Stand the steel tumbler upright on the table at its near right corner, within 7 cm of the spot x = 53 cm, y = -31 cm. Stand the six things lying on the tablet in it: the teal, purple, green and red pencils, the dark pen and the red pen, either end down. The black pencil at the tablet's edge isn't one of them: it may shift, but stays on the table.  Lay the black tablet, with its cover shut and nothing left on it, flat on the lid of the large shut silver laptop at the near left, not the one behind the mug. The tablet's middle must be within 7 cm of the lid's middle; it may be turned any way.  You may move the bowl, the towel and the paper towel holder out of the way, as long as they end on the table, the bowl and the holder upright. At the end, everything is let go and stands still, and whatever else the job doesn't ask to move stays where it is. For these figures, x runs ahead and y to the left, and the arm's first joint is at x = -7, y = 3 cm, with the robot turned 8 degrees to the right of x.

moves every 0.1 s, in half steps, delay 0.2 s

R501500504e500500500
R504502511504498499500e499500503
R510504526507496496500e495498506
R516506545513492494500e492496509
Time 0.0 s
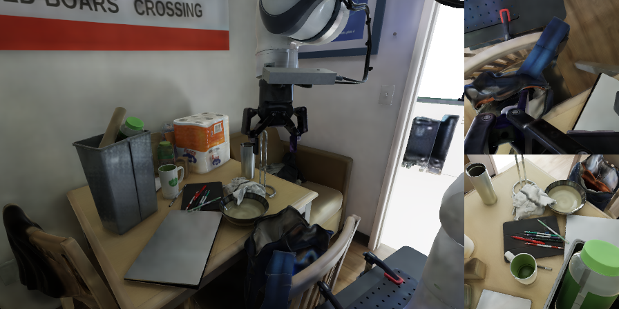C521 R526553370499598481403495476089e614473302

R523508566518490492500e490496514
R529510585522486489500e487494519
R534508602525482486500e482492524
R538506616529478485500e479492527
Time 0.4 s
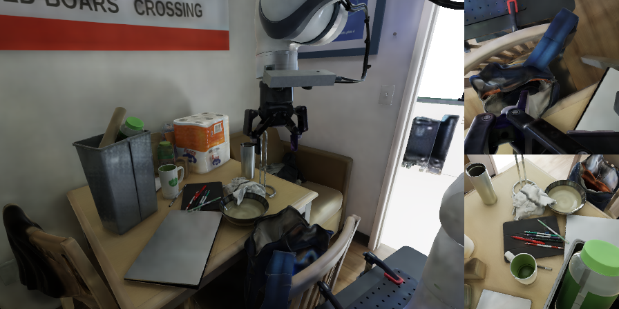C521 R529555377503599488404500473089e613473303

R540504628532474482500e478492530
R543500637533470479500e477492532
R545496643534466475500e474492538
R545490651535462472500e473492540
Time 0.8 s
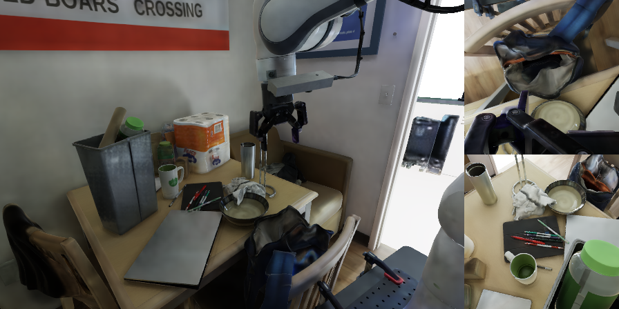C521 R535556393513599504408514464089e610472307

R543484656535458470500e471492543
R542478661535456466500e472492544
R538474662535452464500e471494549
R532470662534448460500e472494551
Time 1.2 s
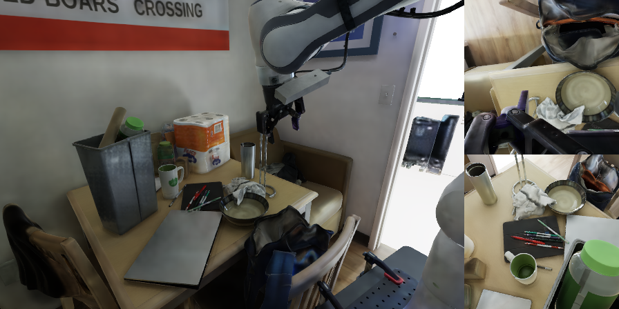C521 R542554415525593527419535453089e607471312

R525468660532444456500e471496553
R518466658531442452500e471498553
R510466652528440449500e471498555
R502468646525438446500e472500557
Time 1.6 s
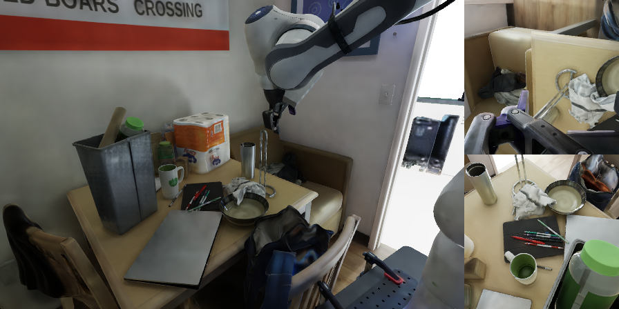C521 R547549439533580551443560443089e603470318

R495472638522436443500e472502559
R486478630519434442500e474504558
R479484620516434438500e474506558
R474492611514434437500e476506558
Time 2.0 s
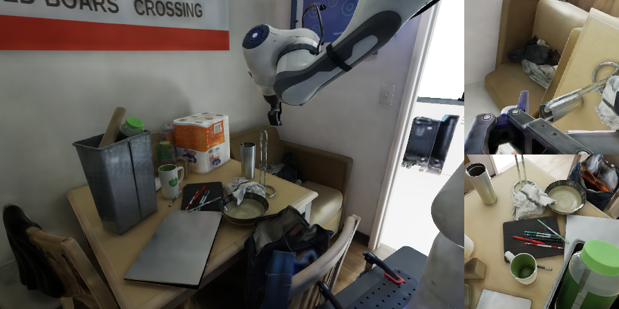C521 R547545459534562571481578441089e600470326

R470502599511434436500e478508557
R467512590509434434500e480510557
R466522580506434433500e480512557
R467532569504436434500e482512556
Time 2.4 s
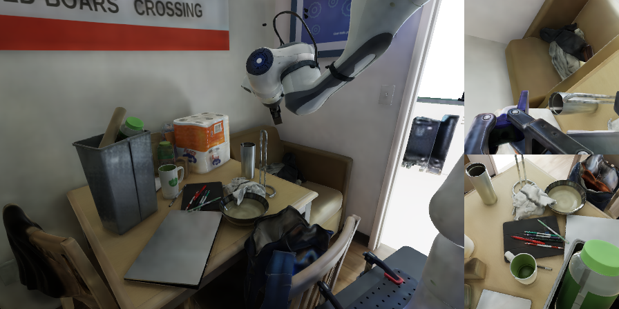C521 R544545473525546585526582448089e596471334

R468542558502438432500e484514555
R471550549500440433500e485514553
R475558539499442435500e487516552
R480564531497444436500e488516550
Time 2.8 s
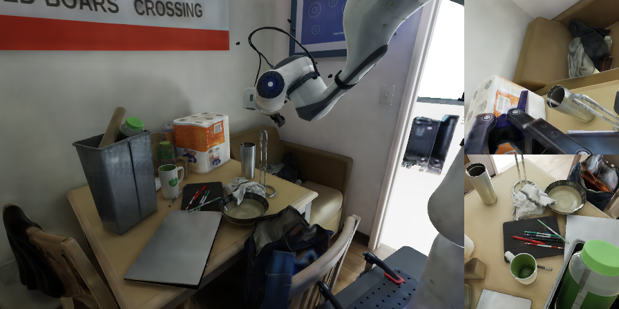C521 R539551481511537592566567465089e594473341

R487568525495446439500e490516547
R491568518494448441500e491516545
R495568512493452445500e492516542
R503566510494456447500e493516538
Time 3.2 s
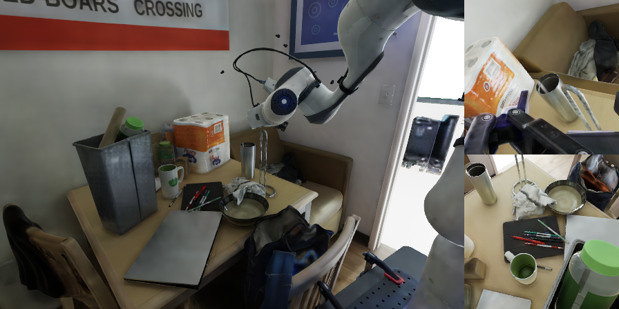C521 R537561485498537593590542486089e592475348

R508564506493460452500e494514535
R509560503493464456500e496514533
R511554501494468462500e496512528
R513546500494472466500e497510524
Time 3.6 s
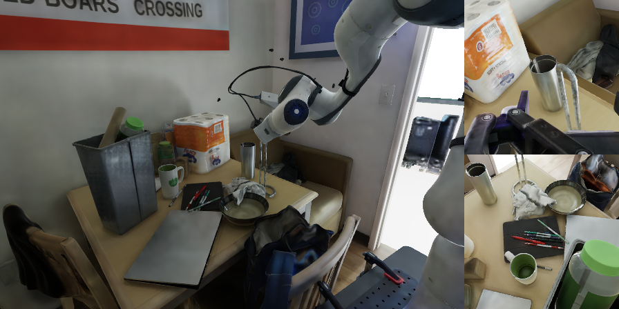C521 R538571485489542590598518504089e591477353

R513538500495476472500e498510520
R511528501495480478500e498508515
R509518501497486484500e499506511
R504510501497490490500e500504508
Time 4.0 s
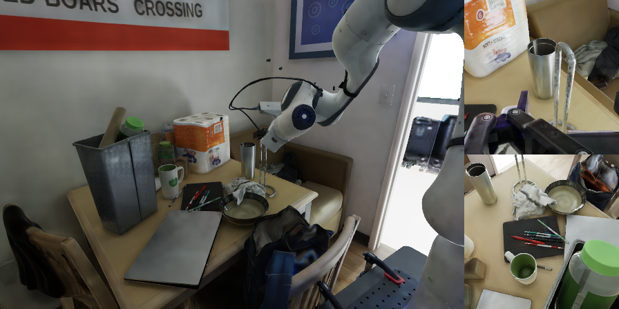C521 R539578484485545588599504515089e591478356

R503504501498494494500
R503502501497496497500
R503500501497496497500
hold
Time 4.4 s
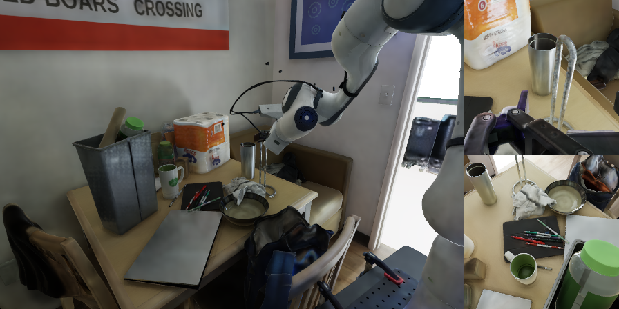C521 R540579485484546587598502517089e591479356

R504500501
hold
hold
hold
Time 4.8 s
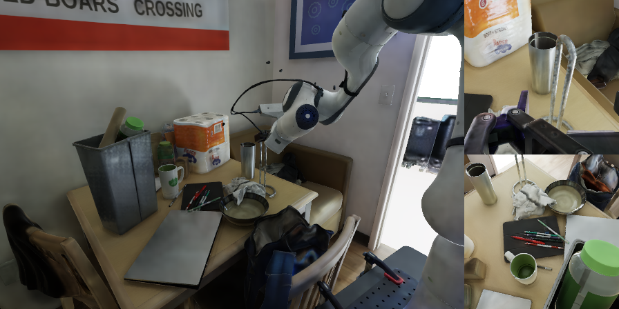C521 R540579485483547586598501519089e591479357

hold
hold
hold
R494506514502500499462
R493512530502500499462
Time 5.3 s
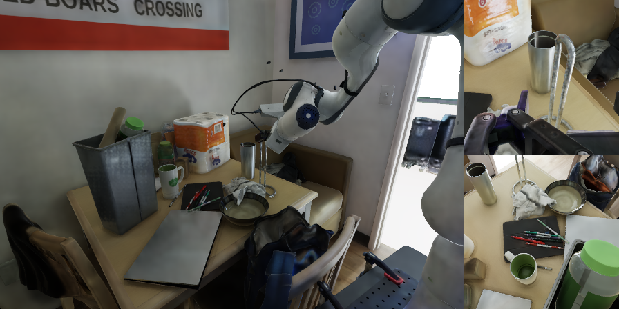C521 R540579485483548586598500519089e591479357

R489520545500500500464
R490526554500500500474
R489528558500500500483
R489530558500500500493
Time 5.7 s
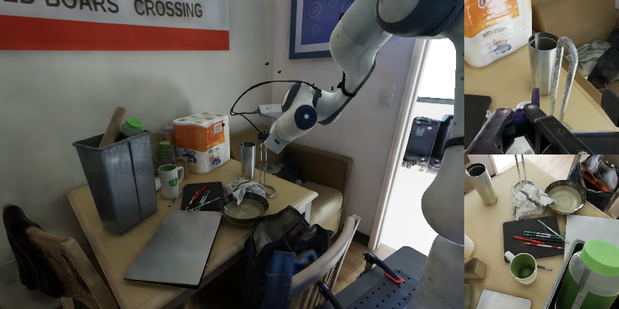C521 R539580489483547587598500519058e590481360

R490522543
R491520538
R490516535
R492512534
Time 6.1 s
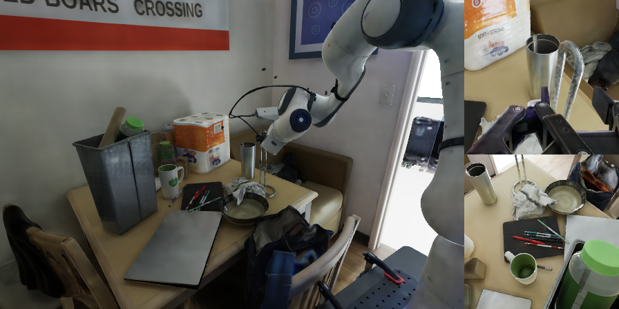C521 R538584496483547587598500519051e588485366

R493510525
R495510523
R495508518
R495508518
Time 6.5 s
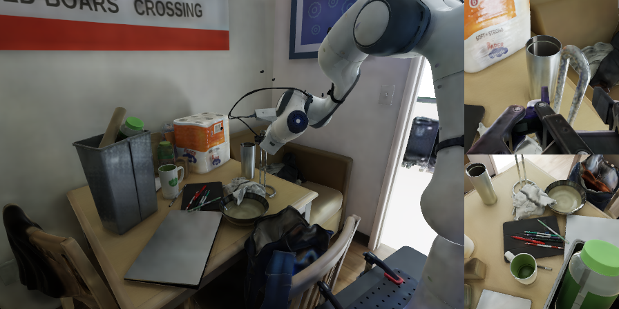C521 R537586500483547587598500519051e587488370

R496508520e509514520
R496510520e509514522
R495510518
R498508513
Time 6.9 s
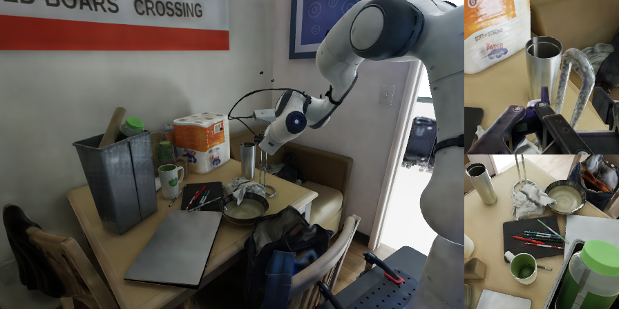C521 R537587502483547587598500520051e587489372

R496504508
R494502502
R494500500
R496500499
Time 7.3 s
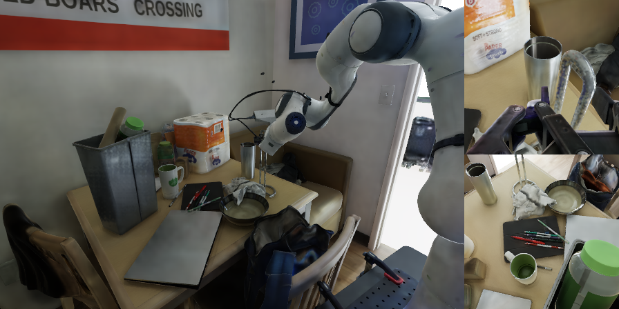C521 R537588504483547587598499520051e588490374

hold
hold
R502502499498502501460
R502502499498502501460
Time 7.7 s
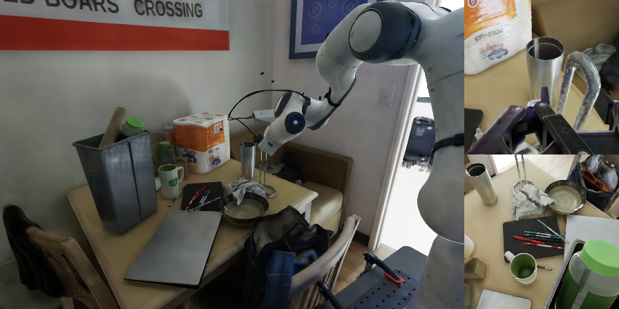C521 R536587504482547587598500520051e588490374

R500500500500502500460
R500500500500500500462
R500500500500500500472
R500500500500500500481
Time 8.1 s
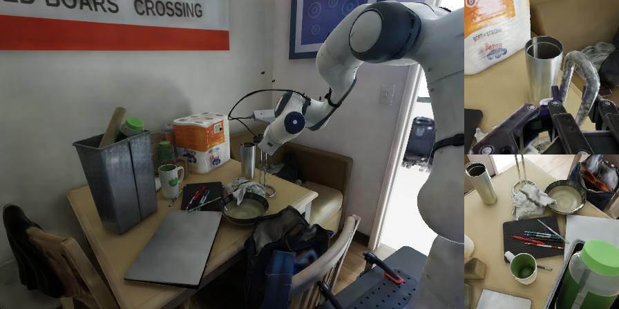C521 R537588504483547586598500519020e588491374

R500500500500500500482
R500500500500500500482
R500500500500500500482
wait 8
R506494506500504500490
R511490515500508500490
R524488530500514500490
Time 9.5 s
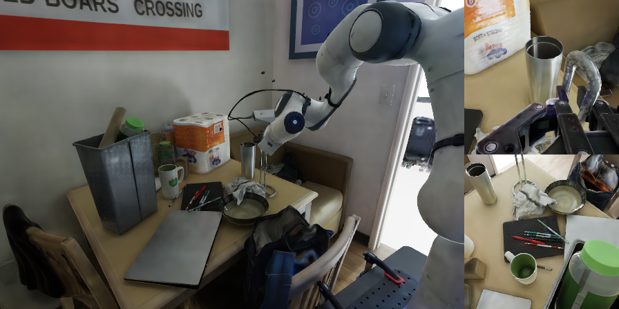C521 R537588504483547586598500519018e588491374

R533486544502518499490
R541486556502520499490
R543486564502522499490
R544486568504524499490
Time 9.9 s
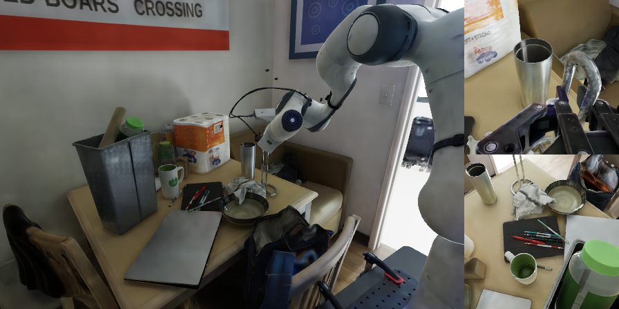C521 R541587508490548587599501510018e587492375

R543486570503526497490
R541484569503526497490
R541480569505526496490
R538468561507524496490
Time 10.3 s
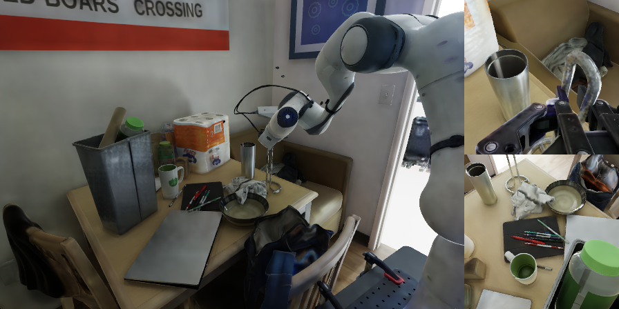C521 R548587517501550587600502497018e586495379

R534458554507522496490
R524438536507520496490
R516422524506516494490
R507406508505514494490
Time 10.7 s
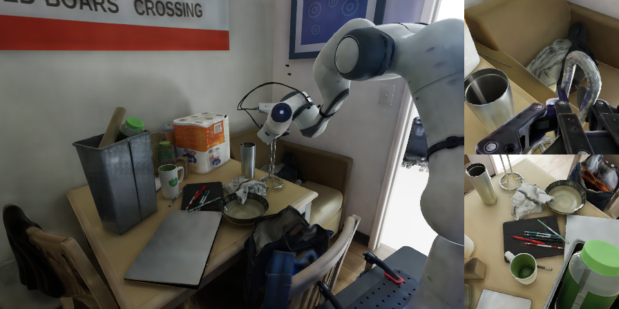C521 R553584524510550586599502487018e585498381

R505396494505512494490
R500394479505510494486
R495398470505508494489
R486414456503506495490
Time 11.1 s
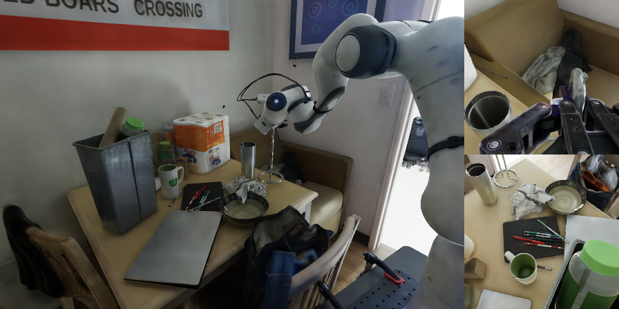C521 R552573527513548586599502483011e585496379

R480432443500504494490
R471450434498502494490
R464462425498498494490
R456474420498496494490
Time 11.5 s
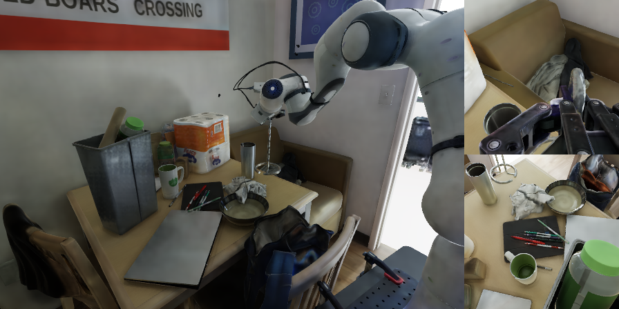C521 R545562523512547587599503485011e585491374

R452480414500494494490
R450484413500492494490
R450484413502490493490
R450482415505490494490
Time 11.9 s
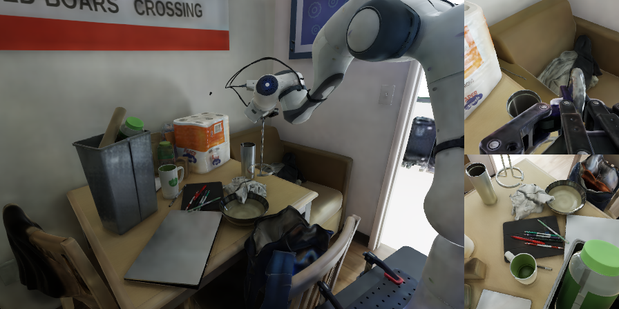C521 R535561515507549587600503491011e585488370

R451480417505490494490
R451478417505490496490
R450478419506490498490
R450478419508490498490
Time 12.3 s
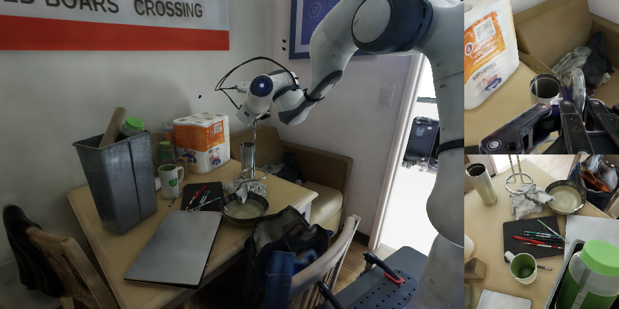C521 R524562505500550587600501500011e584485365

R448478420506490498490
R448480420506490498490
R448478422506490500490
R449478424508490500490
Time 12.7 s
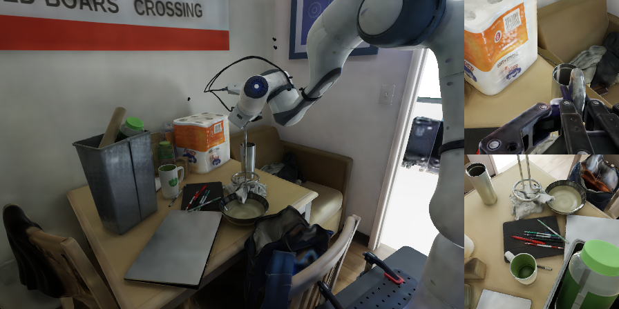C521 R513562496493550586600501508011e583483362

R449478424508490500490
R448480426508490500490
R448480426508490500490
R446482429508490500490
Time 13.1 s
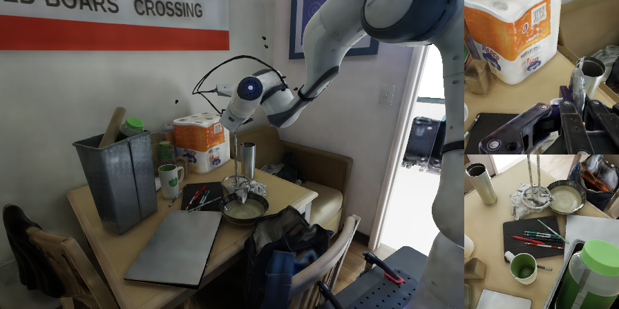C521 R501562486485550585599501516011e581482359

R446482429508490500490
R447484431508490500490
R447484433508490500490
R448486435508490500490
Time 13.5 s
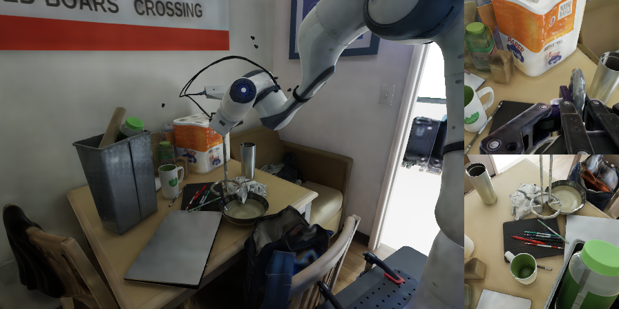C521 R490563476478550584597501525011e580482357

R446488435509490501490
R445490438509490501490
R443494438509492501490
R442498441507492502490
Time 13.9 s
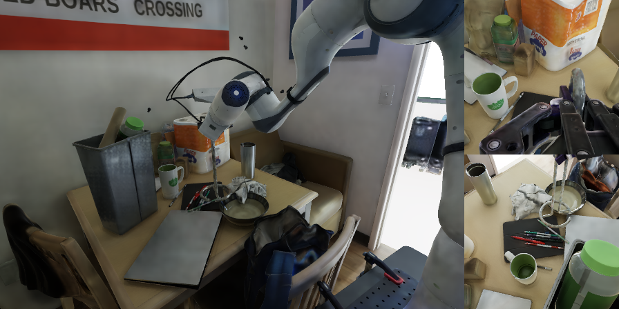C521 R479564467471550582594501533011e578482355

R438500444507492502490
R437504446507490502490
R434504450509490501490
R431502453509490501490
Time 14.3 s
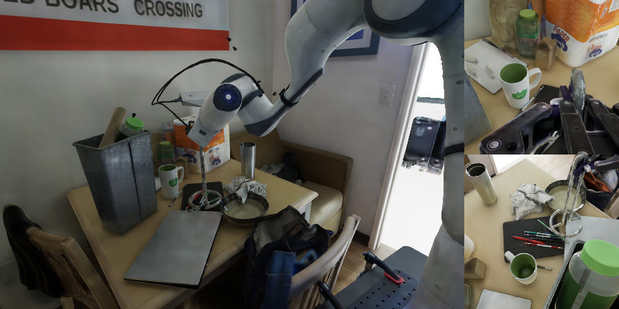C521 R468566456465551579592501540011e575482354

R425500456509490503490
R424500457509490503490
R422500458509490503490
R422500458509490503490
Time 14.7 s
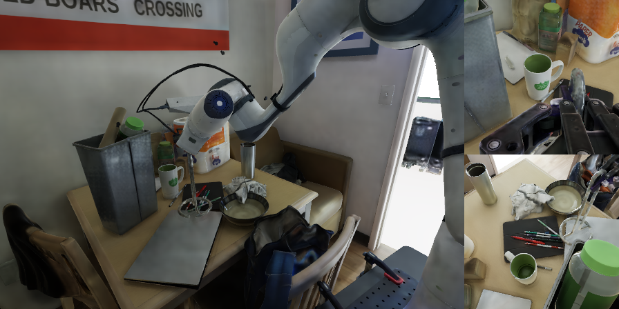C521 R456569446459551575588501548011e572484355

R420500458508490504490
R419500456508490504490
R418498459509490503490
R418498459509490503490
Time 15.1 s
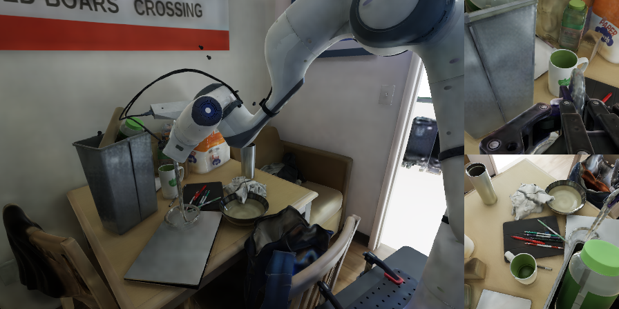C521 R446571439454551572585501553011e568487355

R417498457509488503490
R417498457509488503490
R417498457511488501490
R416498459511488501490
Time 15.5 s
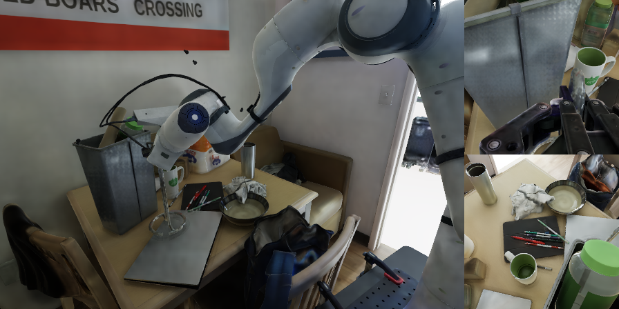C521 R435574430448551569581503559011e563490356

R415498457511488501490
R413498458509488501490
R413496458509488501490
R413496458509488501490
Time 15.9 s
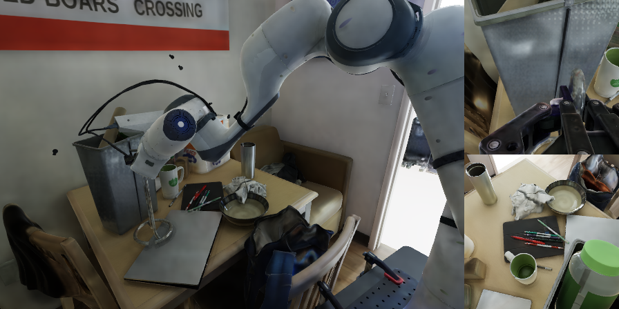C521 R421576421442550564575502566011e557495357

R413496458509488501490
R418498461509490501490
R427498466507492502490
R437496474507494502490
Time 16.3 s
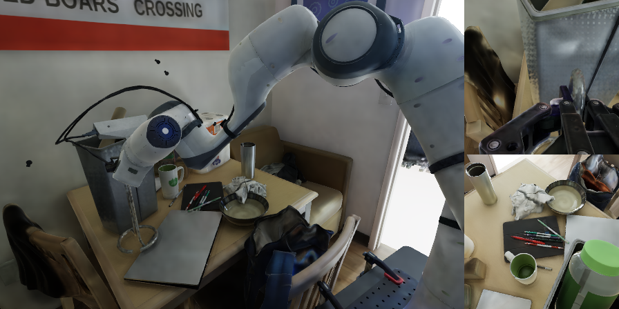C521 R411577414438549561570502571011e552500357

R456492487507498502490
R463490491506498500490
R468490493
R470490493504500501490
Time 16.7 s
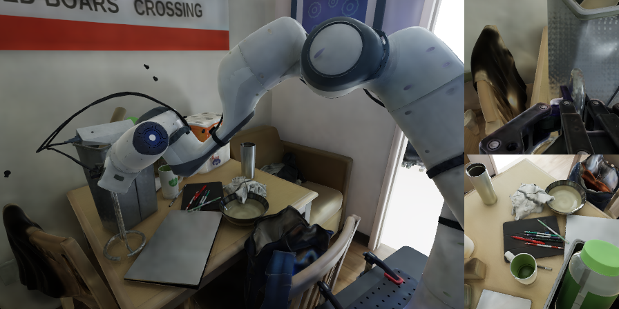C521 R404579409435549558567501574011e548504358

R474490491
R476492491504500501490
R479492492
R479490492
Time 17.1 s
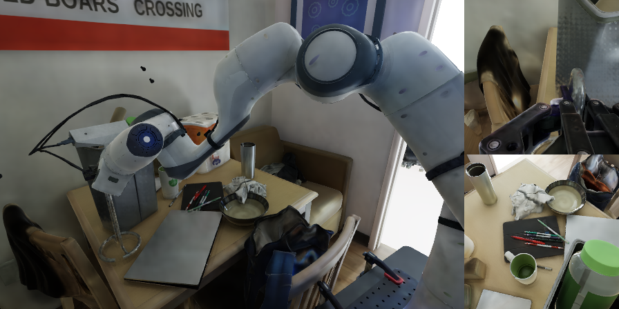C521 R401579407434548557566501575011e546506358

R479490492504500501490
R484490495
R489490499
R492488502
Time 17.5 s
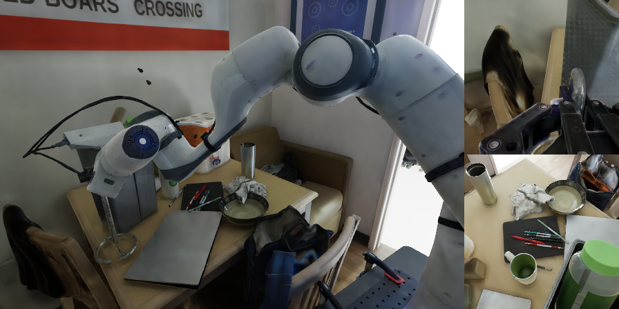C521 R398579406433548556565501576011e545508358

R495488504
R495488504
R496490501
R499494503
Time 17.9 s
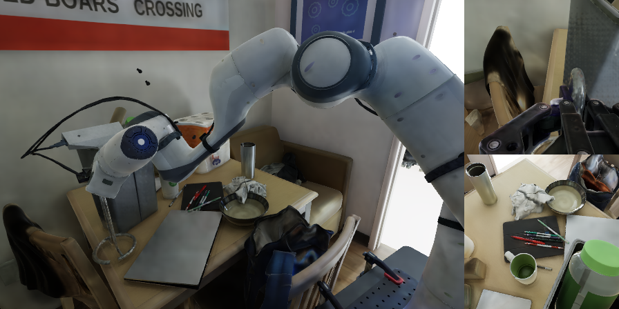C521 R397579406433548556565501576011e545508358

hold
hold
hold
hold
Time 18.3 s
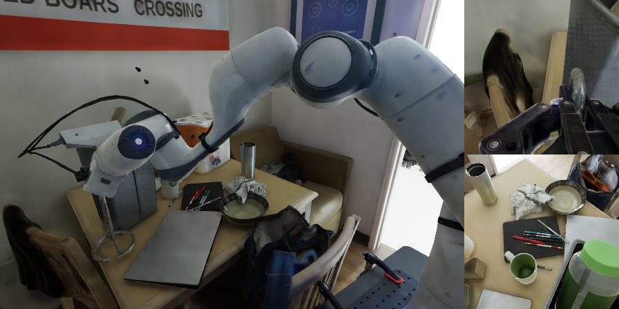C521 R397578406433547558565500576011e545508357

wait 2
R502512499
R502526499
R500532500
R500534500
R498528501
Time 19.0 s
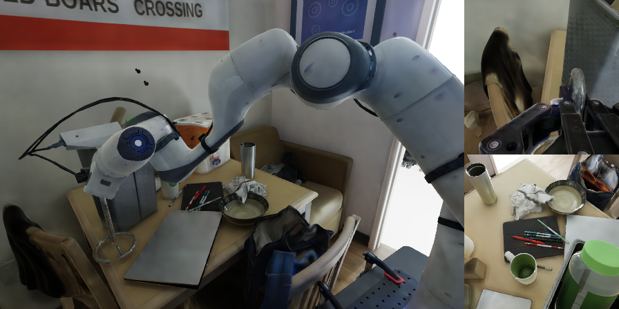C521 R397580406434548558566500575011e544509358

R496520501
R497522499
R499528498
R501528497
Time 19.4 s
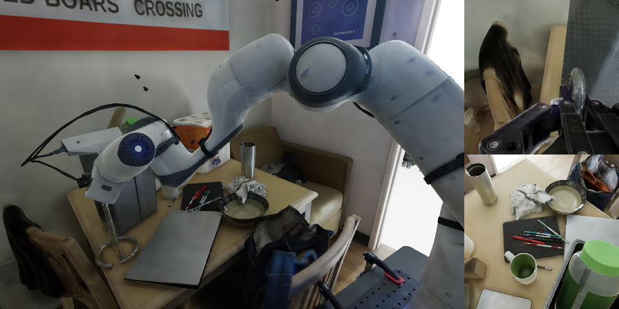C521 R397583406434548558566499575011e544510358

R501534497
R503540497
R503542497
R503542497
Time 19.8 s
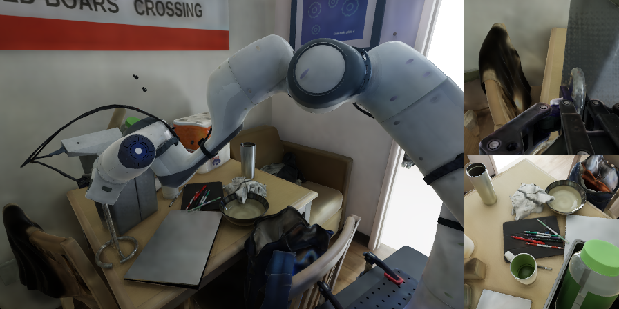C521 R397583406434547558566499576011e543511358

R505542496
R505542496
R505542496
R505542496
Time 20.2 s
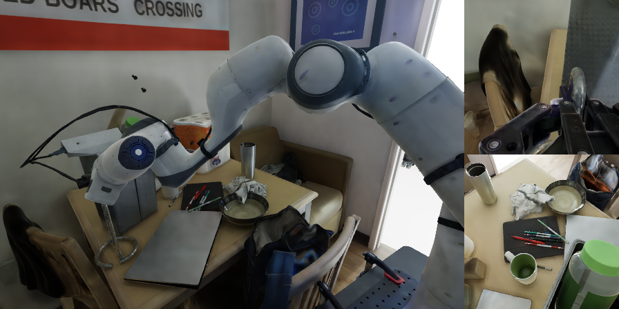C521 R396583406434547558566499576011e543511358

R507542496
R507542496
R507542496
R507542496
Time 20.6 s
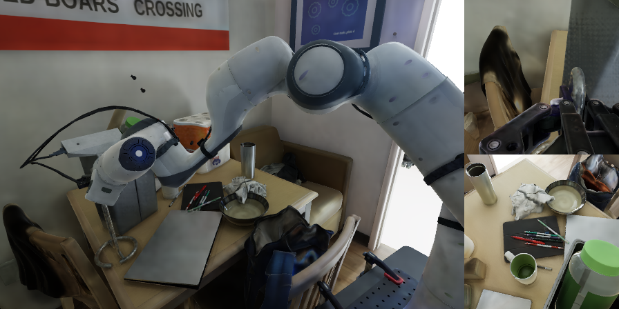C521 R396583406433546559565499576011e543511358

R507542496
R507542496
R509542495
R509542495
R500500500500500500490
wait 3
R500500500500500500535
R500500500500500500535
R500500500500500500533
R500500500500500500524
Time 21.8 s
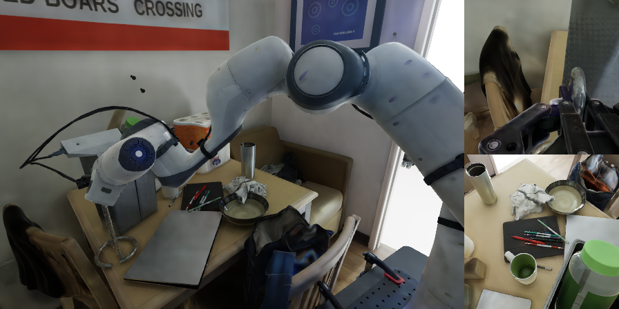C521 R396583406433546559565498576021e543511358

R500498500498500501515
R500498500498500501506
hold
hold
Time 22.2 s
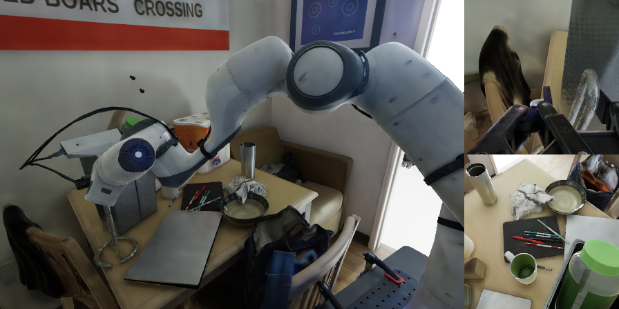C521 R396583406433545559565498576046e543511358

hold
hold
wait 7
R520488483500500500540
R540474467500500500540
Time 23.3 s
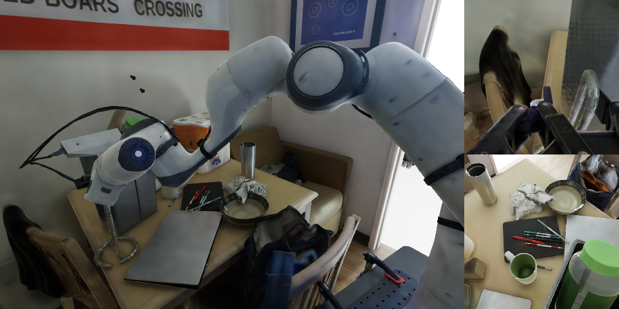C521 R396583406433546559565499576046e543511358

R559462454500500500540
R575452445500502500532
R586452454503504501523
R594458466503506501514
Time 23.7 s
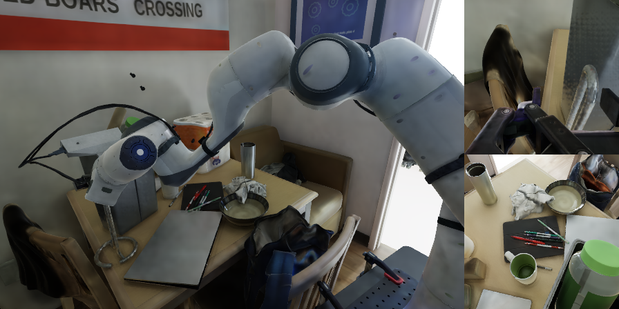C521 R399580402433547557565500576075e545507356

R601472494504510501505
R602482518506512500500
R603492541508516500500
R601498554509516501500
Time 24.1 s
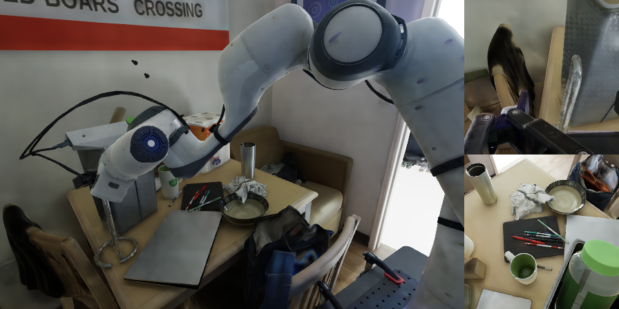C521 R408576399434547558566501575089e551498353

R596500560509518501500
R593502561507518502500
R588500560508518504500
R586498559509516503500
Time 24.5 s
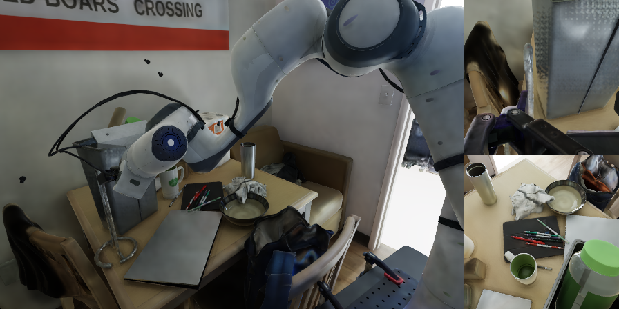C521 R420579408439548563572500570089e556493353

R585498557509516503500
R585496557509516503500
R584496555509516503500
R583494556509516503500
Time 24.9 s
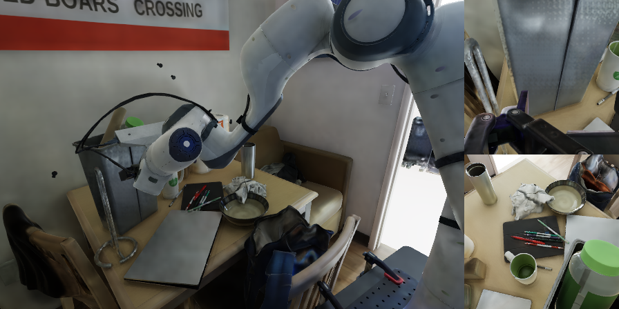C521 R431581418444548568577499564089e560491354

R583494556510516505500
R581494556510516505500
R581496556510516505500
R578496555509514503500
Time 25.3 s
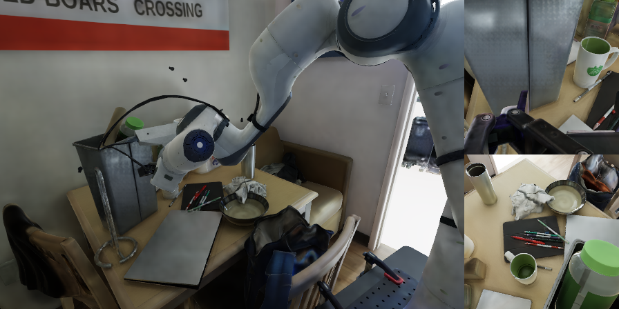C521 R442584428450547573582499557089e563489355

R578496555509514503500
R576494556509514503500
R576494556509514503500
R576494554509514503500
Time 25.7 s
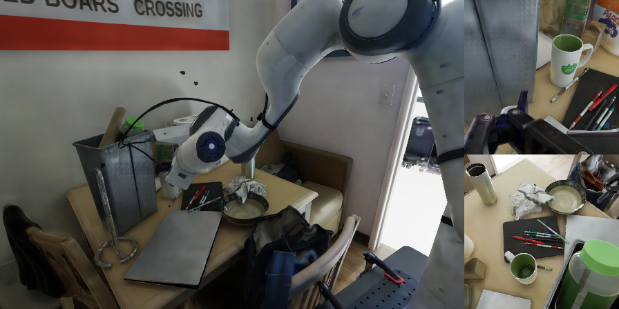C521 R453586438456546577586499551089e565488356

R574494554510514505500
R574494554510514505500
R574494554509514503500
R572494555509512503500
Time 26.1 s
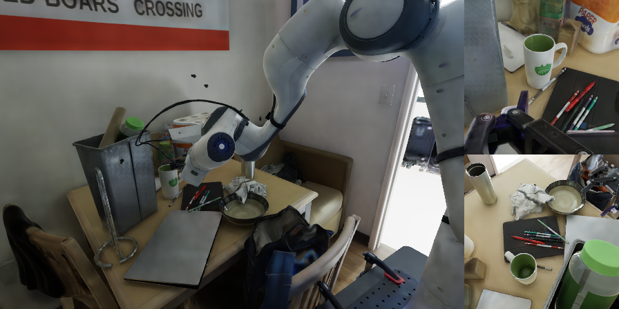C521 R465589450463546581591499542089e568488359

R572494555511512503500
R570496556511512503500
R569498554509512503500
R565500555509512503500
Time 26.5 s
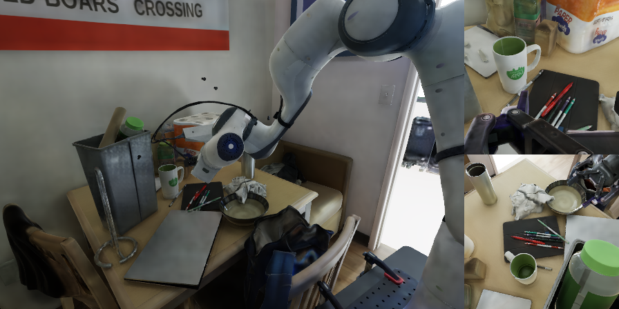C521 R474590458468545583593498536089e569488360

R564502557509512503500
R561504561509512503500
R557508562509512503500
R552512565509512503500
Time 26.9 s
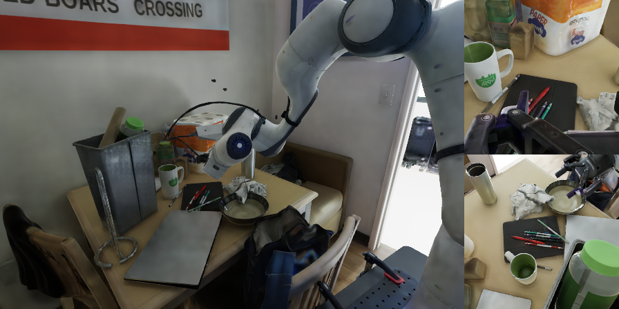C521 R485591467474544586596499529089e571489363

R547512569509512503500
R542514573509512503500
R537514577509512503500
R533516580509512503500
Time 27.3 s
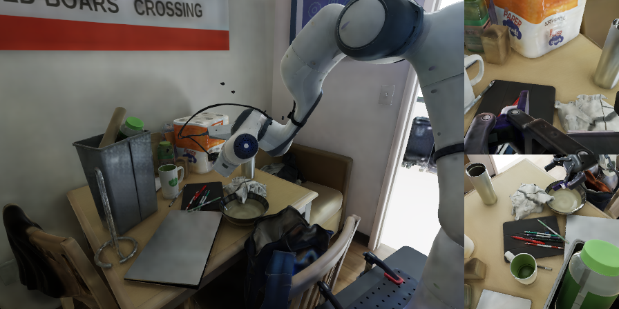C521 R496594477481544588598498521089e572490366

R532516582509512503500
R531518585509512503500
R529520585509512503500
R528522588509512503500
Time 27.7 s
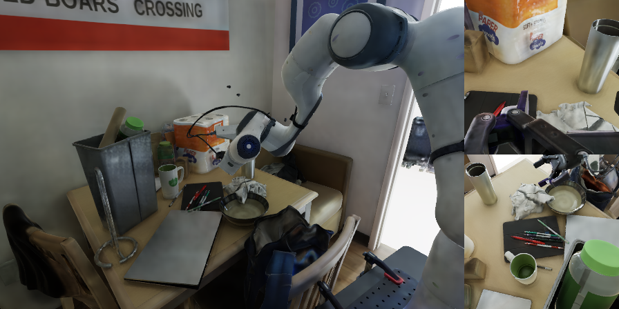C521 R503596488488542590599498514089e572494371

R526524588507514502500
R524524591507514502500
R524526591507516502500
R523526593506514500500
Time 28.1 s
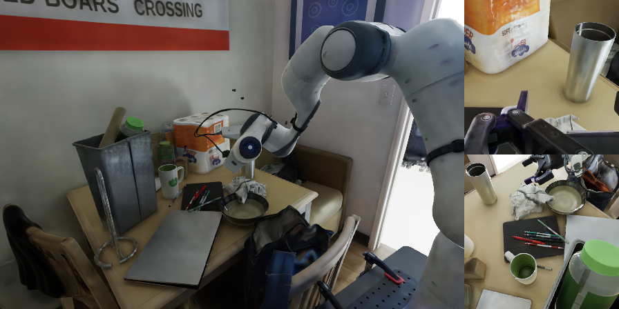C521 R510599500493541591600499508089e572500377

R523528593506514498500
R524528595506514498500
R522528590506514498500
R517526581504512499500
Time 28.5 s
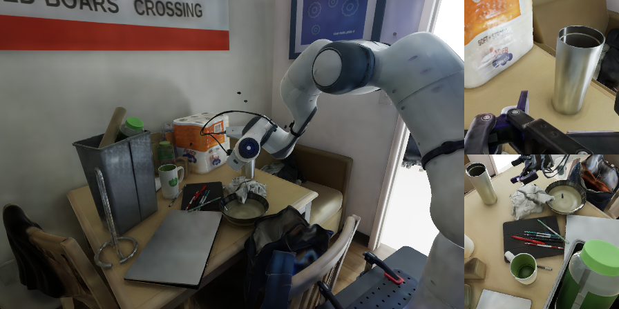C521 R515603512500540592600500500089e571508383

R513524569504510499500
R505516549504506499500
R502514541
R501512535503504497500
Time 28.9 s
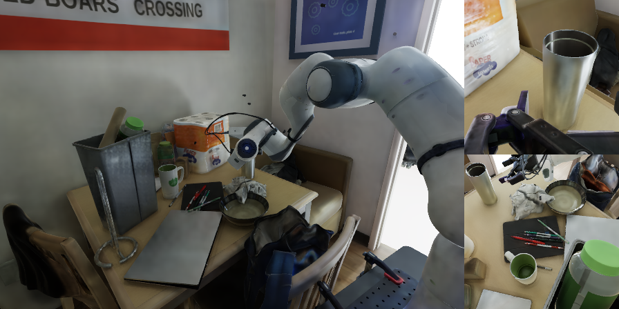C521 R519606522505539592600501494089e571515387

R502510533
R503510530
R505510528501504497500
R506510525
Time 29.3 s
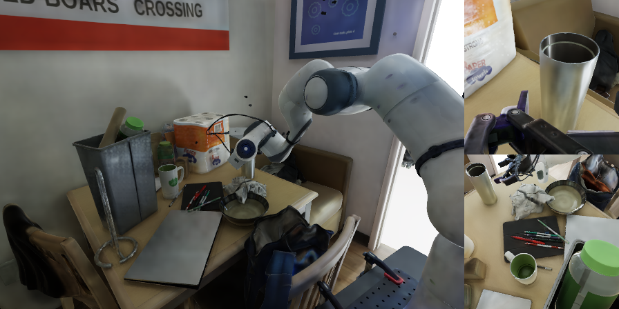C521 R520607526507538592600501492089e571519389

R505510523
R505510523501504497500
R502510518
R500508513
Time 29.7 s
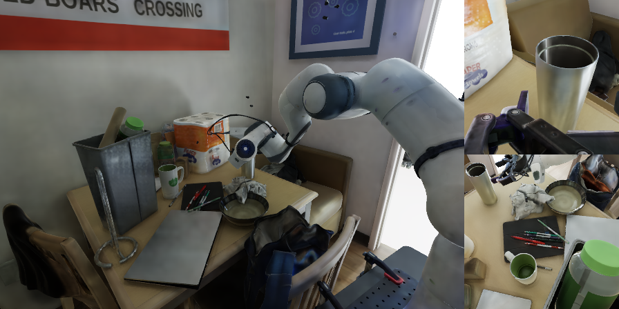C521 R521608529508538592600501491089e571522391

R498508507
R497506505
R499504504
R499504504
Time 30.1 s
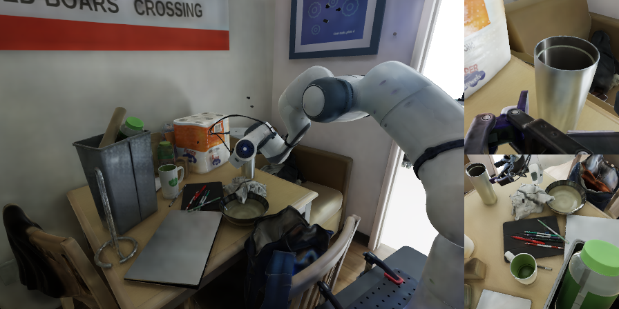C521 R521608530509538592599501490089e571523391

R499504503
hold
hold
hold
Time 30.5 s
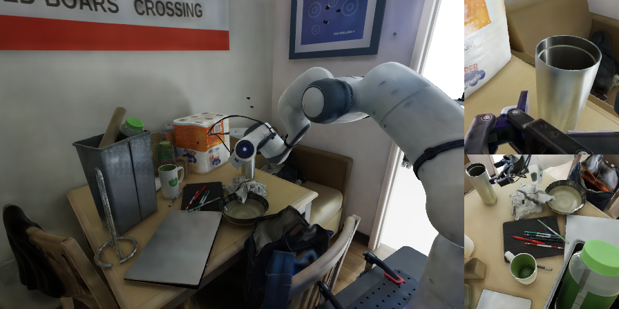C521 R521609530509538592600500490089e571524392

hold
hold
hold
R503502516
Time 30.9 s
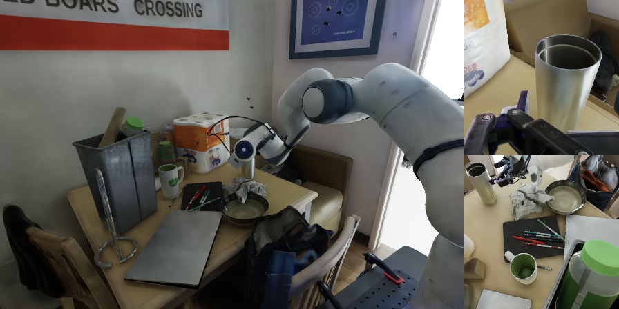C521 R521609530510537592599500489089e571525392

R504504532
R506508544
R503516549
R499522549
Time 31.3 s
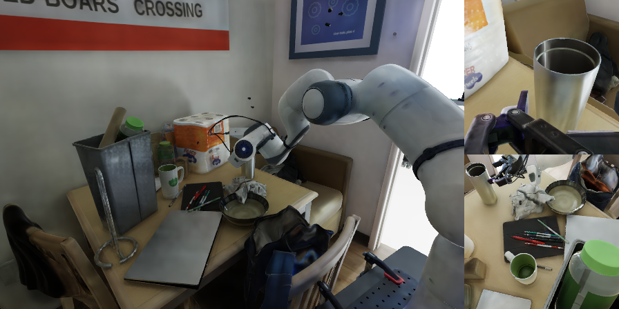C521 R522608533511537592599499488089e572527393

R494524548499496503500
R491524545497494503500
R487520540499492503500
R487516533499492503500
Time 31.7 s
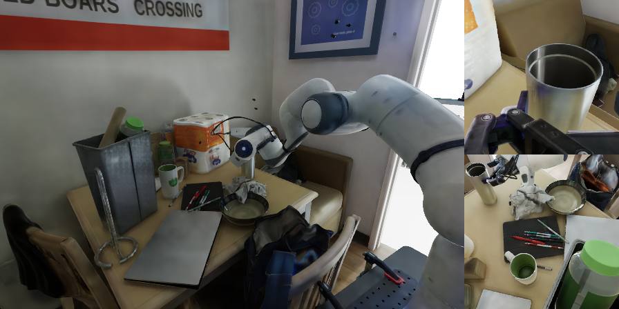C521 R524611539513537592599499487089e573535396

R484512524499492504500
R485510519499494504500
R487510519499494503500
R487510519499494503500
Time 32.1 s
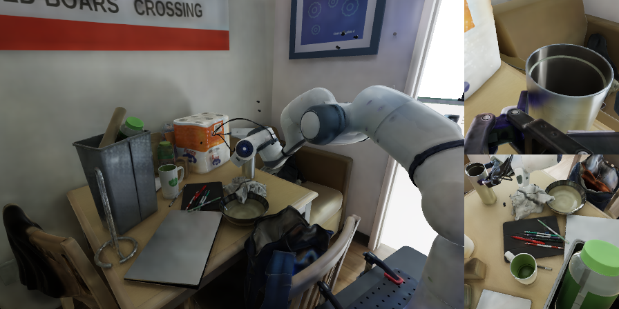C521 R525612543512537592599499487089e574542397

R487512519499494503500
R486512517499494503500
R487510511499492503500
R485508507499492503500
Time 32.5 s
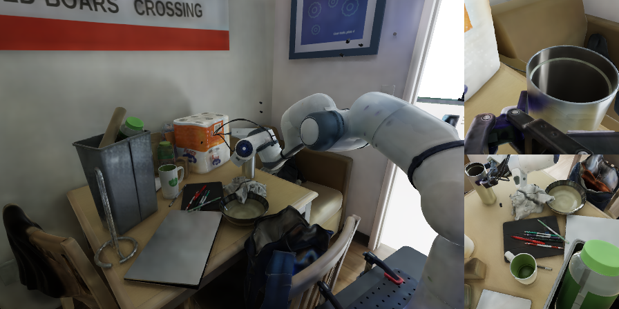C521 R525613546513537592599499487089e574546398

R484506503499492503500
R484504501499494503500
R485502498499494503500
R484502497499494503500
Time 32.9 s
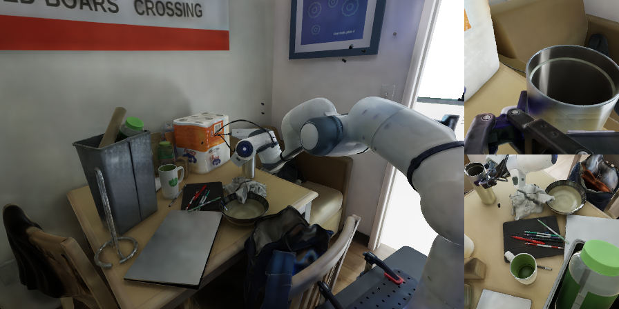C521 R525614547513537592599499487089e574549398

R487502498499494503500
R491502499
R496502499
hold
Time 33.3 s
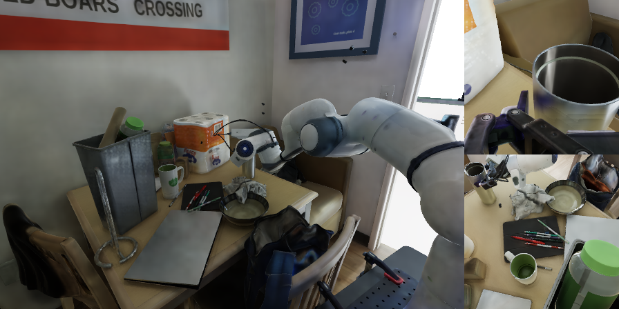C521 R523614547510538592599501489089e574550398

hold
R502500499499500498460
R502498499499500498460
R502498499500500500460
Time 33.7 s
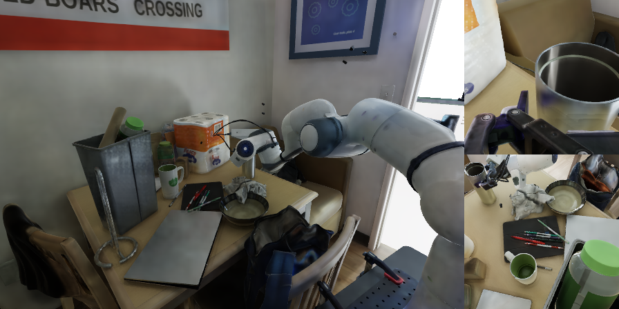C521 R523614547509538592599501490087e574550398

R500498500500500500460
R500498500500500500460
R500498500500500500460
hold
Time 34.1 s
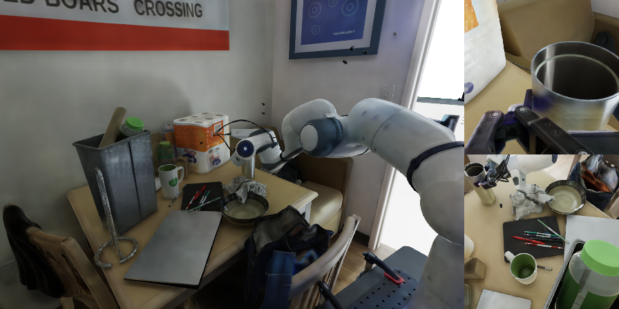C521 R523614547509538592599500490080e574550398

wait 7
R507482496
R512464492
R522452483
R530440476
R545444463501504502490
R556452451501506502490
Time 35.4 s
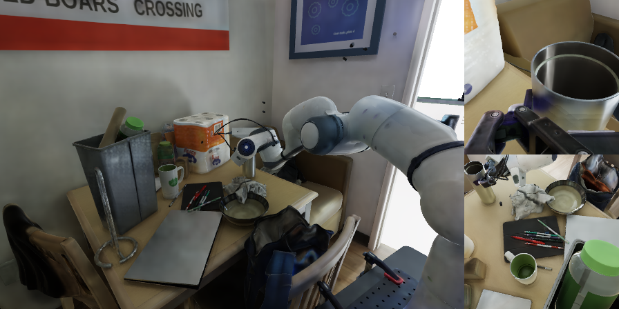C521 R525611547509538592600500490080e575545398

R569468439500508500490
R578478429500510500490
R583480424502510499490
R584480421504512501490
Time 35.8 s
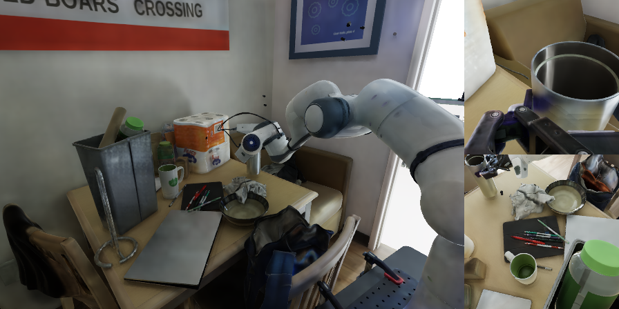C521 R533608543512539591599500488080e577533397

R584476419504512501490
R581472418506512500490
R579470419506512500490
R577468419506510500490
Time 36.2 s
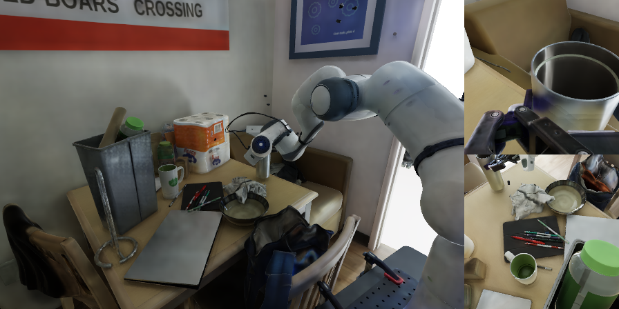C521 R545609535516540590598500482080e579521393

R574468422506510500490
R572466423508510500490
R571466425508510500490
R571466425510508499490
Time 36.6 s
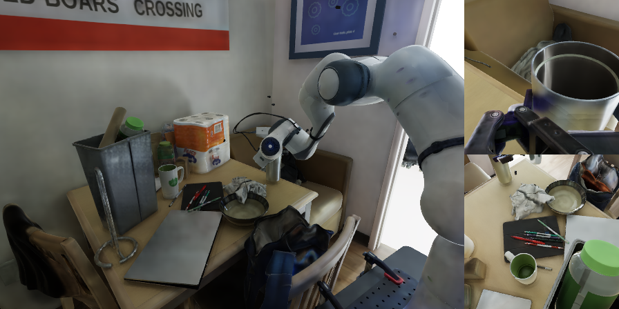C521 R558610526522541588597499476080e581511389

R570466428510508499490
R568464428511506501490
R564466432511506501490
R563466434511506501490
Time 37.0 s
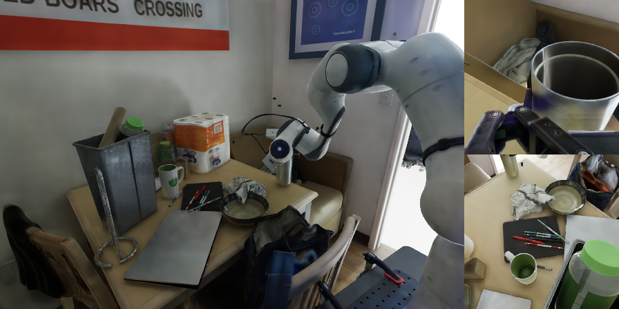C521 R570610517527541587596499471080e584504385

R558470438511506501490
R552474444511504501490
R529472459511500501490
R521478466510500499490
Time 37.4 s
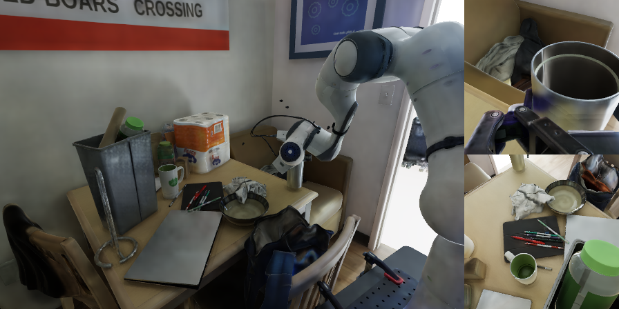C521 R581611508532542585594499466080e586499382

R514480472512500498490
R510480478513498500490
R507482483513498500490
R504482486513496500490
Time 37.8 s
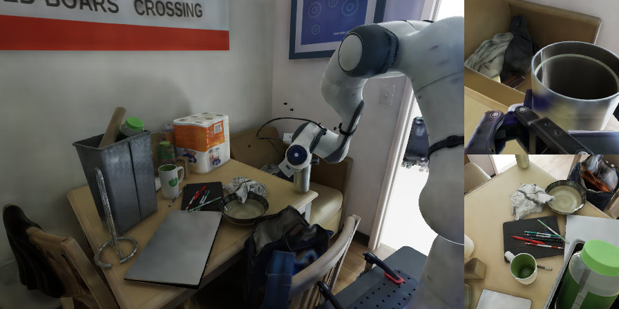C521 R586613504534542584593498463080e587497380

R500478492513496500490
R494482495513496500490
R491486497511494501490
R489488497510494499490
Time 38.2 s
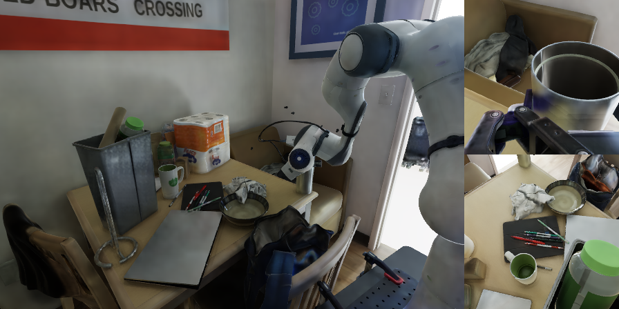C521 R589614502535541584593499462080e588497380

R487494498508494500490
R487500498508494500490
R487502498508494500490
R487500498508494500490
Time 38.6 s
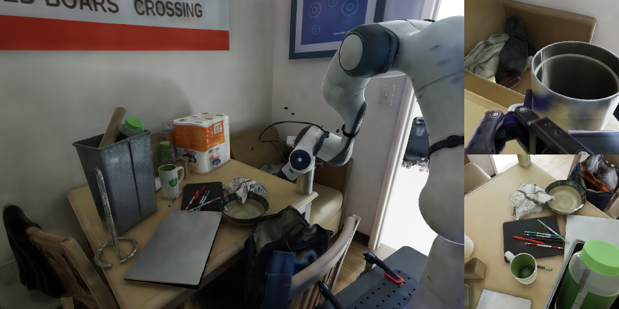C521 R589614502535541584593499462080e588497380

R487500498508494500490
R485500498508494500490
R485500498508494500490
R485500498506494500490
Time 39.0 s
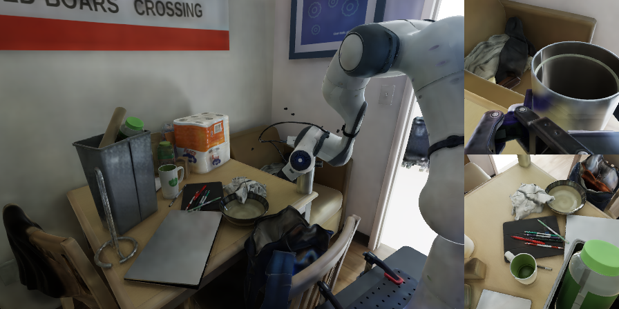C521 R589614502535540585593499462080e588497380

R485500498506496500490
R485500500
R488500502
R490500503
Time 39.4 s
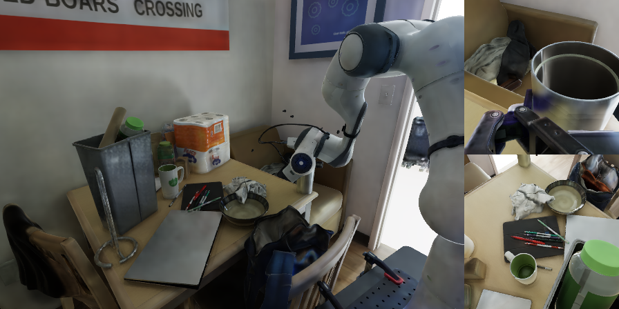C521 R589614501534538586593499464080e587497380

R497500503
hold
hold
hold
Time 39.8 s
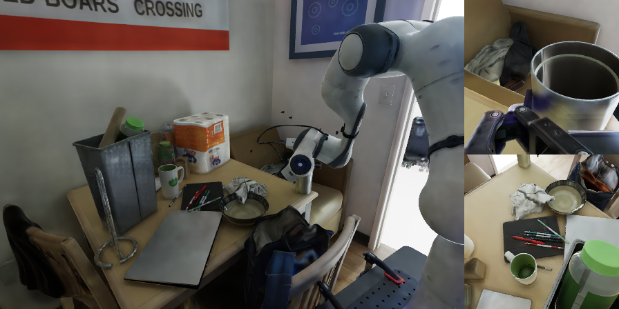C521 R587614501533537587593500464080e587497380

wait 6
R499500503500500500514
R499500503500500500510
R499500503500500500510
R499500503500500500505
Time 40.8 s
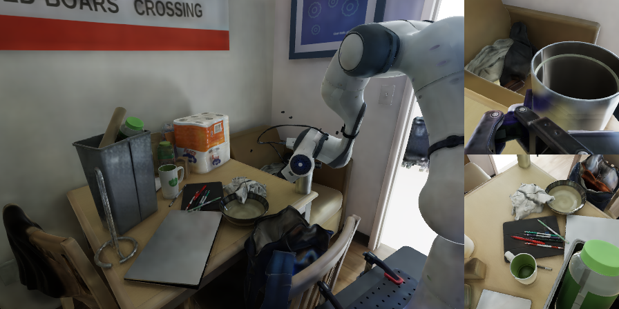C521 R587614501533537587593500464084e587497380

hold
hold
hold
hold
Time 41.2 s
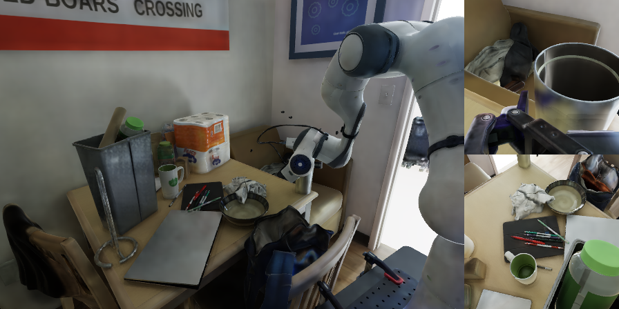C521 R587614502533537587593500464089e587497380

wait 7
R494492481
R487484464
R481476447
R482466435
R480456424
R481452420503504501500
R480454416502508506500
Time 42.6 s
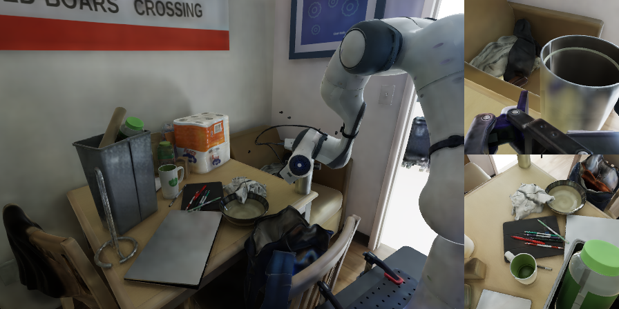C521 R583614497531539587594500466089e587494378

R477458415500512508500
R471464415502518512500
R465468417501520516500
R457474415500524521500
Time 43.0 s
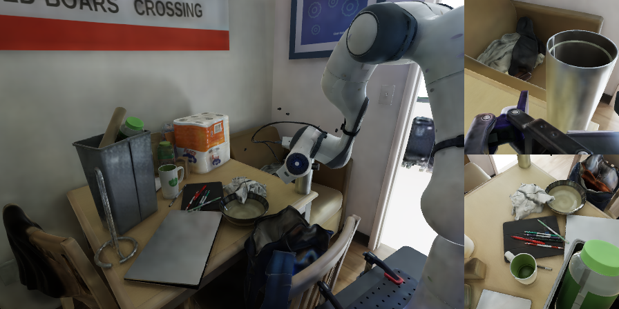C521 R578610488532541586593504464089e586489372

R452478414500526525500
R448482416501530529500
R446484416500532534500
R445486417500534534500
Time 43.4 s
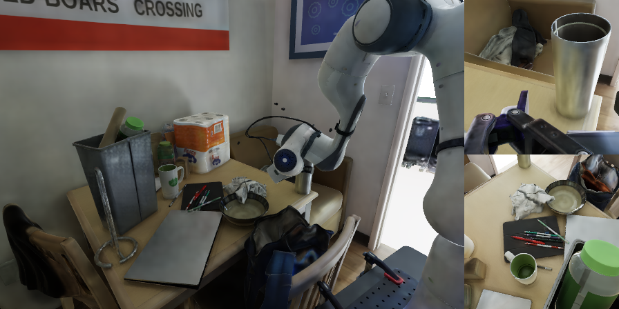C521 R568609478535547581588514455089e585486367

R445488419500534534500
R445488419500534534500
R447488418500534534500
R447488418500534534500
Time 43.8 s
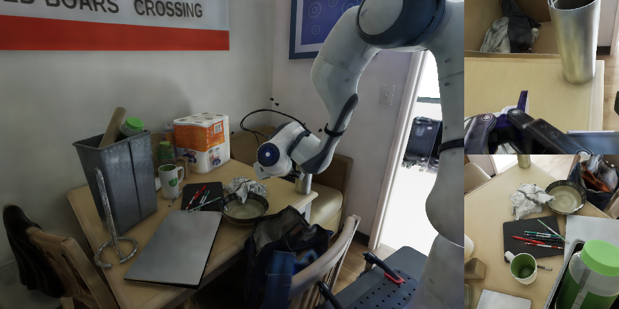C521 R557610468537555575577528442089e583484363

R448488420498534534500
R448490420498534534500
R446490421498534534500
R446490421498534534500
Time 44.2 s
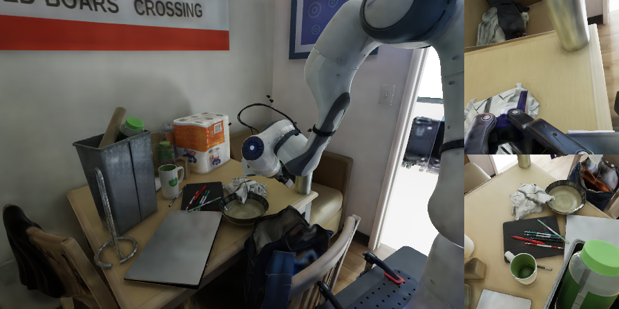C521 R546610458537563568561539431089e581483360

R444492421498534534500
R442492422498532534500
R440492422498532534500
R439496425499532536500
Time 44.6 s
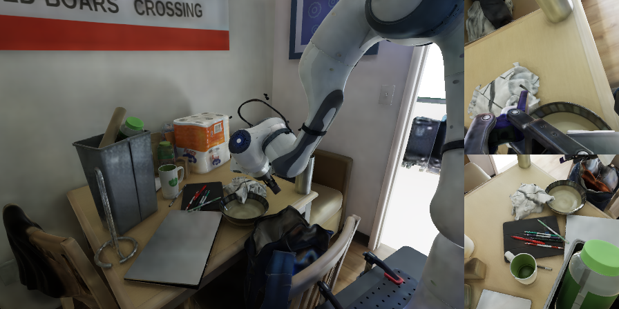C521 R535611448534571562543547423089e580482357

R437498426497534537500
R436506430495532537500
R435510432495532537500
R435520434496532539500
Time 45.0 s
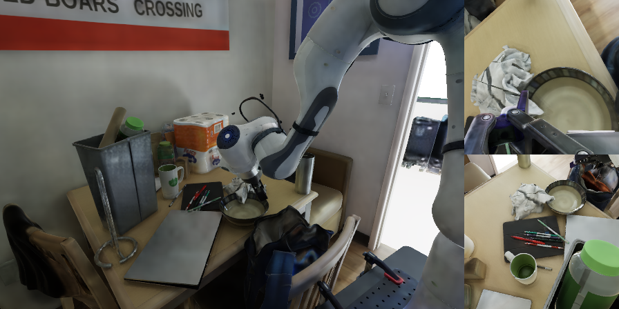C521 R525612437530577556523551417089e579481355

R436526436496532539500
R439534439494530535500
R447540445495528531500
R456538453494524527500
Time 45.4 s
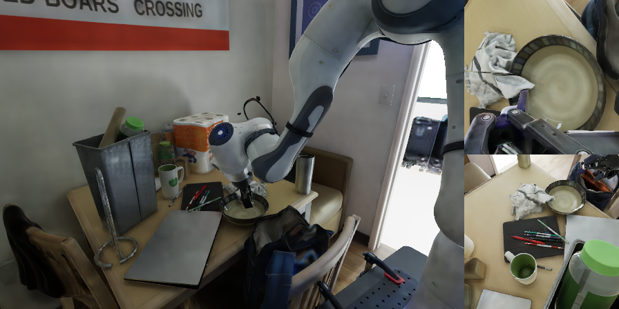C521 R515614429523583552501553415089e577482354

R469528468495518518500
R475524474495516516500
R476518478496514514500
R474518479496514514500
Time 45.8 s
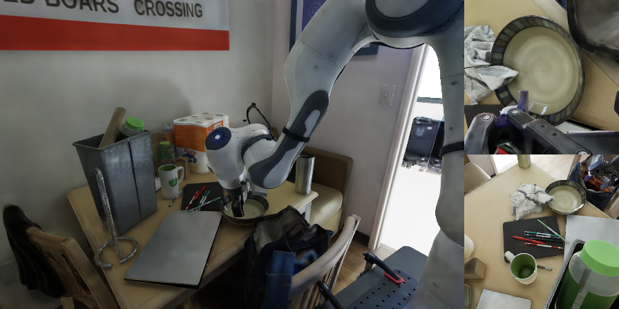C521 R509619424518585549489551415089e575483355

R476516478497512511500
R479516479497512511500
R479514481497510509500
R480514483497510509500
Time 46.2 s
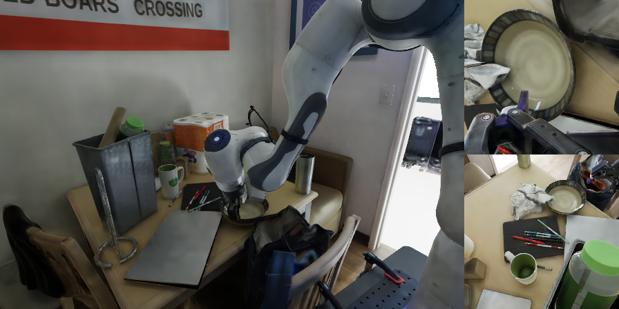C521 R507621421516587547482550415089e574484356

R481512485497510509500
R485510486496508508500
R490508488497506505500
R493506492497506505500
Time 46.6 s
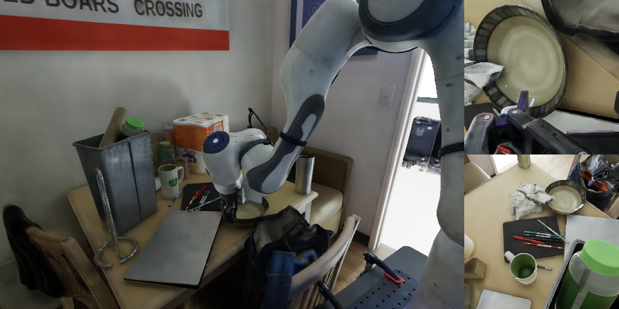C521 R505622420514587547478549415089e573484357

R496504493499504503500
R496504493
R496504493
R496502495
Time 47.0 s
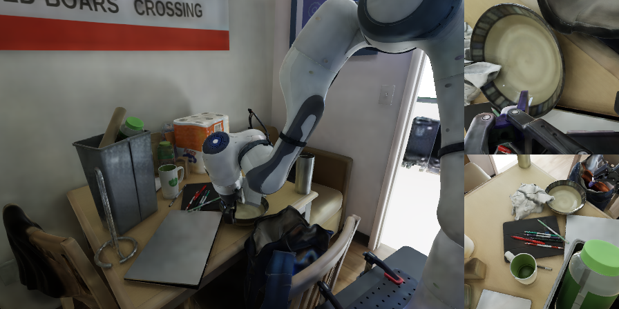C521 R504622419513588546477548415089e573484357

R499502496
hold
hold
hold
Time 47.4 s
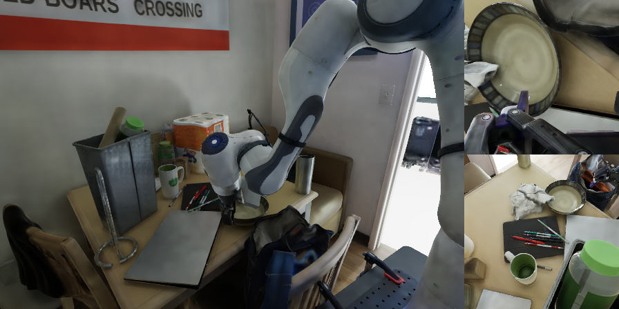C521 R504623418513588546476548415089e573484357

hold
hold
hold
hold
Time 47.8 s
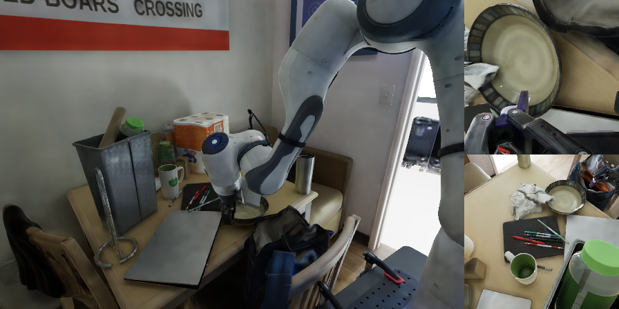C521 R504623419513588546476548415089e573484357

R500512508500500500460
R501524516500500500460
R501536525500500500460
R501542529500500500469
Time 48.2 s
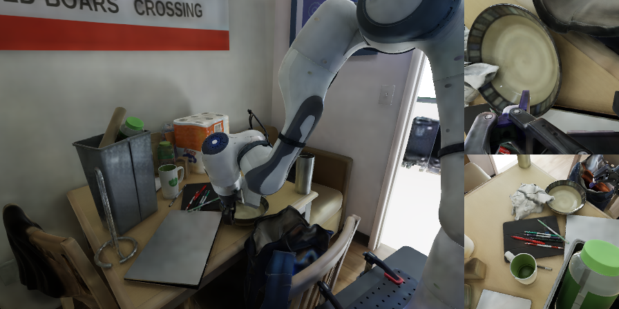C521 R504623419514588545475547415077e572485357

R499546532503498501479
R498546534503498501488
R498544532
R498542532
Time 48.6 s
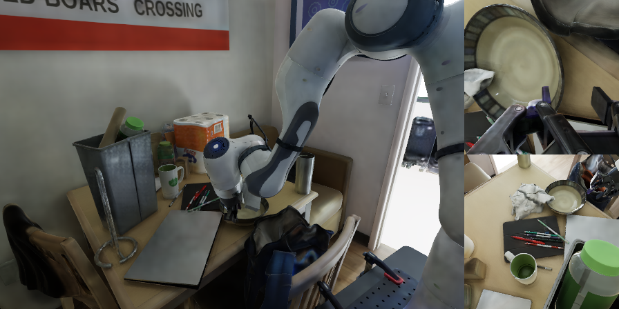C521 R505629422514589544474546415045e570488361

R495528525
R496526522
R498522520
R498522520504496501500
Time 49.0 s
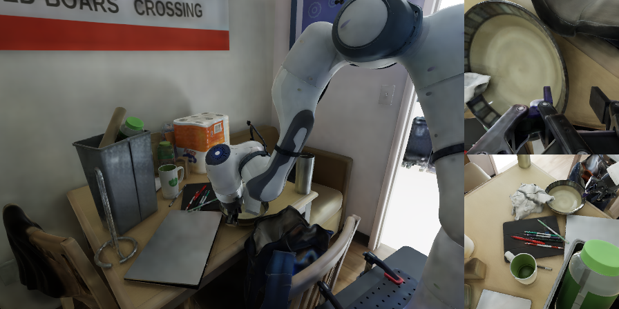C521 R505635425514589543474546415045e568492365

R498516515
R498516515
R498516515
R498516515
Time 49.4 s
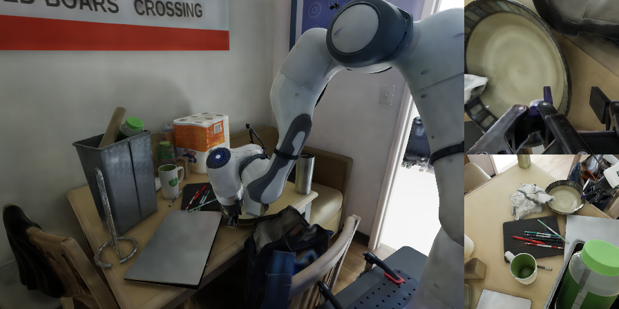C521 R506638427514589544474546415045e567494367

R499518517
R498514515
R499510511
R499506509
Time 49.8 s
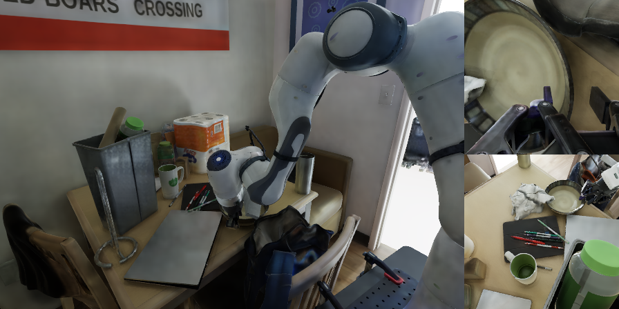C521 R506640428514589544474546415045e567495368

R498502507
R498500507
R498500507
R497500505
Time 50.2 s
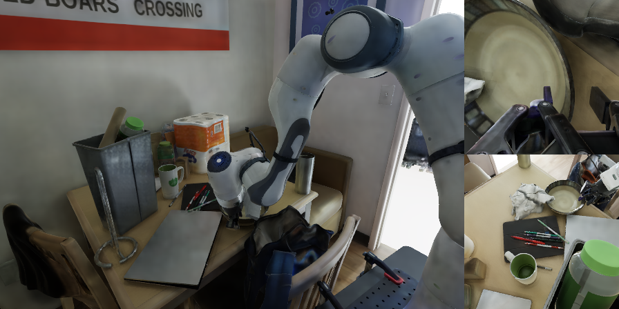C521 R506640428514589544475546415045e566496368

hold
R501500502500500500460
R501500502500500500460
R501500502500500500460
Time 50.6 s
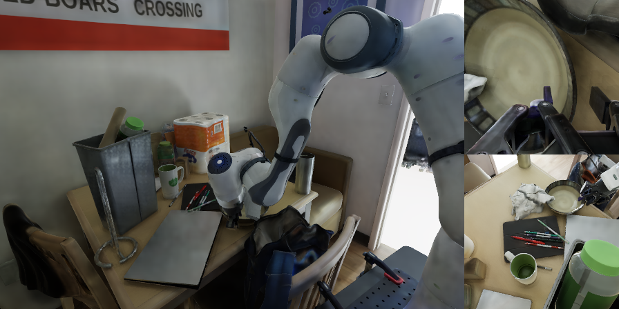C521 R506640429514588545476547415043e566496368

R501500502500500500468
R502500499500500500477
R502500499500500500486
R502500499500500500495
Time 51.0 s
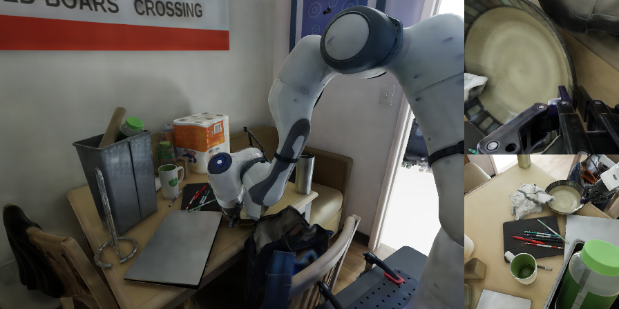C521 R505640429513588546476548415007e566496368

R499500498500500500495
R499500498500500500495
hold
hold
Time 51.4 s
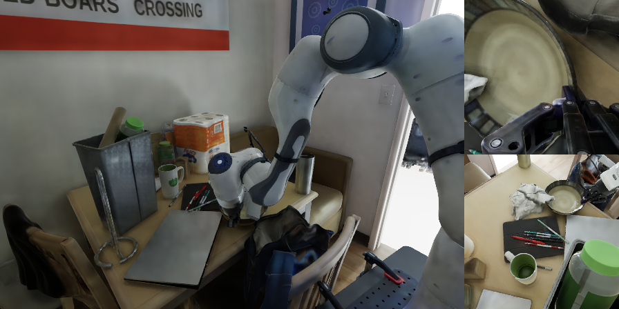C521 R506640429513588546475547416006e566496369

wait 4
R499500498
hold
R506492505
R509484510
R520482523
R528480537500498500495
R541480552
R549480562501494497495
R551480570501492497495
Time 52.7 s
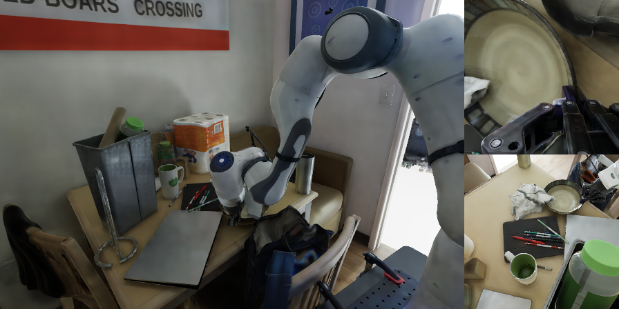C521 R508640432513589545474547415006e568496370

R549480570501492497495
R540480573501492497495
R530480576503492497495
R516480583503490497495
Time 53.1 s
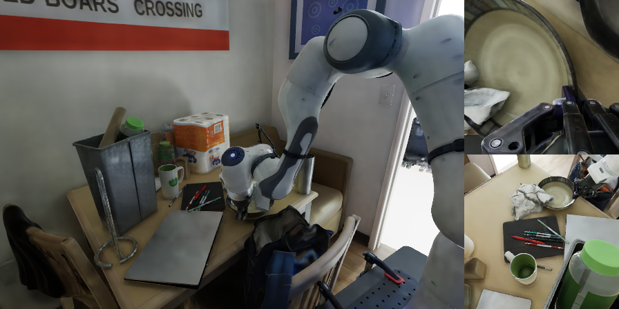C521 R515640440512589544475546415006e571496373

R503482589503490497495
R490482595504490499495
R481482598504490499495
R477482600504492499495
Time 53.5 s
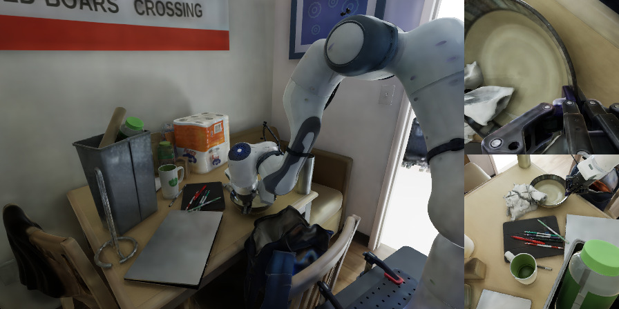C521 R518640449511589545478546414006e573499376

R473480601502492499495
R470480599502492499495
R470480599500492500495
R470482598500494500495
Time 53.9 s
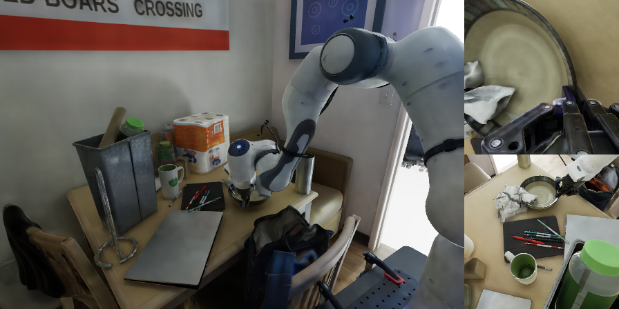C521 R516640461510588546481547414006e574503381

R470482598500494500495
R470482598500494500495
R470482598501494497495
R472482599501494497495
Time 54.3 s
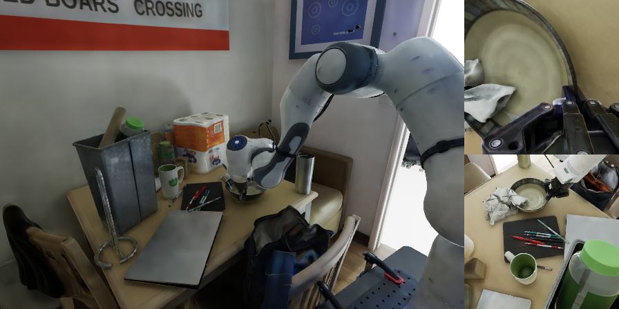C521 R512640475507588546484547413006e574510386

R474484596501494496495
R474482596499494496495
R474482596499494496495
R474482592499494496495
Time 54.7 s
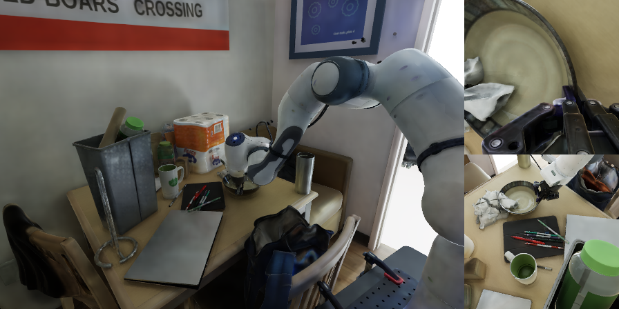C521 R510640485506588547486547413006e574517390

R476484585
R477484574
R481484554
R483482545
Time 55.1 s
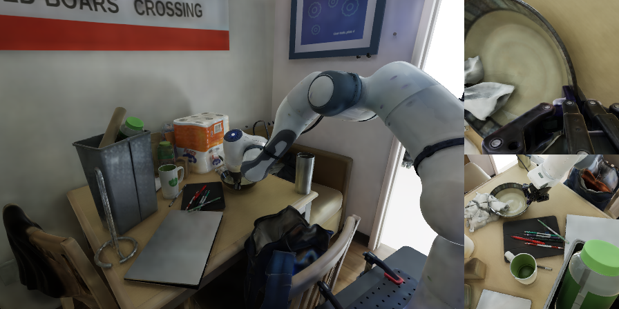C521 R507640495505588547488547413006e574524393

R485482538499496498495
R488482535
R489482533
R489482533
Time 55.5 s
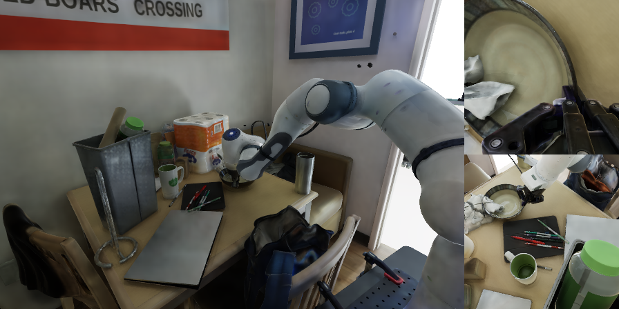C521 R506641501505588548489548413006e573530395

R491482530
R489482531
R491482524
R491482519
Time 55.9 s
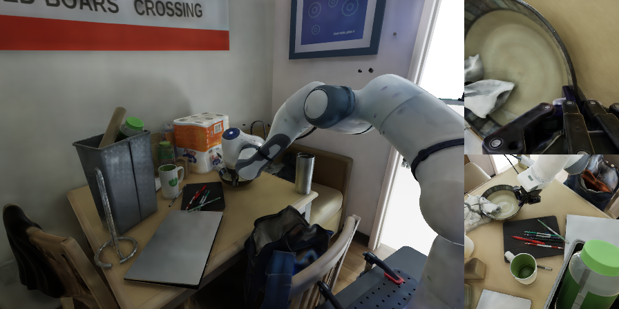C521 R505641503505588548489548413006e573532395

R493482513
R495482510
R494482508
R494482508
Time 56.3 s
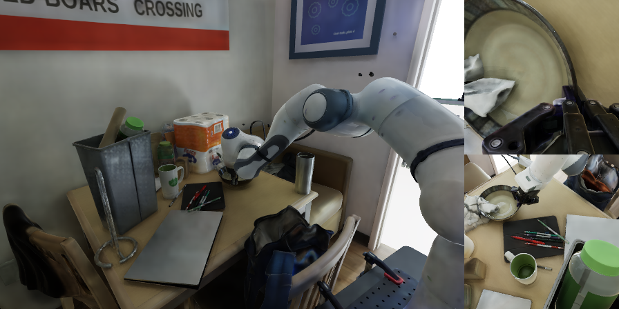C521 R505641505505588548489548413006e573534396

R494482506
R495484506
R497490503
R498496501
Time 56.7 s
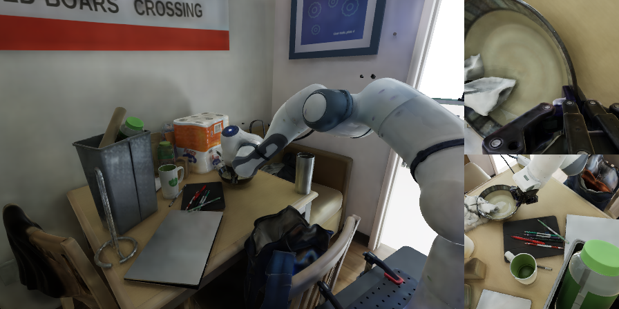C521 R504639506505588547490547412006e572534396

hold
hold
hold
hold
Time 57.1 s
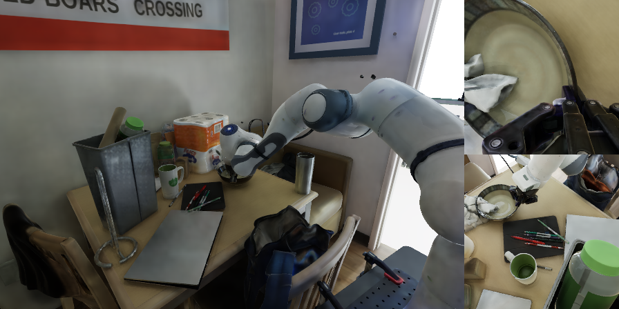C521 R504638506505588547490547412006e572534395

hold
R523500495
R543500491
R561500487
R572494482
R574488483
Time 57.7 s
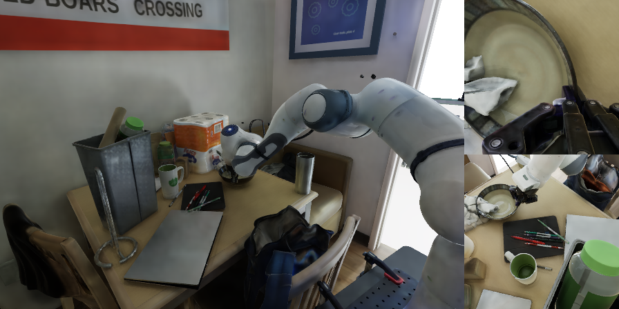C521 R507640506507588546490547412006e573533396

R577484484
R574484489
R568486495
R563486506
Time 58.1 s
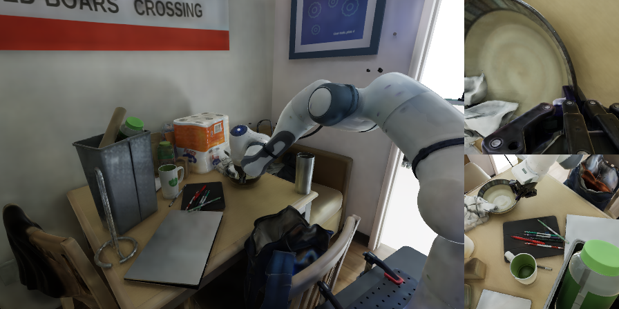C521 R517640507507589546490546412006e578530396

R557486516
R551486524503494501495
R547486529503494501495
R534486535503494503495
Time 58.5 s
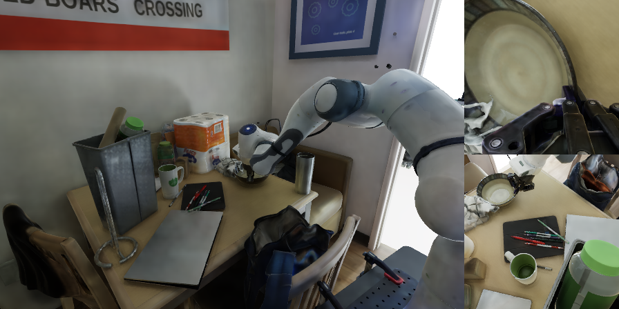C521 R527640510508589546489546412006e582528397

R523488541504494505495
R510492545502494506495
R500498548500494508495
R490504549500496508495
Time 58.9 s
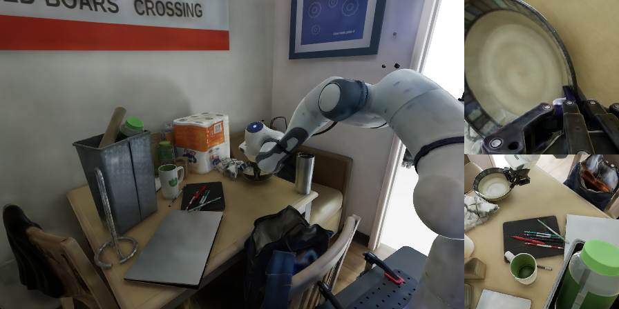C521 R534638515509588547491547412006e585530399

R486506550500498506495
R487506540
R484506536
R485504534
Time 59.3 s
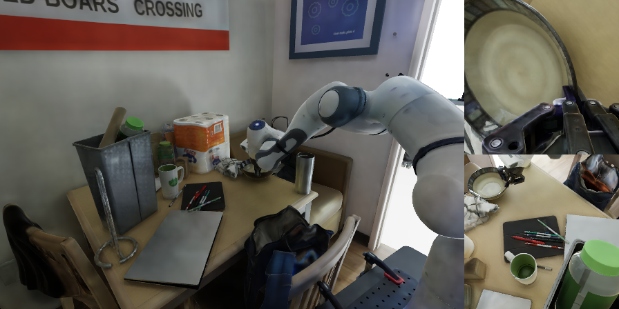C521 R534638522507588547491547412006e585535400

R485504534
R486504529
R487506525
R486510523
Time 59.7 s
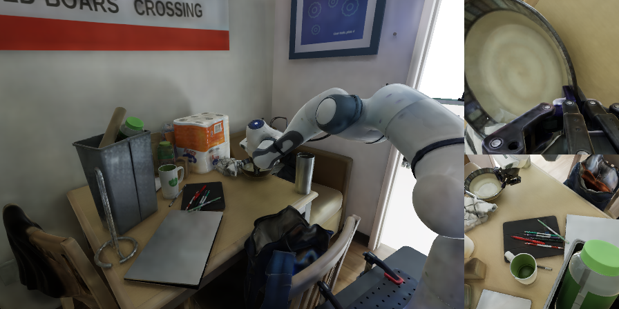C521 R533638525507588547491547412006e584540401

R490510520
R492514513
R494518506
R494516502
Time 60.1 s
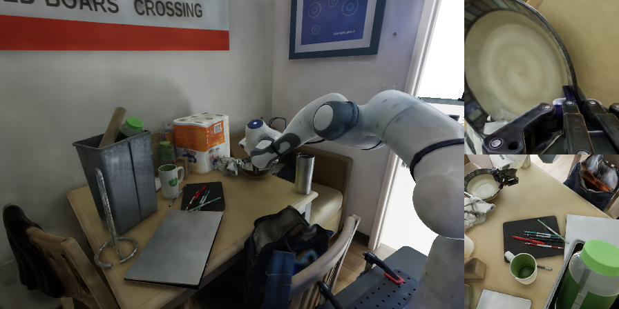C521 R532639528507588547491547412006e583544401

R494514500
R494512500
R494510500
R496510499
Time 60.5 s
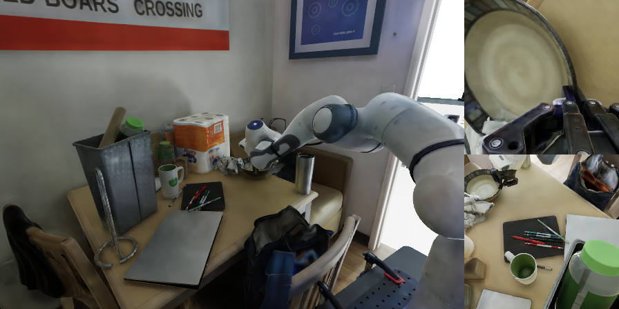C521 R532640528507588547491548413006e583546401

R496510499
R496508499
R497508499
R499506498
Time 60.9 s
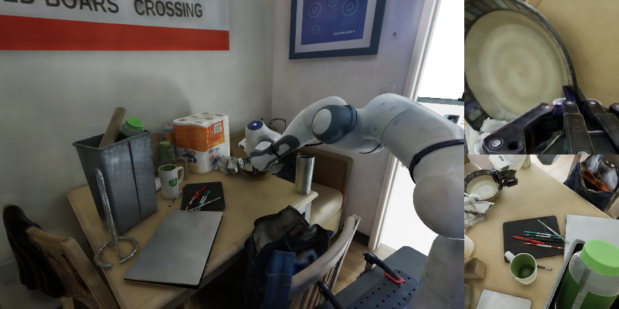C521 R532640528506588547490548413006e583546401

R501506497
R501504497
R501504497
hold
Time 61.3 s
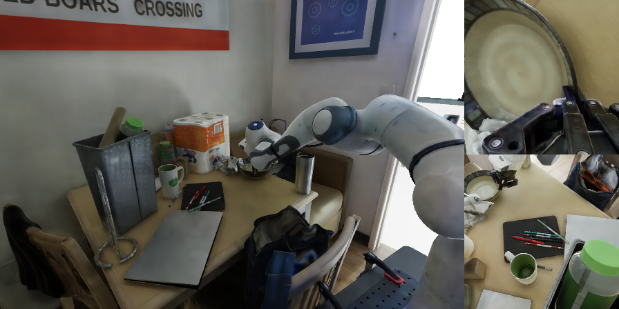C521 R532640529505588547490547412006e583547401

hold
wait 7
R499502498500500500535
R499502498500500500535
R499502498500500500533
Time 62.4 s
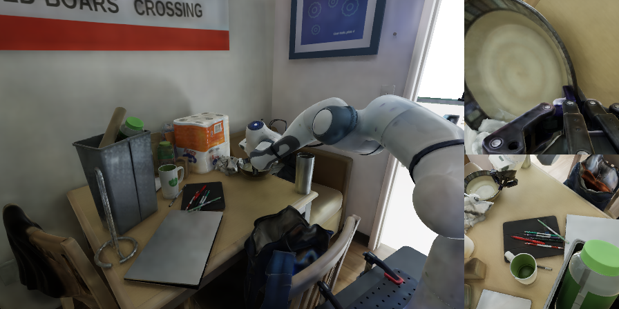C521 R532640528505588547490547412012e583547401

R499502498500500500523
R499502498500500500515
R499502498500500500506
hold
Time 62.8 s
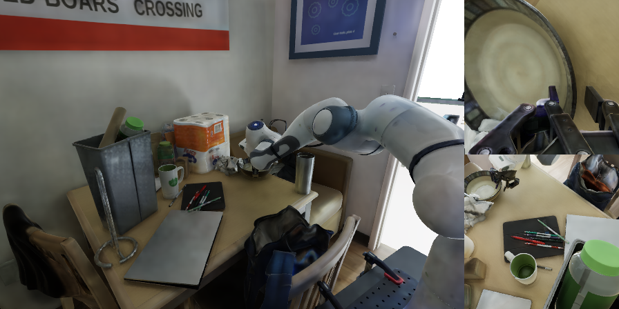C521 R532641528505588547491547412041e583547401

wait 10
R501478489
R500458479
R497440465
R499428456499500498500
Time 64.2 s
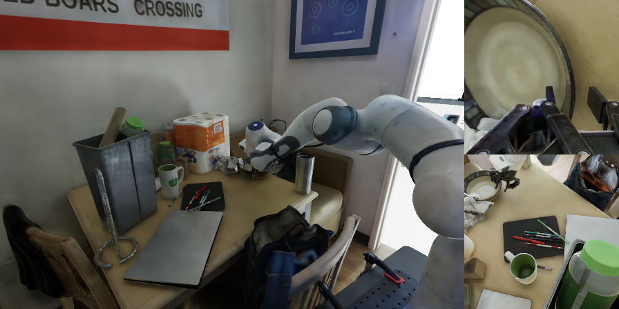C521 R531640528505588547491547412041e583545401

R491430444500496492500
R483438434498492488500
R470454425499484484500
R462466420500480479500
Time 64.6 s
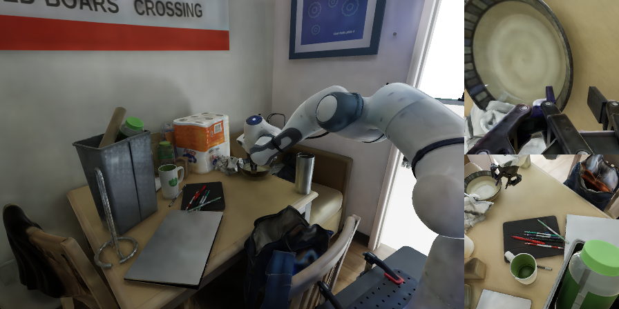C521 R528631524505587548495548413041e584535400

R453474418500478475500
R449476418500476475500
R451474419502476472500
R457472423501476470500
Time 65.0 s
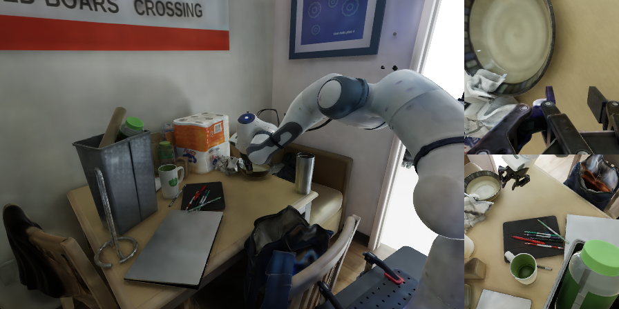C521 R517628511505587550514549414041e581526396

R460470427502476468500
R461468428502476466500
R461470430504474465500
R459472431504474465500
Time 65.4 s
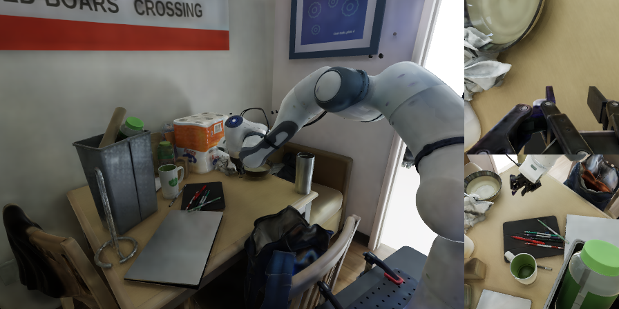C521 R508627502508586551529547417041e577522393

R460474433504472467500
R460476433504472467500
R461478435504472467500
R459480435504472467500
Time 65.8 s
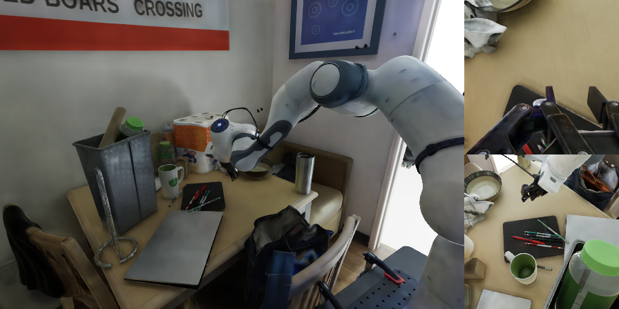C521 R498626491511583554548543424041e572518389

R456484434504474467500
R456486434504474467500
R454488435504472467500
R454490435504472467500
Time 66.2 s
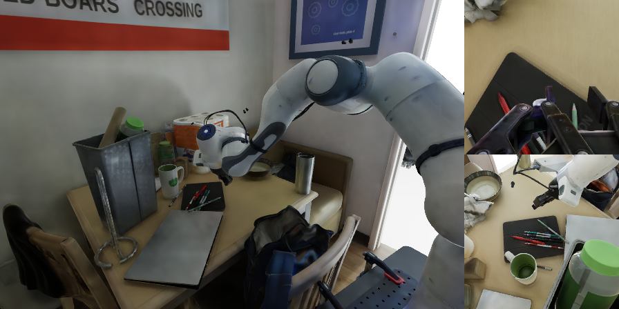C521 R488626479513581557566536434041e566516385

R455492437505472469500
R455494437505472469500
R453496437505472469500
R451500438505472469500
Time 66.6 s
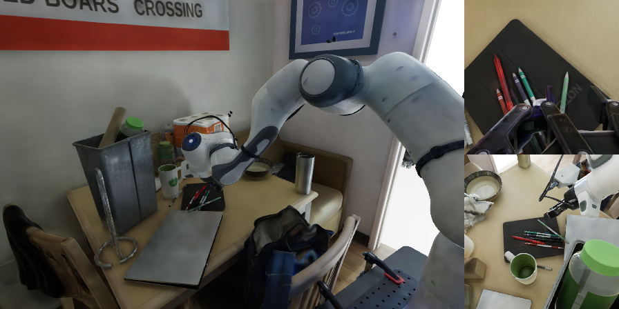C521 R481628469514579560578528445041e561516382

R449502438505472469500
R447506439505474469500
R448508443506476471500
R453508452504478474500
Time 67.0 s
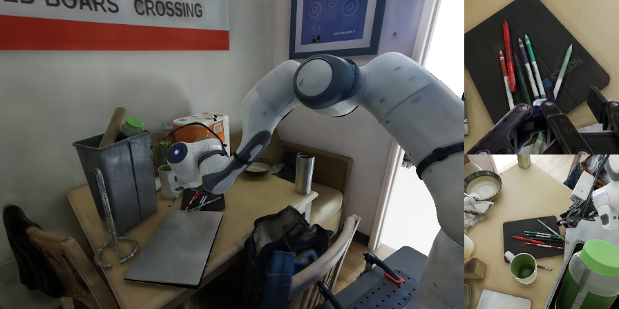C521 R472629458514576564589518459041e556517378

R459506465505482477500
R472500486503488484500
R477498493504492486500
R478496496505494488500
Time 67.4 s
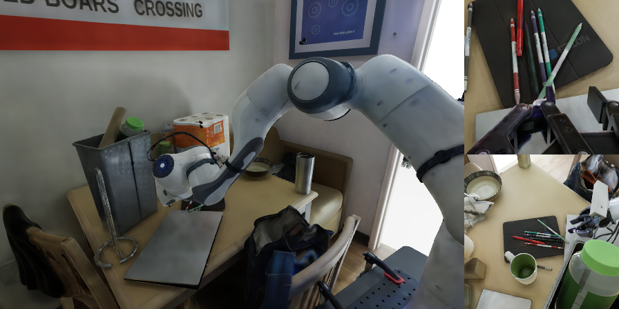C521 R466631449514573566595509470041e551518375

R478498496505494488500
R477498495503494489500
R477498495503496491500
R478498496503496491500
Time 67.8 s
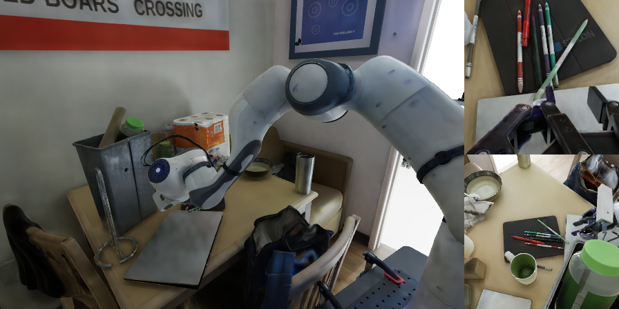C521 R464632447514573567597505474041e550518373

R480496498503496491500
R480498498503496491500
R484496501504500492500
R487496506504502492500
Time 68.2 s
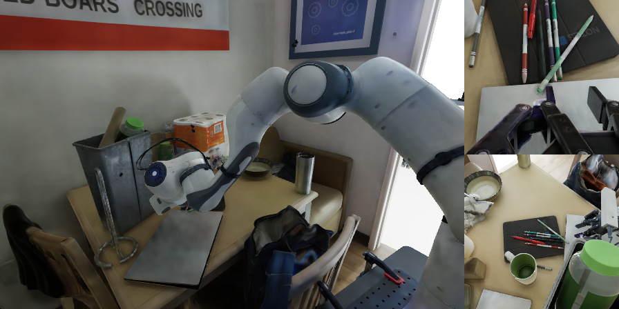C521 R462632445513572568598503478041e549519373

R490494509505502494500
R491494511503502495500
R493494511
R493494511
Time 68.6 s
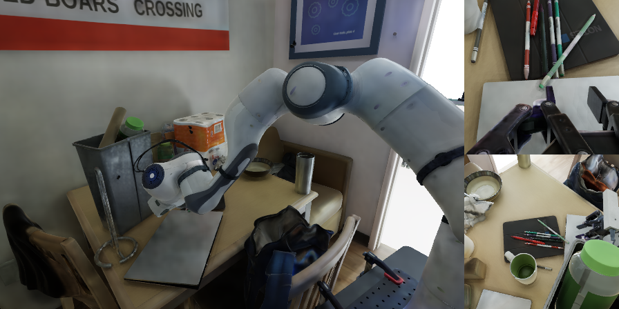C521 R462632444513572568598502479041e548520372

R492496509
R493498504
R496500501
hold
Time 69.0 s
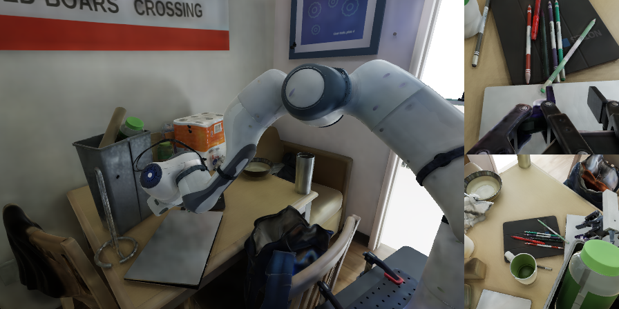C521 R461631446515571569598500478041e547521372

hold
hold
hold
R503500497
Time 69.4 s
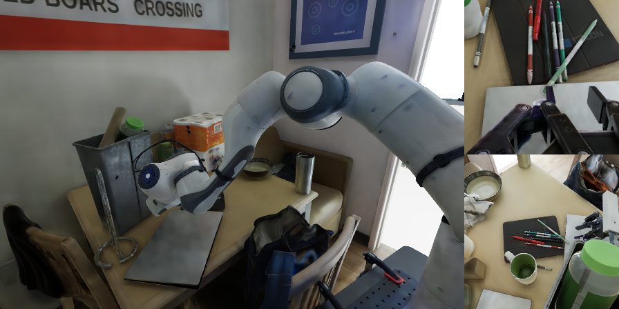C521 R460632446515571569598500478041e547522372

R503500497
R503500497
R503500497
R503500497
R497506509500500500484
R493512523500500500484
R486520536500500500487
R481526546
R479530553500498500500
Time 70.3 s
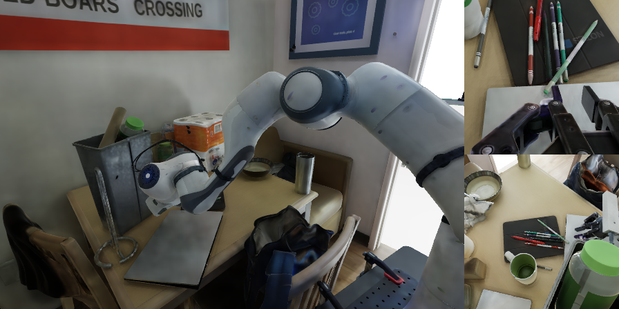C521 R460632447515571569598500478024e547524373

R477532553
R475532554
R473532555
R471532555501496502500
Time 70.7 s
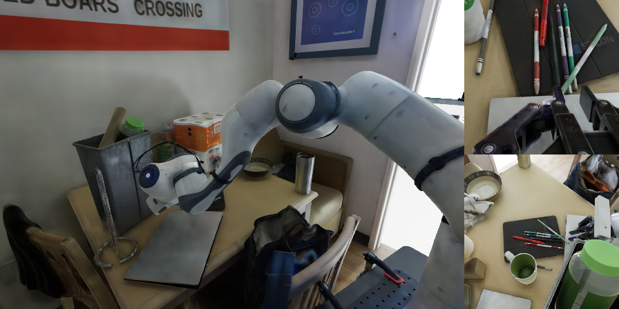C521 R458635453516571569598499478024e545530374

R469530556
R468530552501494504500
R467530548501494504500
R468530539501494504500
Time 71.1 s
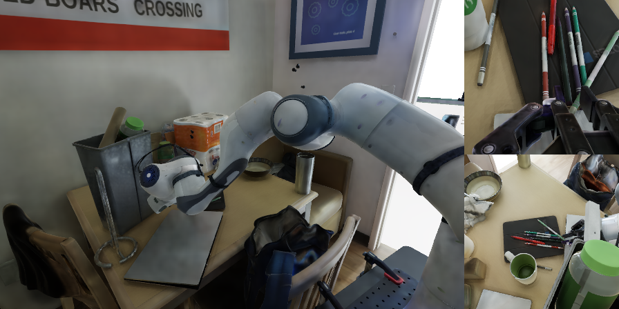C521 R456638460516571569598498478024e544537375

R470528532501494504500
R473528521501496504500
R476526516501496504500
R480524510501496504500
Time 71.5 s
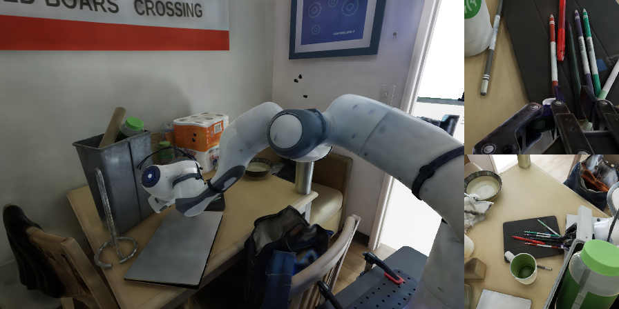C521 R455642464516571569598498479024e543544376

R482522508
R485522507
R486520509501496504500
R486520509501496504500
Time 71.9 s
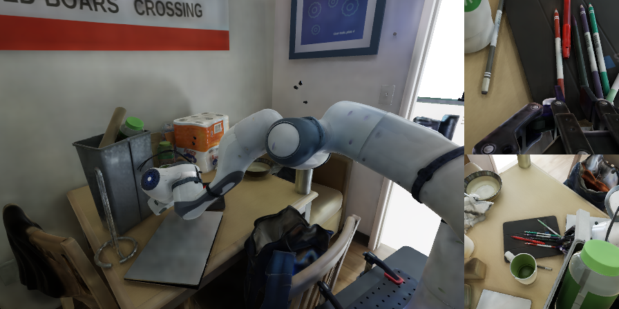C521 R454644464516571569598498479024e542548375

R488524508
R490522507
R492520507
R494518506
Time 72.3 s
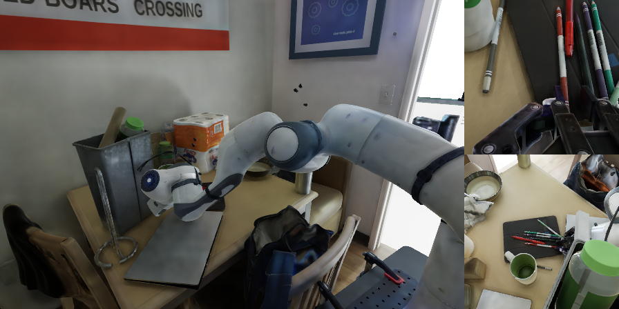C521 R453645464516571569598499479024e542550375

R494516506
R494516506
R495514506
R495514506
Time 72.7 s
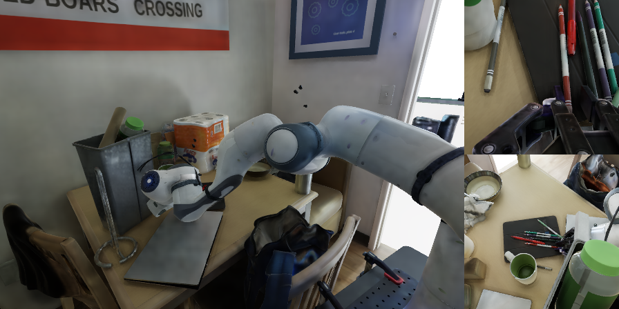C521 R452646464515571569598499479024e541550374

R497514505
R497514505
R497514505
R497514505
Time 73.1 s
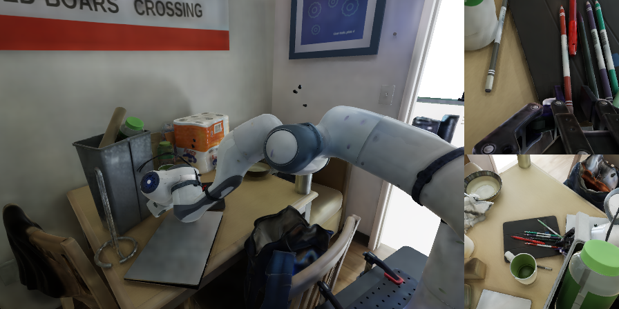C521 R452646465515570569598499480024e541551374

R497514503
R499514503
R499514503
R499514503
R499514503499498503476
R499514503499498503476
R501514504501498502479
R509514501499502498488
R515514500499502498495
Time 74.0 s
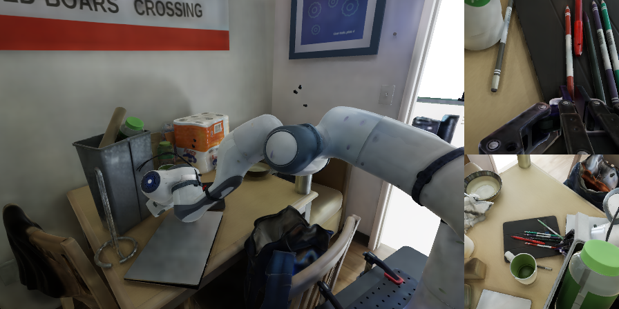C521 R450646465512571570598502482007e541551374

R515514500499502498495
R515514500499502498495
R515514500
R515514500
R515514500
R515514500
R515514500
R515514500
R515514500
R515514500
R515514500
R515514500
R515514500
R515514500
R515514500
R515514500
R515514500
R515514500
R515514500
R515486500
R515456500
R518430498499504498495
R520404498498506501495
R533388492495510504495
R545384484494514508495
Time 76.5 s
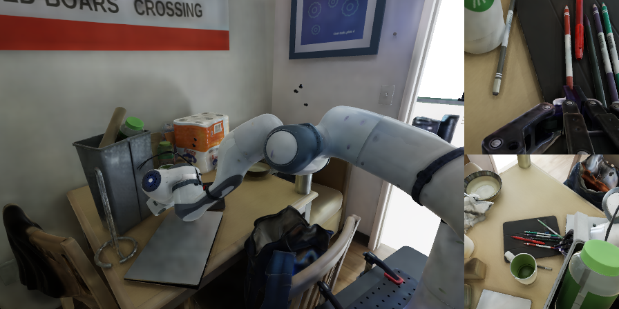C521 R451643467512571570598502481006e542548375

R566390475491518511495
R581400470490524516495
R594406464490528520495
R597410461488528523495
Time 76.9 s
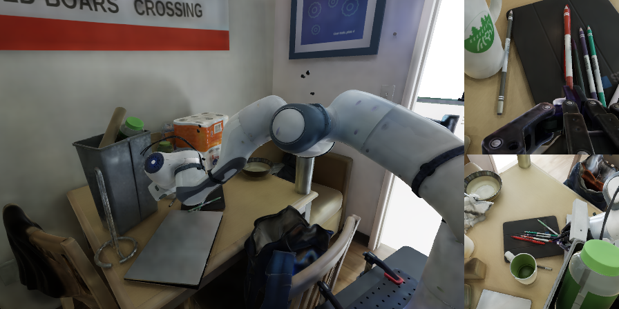C521 R456631468512574566596507474006e547536378

R598410457489528524495
R597410455489528524495
R597410455491528524495
R594412454491528524495
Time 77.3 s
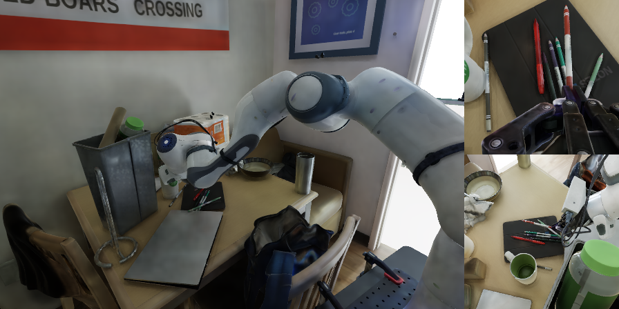C521 R469621468513580559589517458006e557520381

R594412454491528524495
R594412454491526524495
R594412454493526523495
R594412454493528523495
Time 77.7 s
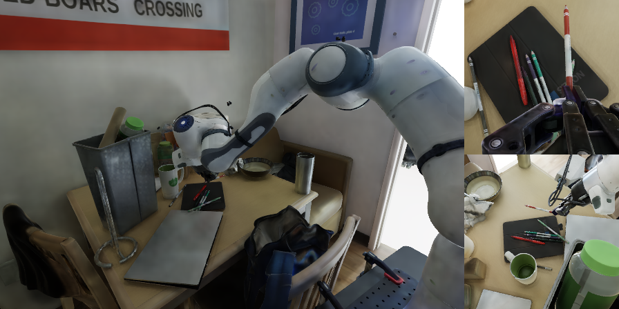C521 R479614467511584553581523447006e566509381

R592412452493528523495
R592414452493528523495
R591416455495528523495
R593418456495528523495
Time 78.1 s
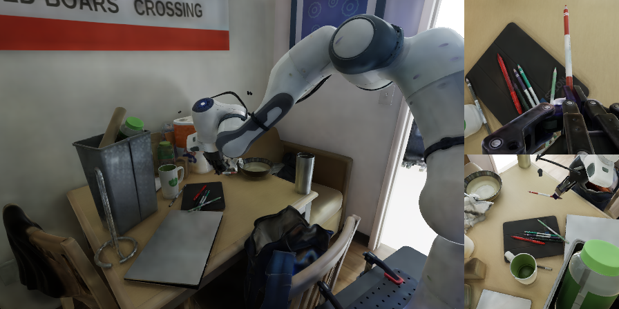C521 R490605465506588546569529434006e577498377

R592422459494528521495
R592424460494526521495
R592428465494526521495
R590430467493526519495
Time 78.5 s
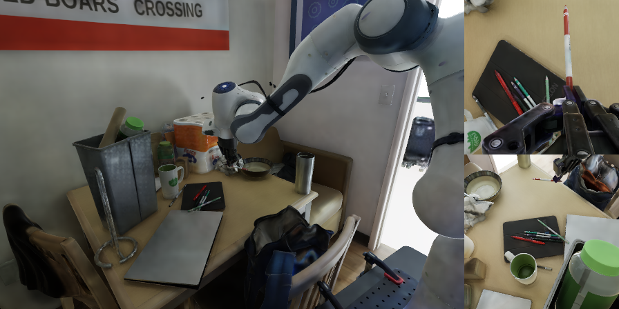C521 R502596465501591541554534423006e586489372

R590434472493524519495
R588436474493522517495
R588440479495520516495
R587444483495520516495
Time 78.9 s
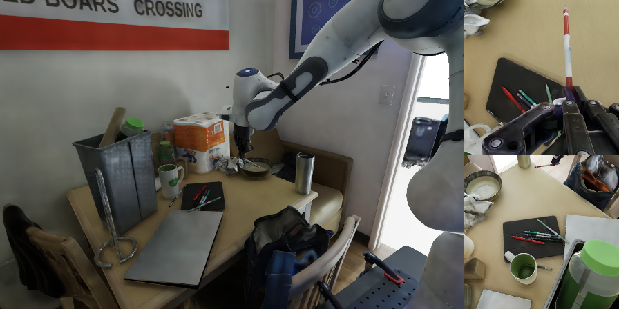C521 R514588466494593536537535414006e593483365

R586450486494520514495
R584452488494522514495
R582456493492522515495
R579458496493520517495
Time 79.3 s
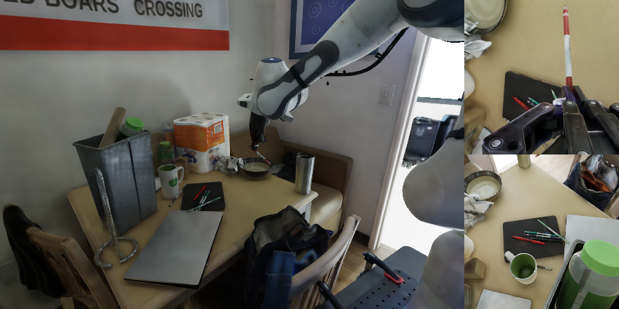C521 R527581470487594532520534408006e598479359

R578460501493520517495
R576462503492520515495
R575464504492520515495
R570464503492520515495
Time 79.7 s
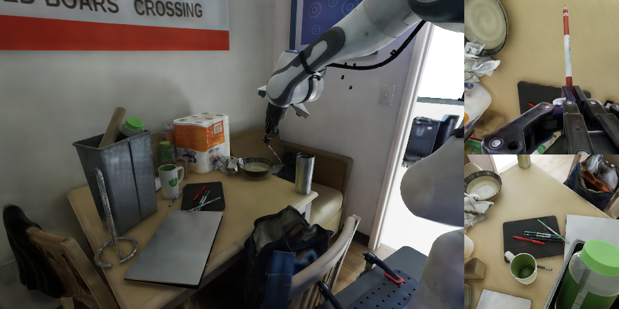C521 R540576475479593530502531405006e601477355

R568464504490518516495
R567460506488518516495
R565460507486518517495
R563460507486518517495
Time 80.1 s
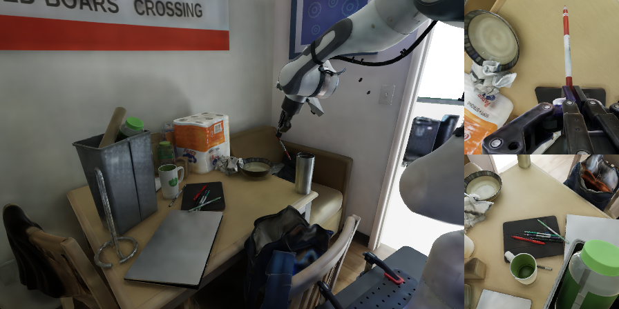C521 R553572481472591531485527405006e603476354

R561464512485518517495
R557468516485516517495
R553476521483516520495
R549482529484516522495
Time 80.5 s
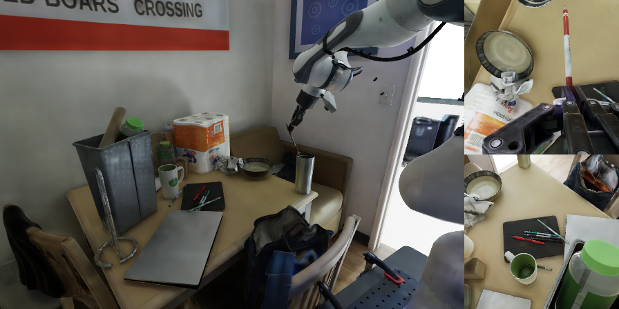C521 R567567487467589531467520408006e607477356

R539488532484514522495
R530492530486512521495
R518492524487510519495
R499492511490506514495
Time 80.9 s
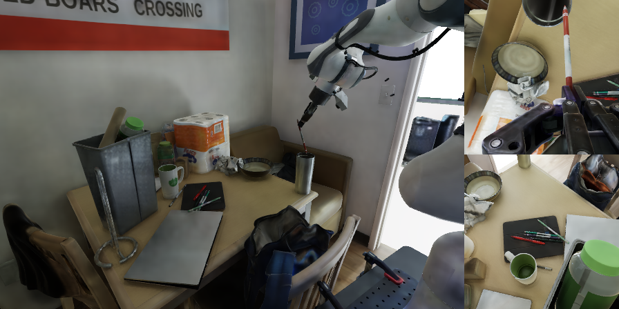C521 R577566494461587531457513411006e611479359

R493490504488504510495
R489486499488504510495
R491486497490502507495
R492486494490502507495
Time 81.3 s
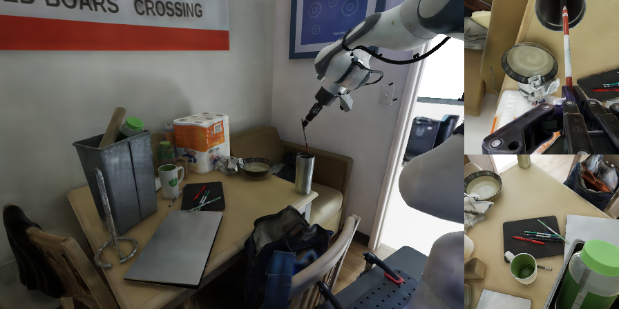C521 R581567498458585531451508413006e615482363

R491488492490500507495
R489488491490500507495
R489488493492500507495
R489488491491500505495
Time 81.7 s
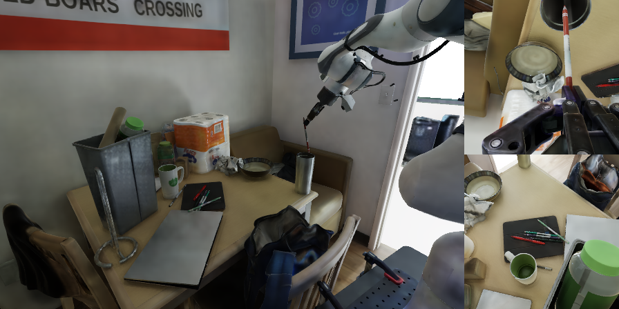C521 R584566501456584532448505415006e617483365

R483488486491498505495
R480486483492498502495
R477486480492496502495
R476486478492496500495
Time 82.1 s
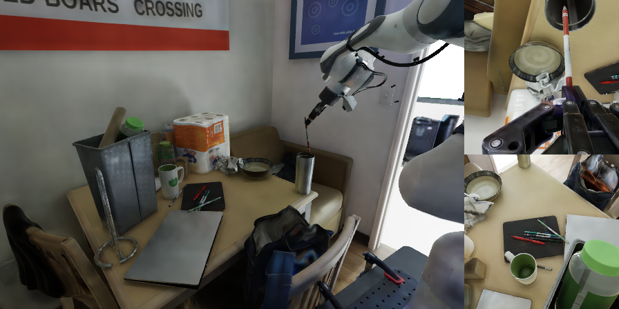C521 R585566502455583532446503416006e618484366

R476488476492496500495
R476488476494494500495
R477488480496496499495
R483490485
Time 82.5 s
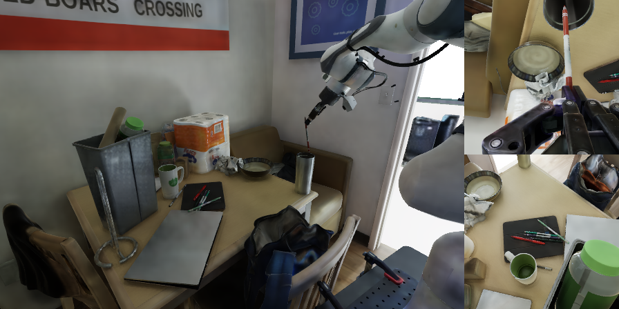C521 R584566502454583530447501415006e618484366

R489492487
R497496490
R504500492
R505504494
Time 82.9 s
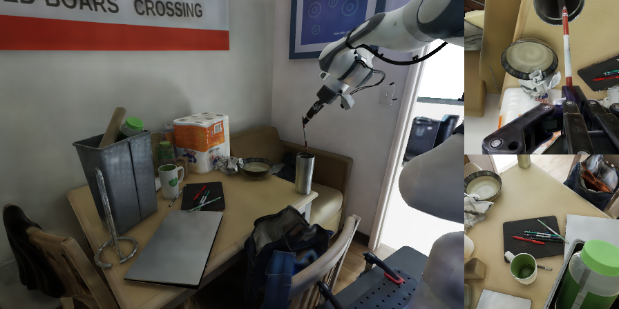C521 R582564500453583529448500415006e617484366

R505506494
R505506496
R506504498
R506502500
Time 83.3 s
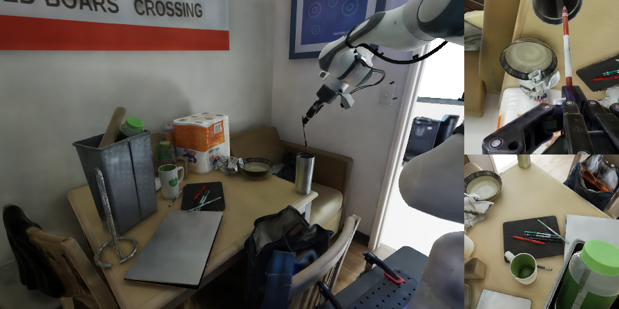C521 R581565500453584528448500415006e617483365

R507500502
R505500503
R503500503
hold
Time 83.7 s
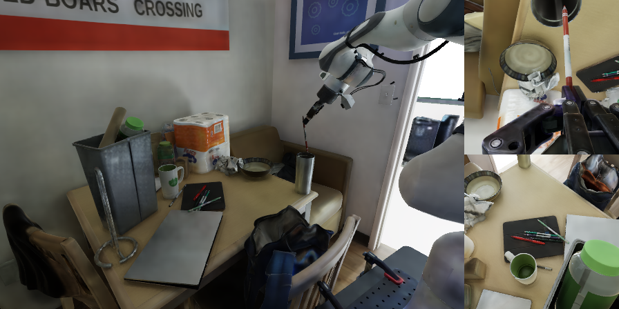C521 R582565499454584528448500415006e617483365

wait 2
R501528504
R501554504
R501578504
R502592506
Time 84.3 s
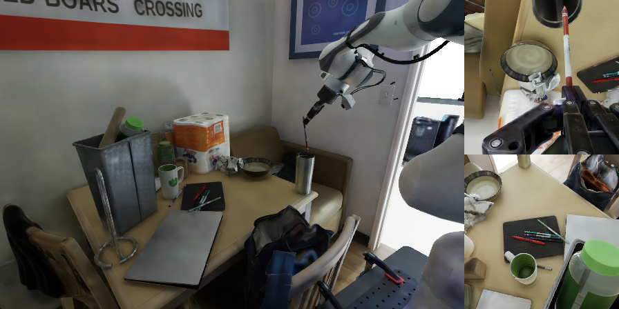C521 R582567499454584529447500415006e617483365

R501598510
R500598513
R498598515503494501495
R497596516503494501495
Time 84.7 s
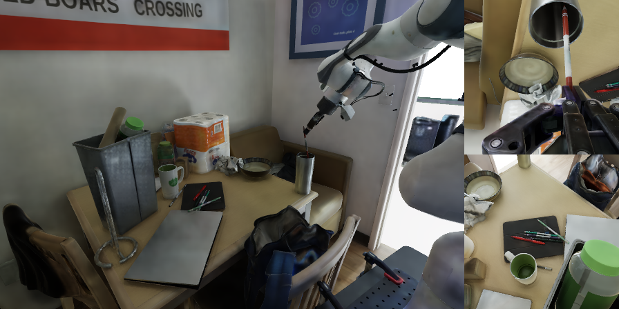C521 R584579498455585528446500416006e619485368

R495592516503494503495
R493584517503496503495
R493570517
R493558517
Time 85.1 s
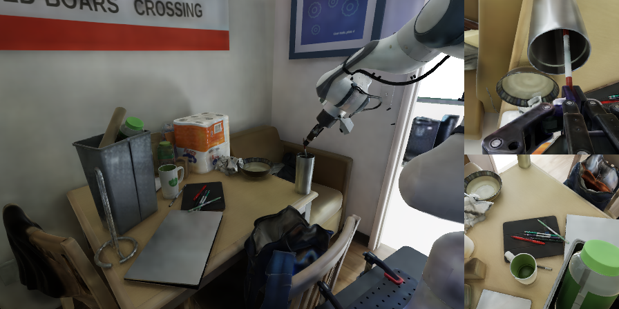C521 R584592498455585528446499416006e622489372

R492550515
R494542514504496499495
R493538513
R493530513
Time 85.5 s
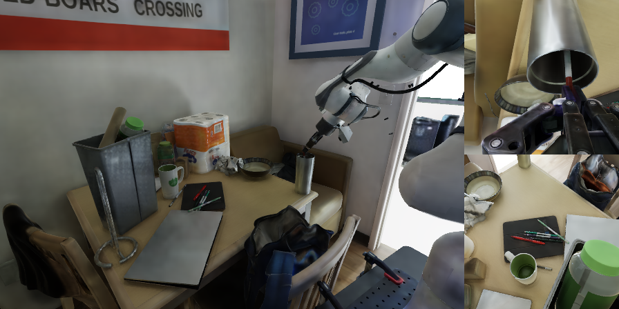C521 R584599498454584528446499416006e624493375

R493528513
R495528512
R495530512
R495534512
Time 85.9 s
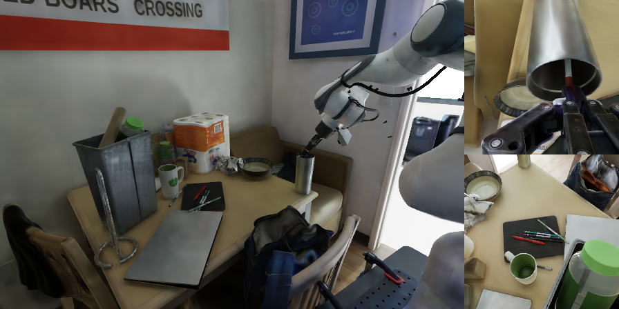C521 R584602498455584528446499416006e624494377

R495530512
R495526512
R495520512
R495516512
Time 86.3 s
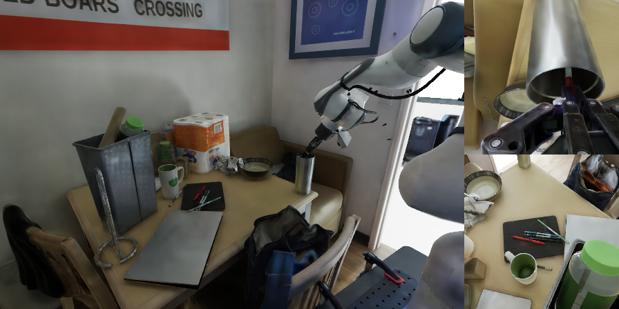C521 R584604498455584528446499416006e624495377

R495514512
R495514512
R495512512
R495508512
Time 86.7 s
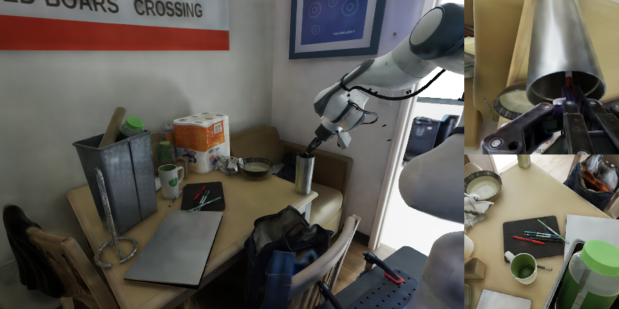C521 R584605499455585528447500415006e625495378

R497502509
R499498509
R501496504
hold
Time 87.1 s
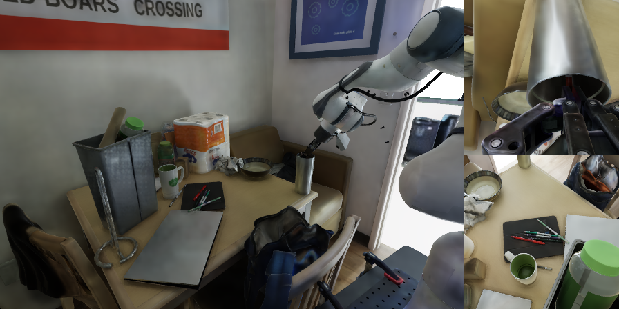C521 R583606500454584529448501415006e625496379

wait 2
R499500496
R499500496
R499500496
R499500496
R499500496
R499500496
R499500496498500501521
R499500496498500501521
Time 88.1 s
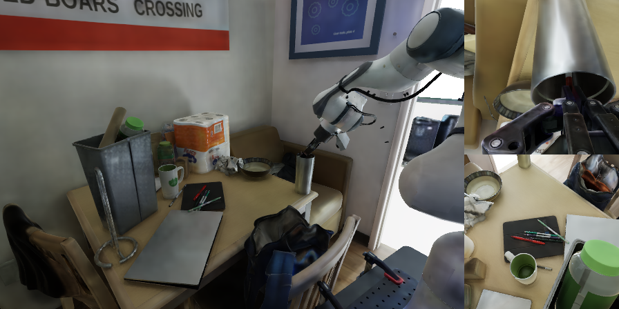C521 R583606500454584529448501415006e625497379

R499500496498500501519
R499500496498500501510
hold
hold
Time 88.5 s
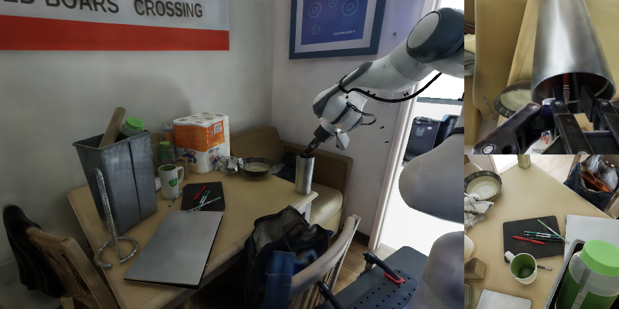C521 R583606500454584529448501415027e625497379

hold
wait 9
R502470499
R502442499
R494422495501498497500
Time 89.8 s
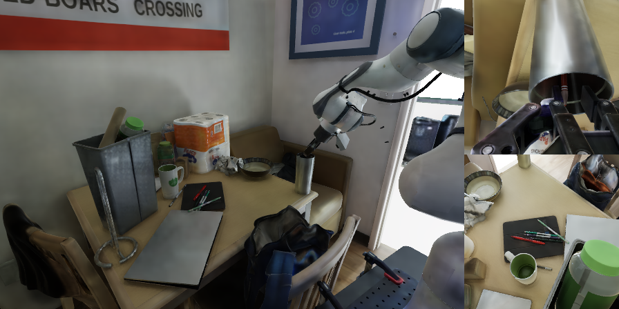C521 R583606500454584528448500415027e624496379

R488414489503496495500
R467430475503490491500
R453450462503486484500
R438474448504482480500
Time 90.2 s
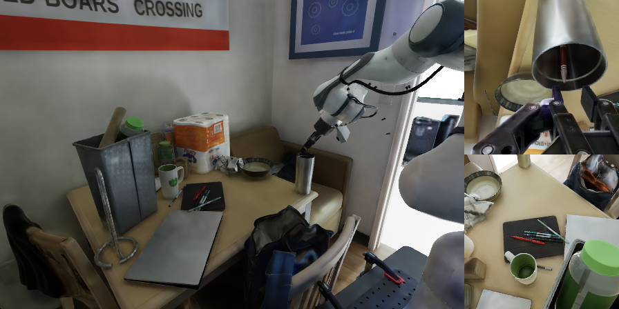C521 R582595500455585528449502414027e622492376

R427490441507480475500
R422498439508480472495
R423500440510480472500
R424502446512480471500
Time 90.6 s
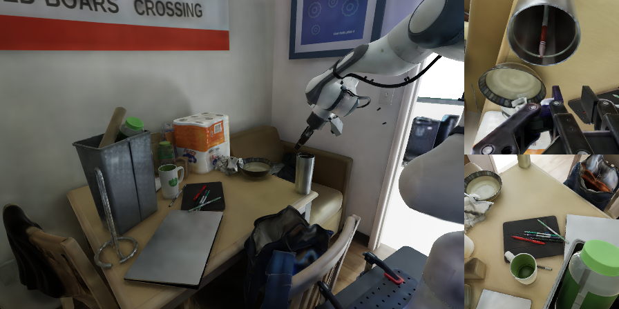C521 R571592493460589524459507409026e617488372

R428504451512480471500
R430508457514480472500
R429510461514480472500
R428516464515480474500
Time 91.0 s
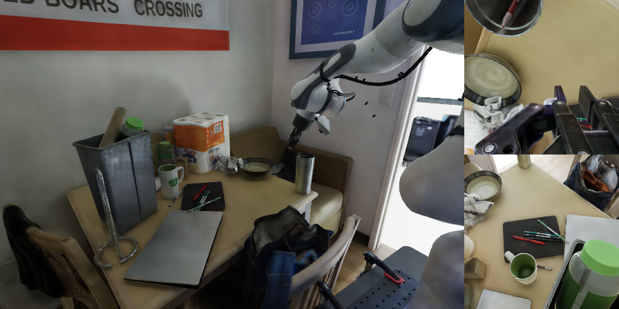C521 R559593485470593522472514405022e610485369

R425520467515480474500
R421522470516480476500
R420522471514478477500
R418522471514478477500
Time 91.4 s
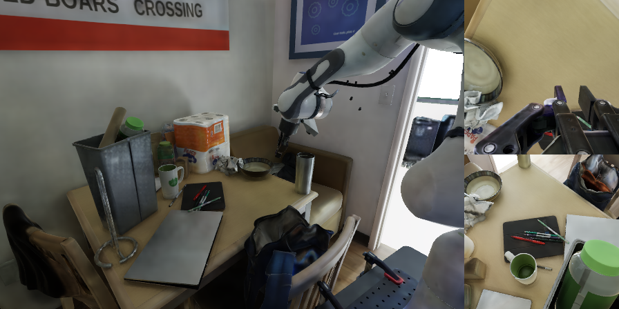C521 R547596480481595524485521403022e603484368

R416524472514478477500
R414528473512478477500
R411532471510476478500
R409536472507476477500
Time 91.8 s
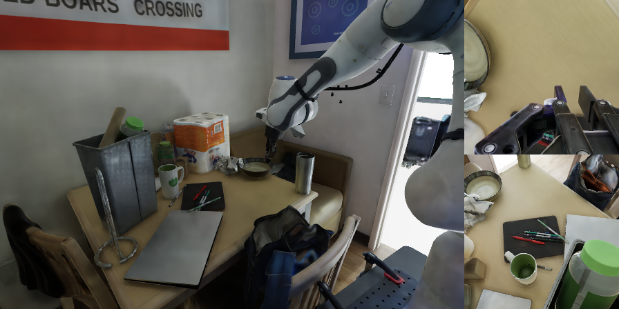C521 R536599475492596528499528404022e596485368

R409536476507476477500
R405536479507478477500
R404536480507478477500
R402538481505476477500
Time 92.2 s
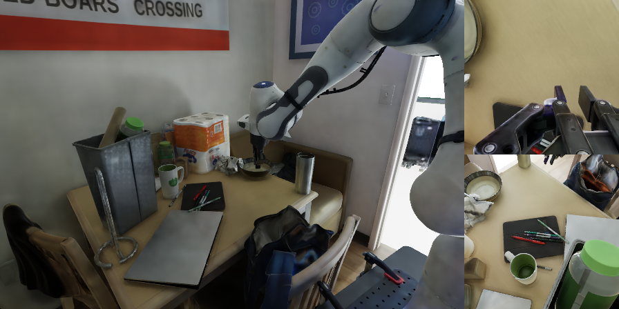C521 R524603469501595531514531406022e589486369

R400540481505476477500
R400540481505476477500
R400542481505476477500
R399544479505476477500
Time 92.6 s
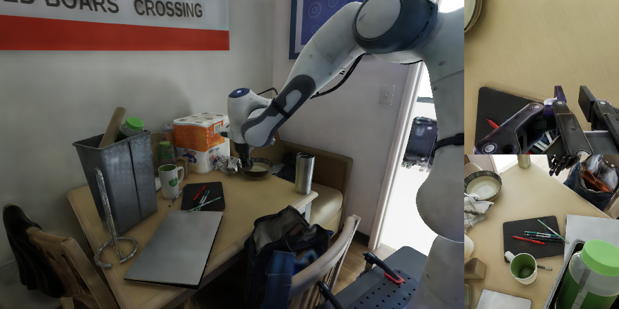C521 R512607464510593535529531409022e582490371

R397544478505476477500
R396546476505476475500
R396546476507476475500
R396548476505476475500
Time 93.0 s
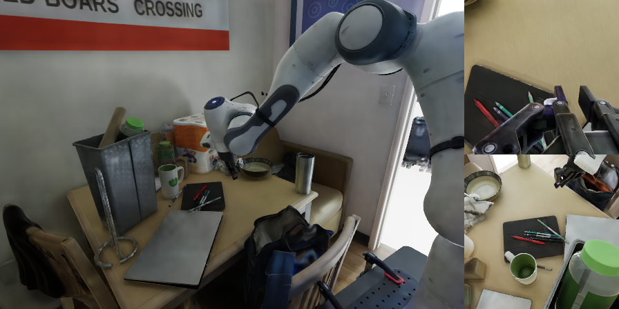C521 R500610460518590540543529414022e573495372

R395548474505476475500
R395550474505474475500
R395550474505474475500
R395552474502472474500
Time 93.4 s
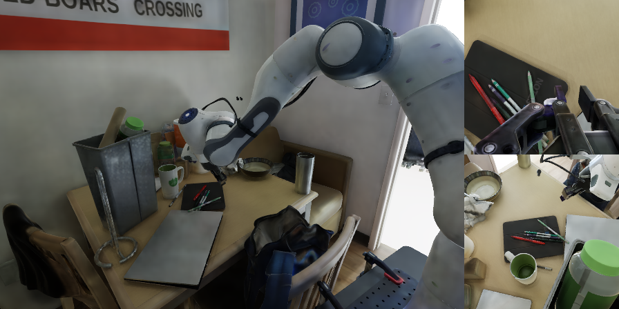C521 R487614455525585546554527420022e563503373

R398554475502472472500
R399558479502472472500
R400564481502472472500
R406570488502472472500
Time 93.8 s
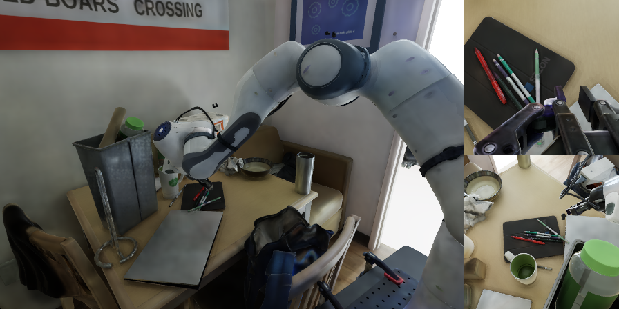C521 R475618451530580552566522428022e552513371

R418572492500474475500
R430570497500478479500
R449558499498484486500
R458550501496486489500
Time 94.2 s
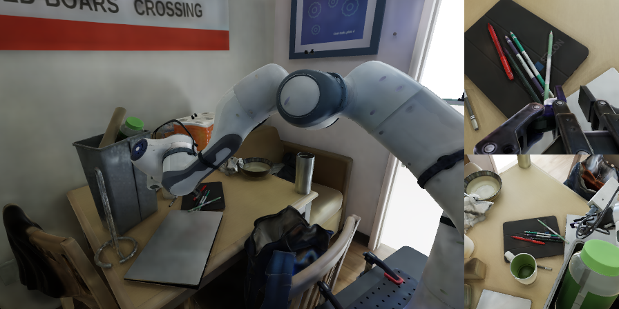C521 R464624449534574558575516436022e543524369

R463544501496486489500
R464542499496486489500
R467542494496488489500
R468544491496488489500
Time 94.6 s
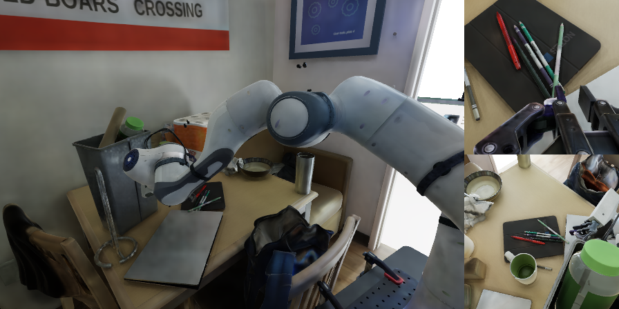C521 R460627450535572560578513439022e539533368

R470544491496488489500
R472544490496488489500
R474542491497488490500
R479538492496490493500
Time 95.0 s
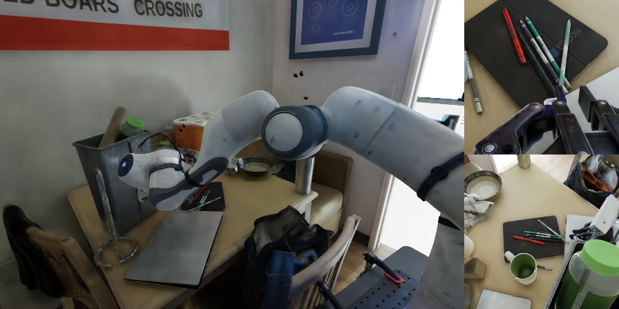C521 R457629450536571561580511441022e537538366

R485534492496492493500
R489530491494492494500
R491528490494492495500
R491528490494492495500
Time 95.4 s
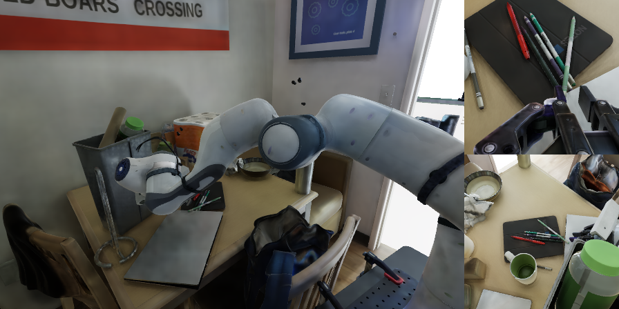C521 R456630450536570562581510442022e535542365

R492528488494492495500
R493526490494494495500
R493520492
R494512495
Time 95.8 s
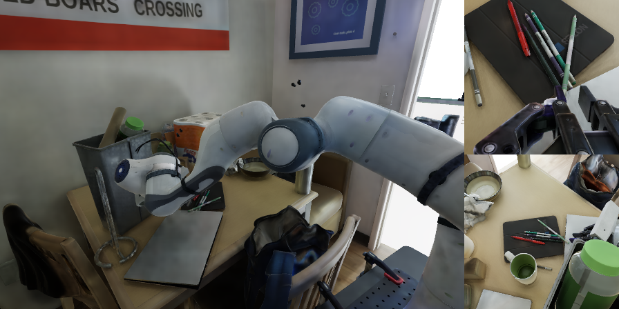C521 R456633449536570562582508444022e535544365

R497504499
hold
hold
hold
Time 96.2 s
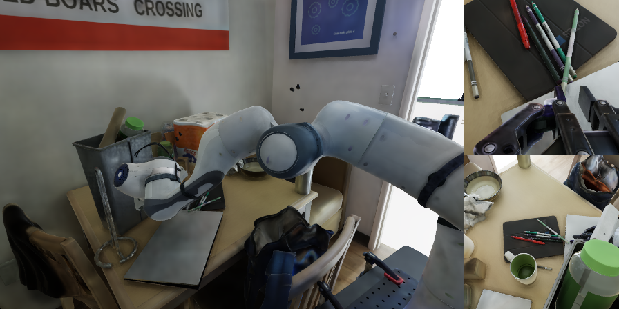C521 R455634449536570562583507445022e535546364

hold
hold
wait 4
R509506508498506501500
R518512517497512499500
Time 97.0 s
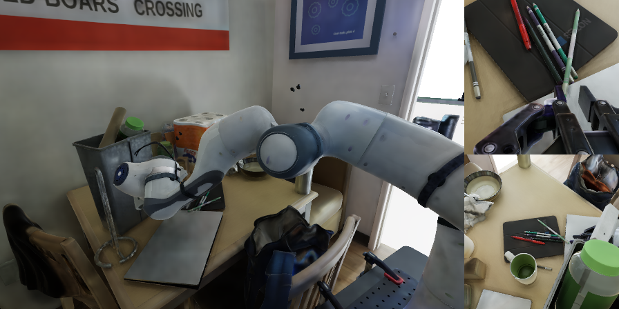C521 R455634449536570561583507444022e535547364

R524518528497518497500
R525524534496520495500
R525528534497516499500
R515524522500510500500
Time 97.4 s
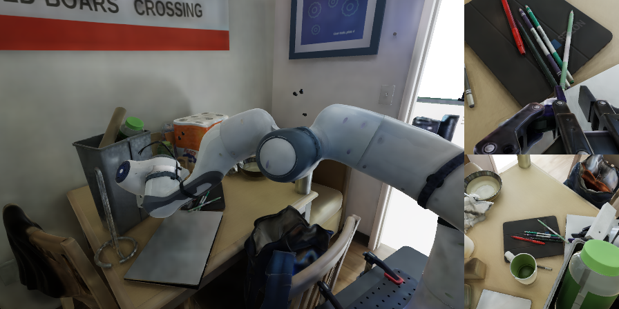C521 R458635452540571557579504439022e535552364

R510516512503506501500
R503504503
R499496498
R501492497e498530486
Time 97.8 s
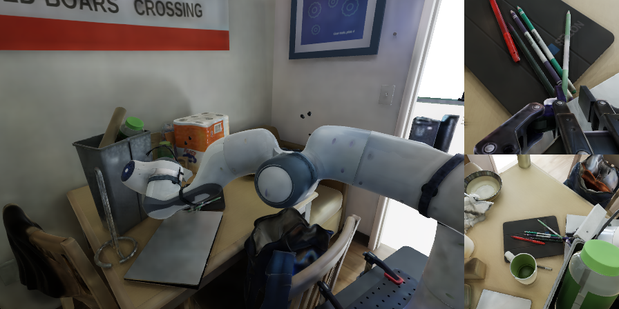C521 R460639455542572555577504436022e534562363

R501494497e498528486
R503496501e498526488
R507500510e500526492
R511504513e502524493
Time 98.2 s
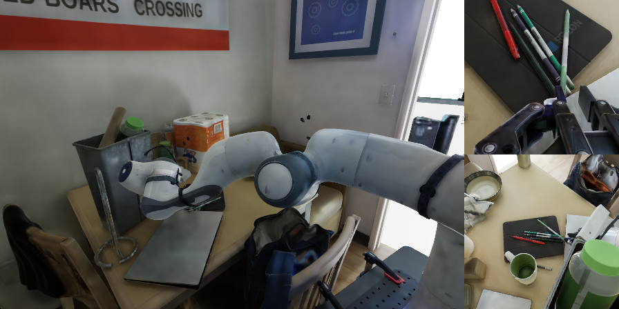C521 R459637453542571556578503437022e534563362

R510504512e500524492
R507502508e498524488
R503500503e495524485
Re495524483
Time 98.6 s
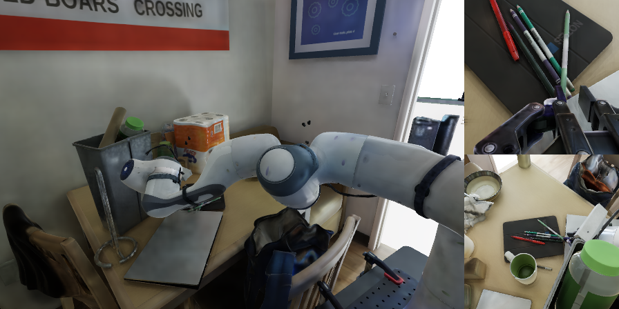C521 R460638455542572554577503436022e535564363

Re495524483
Re495526483
R501498504e494526481
R501498504e494526481
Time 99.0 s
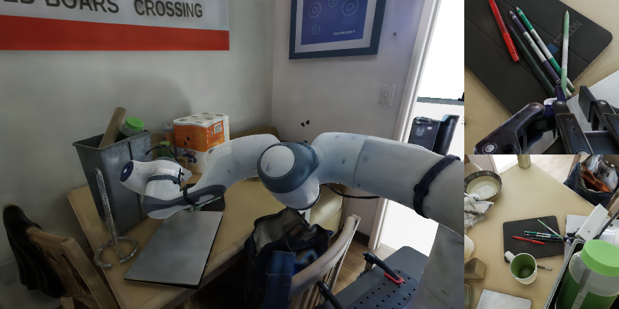C521 R460638454543571556576505436022e535563363

Re493528479
Re493528479
Re493528479
R503502510502494499500e516470531
R507506517503490501500e529448554
R509510522504486501500
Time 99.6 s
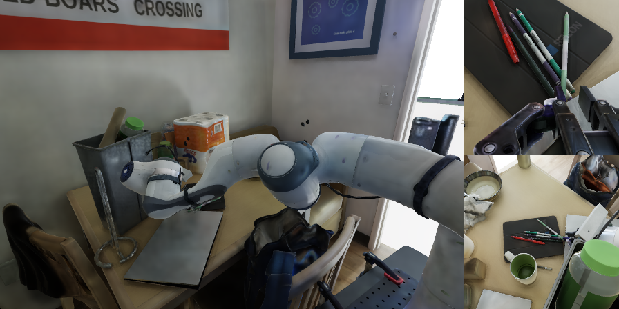C521 R460638455543571556576505435022e536562365

R510510526505482503500
R508504518505486503500
R504504513505486503500
R501502510505486503500
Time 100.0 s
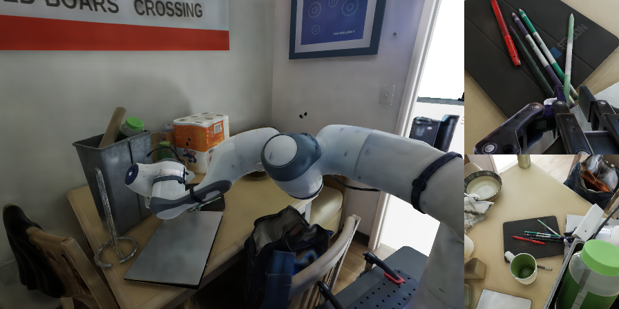C521 R462641458540571558579505439022e539558370

R495504506505488503500
R493508504505490503500
R490508503505492503500
R489508504505492503500
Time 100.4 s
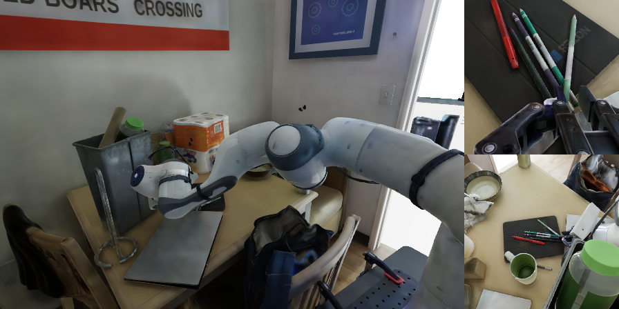C521 R464642459539571559580505441022e541555374

R487506504505492503500
R487502504506492505500
R487500504504494505500
R487500504504494505500
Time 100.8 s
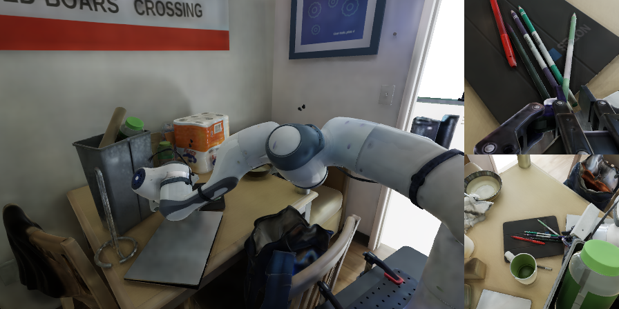C521 R464643459539570560581505441022e541555374

R487498504503494503500
R487498504503494503500
R489498504503494503500
R492498502
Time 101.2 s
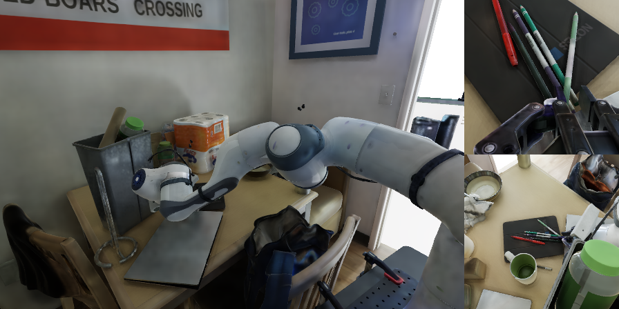C521 R463644459538570561582506442022e541555374

R496496501
hold
hold
hold
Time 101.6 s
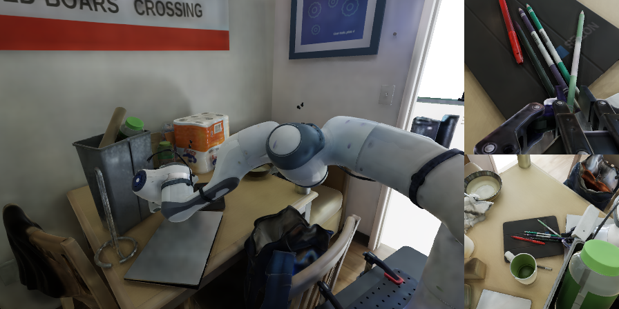C521 R462644459536570562582508444022e542555375

hold
hold
hold
hold
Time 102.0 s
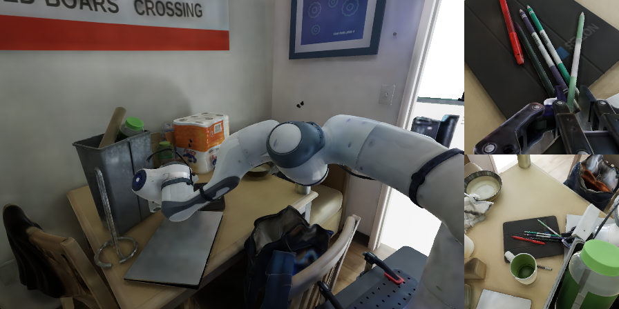C521 R462643459536570562583508444022e542554375

R500502500500502500479
R500502500500502500479
R500502500500502500482
R500502500500500500491
R499502498500500500495
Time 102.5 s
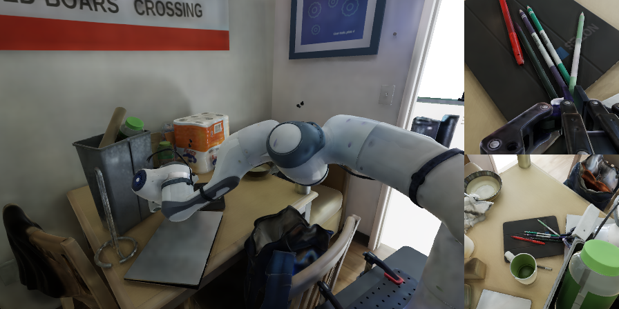C521 R462643459536570562583508444006e542554375

R499502498500500500495
R499502498500500500495
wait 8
R499472498
R499442498
R506416498498502501495
R512396498499504503495
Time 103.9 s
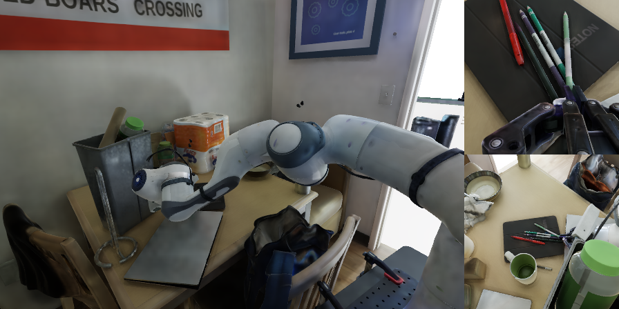C521 R462642459535569563583508444006e542552375

R534396496494510506495
R551402490490514509495
R573412485488518514495
R587420483489520518495
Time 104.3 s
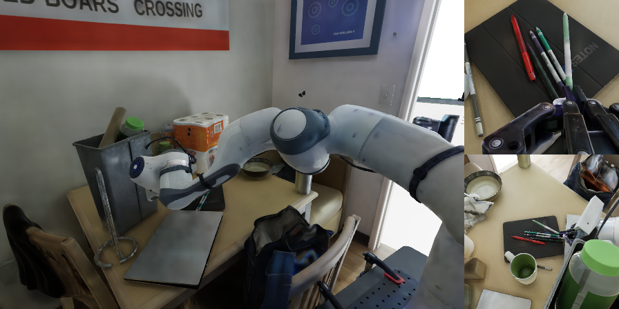C521 R462629461534570563581512443006e546544378

R596424480488522521495
R598426478488522523495
R593426477489520524495
R589424476489520526495
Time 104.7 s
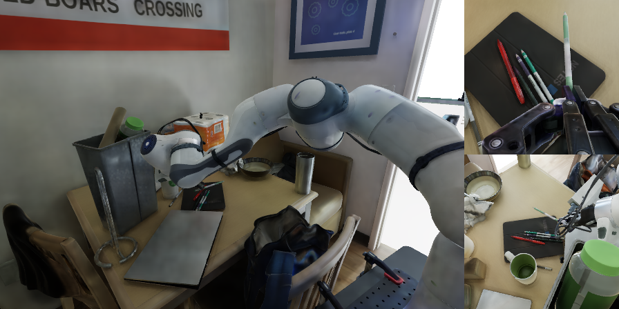C521 R473619462533576556572517433006e557530384

R587424477490520528495
R585422477492520528495
R583422478492520528495
R581420479492520528495
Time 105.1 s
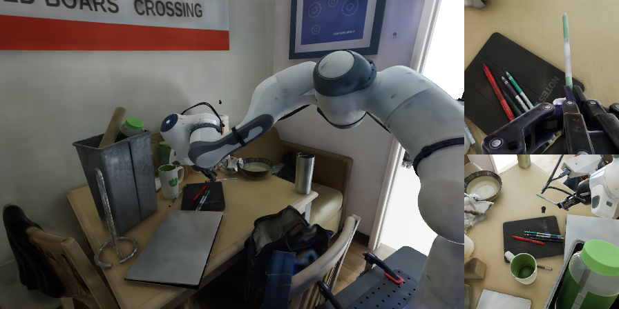C521 R485611461529583548561523424006e571517388

R579420479493520530495
R578418482494520529495
R579418486494520529495e594408452
R578418488494520527495e587412443
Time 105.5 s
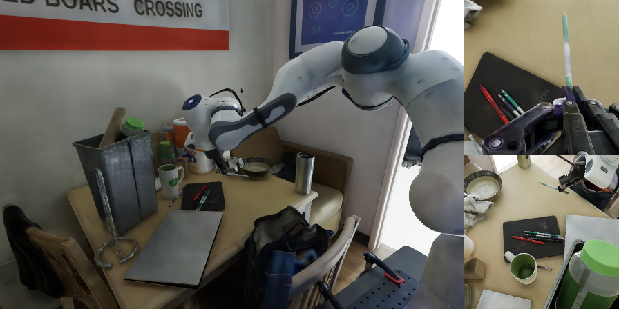C521 R497602461522588542548527417006e586506387

R577420492496520526495
R574418496496520526495
R573422500496520528495
R573424504496520528495
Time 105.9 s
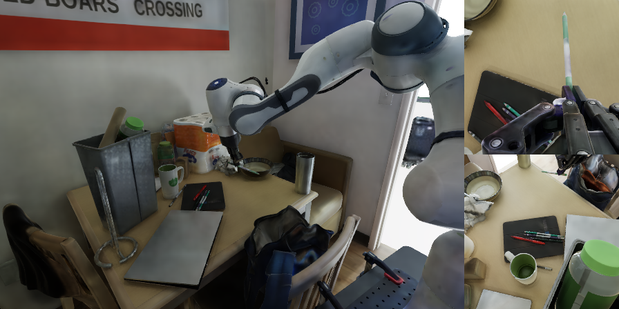C521 R509594461515592536534529411006e599497383

R573426511496520528495
R570426516498520528495
R567428521498520528495
R566428523498520526495
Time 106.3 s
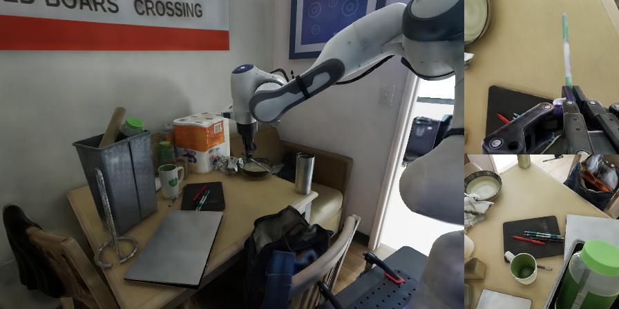C521 R522587463506595531519529406006e610491377

R566430530498518526495
R565430534498516528495
R564432538498516528495
R564432543498514528495
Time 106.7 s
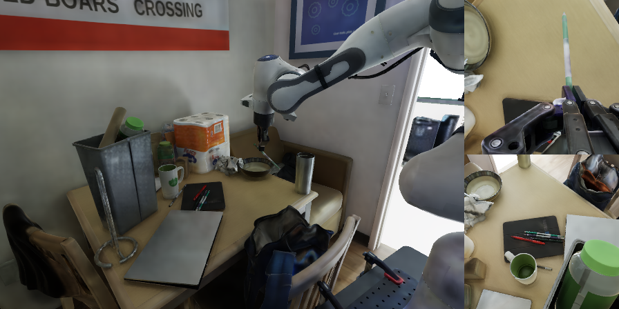C521 R534582467498596527502527404006e620488371

R562434545499514530495
R559434547498514532495
R557434547498514532495
R555432550498512534495
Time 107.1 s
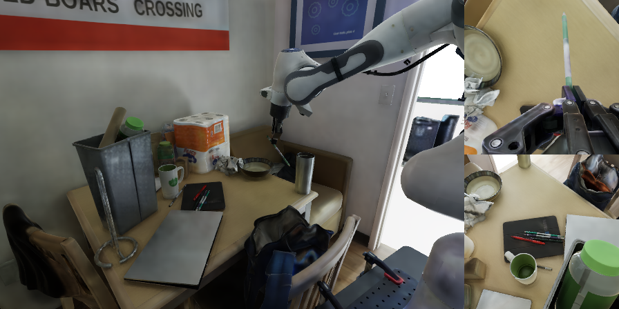C521 R547577473490596526486524404006e628488368

R555428554498512534495
R556426558499512536495
R558426564501514535495
R558428566501514535495
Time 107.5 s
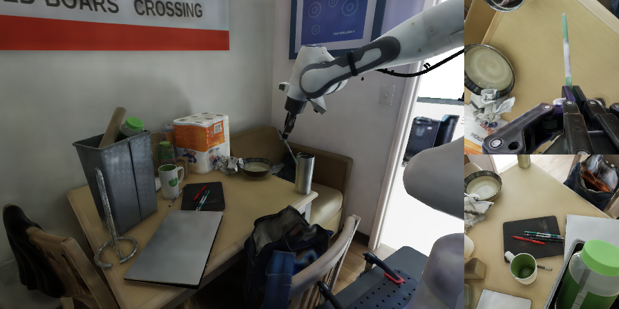C521 R558573478481595524472518406006e637491366

R558434570501514535495
R556438572501514535495
R552444574500512534495
R550452572501510531495
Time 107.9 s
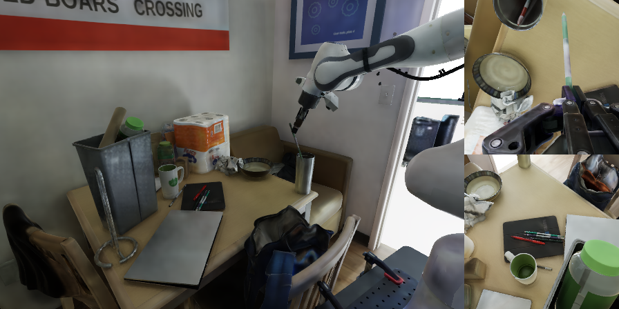C521 R570569487469592524458510410006e645496366

R542458567502508527495
R526460550504502520495
R520460544505502515495
R519460540504500513495
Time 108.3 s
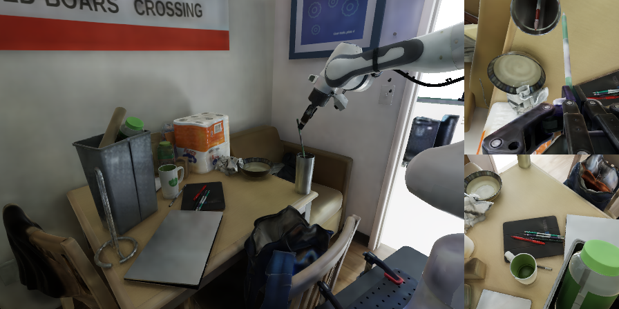C521 R576568493462589525451504413006e649500367

R521462541504500511495
R521462540506500511495
R518464538505500509495
R516464537505498509495
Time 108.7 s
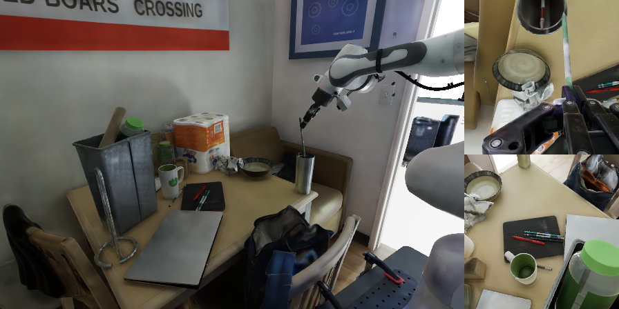C521 R579568495459587526448501415006e651503368

R516464537505498509495
R516464537505498509495
R514464531504498507495
R511464528506496505495
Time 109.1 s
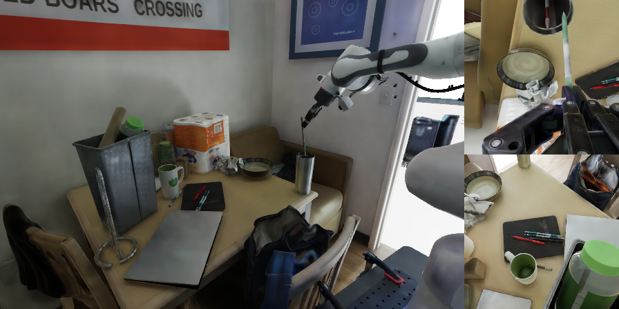C521 R581568498457586527446498416006e652504369

R507464523506494505495
R505464522505494503495
R505466522505494503495
R507466521505494503495
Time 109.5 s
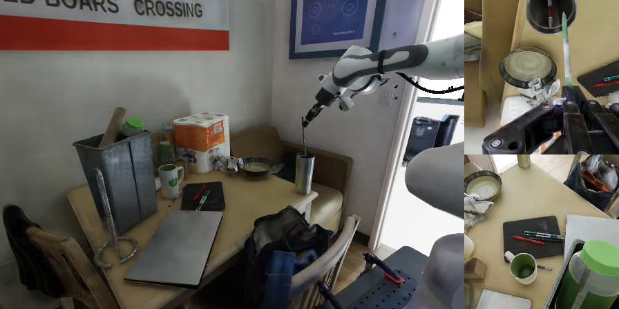C521 R581568498456586527445498416006e652505370

R507470517504494501495
R507480510
R503490503
hold
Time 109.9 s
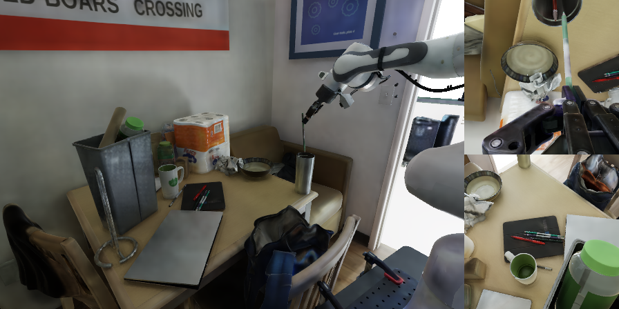C521 R582564501454585528447499415006e651505370

hold
R499502496
hold
hold
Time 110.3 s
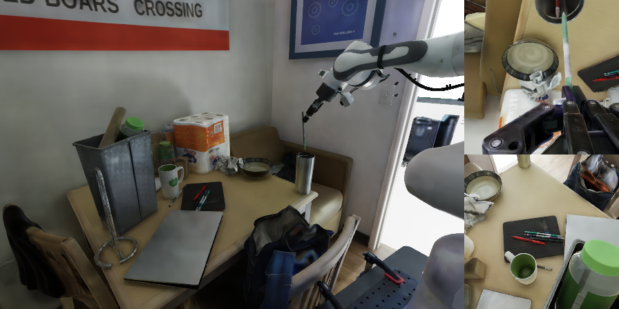C521 R582563501454585527448499415006e651505371

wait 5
R503530497
R503556497
R506578498
R503588503
R500592508507502502495
R497592511507500502495
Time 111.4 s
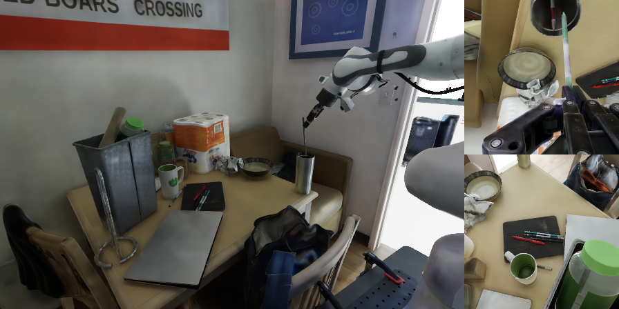C521 R583572499455586525447497415006e652506371

R495592512507500502495
R492590513509500501495
R492586513509500501495
R489578512509498501495
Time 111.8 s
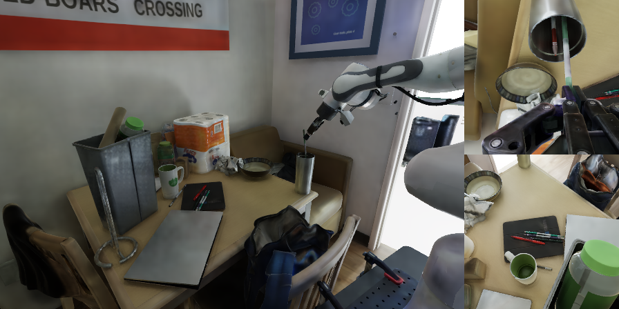C521 R585586499455586525447496415006e654510373

R489562512509498501495
R487550512509498501495
R487542512509498501495
R487536512509498501495
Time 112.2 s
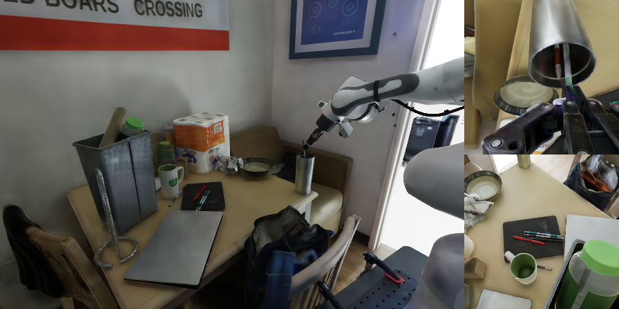C521 R585597499455586525447497415006e655514375

R487532512509500501495
R487522512509500501495
R487520511509498501495
R487520511506498500495
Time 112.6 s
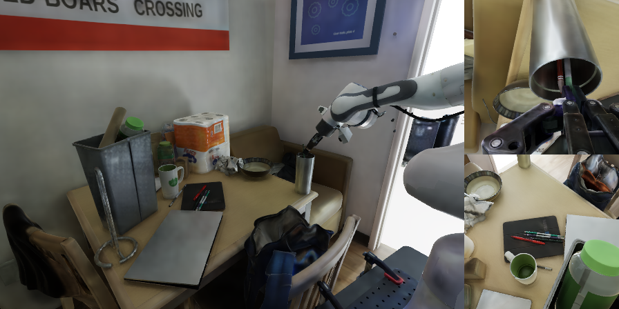C521 R585601499455586525447497415006e655516376

R485522511506498500495
R485524511508498500495
R485522513509498501495
R485516513509500501495
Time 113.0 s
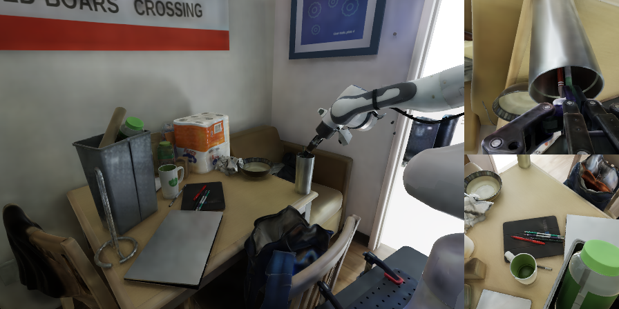C521 R585603498455586525447496415006e655517376

R485512513509500501495
R485508511509498501495
R485506511506498500495
R484506509506498500495
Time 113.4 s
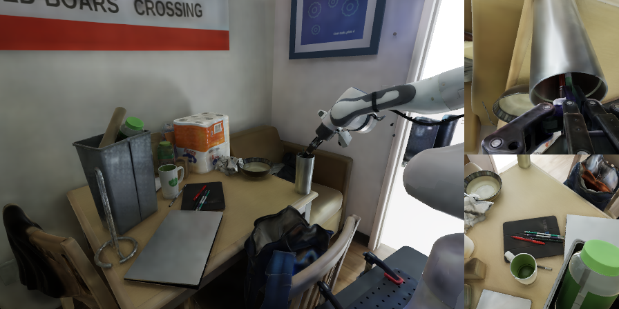C521 R585604499455585525447497415006e655518377

R484506509506498500495
R486506509506500500495
R492504507
R497504503
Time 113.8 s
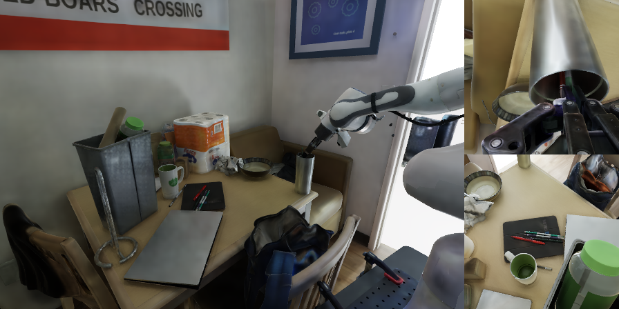C521 R584605500455585527448499415006e655518377

hold
hold
hold
hold
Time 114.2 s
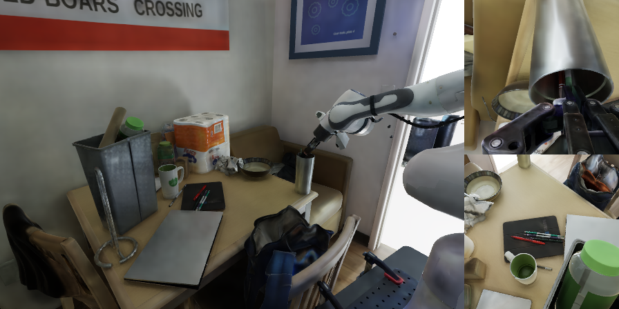C521 R583606500454584528448500415006e655519378

hold
hold
hold
hold
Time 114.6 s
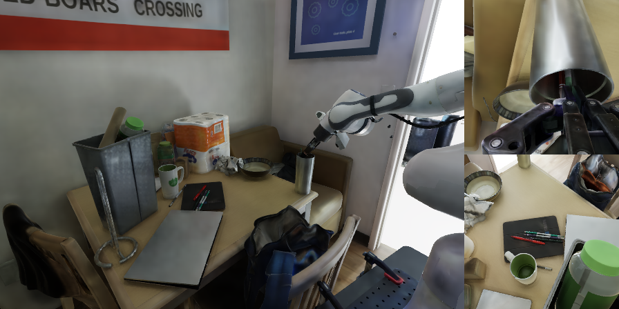C521 R583606500454584528447499415006e655519378

hold
R501498497500500500521
R501498497500500500521
R501498497500500500519
R501498497500500500510
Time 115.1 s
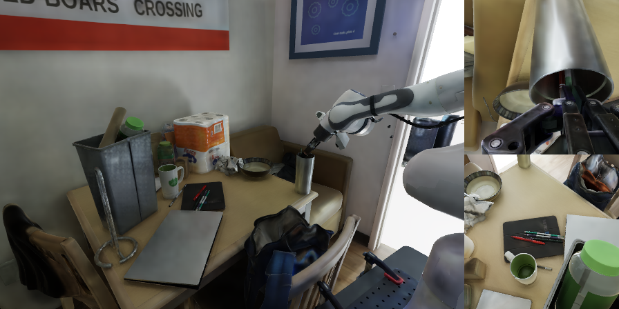C521 R583606500454584528447499415016e655519378

hold
hold
hold
hold
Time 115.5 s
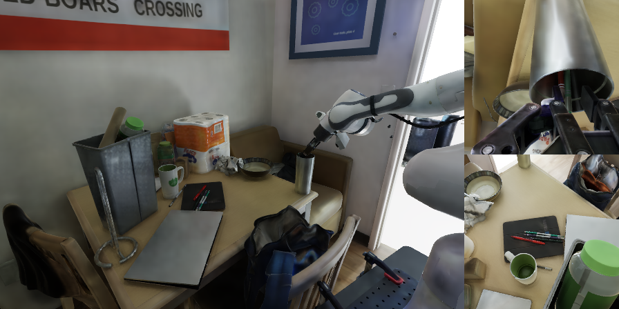C521 R583605500455585528447500415027e655519377

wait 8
R500470500
R500442500
R494426495499496498500
R489424487498494494500
R471444469498488488500
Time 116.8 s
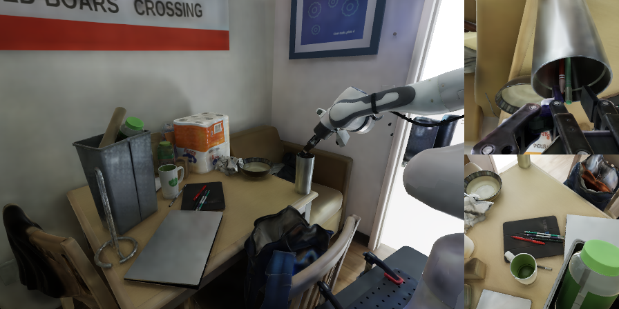C521 R583599501454583530447501415027e655517376

R458464459500482481500
R443484447503476476500
R438496444506472471500
R435504447509470468500
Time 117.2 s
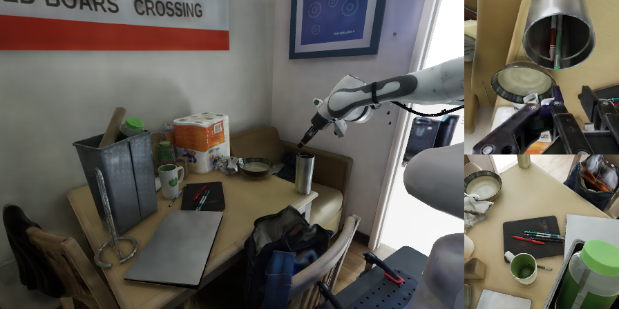C521 R576591497456585529453506412027e653512374

R434506451510468465500
R434506456512468465500
R433506460513468467500
R435510466515468466500
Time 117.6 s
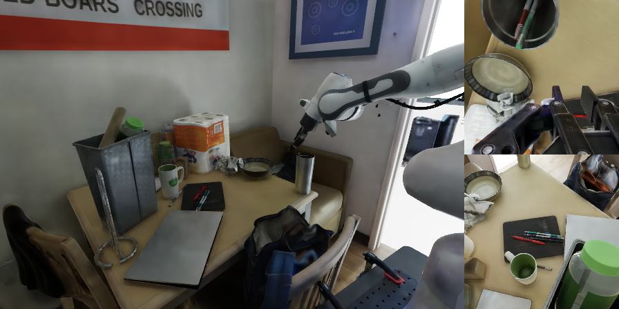C521 R564592488464589526469515406027e647506374

R436514470515470466500
R438520476515470466500
R436524478515472466500
R434526483517472467500
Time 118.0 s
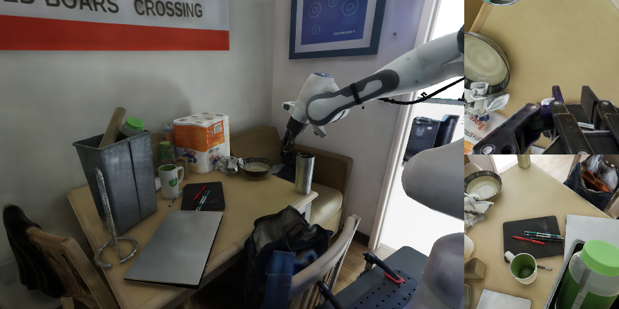C521 R552595481472592526488524404027e640501376

R433526486517472467500
R431524486517472467500
R431524486517472467500
R431524486517472467500
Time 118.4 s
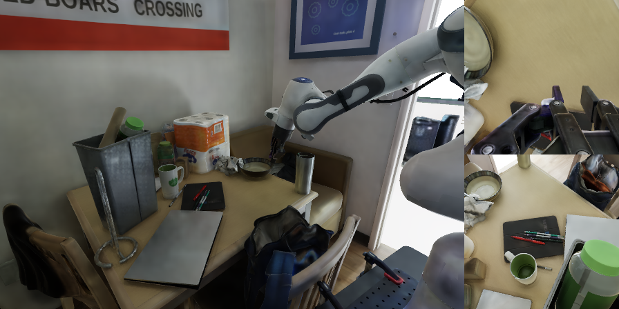C521 R540600475480594529507531405027e630499379

R431524488516472465500
R429524489516472465500
R429522493516472465500
R425522494517472467500
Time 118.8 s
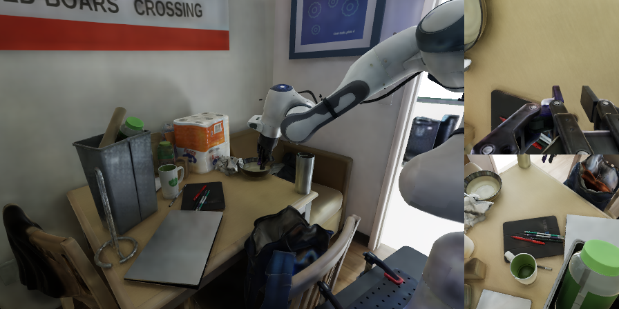C521 R529605470488594533527535410027e620498382

R424522497517472467500
R423524495517472467500
R420526494518474469500
R418528492516472470500
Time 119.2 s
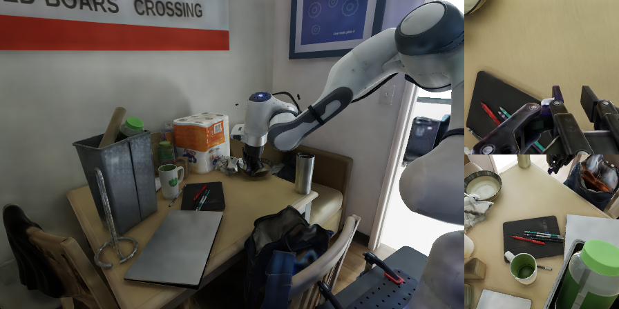C521 R517609465497592539546536419027e610499384

R414532493516472470500
R412536492514472471500
R409542491513470469500
R408546489511470469500
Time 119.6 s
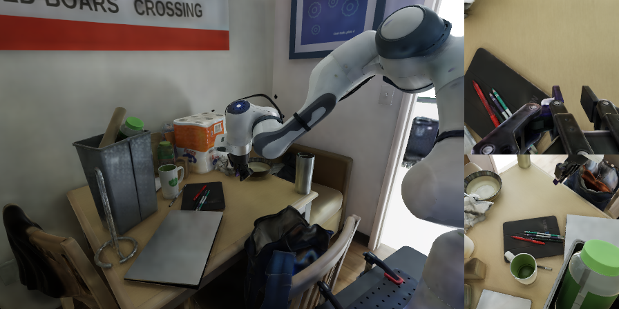C521 R506612461503589546562535429027e599500386

R408548489511468467500
R408550489511468467500
R407550490511468467500
R406552488511468467500
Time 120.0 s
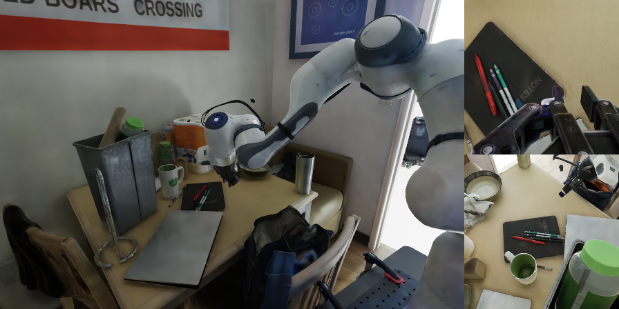C521 R494616456508584553576530442027e588505387

R408554487511468467500
R409560491510468465500
R412564492512468465500e401578498
R418570499511470467500e404582495
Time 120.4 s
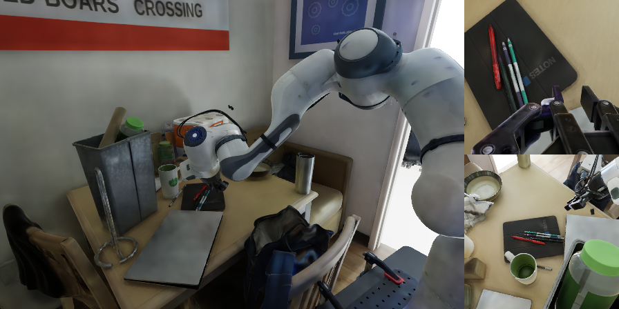C521 R482620452509580560587522457027e576511387

R430570503509474470500
R441566506508478472500
R461552510505486477500
R468548510504488480500
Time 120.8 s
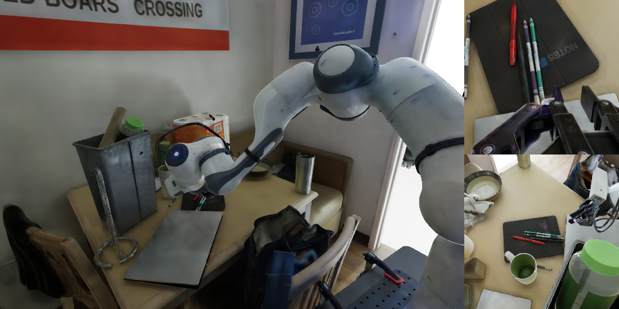C521 R471626450510575566594514470027e566517386

R472546511505488482500
R473546508505488482500
R477546505505490482500
R479544500503492484500
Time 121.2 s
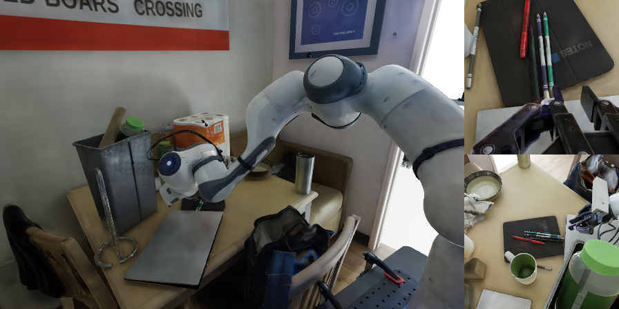C521 R467629451510573568597509476027e562522385

R479542500503492484500
R482542502503492484500
R482542502503492484500
R488540502503494484500
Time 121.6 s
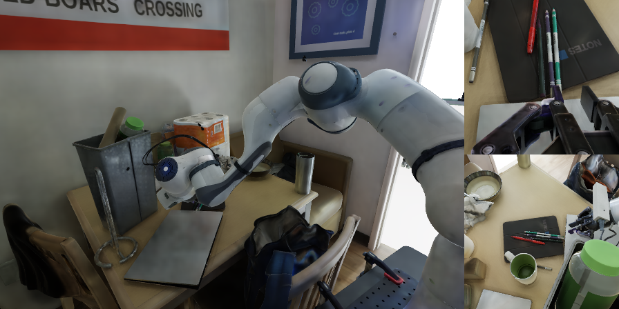C521 R465631451509572569598507480027e560524385

R492536500502496487500
R496532499503498489500
R496530501503500489500
R498528501503500489500
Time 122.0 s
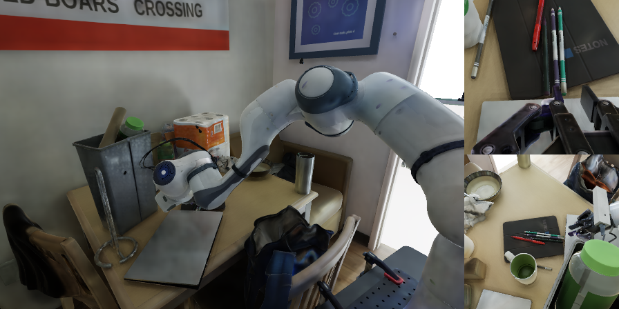C521 R463633451509571570598506481027e558526385

R497530499501500489500
R497528497501498491500
R497520499
R499510503
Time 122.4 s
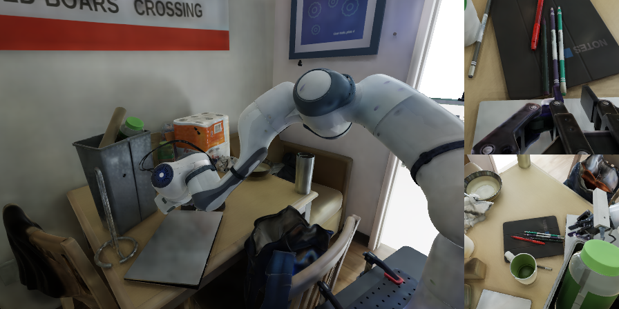C521 R463635451511570570598502482027e557528384

hold
R501494504
R503494501
R503496497
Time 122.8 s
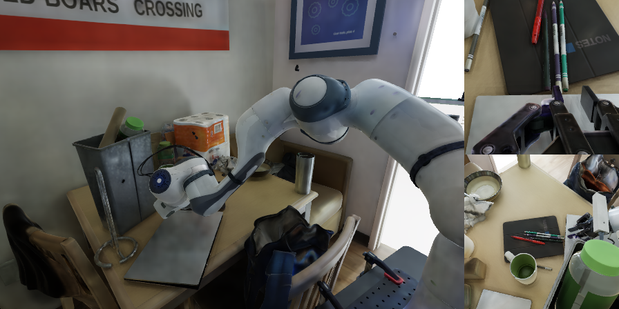C521 R463637452512570571598501482027e555530384

R503498495
R503498495
R503498495
R503498495
R503498495
R503498495
R503496497
R501496497
R502496499
R502496499
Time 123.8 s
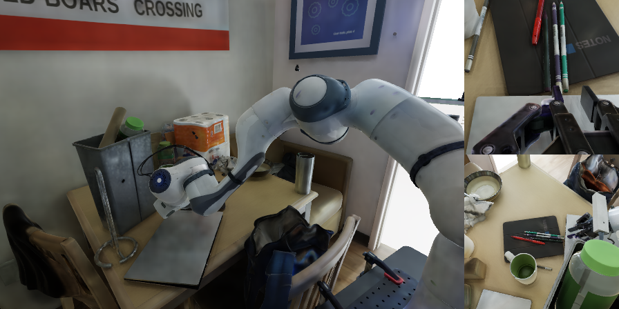C521 R463637451512570571598501482027e555530384

hold
hold
hold
hold
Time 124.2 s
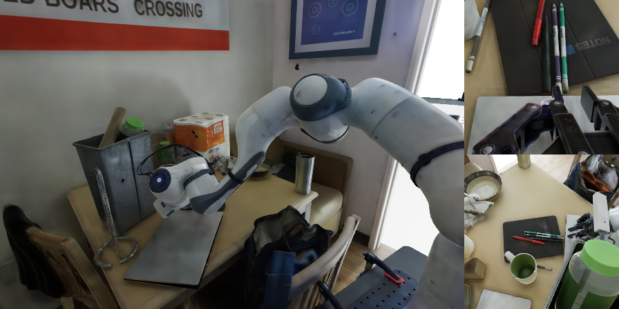C521 R463636451512570571598501483027e556530384

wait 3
R502508512
R504514526
R506522540496500501500
R504528551
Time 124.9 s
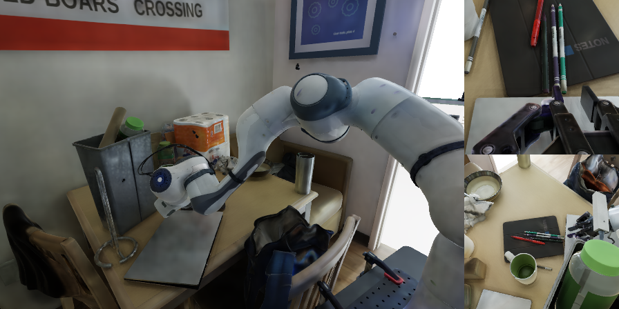C521 R464636452513570571598501482027e556530385

R501534556
R497540556
R491536545
R487536540497494497500
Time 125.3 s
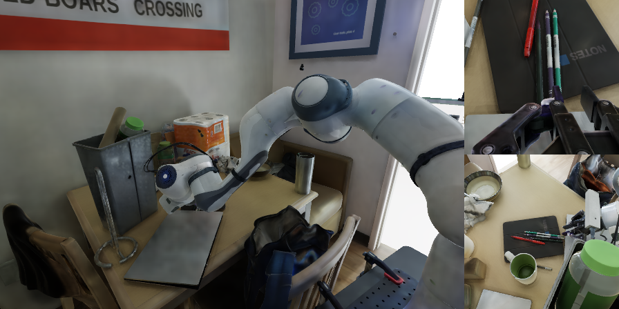C521 R467638458513570570598502480027e558531386

R484534536499494496500
R485530532499494498500
R486530528
R484532524499494498500
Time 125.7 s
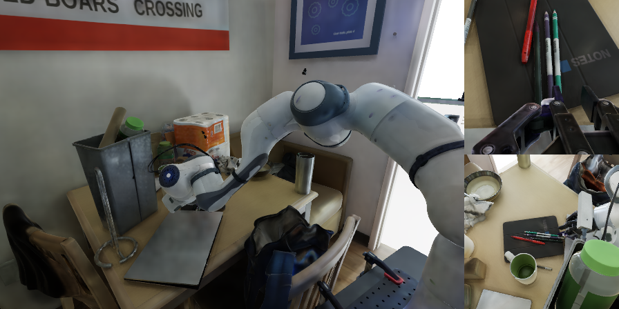C521 R467640461513571569598501480027e558534387

R485532519499494498500
R485534517501494497500
R485534517501494497500
R484534516501494497500
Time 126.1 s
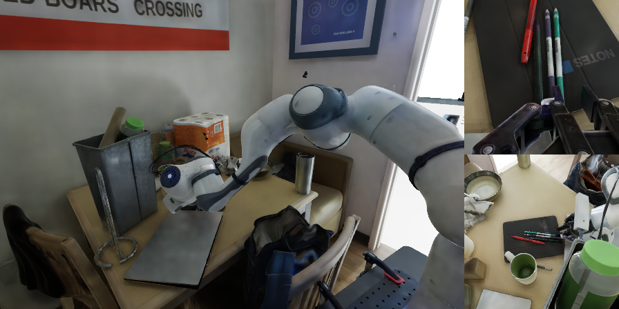C521 R467642462513572568598501480027e558536388

R484528516501494497500
R484524516503494497500
R484520516503494497500
R485520513501494497500
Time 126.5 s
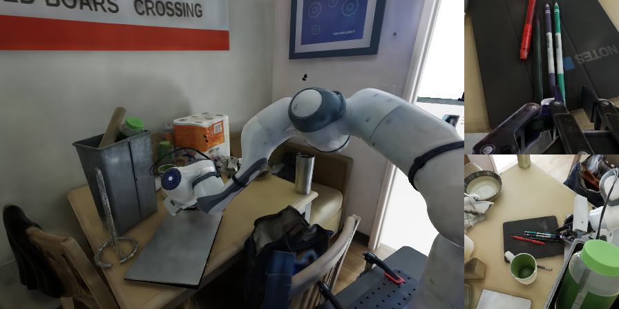C521 R467644463513572568598501480027e557538388

R485520513501494497500
R487520512501494497500
R489520512
R492520509
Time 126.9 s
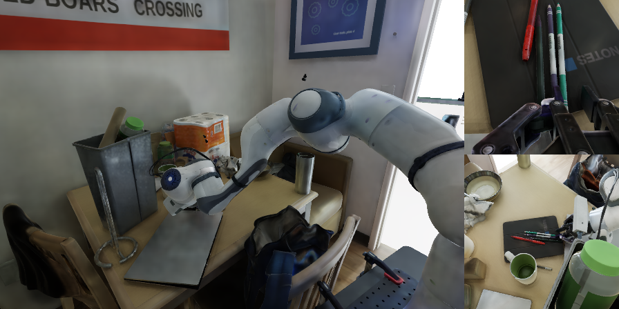C521 R466644463513571569598501481027e557538387

R495518506
R497512505
R494510500
R500500500500500500500
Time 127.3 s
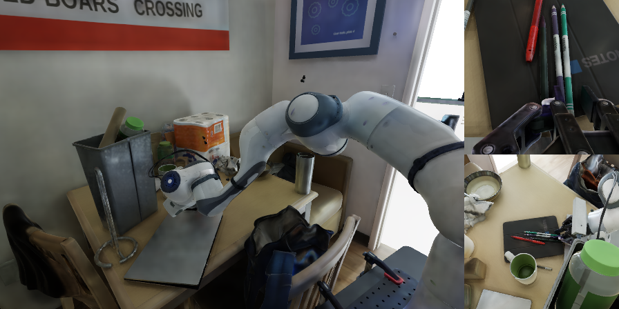C521 R466646465513571570598500482026e556540387

hold
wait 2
R500500500500500500474
R500500500500500500474
R502500499500500500477
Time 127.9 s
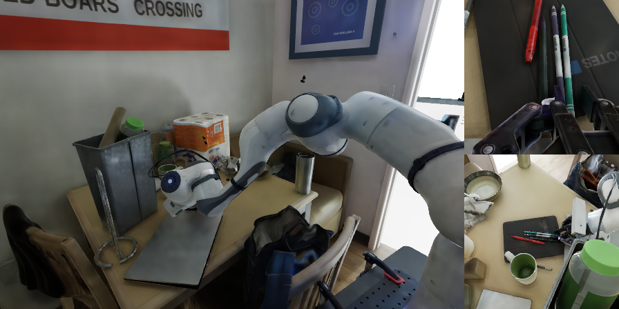C521 R466646465513571570598500482024e556540387

R506500500499502498487
R506500500499502498488
R506500500499502498488
R506500500499502498488
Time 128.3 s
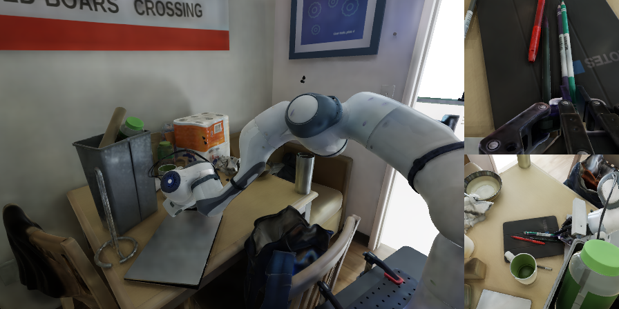C521 R465646465512571570598500483013e556540387

R506500500
R506500500
R506500500
R506500500
R506500500
R506500500
R506500500
R506500500
R504500499
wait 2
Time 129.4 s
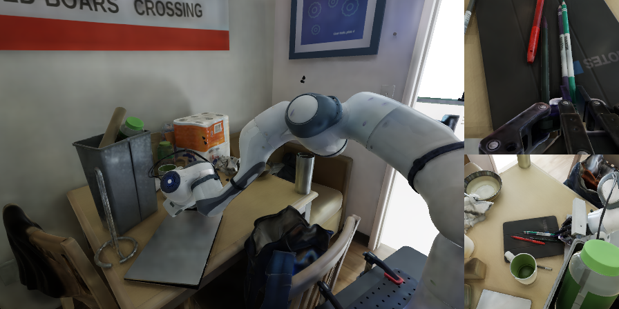C521 R466646465513570570598500482013e556540387

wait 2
R501472497
R501442497
R504416499499500503490
R501390496500500506490
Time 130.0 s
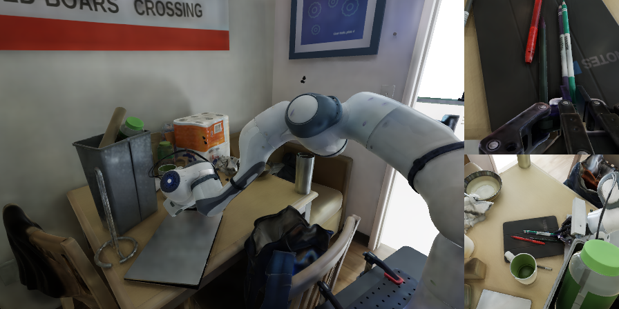C521 R467645465515571569598498481013e556539387

R512380490499504511490
R527382485498508513490
R546390479495514518490
R560398477493520525490
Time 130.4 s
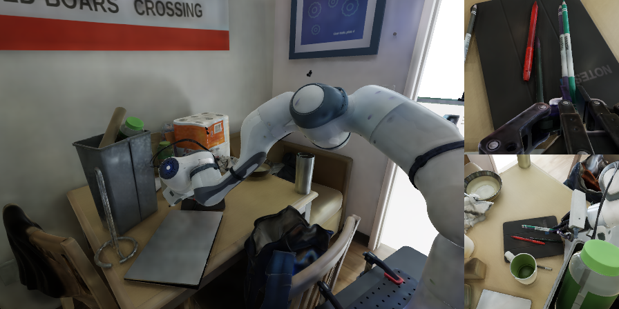C521 R468634466515573567597501477013e560532388

R569404474494524529490
R573406471493526532490
R572406469493526532490
R570406468494524533490
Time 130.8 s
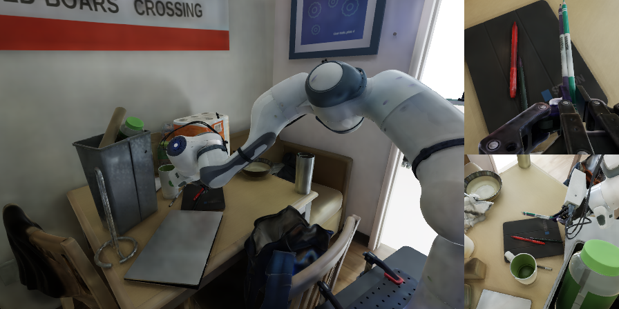C521 R478623466517578561593508464013e569521389

R566406469496524535490
R566408469496524535490
R566408469496526535490
R566408469496526533490
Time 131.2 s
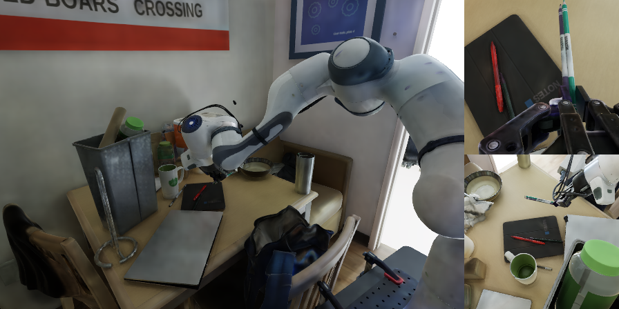C521 R489613465515584553584517449013e580510388

R567408473498526532490
R566408475498528532490e571402432
R566412477498528532490e567408427
R567414481499528532490
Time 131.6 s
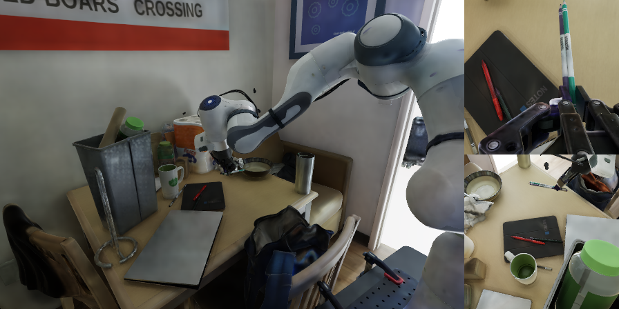C521 R499603463510589545573524436013e592501385

R569416485499528532490
R570418489499528532490
R570422495501528529490
R569426499501528529490
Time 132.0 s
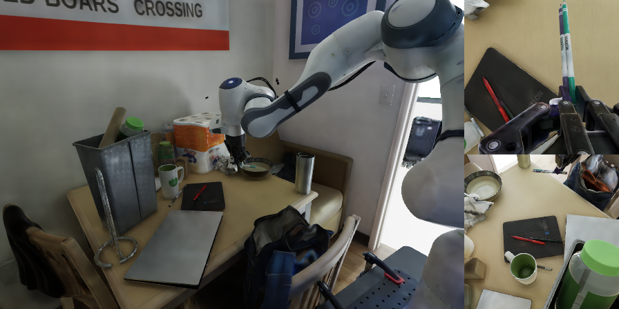C521 R510593463504592538558529424013e601492378

R568430504500528527490
R568434508500528527490
R567436514500528527490
R567438519500526525490
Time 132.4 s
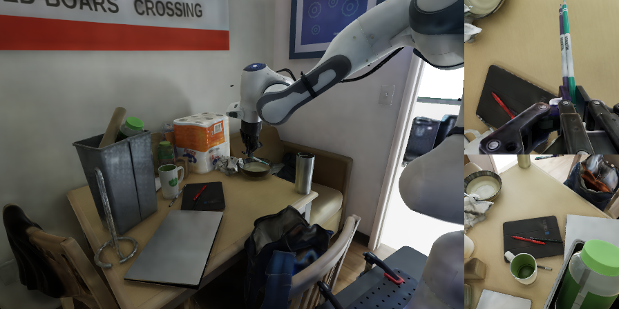C521 R522585464497594533539532414013e610486371

R569442525500526525490
R568444529500524525490
R566446536501524525490
R564448538501524525490
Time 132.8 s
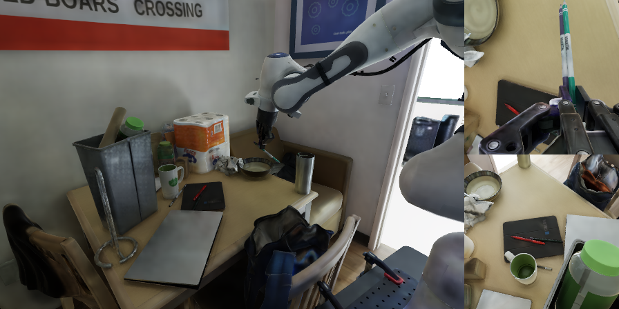C521 R534579468489595528520530407013e618484366

R561450542500524527490
R559450542500524527490
R559448547499524530490
R558444551499526530490
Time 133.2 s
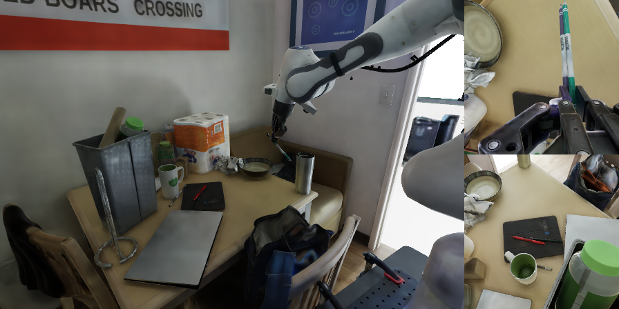C521 R547575473483595526502526404013e625484363

R557442553499526532490
R559442553499526530490
R559446555499526530490
R560448557496526528490
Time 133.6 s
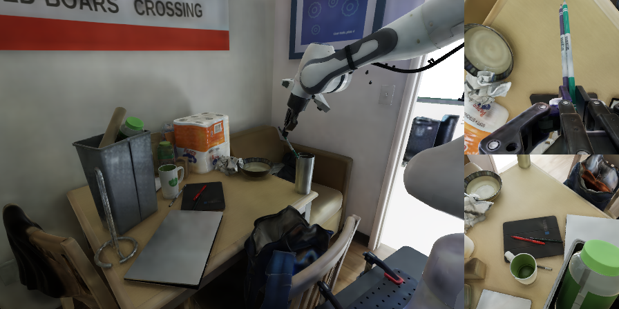C521 R558570480473593525484521404013e633486362

R560454559494526527490
R560458563494528527490
R558466566495528525490
R551474562494526521490
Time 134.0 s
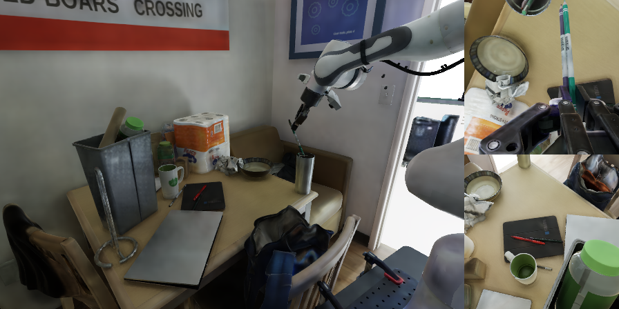C521 R569566487463590525468513406013e640490363

R543476556495524518490
R524478543497516511490
R516478539500514508490
R513478534500514506490
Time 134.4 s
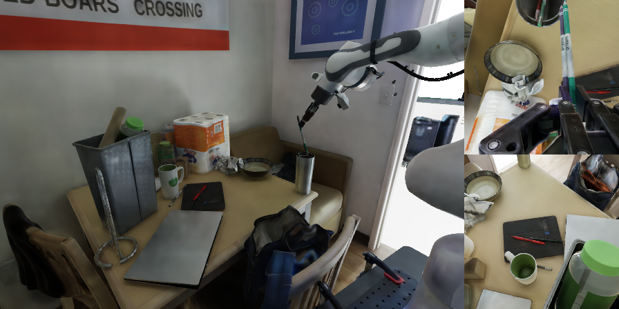C521 R577566493456586525457505410013e645495365

R515478533499514504490
R517478533501512504490
R516478531501512502490
R513478529501510502490
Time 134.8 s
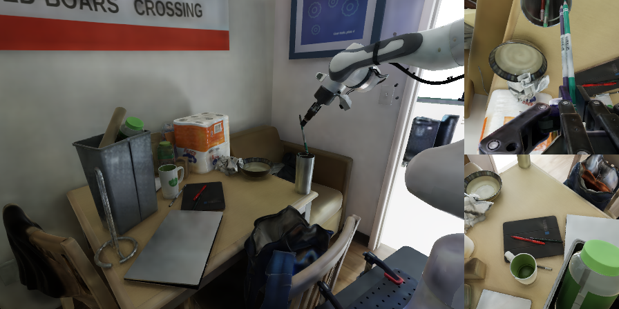C521 R579566496453585526453501412012e646498367

R513480529501510502490
R513480529501510502490
R512480526502510499490
R507480521502508499490
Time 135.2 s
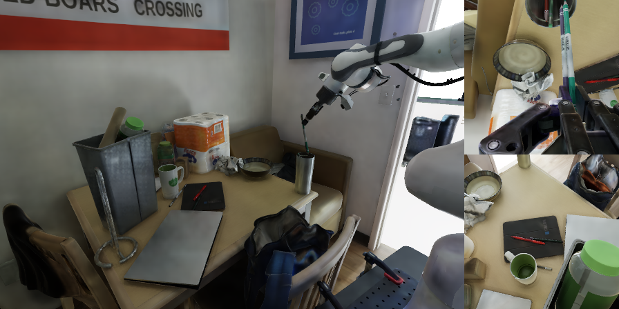C521 R581566498452584526451498413012e647499368

R503480518503506497490
R503480516503504497490
R502480514503504495490
R504480513503504495490
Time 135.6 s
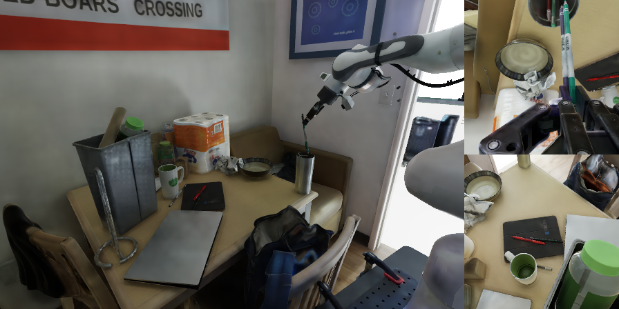C521 R582565499451583526450497414012e647500369

R504484511503504495490
R504490507503504495490
R507496502503502495490
R508500500502502493490
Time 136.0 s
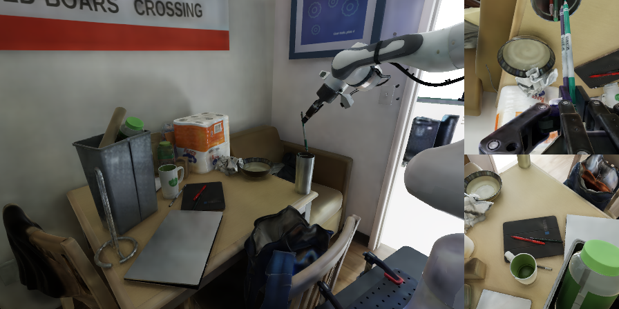C521 R581563501451583527449498414012e647500369

R508502500
R506502500
R504504499
R501504497
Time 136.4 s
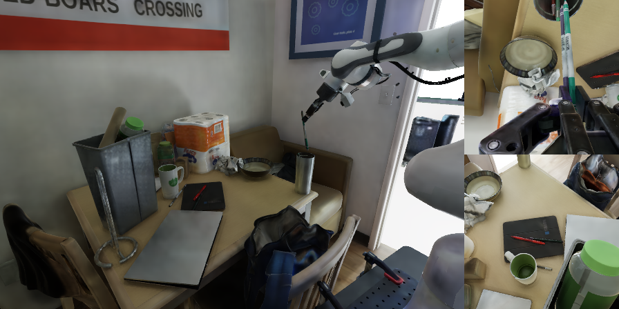C521 R582562501453584528448499415012e646499369

R499504498
R499504498
hold
hold
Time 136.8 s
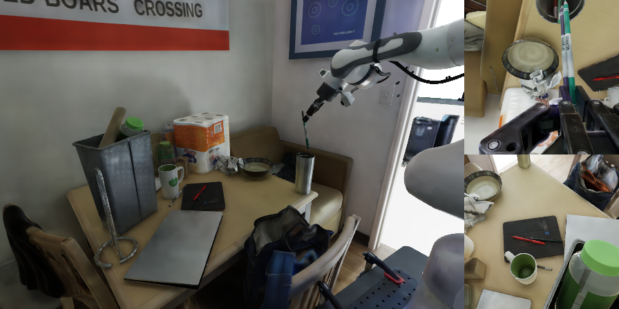C521 R582563501454584528448500415012e646498369

hold
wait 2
R500526500
R502554499
R502578499
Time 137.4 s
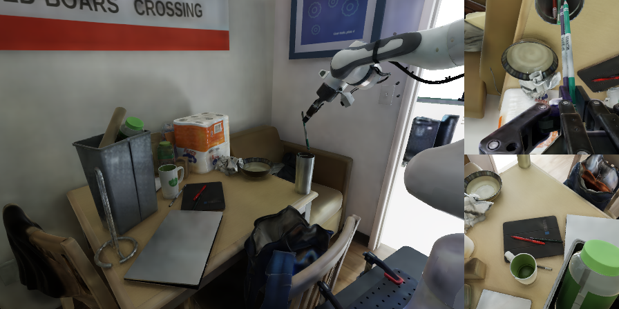C521 R582564501454584528448500415012e646499369

R500590500
R494592502
R489590504502498506490
R485590505502498508490
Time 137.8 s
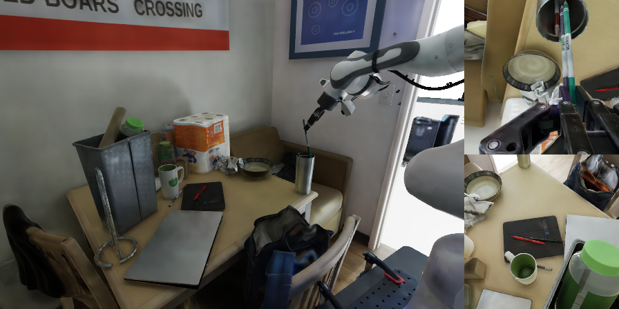C521 R585576500456585528447501415012e647500369

R485590505502496508490
R485588507502496506490
R483580507502496506490
R483564507502496506490
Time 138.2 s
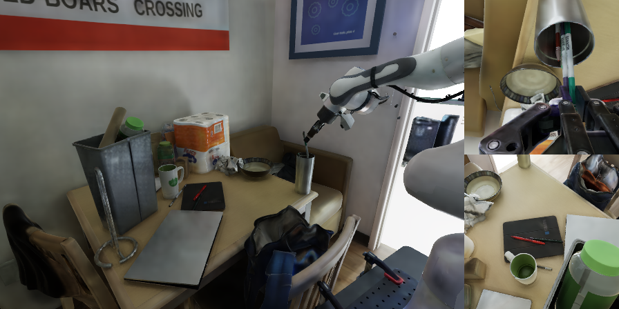C521 R585589499456585528446500416012e649504372

R482552508502496506490
R483544507502496506490
R483538505501496504490
R483534505503496503490
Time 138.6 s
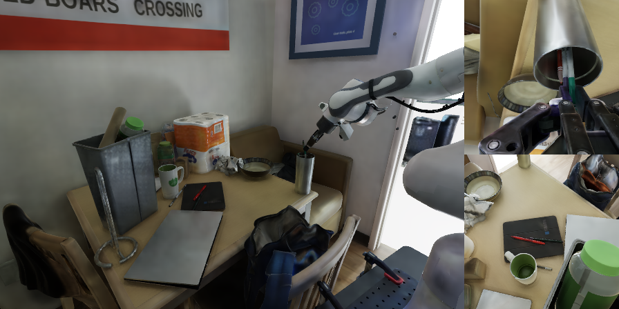C521 R586597499455585528446500416012e650508374

R483526505503494503490
R481524506503494503490
R481524506501494504490
R483526505501494504490
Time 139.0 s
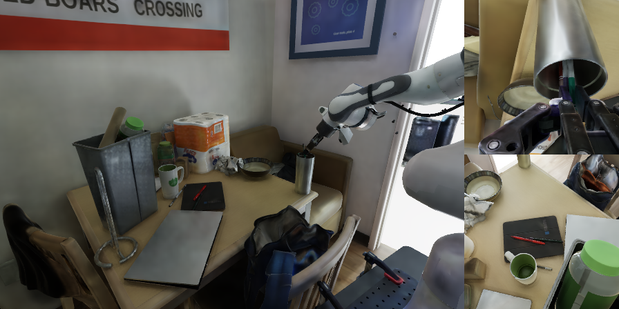C521 R586601499455585529446500416012e650510375

R483528505501496504490
R483526507503496503490
R483522505503494503490
R481516506503494503490
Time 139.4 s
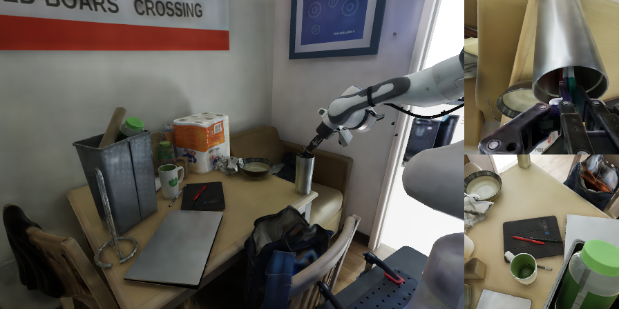C521 R586603499455585528446500416012e650511376

R480512504501494504490
R481510506501494504490
R481510506501494504490
R481510506501494504490
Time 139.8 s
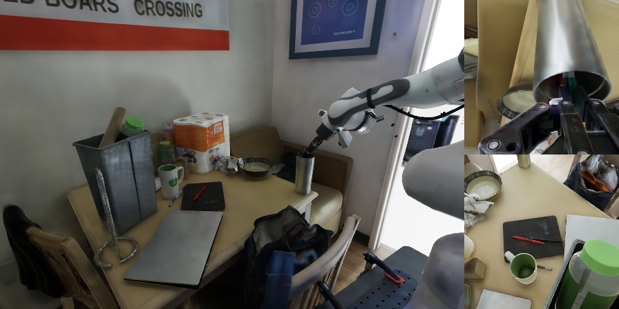C521 R586604499455585529446500416012e650511376

R483508505
R490506507
R496502508
R502500506
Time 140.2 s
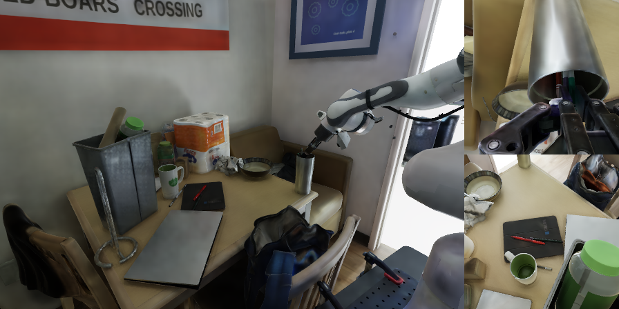C521 R583605499453584528448499415012e651513377

R503498503
hold
hold
hold
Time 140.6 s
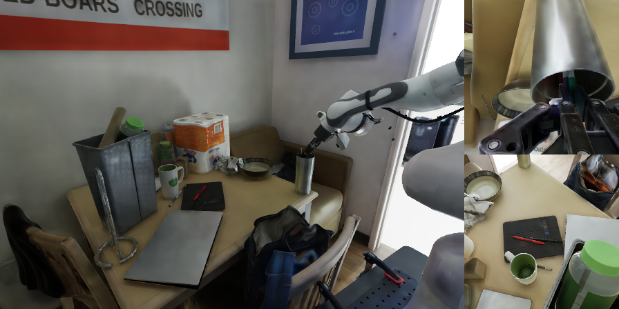C521 R583605500453584528448499414012e651514378

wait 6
R501498497499500498515
R501498497499500498515
R501498497499502498515
R501498497500502500506
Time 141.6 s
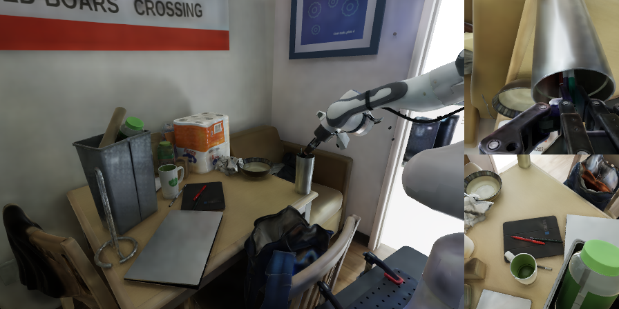C521 R583605500453584528448500414020e651514378

hold
hold
hold
hold
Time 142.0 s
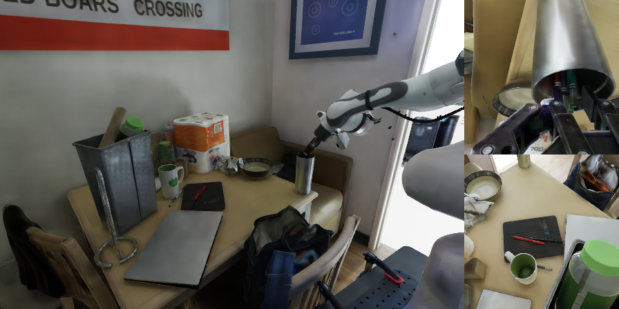C521 R583605500453584528448500414027e651514378

hold
R499502496
hold
hold
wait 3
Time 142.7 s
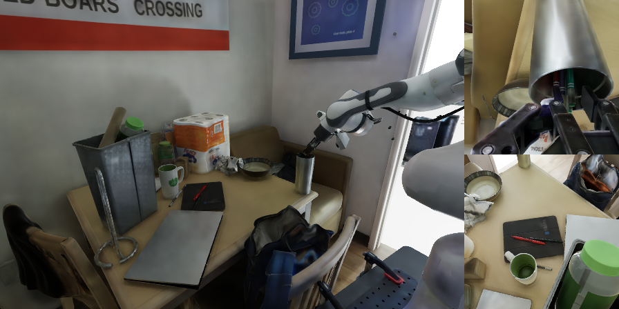C521 R583605500453584528448499415027e651513378

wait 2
R500470500499498498495
R500440500499498498495
R492422496501496497500
R485416486500494494500
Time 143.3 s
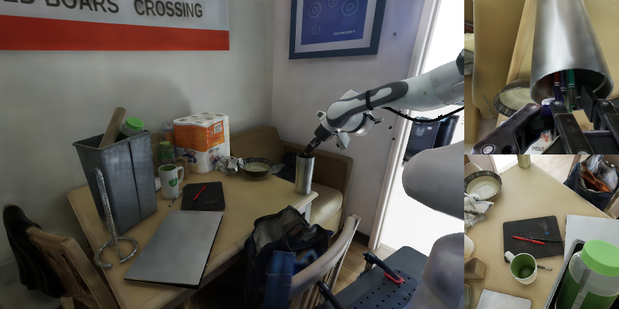C521 R583603501453583529447501415022e650512377

R467436468499486490500
R450458455501480483500
R435478445502474479500
R428490439506470473500
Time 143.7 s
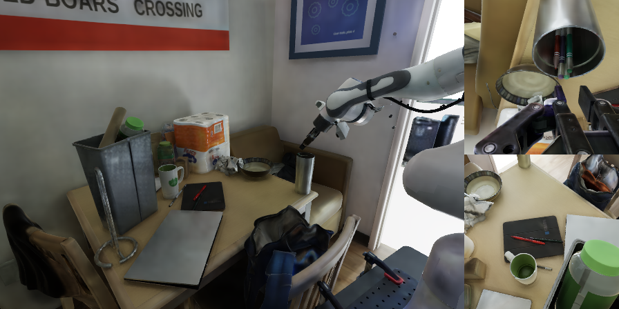C521 R579592499455584530451506413022e648506374

R425498442507468470500
R424498446509468470500
R422500453511468469500
R422500459514468471500
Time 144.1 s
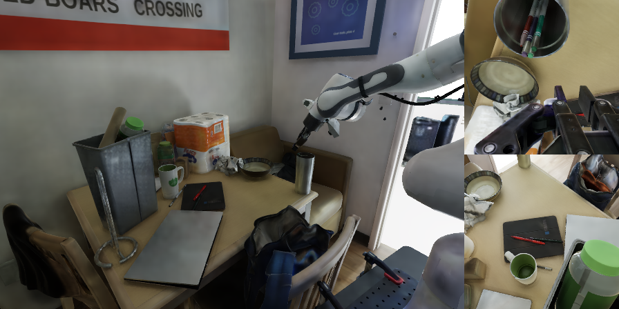C521 R568593490462589527466514407022e642500373

R422506464516468470500
R423510470516470470500
R423516474516470472500
R420518479516470472500
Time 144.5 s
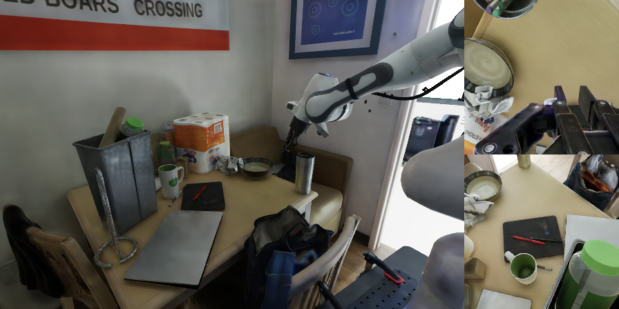C521 R555595483471592526485523404022e634496374

R419520482516470472500
R417520484516470472500
R416520485516470472500
R416520485516470472500
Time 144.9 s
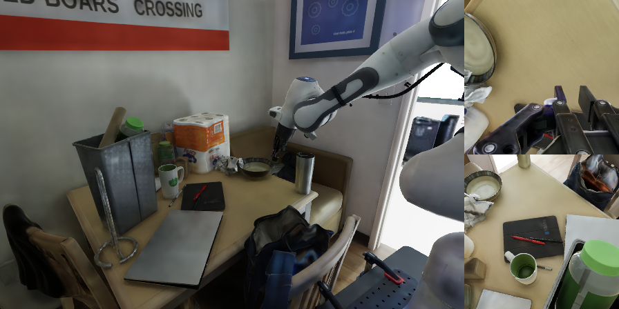C521 R543599477479594528504530405022e625493376

R416520487516470472500
R415520489514472472500
R415522489514472472500
R415524489514472471500
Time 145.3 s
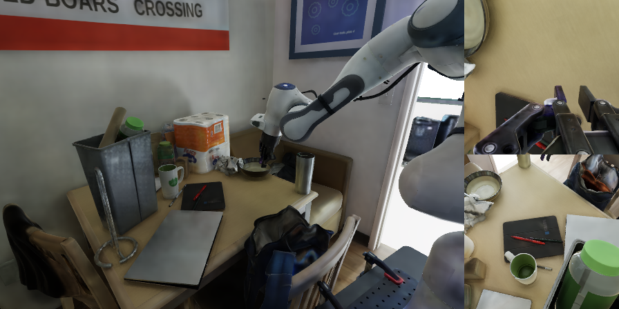C521 R530604472486593533524535410022e615493378

R415526489513472469500
R413528490513472469500
R408532489514472471500
R406538488512472471500
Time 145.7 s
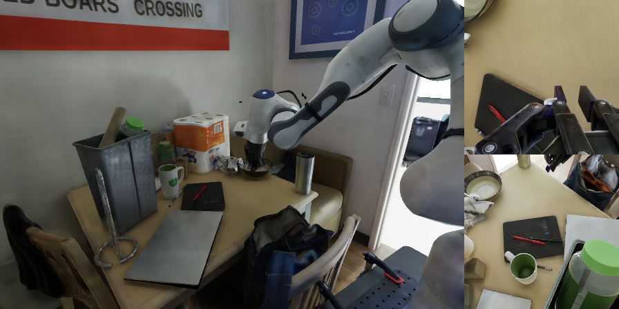C521 R518607467494592539543537418022e605494380

R404544488510472472500
R403546486510472472500
R402548487510470472500
R402550487509470470500
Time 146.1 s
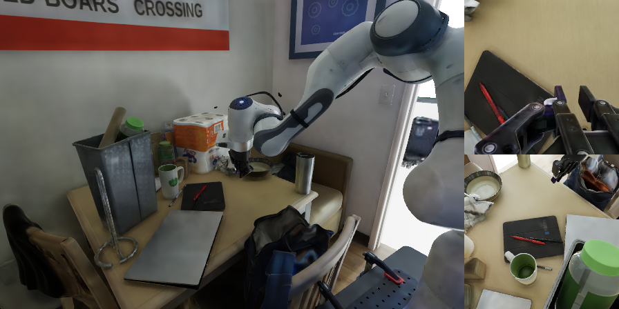C521 R506610463501589545560536428022e595496382

R402552487509470470500
R401554485509468468500
R401556485509468468500
R403556484509468468500
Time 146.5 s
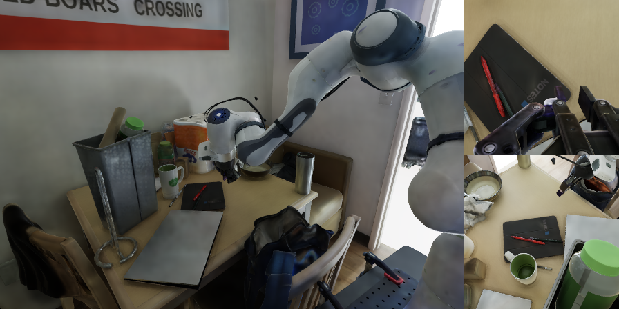C521 R493614459505585552574532440022e585501384

R403558484508468466500
R403560484508468466500
R405566486510468465500
R408572487510470465500
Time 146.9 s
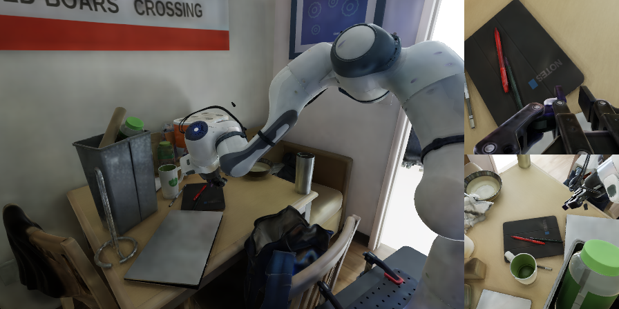C521 R480618455507581558586524455022e574508384

R416578493508472466500
R426578498507476468500
R440574502506478471500
R460562506502486479500
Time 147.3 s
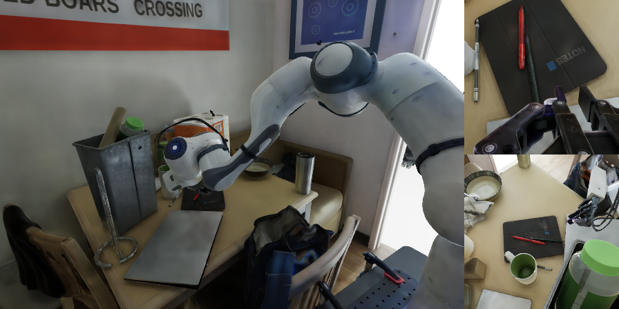C521 R468624452508576565594515470022e564516383

R470558505502490480500
R477554505501490483500
R478554503503492482500
R479554500501492483500
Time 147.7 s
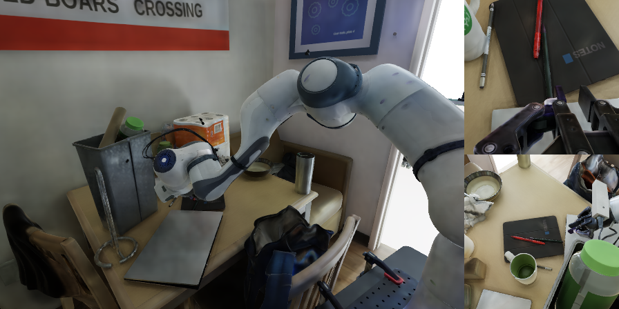C521 R462628453508573568597510477022e558522383

R480552498501494483500
R482552497501494483500
R484550497501494483500
R486550496501494483500
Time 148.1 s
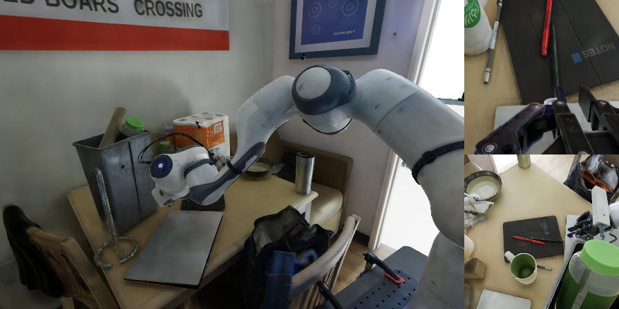C521 R459630453508572569598507481022e555525382

R491548497500496485500
R497544497500498487500
R501540496498500488500
R503538497498500488500
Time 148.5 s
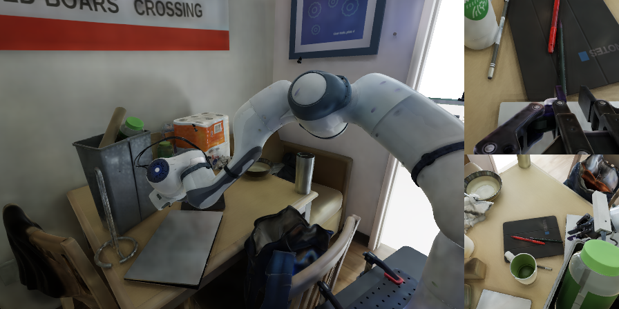C521 R457631453507571570599505484022e554528382

R503538495498500488500
R505538494498500488500
R502538493499500490500
R500528494
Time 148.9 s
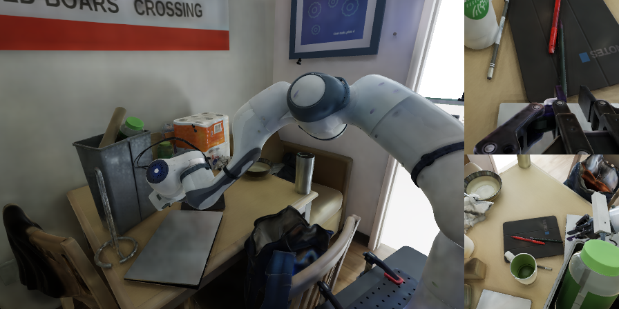C521 R457633453509571570599503484022e553529382

R499516498
hold
R499494504
R501492502
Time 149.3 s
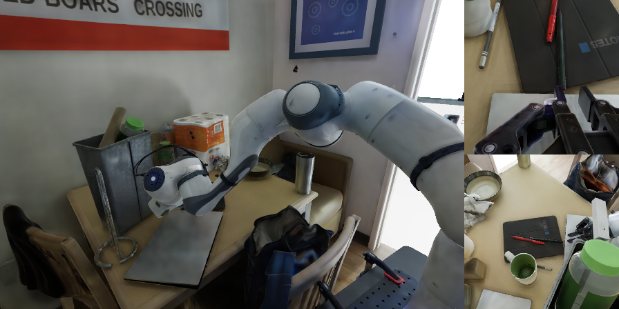C521 R457637452512571570599499484022e551533381

R502494499
R503496497
R503498495
R503498495
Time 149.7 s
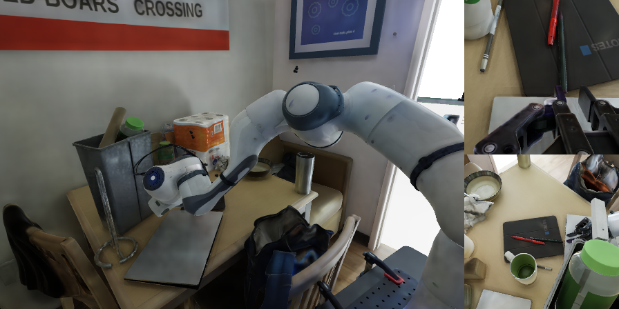C521 R457637453511571570599499484022e551533381

R503498495
R503498495
R503498495
R505504509
R507510523
R507516536
R508524546499502503500
R505532549
R499536549
R491534538
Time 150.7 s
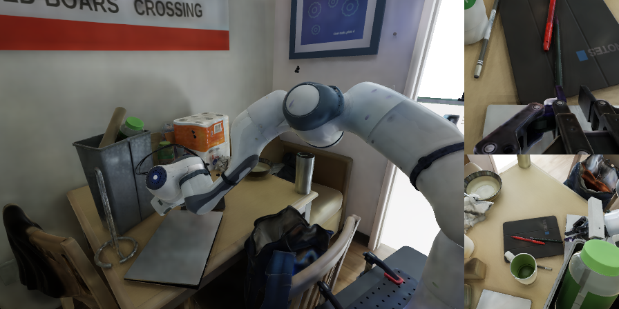C521 R460637457513570570598499483022e552534382

R489534533
R486532529
R487528525
R486528523
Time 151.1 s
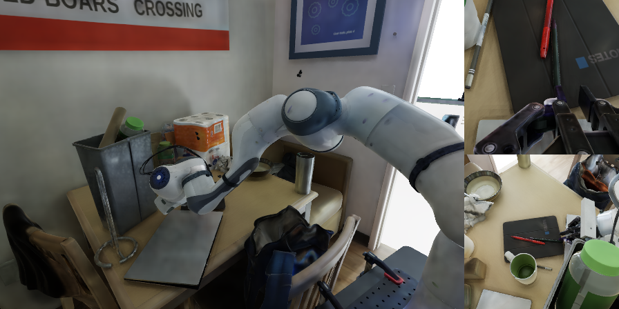C521 R461640461514570570598499482022e552537383

R487530519
R486530515
R487532512
R487532512
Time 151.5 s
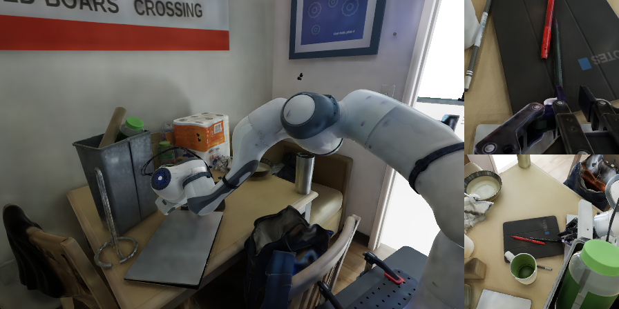C521 R461642462513571570598499482022e552539383

R487532512
R485526513
R485522513
R487520511
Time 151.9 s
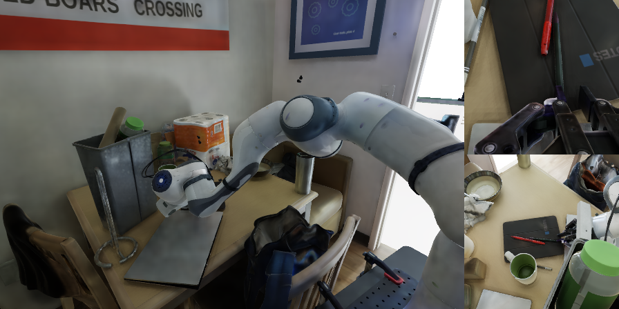C521 R461644462513571569598499482022e551541384

R488520510
R488518510
R490516509
R492510507
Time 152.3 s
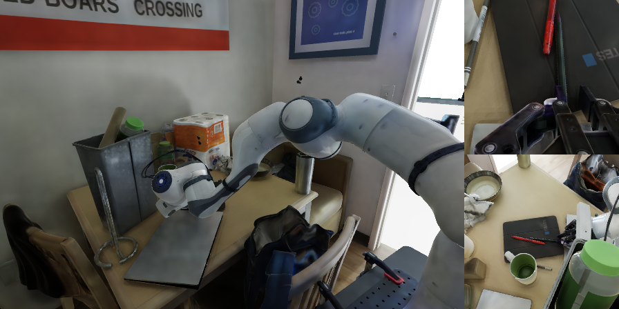C521 R460645462512571569599500483022e551541383

R500500500
hold
hold
hold
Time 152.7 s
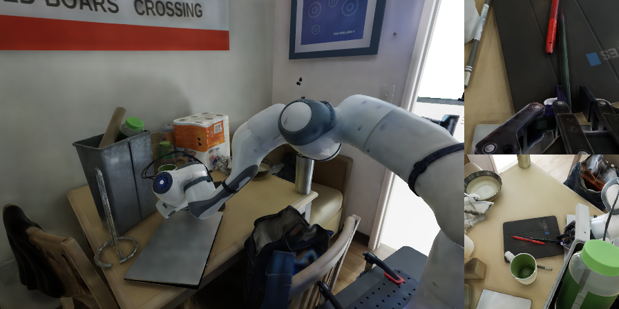C521 R460646463512571569599500483022e551542383

R502500499500500500479
R502500499500500500479
R502500499500500500481
R504500499500500500491
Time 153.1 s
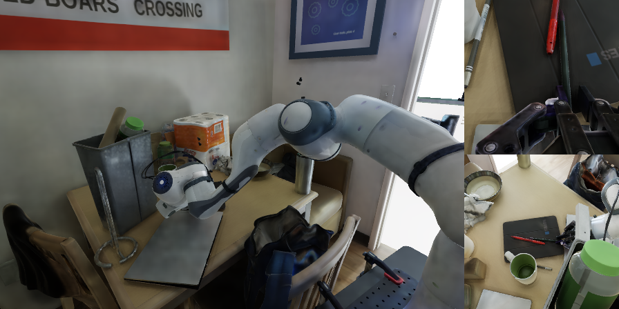C521 R459646463511571570599500483010e551542383

R504500499500500500494
R504500499500500500494
R504500499500500500494
hold
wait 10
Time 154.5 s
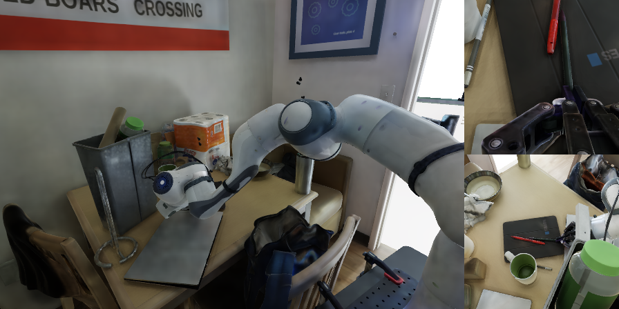C521 R459646463511571570599500484007e551542383

hold
hold
R501472497
R501442497
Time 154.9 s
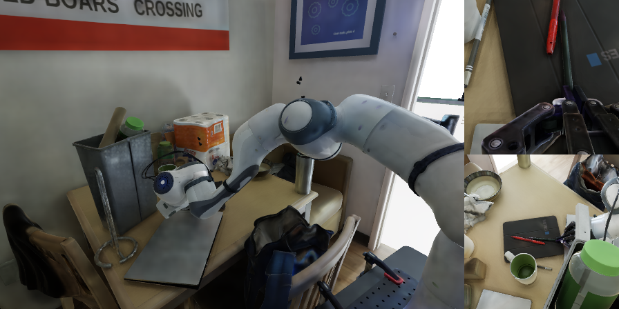C521 R460646463511571570599500484007e551541384

R504416499498504501494
R503396497
R516394491495510506494
R529398485494514506494
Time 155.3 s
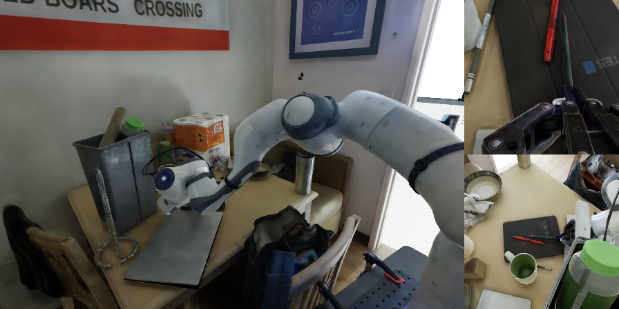C521 R460639464510571570599502483007e553537384

R548410481489520512494
R562416478488524516494
R571420480488528521494
R573420479486528523494
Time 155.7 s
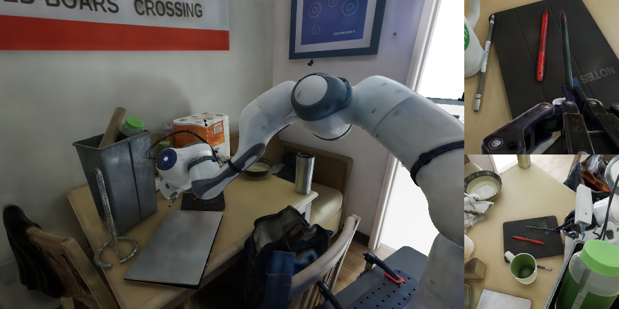C521 R466627464511574567597507476007e560526386

R571420478487528525494
R564420476488528527494
R562418476488526527494
R557418476488526529494
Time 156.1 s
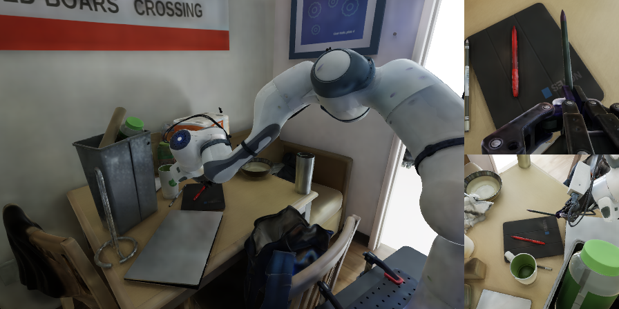C521 R479618464513579560590515460007e570515387

R556416478488526529494
R555414481488526529494
R553412481488526529494
R551410482490526528494
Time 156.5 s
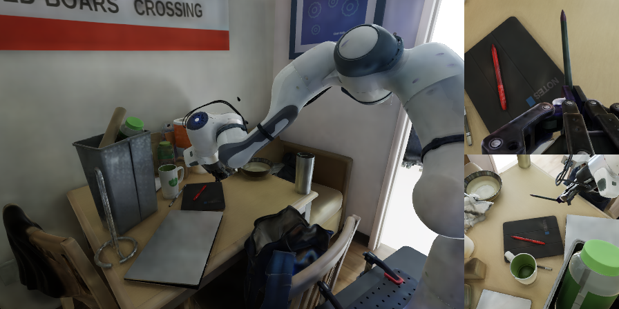C521 R491610462511584553581523446007e582504385

R548408487491526530494
R547408489491526530494
R546408494491524530494
R547408498493524530494e546434433
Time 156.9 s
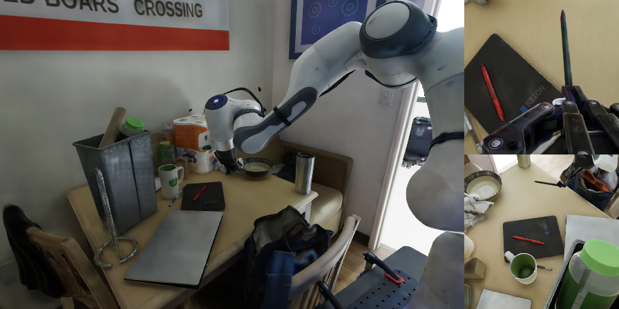C521 R502602460508589546568529433007e592495380

R547410502493524530494e542438432
R546410506494524529494
R543410512494524529494
R543412516496522528494
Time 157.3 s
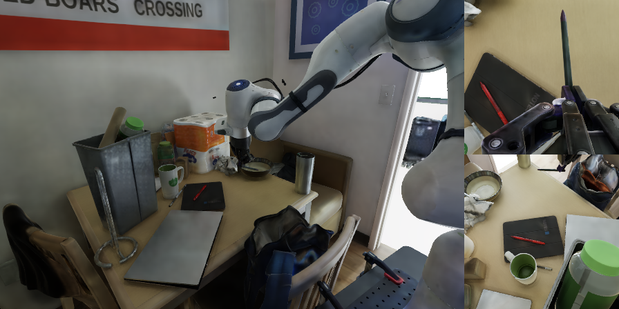C521 R514595460503592539552532421007e600488373

R541414523496520528494
R541414529496518528494
R540416534496518528494
R540416540496518528494
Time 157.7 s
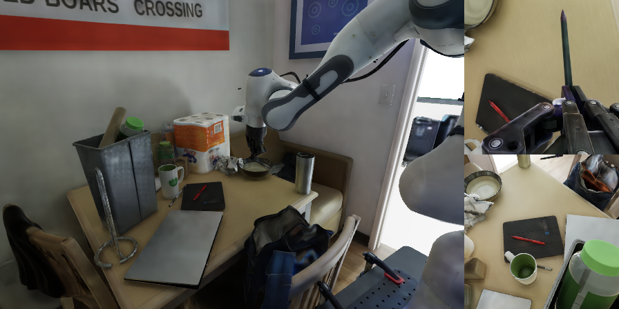C521 R526589462497594534533533411007e607482366

R539418544499516530494
R536418549499516530494
R536418554499516530494
R535418558499516530494
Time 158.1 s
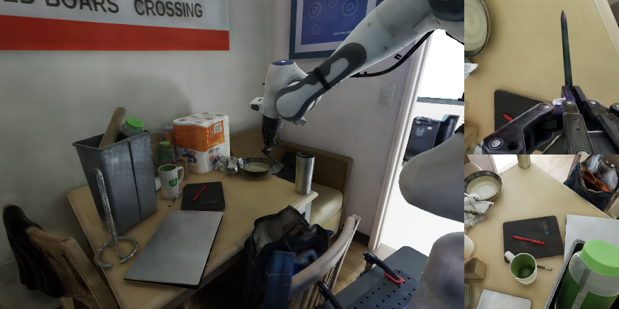C521 R540584466490595529513530405007e613480360

R534418563499516532494
R533418565500516534494
R530416568500516534494
R529412573501516535494
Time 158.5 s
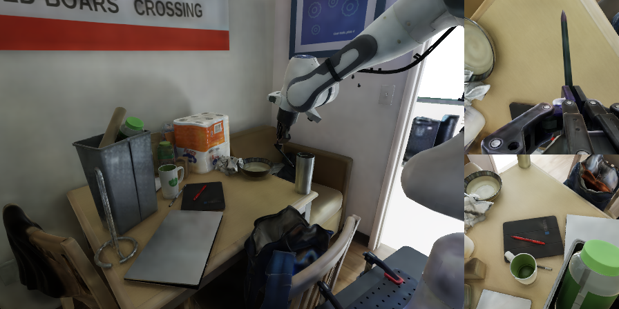C521 R551582470485595526497526403007e618480358

R530410576501514537494
R531408578499514538494
R533412580499514538494
R534414582497514537494
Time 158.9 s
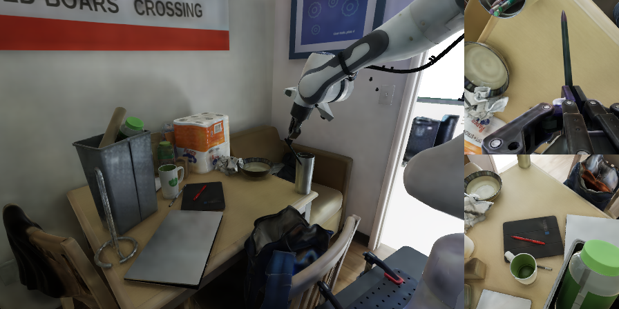C521 R562578476478594526479521405007e624481358

R535418583497516537494
R538422589497516537494
R536430589498516534494
R531436585498514532494
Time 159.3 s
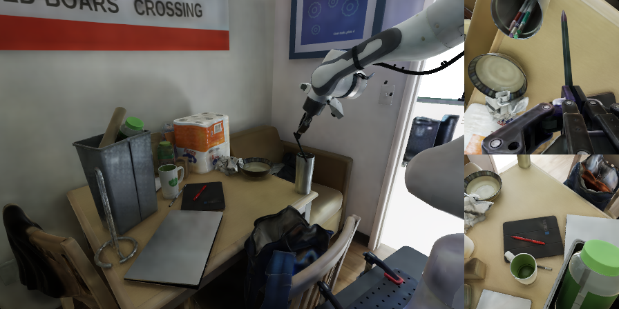C521 R572575484468591526464514408007e632485360

R521440579498512528494
R504440566501506523494
R496442560502504518494
R493442557503504518494
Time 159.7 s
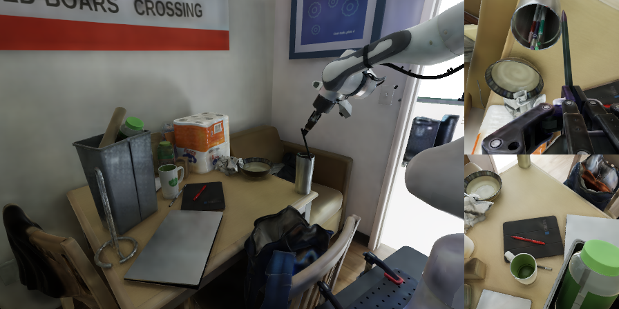C521 R580574490462589526454506411007e638489363

R497442556503504516494
R498444555504502513494
R498444555504502513494
R498446555504500513494
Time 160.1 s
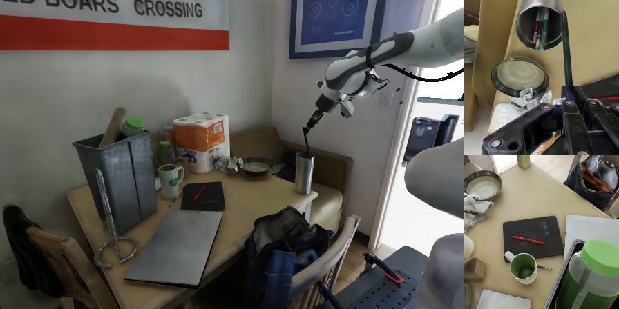C521 R582574493459587526450503413007e640491364

R498446553504500513494
R498446553504500513494
R494446548506500513494
R488448543506498511494
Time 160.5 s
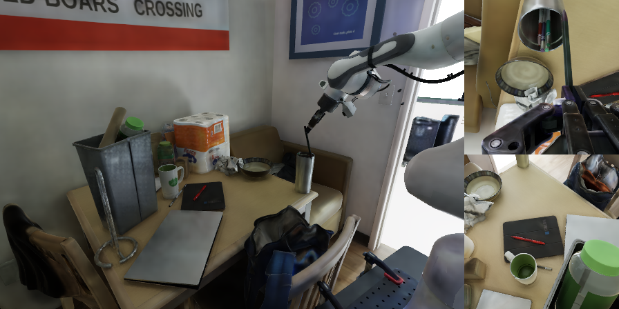C521 R584573495457587526447500415007e641492365

R487448540507496508494
R485448538507496508494
R487448538507496508494
R487448538507496508494
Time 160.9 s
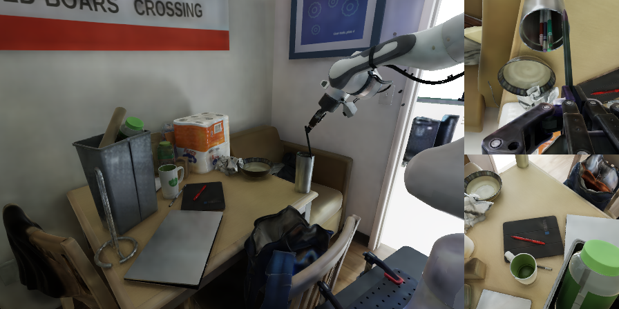C521 R585573496457586527447499416007e641493366

R491452537506496506494
R500458534508496504494
R508468527507496502494
R514482517
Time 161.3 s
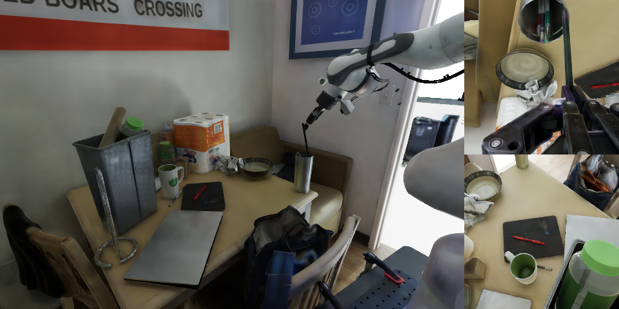C521 R581568499454584527448499415007e641494367

R513494507
R506500500
R501502497
R501502496
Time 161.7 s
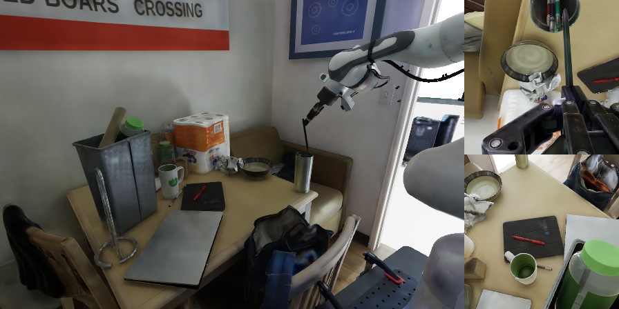C521 R583567501453584528449500414007e641495368

R501502496
R501502496
R501502496
R501502496
R501502496
R501500496
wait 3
R500506506
R498514513
R498530520
R497542524
R497560524
R498574526
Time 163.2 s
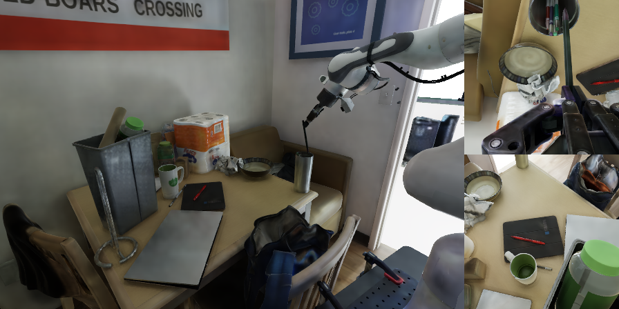C521 R583570500453584526449499414007e641496369

R497586524
R496596522507500502494
R495600518507500502494
R493602517507500502494
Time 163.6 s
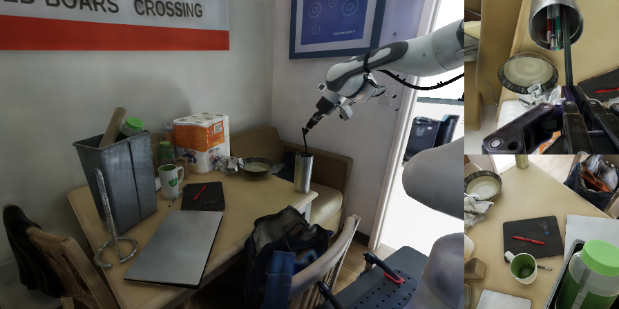C521 R583580501454585526448498414007e642499372

R493596517
R490588516
R488570516
R488560516
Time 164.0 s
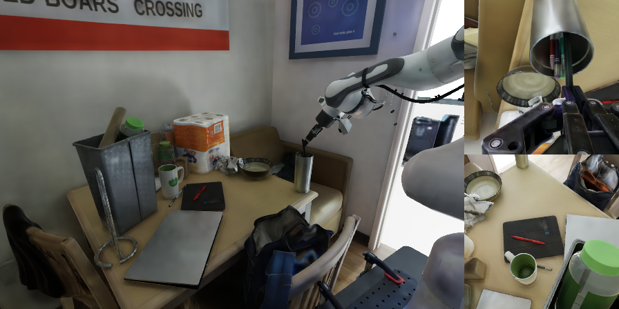C521 R584594501454585526448498415007e644503375

R488550516
R488546514
R488540514
R487532512
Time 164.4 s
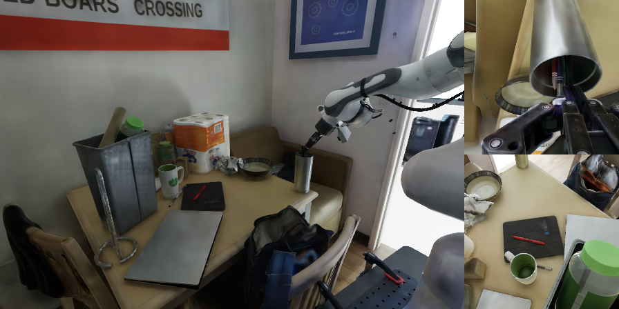C521 R585600502453584526448498415007e645507377

R487530512
R487530512
R487534512
R485536513
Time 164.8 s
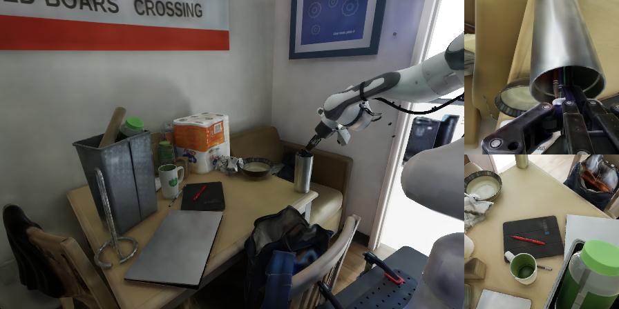C521 R585603502453584527448498415007e645508378

R485532513
R485526513
R485520513
R487518512
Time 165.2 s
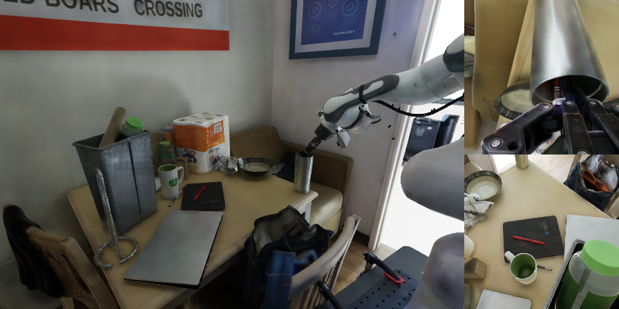C521 R585605502453584527448498415007e645509379

R487516511
R492510507
R495504506
R502498506
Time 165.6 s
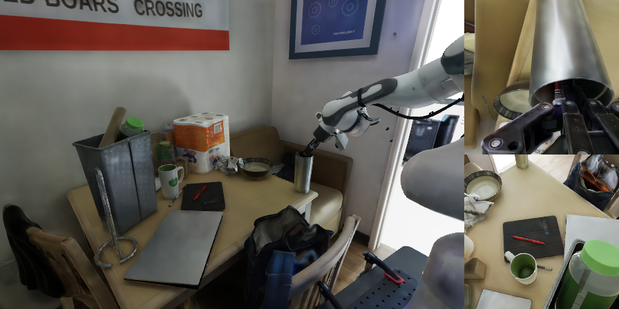C521 R583608503453584528449500414007e645511380

R504496505
R503496503
hold
hold
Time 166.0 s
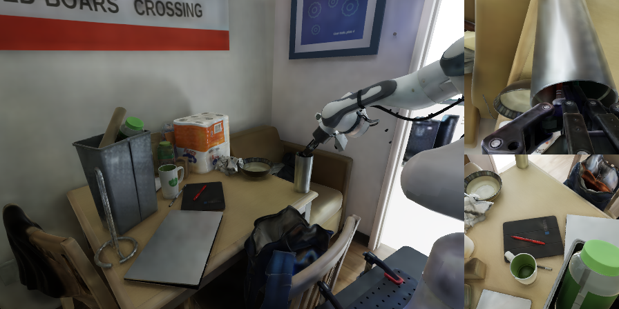C521 R583608503453583529449501414007e645512381

hold
R499500496497500499520
R499500498497500499520
R501500497497500499519
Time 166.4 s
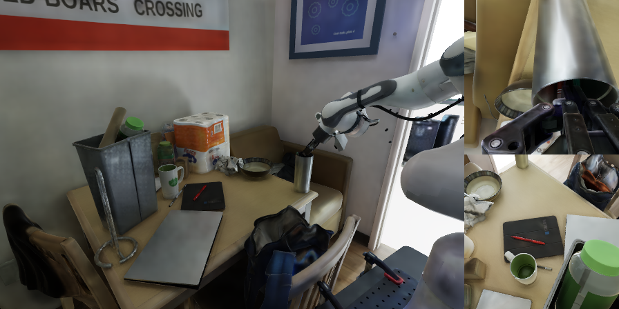C521 R583608504453583529448501414008e645512381

R503500497497500499510
R503502497
R503502495
R501500496
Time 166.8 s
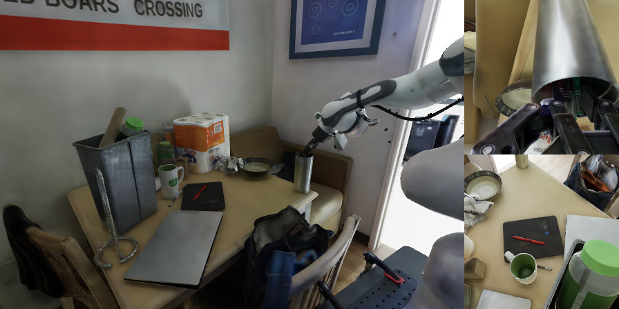C521 R583608504453584529448500415027e645512381

hold
hold
hold
hold
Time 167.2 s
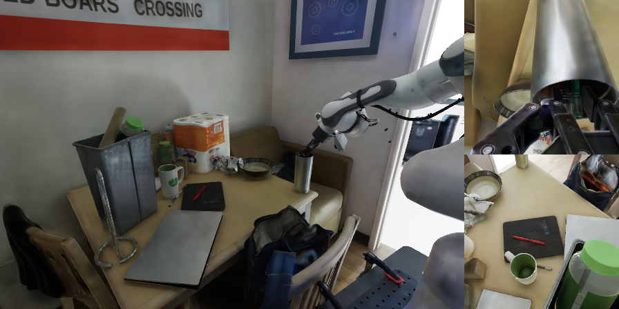C521 R583608503453584528448500414027e645511381

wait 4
R502470499
R502442499
R494422494501496497500
R485414486501494497500
R469428468504488492500
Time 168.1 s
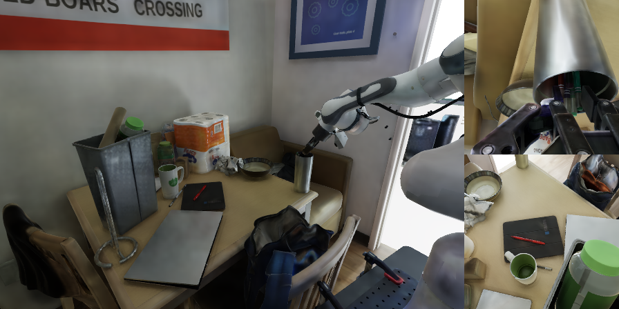C521 R583603504455584528448501414027e644509380

R456448453507482487500
R440470437509476482500
R434484429510472478500
R431492427513470475500
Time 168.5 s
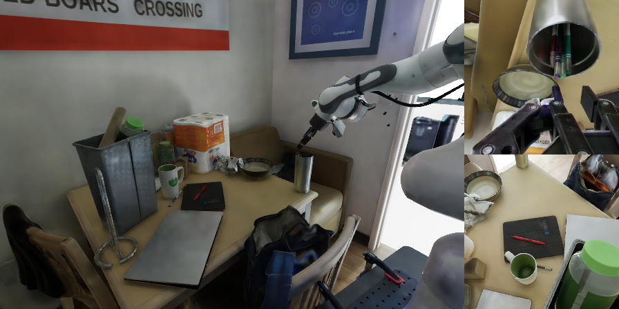C521 R577593501458586527455506411027e640502377

R429494434514468472500
R425498442517468474500
R422500451517468474500
R420506460518468476500
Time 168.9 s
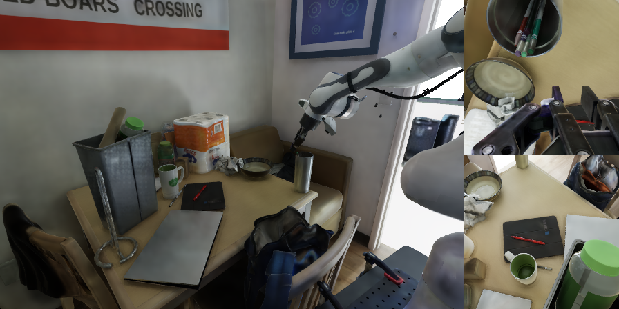C521 R566593491466591524471514405027e634496375

R420512466519470475500
R419520475519470475500
R416524480518470476500
R412526486518470478500
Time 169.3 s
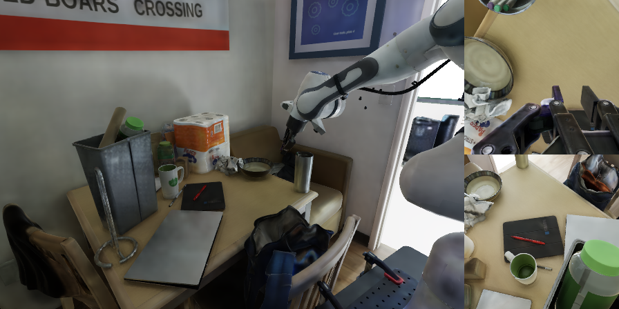C521 R554595485476594525489523403027e625493375

R409528491518470478500
R408528493517468480500
R406528496517468480500
R406530494514468479500
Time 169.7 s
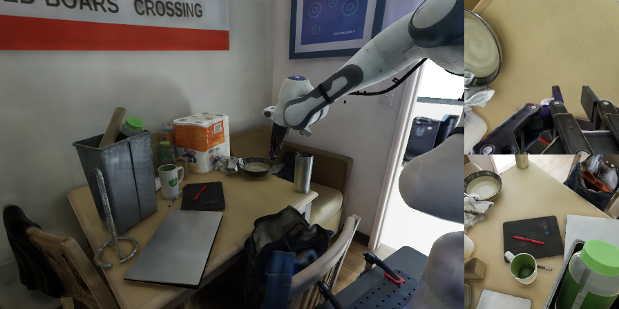C521 R541599482485595529508530405027e615492377

R405534492512468477500
R403540491510468478500
R398544490510468478500
R398552490508468479500
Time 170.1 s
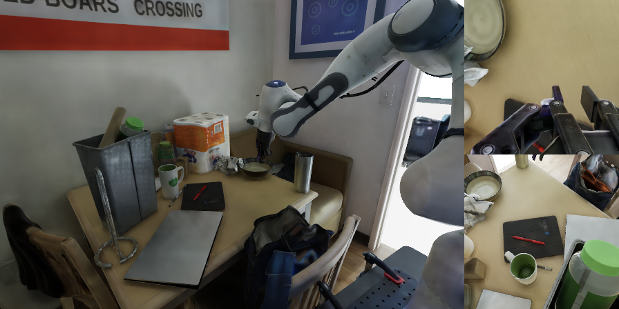C521 R529601481493593535527536411027e606493380

R398556490507468477500
R396560491505468477500
R396562489505468477500
R394564489505468477500
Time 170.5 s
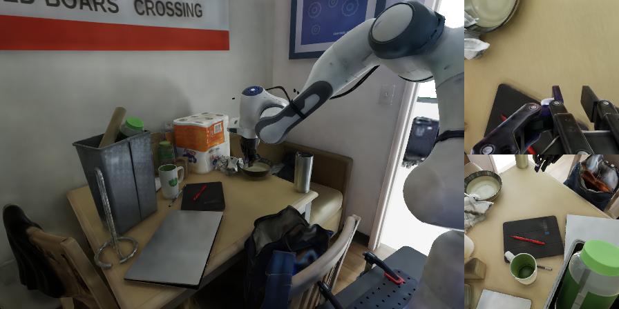C521 R516604479501591541546536419027e596497382

R395566487505468477500
R395568487505466475500
R397570484505464475500
R397572484502464474500
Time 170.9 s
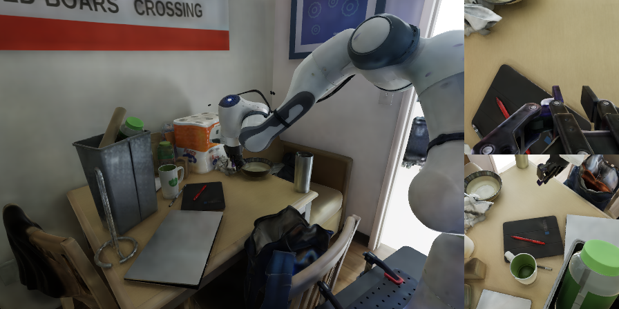C521 R502608477507587548561535428027e586502385

R397574484502464472500
R397576484502464472500
R397578484501462470500
R398582484501462470500
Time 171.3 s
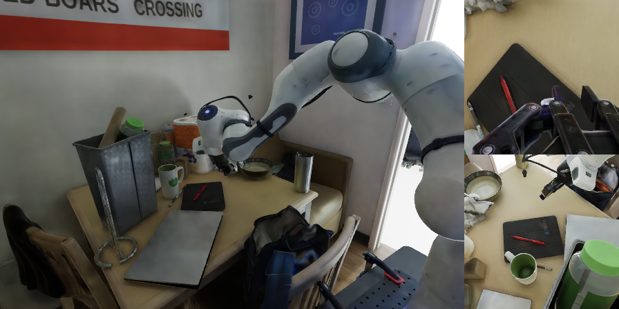C521 R489612476511583555575529440027e575509386

R400584483501464470500
R403590484503464470500
R407594485502464468500
R416600487501466470500
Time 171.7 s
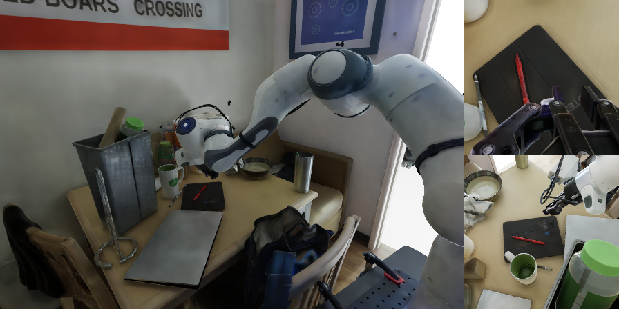C521 R475616474513578561586521455027e564518385

R427602489500470473500
R441600493499474475500
R463588495494480481500
R473584494493484483500
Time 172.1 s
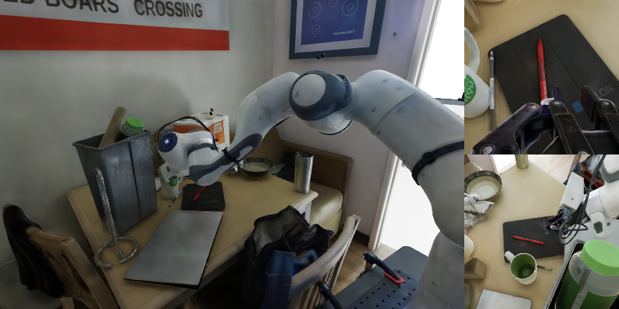C521 R463622473514572568594512468027e555528383

R479578492493484485500
R481576491493486485500
R481578487494486487500
R484578484494488487500
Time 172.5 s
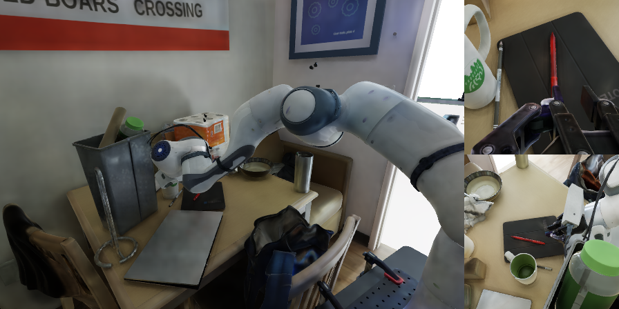C521 R459625474514571569596508473027e550535381

R486578483494488487500
R489578485493488485500
R489576485493488485500
R493574485492490488500
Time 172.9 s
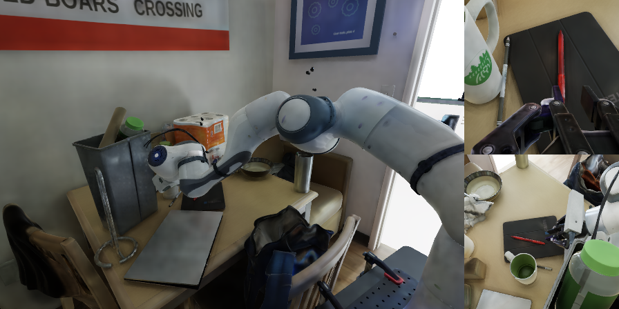C521 R456627474513569571597506476027e548539380

R499570484491492490500
R503568484491494492500
R508564485491494492500
R508564485489494493500
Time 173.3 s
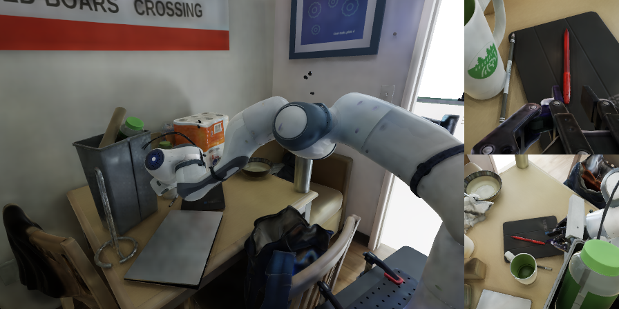C521 R454628474513568572597504478027e546542379

R507564483489494493500
R505558484490496495500
R503542489492496496500
R498520492
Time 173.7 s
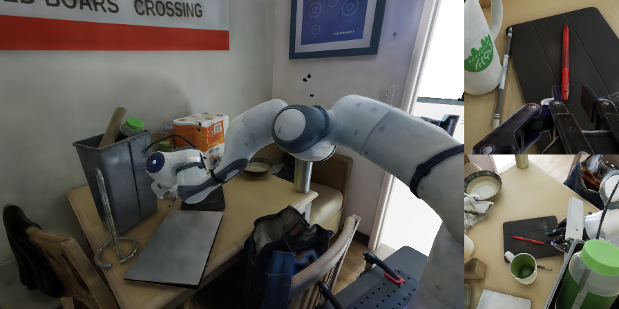C521 R456634473515569571598500479027e546544379

R492502496
R491494499
R494494500
hold
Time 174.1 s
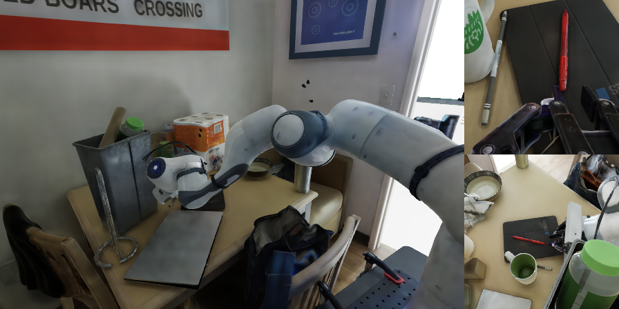C521 R456636472515570570598499481027e546546379

hold
R501504497
R501504497
R504502499
R504502499
R504502499
R504502499
R503502497
hold
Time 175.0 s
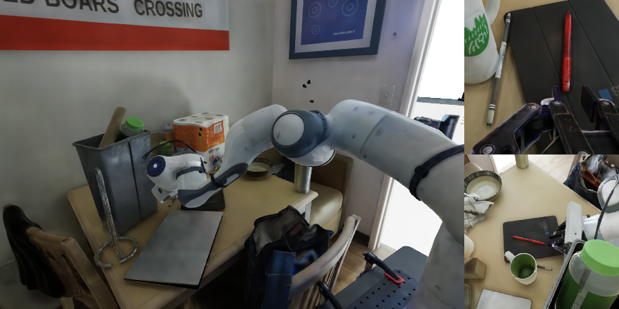C521 R455636472514571570598499481027e546546379

hold
hold
R500496500
R500496500
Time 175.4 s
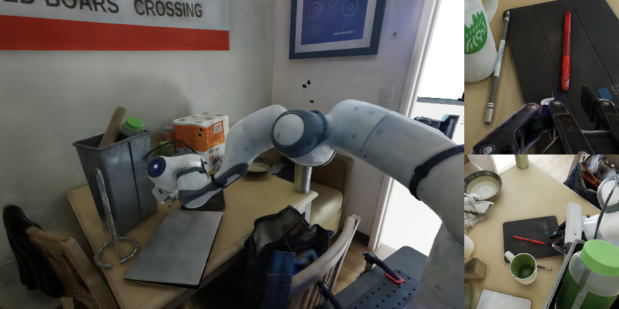C521 R455637472514571569598499481027e546546380

R504502511
R507510523
R511518534
R512524544
R509530548
R506532546
R501526535
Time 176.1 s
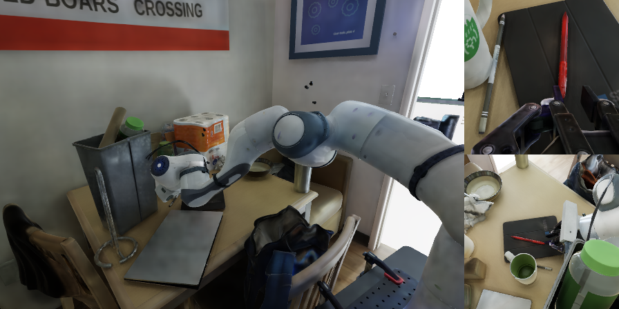C521 R458638476514571569598500480027e547548380

R499524530
R498520526
R496516522
R495516516
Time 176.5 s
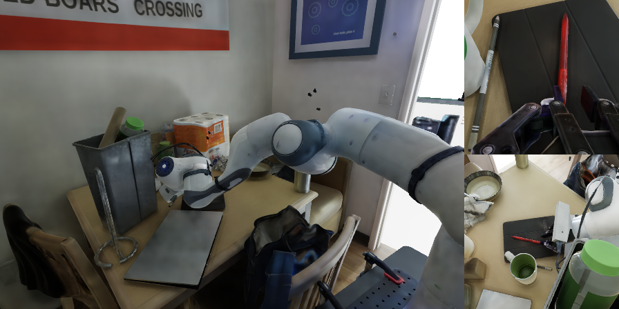C521 R459642480514572568598500481027e547553381

R493516513
R492518509
R492518507
R494518506
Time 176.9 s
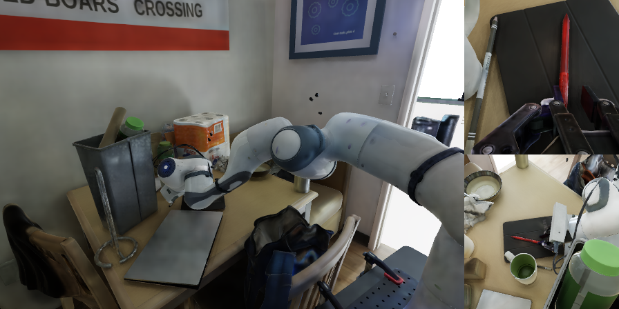C521 R459643482513572569598500481027e547556380

R494518506
R496514508
R496510508
R496508508
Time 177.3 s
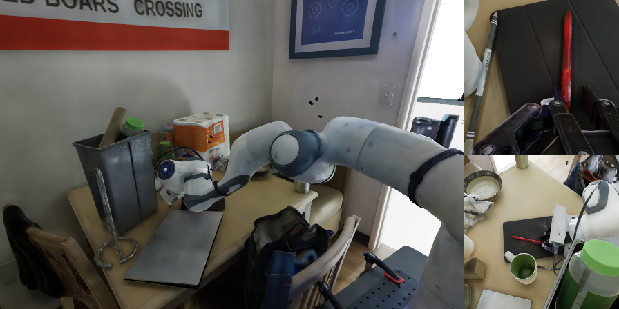C521 R459645482513572569598500481027e546559379

R495506506
R497506505
R497506505
R497504505
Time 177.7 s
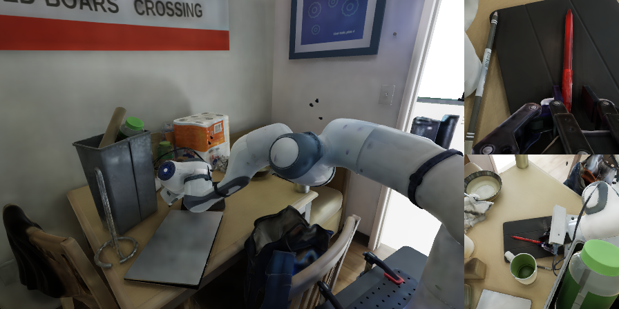C521 R459646482513571569598500481027e546560379

R500502506
R504504505
R506504505
R508504504
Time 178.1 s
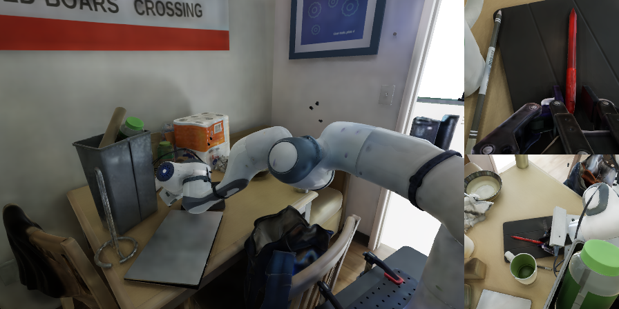C521 R458646482513571569598500482027e545562378

R508504504
R508504504
R508504504
R507504502500502500474
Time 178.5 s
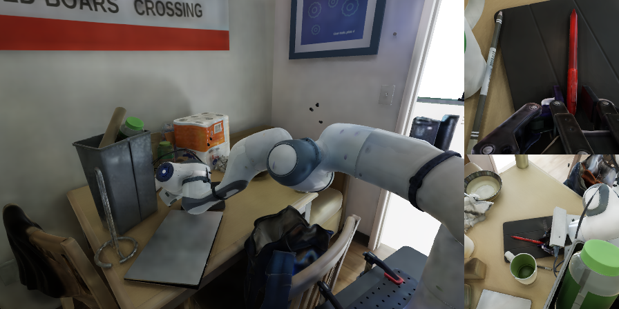C521 R457646482513571570598500481027e545563377

R509504501500502500474
R509504501500502500476
R509504501500502500486
R510504499499502498491
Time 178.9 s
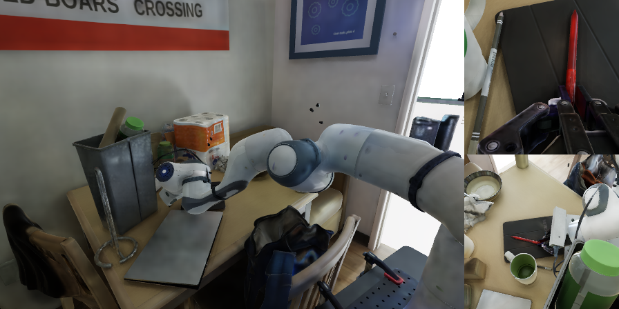C521 R457646483513570570598500482010e545563377

R510504499499502498491
R510504499499502498491
R510504499
R510504499
R510504499
R510504499
R508504500
R508504500
R510504499
R508504500
R508504500
R508504500
R510504499
R510504499
R510504499
R510504499
R508504500
R508504500
R508504500
R508474500
R508446500
R512420498498504501491
R511394494
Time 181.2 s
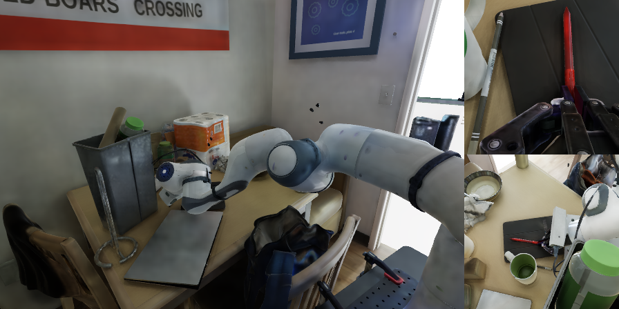C521 R458646483514571570598500481010e545561378

R516382484496508508491
R523382472495512510491
R539392458492518515491
R551400448491520519491
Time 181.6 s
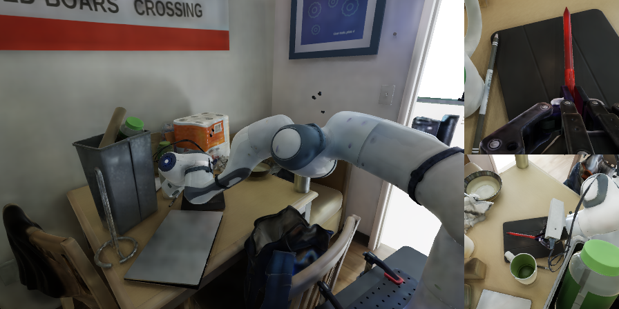C521 R461635485514572568597502478010e549550382

R562406443490522522491
R567408441491524524491
R569406439491524524491
R566406437491524526491
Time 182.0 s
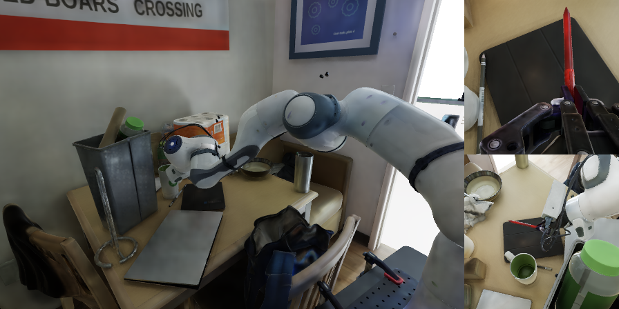C521 R470626482515577562593510465010e557534386

R562406437491522526491
R558404438494520527491
R556404438494520529491
R556404438494520529491
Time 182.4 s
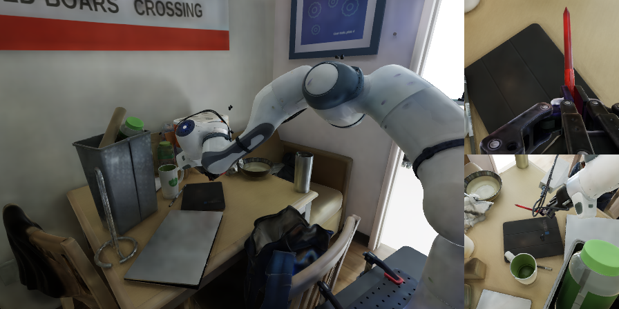C521 R482618477516582555585517450010e568519387

R555404441494520529491
R555404443494522529491
R553404443496522528491
R552402444496520528491
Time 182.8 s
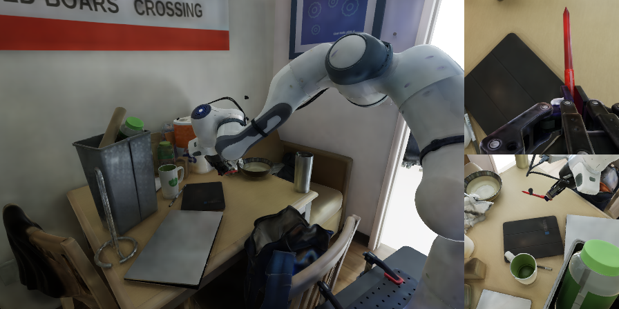C521 R493609472512587548575524438010e579506385

R549404449498520528491
R550404453498520528491
R550408459500522527491
R552410465500522525491
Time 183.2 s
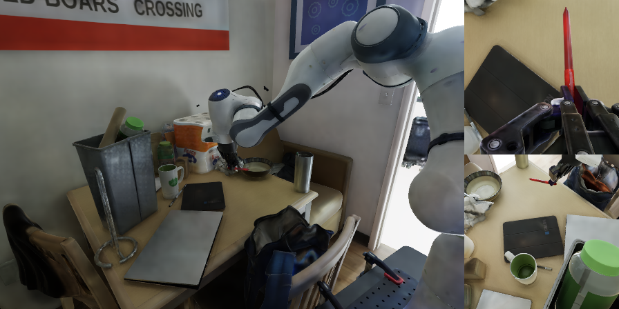C521 R503601468507591541561529426010e589496380

R550412472500520525491
R550414478500520525491
R550416484500520525491
R549418491501518525491
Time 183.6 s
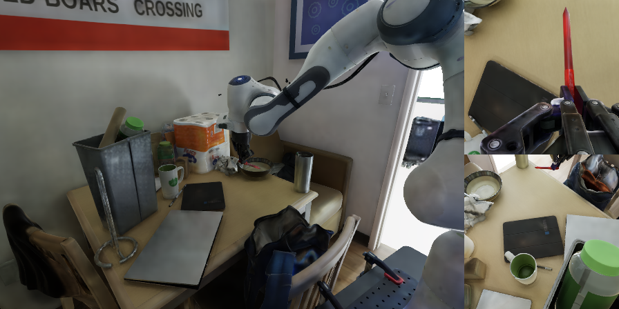C521 R515594465501594535545531416010e597487372

R550422499501516523491
R549424503501516523491
R548426512501514523491
R545428517503514522491
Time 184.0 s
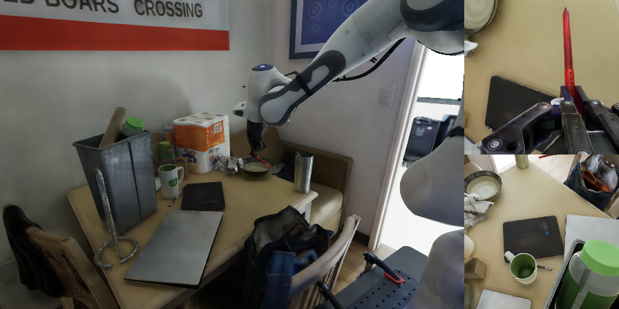C521 R526587466494595530527531409010e603482365

R546432525503514522491e502472447
R546436532502514520491
R545436536502514520491
R544436541504516520491
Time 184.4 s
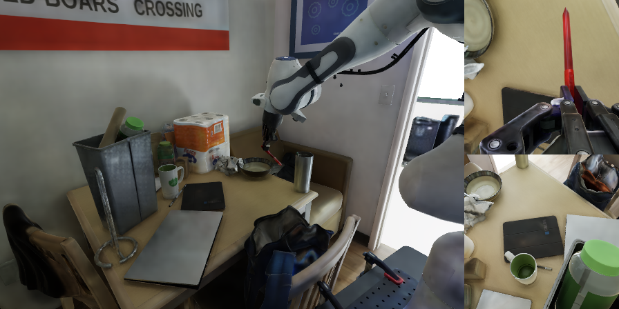C521 R538582470486595526510528404010e607479360

R543436545504516520491
R542434548505514522491
R539432551503514522491
R538432553503514522491
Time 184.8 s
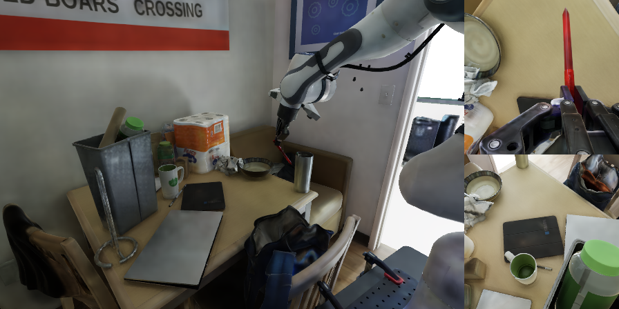C521 R552579476478594525490523403010e611479358

R536432554501514523491
R534436554499514523491
R533440557497512524491
R533442559497512524491
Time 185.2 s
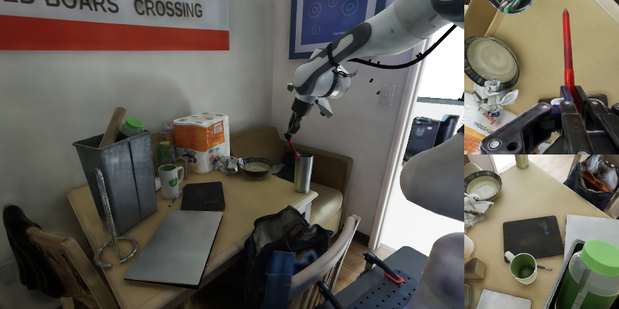C521 R562575482473593526475520405010e615479358

R532446563498512526491
R534450567496514526491
R530456568497514524491
R523458566496512522491
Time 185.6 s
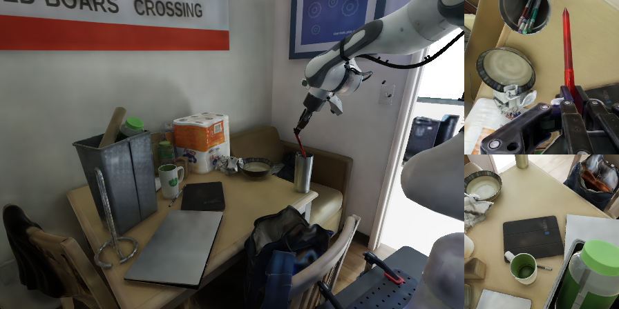C521 R573572489465590526462512408010e621482361

R512460559498510520491
R495460544500504513491
R489460539501502510491
R488460535502502508491
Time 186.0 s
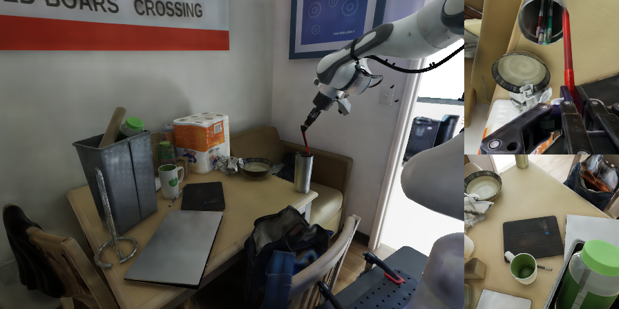C521 R581572496459587527453505412010e627486365

R489460533502502508491
R489460533502502506491
R489462531502500506491
R486462529502500506491
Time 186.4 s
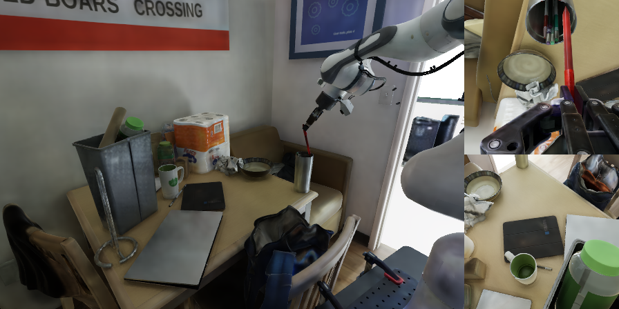C521 R583572499456586527449501414010e630488367

R486462529
R486462529504500505491
R482460524
R479462519
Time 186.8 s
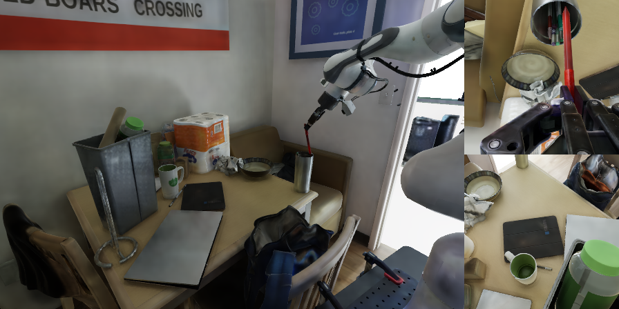C521 R585572501454585527447499415010e631490369

R476462516504494499491
R475460514504494499491
R476460516506494498491
R478462515506494498491
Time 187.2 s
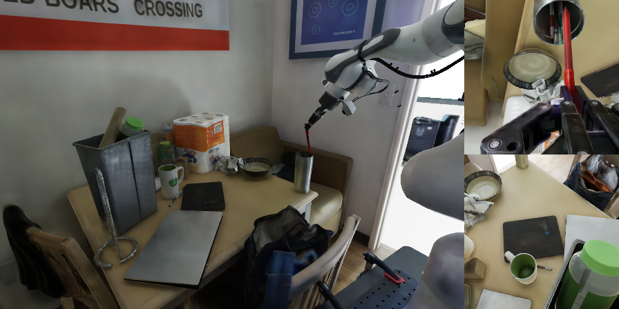C521 R585572502453584527446497416010e632490369

R481468512506496498491
R487478506
R496490501
R503496497
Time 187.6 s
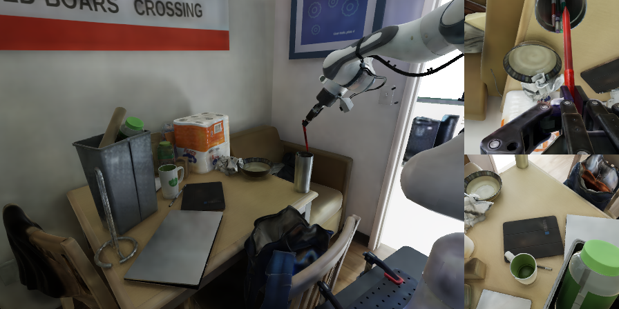C521 R582567504453583529448500415010e631490370

R505500494
R505502494
R505502494
R505502494
R505502494
R505502494
R505504494
R503504495
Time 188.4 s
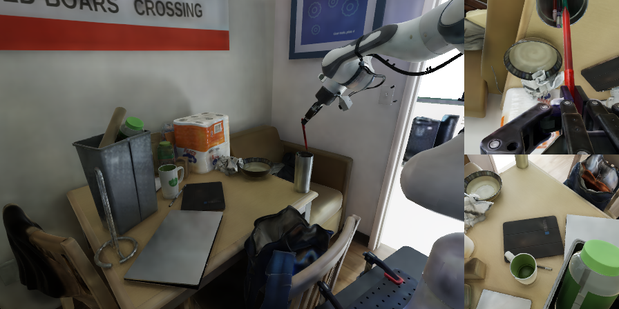C521 R582566504453583529448500415010e630490370

R501502497
hold
hold
hold
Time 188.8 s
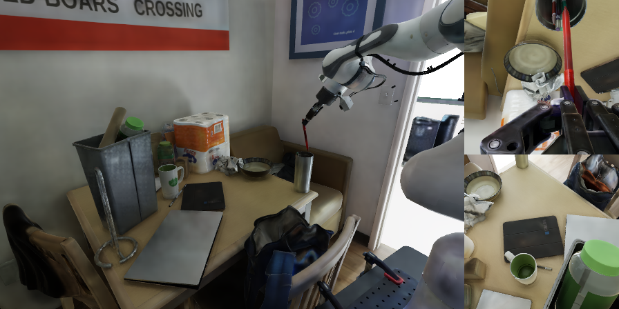C521 R583567503454584528448500415010e630490369

R498526501
R500552500
R501576502
R503590510
R500596515
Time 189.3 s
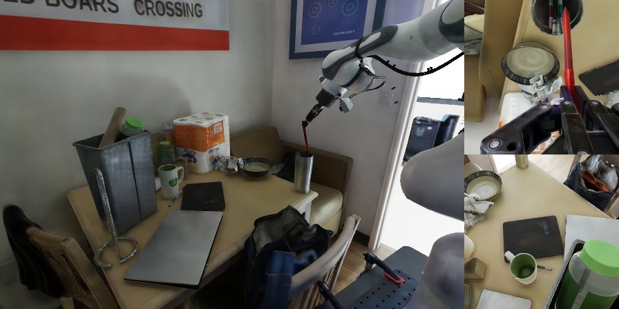C521 R583573501454585527448499415010e631491370

R498598520
R492598521
R490598522
R490594522
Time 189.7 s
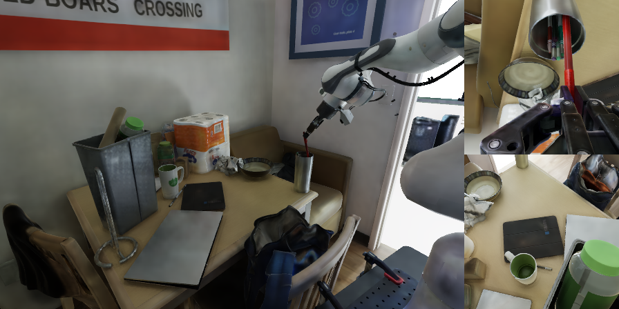C521 R584584500454585527448499415010e633494372

R490584522
R490570522
R490560520
R490552520
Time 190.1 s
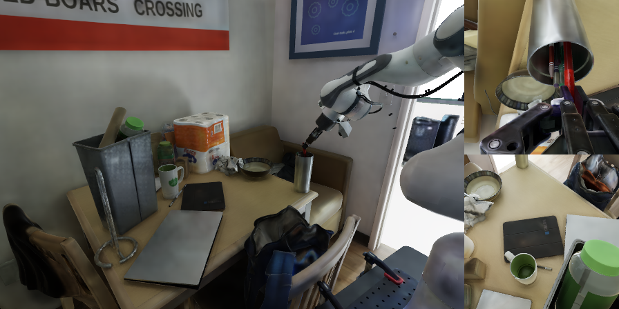C521 R584596501454585527448499415010e635498376

R490546520
R490540520
R489532518
R489530518
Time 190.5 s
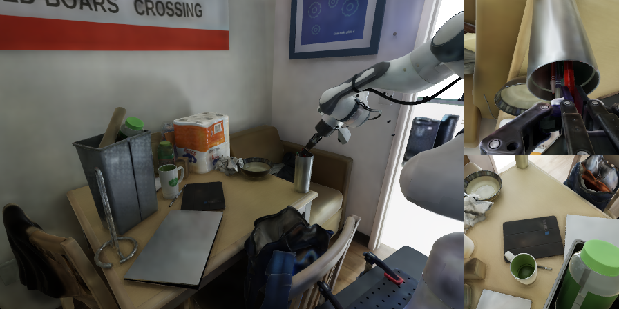C521 R584601501454584527448499415010e636500378

R489530518
R489534518
R489536518
R489534518
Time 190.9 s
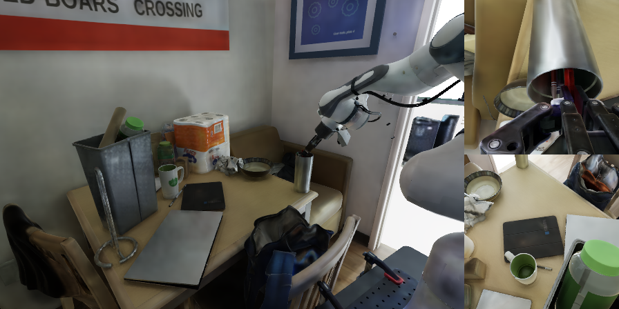C521 R584603501454584527448499415010e636502379

R489528518
R489522518
R489518518
R489516518
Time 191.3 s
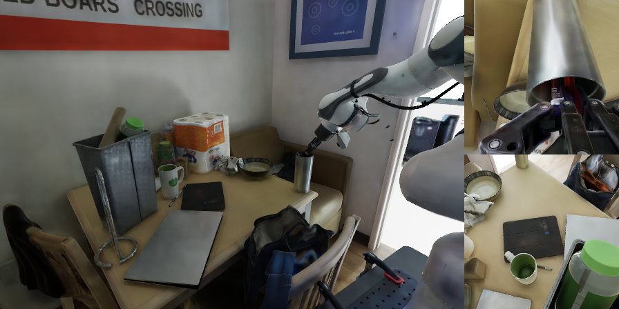C521 R584605501453584527448499415010e636503379

R490514516
R493510513
R497504511
R502500508
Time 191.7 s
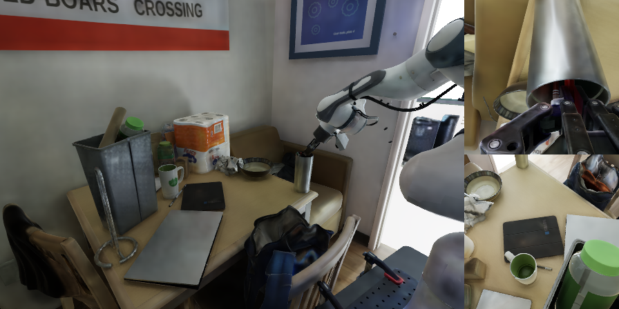C521 R583608502454584528448500415010e636504381

R503498503
hold
hold
hold
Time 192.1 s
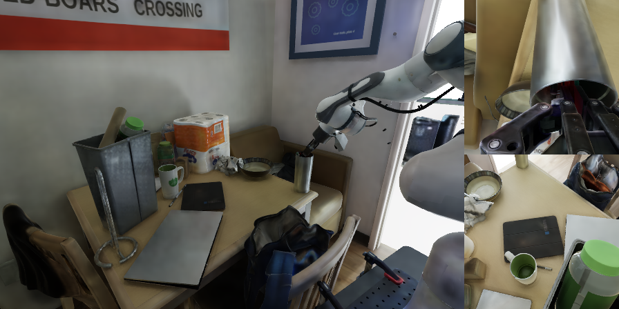C521 R583608504453584529448500415010e636505381

hold
hold
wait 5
R499498496497498499517
R499498496497498499517
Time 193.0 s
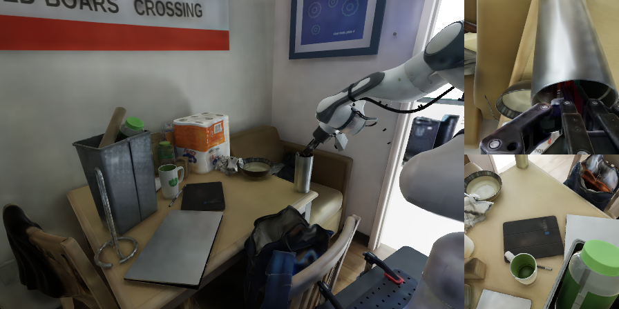C521 R583608504453584529448501415010e636505381

R499498496497498499516
R499498498498500501508
hold
hold
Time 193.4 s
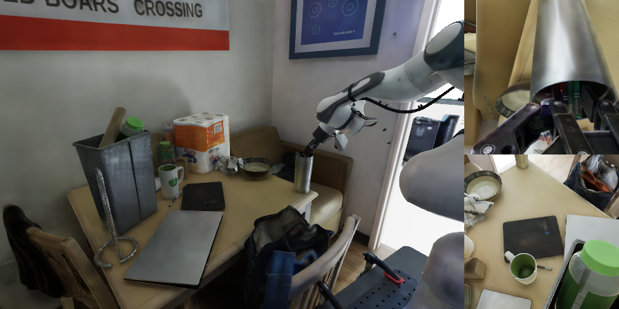C521 R583608503453584529448500415027e636505381

hold
hold
hold
hold
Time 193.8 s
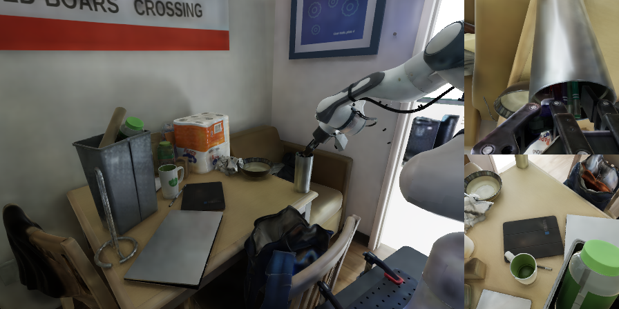C521 R583608503453584528448500414027e636505381

hold
R499472498
R499444498
R499420498
R501404496
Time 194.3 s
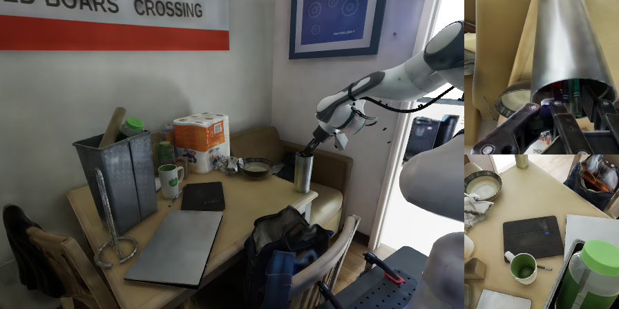C521 R583606504453584528449500414027e636504380

R502428493
R502458493
R501486491
R500500494497504503500
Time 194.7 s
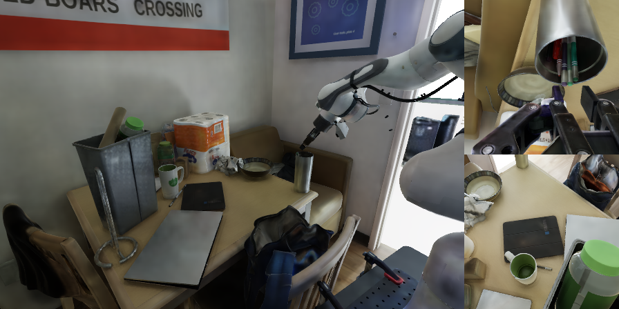C521 R583594504455584528450502414027e635500378

R498504494497504505500
R498504494497504505500
R501504496
R501502496
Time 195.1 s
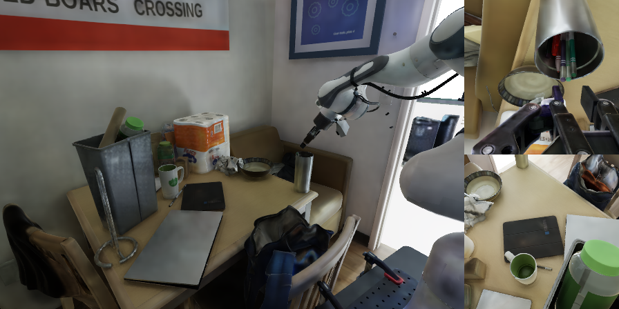C521 R583593504454584528449501414027e634499377

hold
hold
R496498501
R497498503
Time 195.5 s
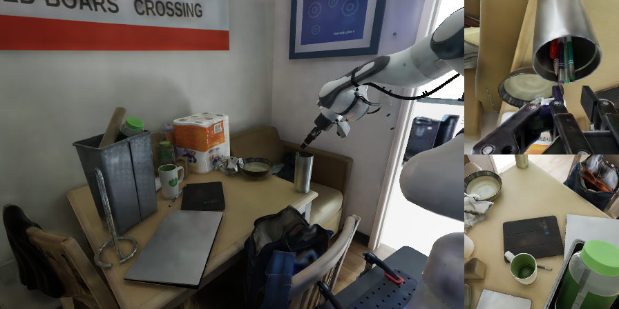C521 R584594503454584528448499414027e635499377

hold
hold
hold
R474496491506490492540
R448492481511480482540
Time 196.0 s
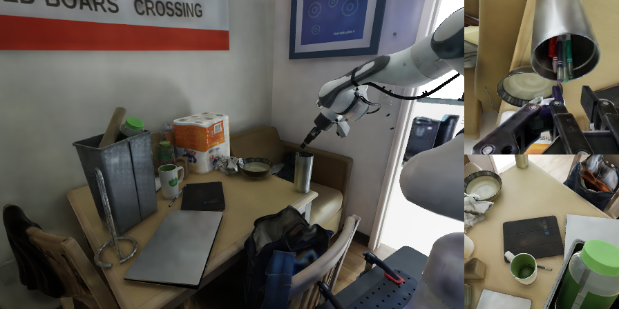C521 R583594503453584528448499414027e634498377

R428488470517470474540
R420486466521464466540
R422484464523462461540
R428486464525462459533
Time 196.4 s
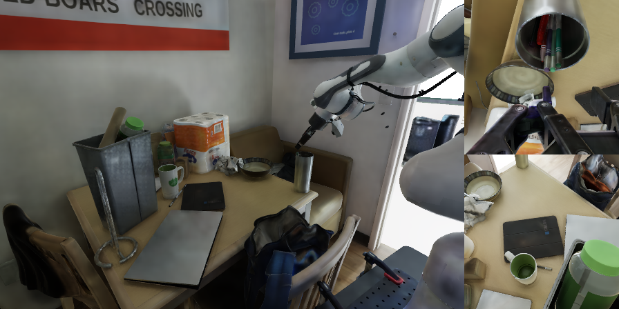C521 R573593500455585526458505410056e631496376

R433492467525462459524
R437498472525462459515
R441506479525462461506
R438510484525462461500
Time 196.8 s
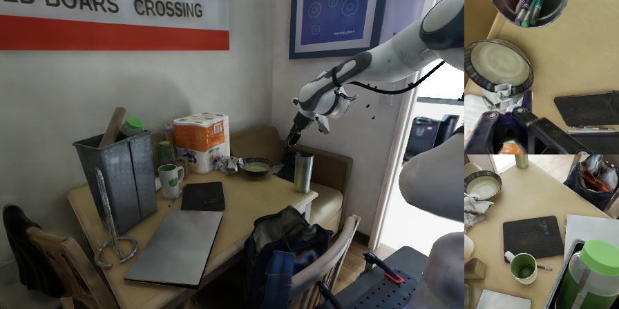C521 R559591494464589527477519405089e623492375

R438516490526462462500
R435520493526464462500
R432526498525464465500
R429528501525466465500
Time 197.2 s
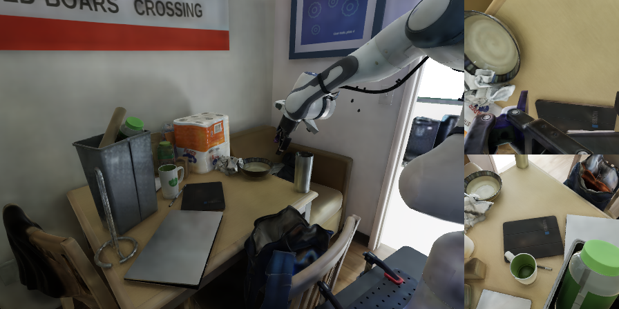C521 R545595490474592530503532405089e613491376

R428528504525466465500
R425528509525466467500
R420528513525464467500
R417530516524464469500
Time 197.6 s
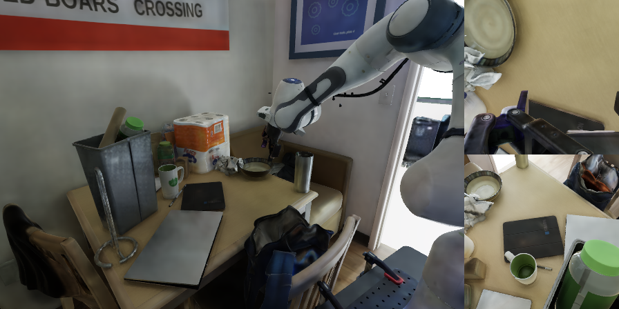C521 R535599487483592534523537410089e605492378

R414536519524464469500
R414540519522464470500
R414544519521464468500
R414546519521464468500
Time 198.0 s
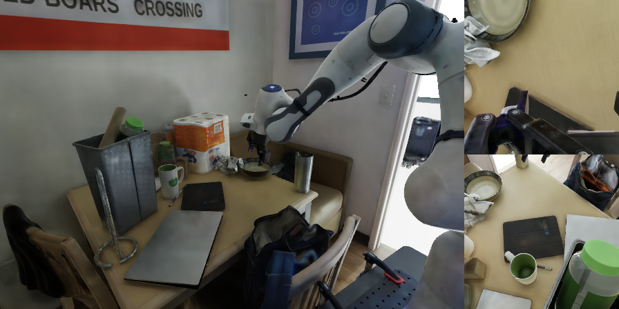C521 R523603486489591541544541420089e596494380

R414546519521466466500
R414544519523466466500
R414544519523466466500
R411544517523466466500
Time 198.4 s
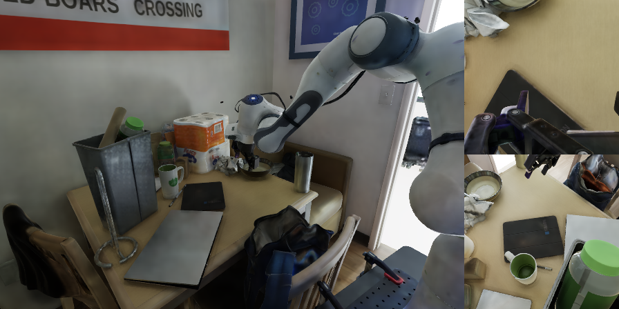C521 R510609485494588547564540434089e588499383

R411544517523466466500
R412544519523464466500
R410546520525462465500
R410546520524460463500
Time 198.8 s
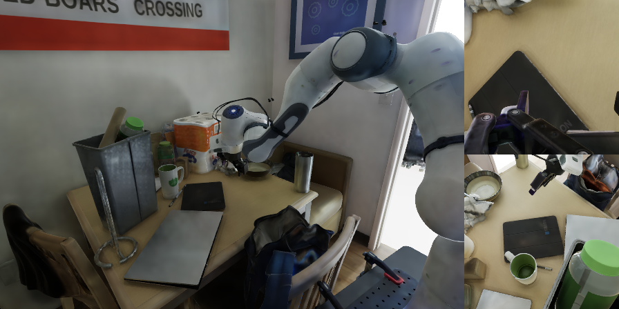C521 R497615483498584554579535449089e578506384

R410546520524460463500
R407546519524460463500
R407546519524460463500
R405546517526460462500
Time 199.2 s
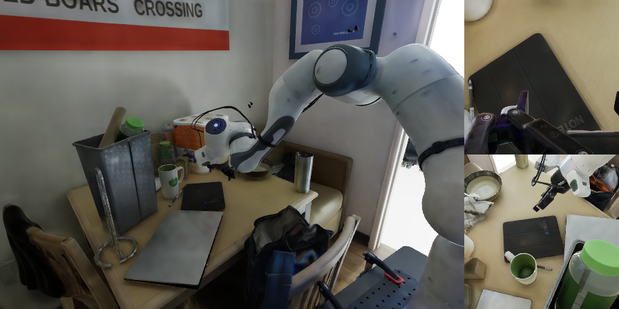C521 R485620483499579561591526468089e569513385

R405546519526460462500
R405548519526460462500
R407550523526462462500
R408552527526462462500
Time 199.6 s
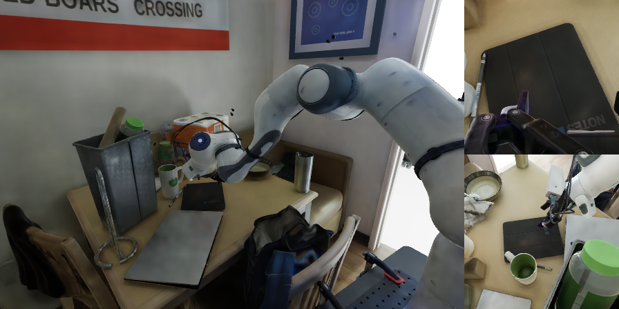C521 R472626482498574568598514487089e560523385

R413554529525462465500
R422552531524466469500
R434546531523470472500
R454532527519480479500
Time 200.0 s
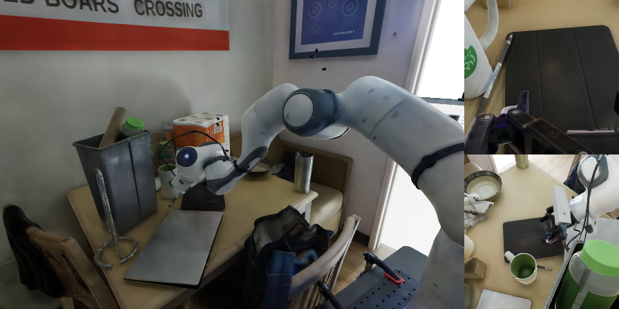C521 R461633483496568573600500505089e553535384

R460526525517482482500
R463520522517484482500
R466518519515484483500
R469518514516486484500
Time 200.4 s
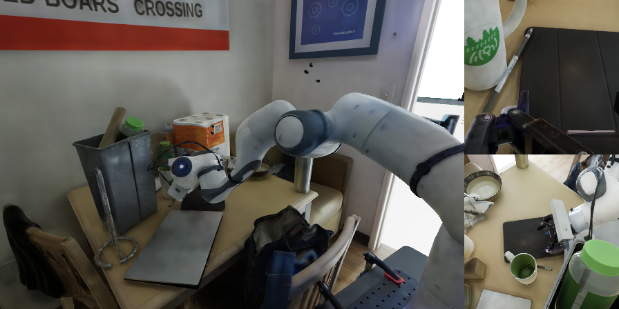C521 R455637485495566575599493513089e550545382

R470518512514486485500
R472518511514486485500
R474518510514488485500
R475518508515488487500
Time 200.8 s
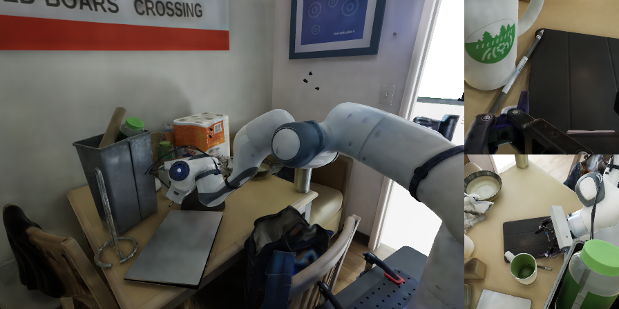C521 R452639487493564577598489518089e548551381

R479516507513490488500
R485512505512492490500
R489508504510494491500
R490506503508494493500
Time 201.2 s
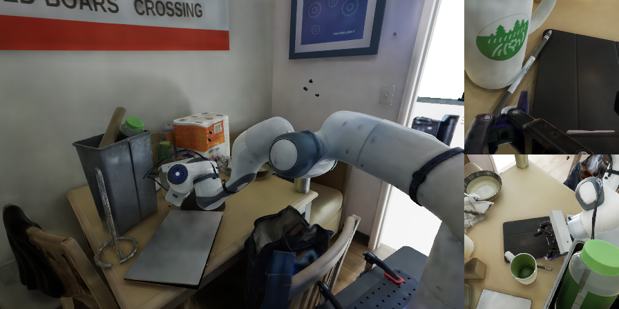C521 R450640487493562578597486520089e547556380

R492504500508494493500
R493506498508494491500
R493506498506496494500
R496506499505498494500
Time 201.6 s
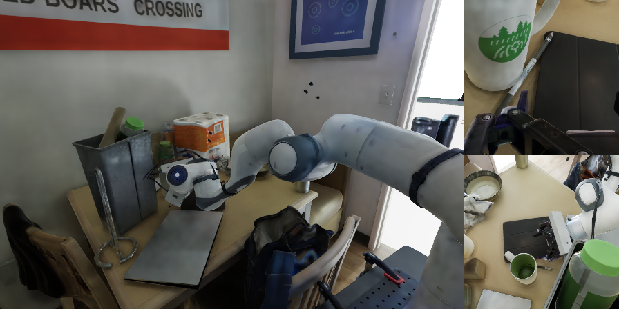C521 R450640488492561579596484522089e547558380

hold
hold
R503498503
R503496501
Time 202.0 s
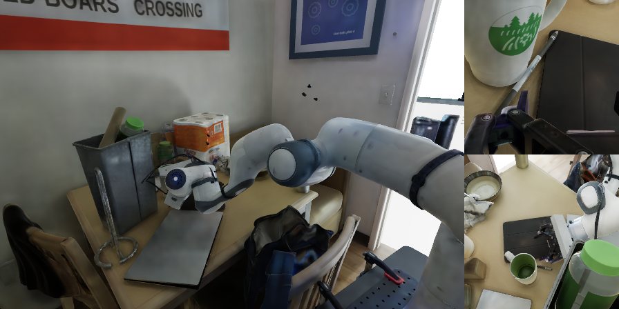C521 R449641487493560580596482522089e546560379

hold
hold
hold
hold
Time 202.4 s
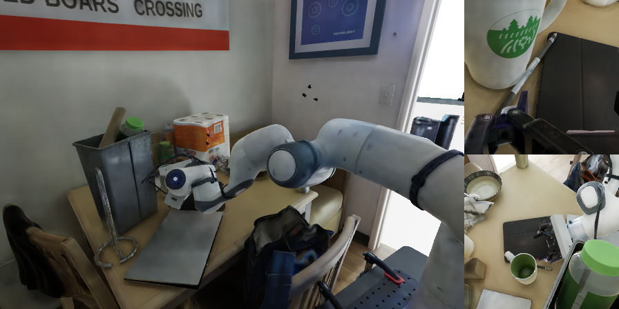C521 R449641488493560580596481522089e546561378

R503508501
R506516505
R506522505
R506528506
R504530505
R502528506
R499520503
R496518501
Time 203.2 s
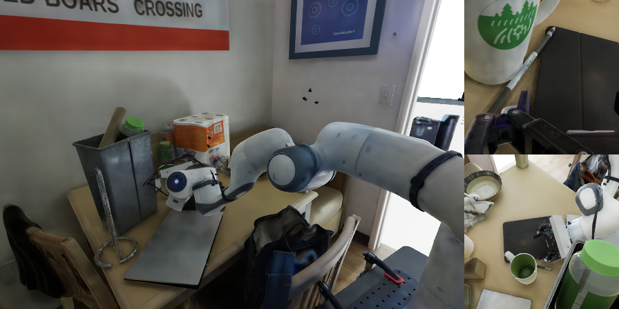C521 R451645489494560580596480522089e546564378

R496516499
R498514501
R500512500
R502510499
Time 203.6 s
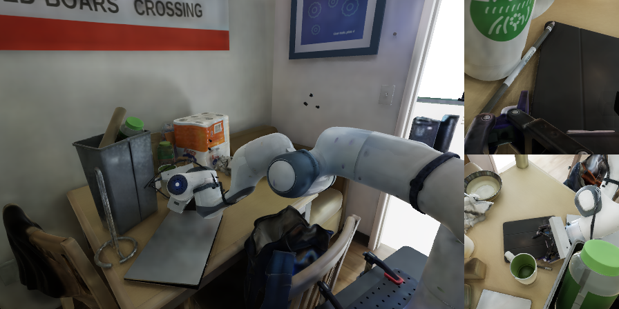C521 R451647489494559580596480521089e546567377

R504506501
R504506501
R503506501
R502506499
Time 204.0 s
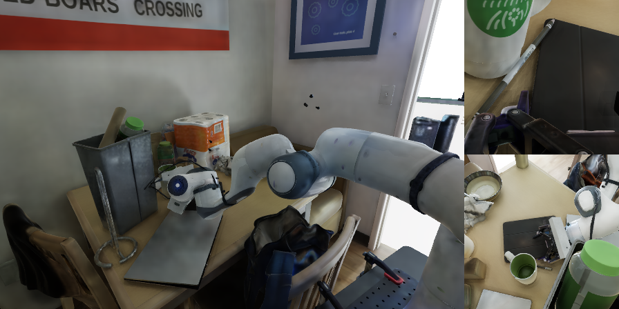C521 R451647489495559580596480521089e546567377

R502506499
R501506497
R499504498
hold
hold
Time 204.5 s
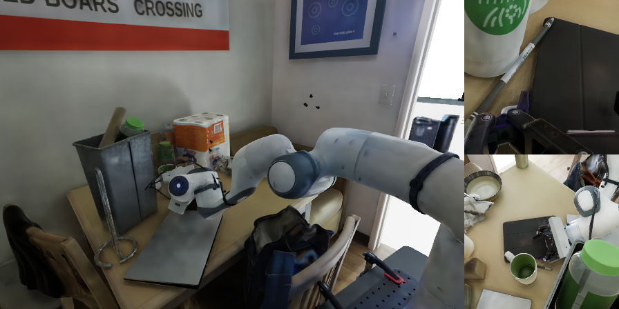C521 R452648489494560580596481522089e546567378

hold
hold
hold
hold
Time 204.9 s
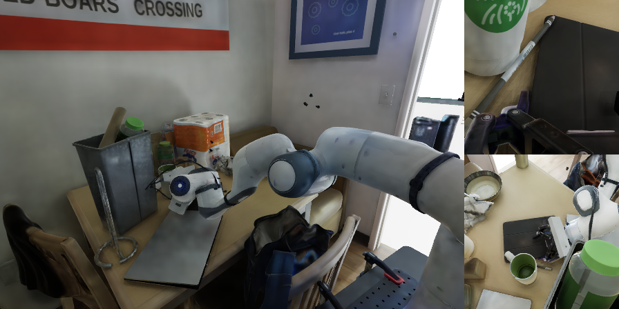C521 R452648489493560580596482522089e547567378

hold
hold
hold
hold
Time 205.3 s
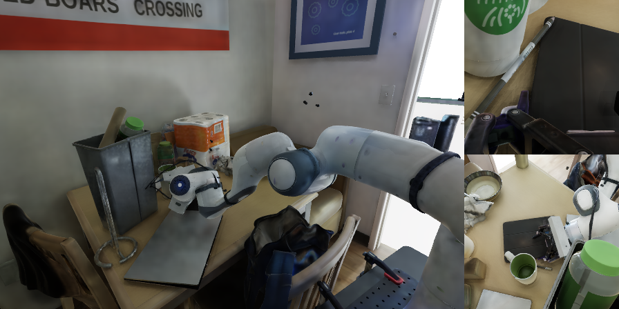C521 R452648489493560580596482522089e547566378

R503500501
R505500503
R508500504
R508500506
R511500507
R513500508
R516500512
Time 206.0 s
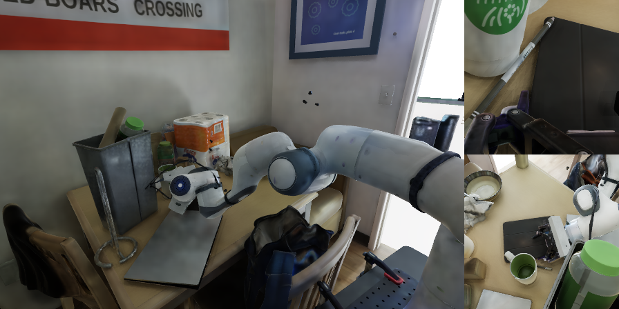C521 R452648489493560580596482522089e547565379

R519500513
R522500516501504497500
R527500519
R530500522501506497500
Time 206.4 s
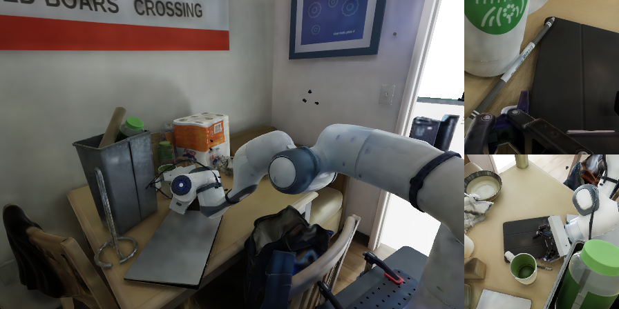C521 R452648489492560580596483523089e547565379

R534500527501506497500
R537500530501508497500
R542500533501508497500
R545500536501510497500
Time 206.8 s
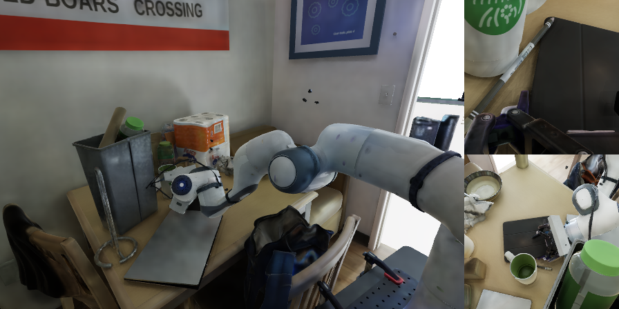C521 R452648489492560580596483522089e547565379

R545500536501510496500
R547500538501512496500
R547500536501512496500
R549500537501514496500
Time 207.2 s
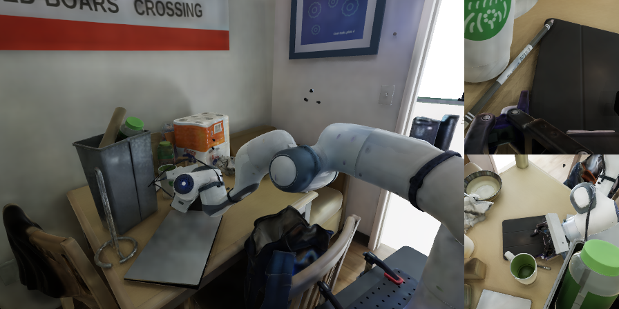C521 R454648491493560580596484521089e548565380

R551502536501514496500
R551502536501514496500
R554502538501516496500
R556504537501516496500
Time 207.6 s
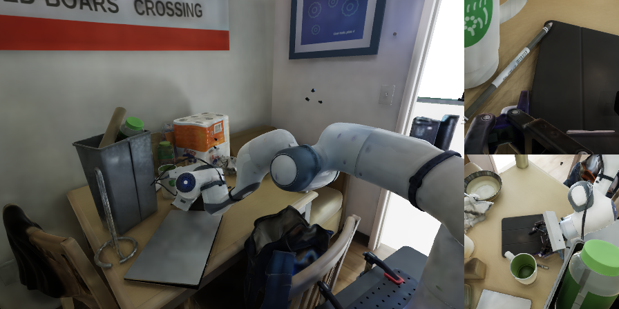C521 R457647494494560580597484519089e549564381

R558504536500516494500
R557504535500516494500
R559506534500518494500
R559506534500518494500
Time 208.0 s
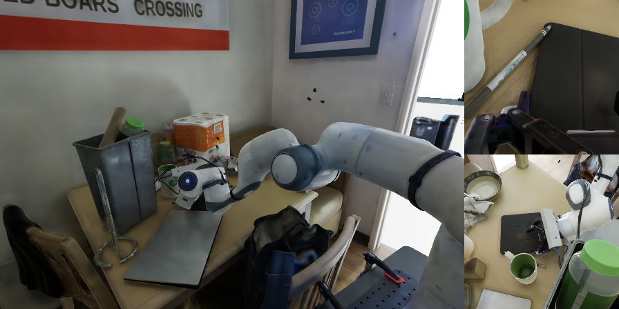C521 R460647496496560580597484517089e550564382

R558506532500518494500
R560508531499518496500
R560508531499518496500
R560508531498518494500
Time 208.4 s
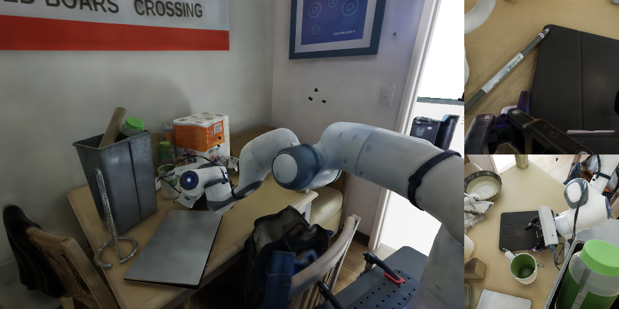C521 R463647499499559581598484513089e550564382

R560508531498518494500
R560508529498518494500
R559508528498518494500
R561508527498518494500
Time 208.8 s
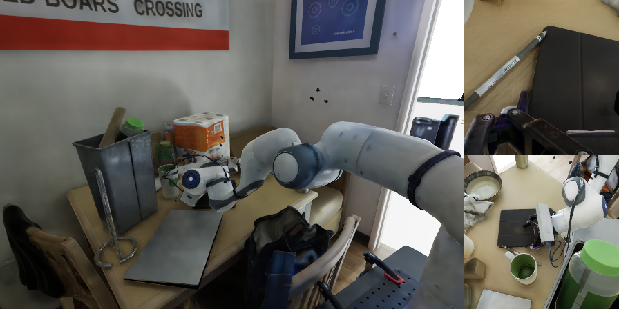C521 R467647501501559581598484510089e551564383

R561508529498518494500
R561508527498520494500
R563510526496520495500
R561510527496520495500
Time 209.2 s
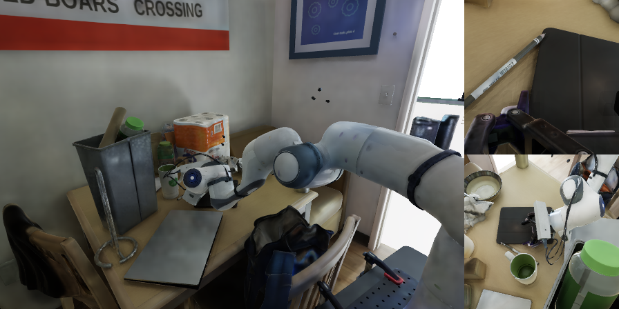C521 R470647503504559581598484507089e552564384

R561510527498520494500
R563510526498520494500
R560510525498518494500
R560510523496518495500
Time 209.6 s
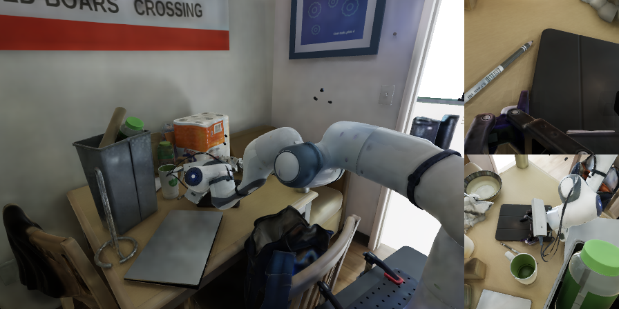C521 R474646505508559580599484503089e553564384

R560510525496520495500
R562510523496520495500
R562512523498520494500e502516499
R558512519498518494500
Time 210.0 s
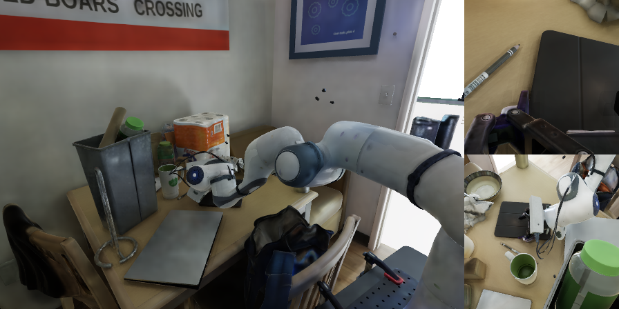C521 R477646507511559580599484499089e553564385

R558510519498518494500
R555510516499518496500
R555510514497518497500
R556510512496518495500
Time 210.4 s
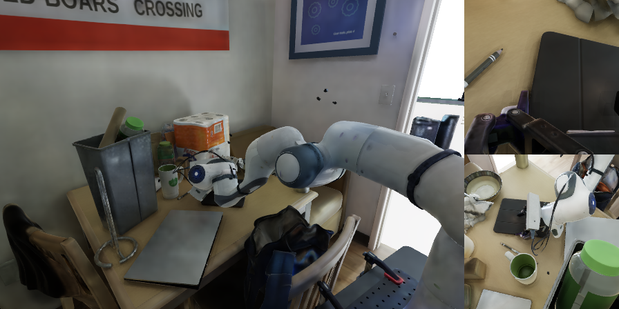C521 R482647509514559580599484494089e554564385

R558510511496518495500
R559510509494518495500
R561512506494518495500
R562512504492518494500
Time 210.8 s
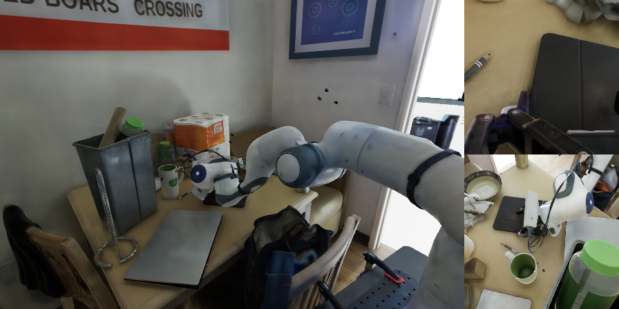C521 R485646510517559579598484491089e554564386

R563512501492518494500
R563512499492516494500
R564514497492516494500
R563514495490516495500
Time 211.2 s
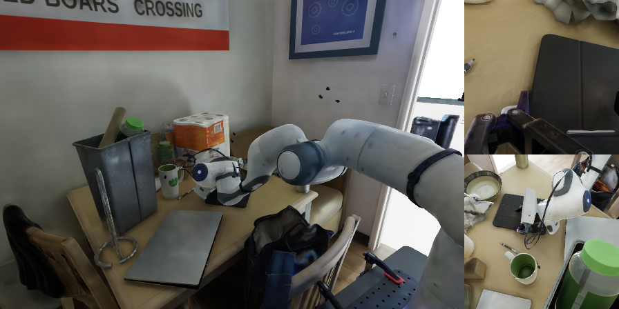C521 R489646512519559578598485487089e555562387

R563514493490514495500
R560514490488514495500
R559514488488512495500
R558516486488512495500
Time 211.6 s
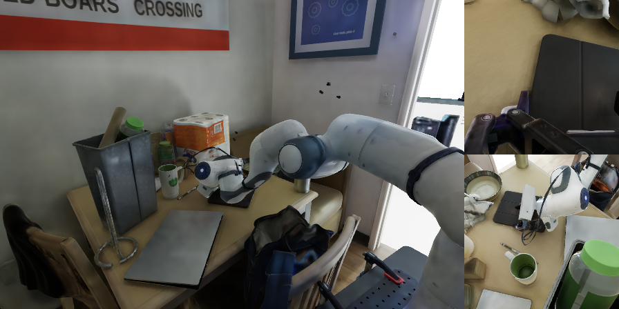C521 R493646512521560577598485485089e557559388

R556516485486512496500
R553516481486510496500
R552516479486510496500
R552516477484508497500
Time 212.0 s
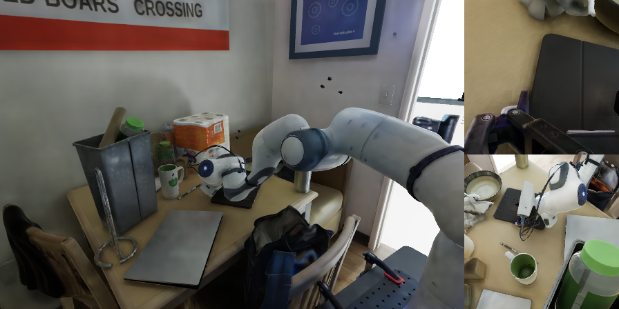C521 R498647512523562575597484483089e558554390

R551518476484508497500
R550518474482506497500
R548518472483506499500
R545518471481504500500
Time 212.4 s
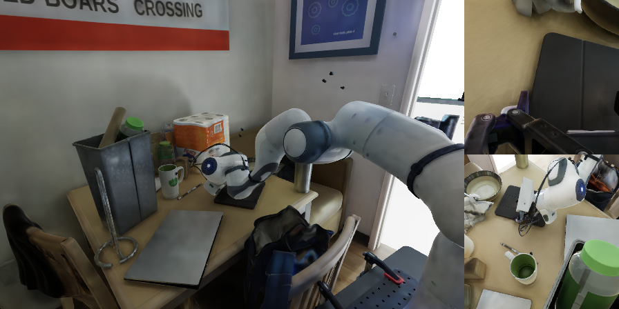C521 R502647511524564573597483482089e560550391

R543518470481504500500
R540518468481502500500
R536516468483502499500
R530516470483500499500
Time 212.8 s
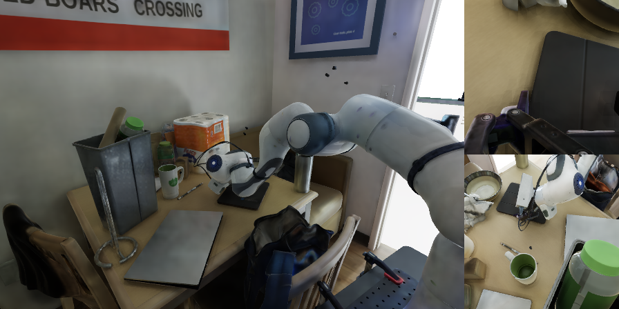C521 R507647510524567570597483482089e563545392

R528516468483500499500
R526516469483500499500
R524516469483500499500
R519516473485500498500
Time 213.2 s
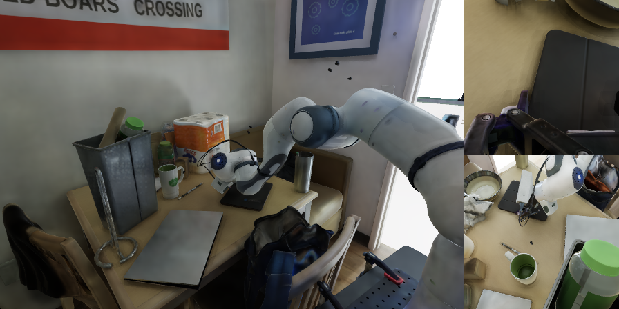C521 R510647508523569568597484483089e565541393

R513516475487500498500
R508514479487500498500
R504514480489500497500
R502514480489500497500
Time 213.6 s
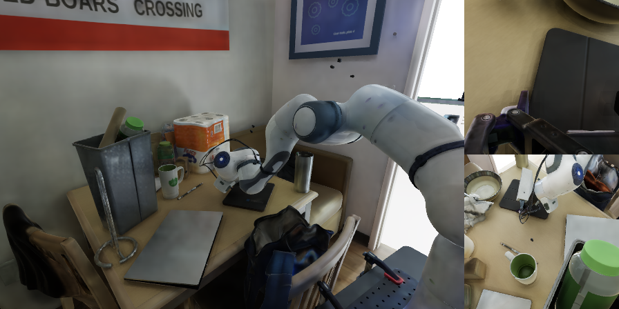C521 R512647507523571567597484484089e566539393

R503514482489500497500
R503514482489500497500
R501514483491500497500
R502514485491498497500
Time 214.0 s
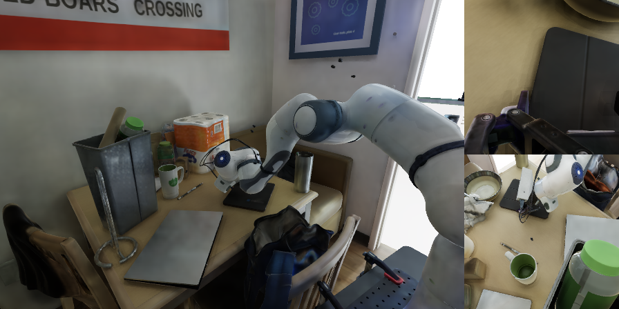C521 R512647507523571566597484483089e566539394

R502514485491498497500
R502514485491498497500
R502514485491498497500
R502514485491498497500
R502514485492498496500
R502514485492498496500
R502514485492498496500
R498510488492500496500
R497508490494502495500
R494506494496504495500
R492502496498506494500
R493504498498508494500
R491504499498508494500
R492506500498506494500
R492510500499504496500
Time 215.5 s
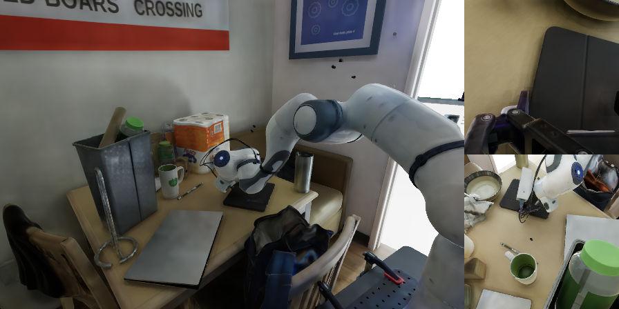C521 R512647507524572566597484482089e566538393

R494510500
R496512499
R497512499497504497500
R499512498495504497500
R501512496495504497500
R502512493493504498500
R506512492493502498500
R507512489492502496500
R508514487491502497500
R510514484489500497500
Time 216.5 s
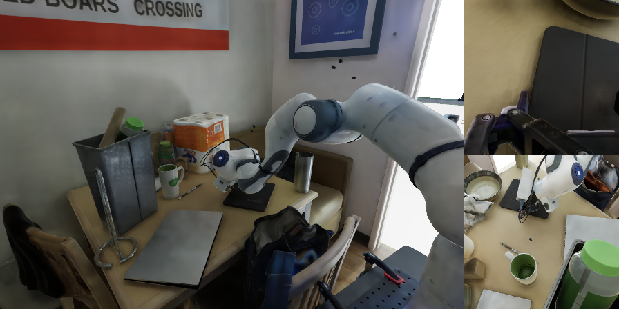C521 R513647506525572565597484481089e566538393

R512514479487500498500
R516514476487498498500
R516514472484496497500
R515514468484494497500
R516514465482492497500
R516514464482490497500
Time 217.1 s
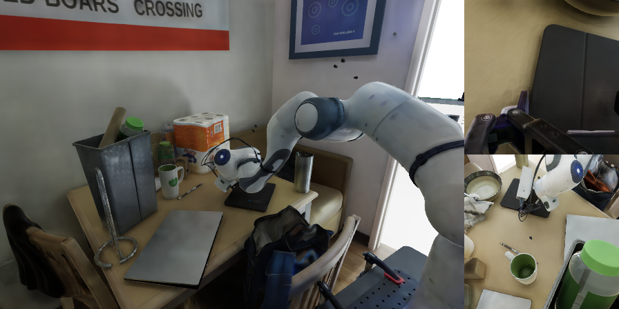C521 R514647505524574563597484482089e568536394

R515514460482490497500
R515512460483488499500
R515512455483488499500
R515512455485486498500
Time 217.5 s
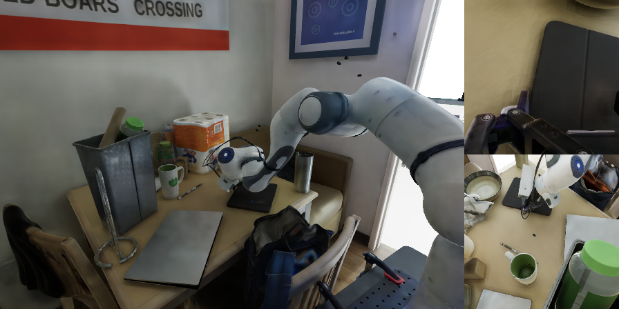C521 R516648502522576561598483486089e570533394

R515508455484484497500
R515508455486484496500
R513508456486482496500
R515508455488482495500
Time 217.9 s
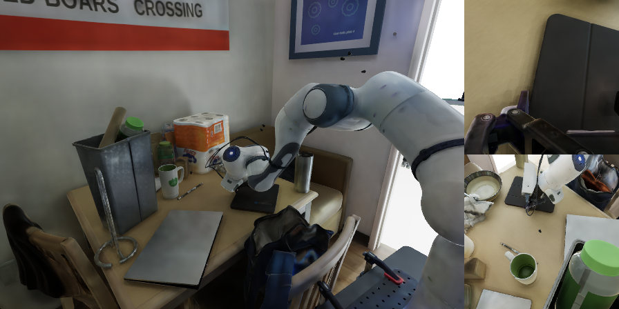C521 R518648498518580558598484492089e573529394

R514506458488480495500
R515506460490480495500
R500500500500500500500
R500500500
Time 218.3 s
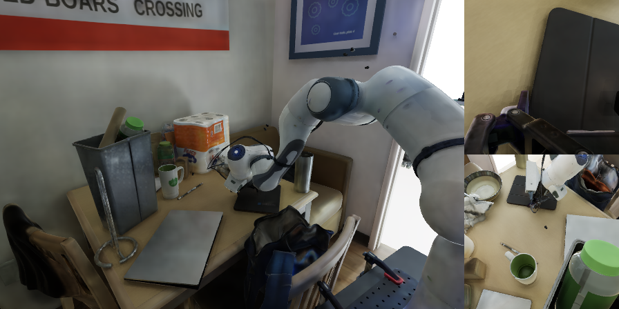C521 R519649495516581556599484496089e575526394

R493498517
R491498518
R491498518
R492500515501500497500
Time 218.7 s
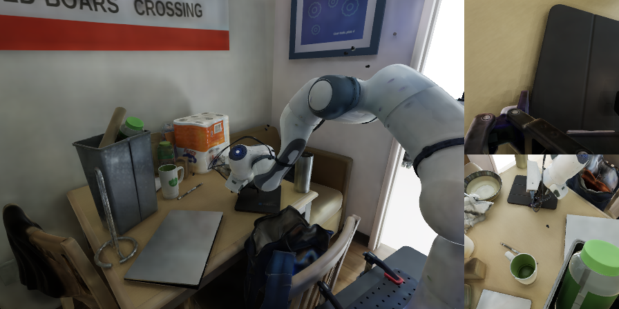C521 R520649494515582556599484497089e575525394

R496500514501498496500
R497500511
R499502509498496494500
R500502506498494494500
R501502504496492493500
R504502501496492493500
R506504498496490493500
R508504493494490495500
R512504490494488495500
R512504486494488495500
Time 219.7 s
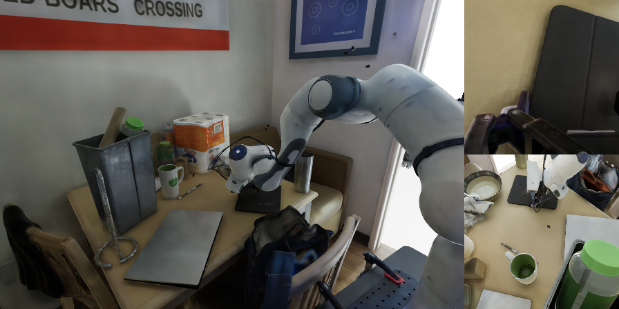C521 R520649494515582556599483499089e576525394

R514504483494486495500
R515504481494486495500
R515502481494484495500
R516502478494482494500
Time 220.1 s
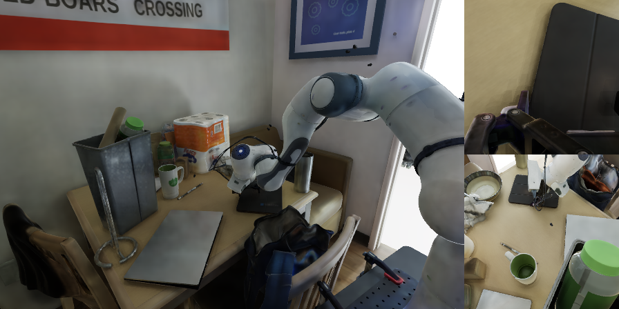C521 R521649492512583554599484502089e577523394

R516504478494482494500
R516502478496482493500
R516502478496482495500
R516502478496482495500
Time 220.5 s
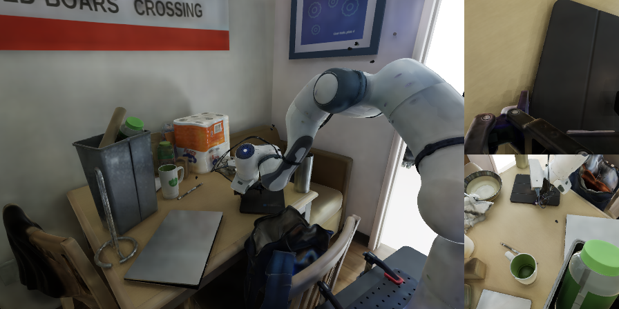C521 R523649489510584553598484508089e579521393

R516504478494482495500
R517504480494482494500
R500500500500500500500
R500500500
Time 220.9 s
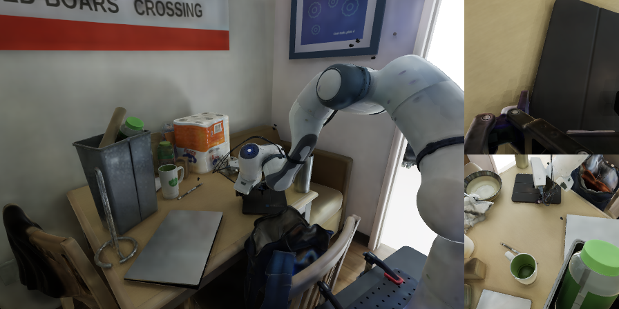C521 R524649486508585552598484511089e580519393

R497500505
R496498508
R496498508
R496498508
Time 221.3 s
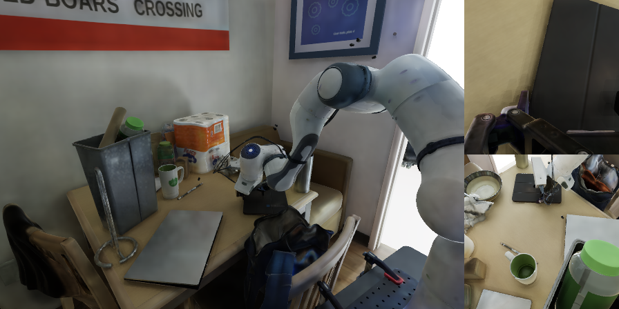C521 R525649485508585552598485510089e580518393

R498498507501496497500
R499500504501494496500
R501500504501492496500
R503500501500492494500
R504500499500490494500
R508502498500488492500
R509502495500488492500
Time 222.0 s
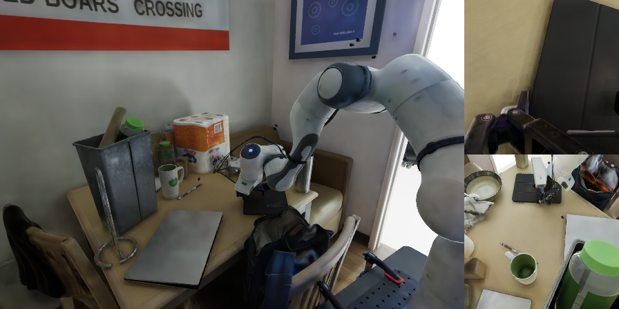C521 R525649485507585552598485511089e580518393

R510502493498488494500
R512502490498488494500
R513504489496488495500
R515502489496488495500
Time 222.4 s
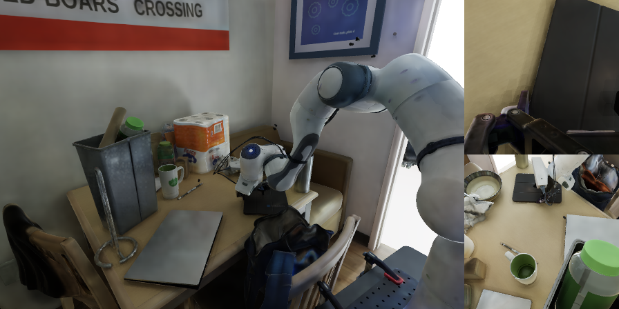C521 R525649485507585552598483514089e581518393

R515502489497488497500
R515504489497488497500
R517504488497486497500
R517504488497486497500
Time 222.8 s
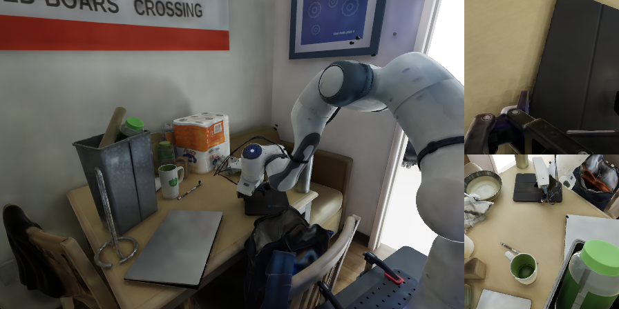C521 R526649483507585552597482517089e581517393

R519504486497486497500
R519504486497486497500
R519504486496486495500
R519504486496486495500
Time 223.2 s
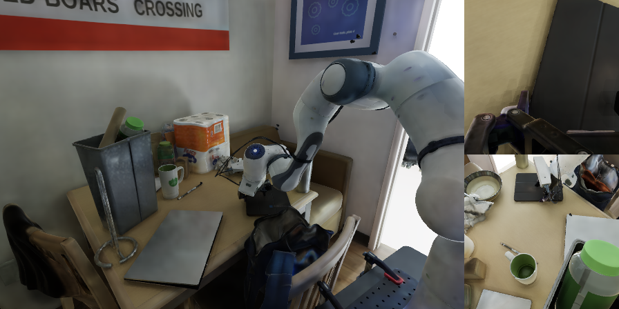C521 R526649482504586551596483521089e582516392

R519504486496486495500
R519504486494486495500
R519504486495486497500
R519504488495488497500
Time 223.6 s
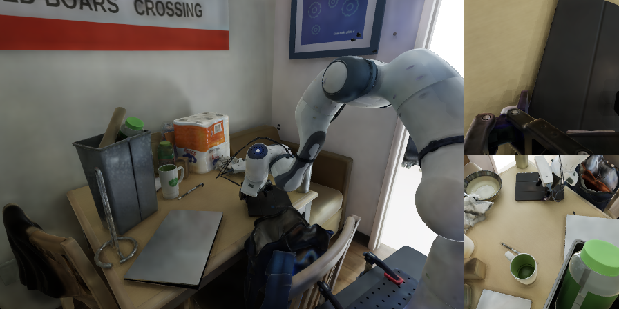C521 R527649480503586550595482524089e583515392

R519504488497488497500
R519504488497486497500
R519504488496486495500
R518504492497488497500
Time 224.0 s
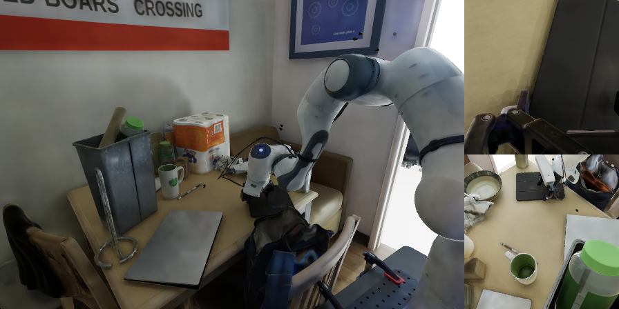C521 R528649478502587549595483527089e584514392

R515504495499490496500
R514504498499492496500
R511502501499492496500
R511502503499494496500
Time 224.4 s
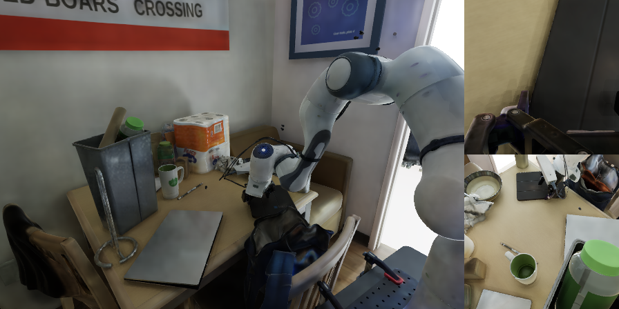C521 R529649477501588548594483530089e585513392

R511502503
R511502503
R509502503
R509502503
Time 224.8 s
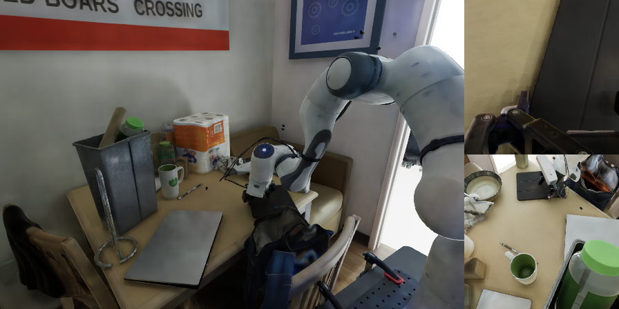C521 R529649477500588548593482532089e585513392

R509502503
R509502503
R509502503
R509502503
R509502503
R501494504
R495488504
R492468502496504501500
R489448504490510503500
R491424492483520507500
R491404484480526510500
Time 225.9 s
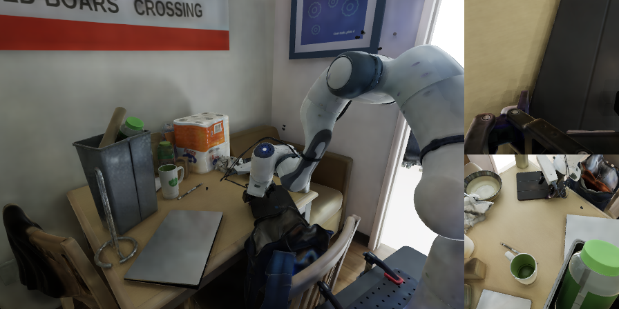C521 R530648476501589546593483531089e587511391

R493398464478528511500
R494400447474530512500
R496406434474530512500
R497408430473530513500
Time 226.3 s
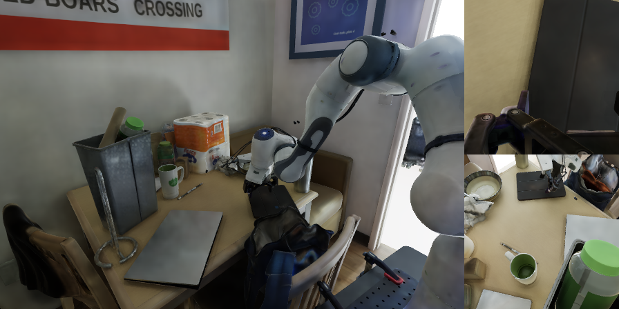C521 R532637473502593536598490519089e592504387

R497408430473530513500
R495406432473530515500
R490426455483566520500
R486448475491602526500
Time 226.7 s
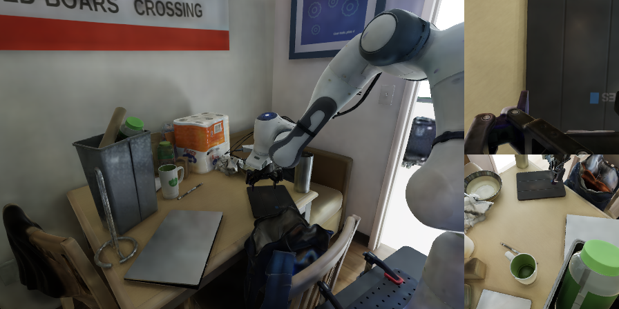C521 R534626462501598522600498504089e597495381

R479466492496632528500
R473476500499648530500
R469478508501654531500
R464476511503658530500
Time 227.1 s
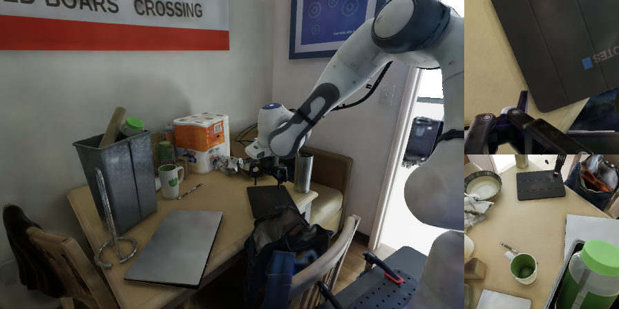C521 R537623458501599516586507450089e597490376

R461474514504658532500
R459472517506658532500
R459474517506658534500
R459474517506658534500
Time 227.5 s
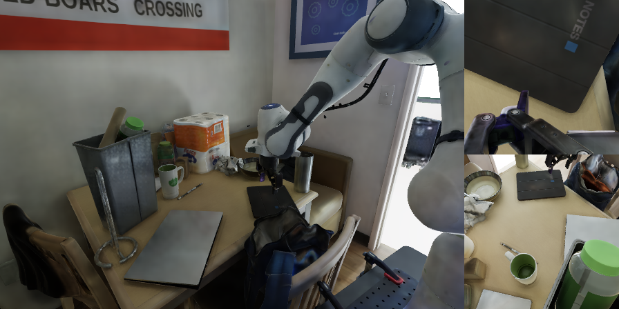C521 R537623457503599514523513404089e593489374

R459476515506658534500
R459478515506658534500
R458478513506658532500e475498487
R457480511506658532500e476498489
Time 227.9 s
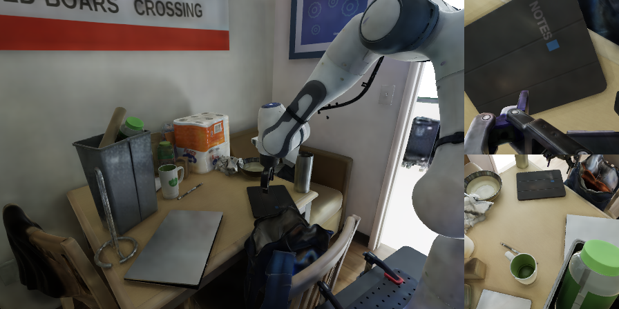C521 R538622458502599514445513418089e589488372

R457480511504658534500
R460482513504658534500
R459482511504658532500
R459482511504656532500
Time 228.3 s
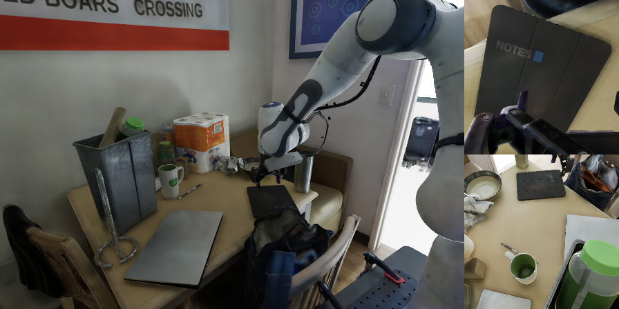C521 R538622458501599515401504484089e587488370

R457482509504656532500
R456482507504656532500
R458482507504656532500
R458484507503656530500
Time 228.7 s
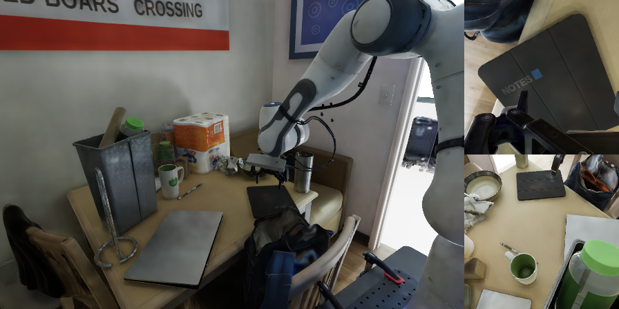C521 R538622458501599515420492560089e583487368

R458484507503656530500
R456484507503656530500
R469484501496620533500
R484484495488584535500
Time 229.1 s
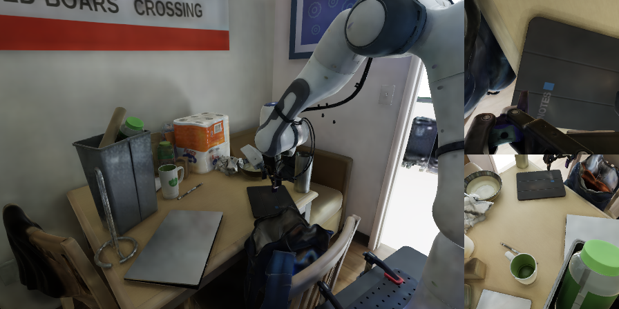C521 R538621458501599515490485598089e580487366

R499484490484556536500
R510480491482544537500
R508478487480538538500
R505476482478532538500
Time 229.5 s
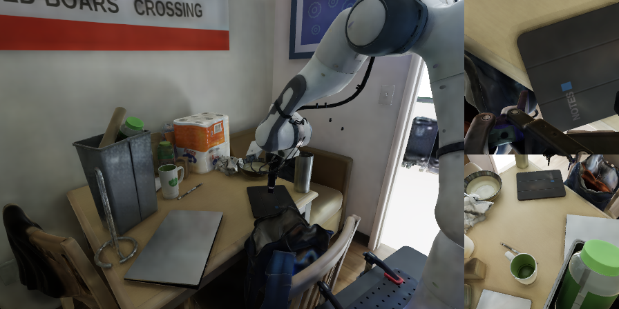C521 R543622456491599509532494595089e582486365

R502476479477530541500
R497474478477528541500
R496474480477528541500
R497472482477528541500
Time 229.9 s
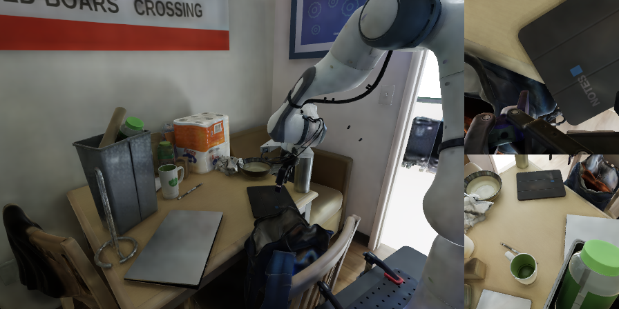C521 R551622453475597501550511586089e589484365

R496474487477528541500
R495476491478528543500
R495478497480528542500
R496480501480530542500
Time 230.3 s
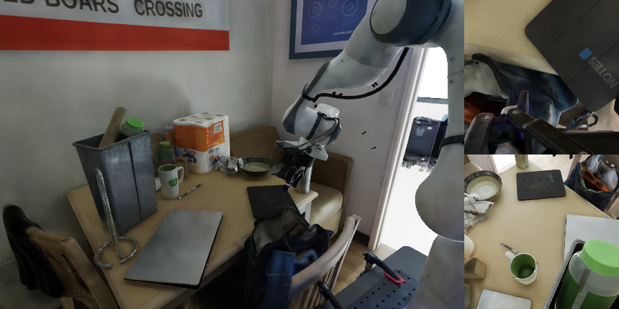C521 R557621449459591495561531573089e595483366

R495484506480530542500
R495488512480530542500
R495496518480530542500
R497502524482530541500
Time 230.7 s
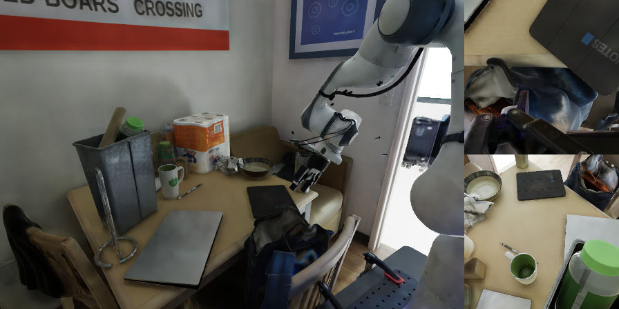C521 R564621445441581494566552554089e601484367

R499510530482530541500
R501512535482530543500
R502516541482530543500
R505518549482532543500
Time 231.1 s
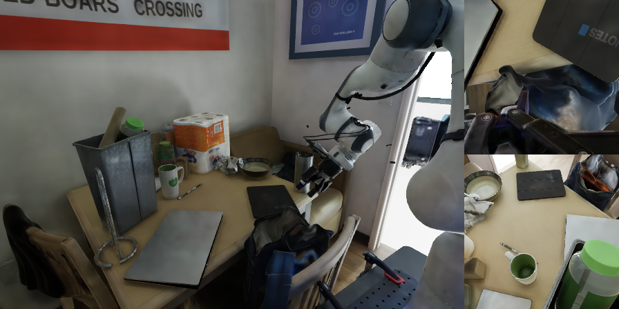C521 R568623444429570496564567538089e606486371

R507520556482532543500
R508522558482532543500
R508520560483530541500
R504518560486526536500
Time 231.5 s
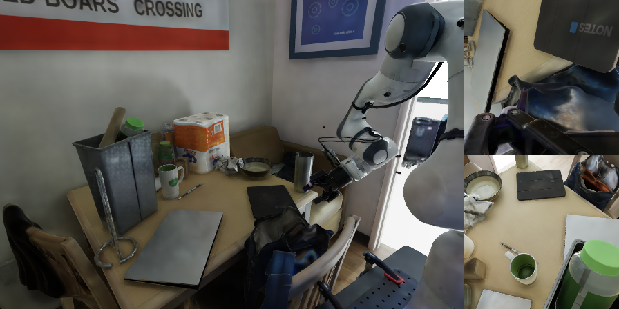C521 R574627444418557503556581518089e612491376

R500514559487522531500
R490506555493516523500e532546534
R488502554494514521500e526540530
R486498555494512521500
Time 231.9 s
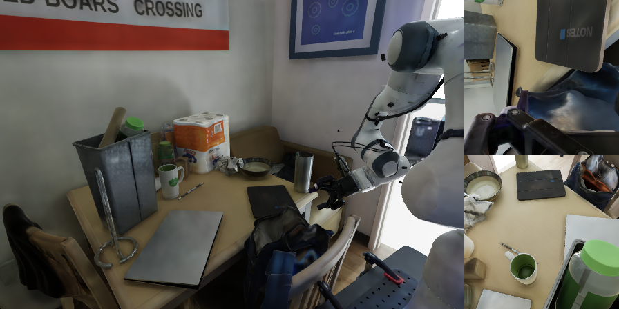C521 R578631445412546509547588505089e618497381

R486496555494514521500
R488498554494514521500
R490500554494514521500
R486498550496512520500
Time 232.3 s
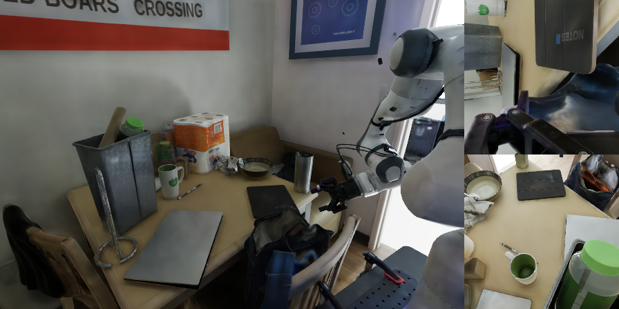C521 R580632446410542513542591498089e621500383

R484496549499508517500
R480492548500504513500
R478490549501502510500
R476488550503502510500
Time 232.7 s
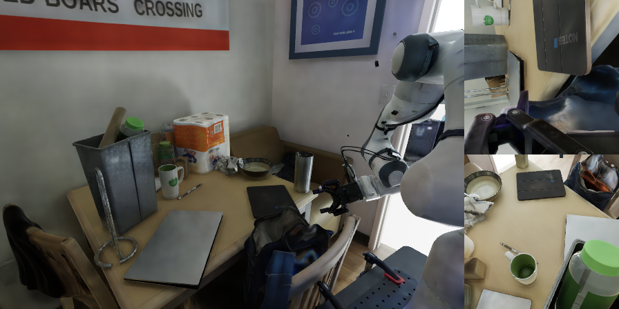C521 R581634446409538516538592494089e623502384

R475488548503502510500
R482492541502500508500
R491496530
R498500520
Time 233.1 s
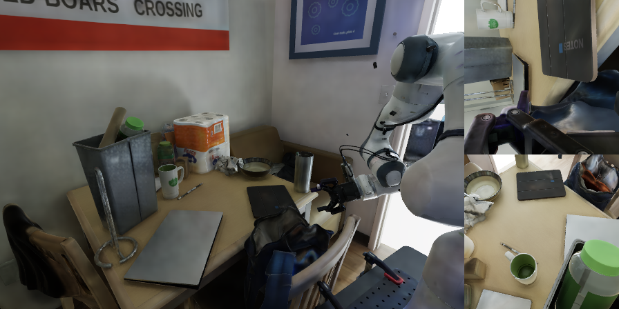C521 R578632450408536516535593494089e623503385

R503500510
hold
hold
R501496496
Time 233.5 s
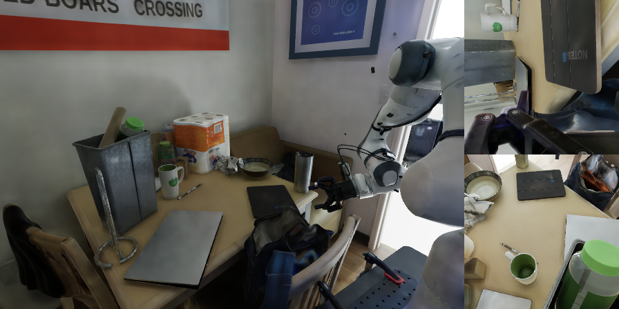C521 R578632453407534516534594494089e623505387

R499496496
R499498496
R499498496
R499498496
R499498496
R499498496
R499498496
R496514495503500510476
R492530494504500520476
R491548492505500528479
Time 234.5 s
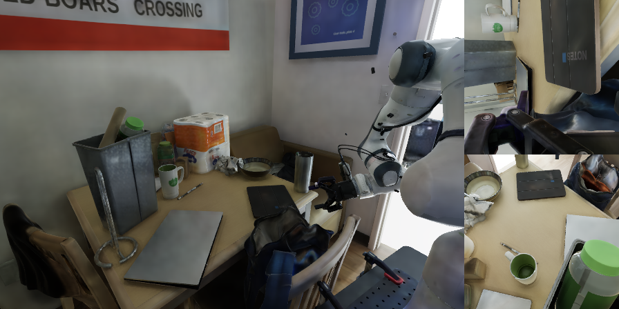C521 R578632453407534516533594494087e624506387

R493566498508500533489
R493574504509500535500
R493576511511500536500
R490570514510500532500
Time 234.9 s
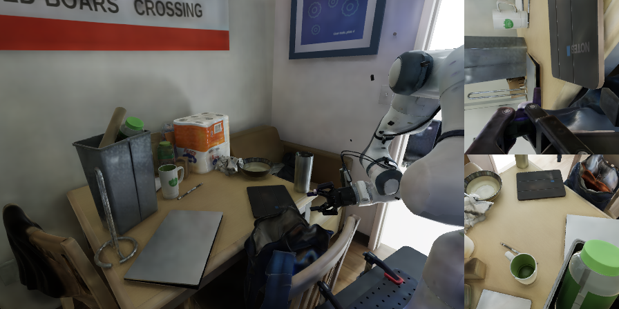C521 R576637450403521516520598495065e628514391

R486564515511500528500
R481552514509498522500
R477542514508498518500
R474532512508498512500
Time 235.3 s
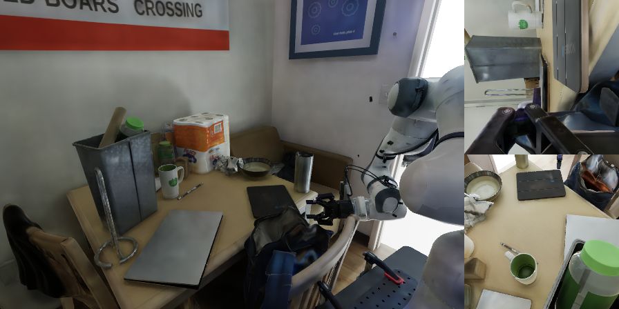C521 R574644450402506517505600497065e633528395

R472524511507498508500
R470518512508500504500
R468514510507500502500
R469516510
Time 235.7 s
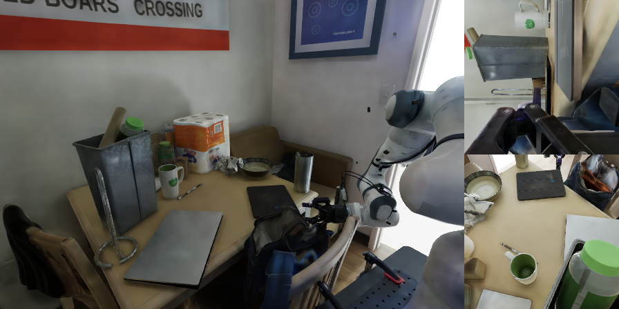C521 R569646451401500516500600498065e634535397

R471520507
R475524506
R482526503
R483528505503500495500
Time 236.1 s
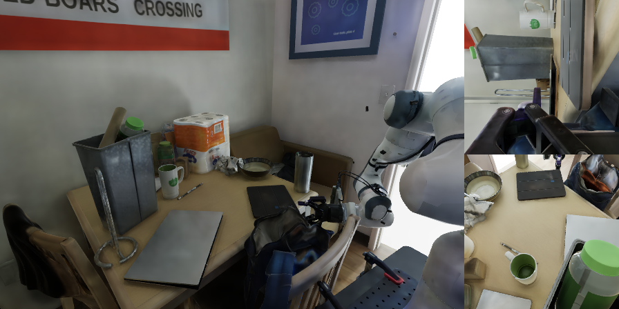C521 R565645452401498516498600499065e633535397

R483528505503500495500
R479528507503502495500
R479530507502502493500
R485530505502502493500
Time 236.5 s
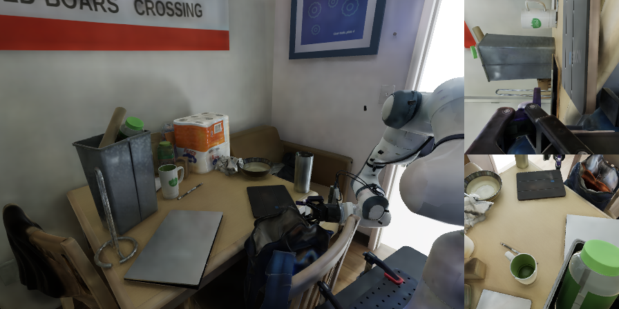C521 R563645452401497516497600499065e632535398

R489530504502500493500
R494530502502500493500
R497530503502500493500
R497530503502502493500
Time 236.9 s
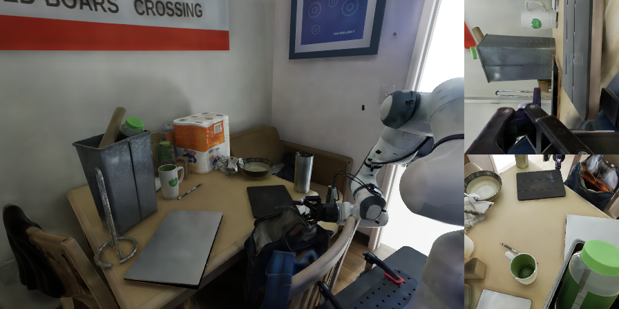C521 R562645453401497516497600499065e631536398

R497530503502502493500
R496524501503500495500
R496518501
R499510503
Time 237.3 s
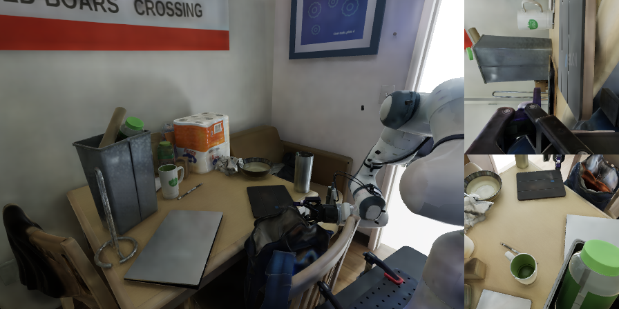C521 R562647453401499516499600499065e631536398

R501504502
hold
hold
hold
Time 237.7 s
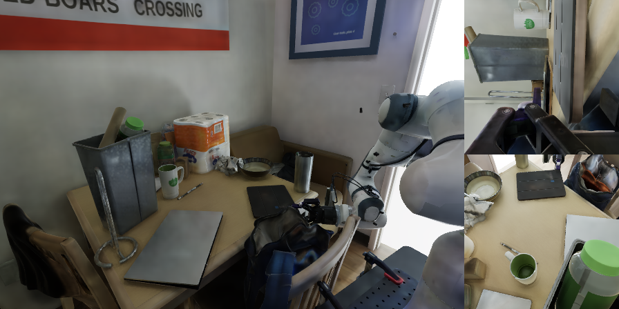C521 R561649453401500516500600500065e630538398

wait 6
R499498498500500500460
R499496498500500500460
R499496498500500500460
R499496498500500500460
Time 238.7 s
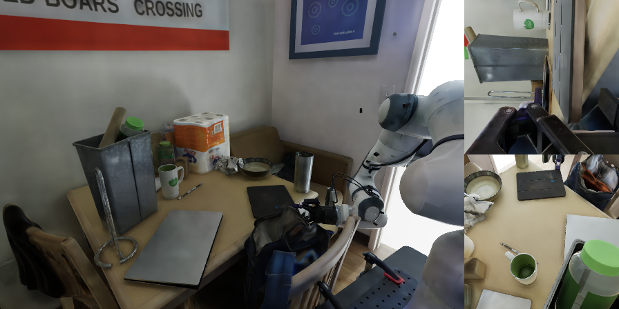C521 R561649453401500516500600500053e631538398

R499496498500500500460
R499496498500500500466
R499496498500500500476
R499496498500500500486
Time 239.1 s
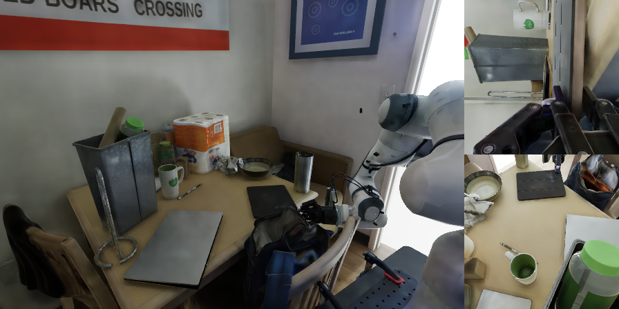C521 R561649453401500516500600500015e631538398

R499500498500500500488
R499500498500500500488
R499500498500500500488
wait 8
R496488495
R492476494
R487464493
R486452496
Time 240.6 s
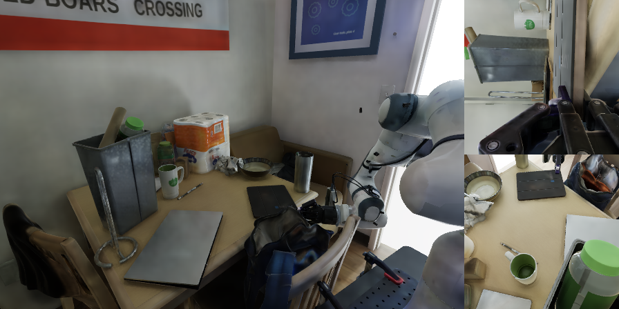C521 R561648453401500516500600500014e630536398

R482438497
R478426496
R470412497
R463402497
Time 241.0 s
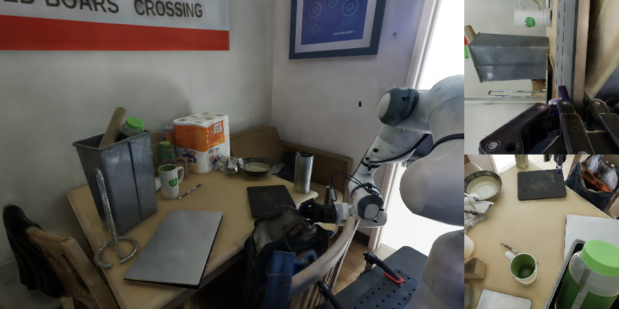C521 R559645451401501516501600499014e629532398

R453386498
R448374500504500507490
R440370502506498506490
R437372501506496505490
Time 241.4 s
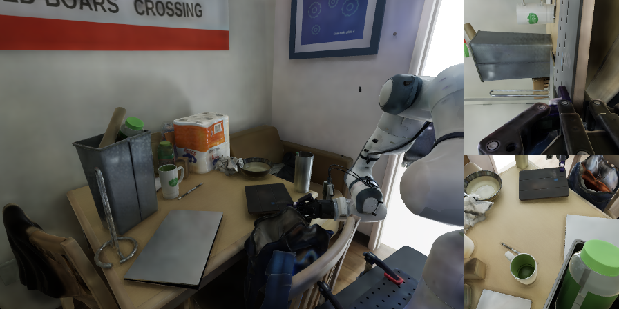C521 R554637448401503516503600498014e626523395

R432378503503494503490
R427384502503492503490e475420462
R420392504503490501490e474430464
R416396506503488501490
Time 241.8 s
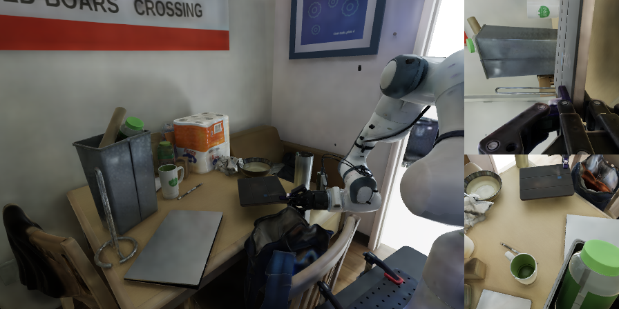C521 R545626446401505513505600498014e622512392

R413402509503486501490
R411406509503486501490
R409414505504482501490
R409418503504478501490
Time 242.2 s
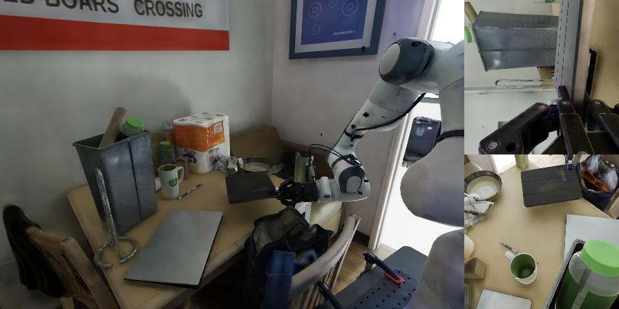C521 R533619443401509506509600498014e617505389

R411426497504474501490
R413434492505468503490
R416444485507462502490
R417454482508458504490
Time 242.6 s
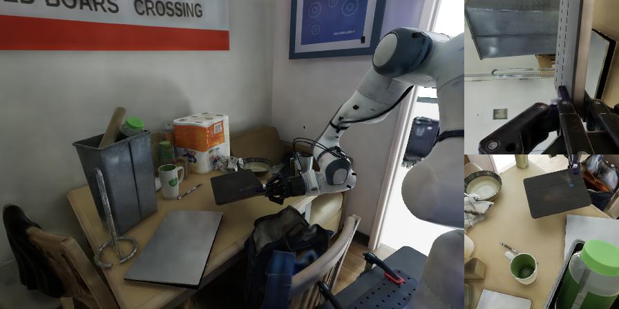C521 R521614438401514495514599500014e610502387

R418464480508454504490
R418472478508450506490
R415480476507448508490
R414486474505448509490
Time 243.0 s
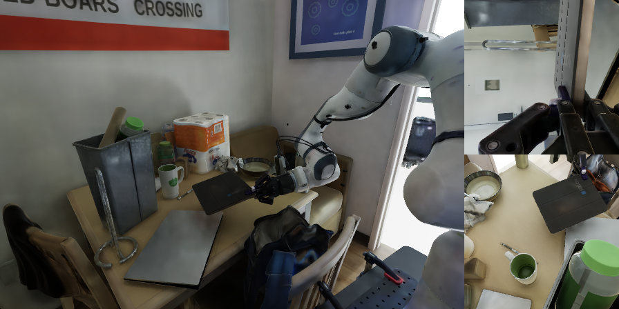C521 R511614429405518474517598506014e603503388

R416494474504448511490
R423498474502446512490
R433504479500450513490
R446506490500454513490
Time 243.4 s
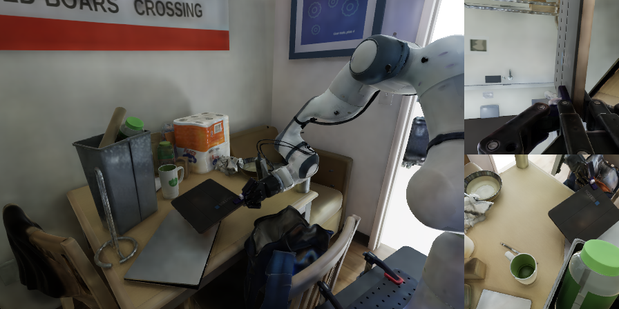C521 R500618420415523452518597515014e596508391

R458506499497462511490
R473492513495474512490
R479490519495478512490
R485486519495480512490
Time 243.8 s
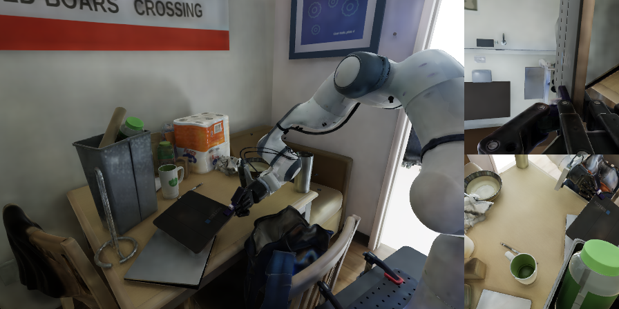C521 R493625414427525437515597520014e590516394

R487484519495482510490
R486482517495482510490
R484482516495484510490
R485480513495484510490
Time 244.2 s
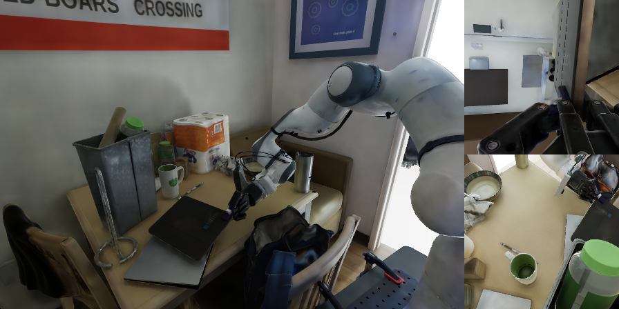C521 R492628412432525431513597522014e587521396

R485480513494484508490
R487482512494484508490
R488478516494488508490e502538514
R491472519492492509490
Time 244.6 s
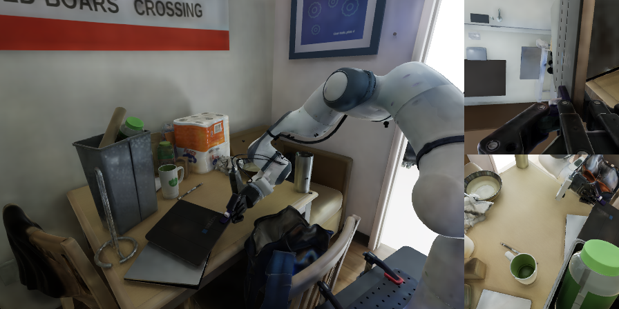C521 R491630411435526428512596524014e585523397

R493468523492494509490
R495466523493496511490
R494464521493496511490
R494464521493496511490
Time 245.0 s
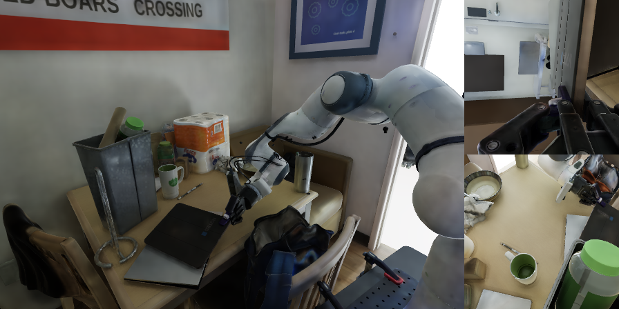C521 R491631411437526427512596524014e585525397

R492464521493498511490
R494470521494500508490
R497480518497500505490
R499490509
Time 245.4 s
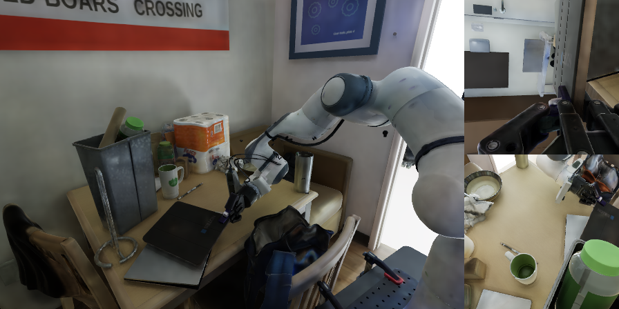C521 R490628412437522425509597522014e586527398

hold
R496502495
R498502492
R498502494
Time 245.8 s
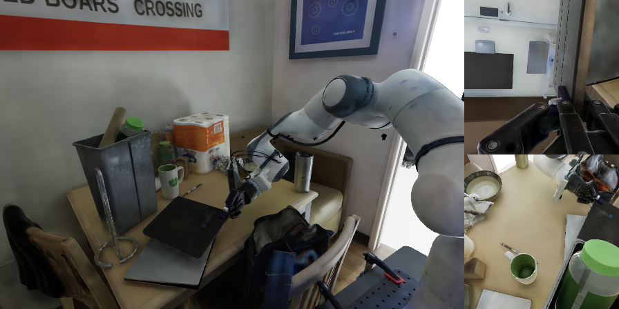C521 R490626414437521425508597521014e587528399

R499502496
hold
hold
hold
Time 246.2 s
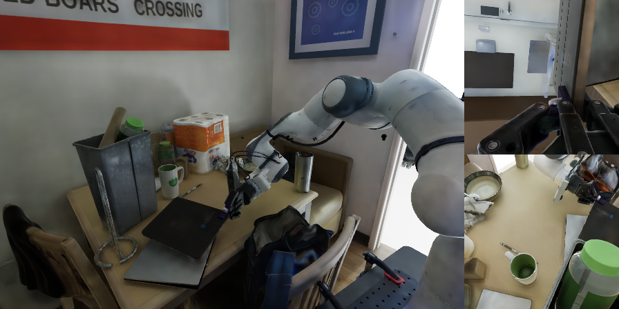C521 R490626414437521425507598521014e586528399

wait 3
R506512500
R510518499
R508518500
R506522498
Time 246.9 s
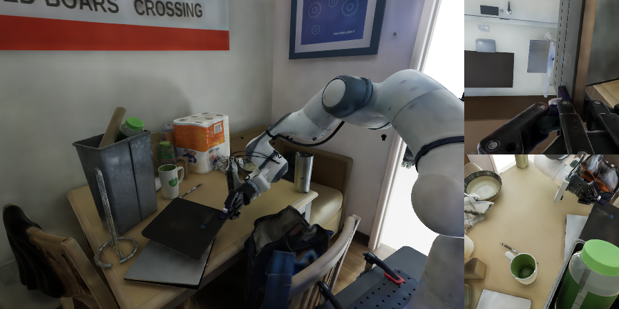C521 R490627414437521425508597521014e586528399

R504524499
R501526497
R499528498
R498528501
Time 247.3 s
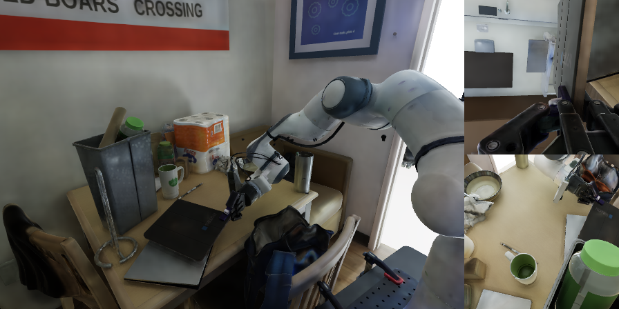C521 R491628413438521425509598520014e586529399

R497530503
R497524505
R495520506504500505490
R496516508504500505490
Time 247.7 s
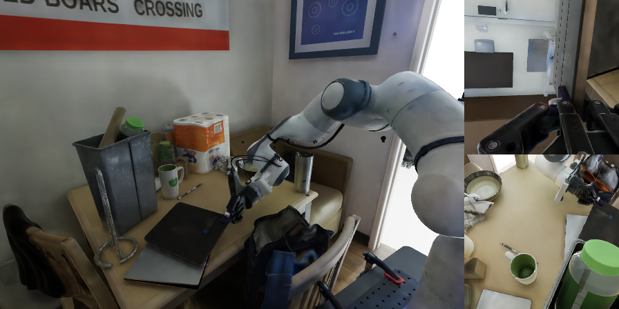C521 R492631413438521425510598519014e586530399

R496514508504500505490
R495512506506500505490
R495512506506500505490
R495510506
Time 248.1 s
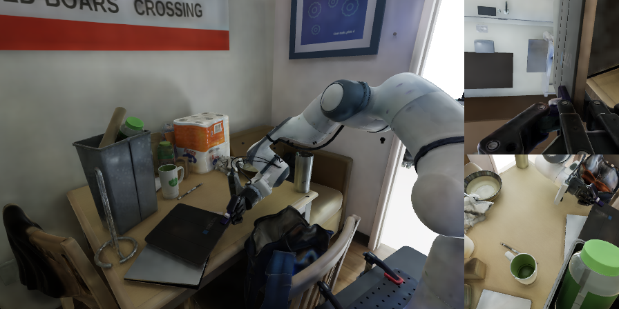C521 R492631413437521425509598519014e586531399

R497508503
R498506501
hold
hold
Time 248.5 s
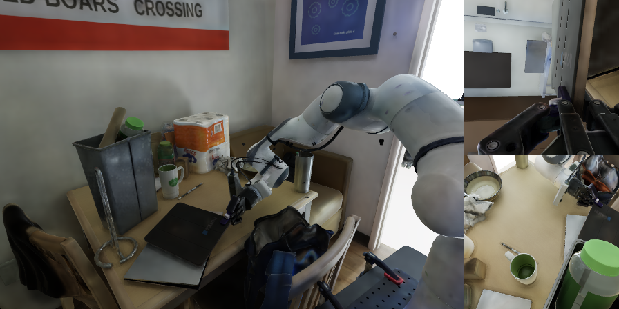C521 R491633413437521425508597521014e586532399

hold
R500498500500500500540
R500498500500500500540
R500498500500500500540
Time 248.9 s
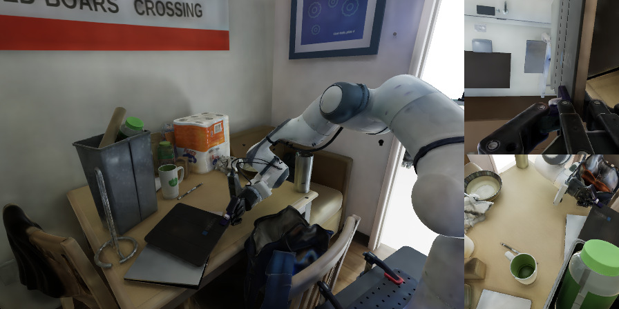C521 R491633413437521425507597522014e586532399

R501500497497500497540
R503502497497500497540
R503502497497500497540
R504504499496500495538
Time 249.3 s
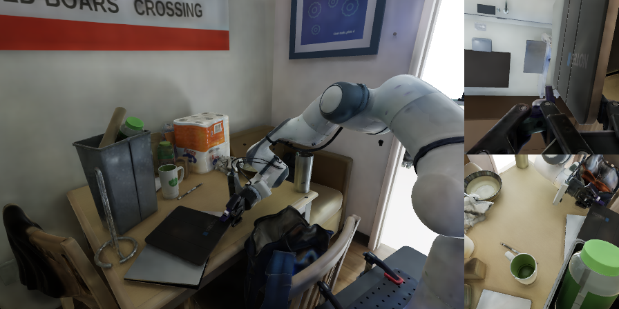C521 R490632414437521425506597523050e586532399

R506504500496502495530
R506504500496502495521
R507504502497502497512
R507504502
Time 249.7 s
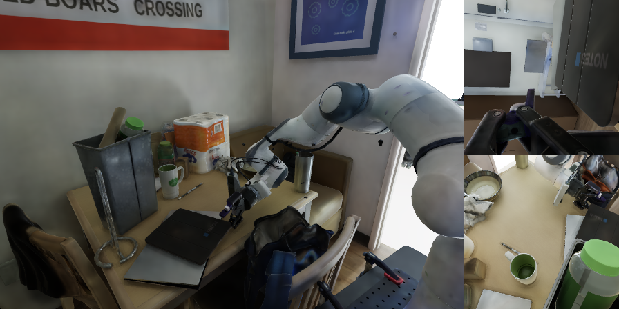C521 R490632413437521425507597522086e586532399

R507504502
R505502503
hold
hold
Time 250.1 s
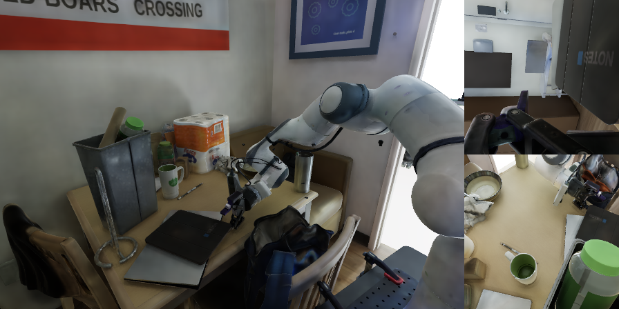C521 R491633413437521425508598521089e586532400

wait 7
R500502500
R503504503
R506506506
R510508512
R517506522
R524504530
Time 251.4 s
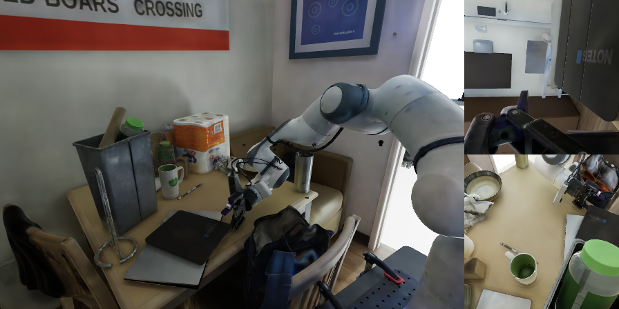C521 R492633414437521425508597521089e586532400

R527500538
R530498543
R526488550
R522480556
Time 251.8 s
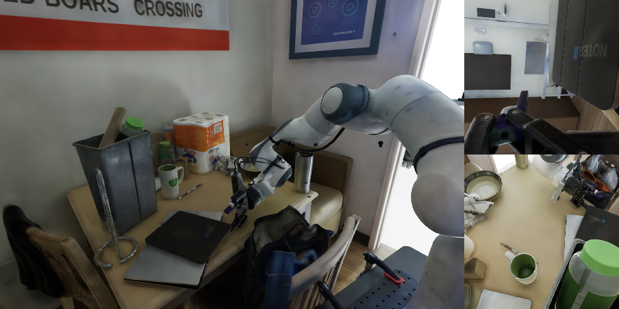C521 R495632418436521426508597521089e588533400

R516464564
R511456570
R505476551
R501498529503496497500
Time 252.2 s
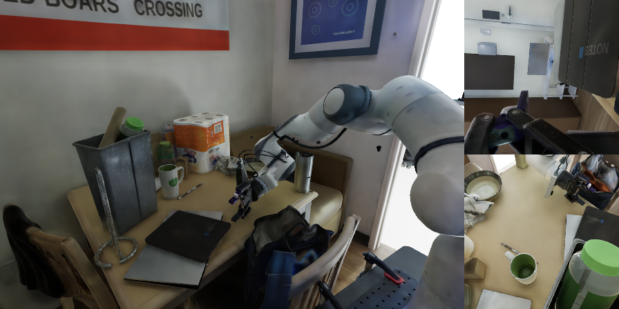C521 R498625426435520426507598520089e589533401

R497514511503496497500
R496522501
R496524499
R496524499
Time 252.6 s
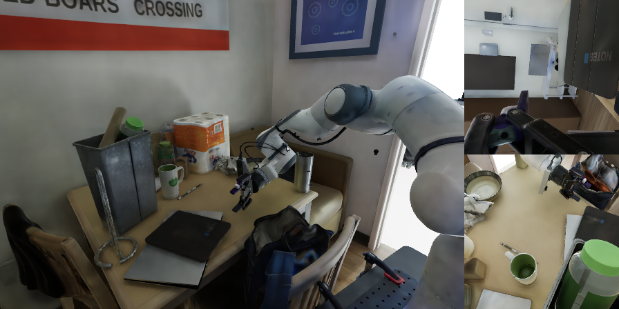C521 R499622430436520426507598521089e590533401

R494520502
R492514502
R495508504
R497502503
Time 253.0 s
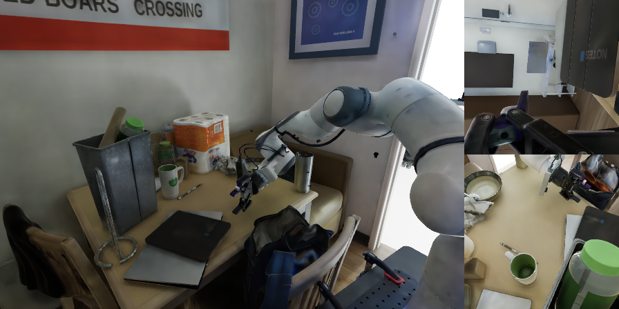C521 R499625429437521425508597521089e589535401

hold
R501496502
hold
hold
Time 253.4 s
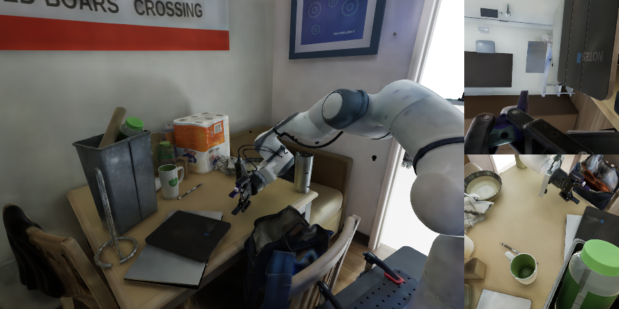C521 R498625430437522425508597522089e589536401

hold
hold
hold
hold
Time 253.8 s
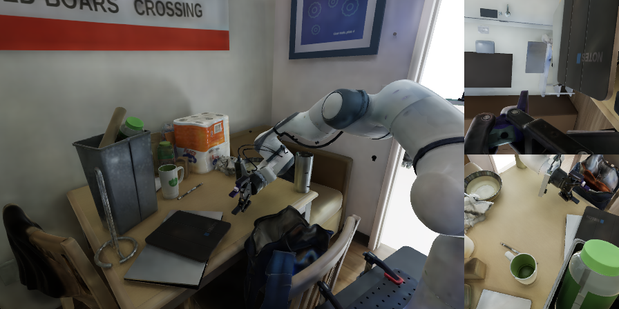C521 R498625430437522425508597522089e589536401

hold
hold
hold
hold
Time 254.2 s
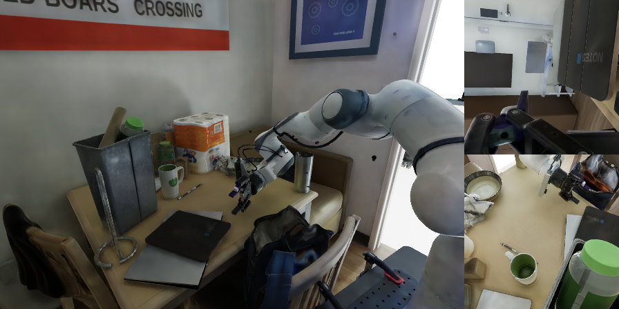C521 R498625430437522425508597522089e589536401

hold
hold
hold
hold
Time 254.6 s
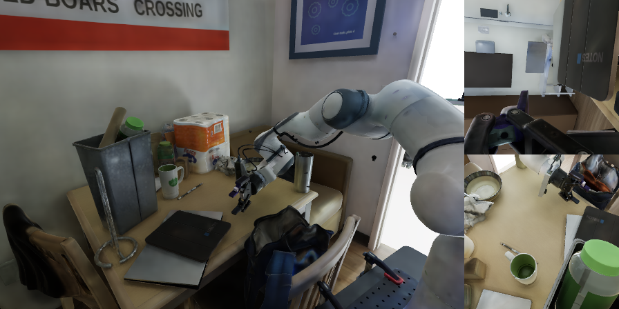C521 R498625430437522425508597522089e589536401

done
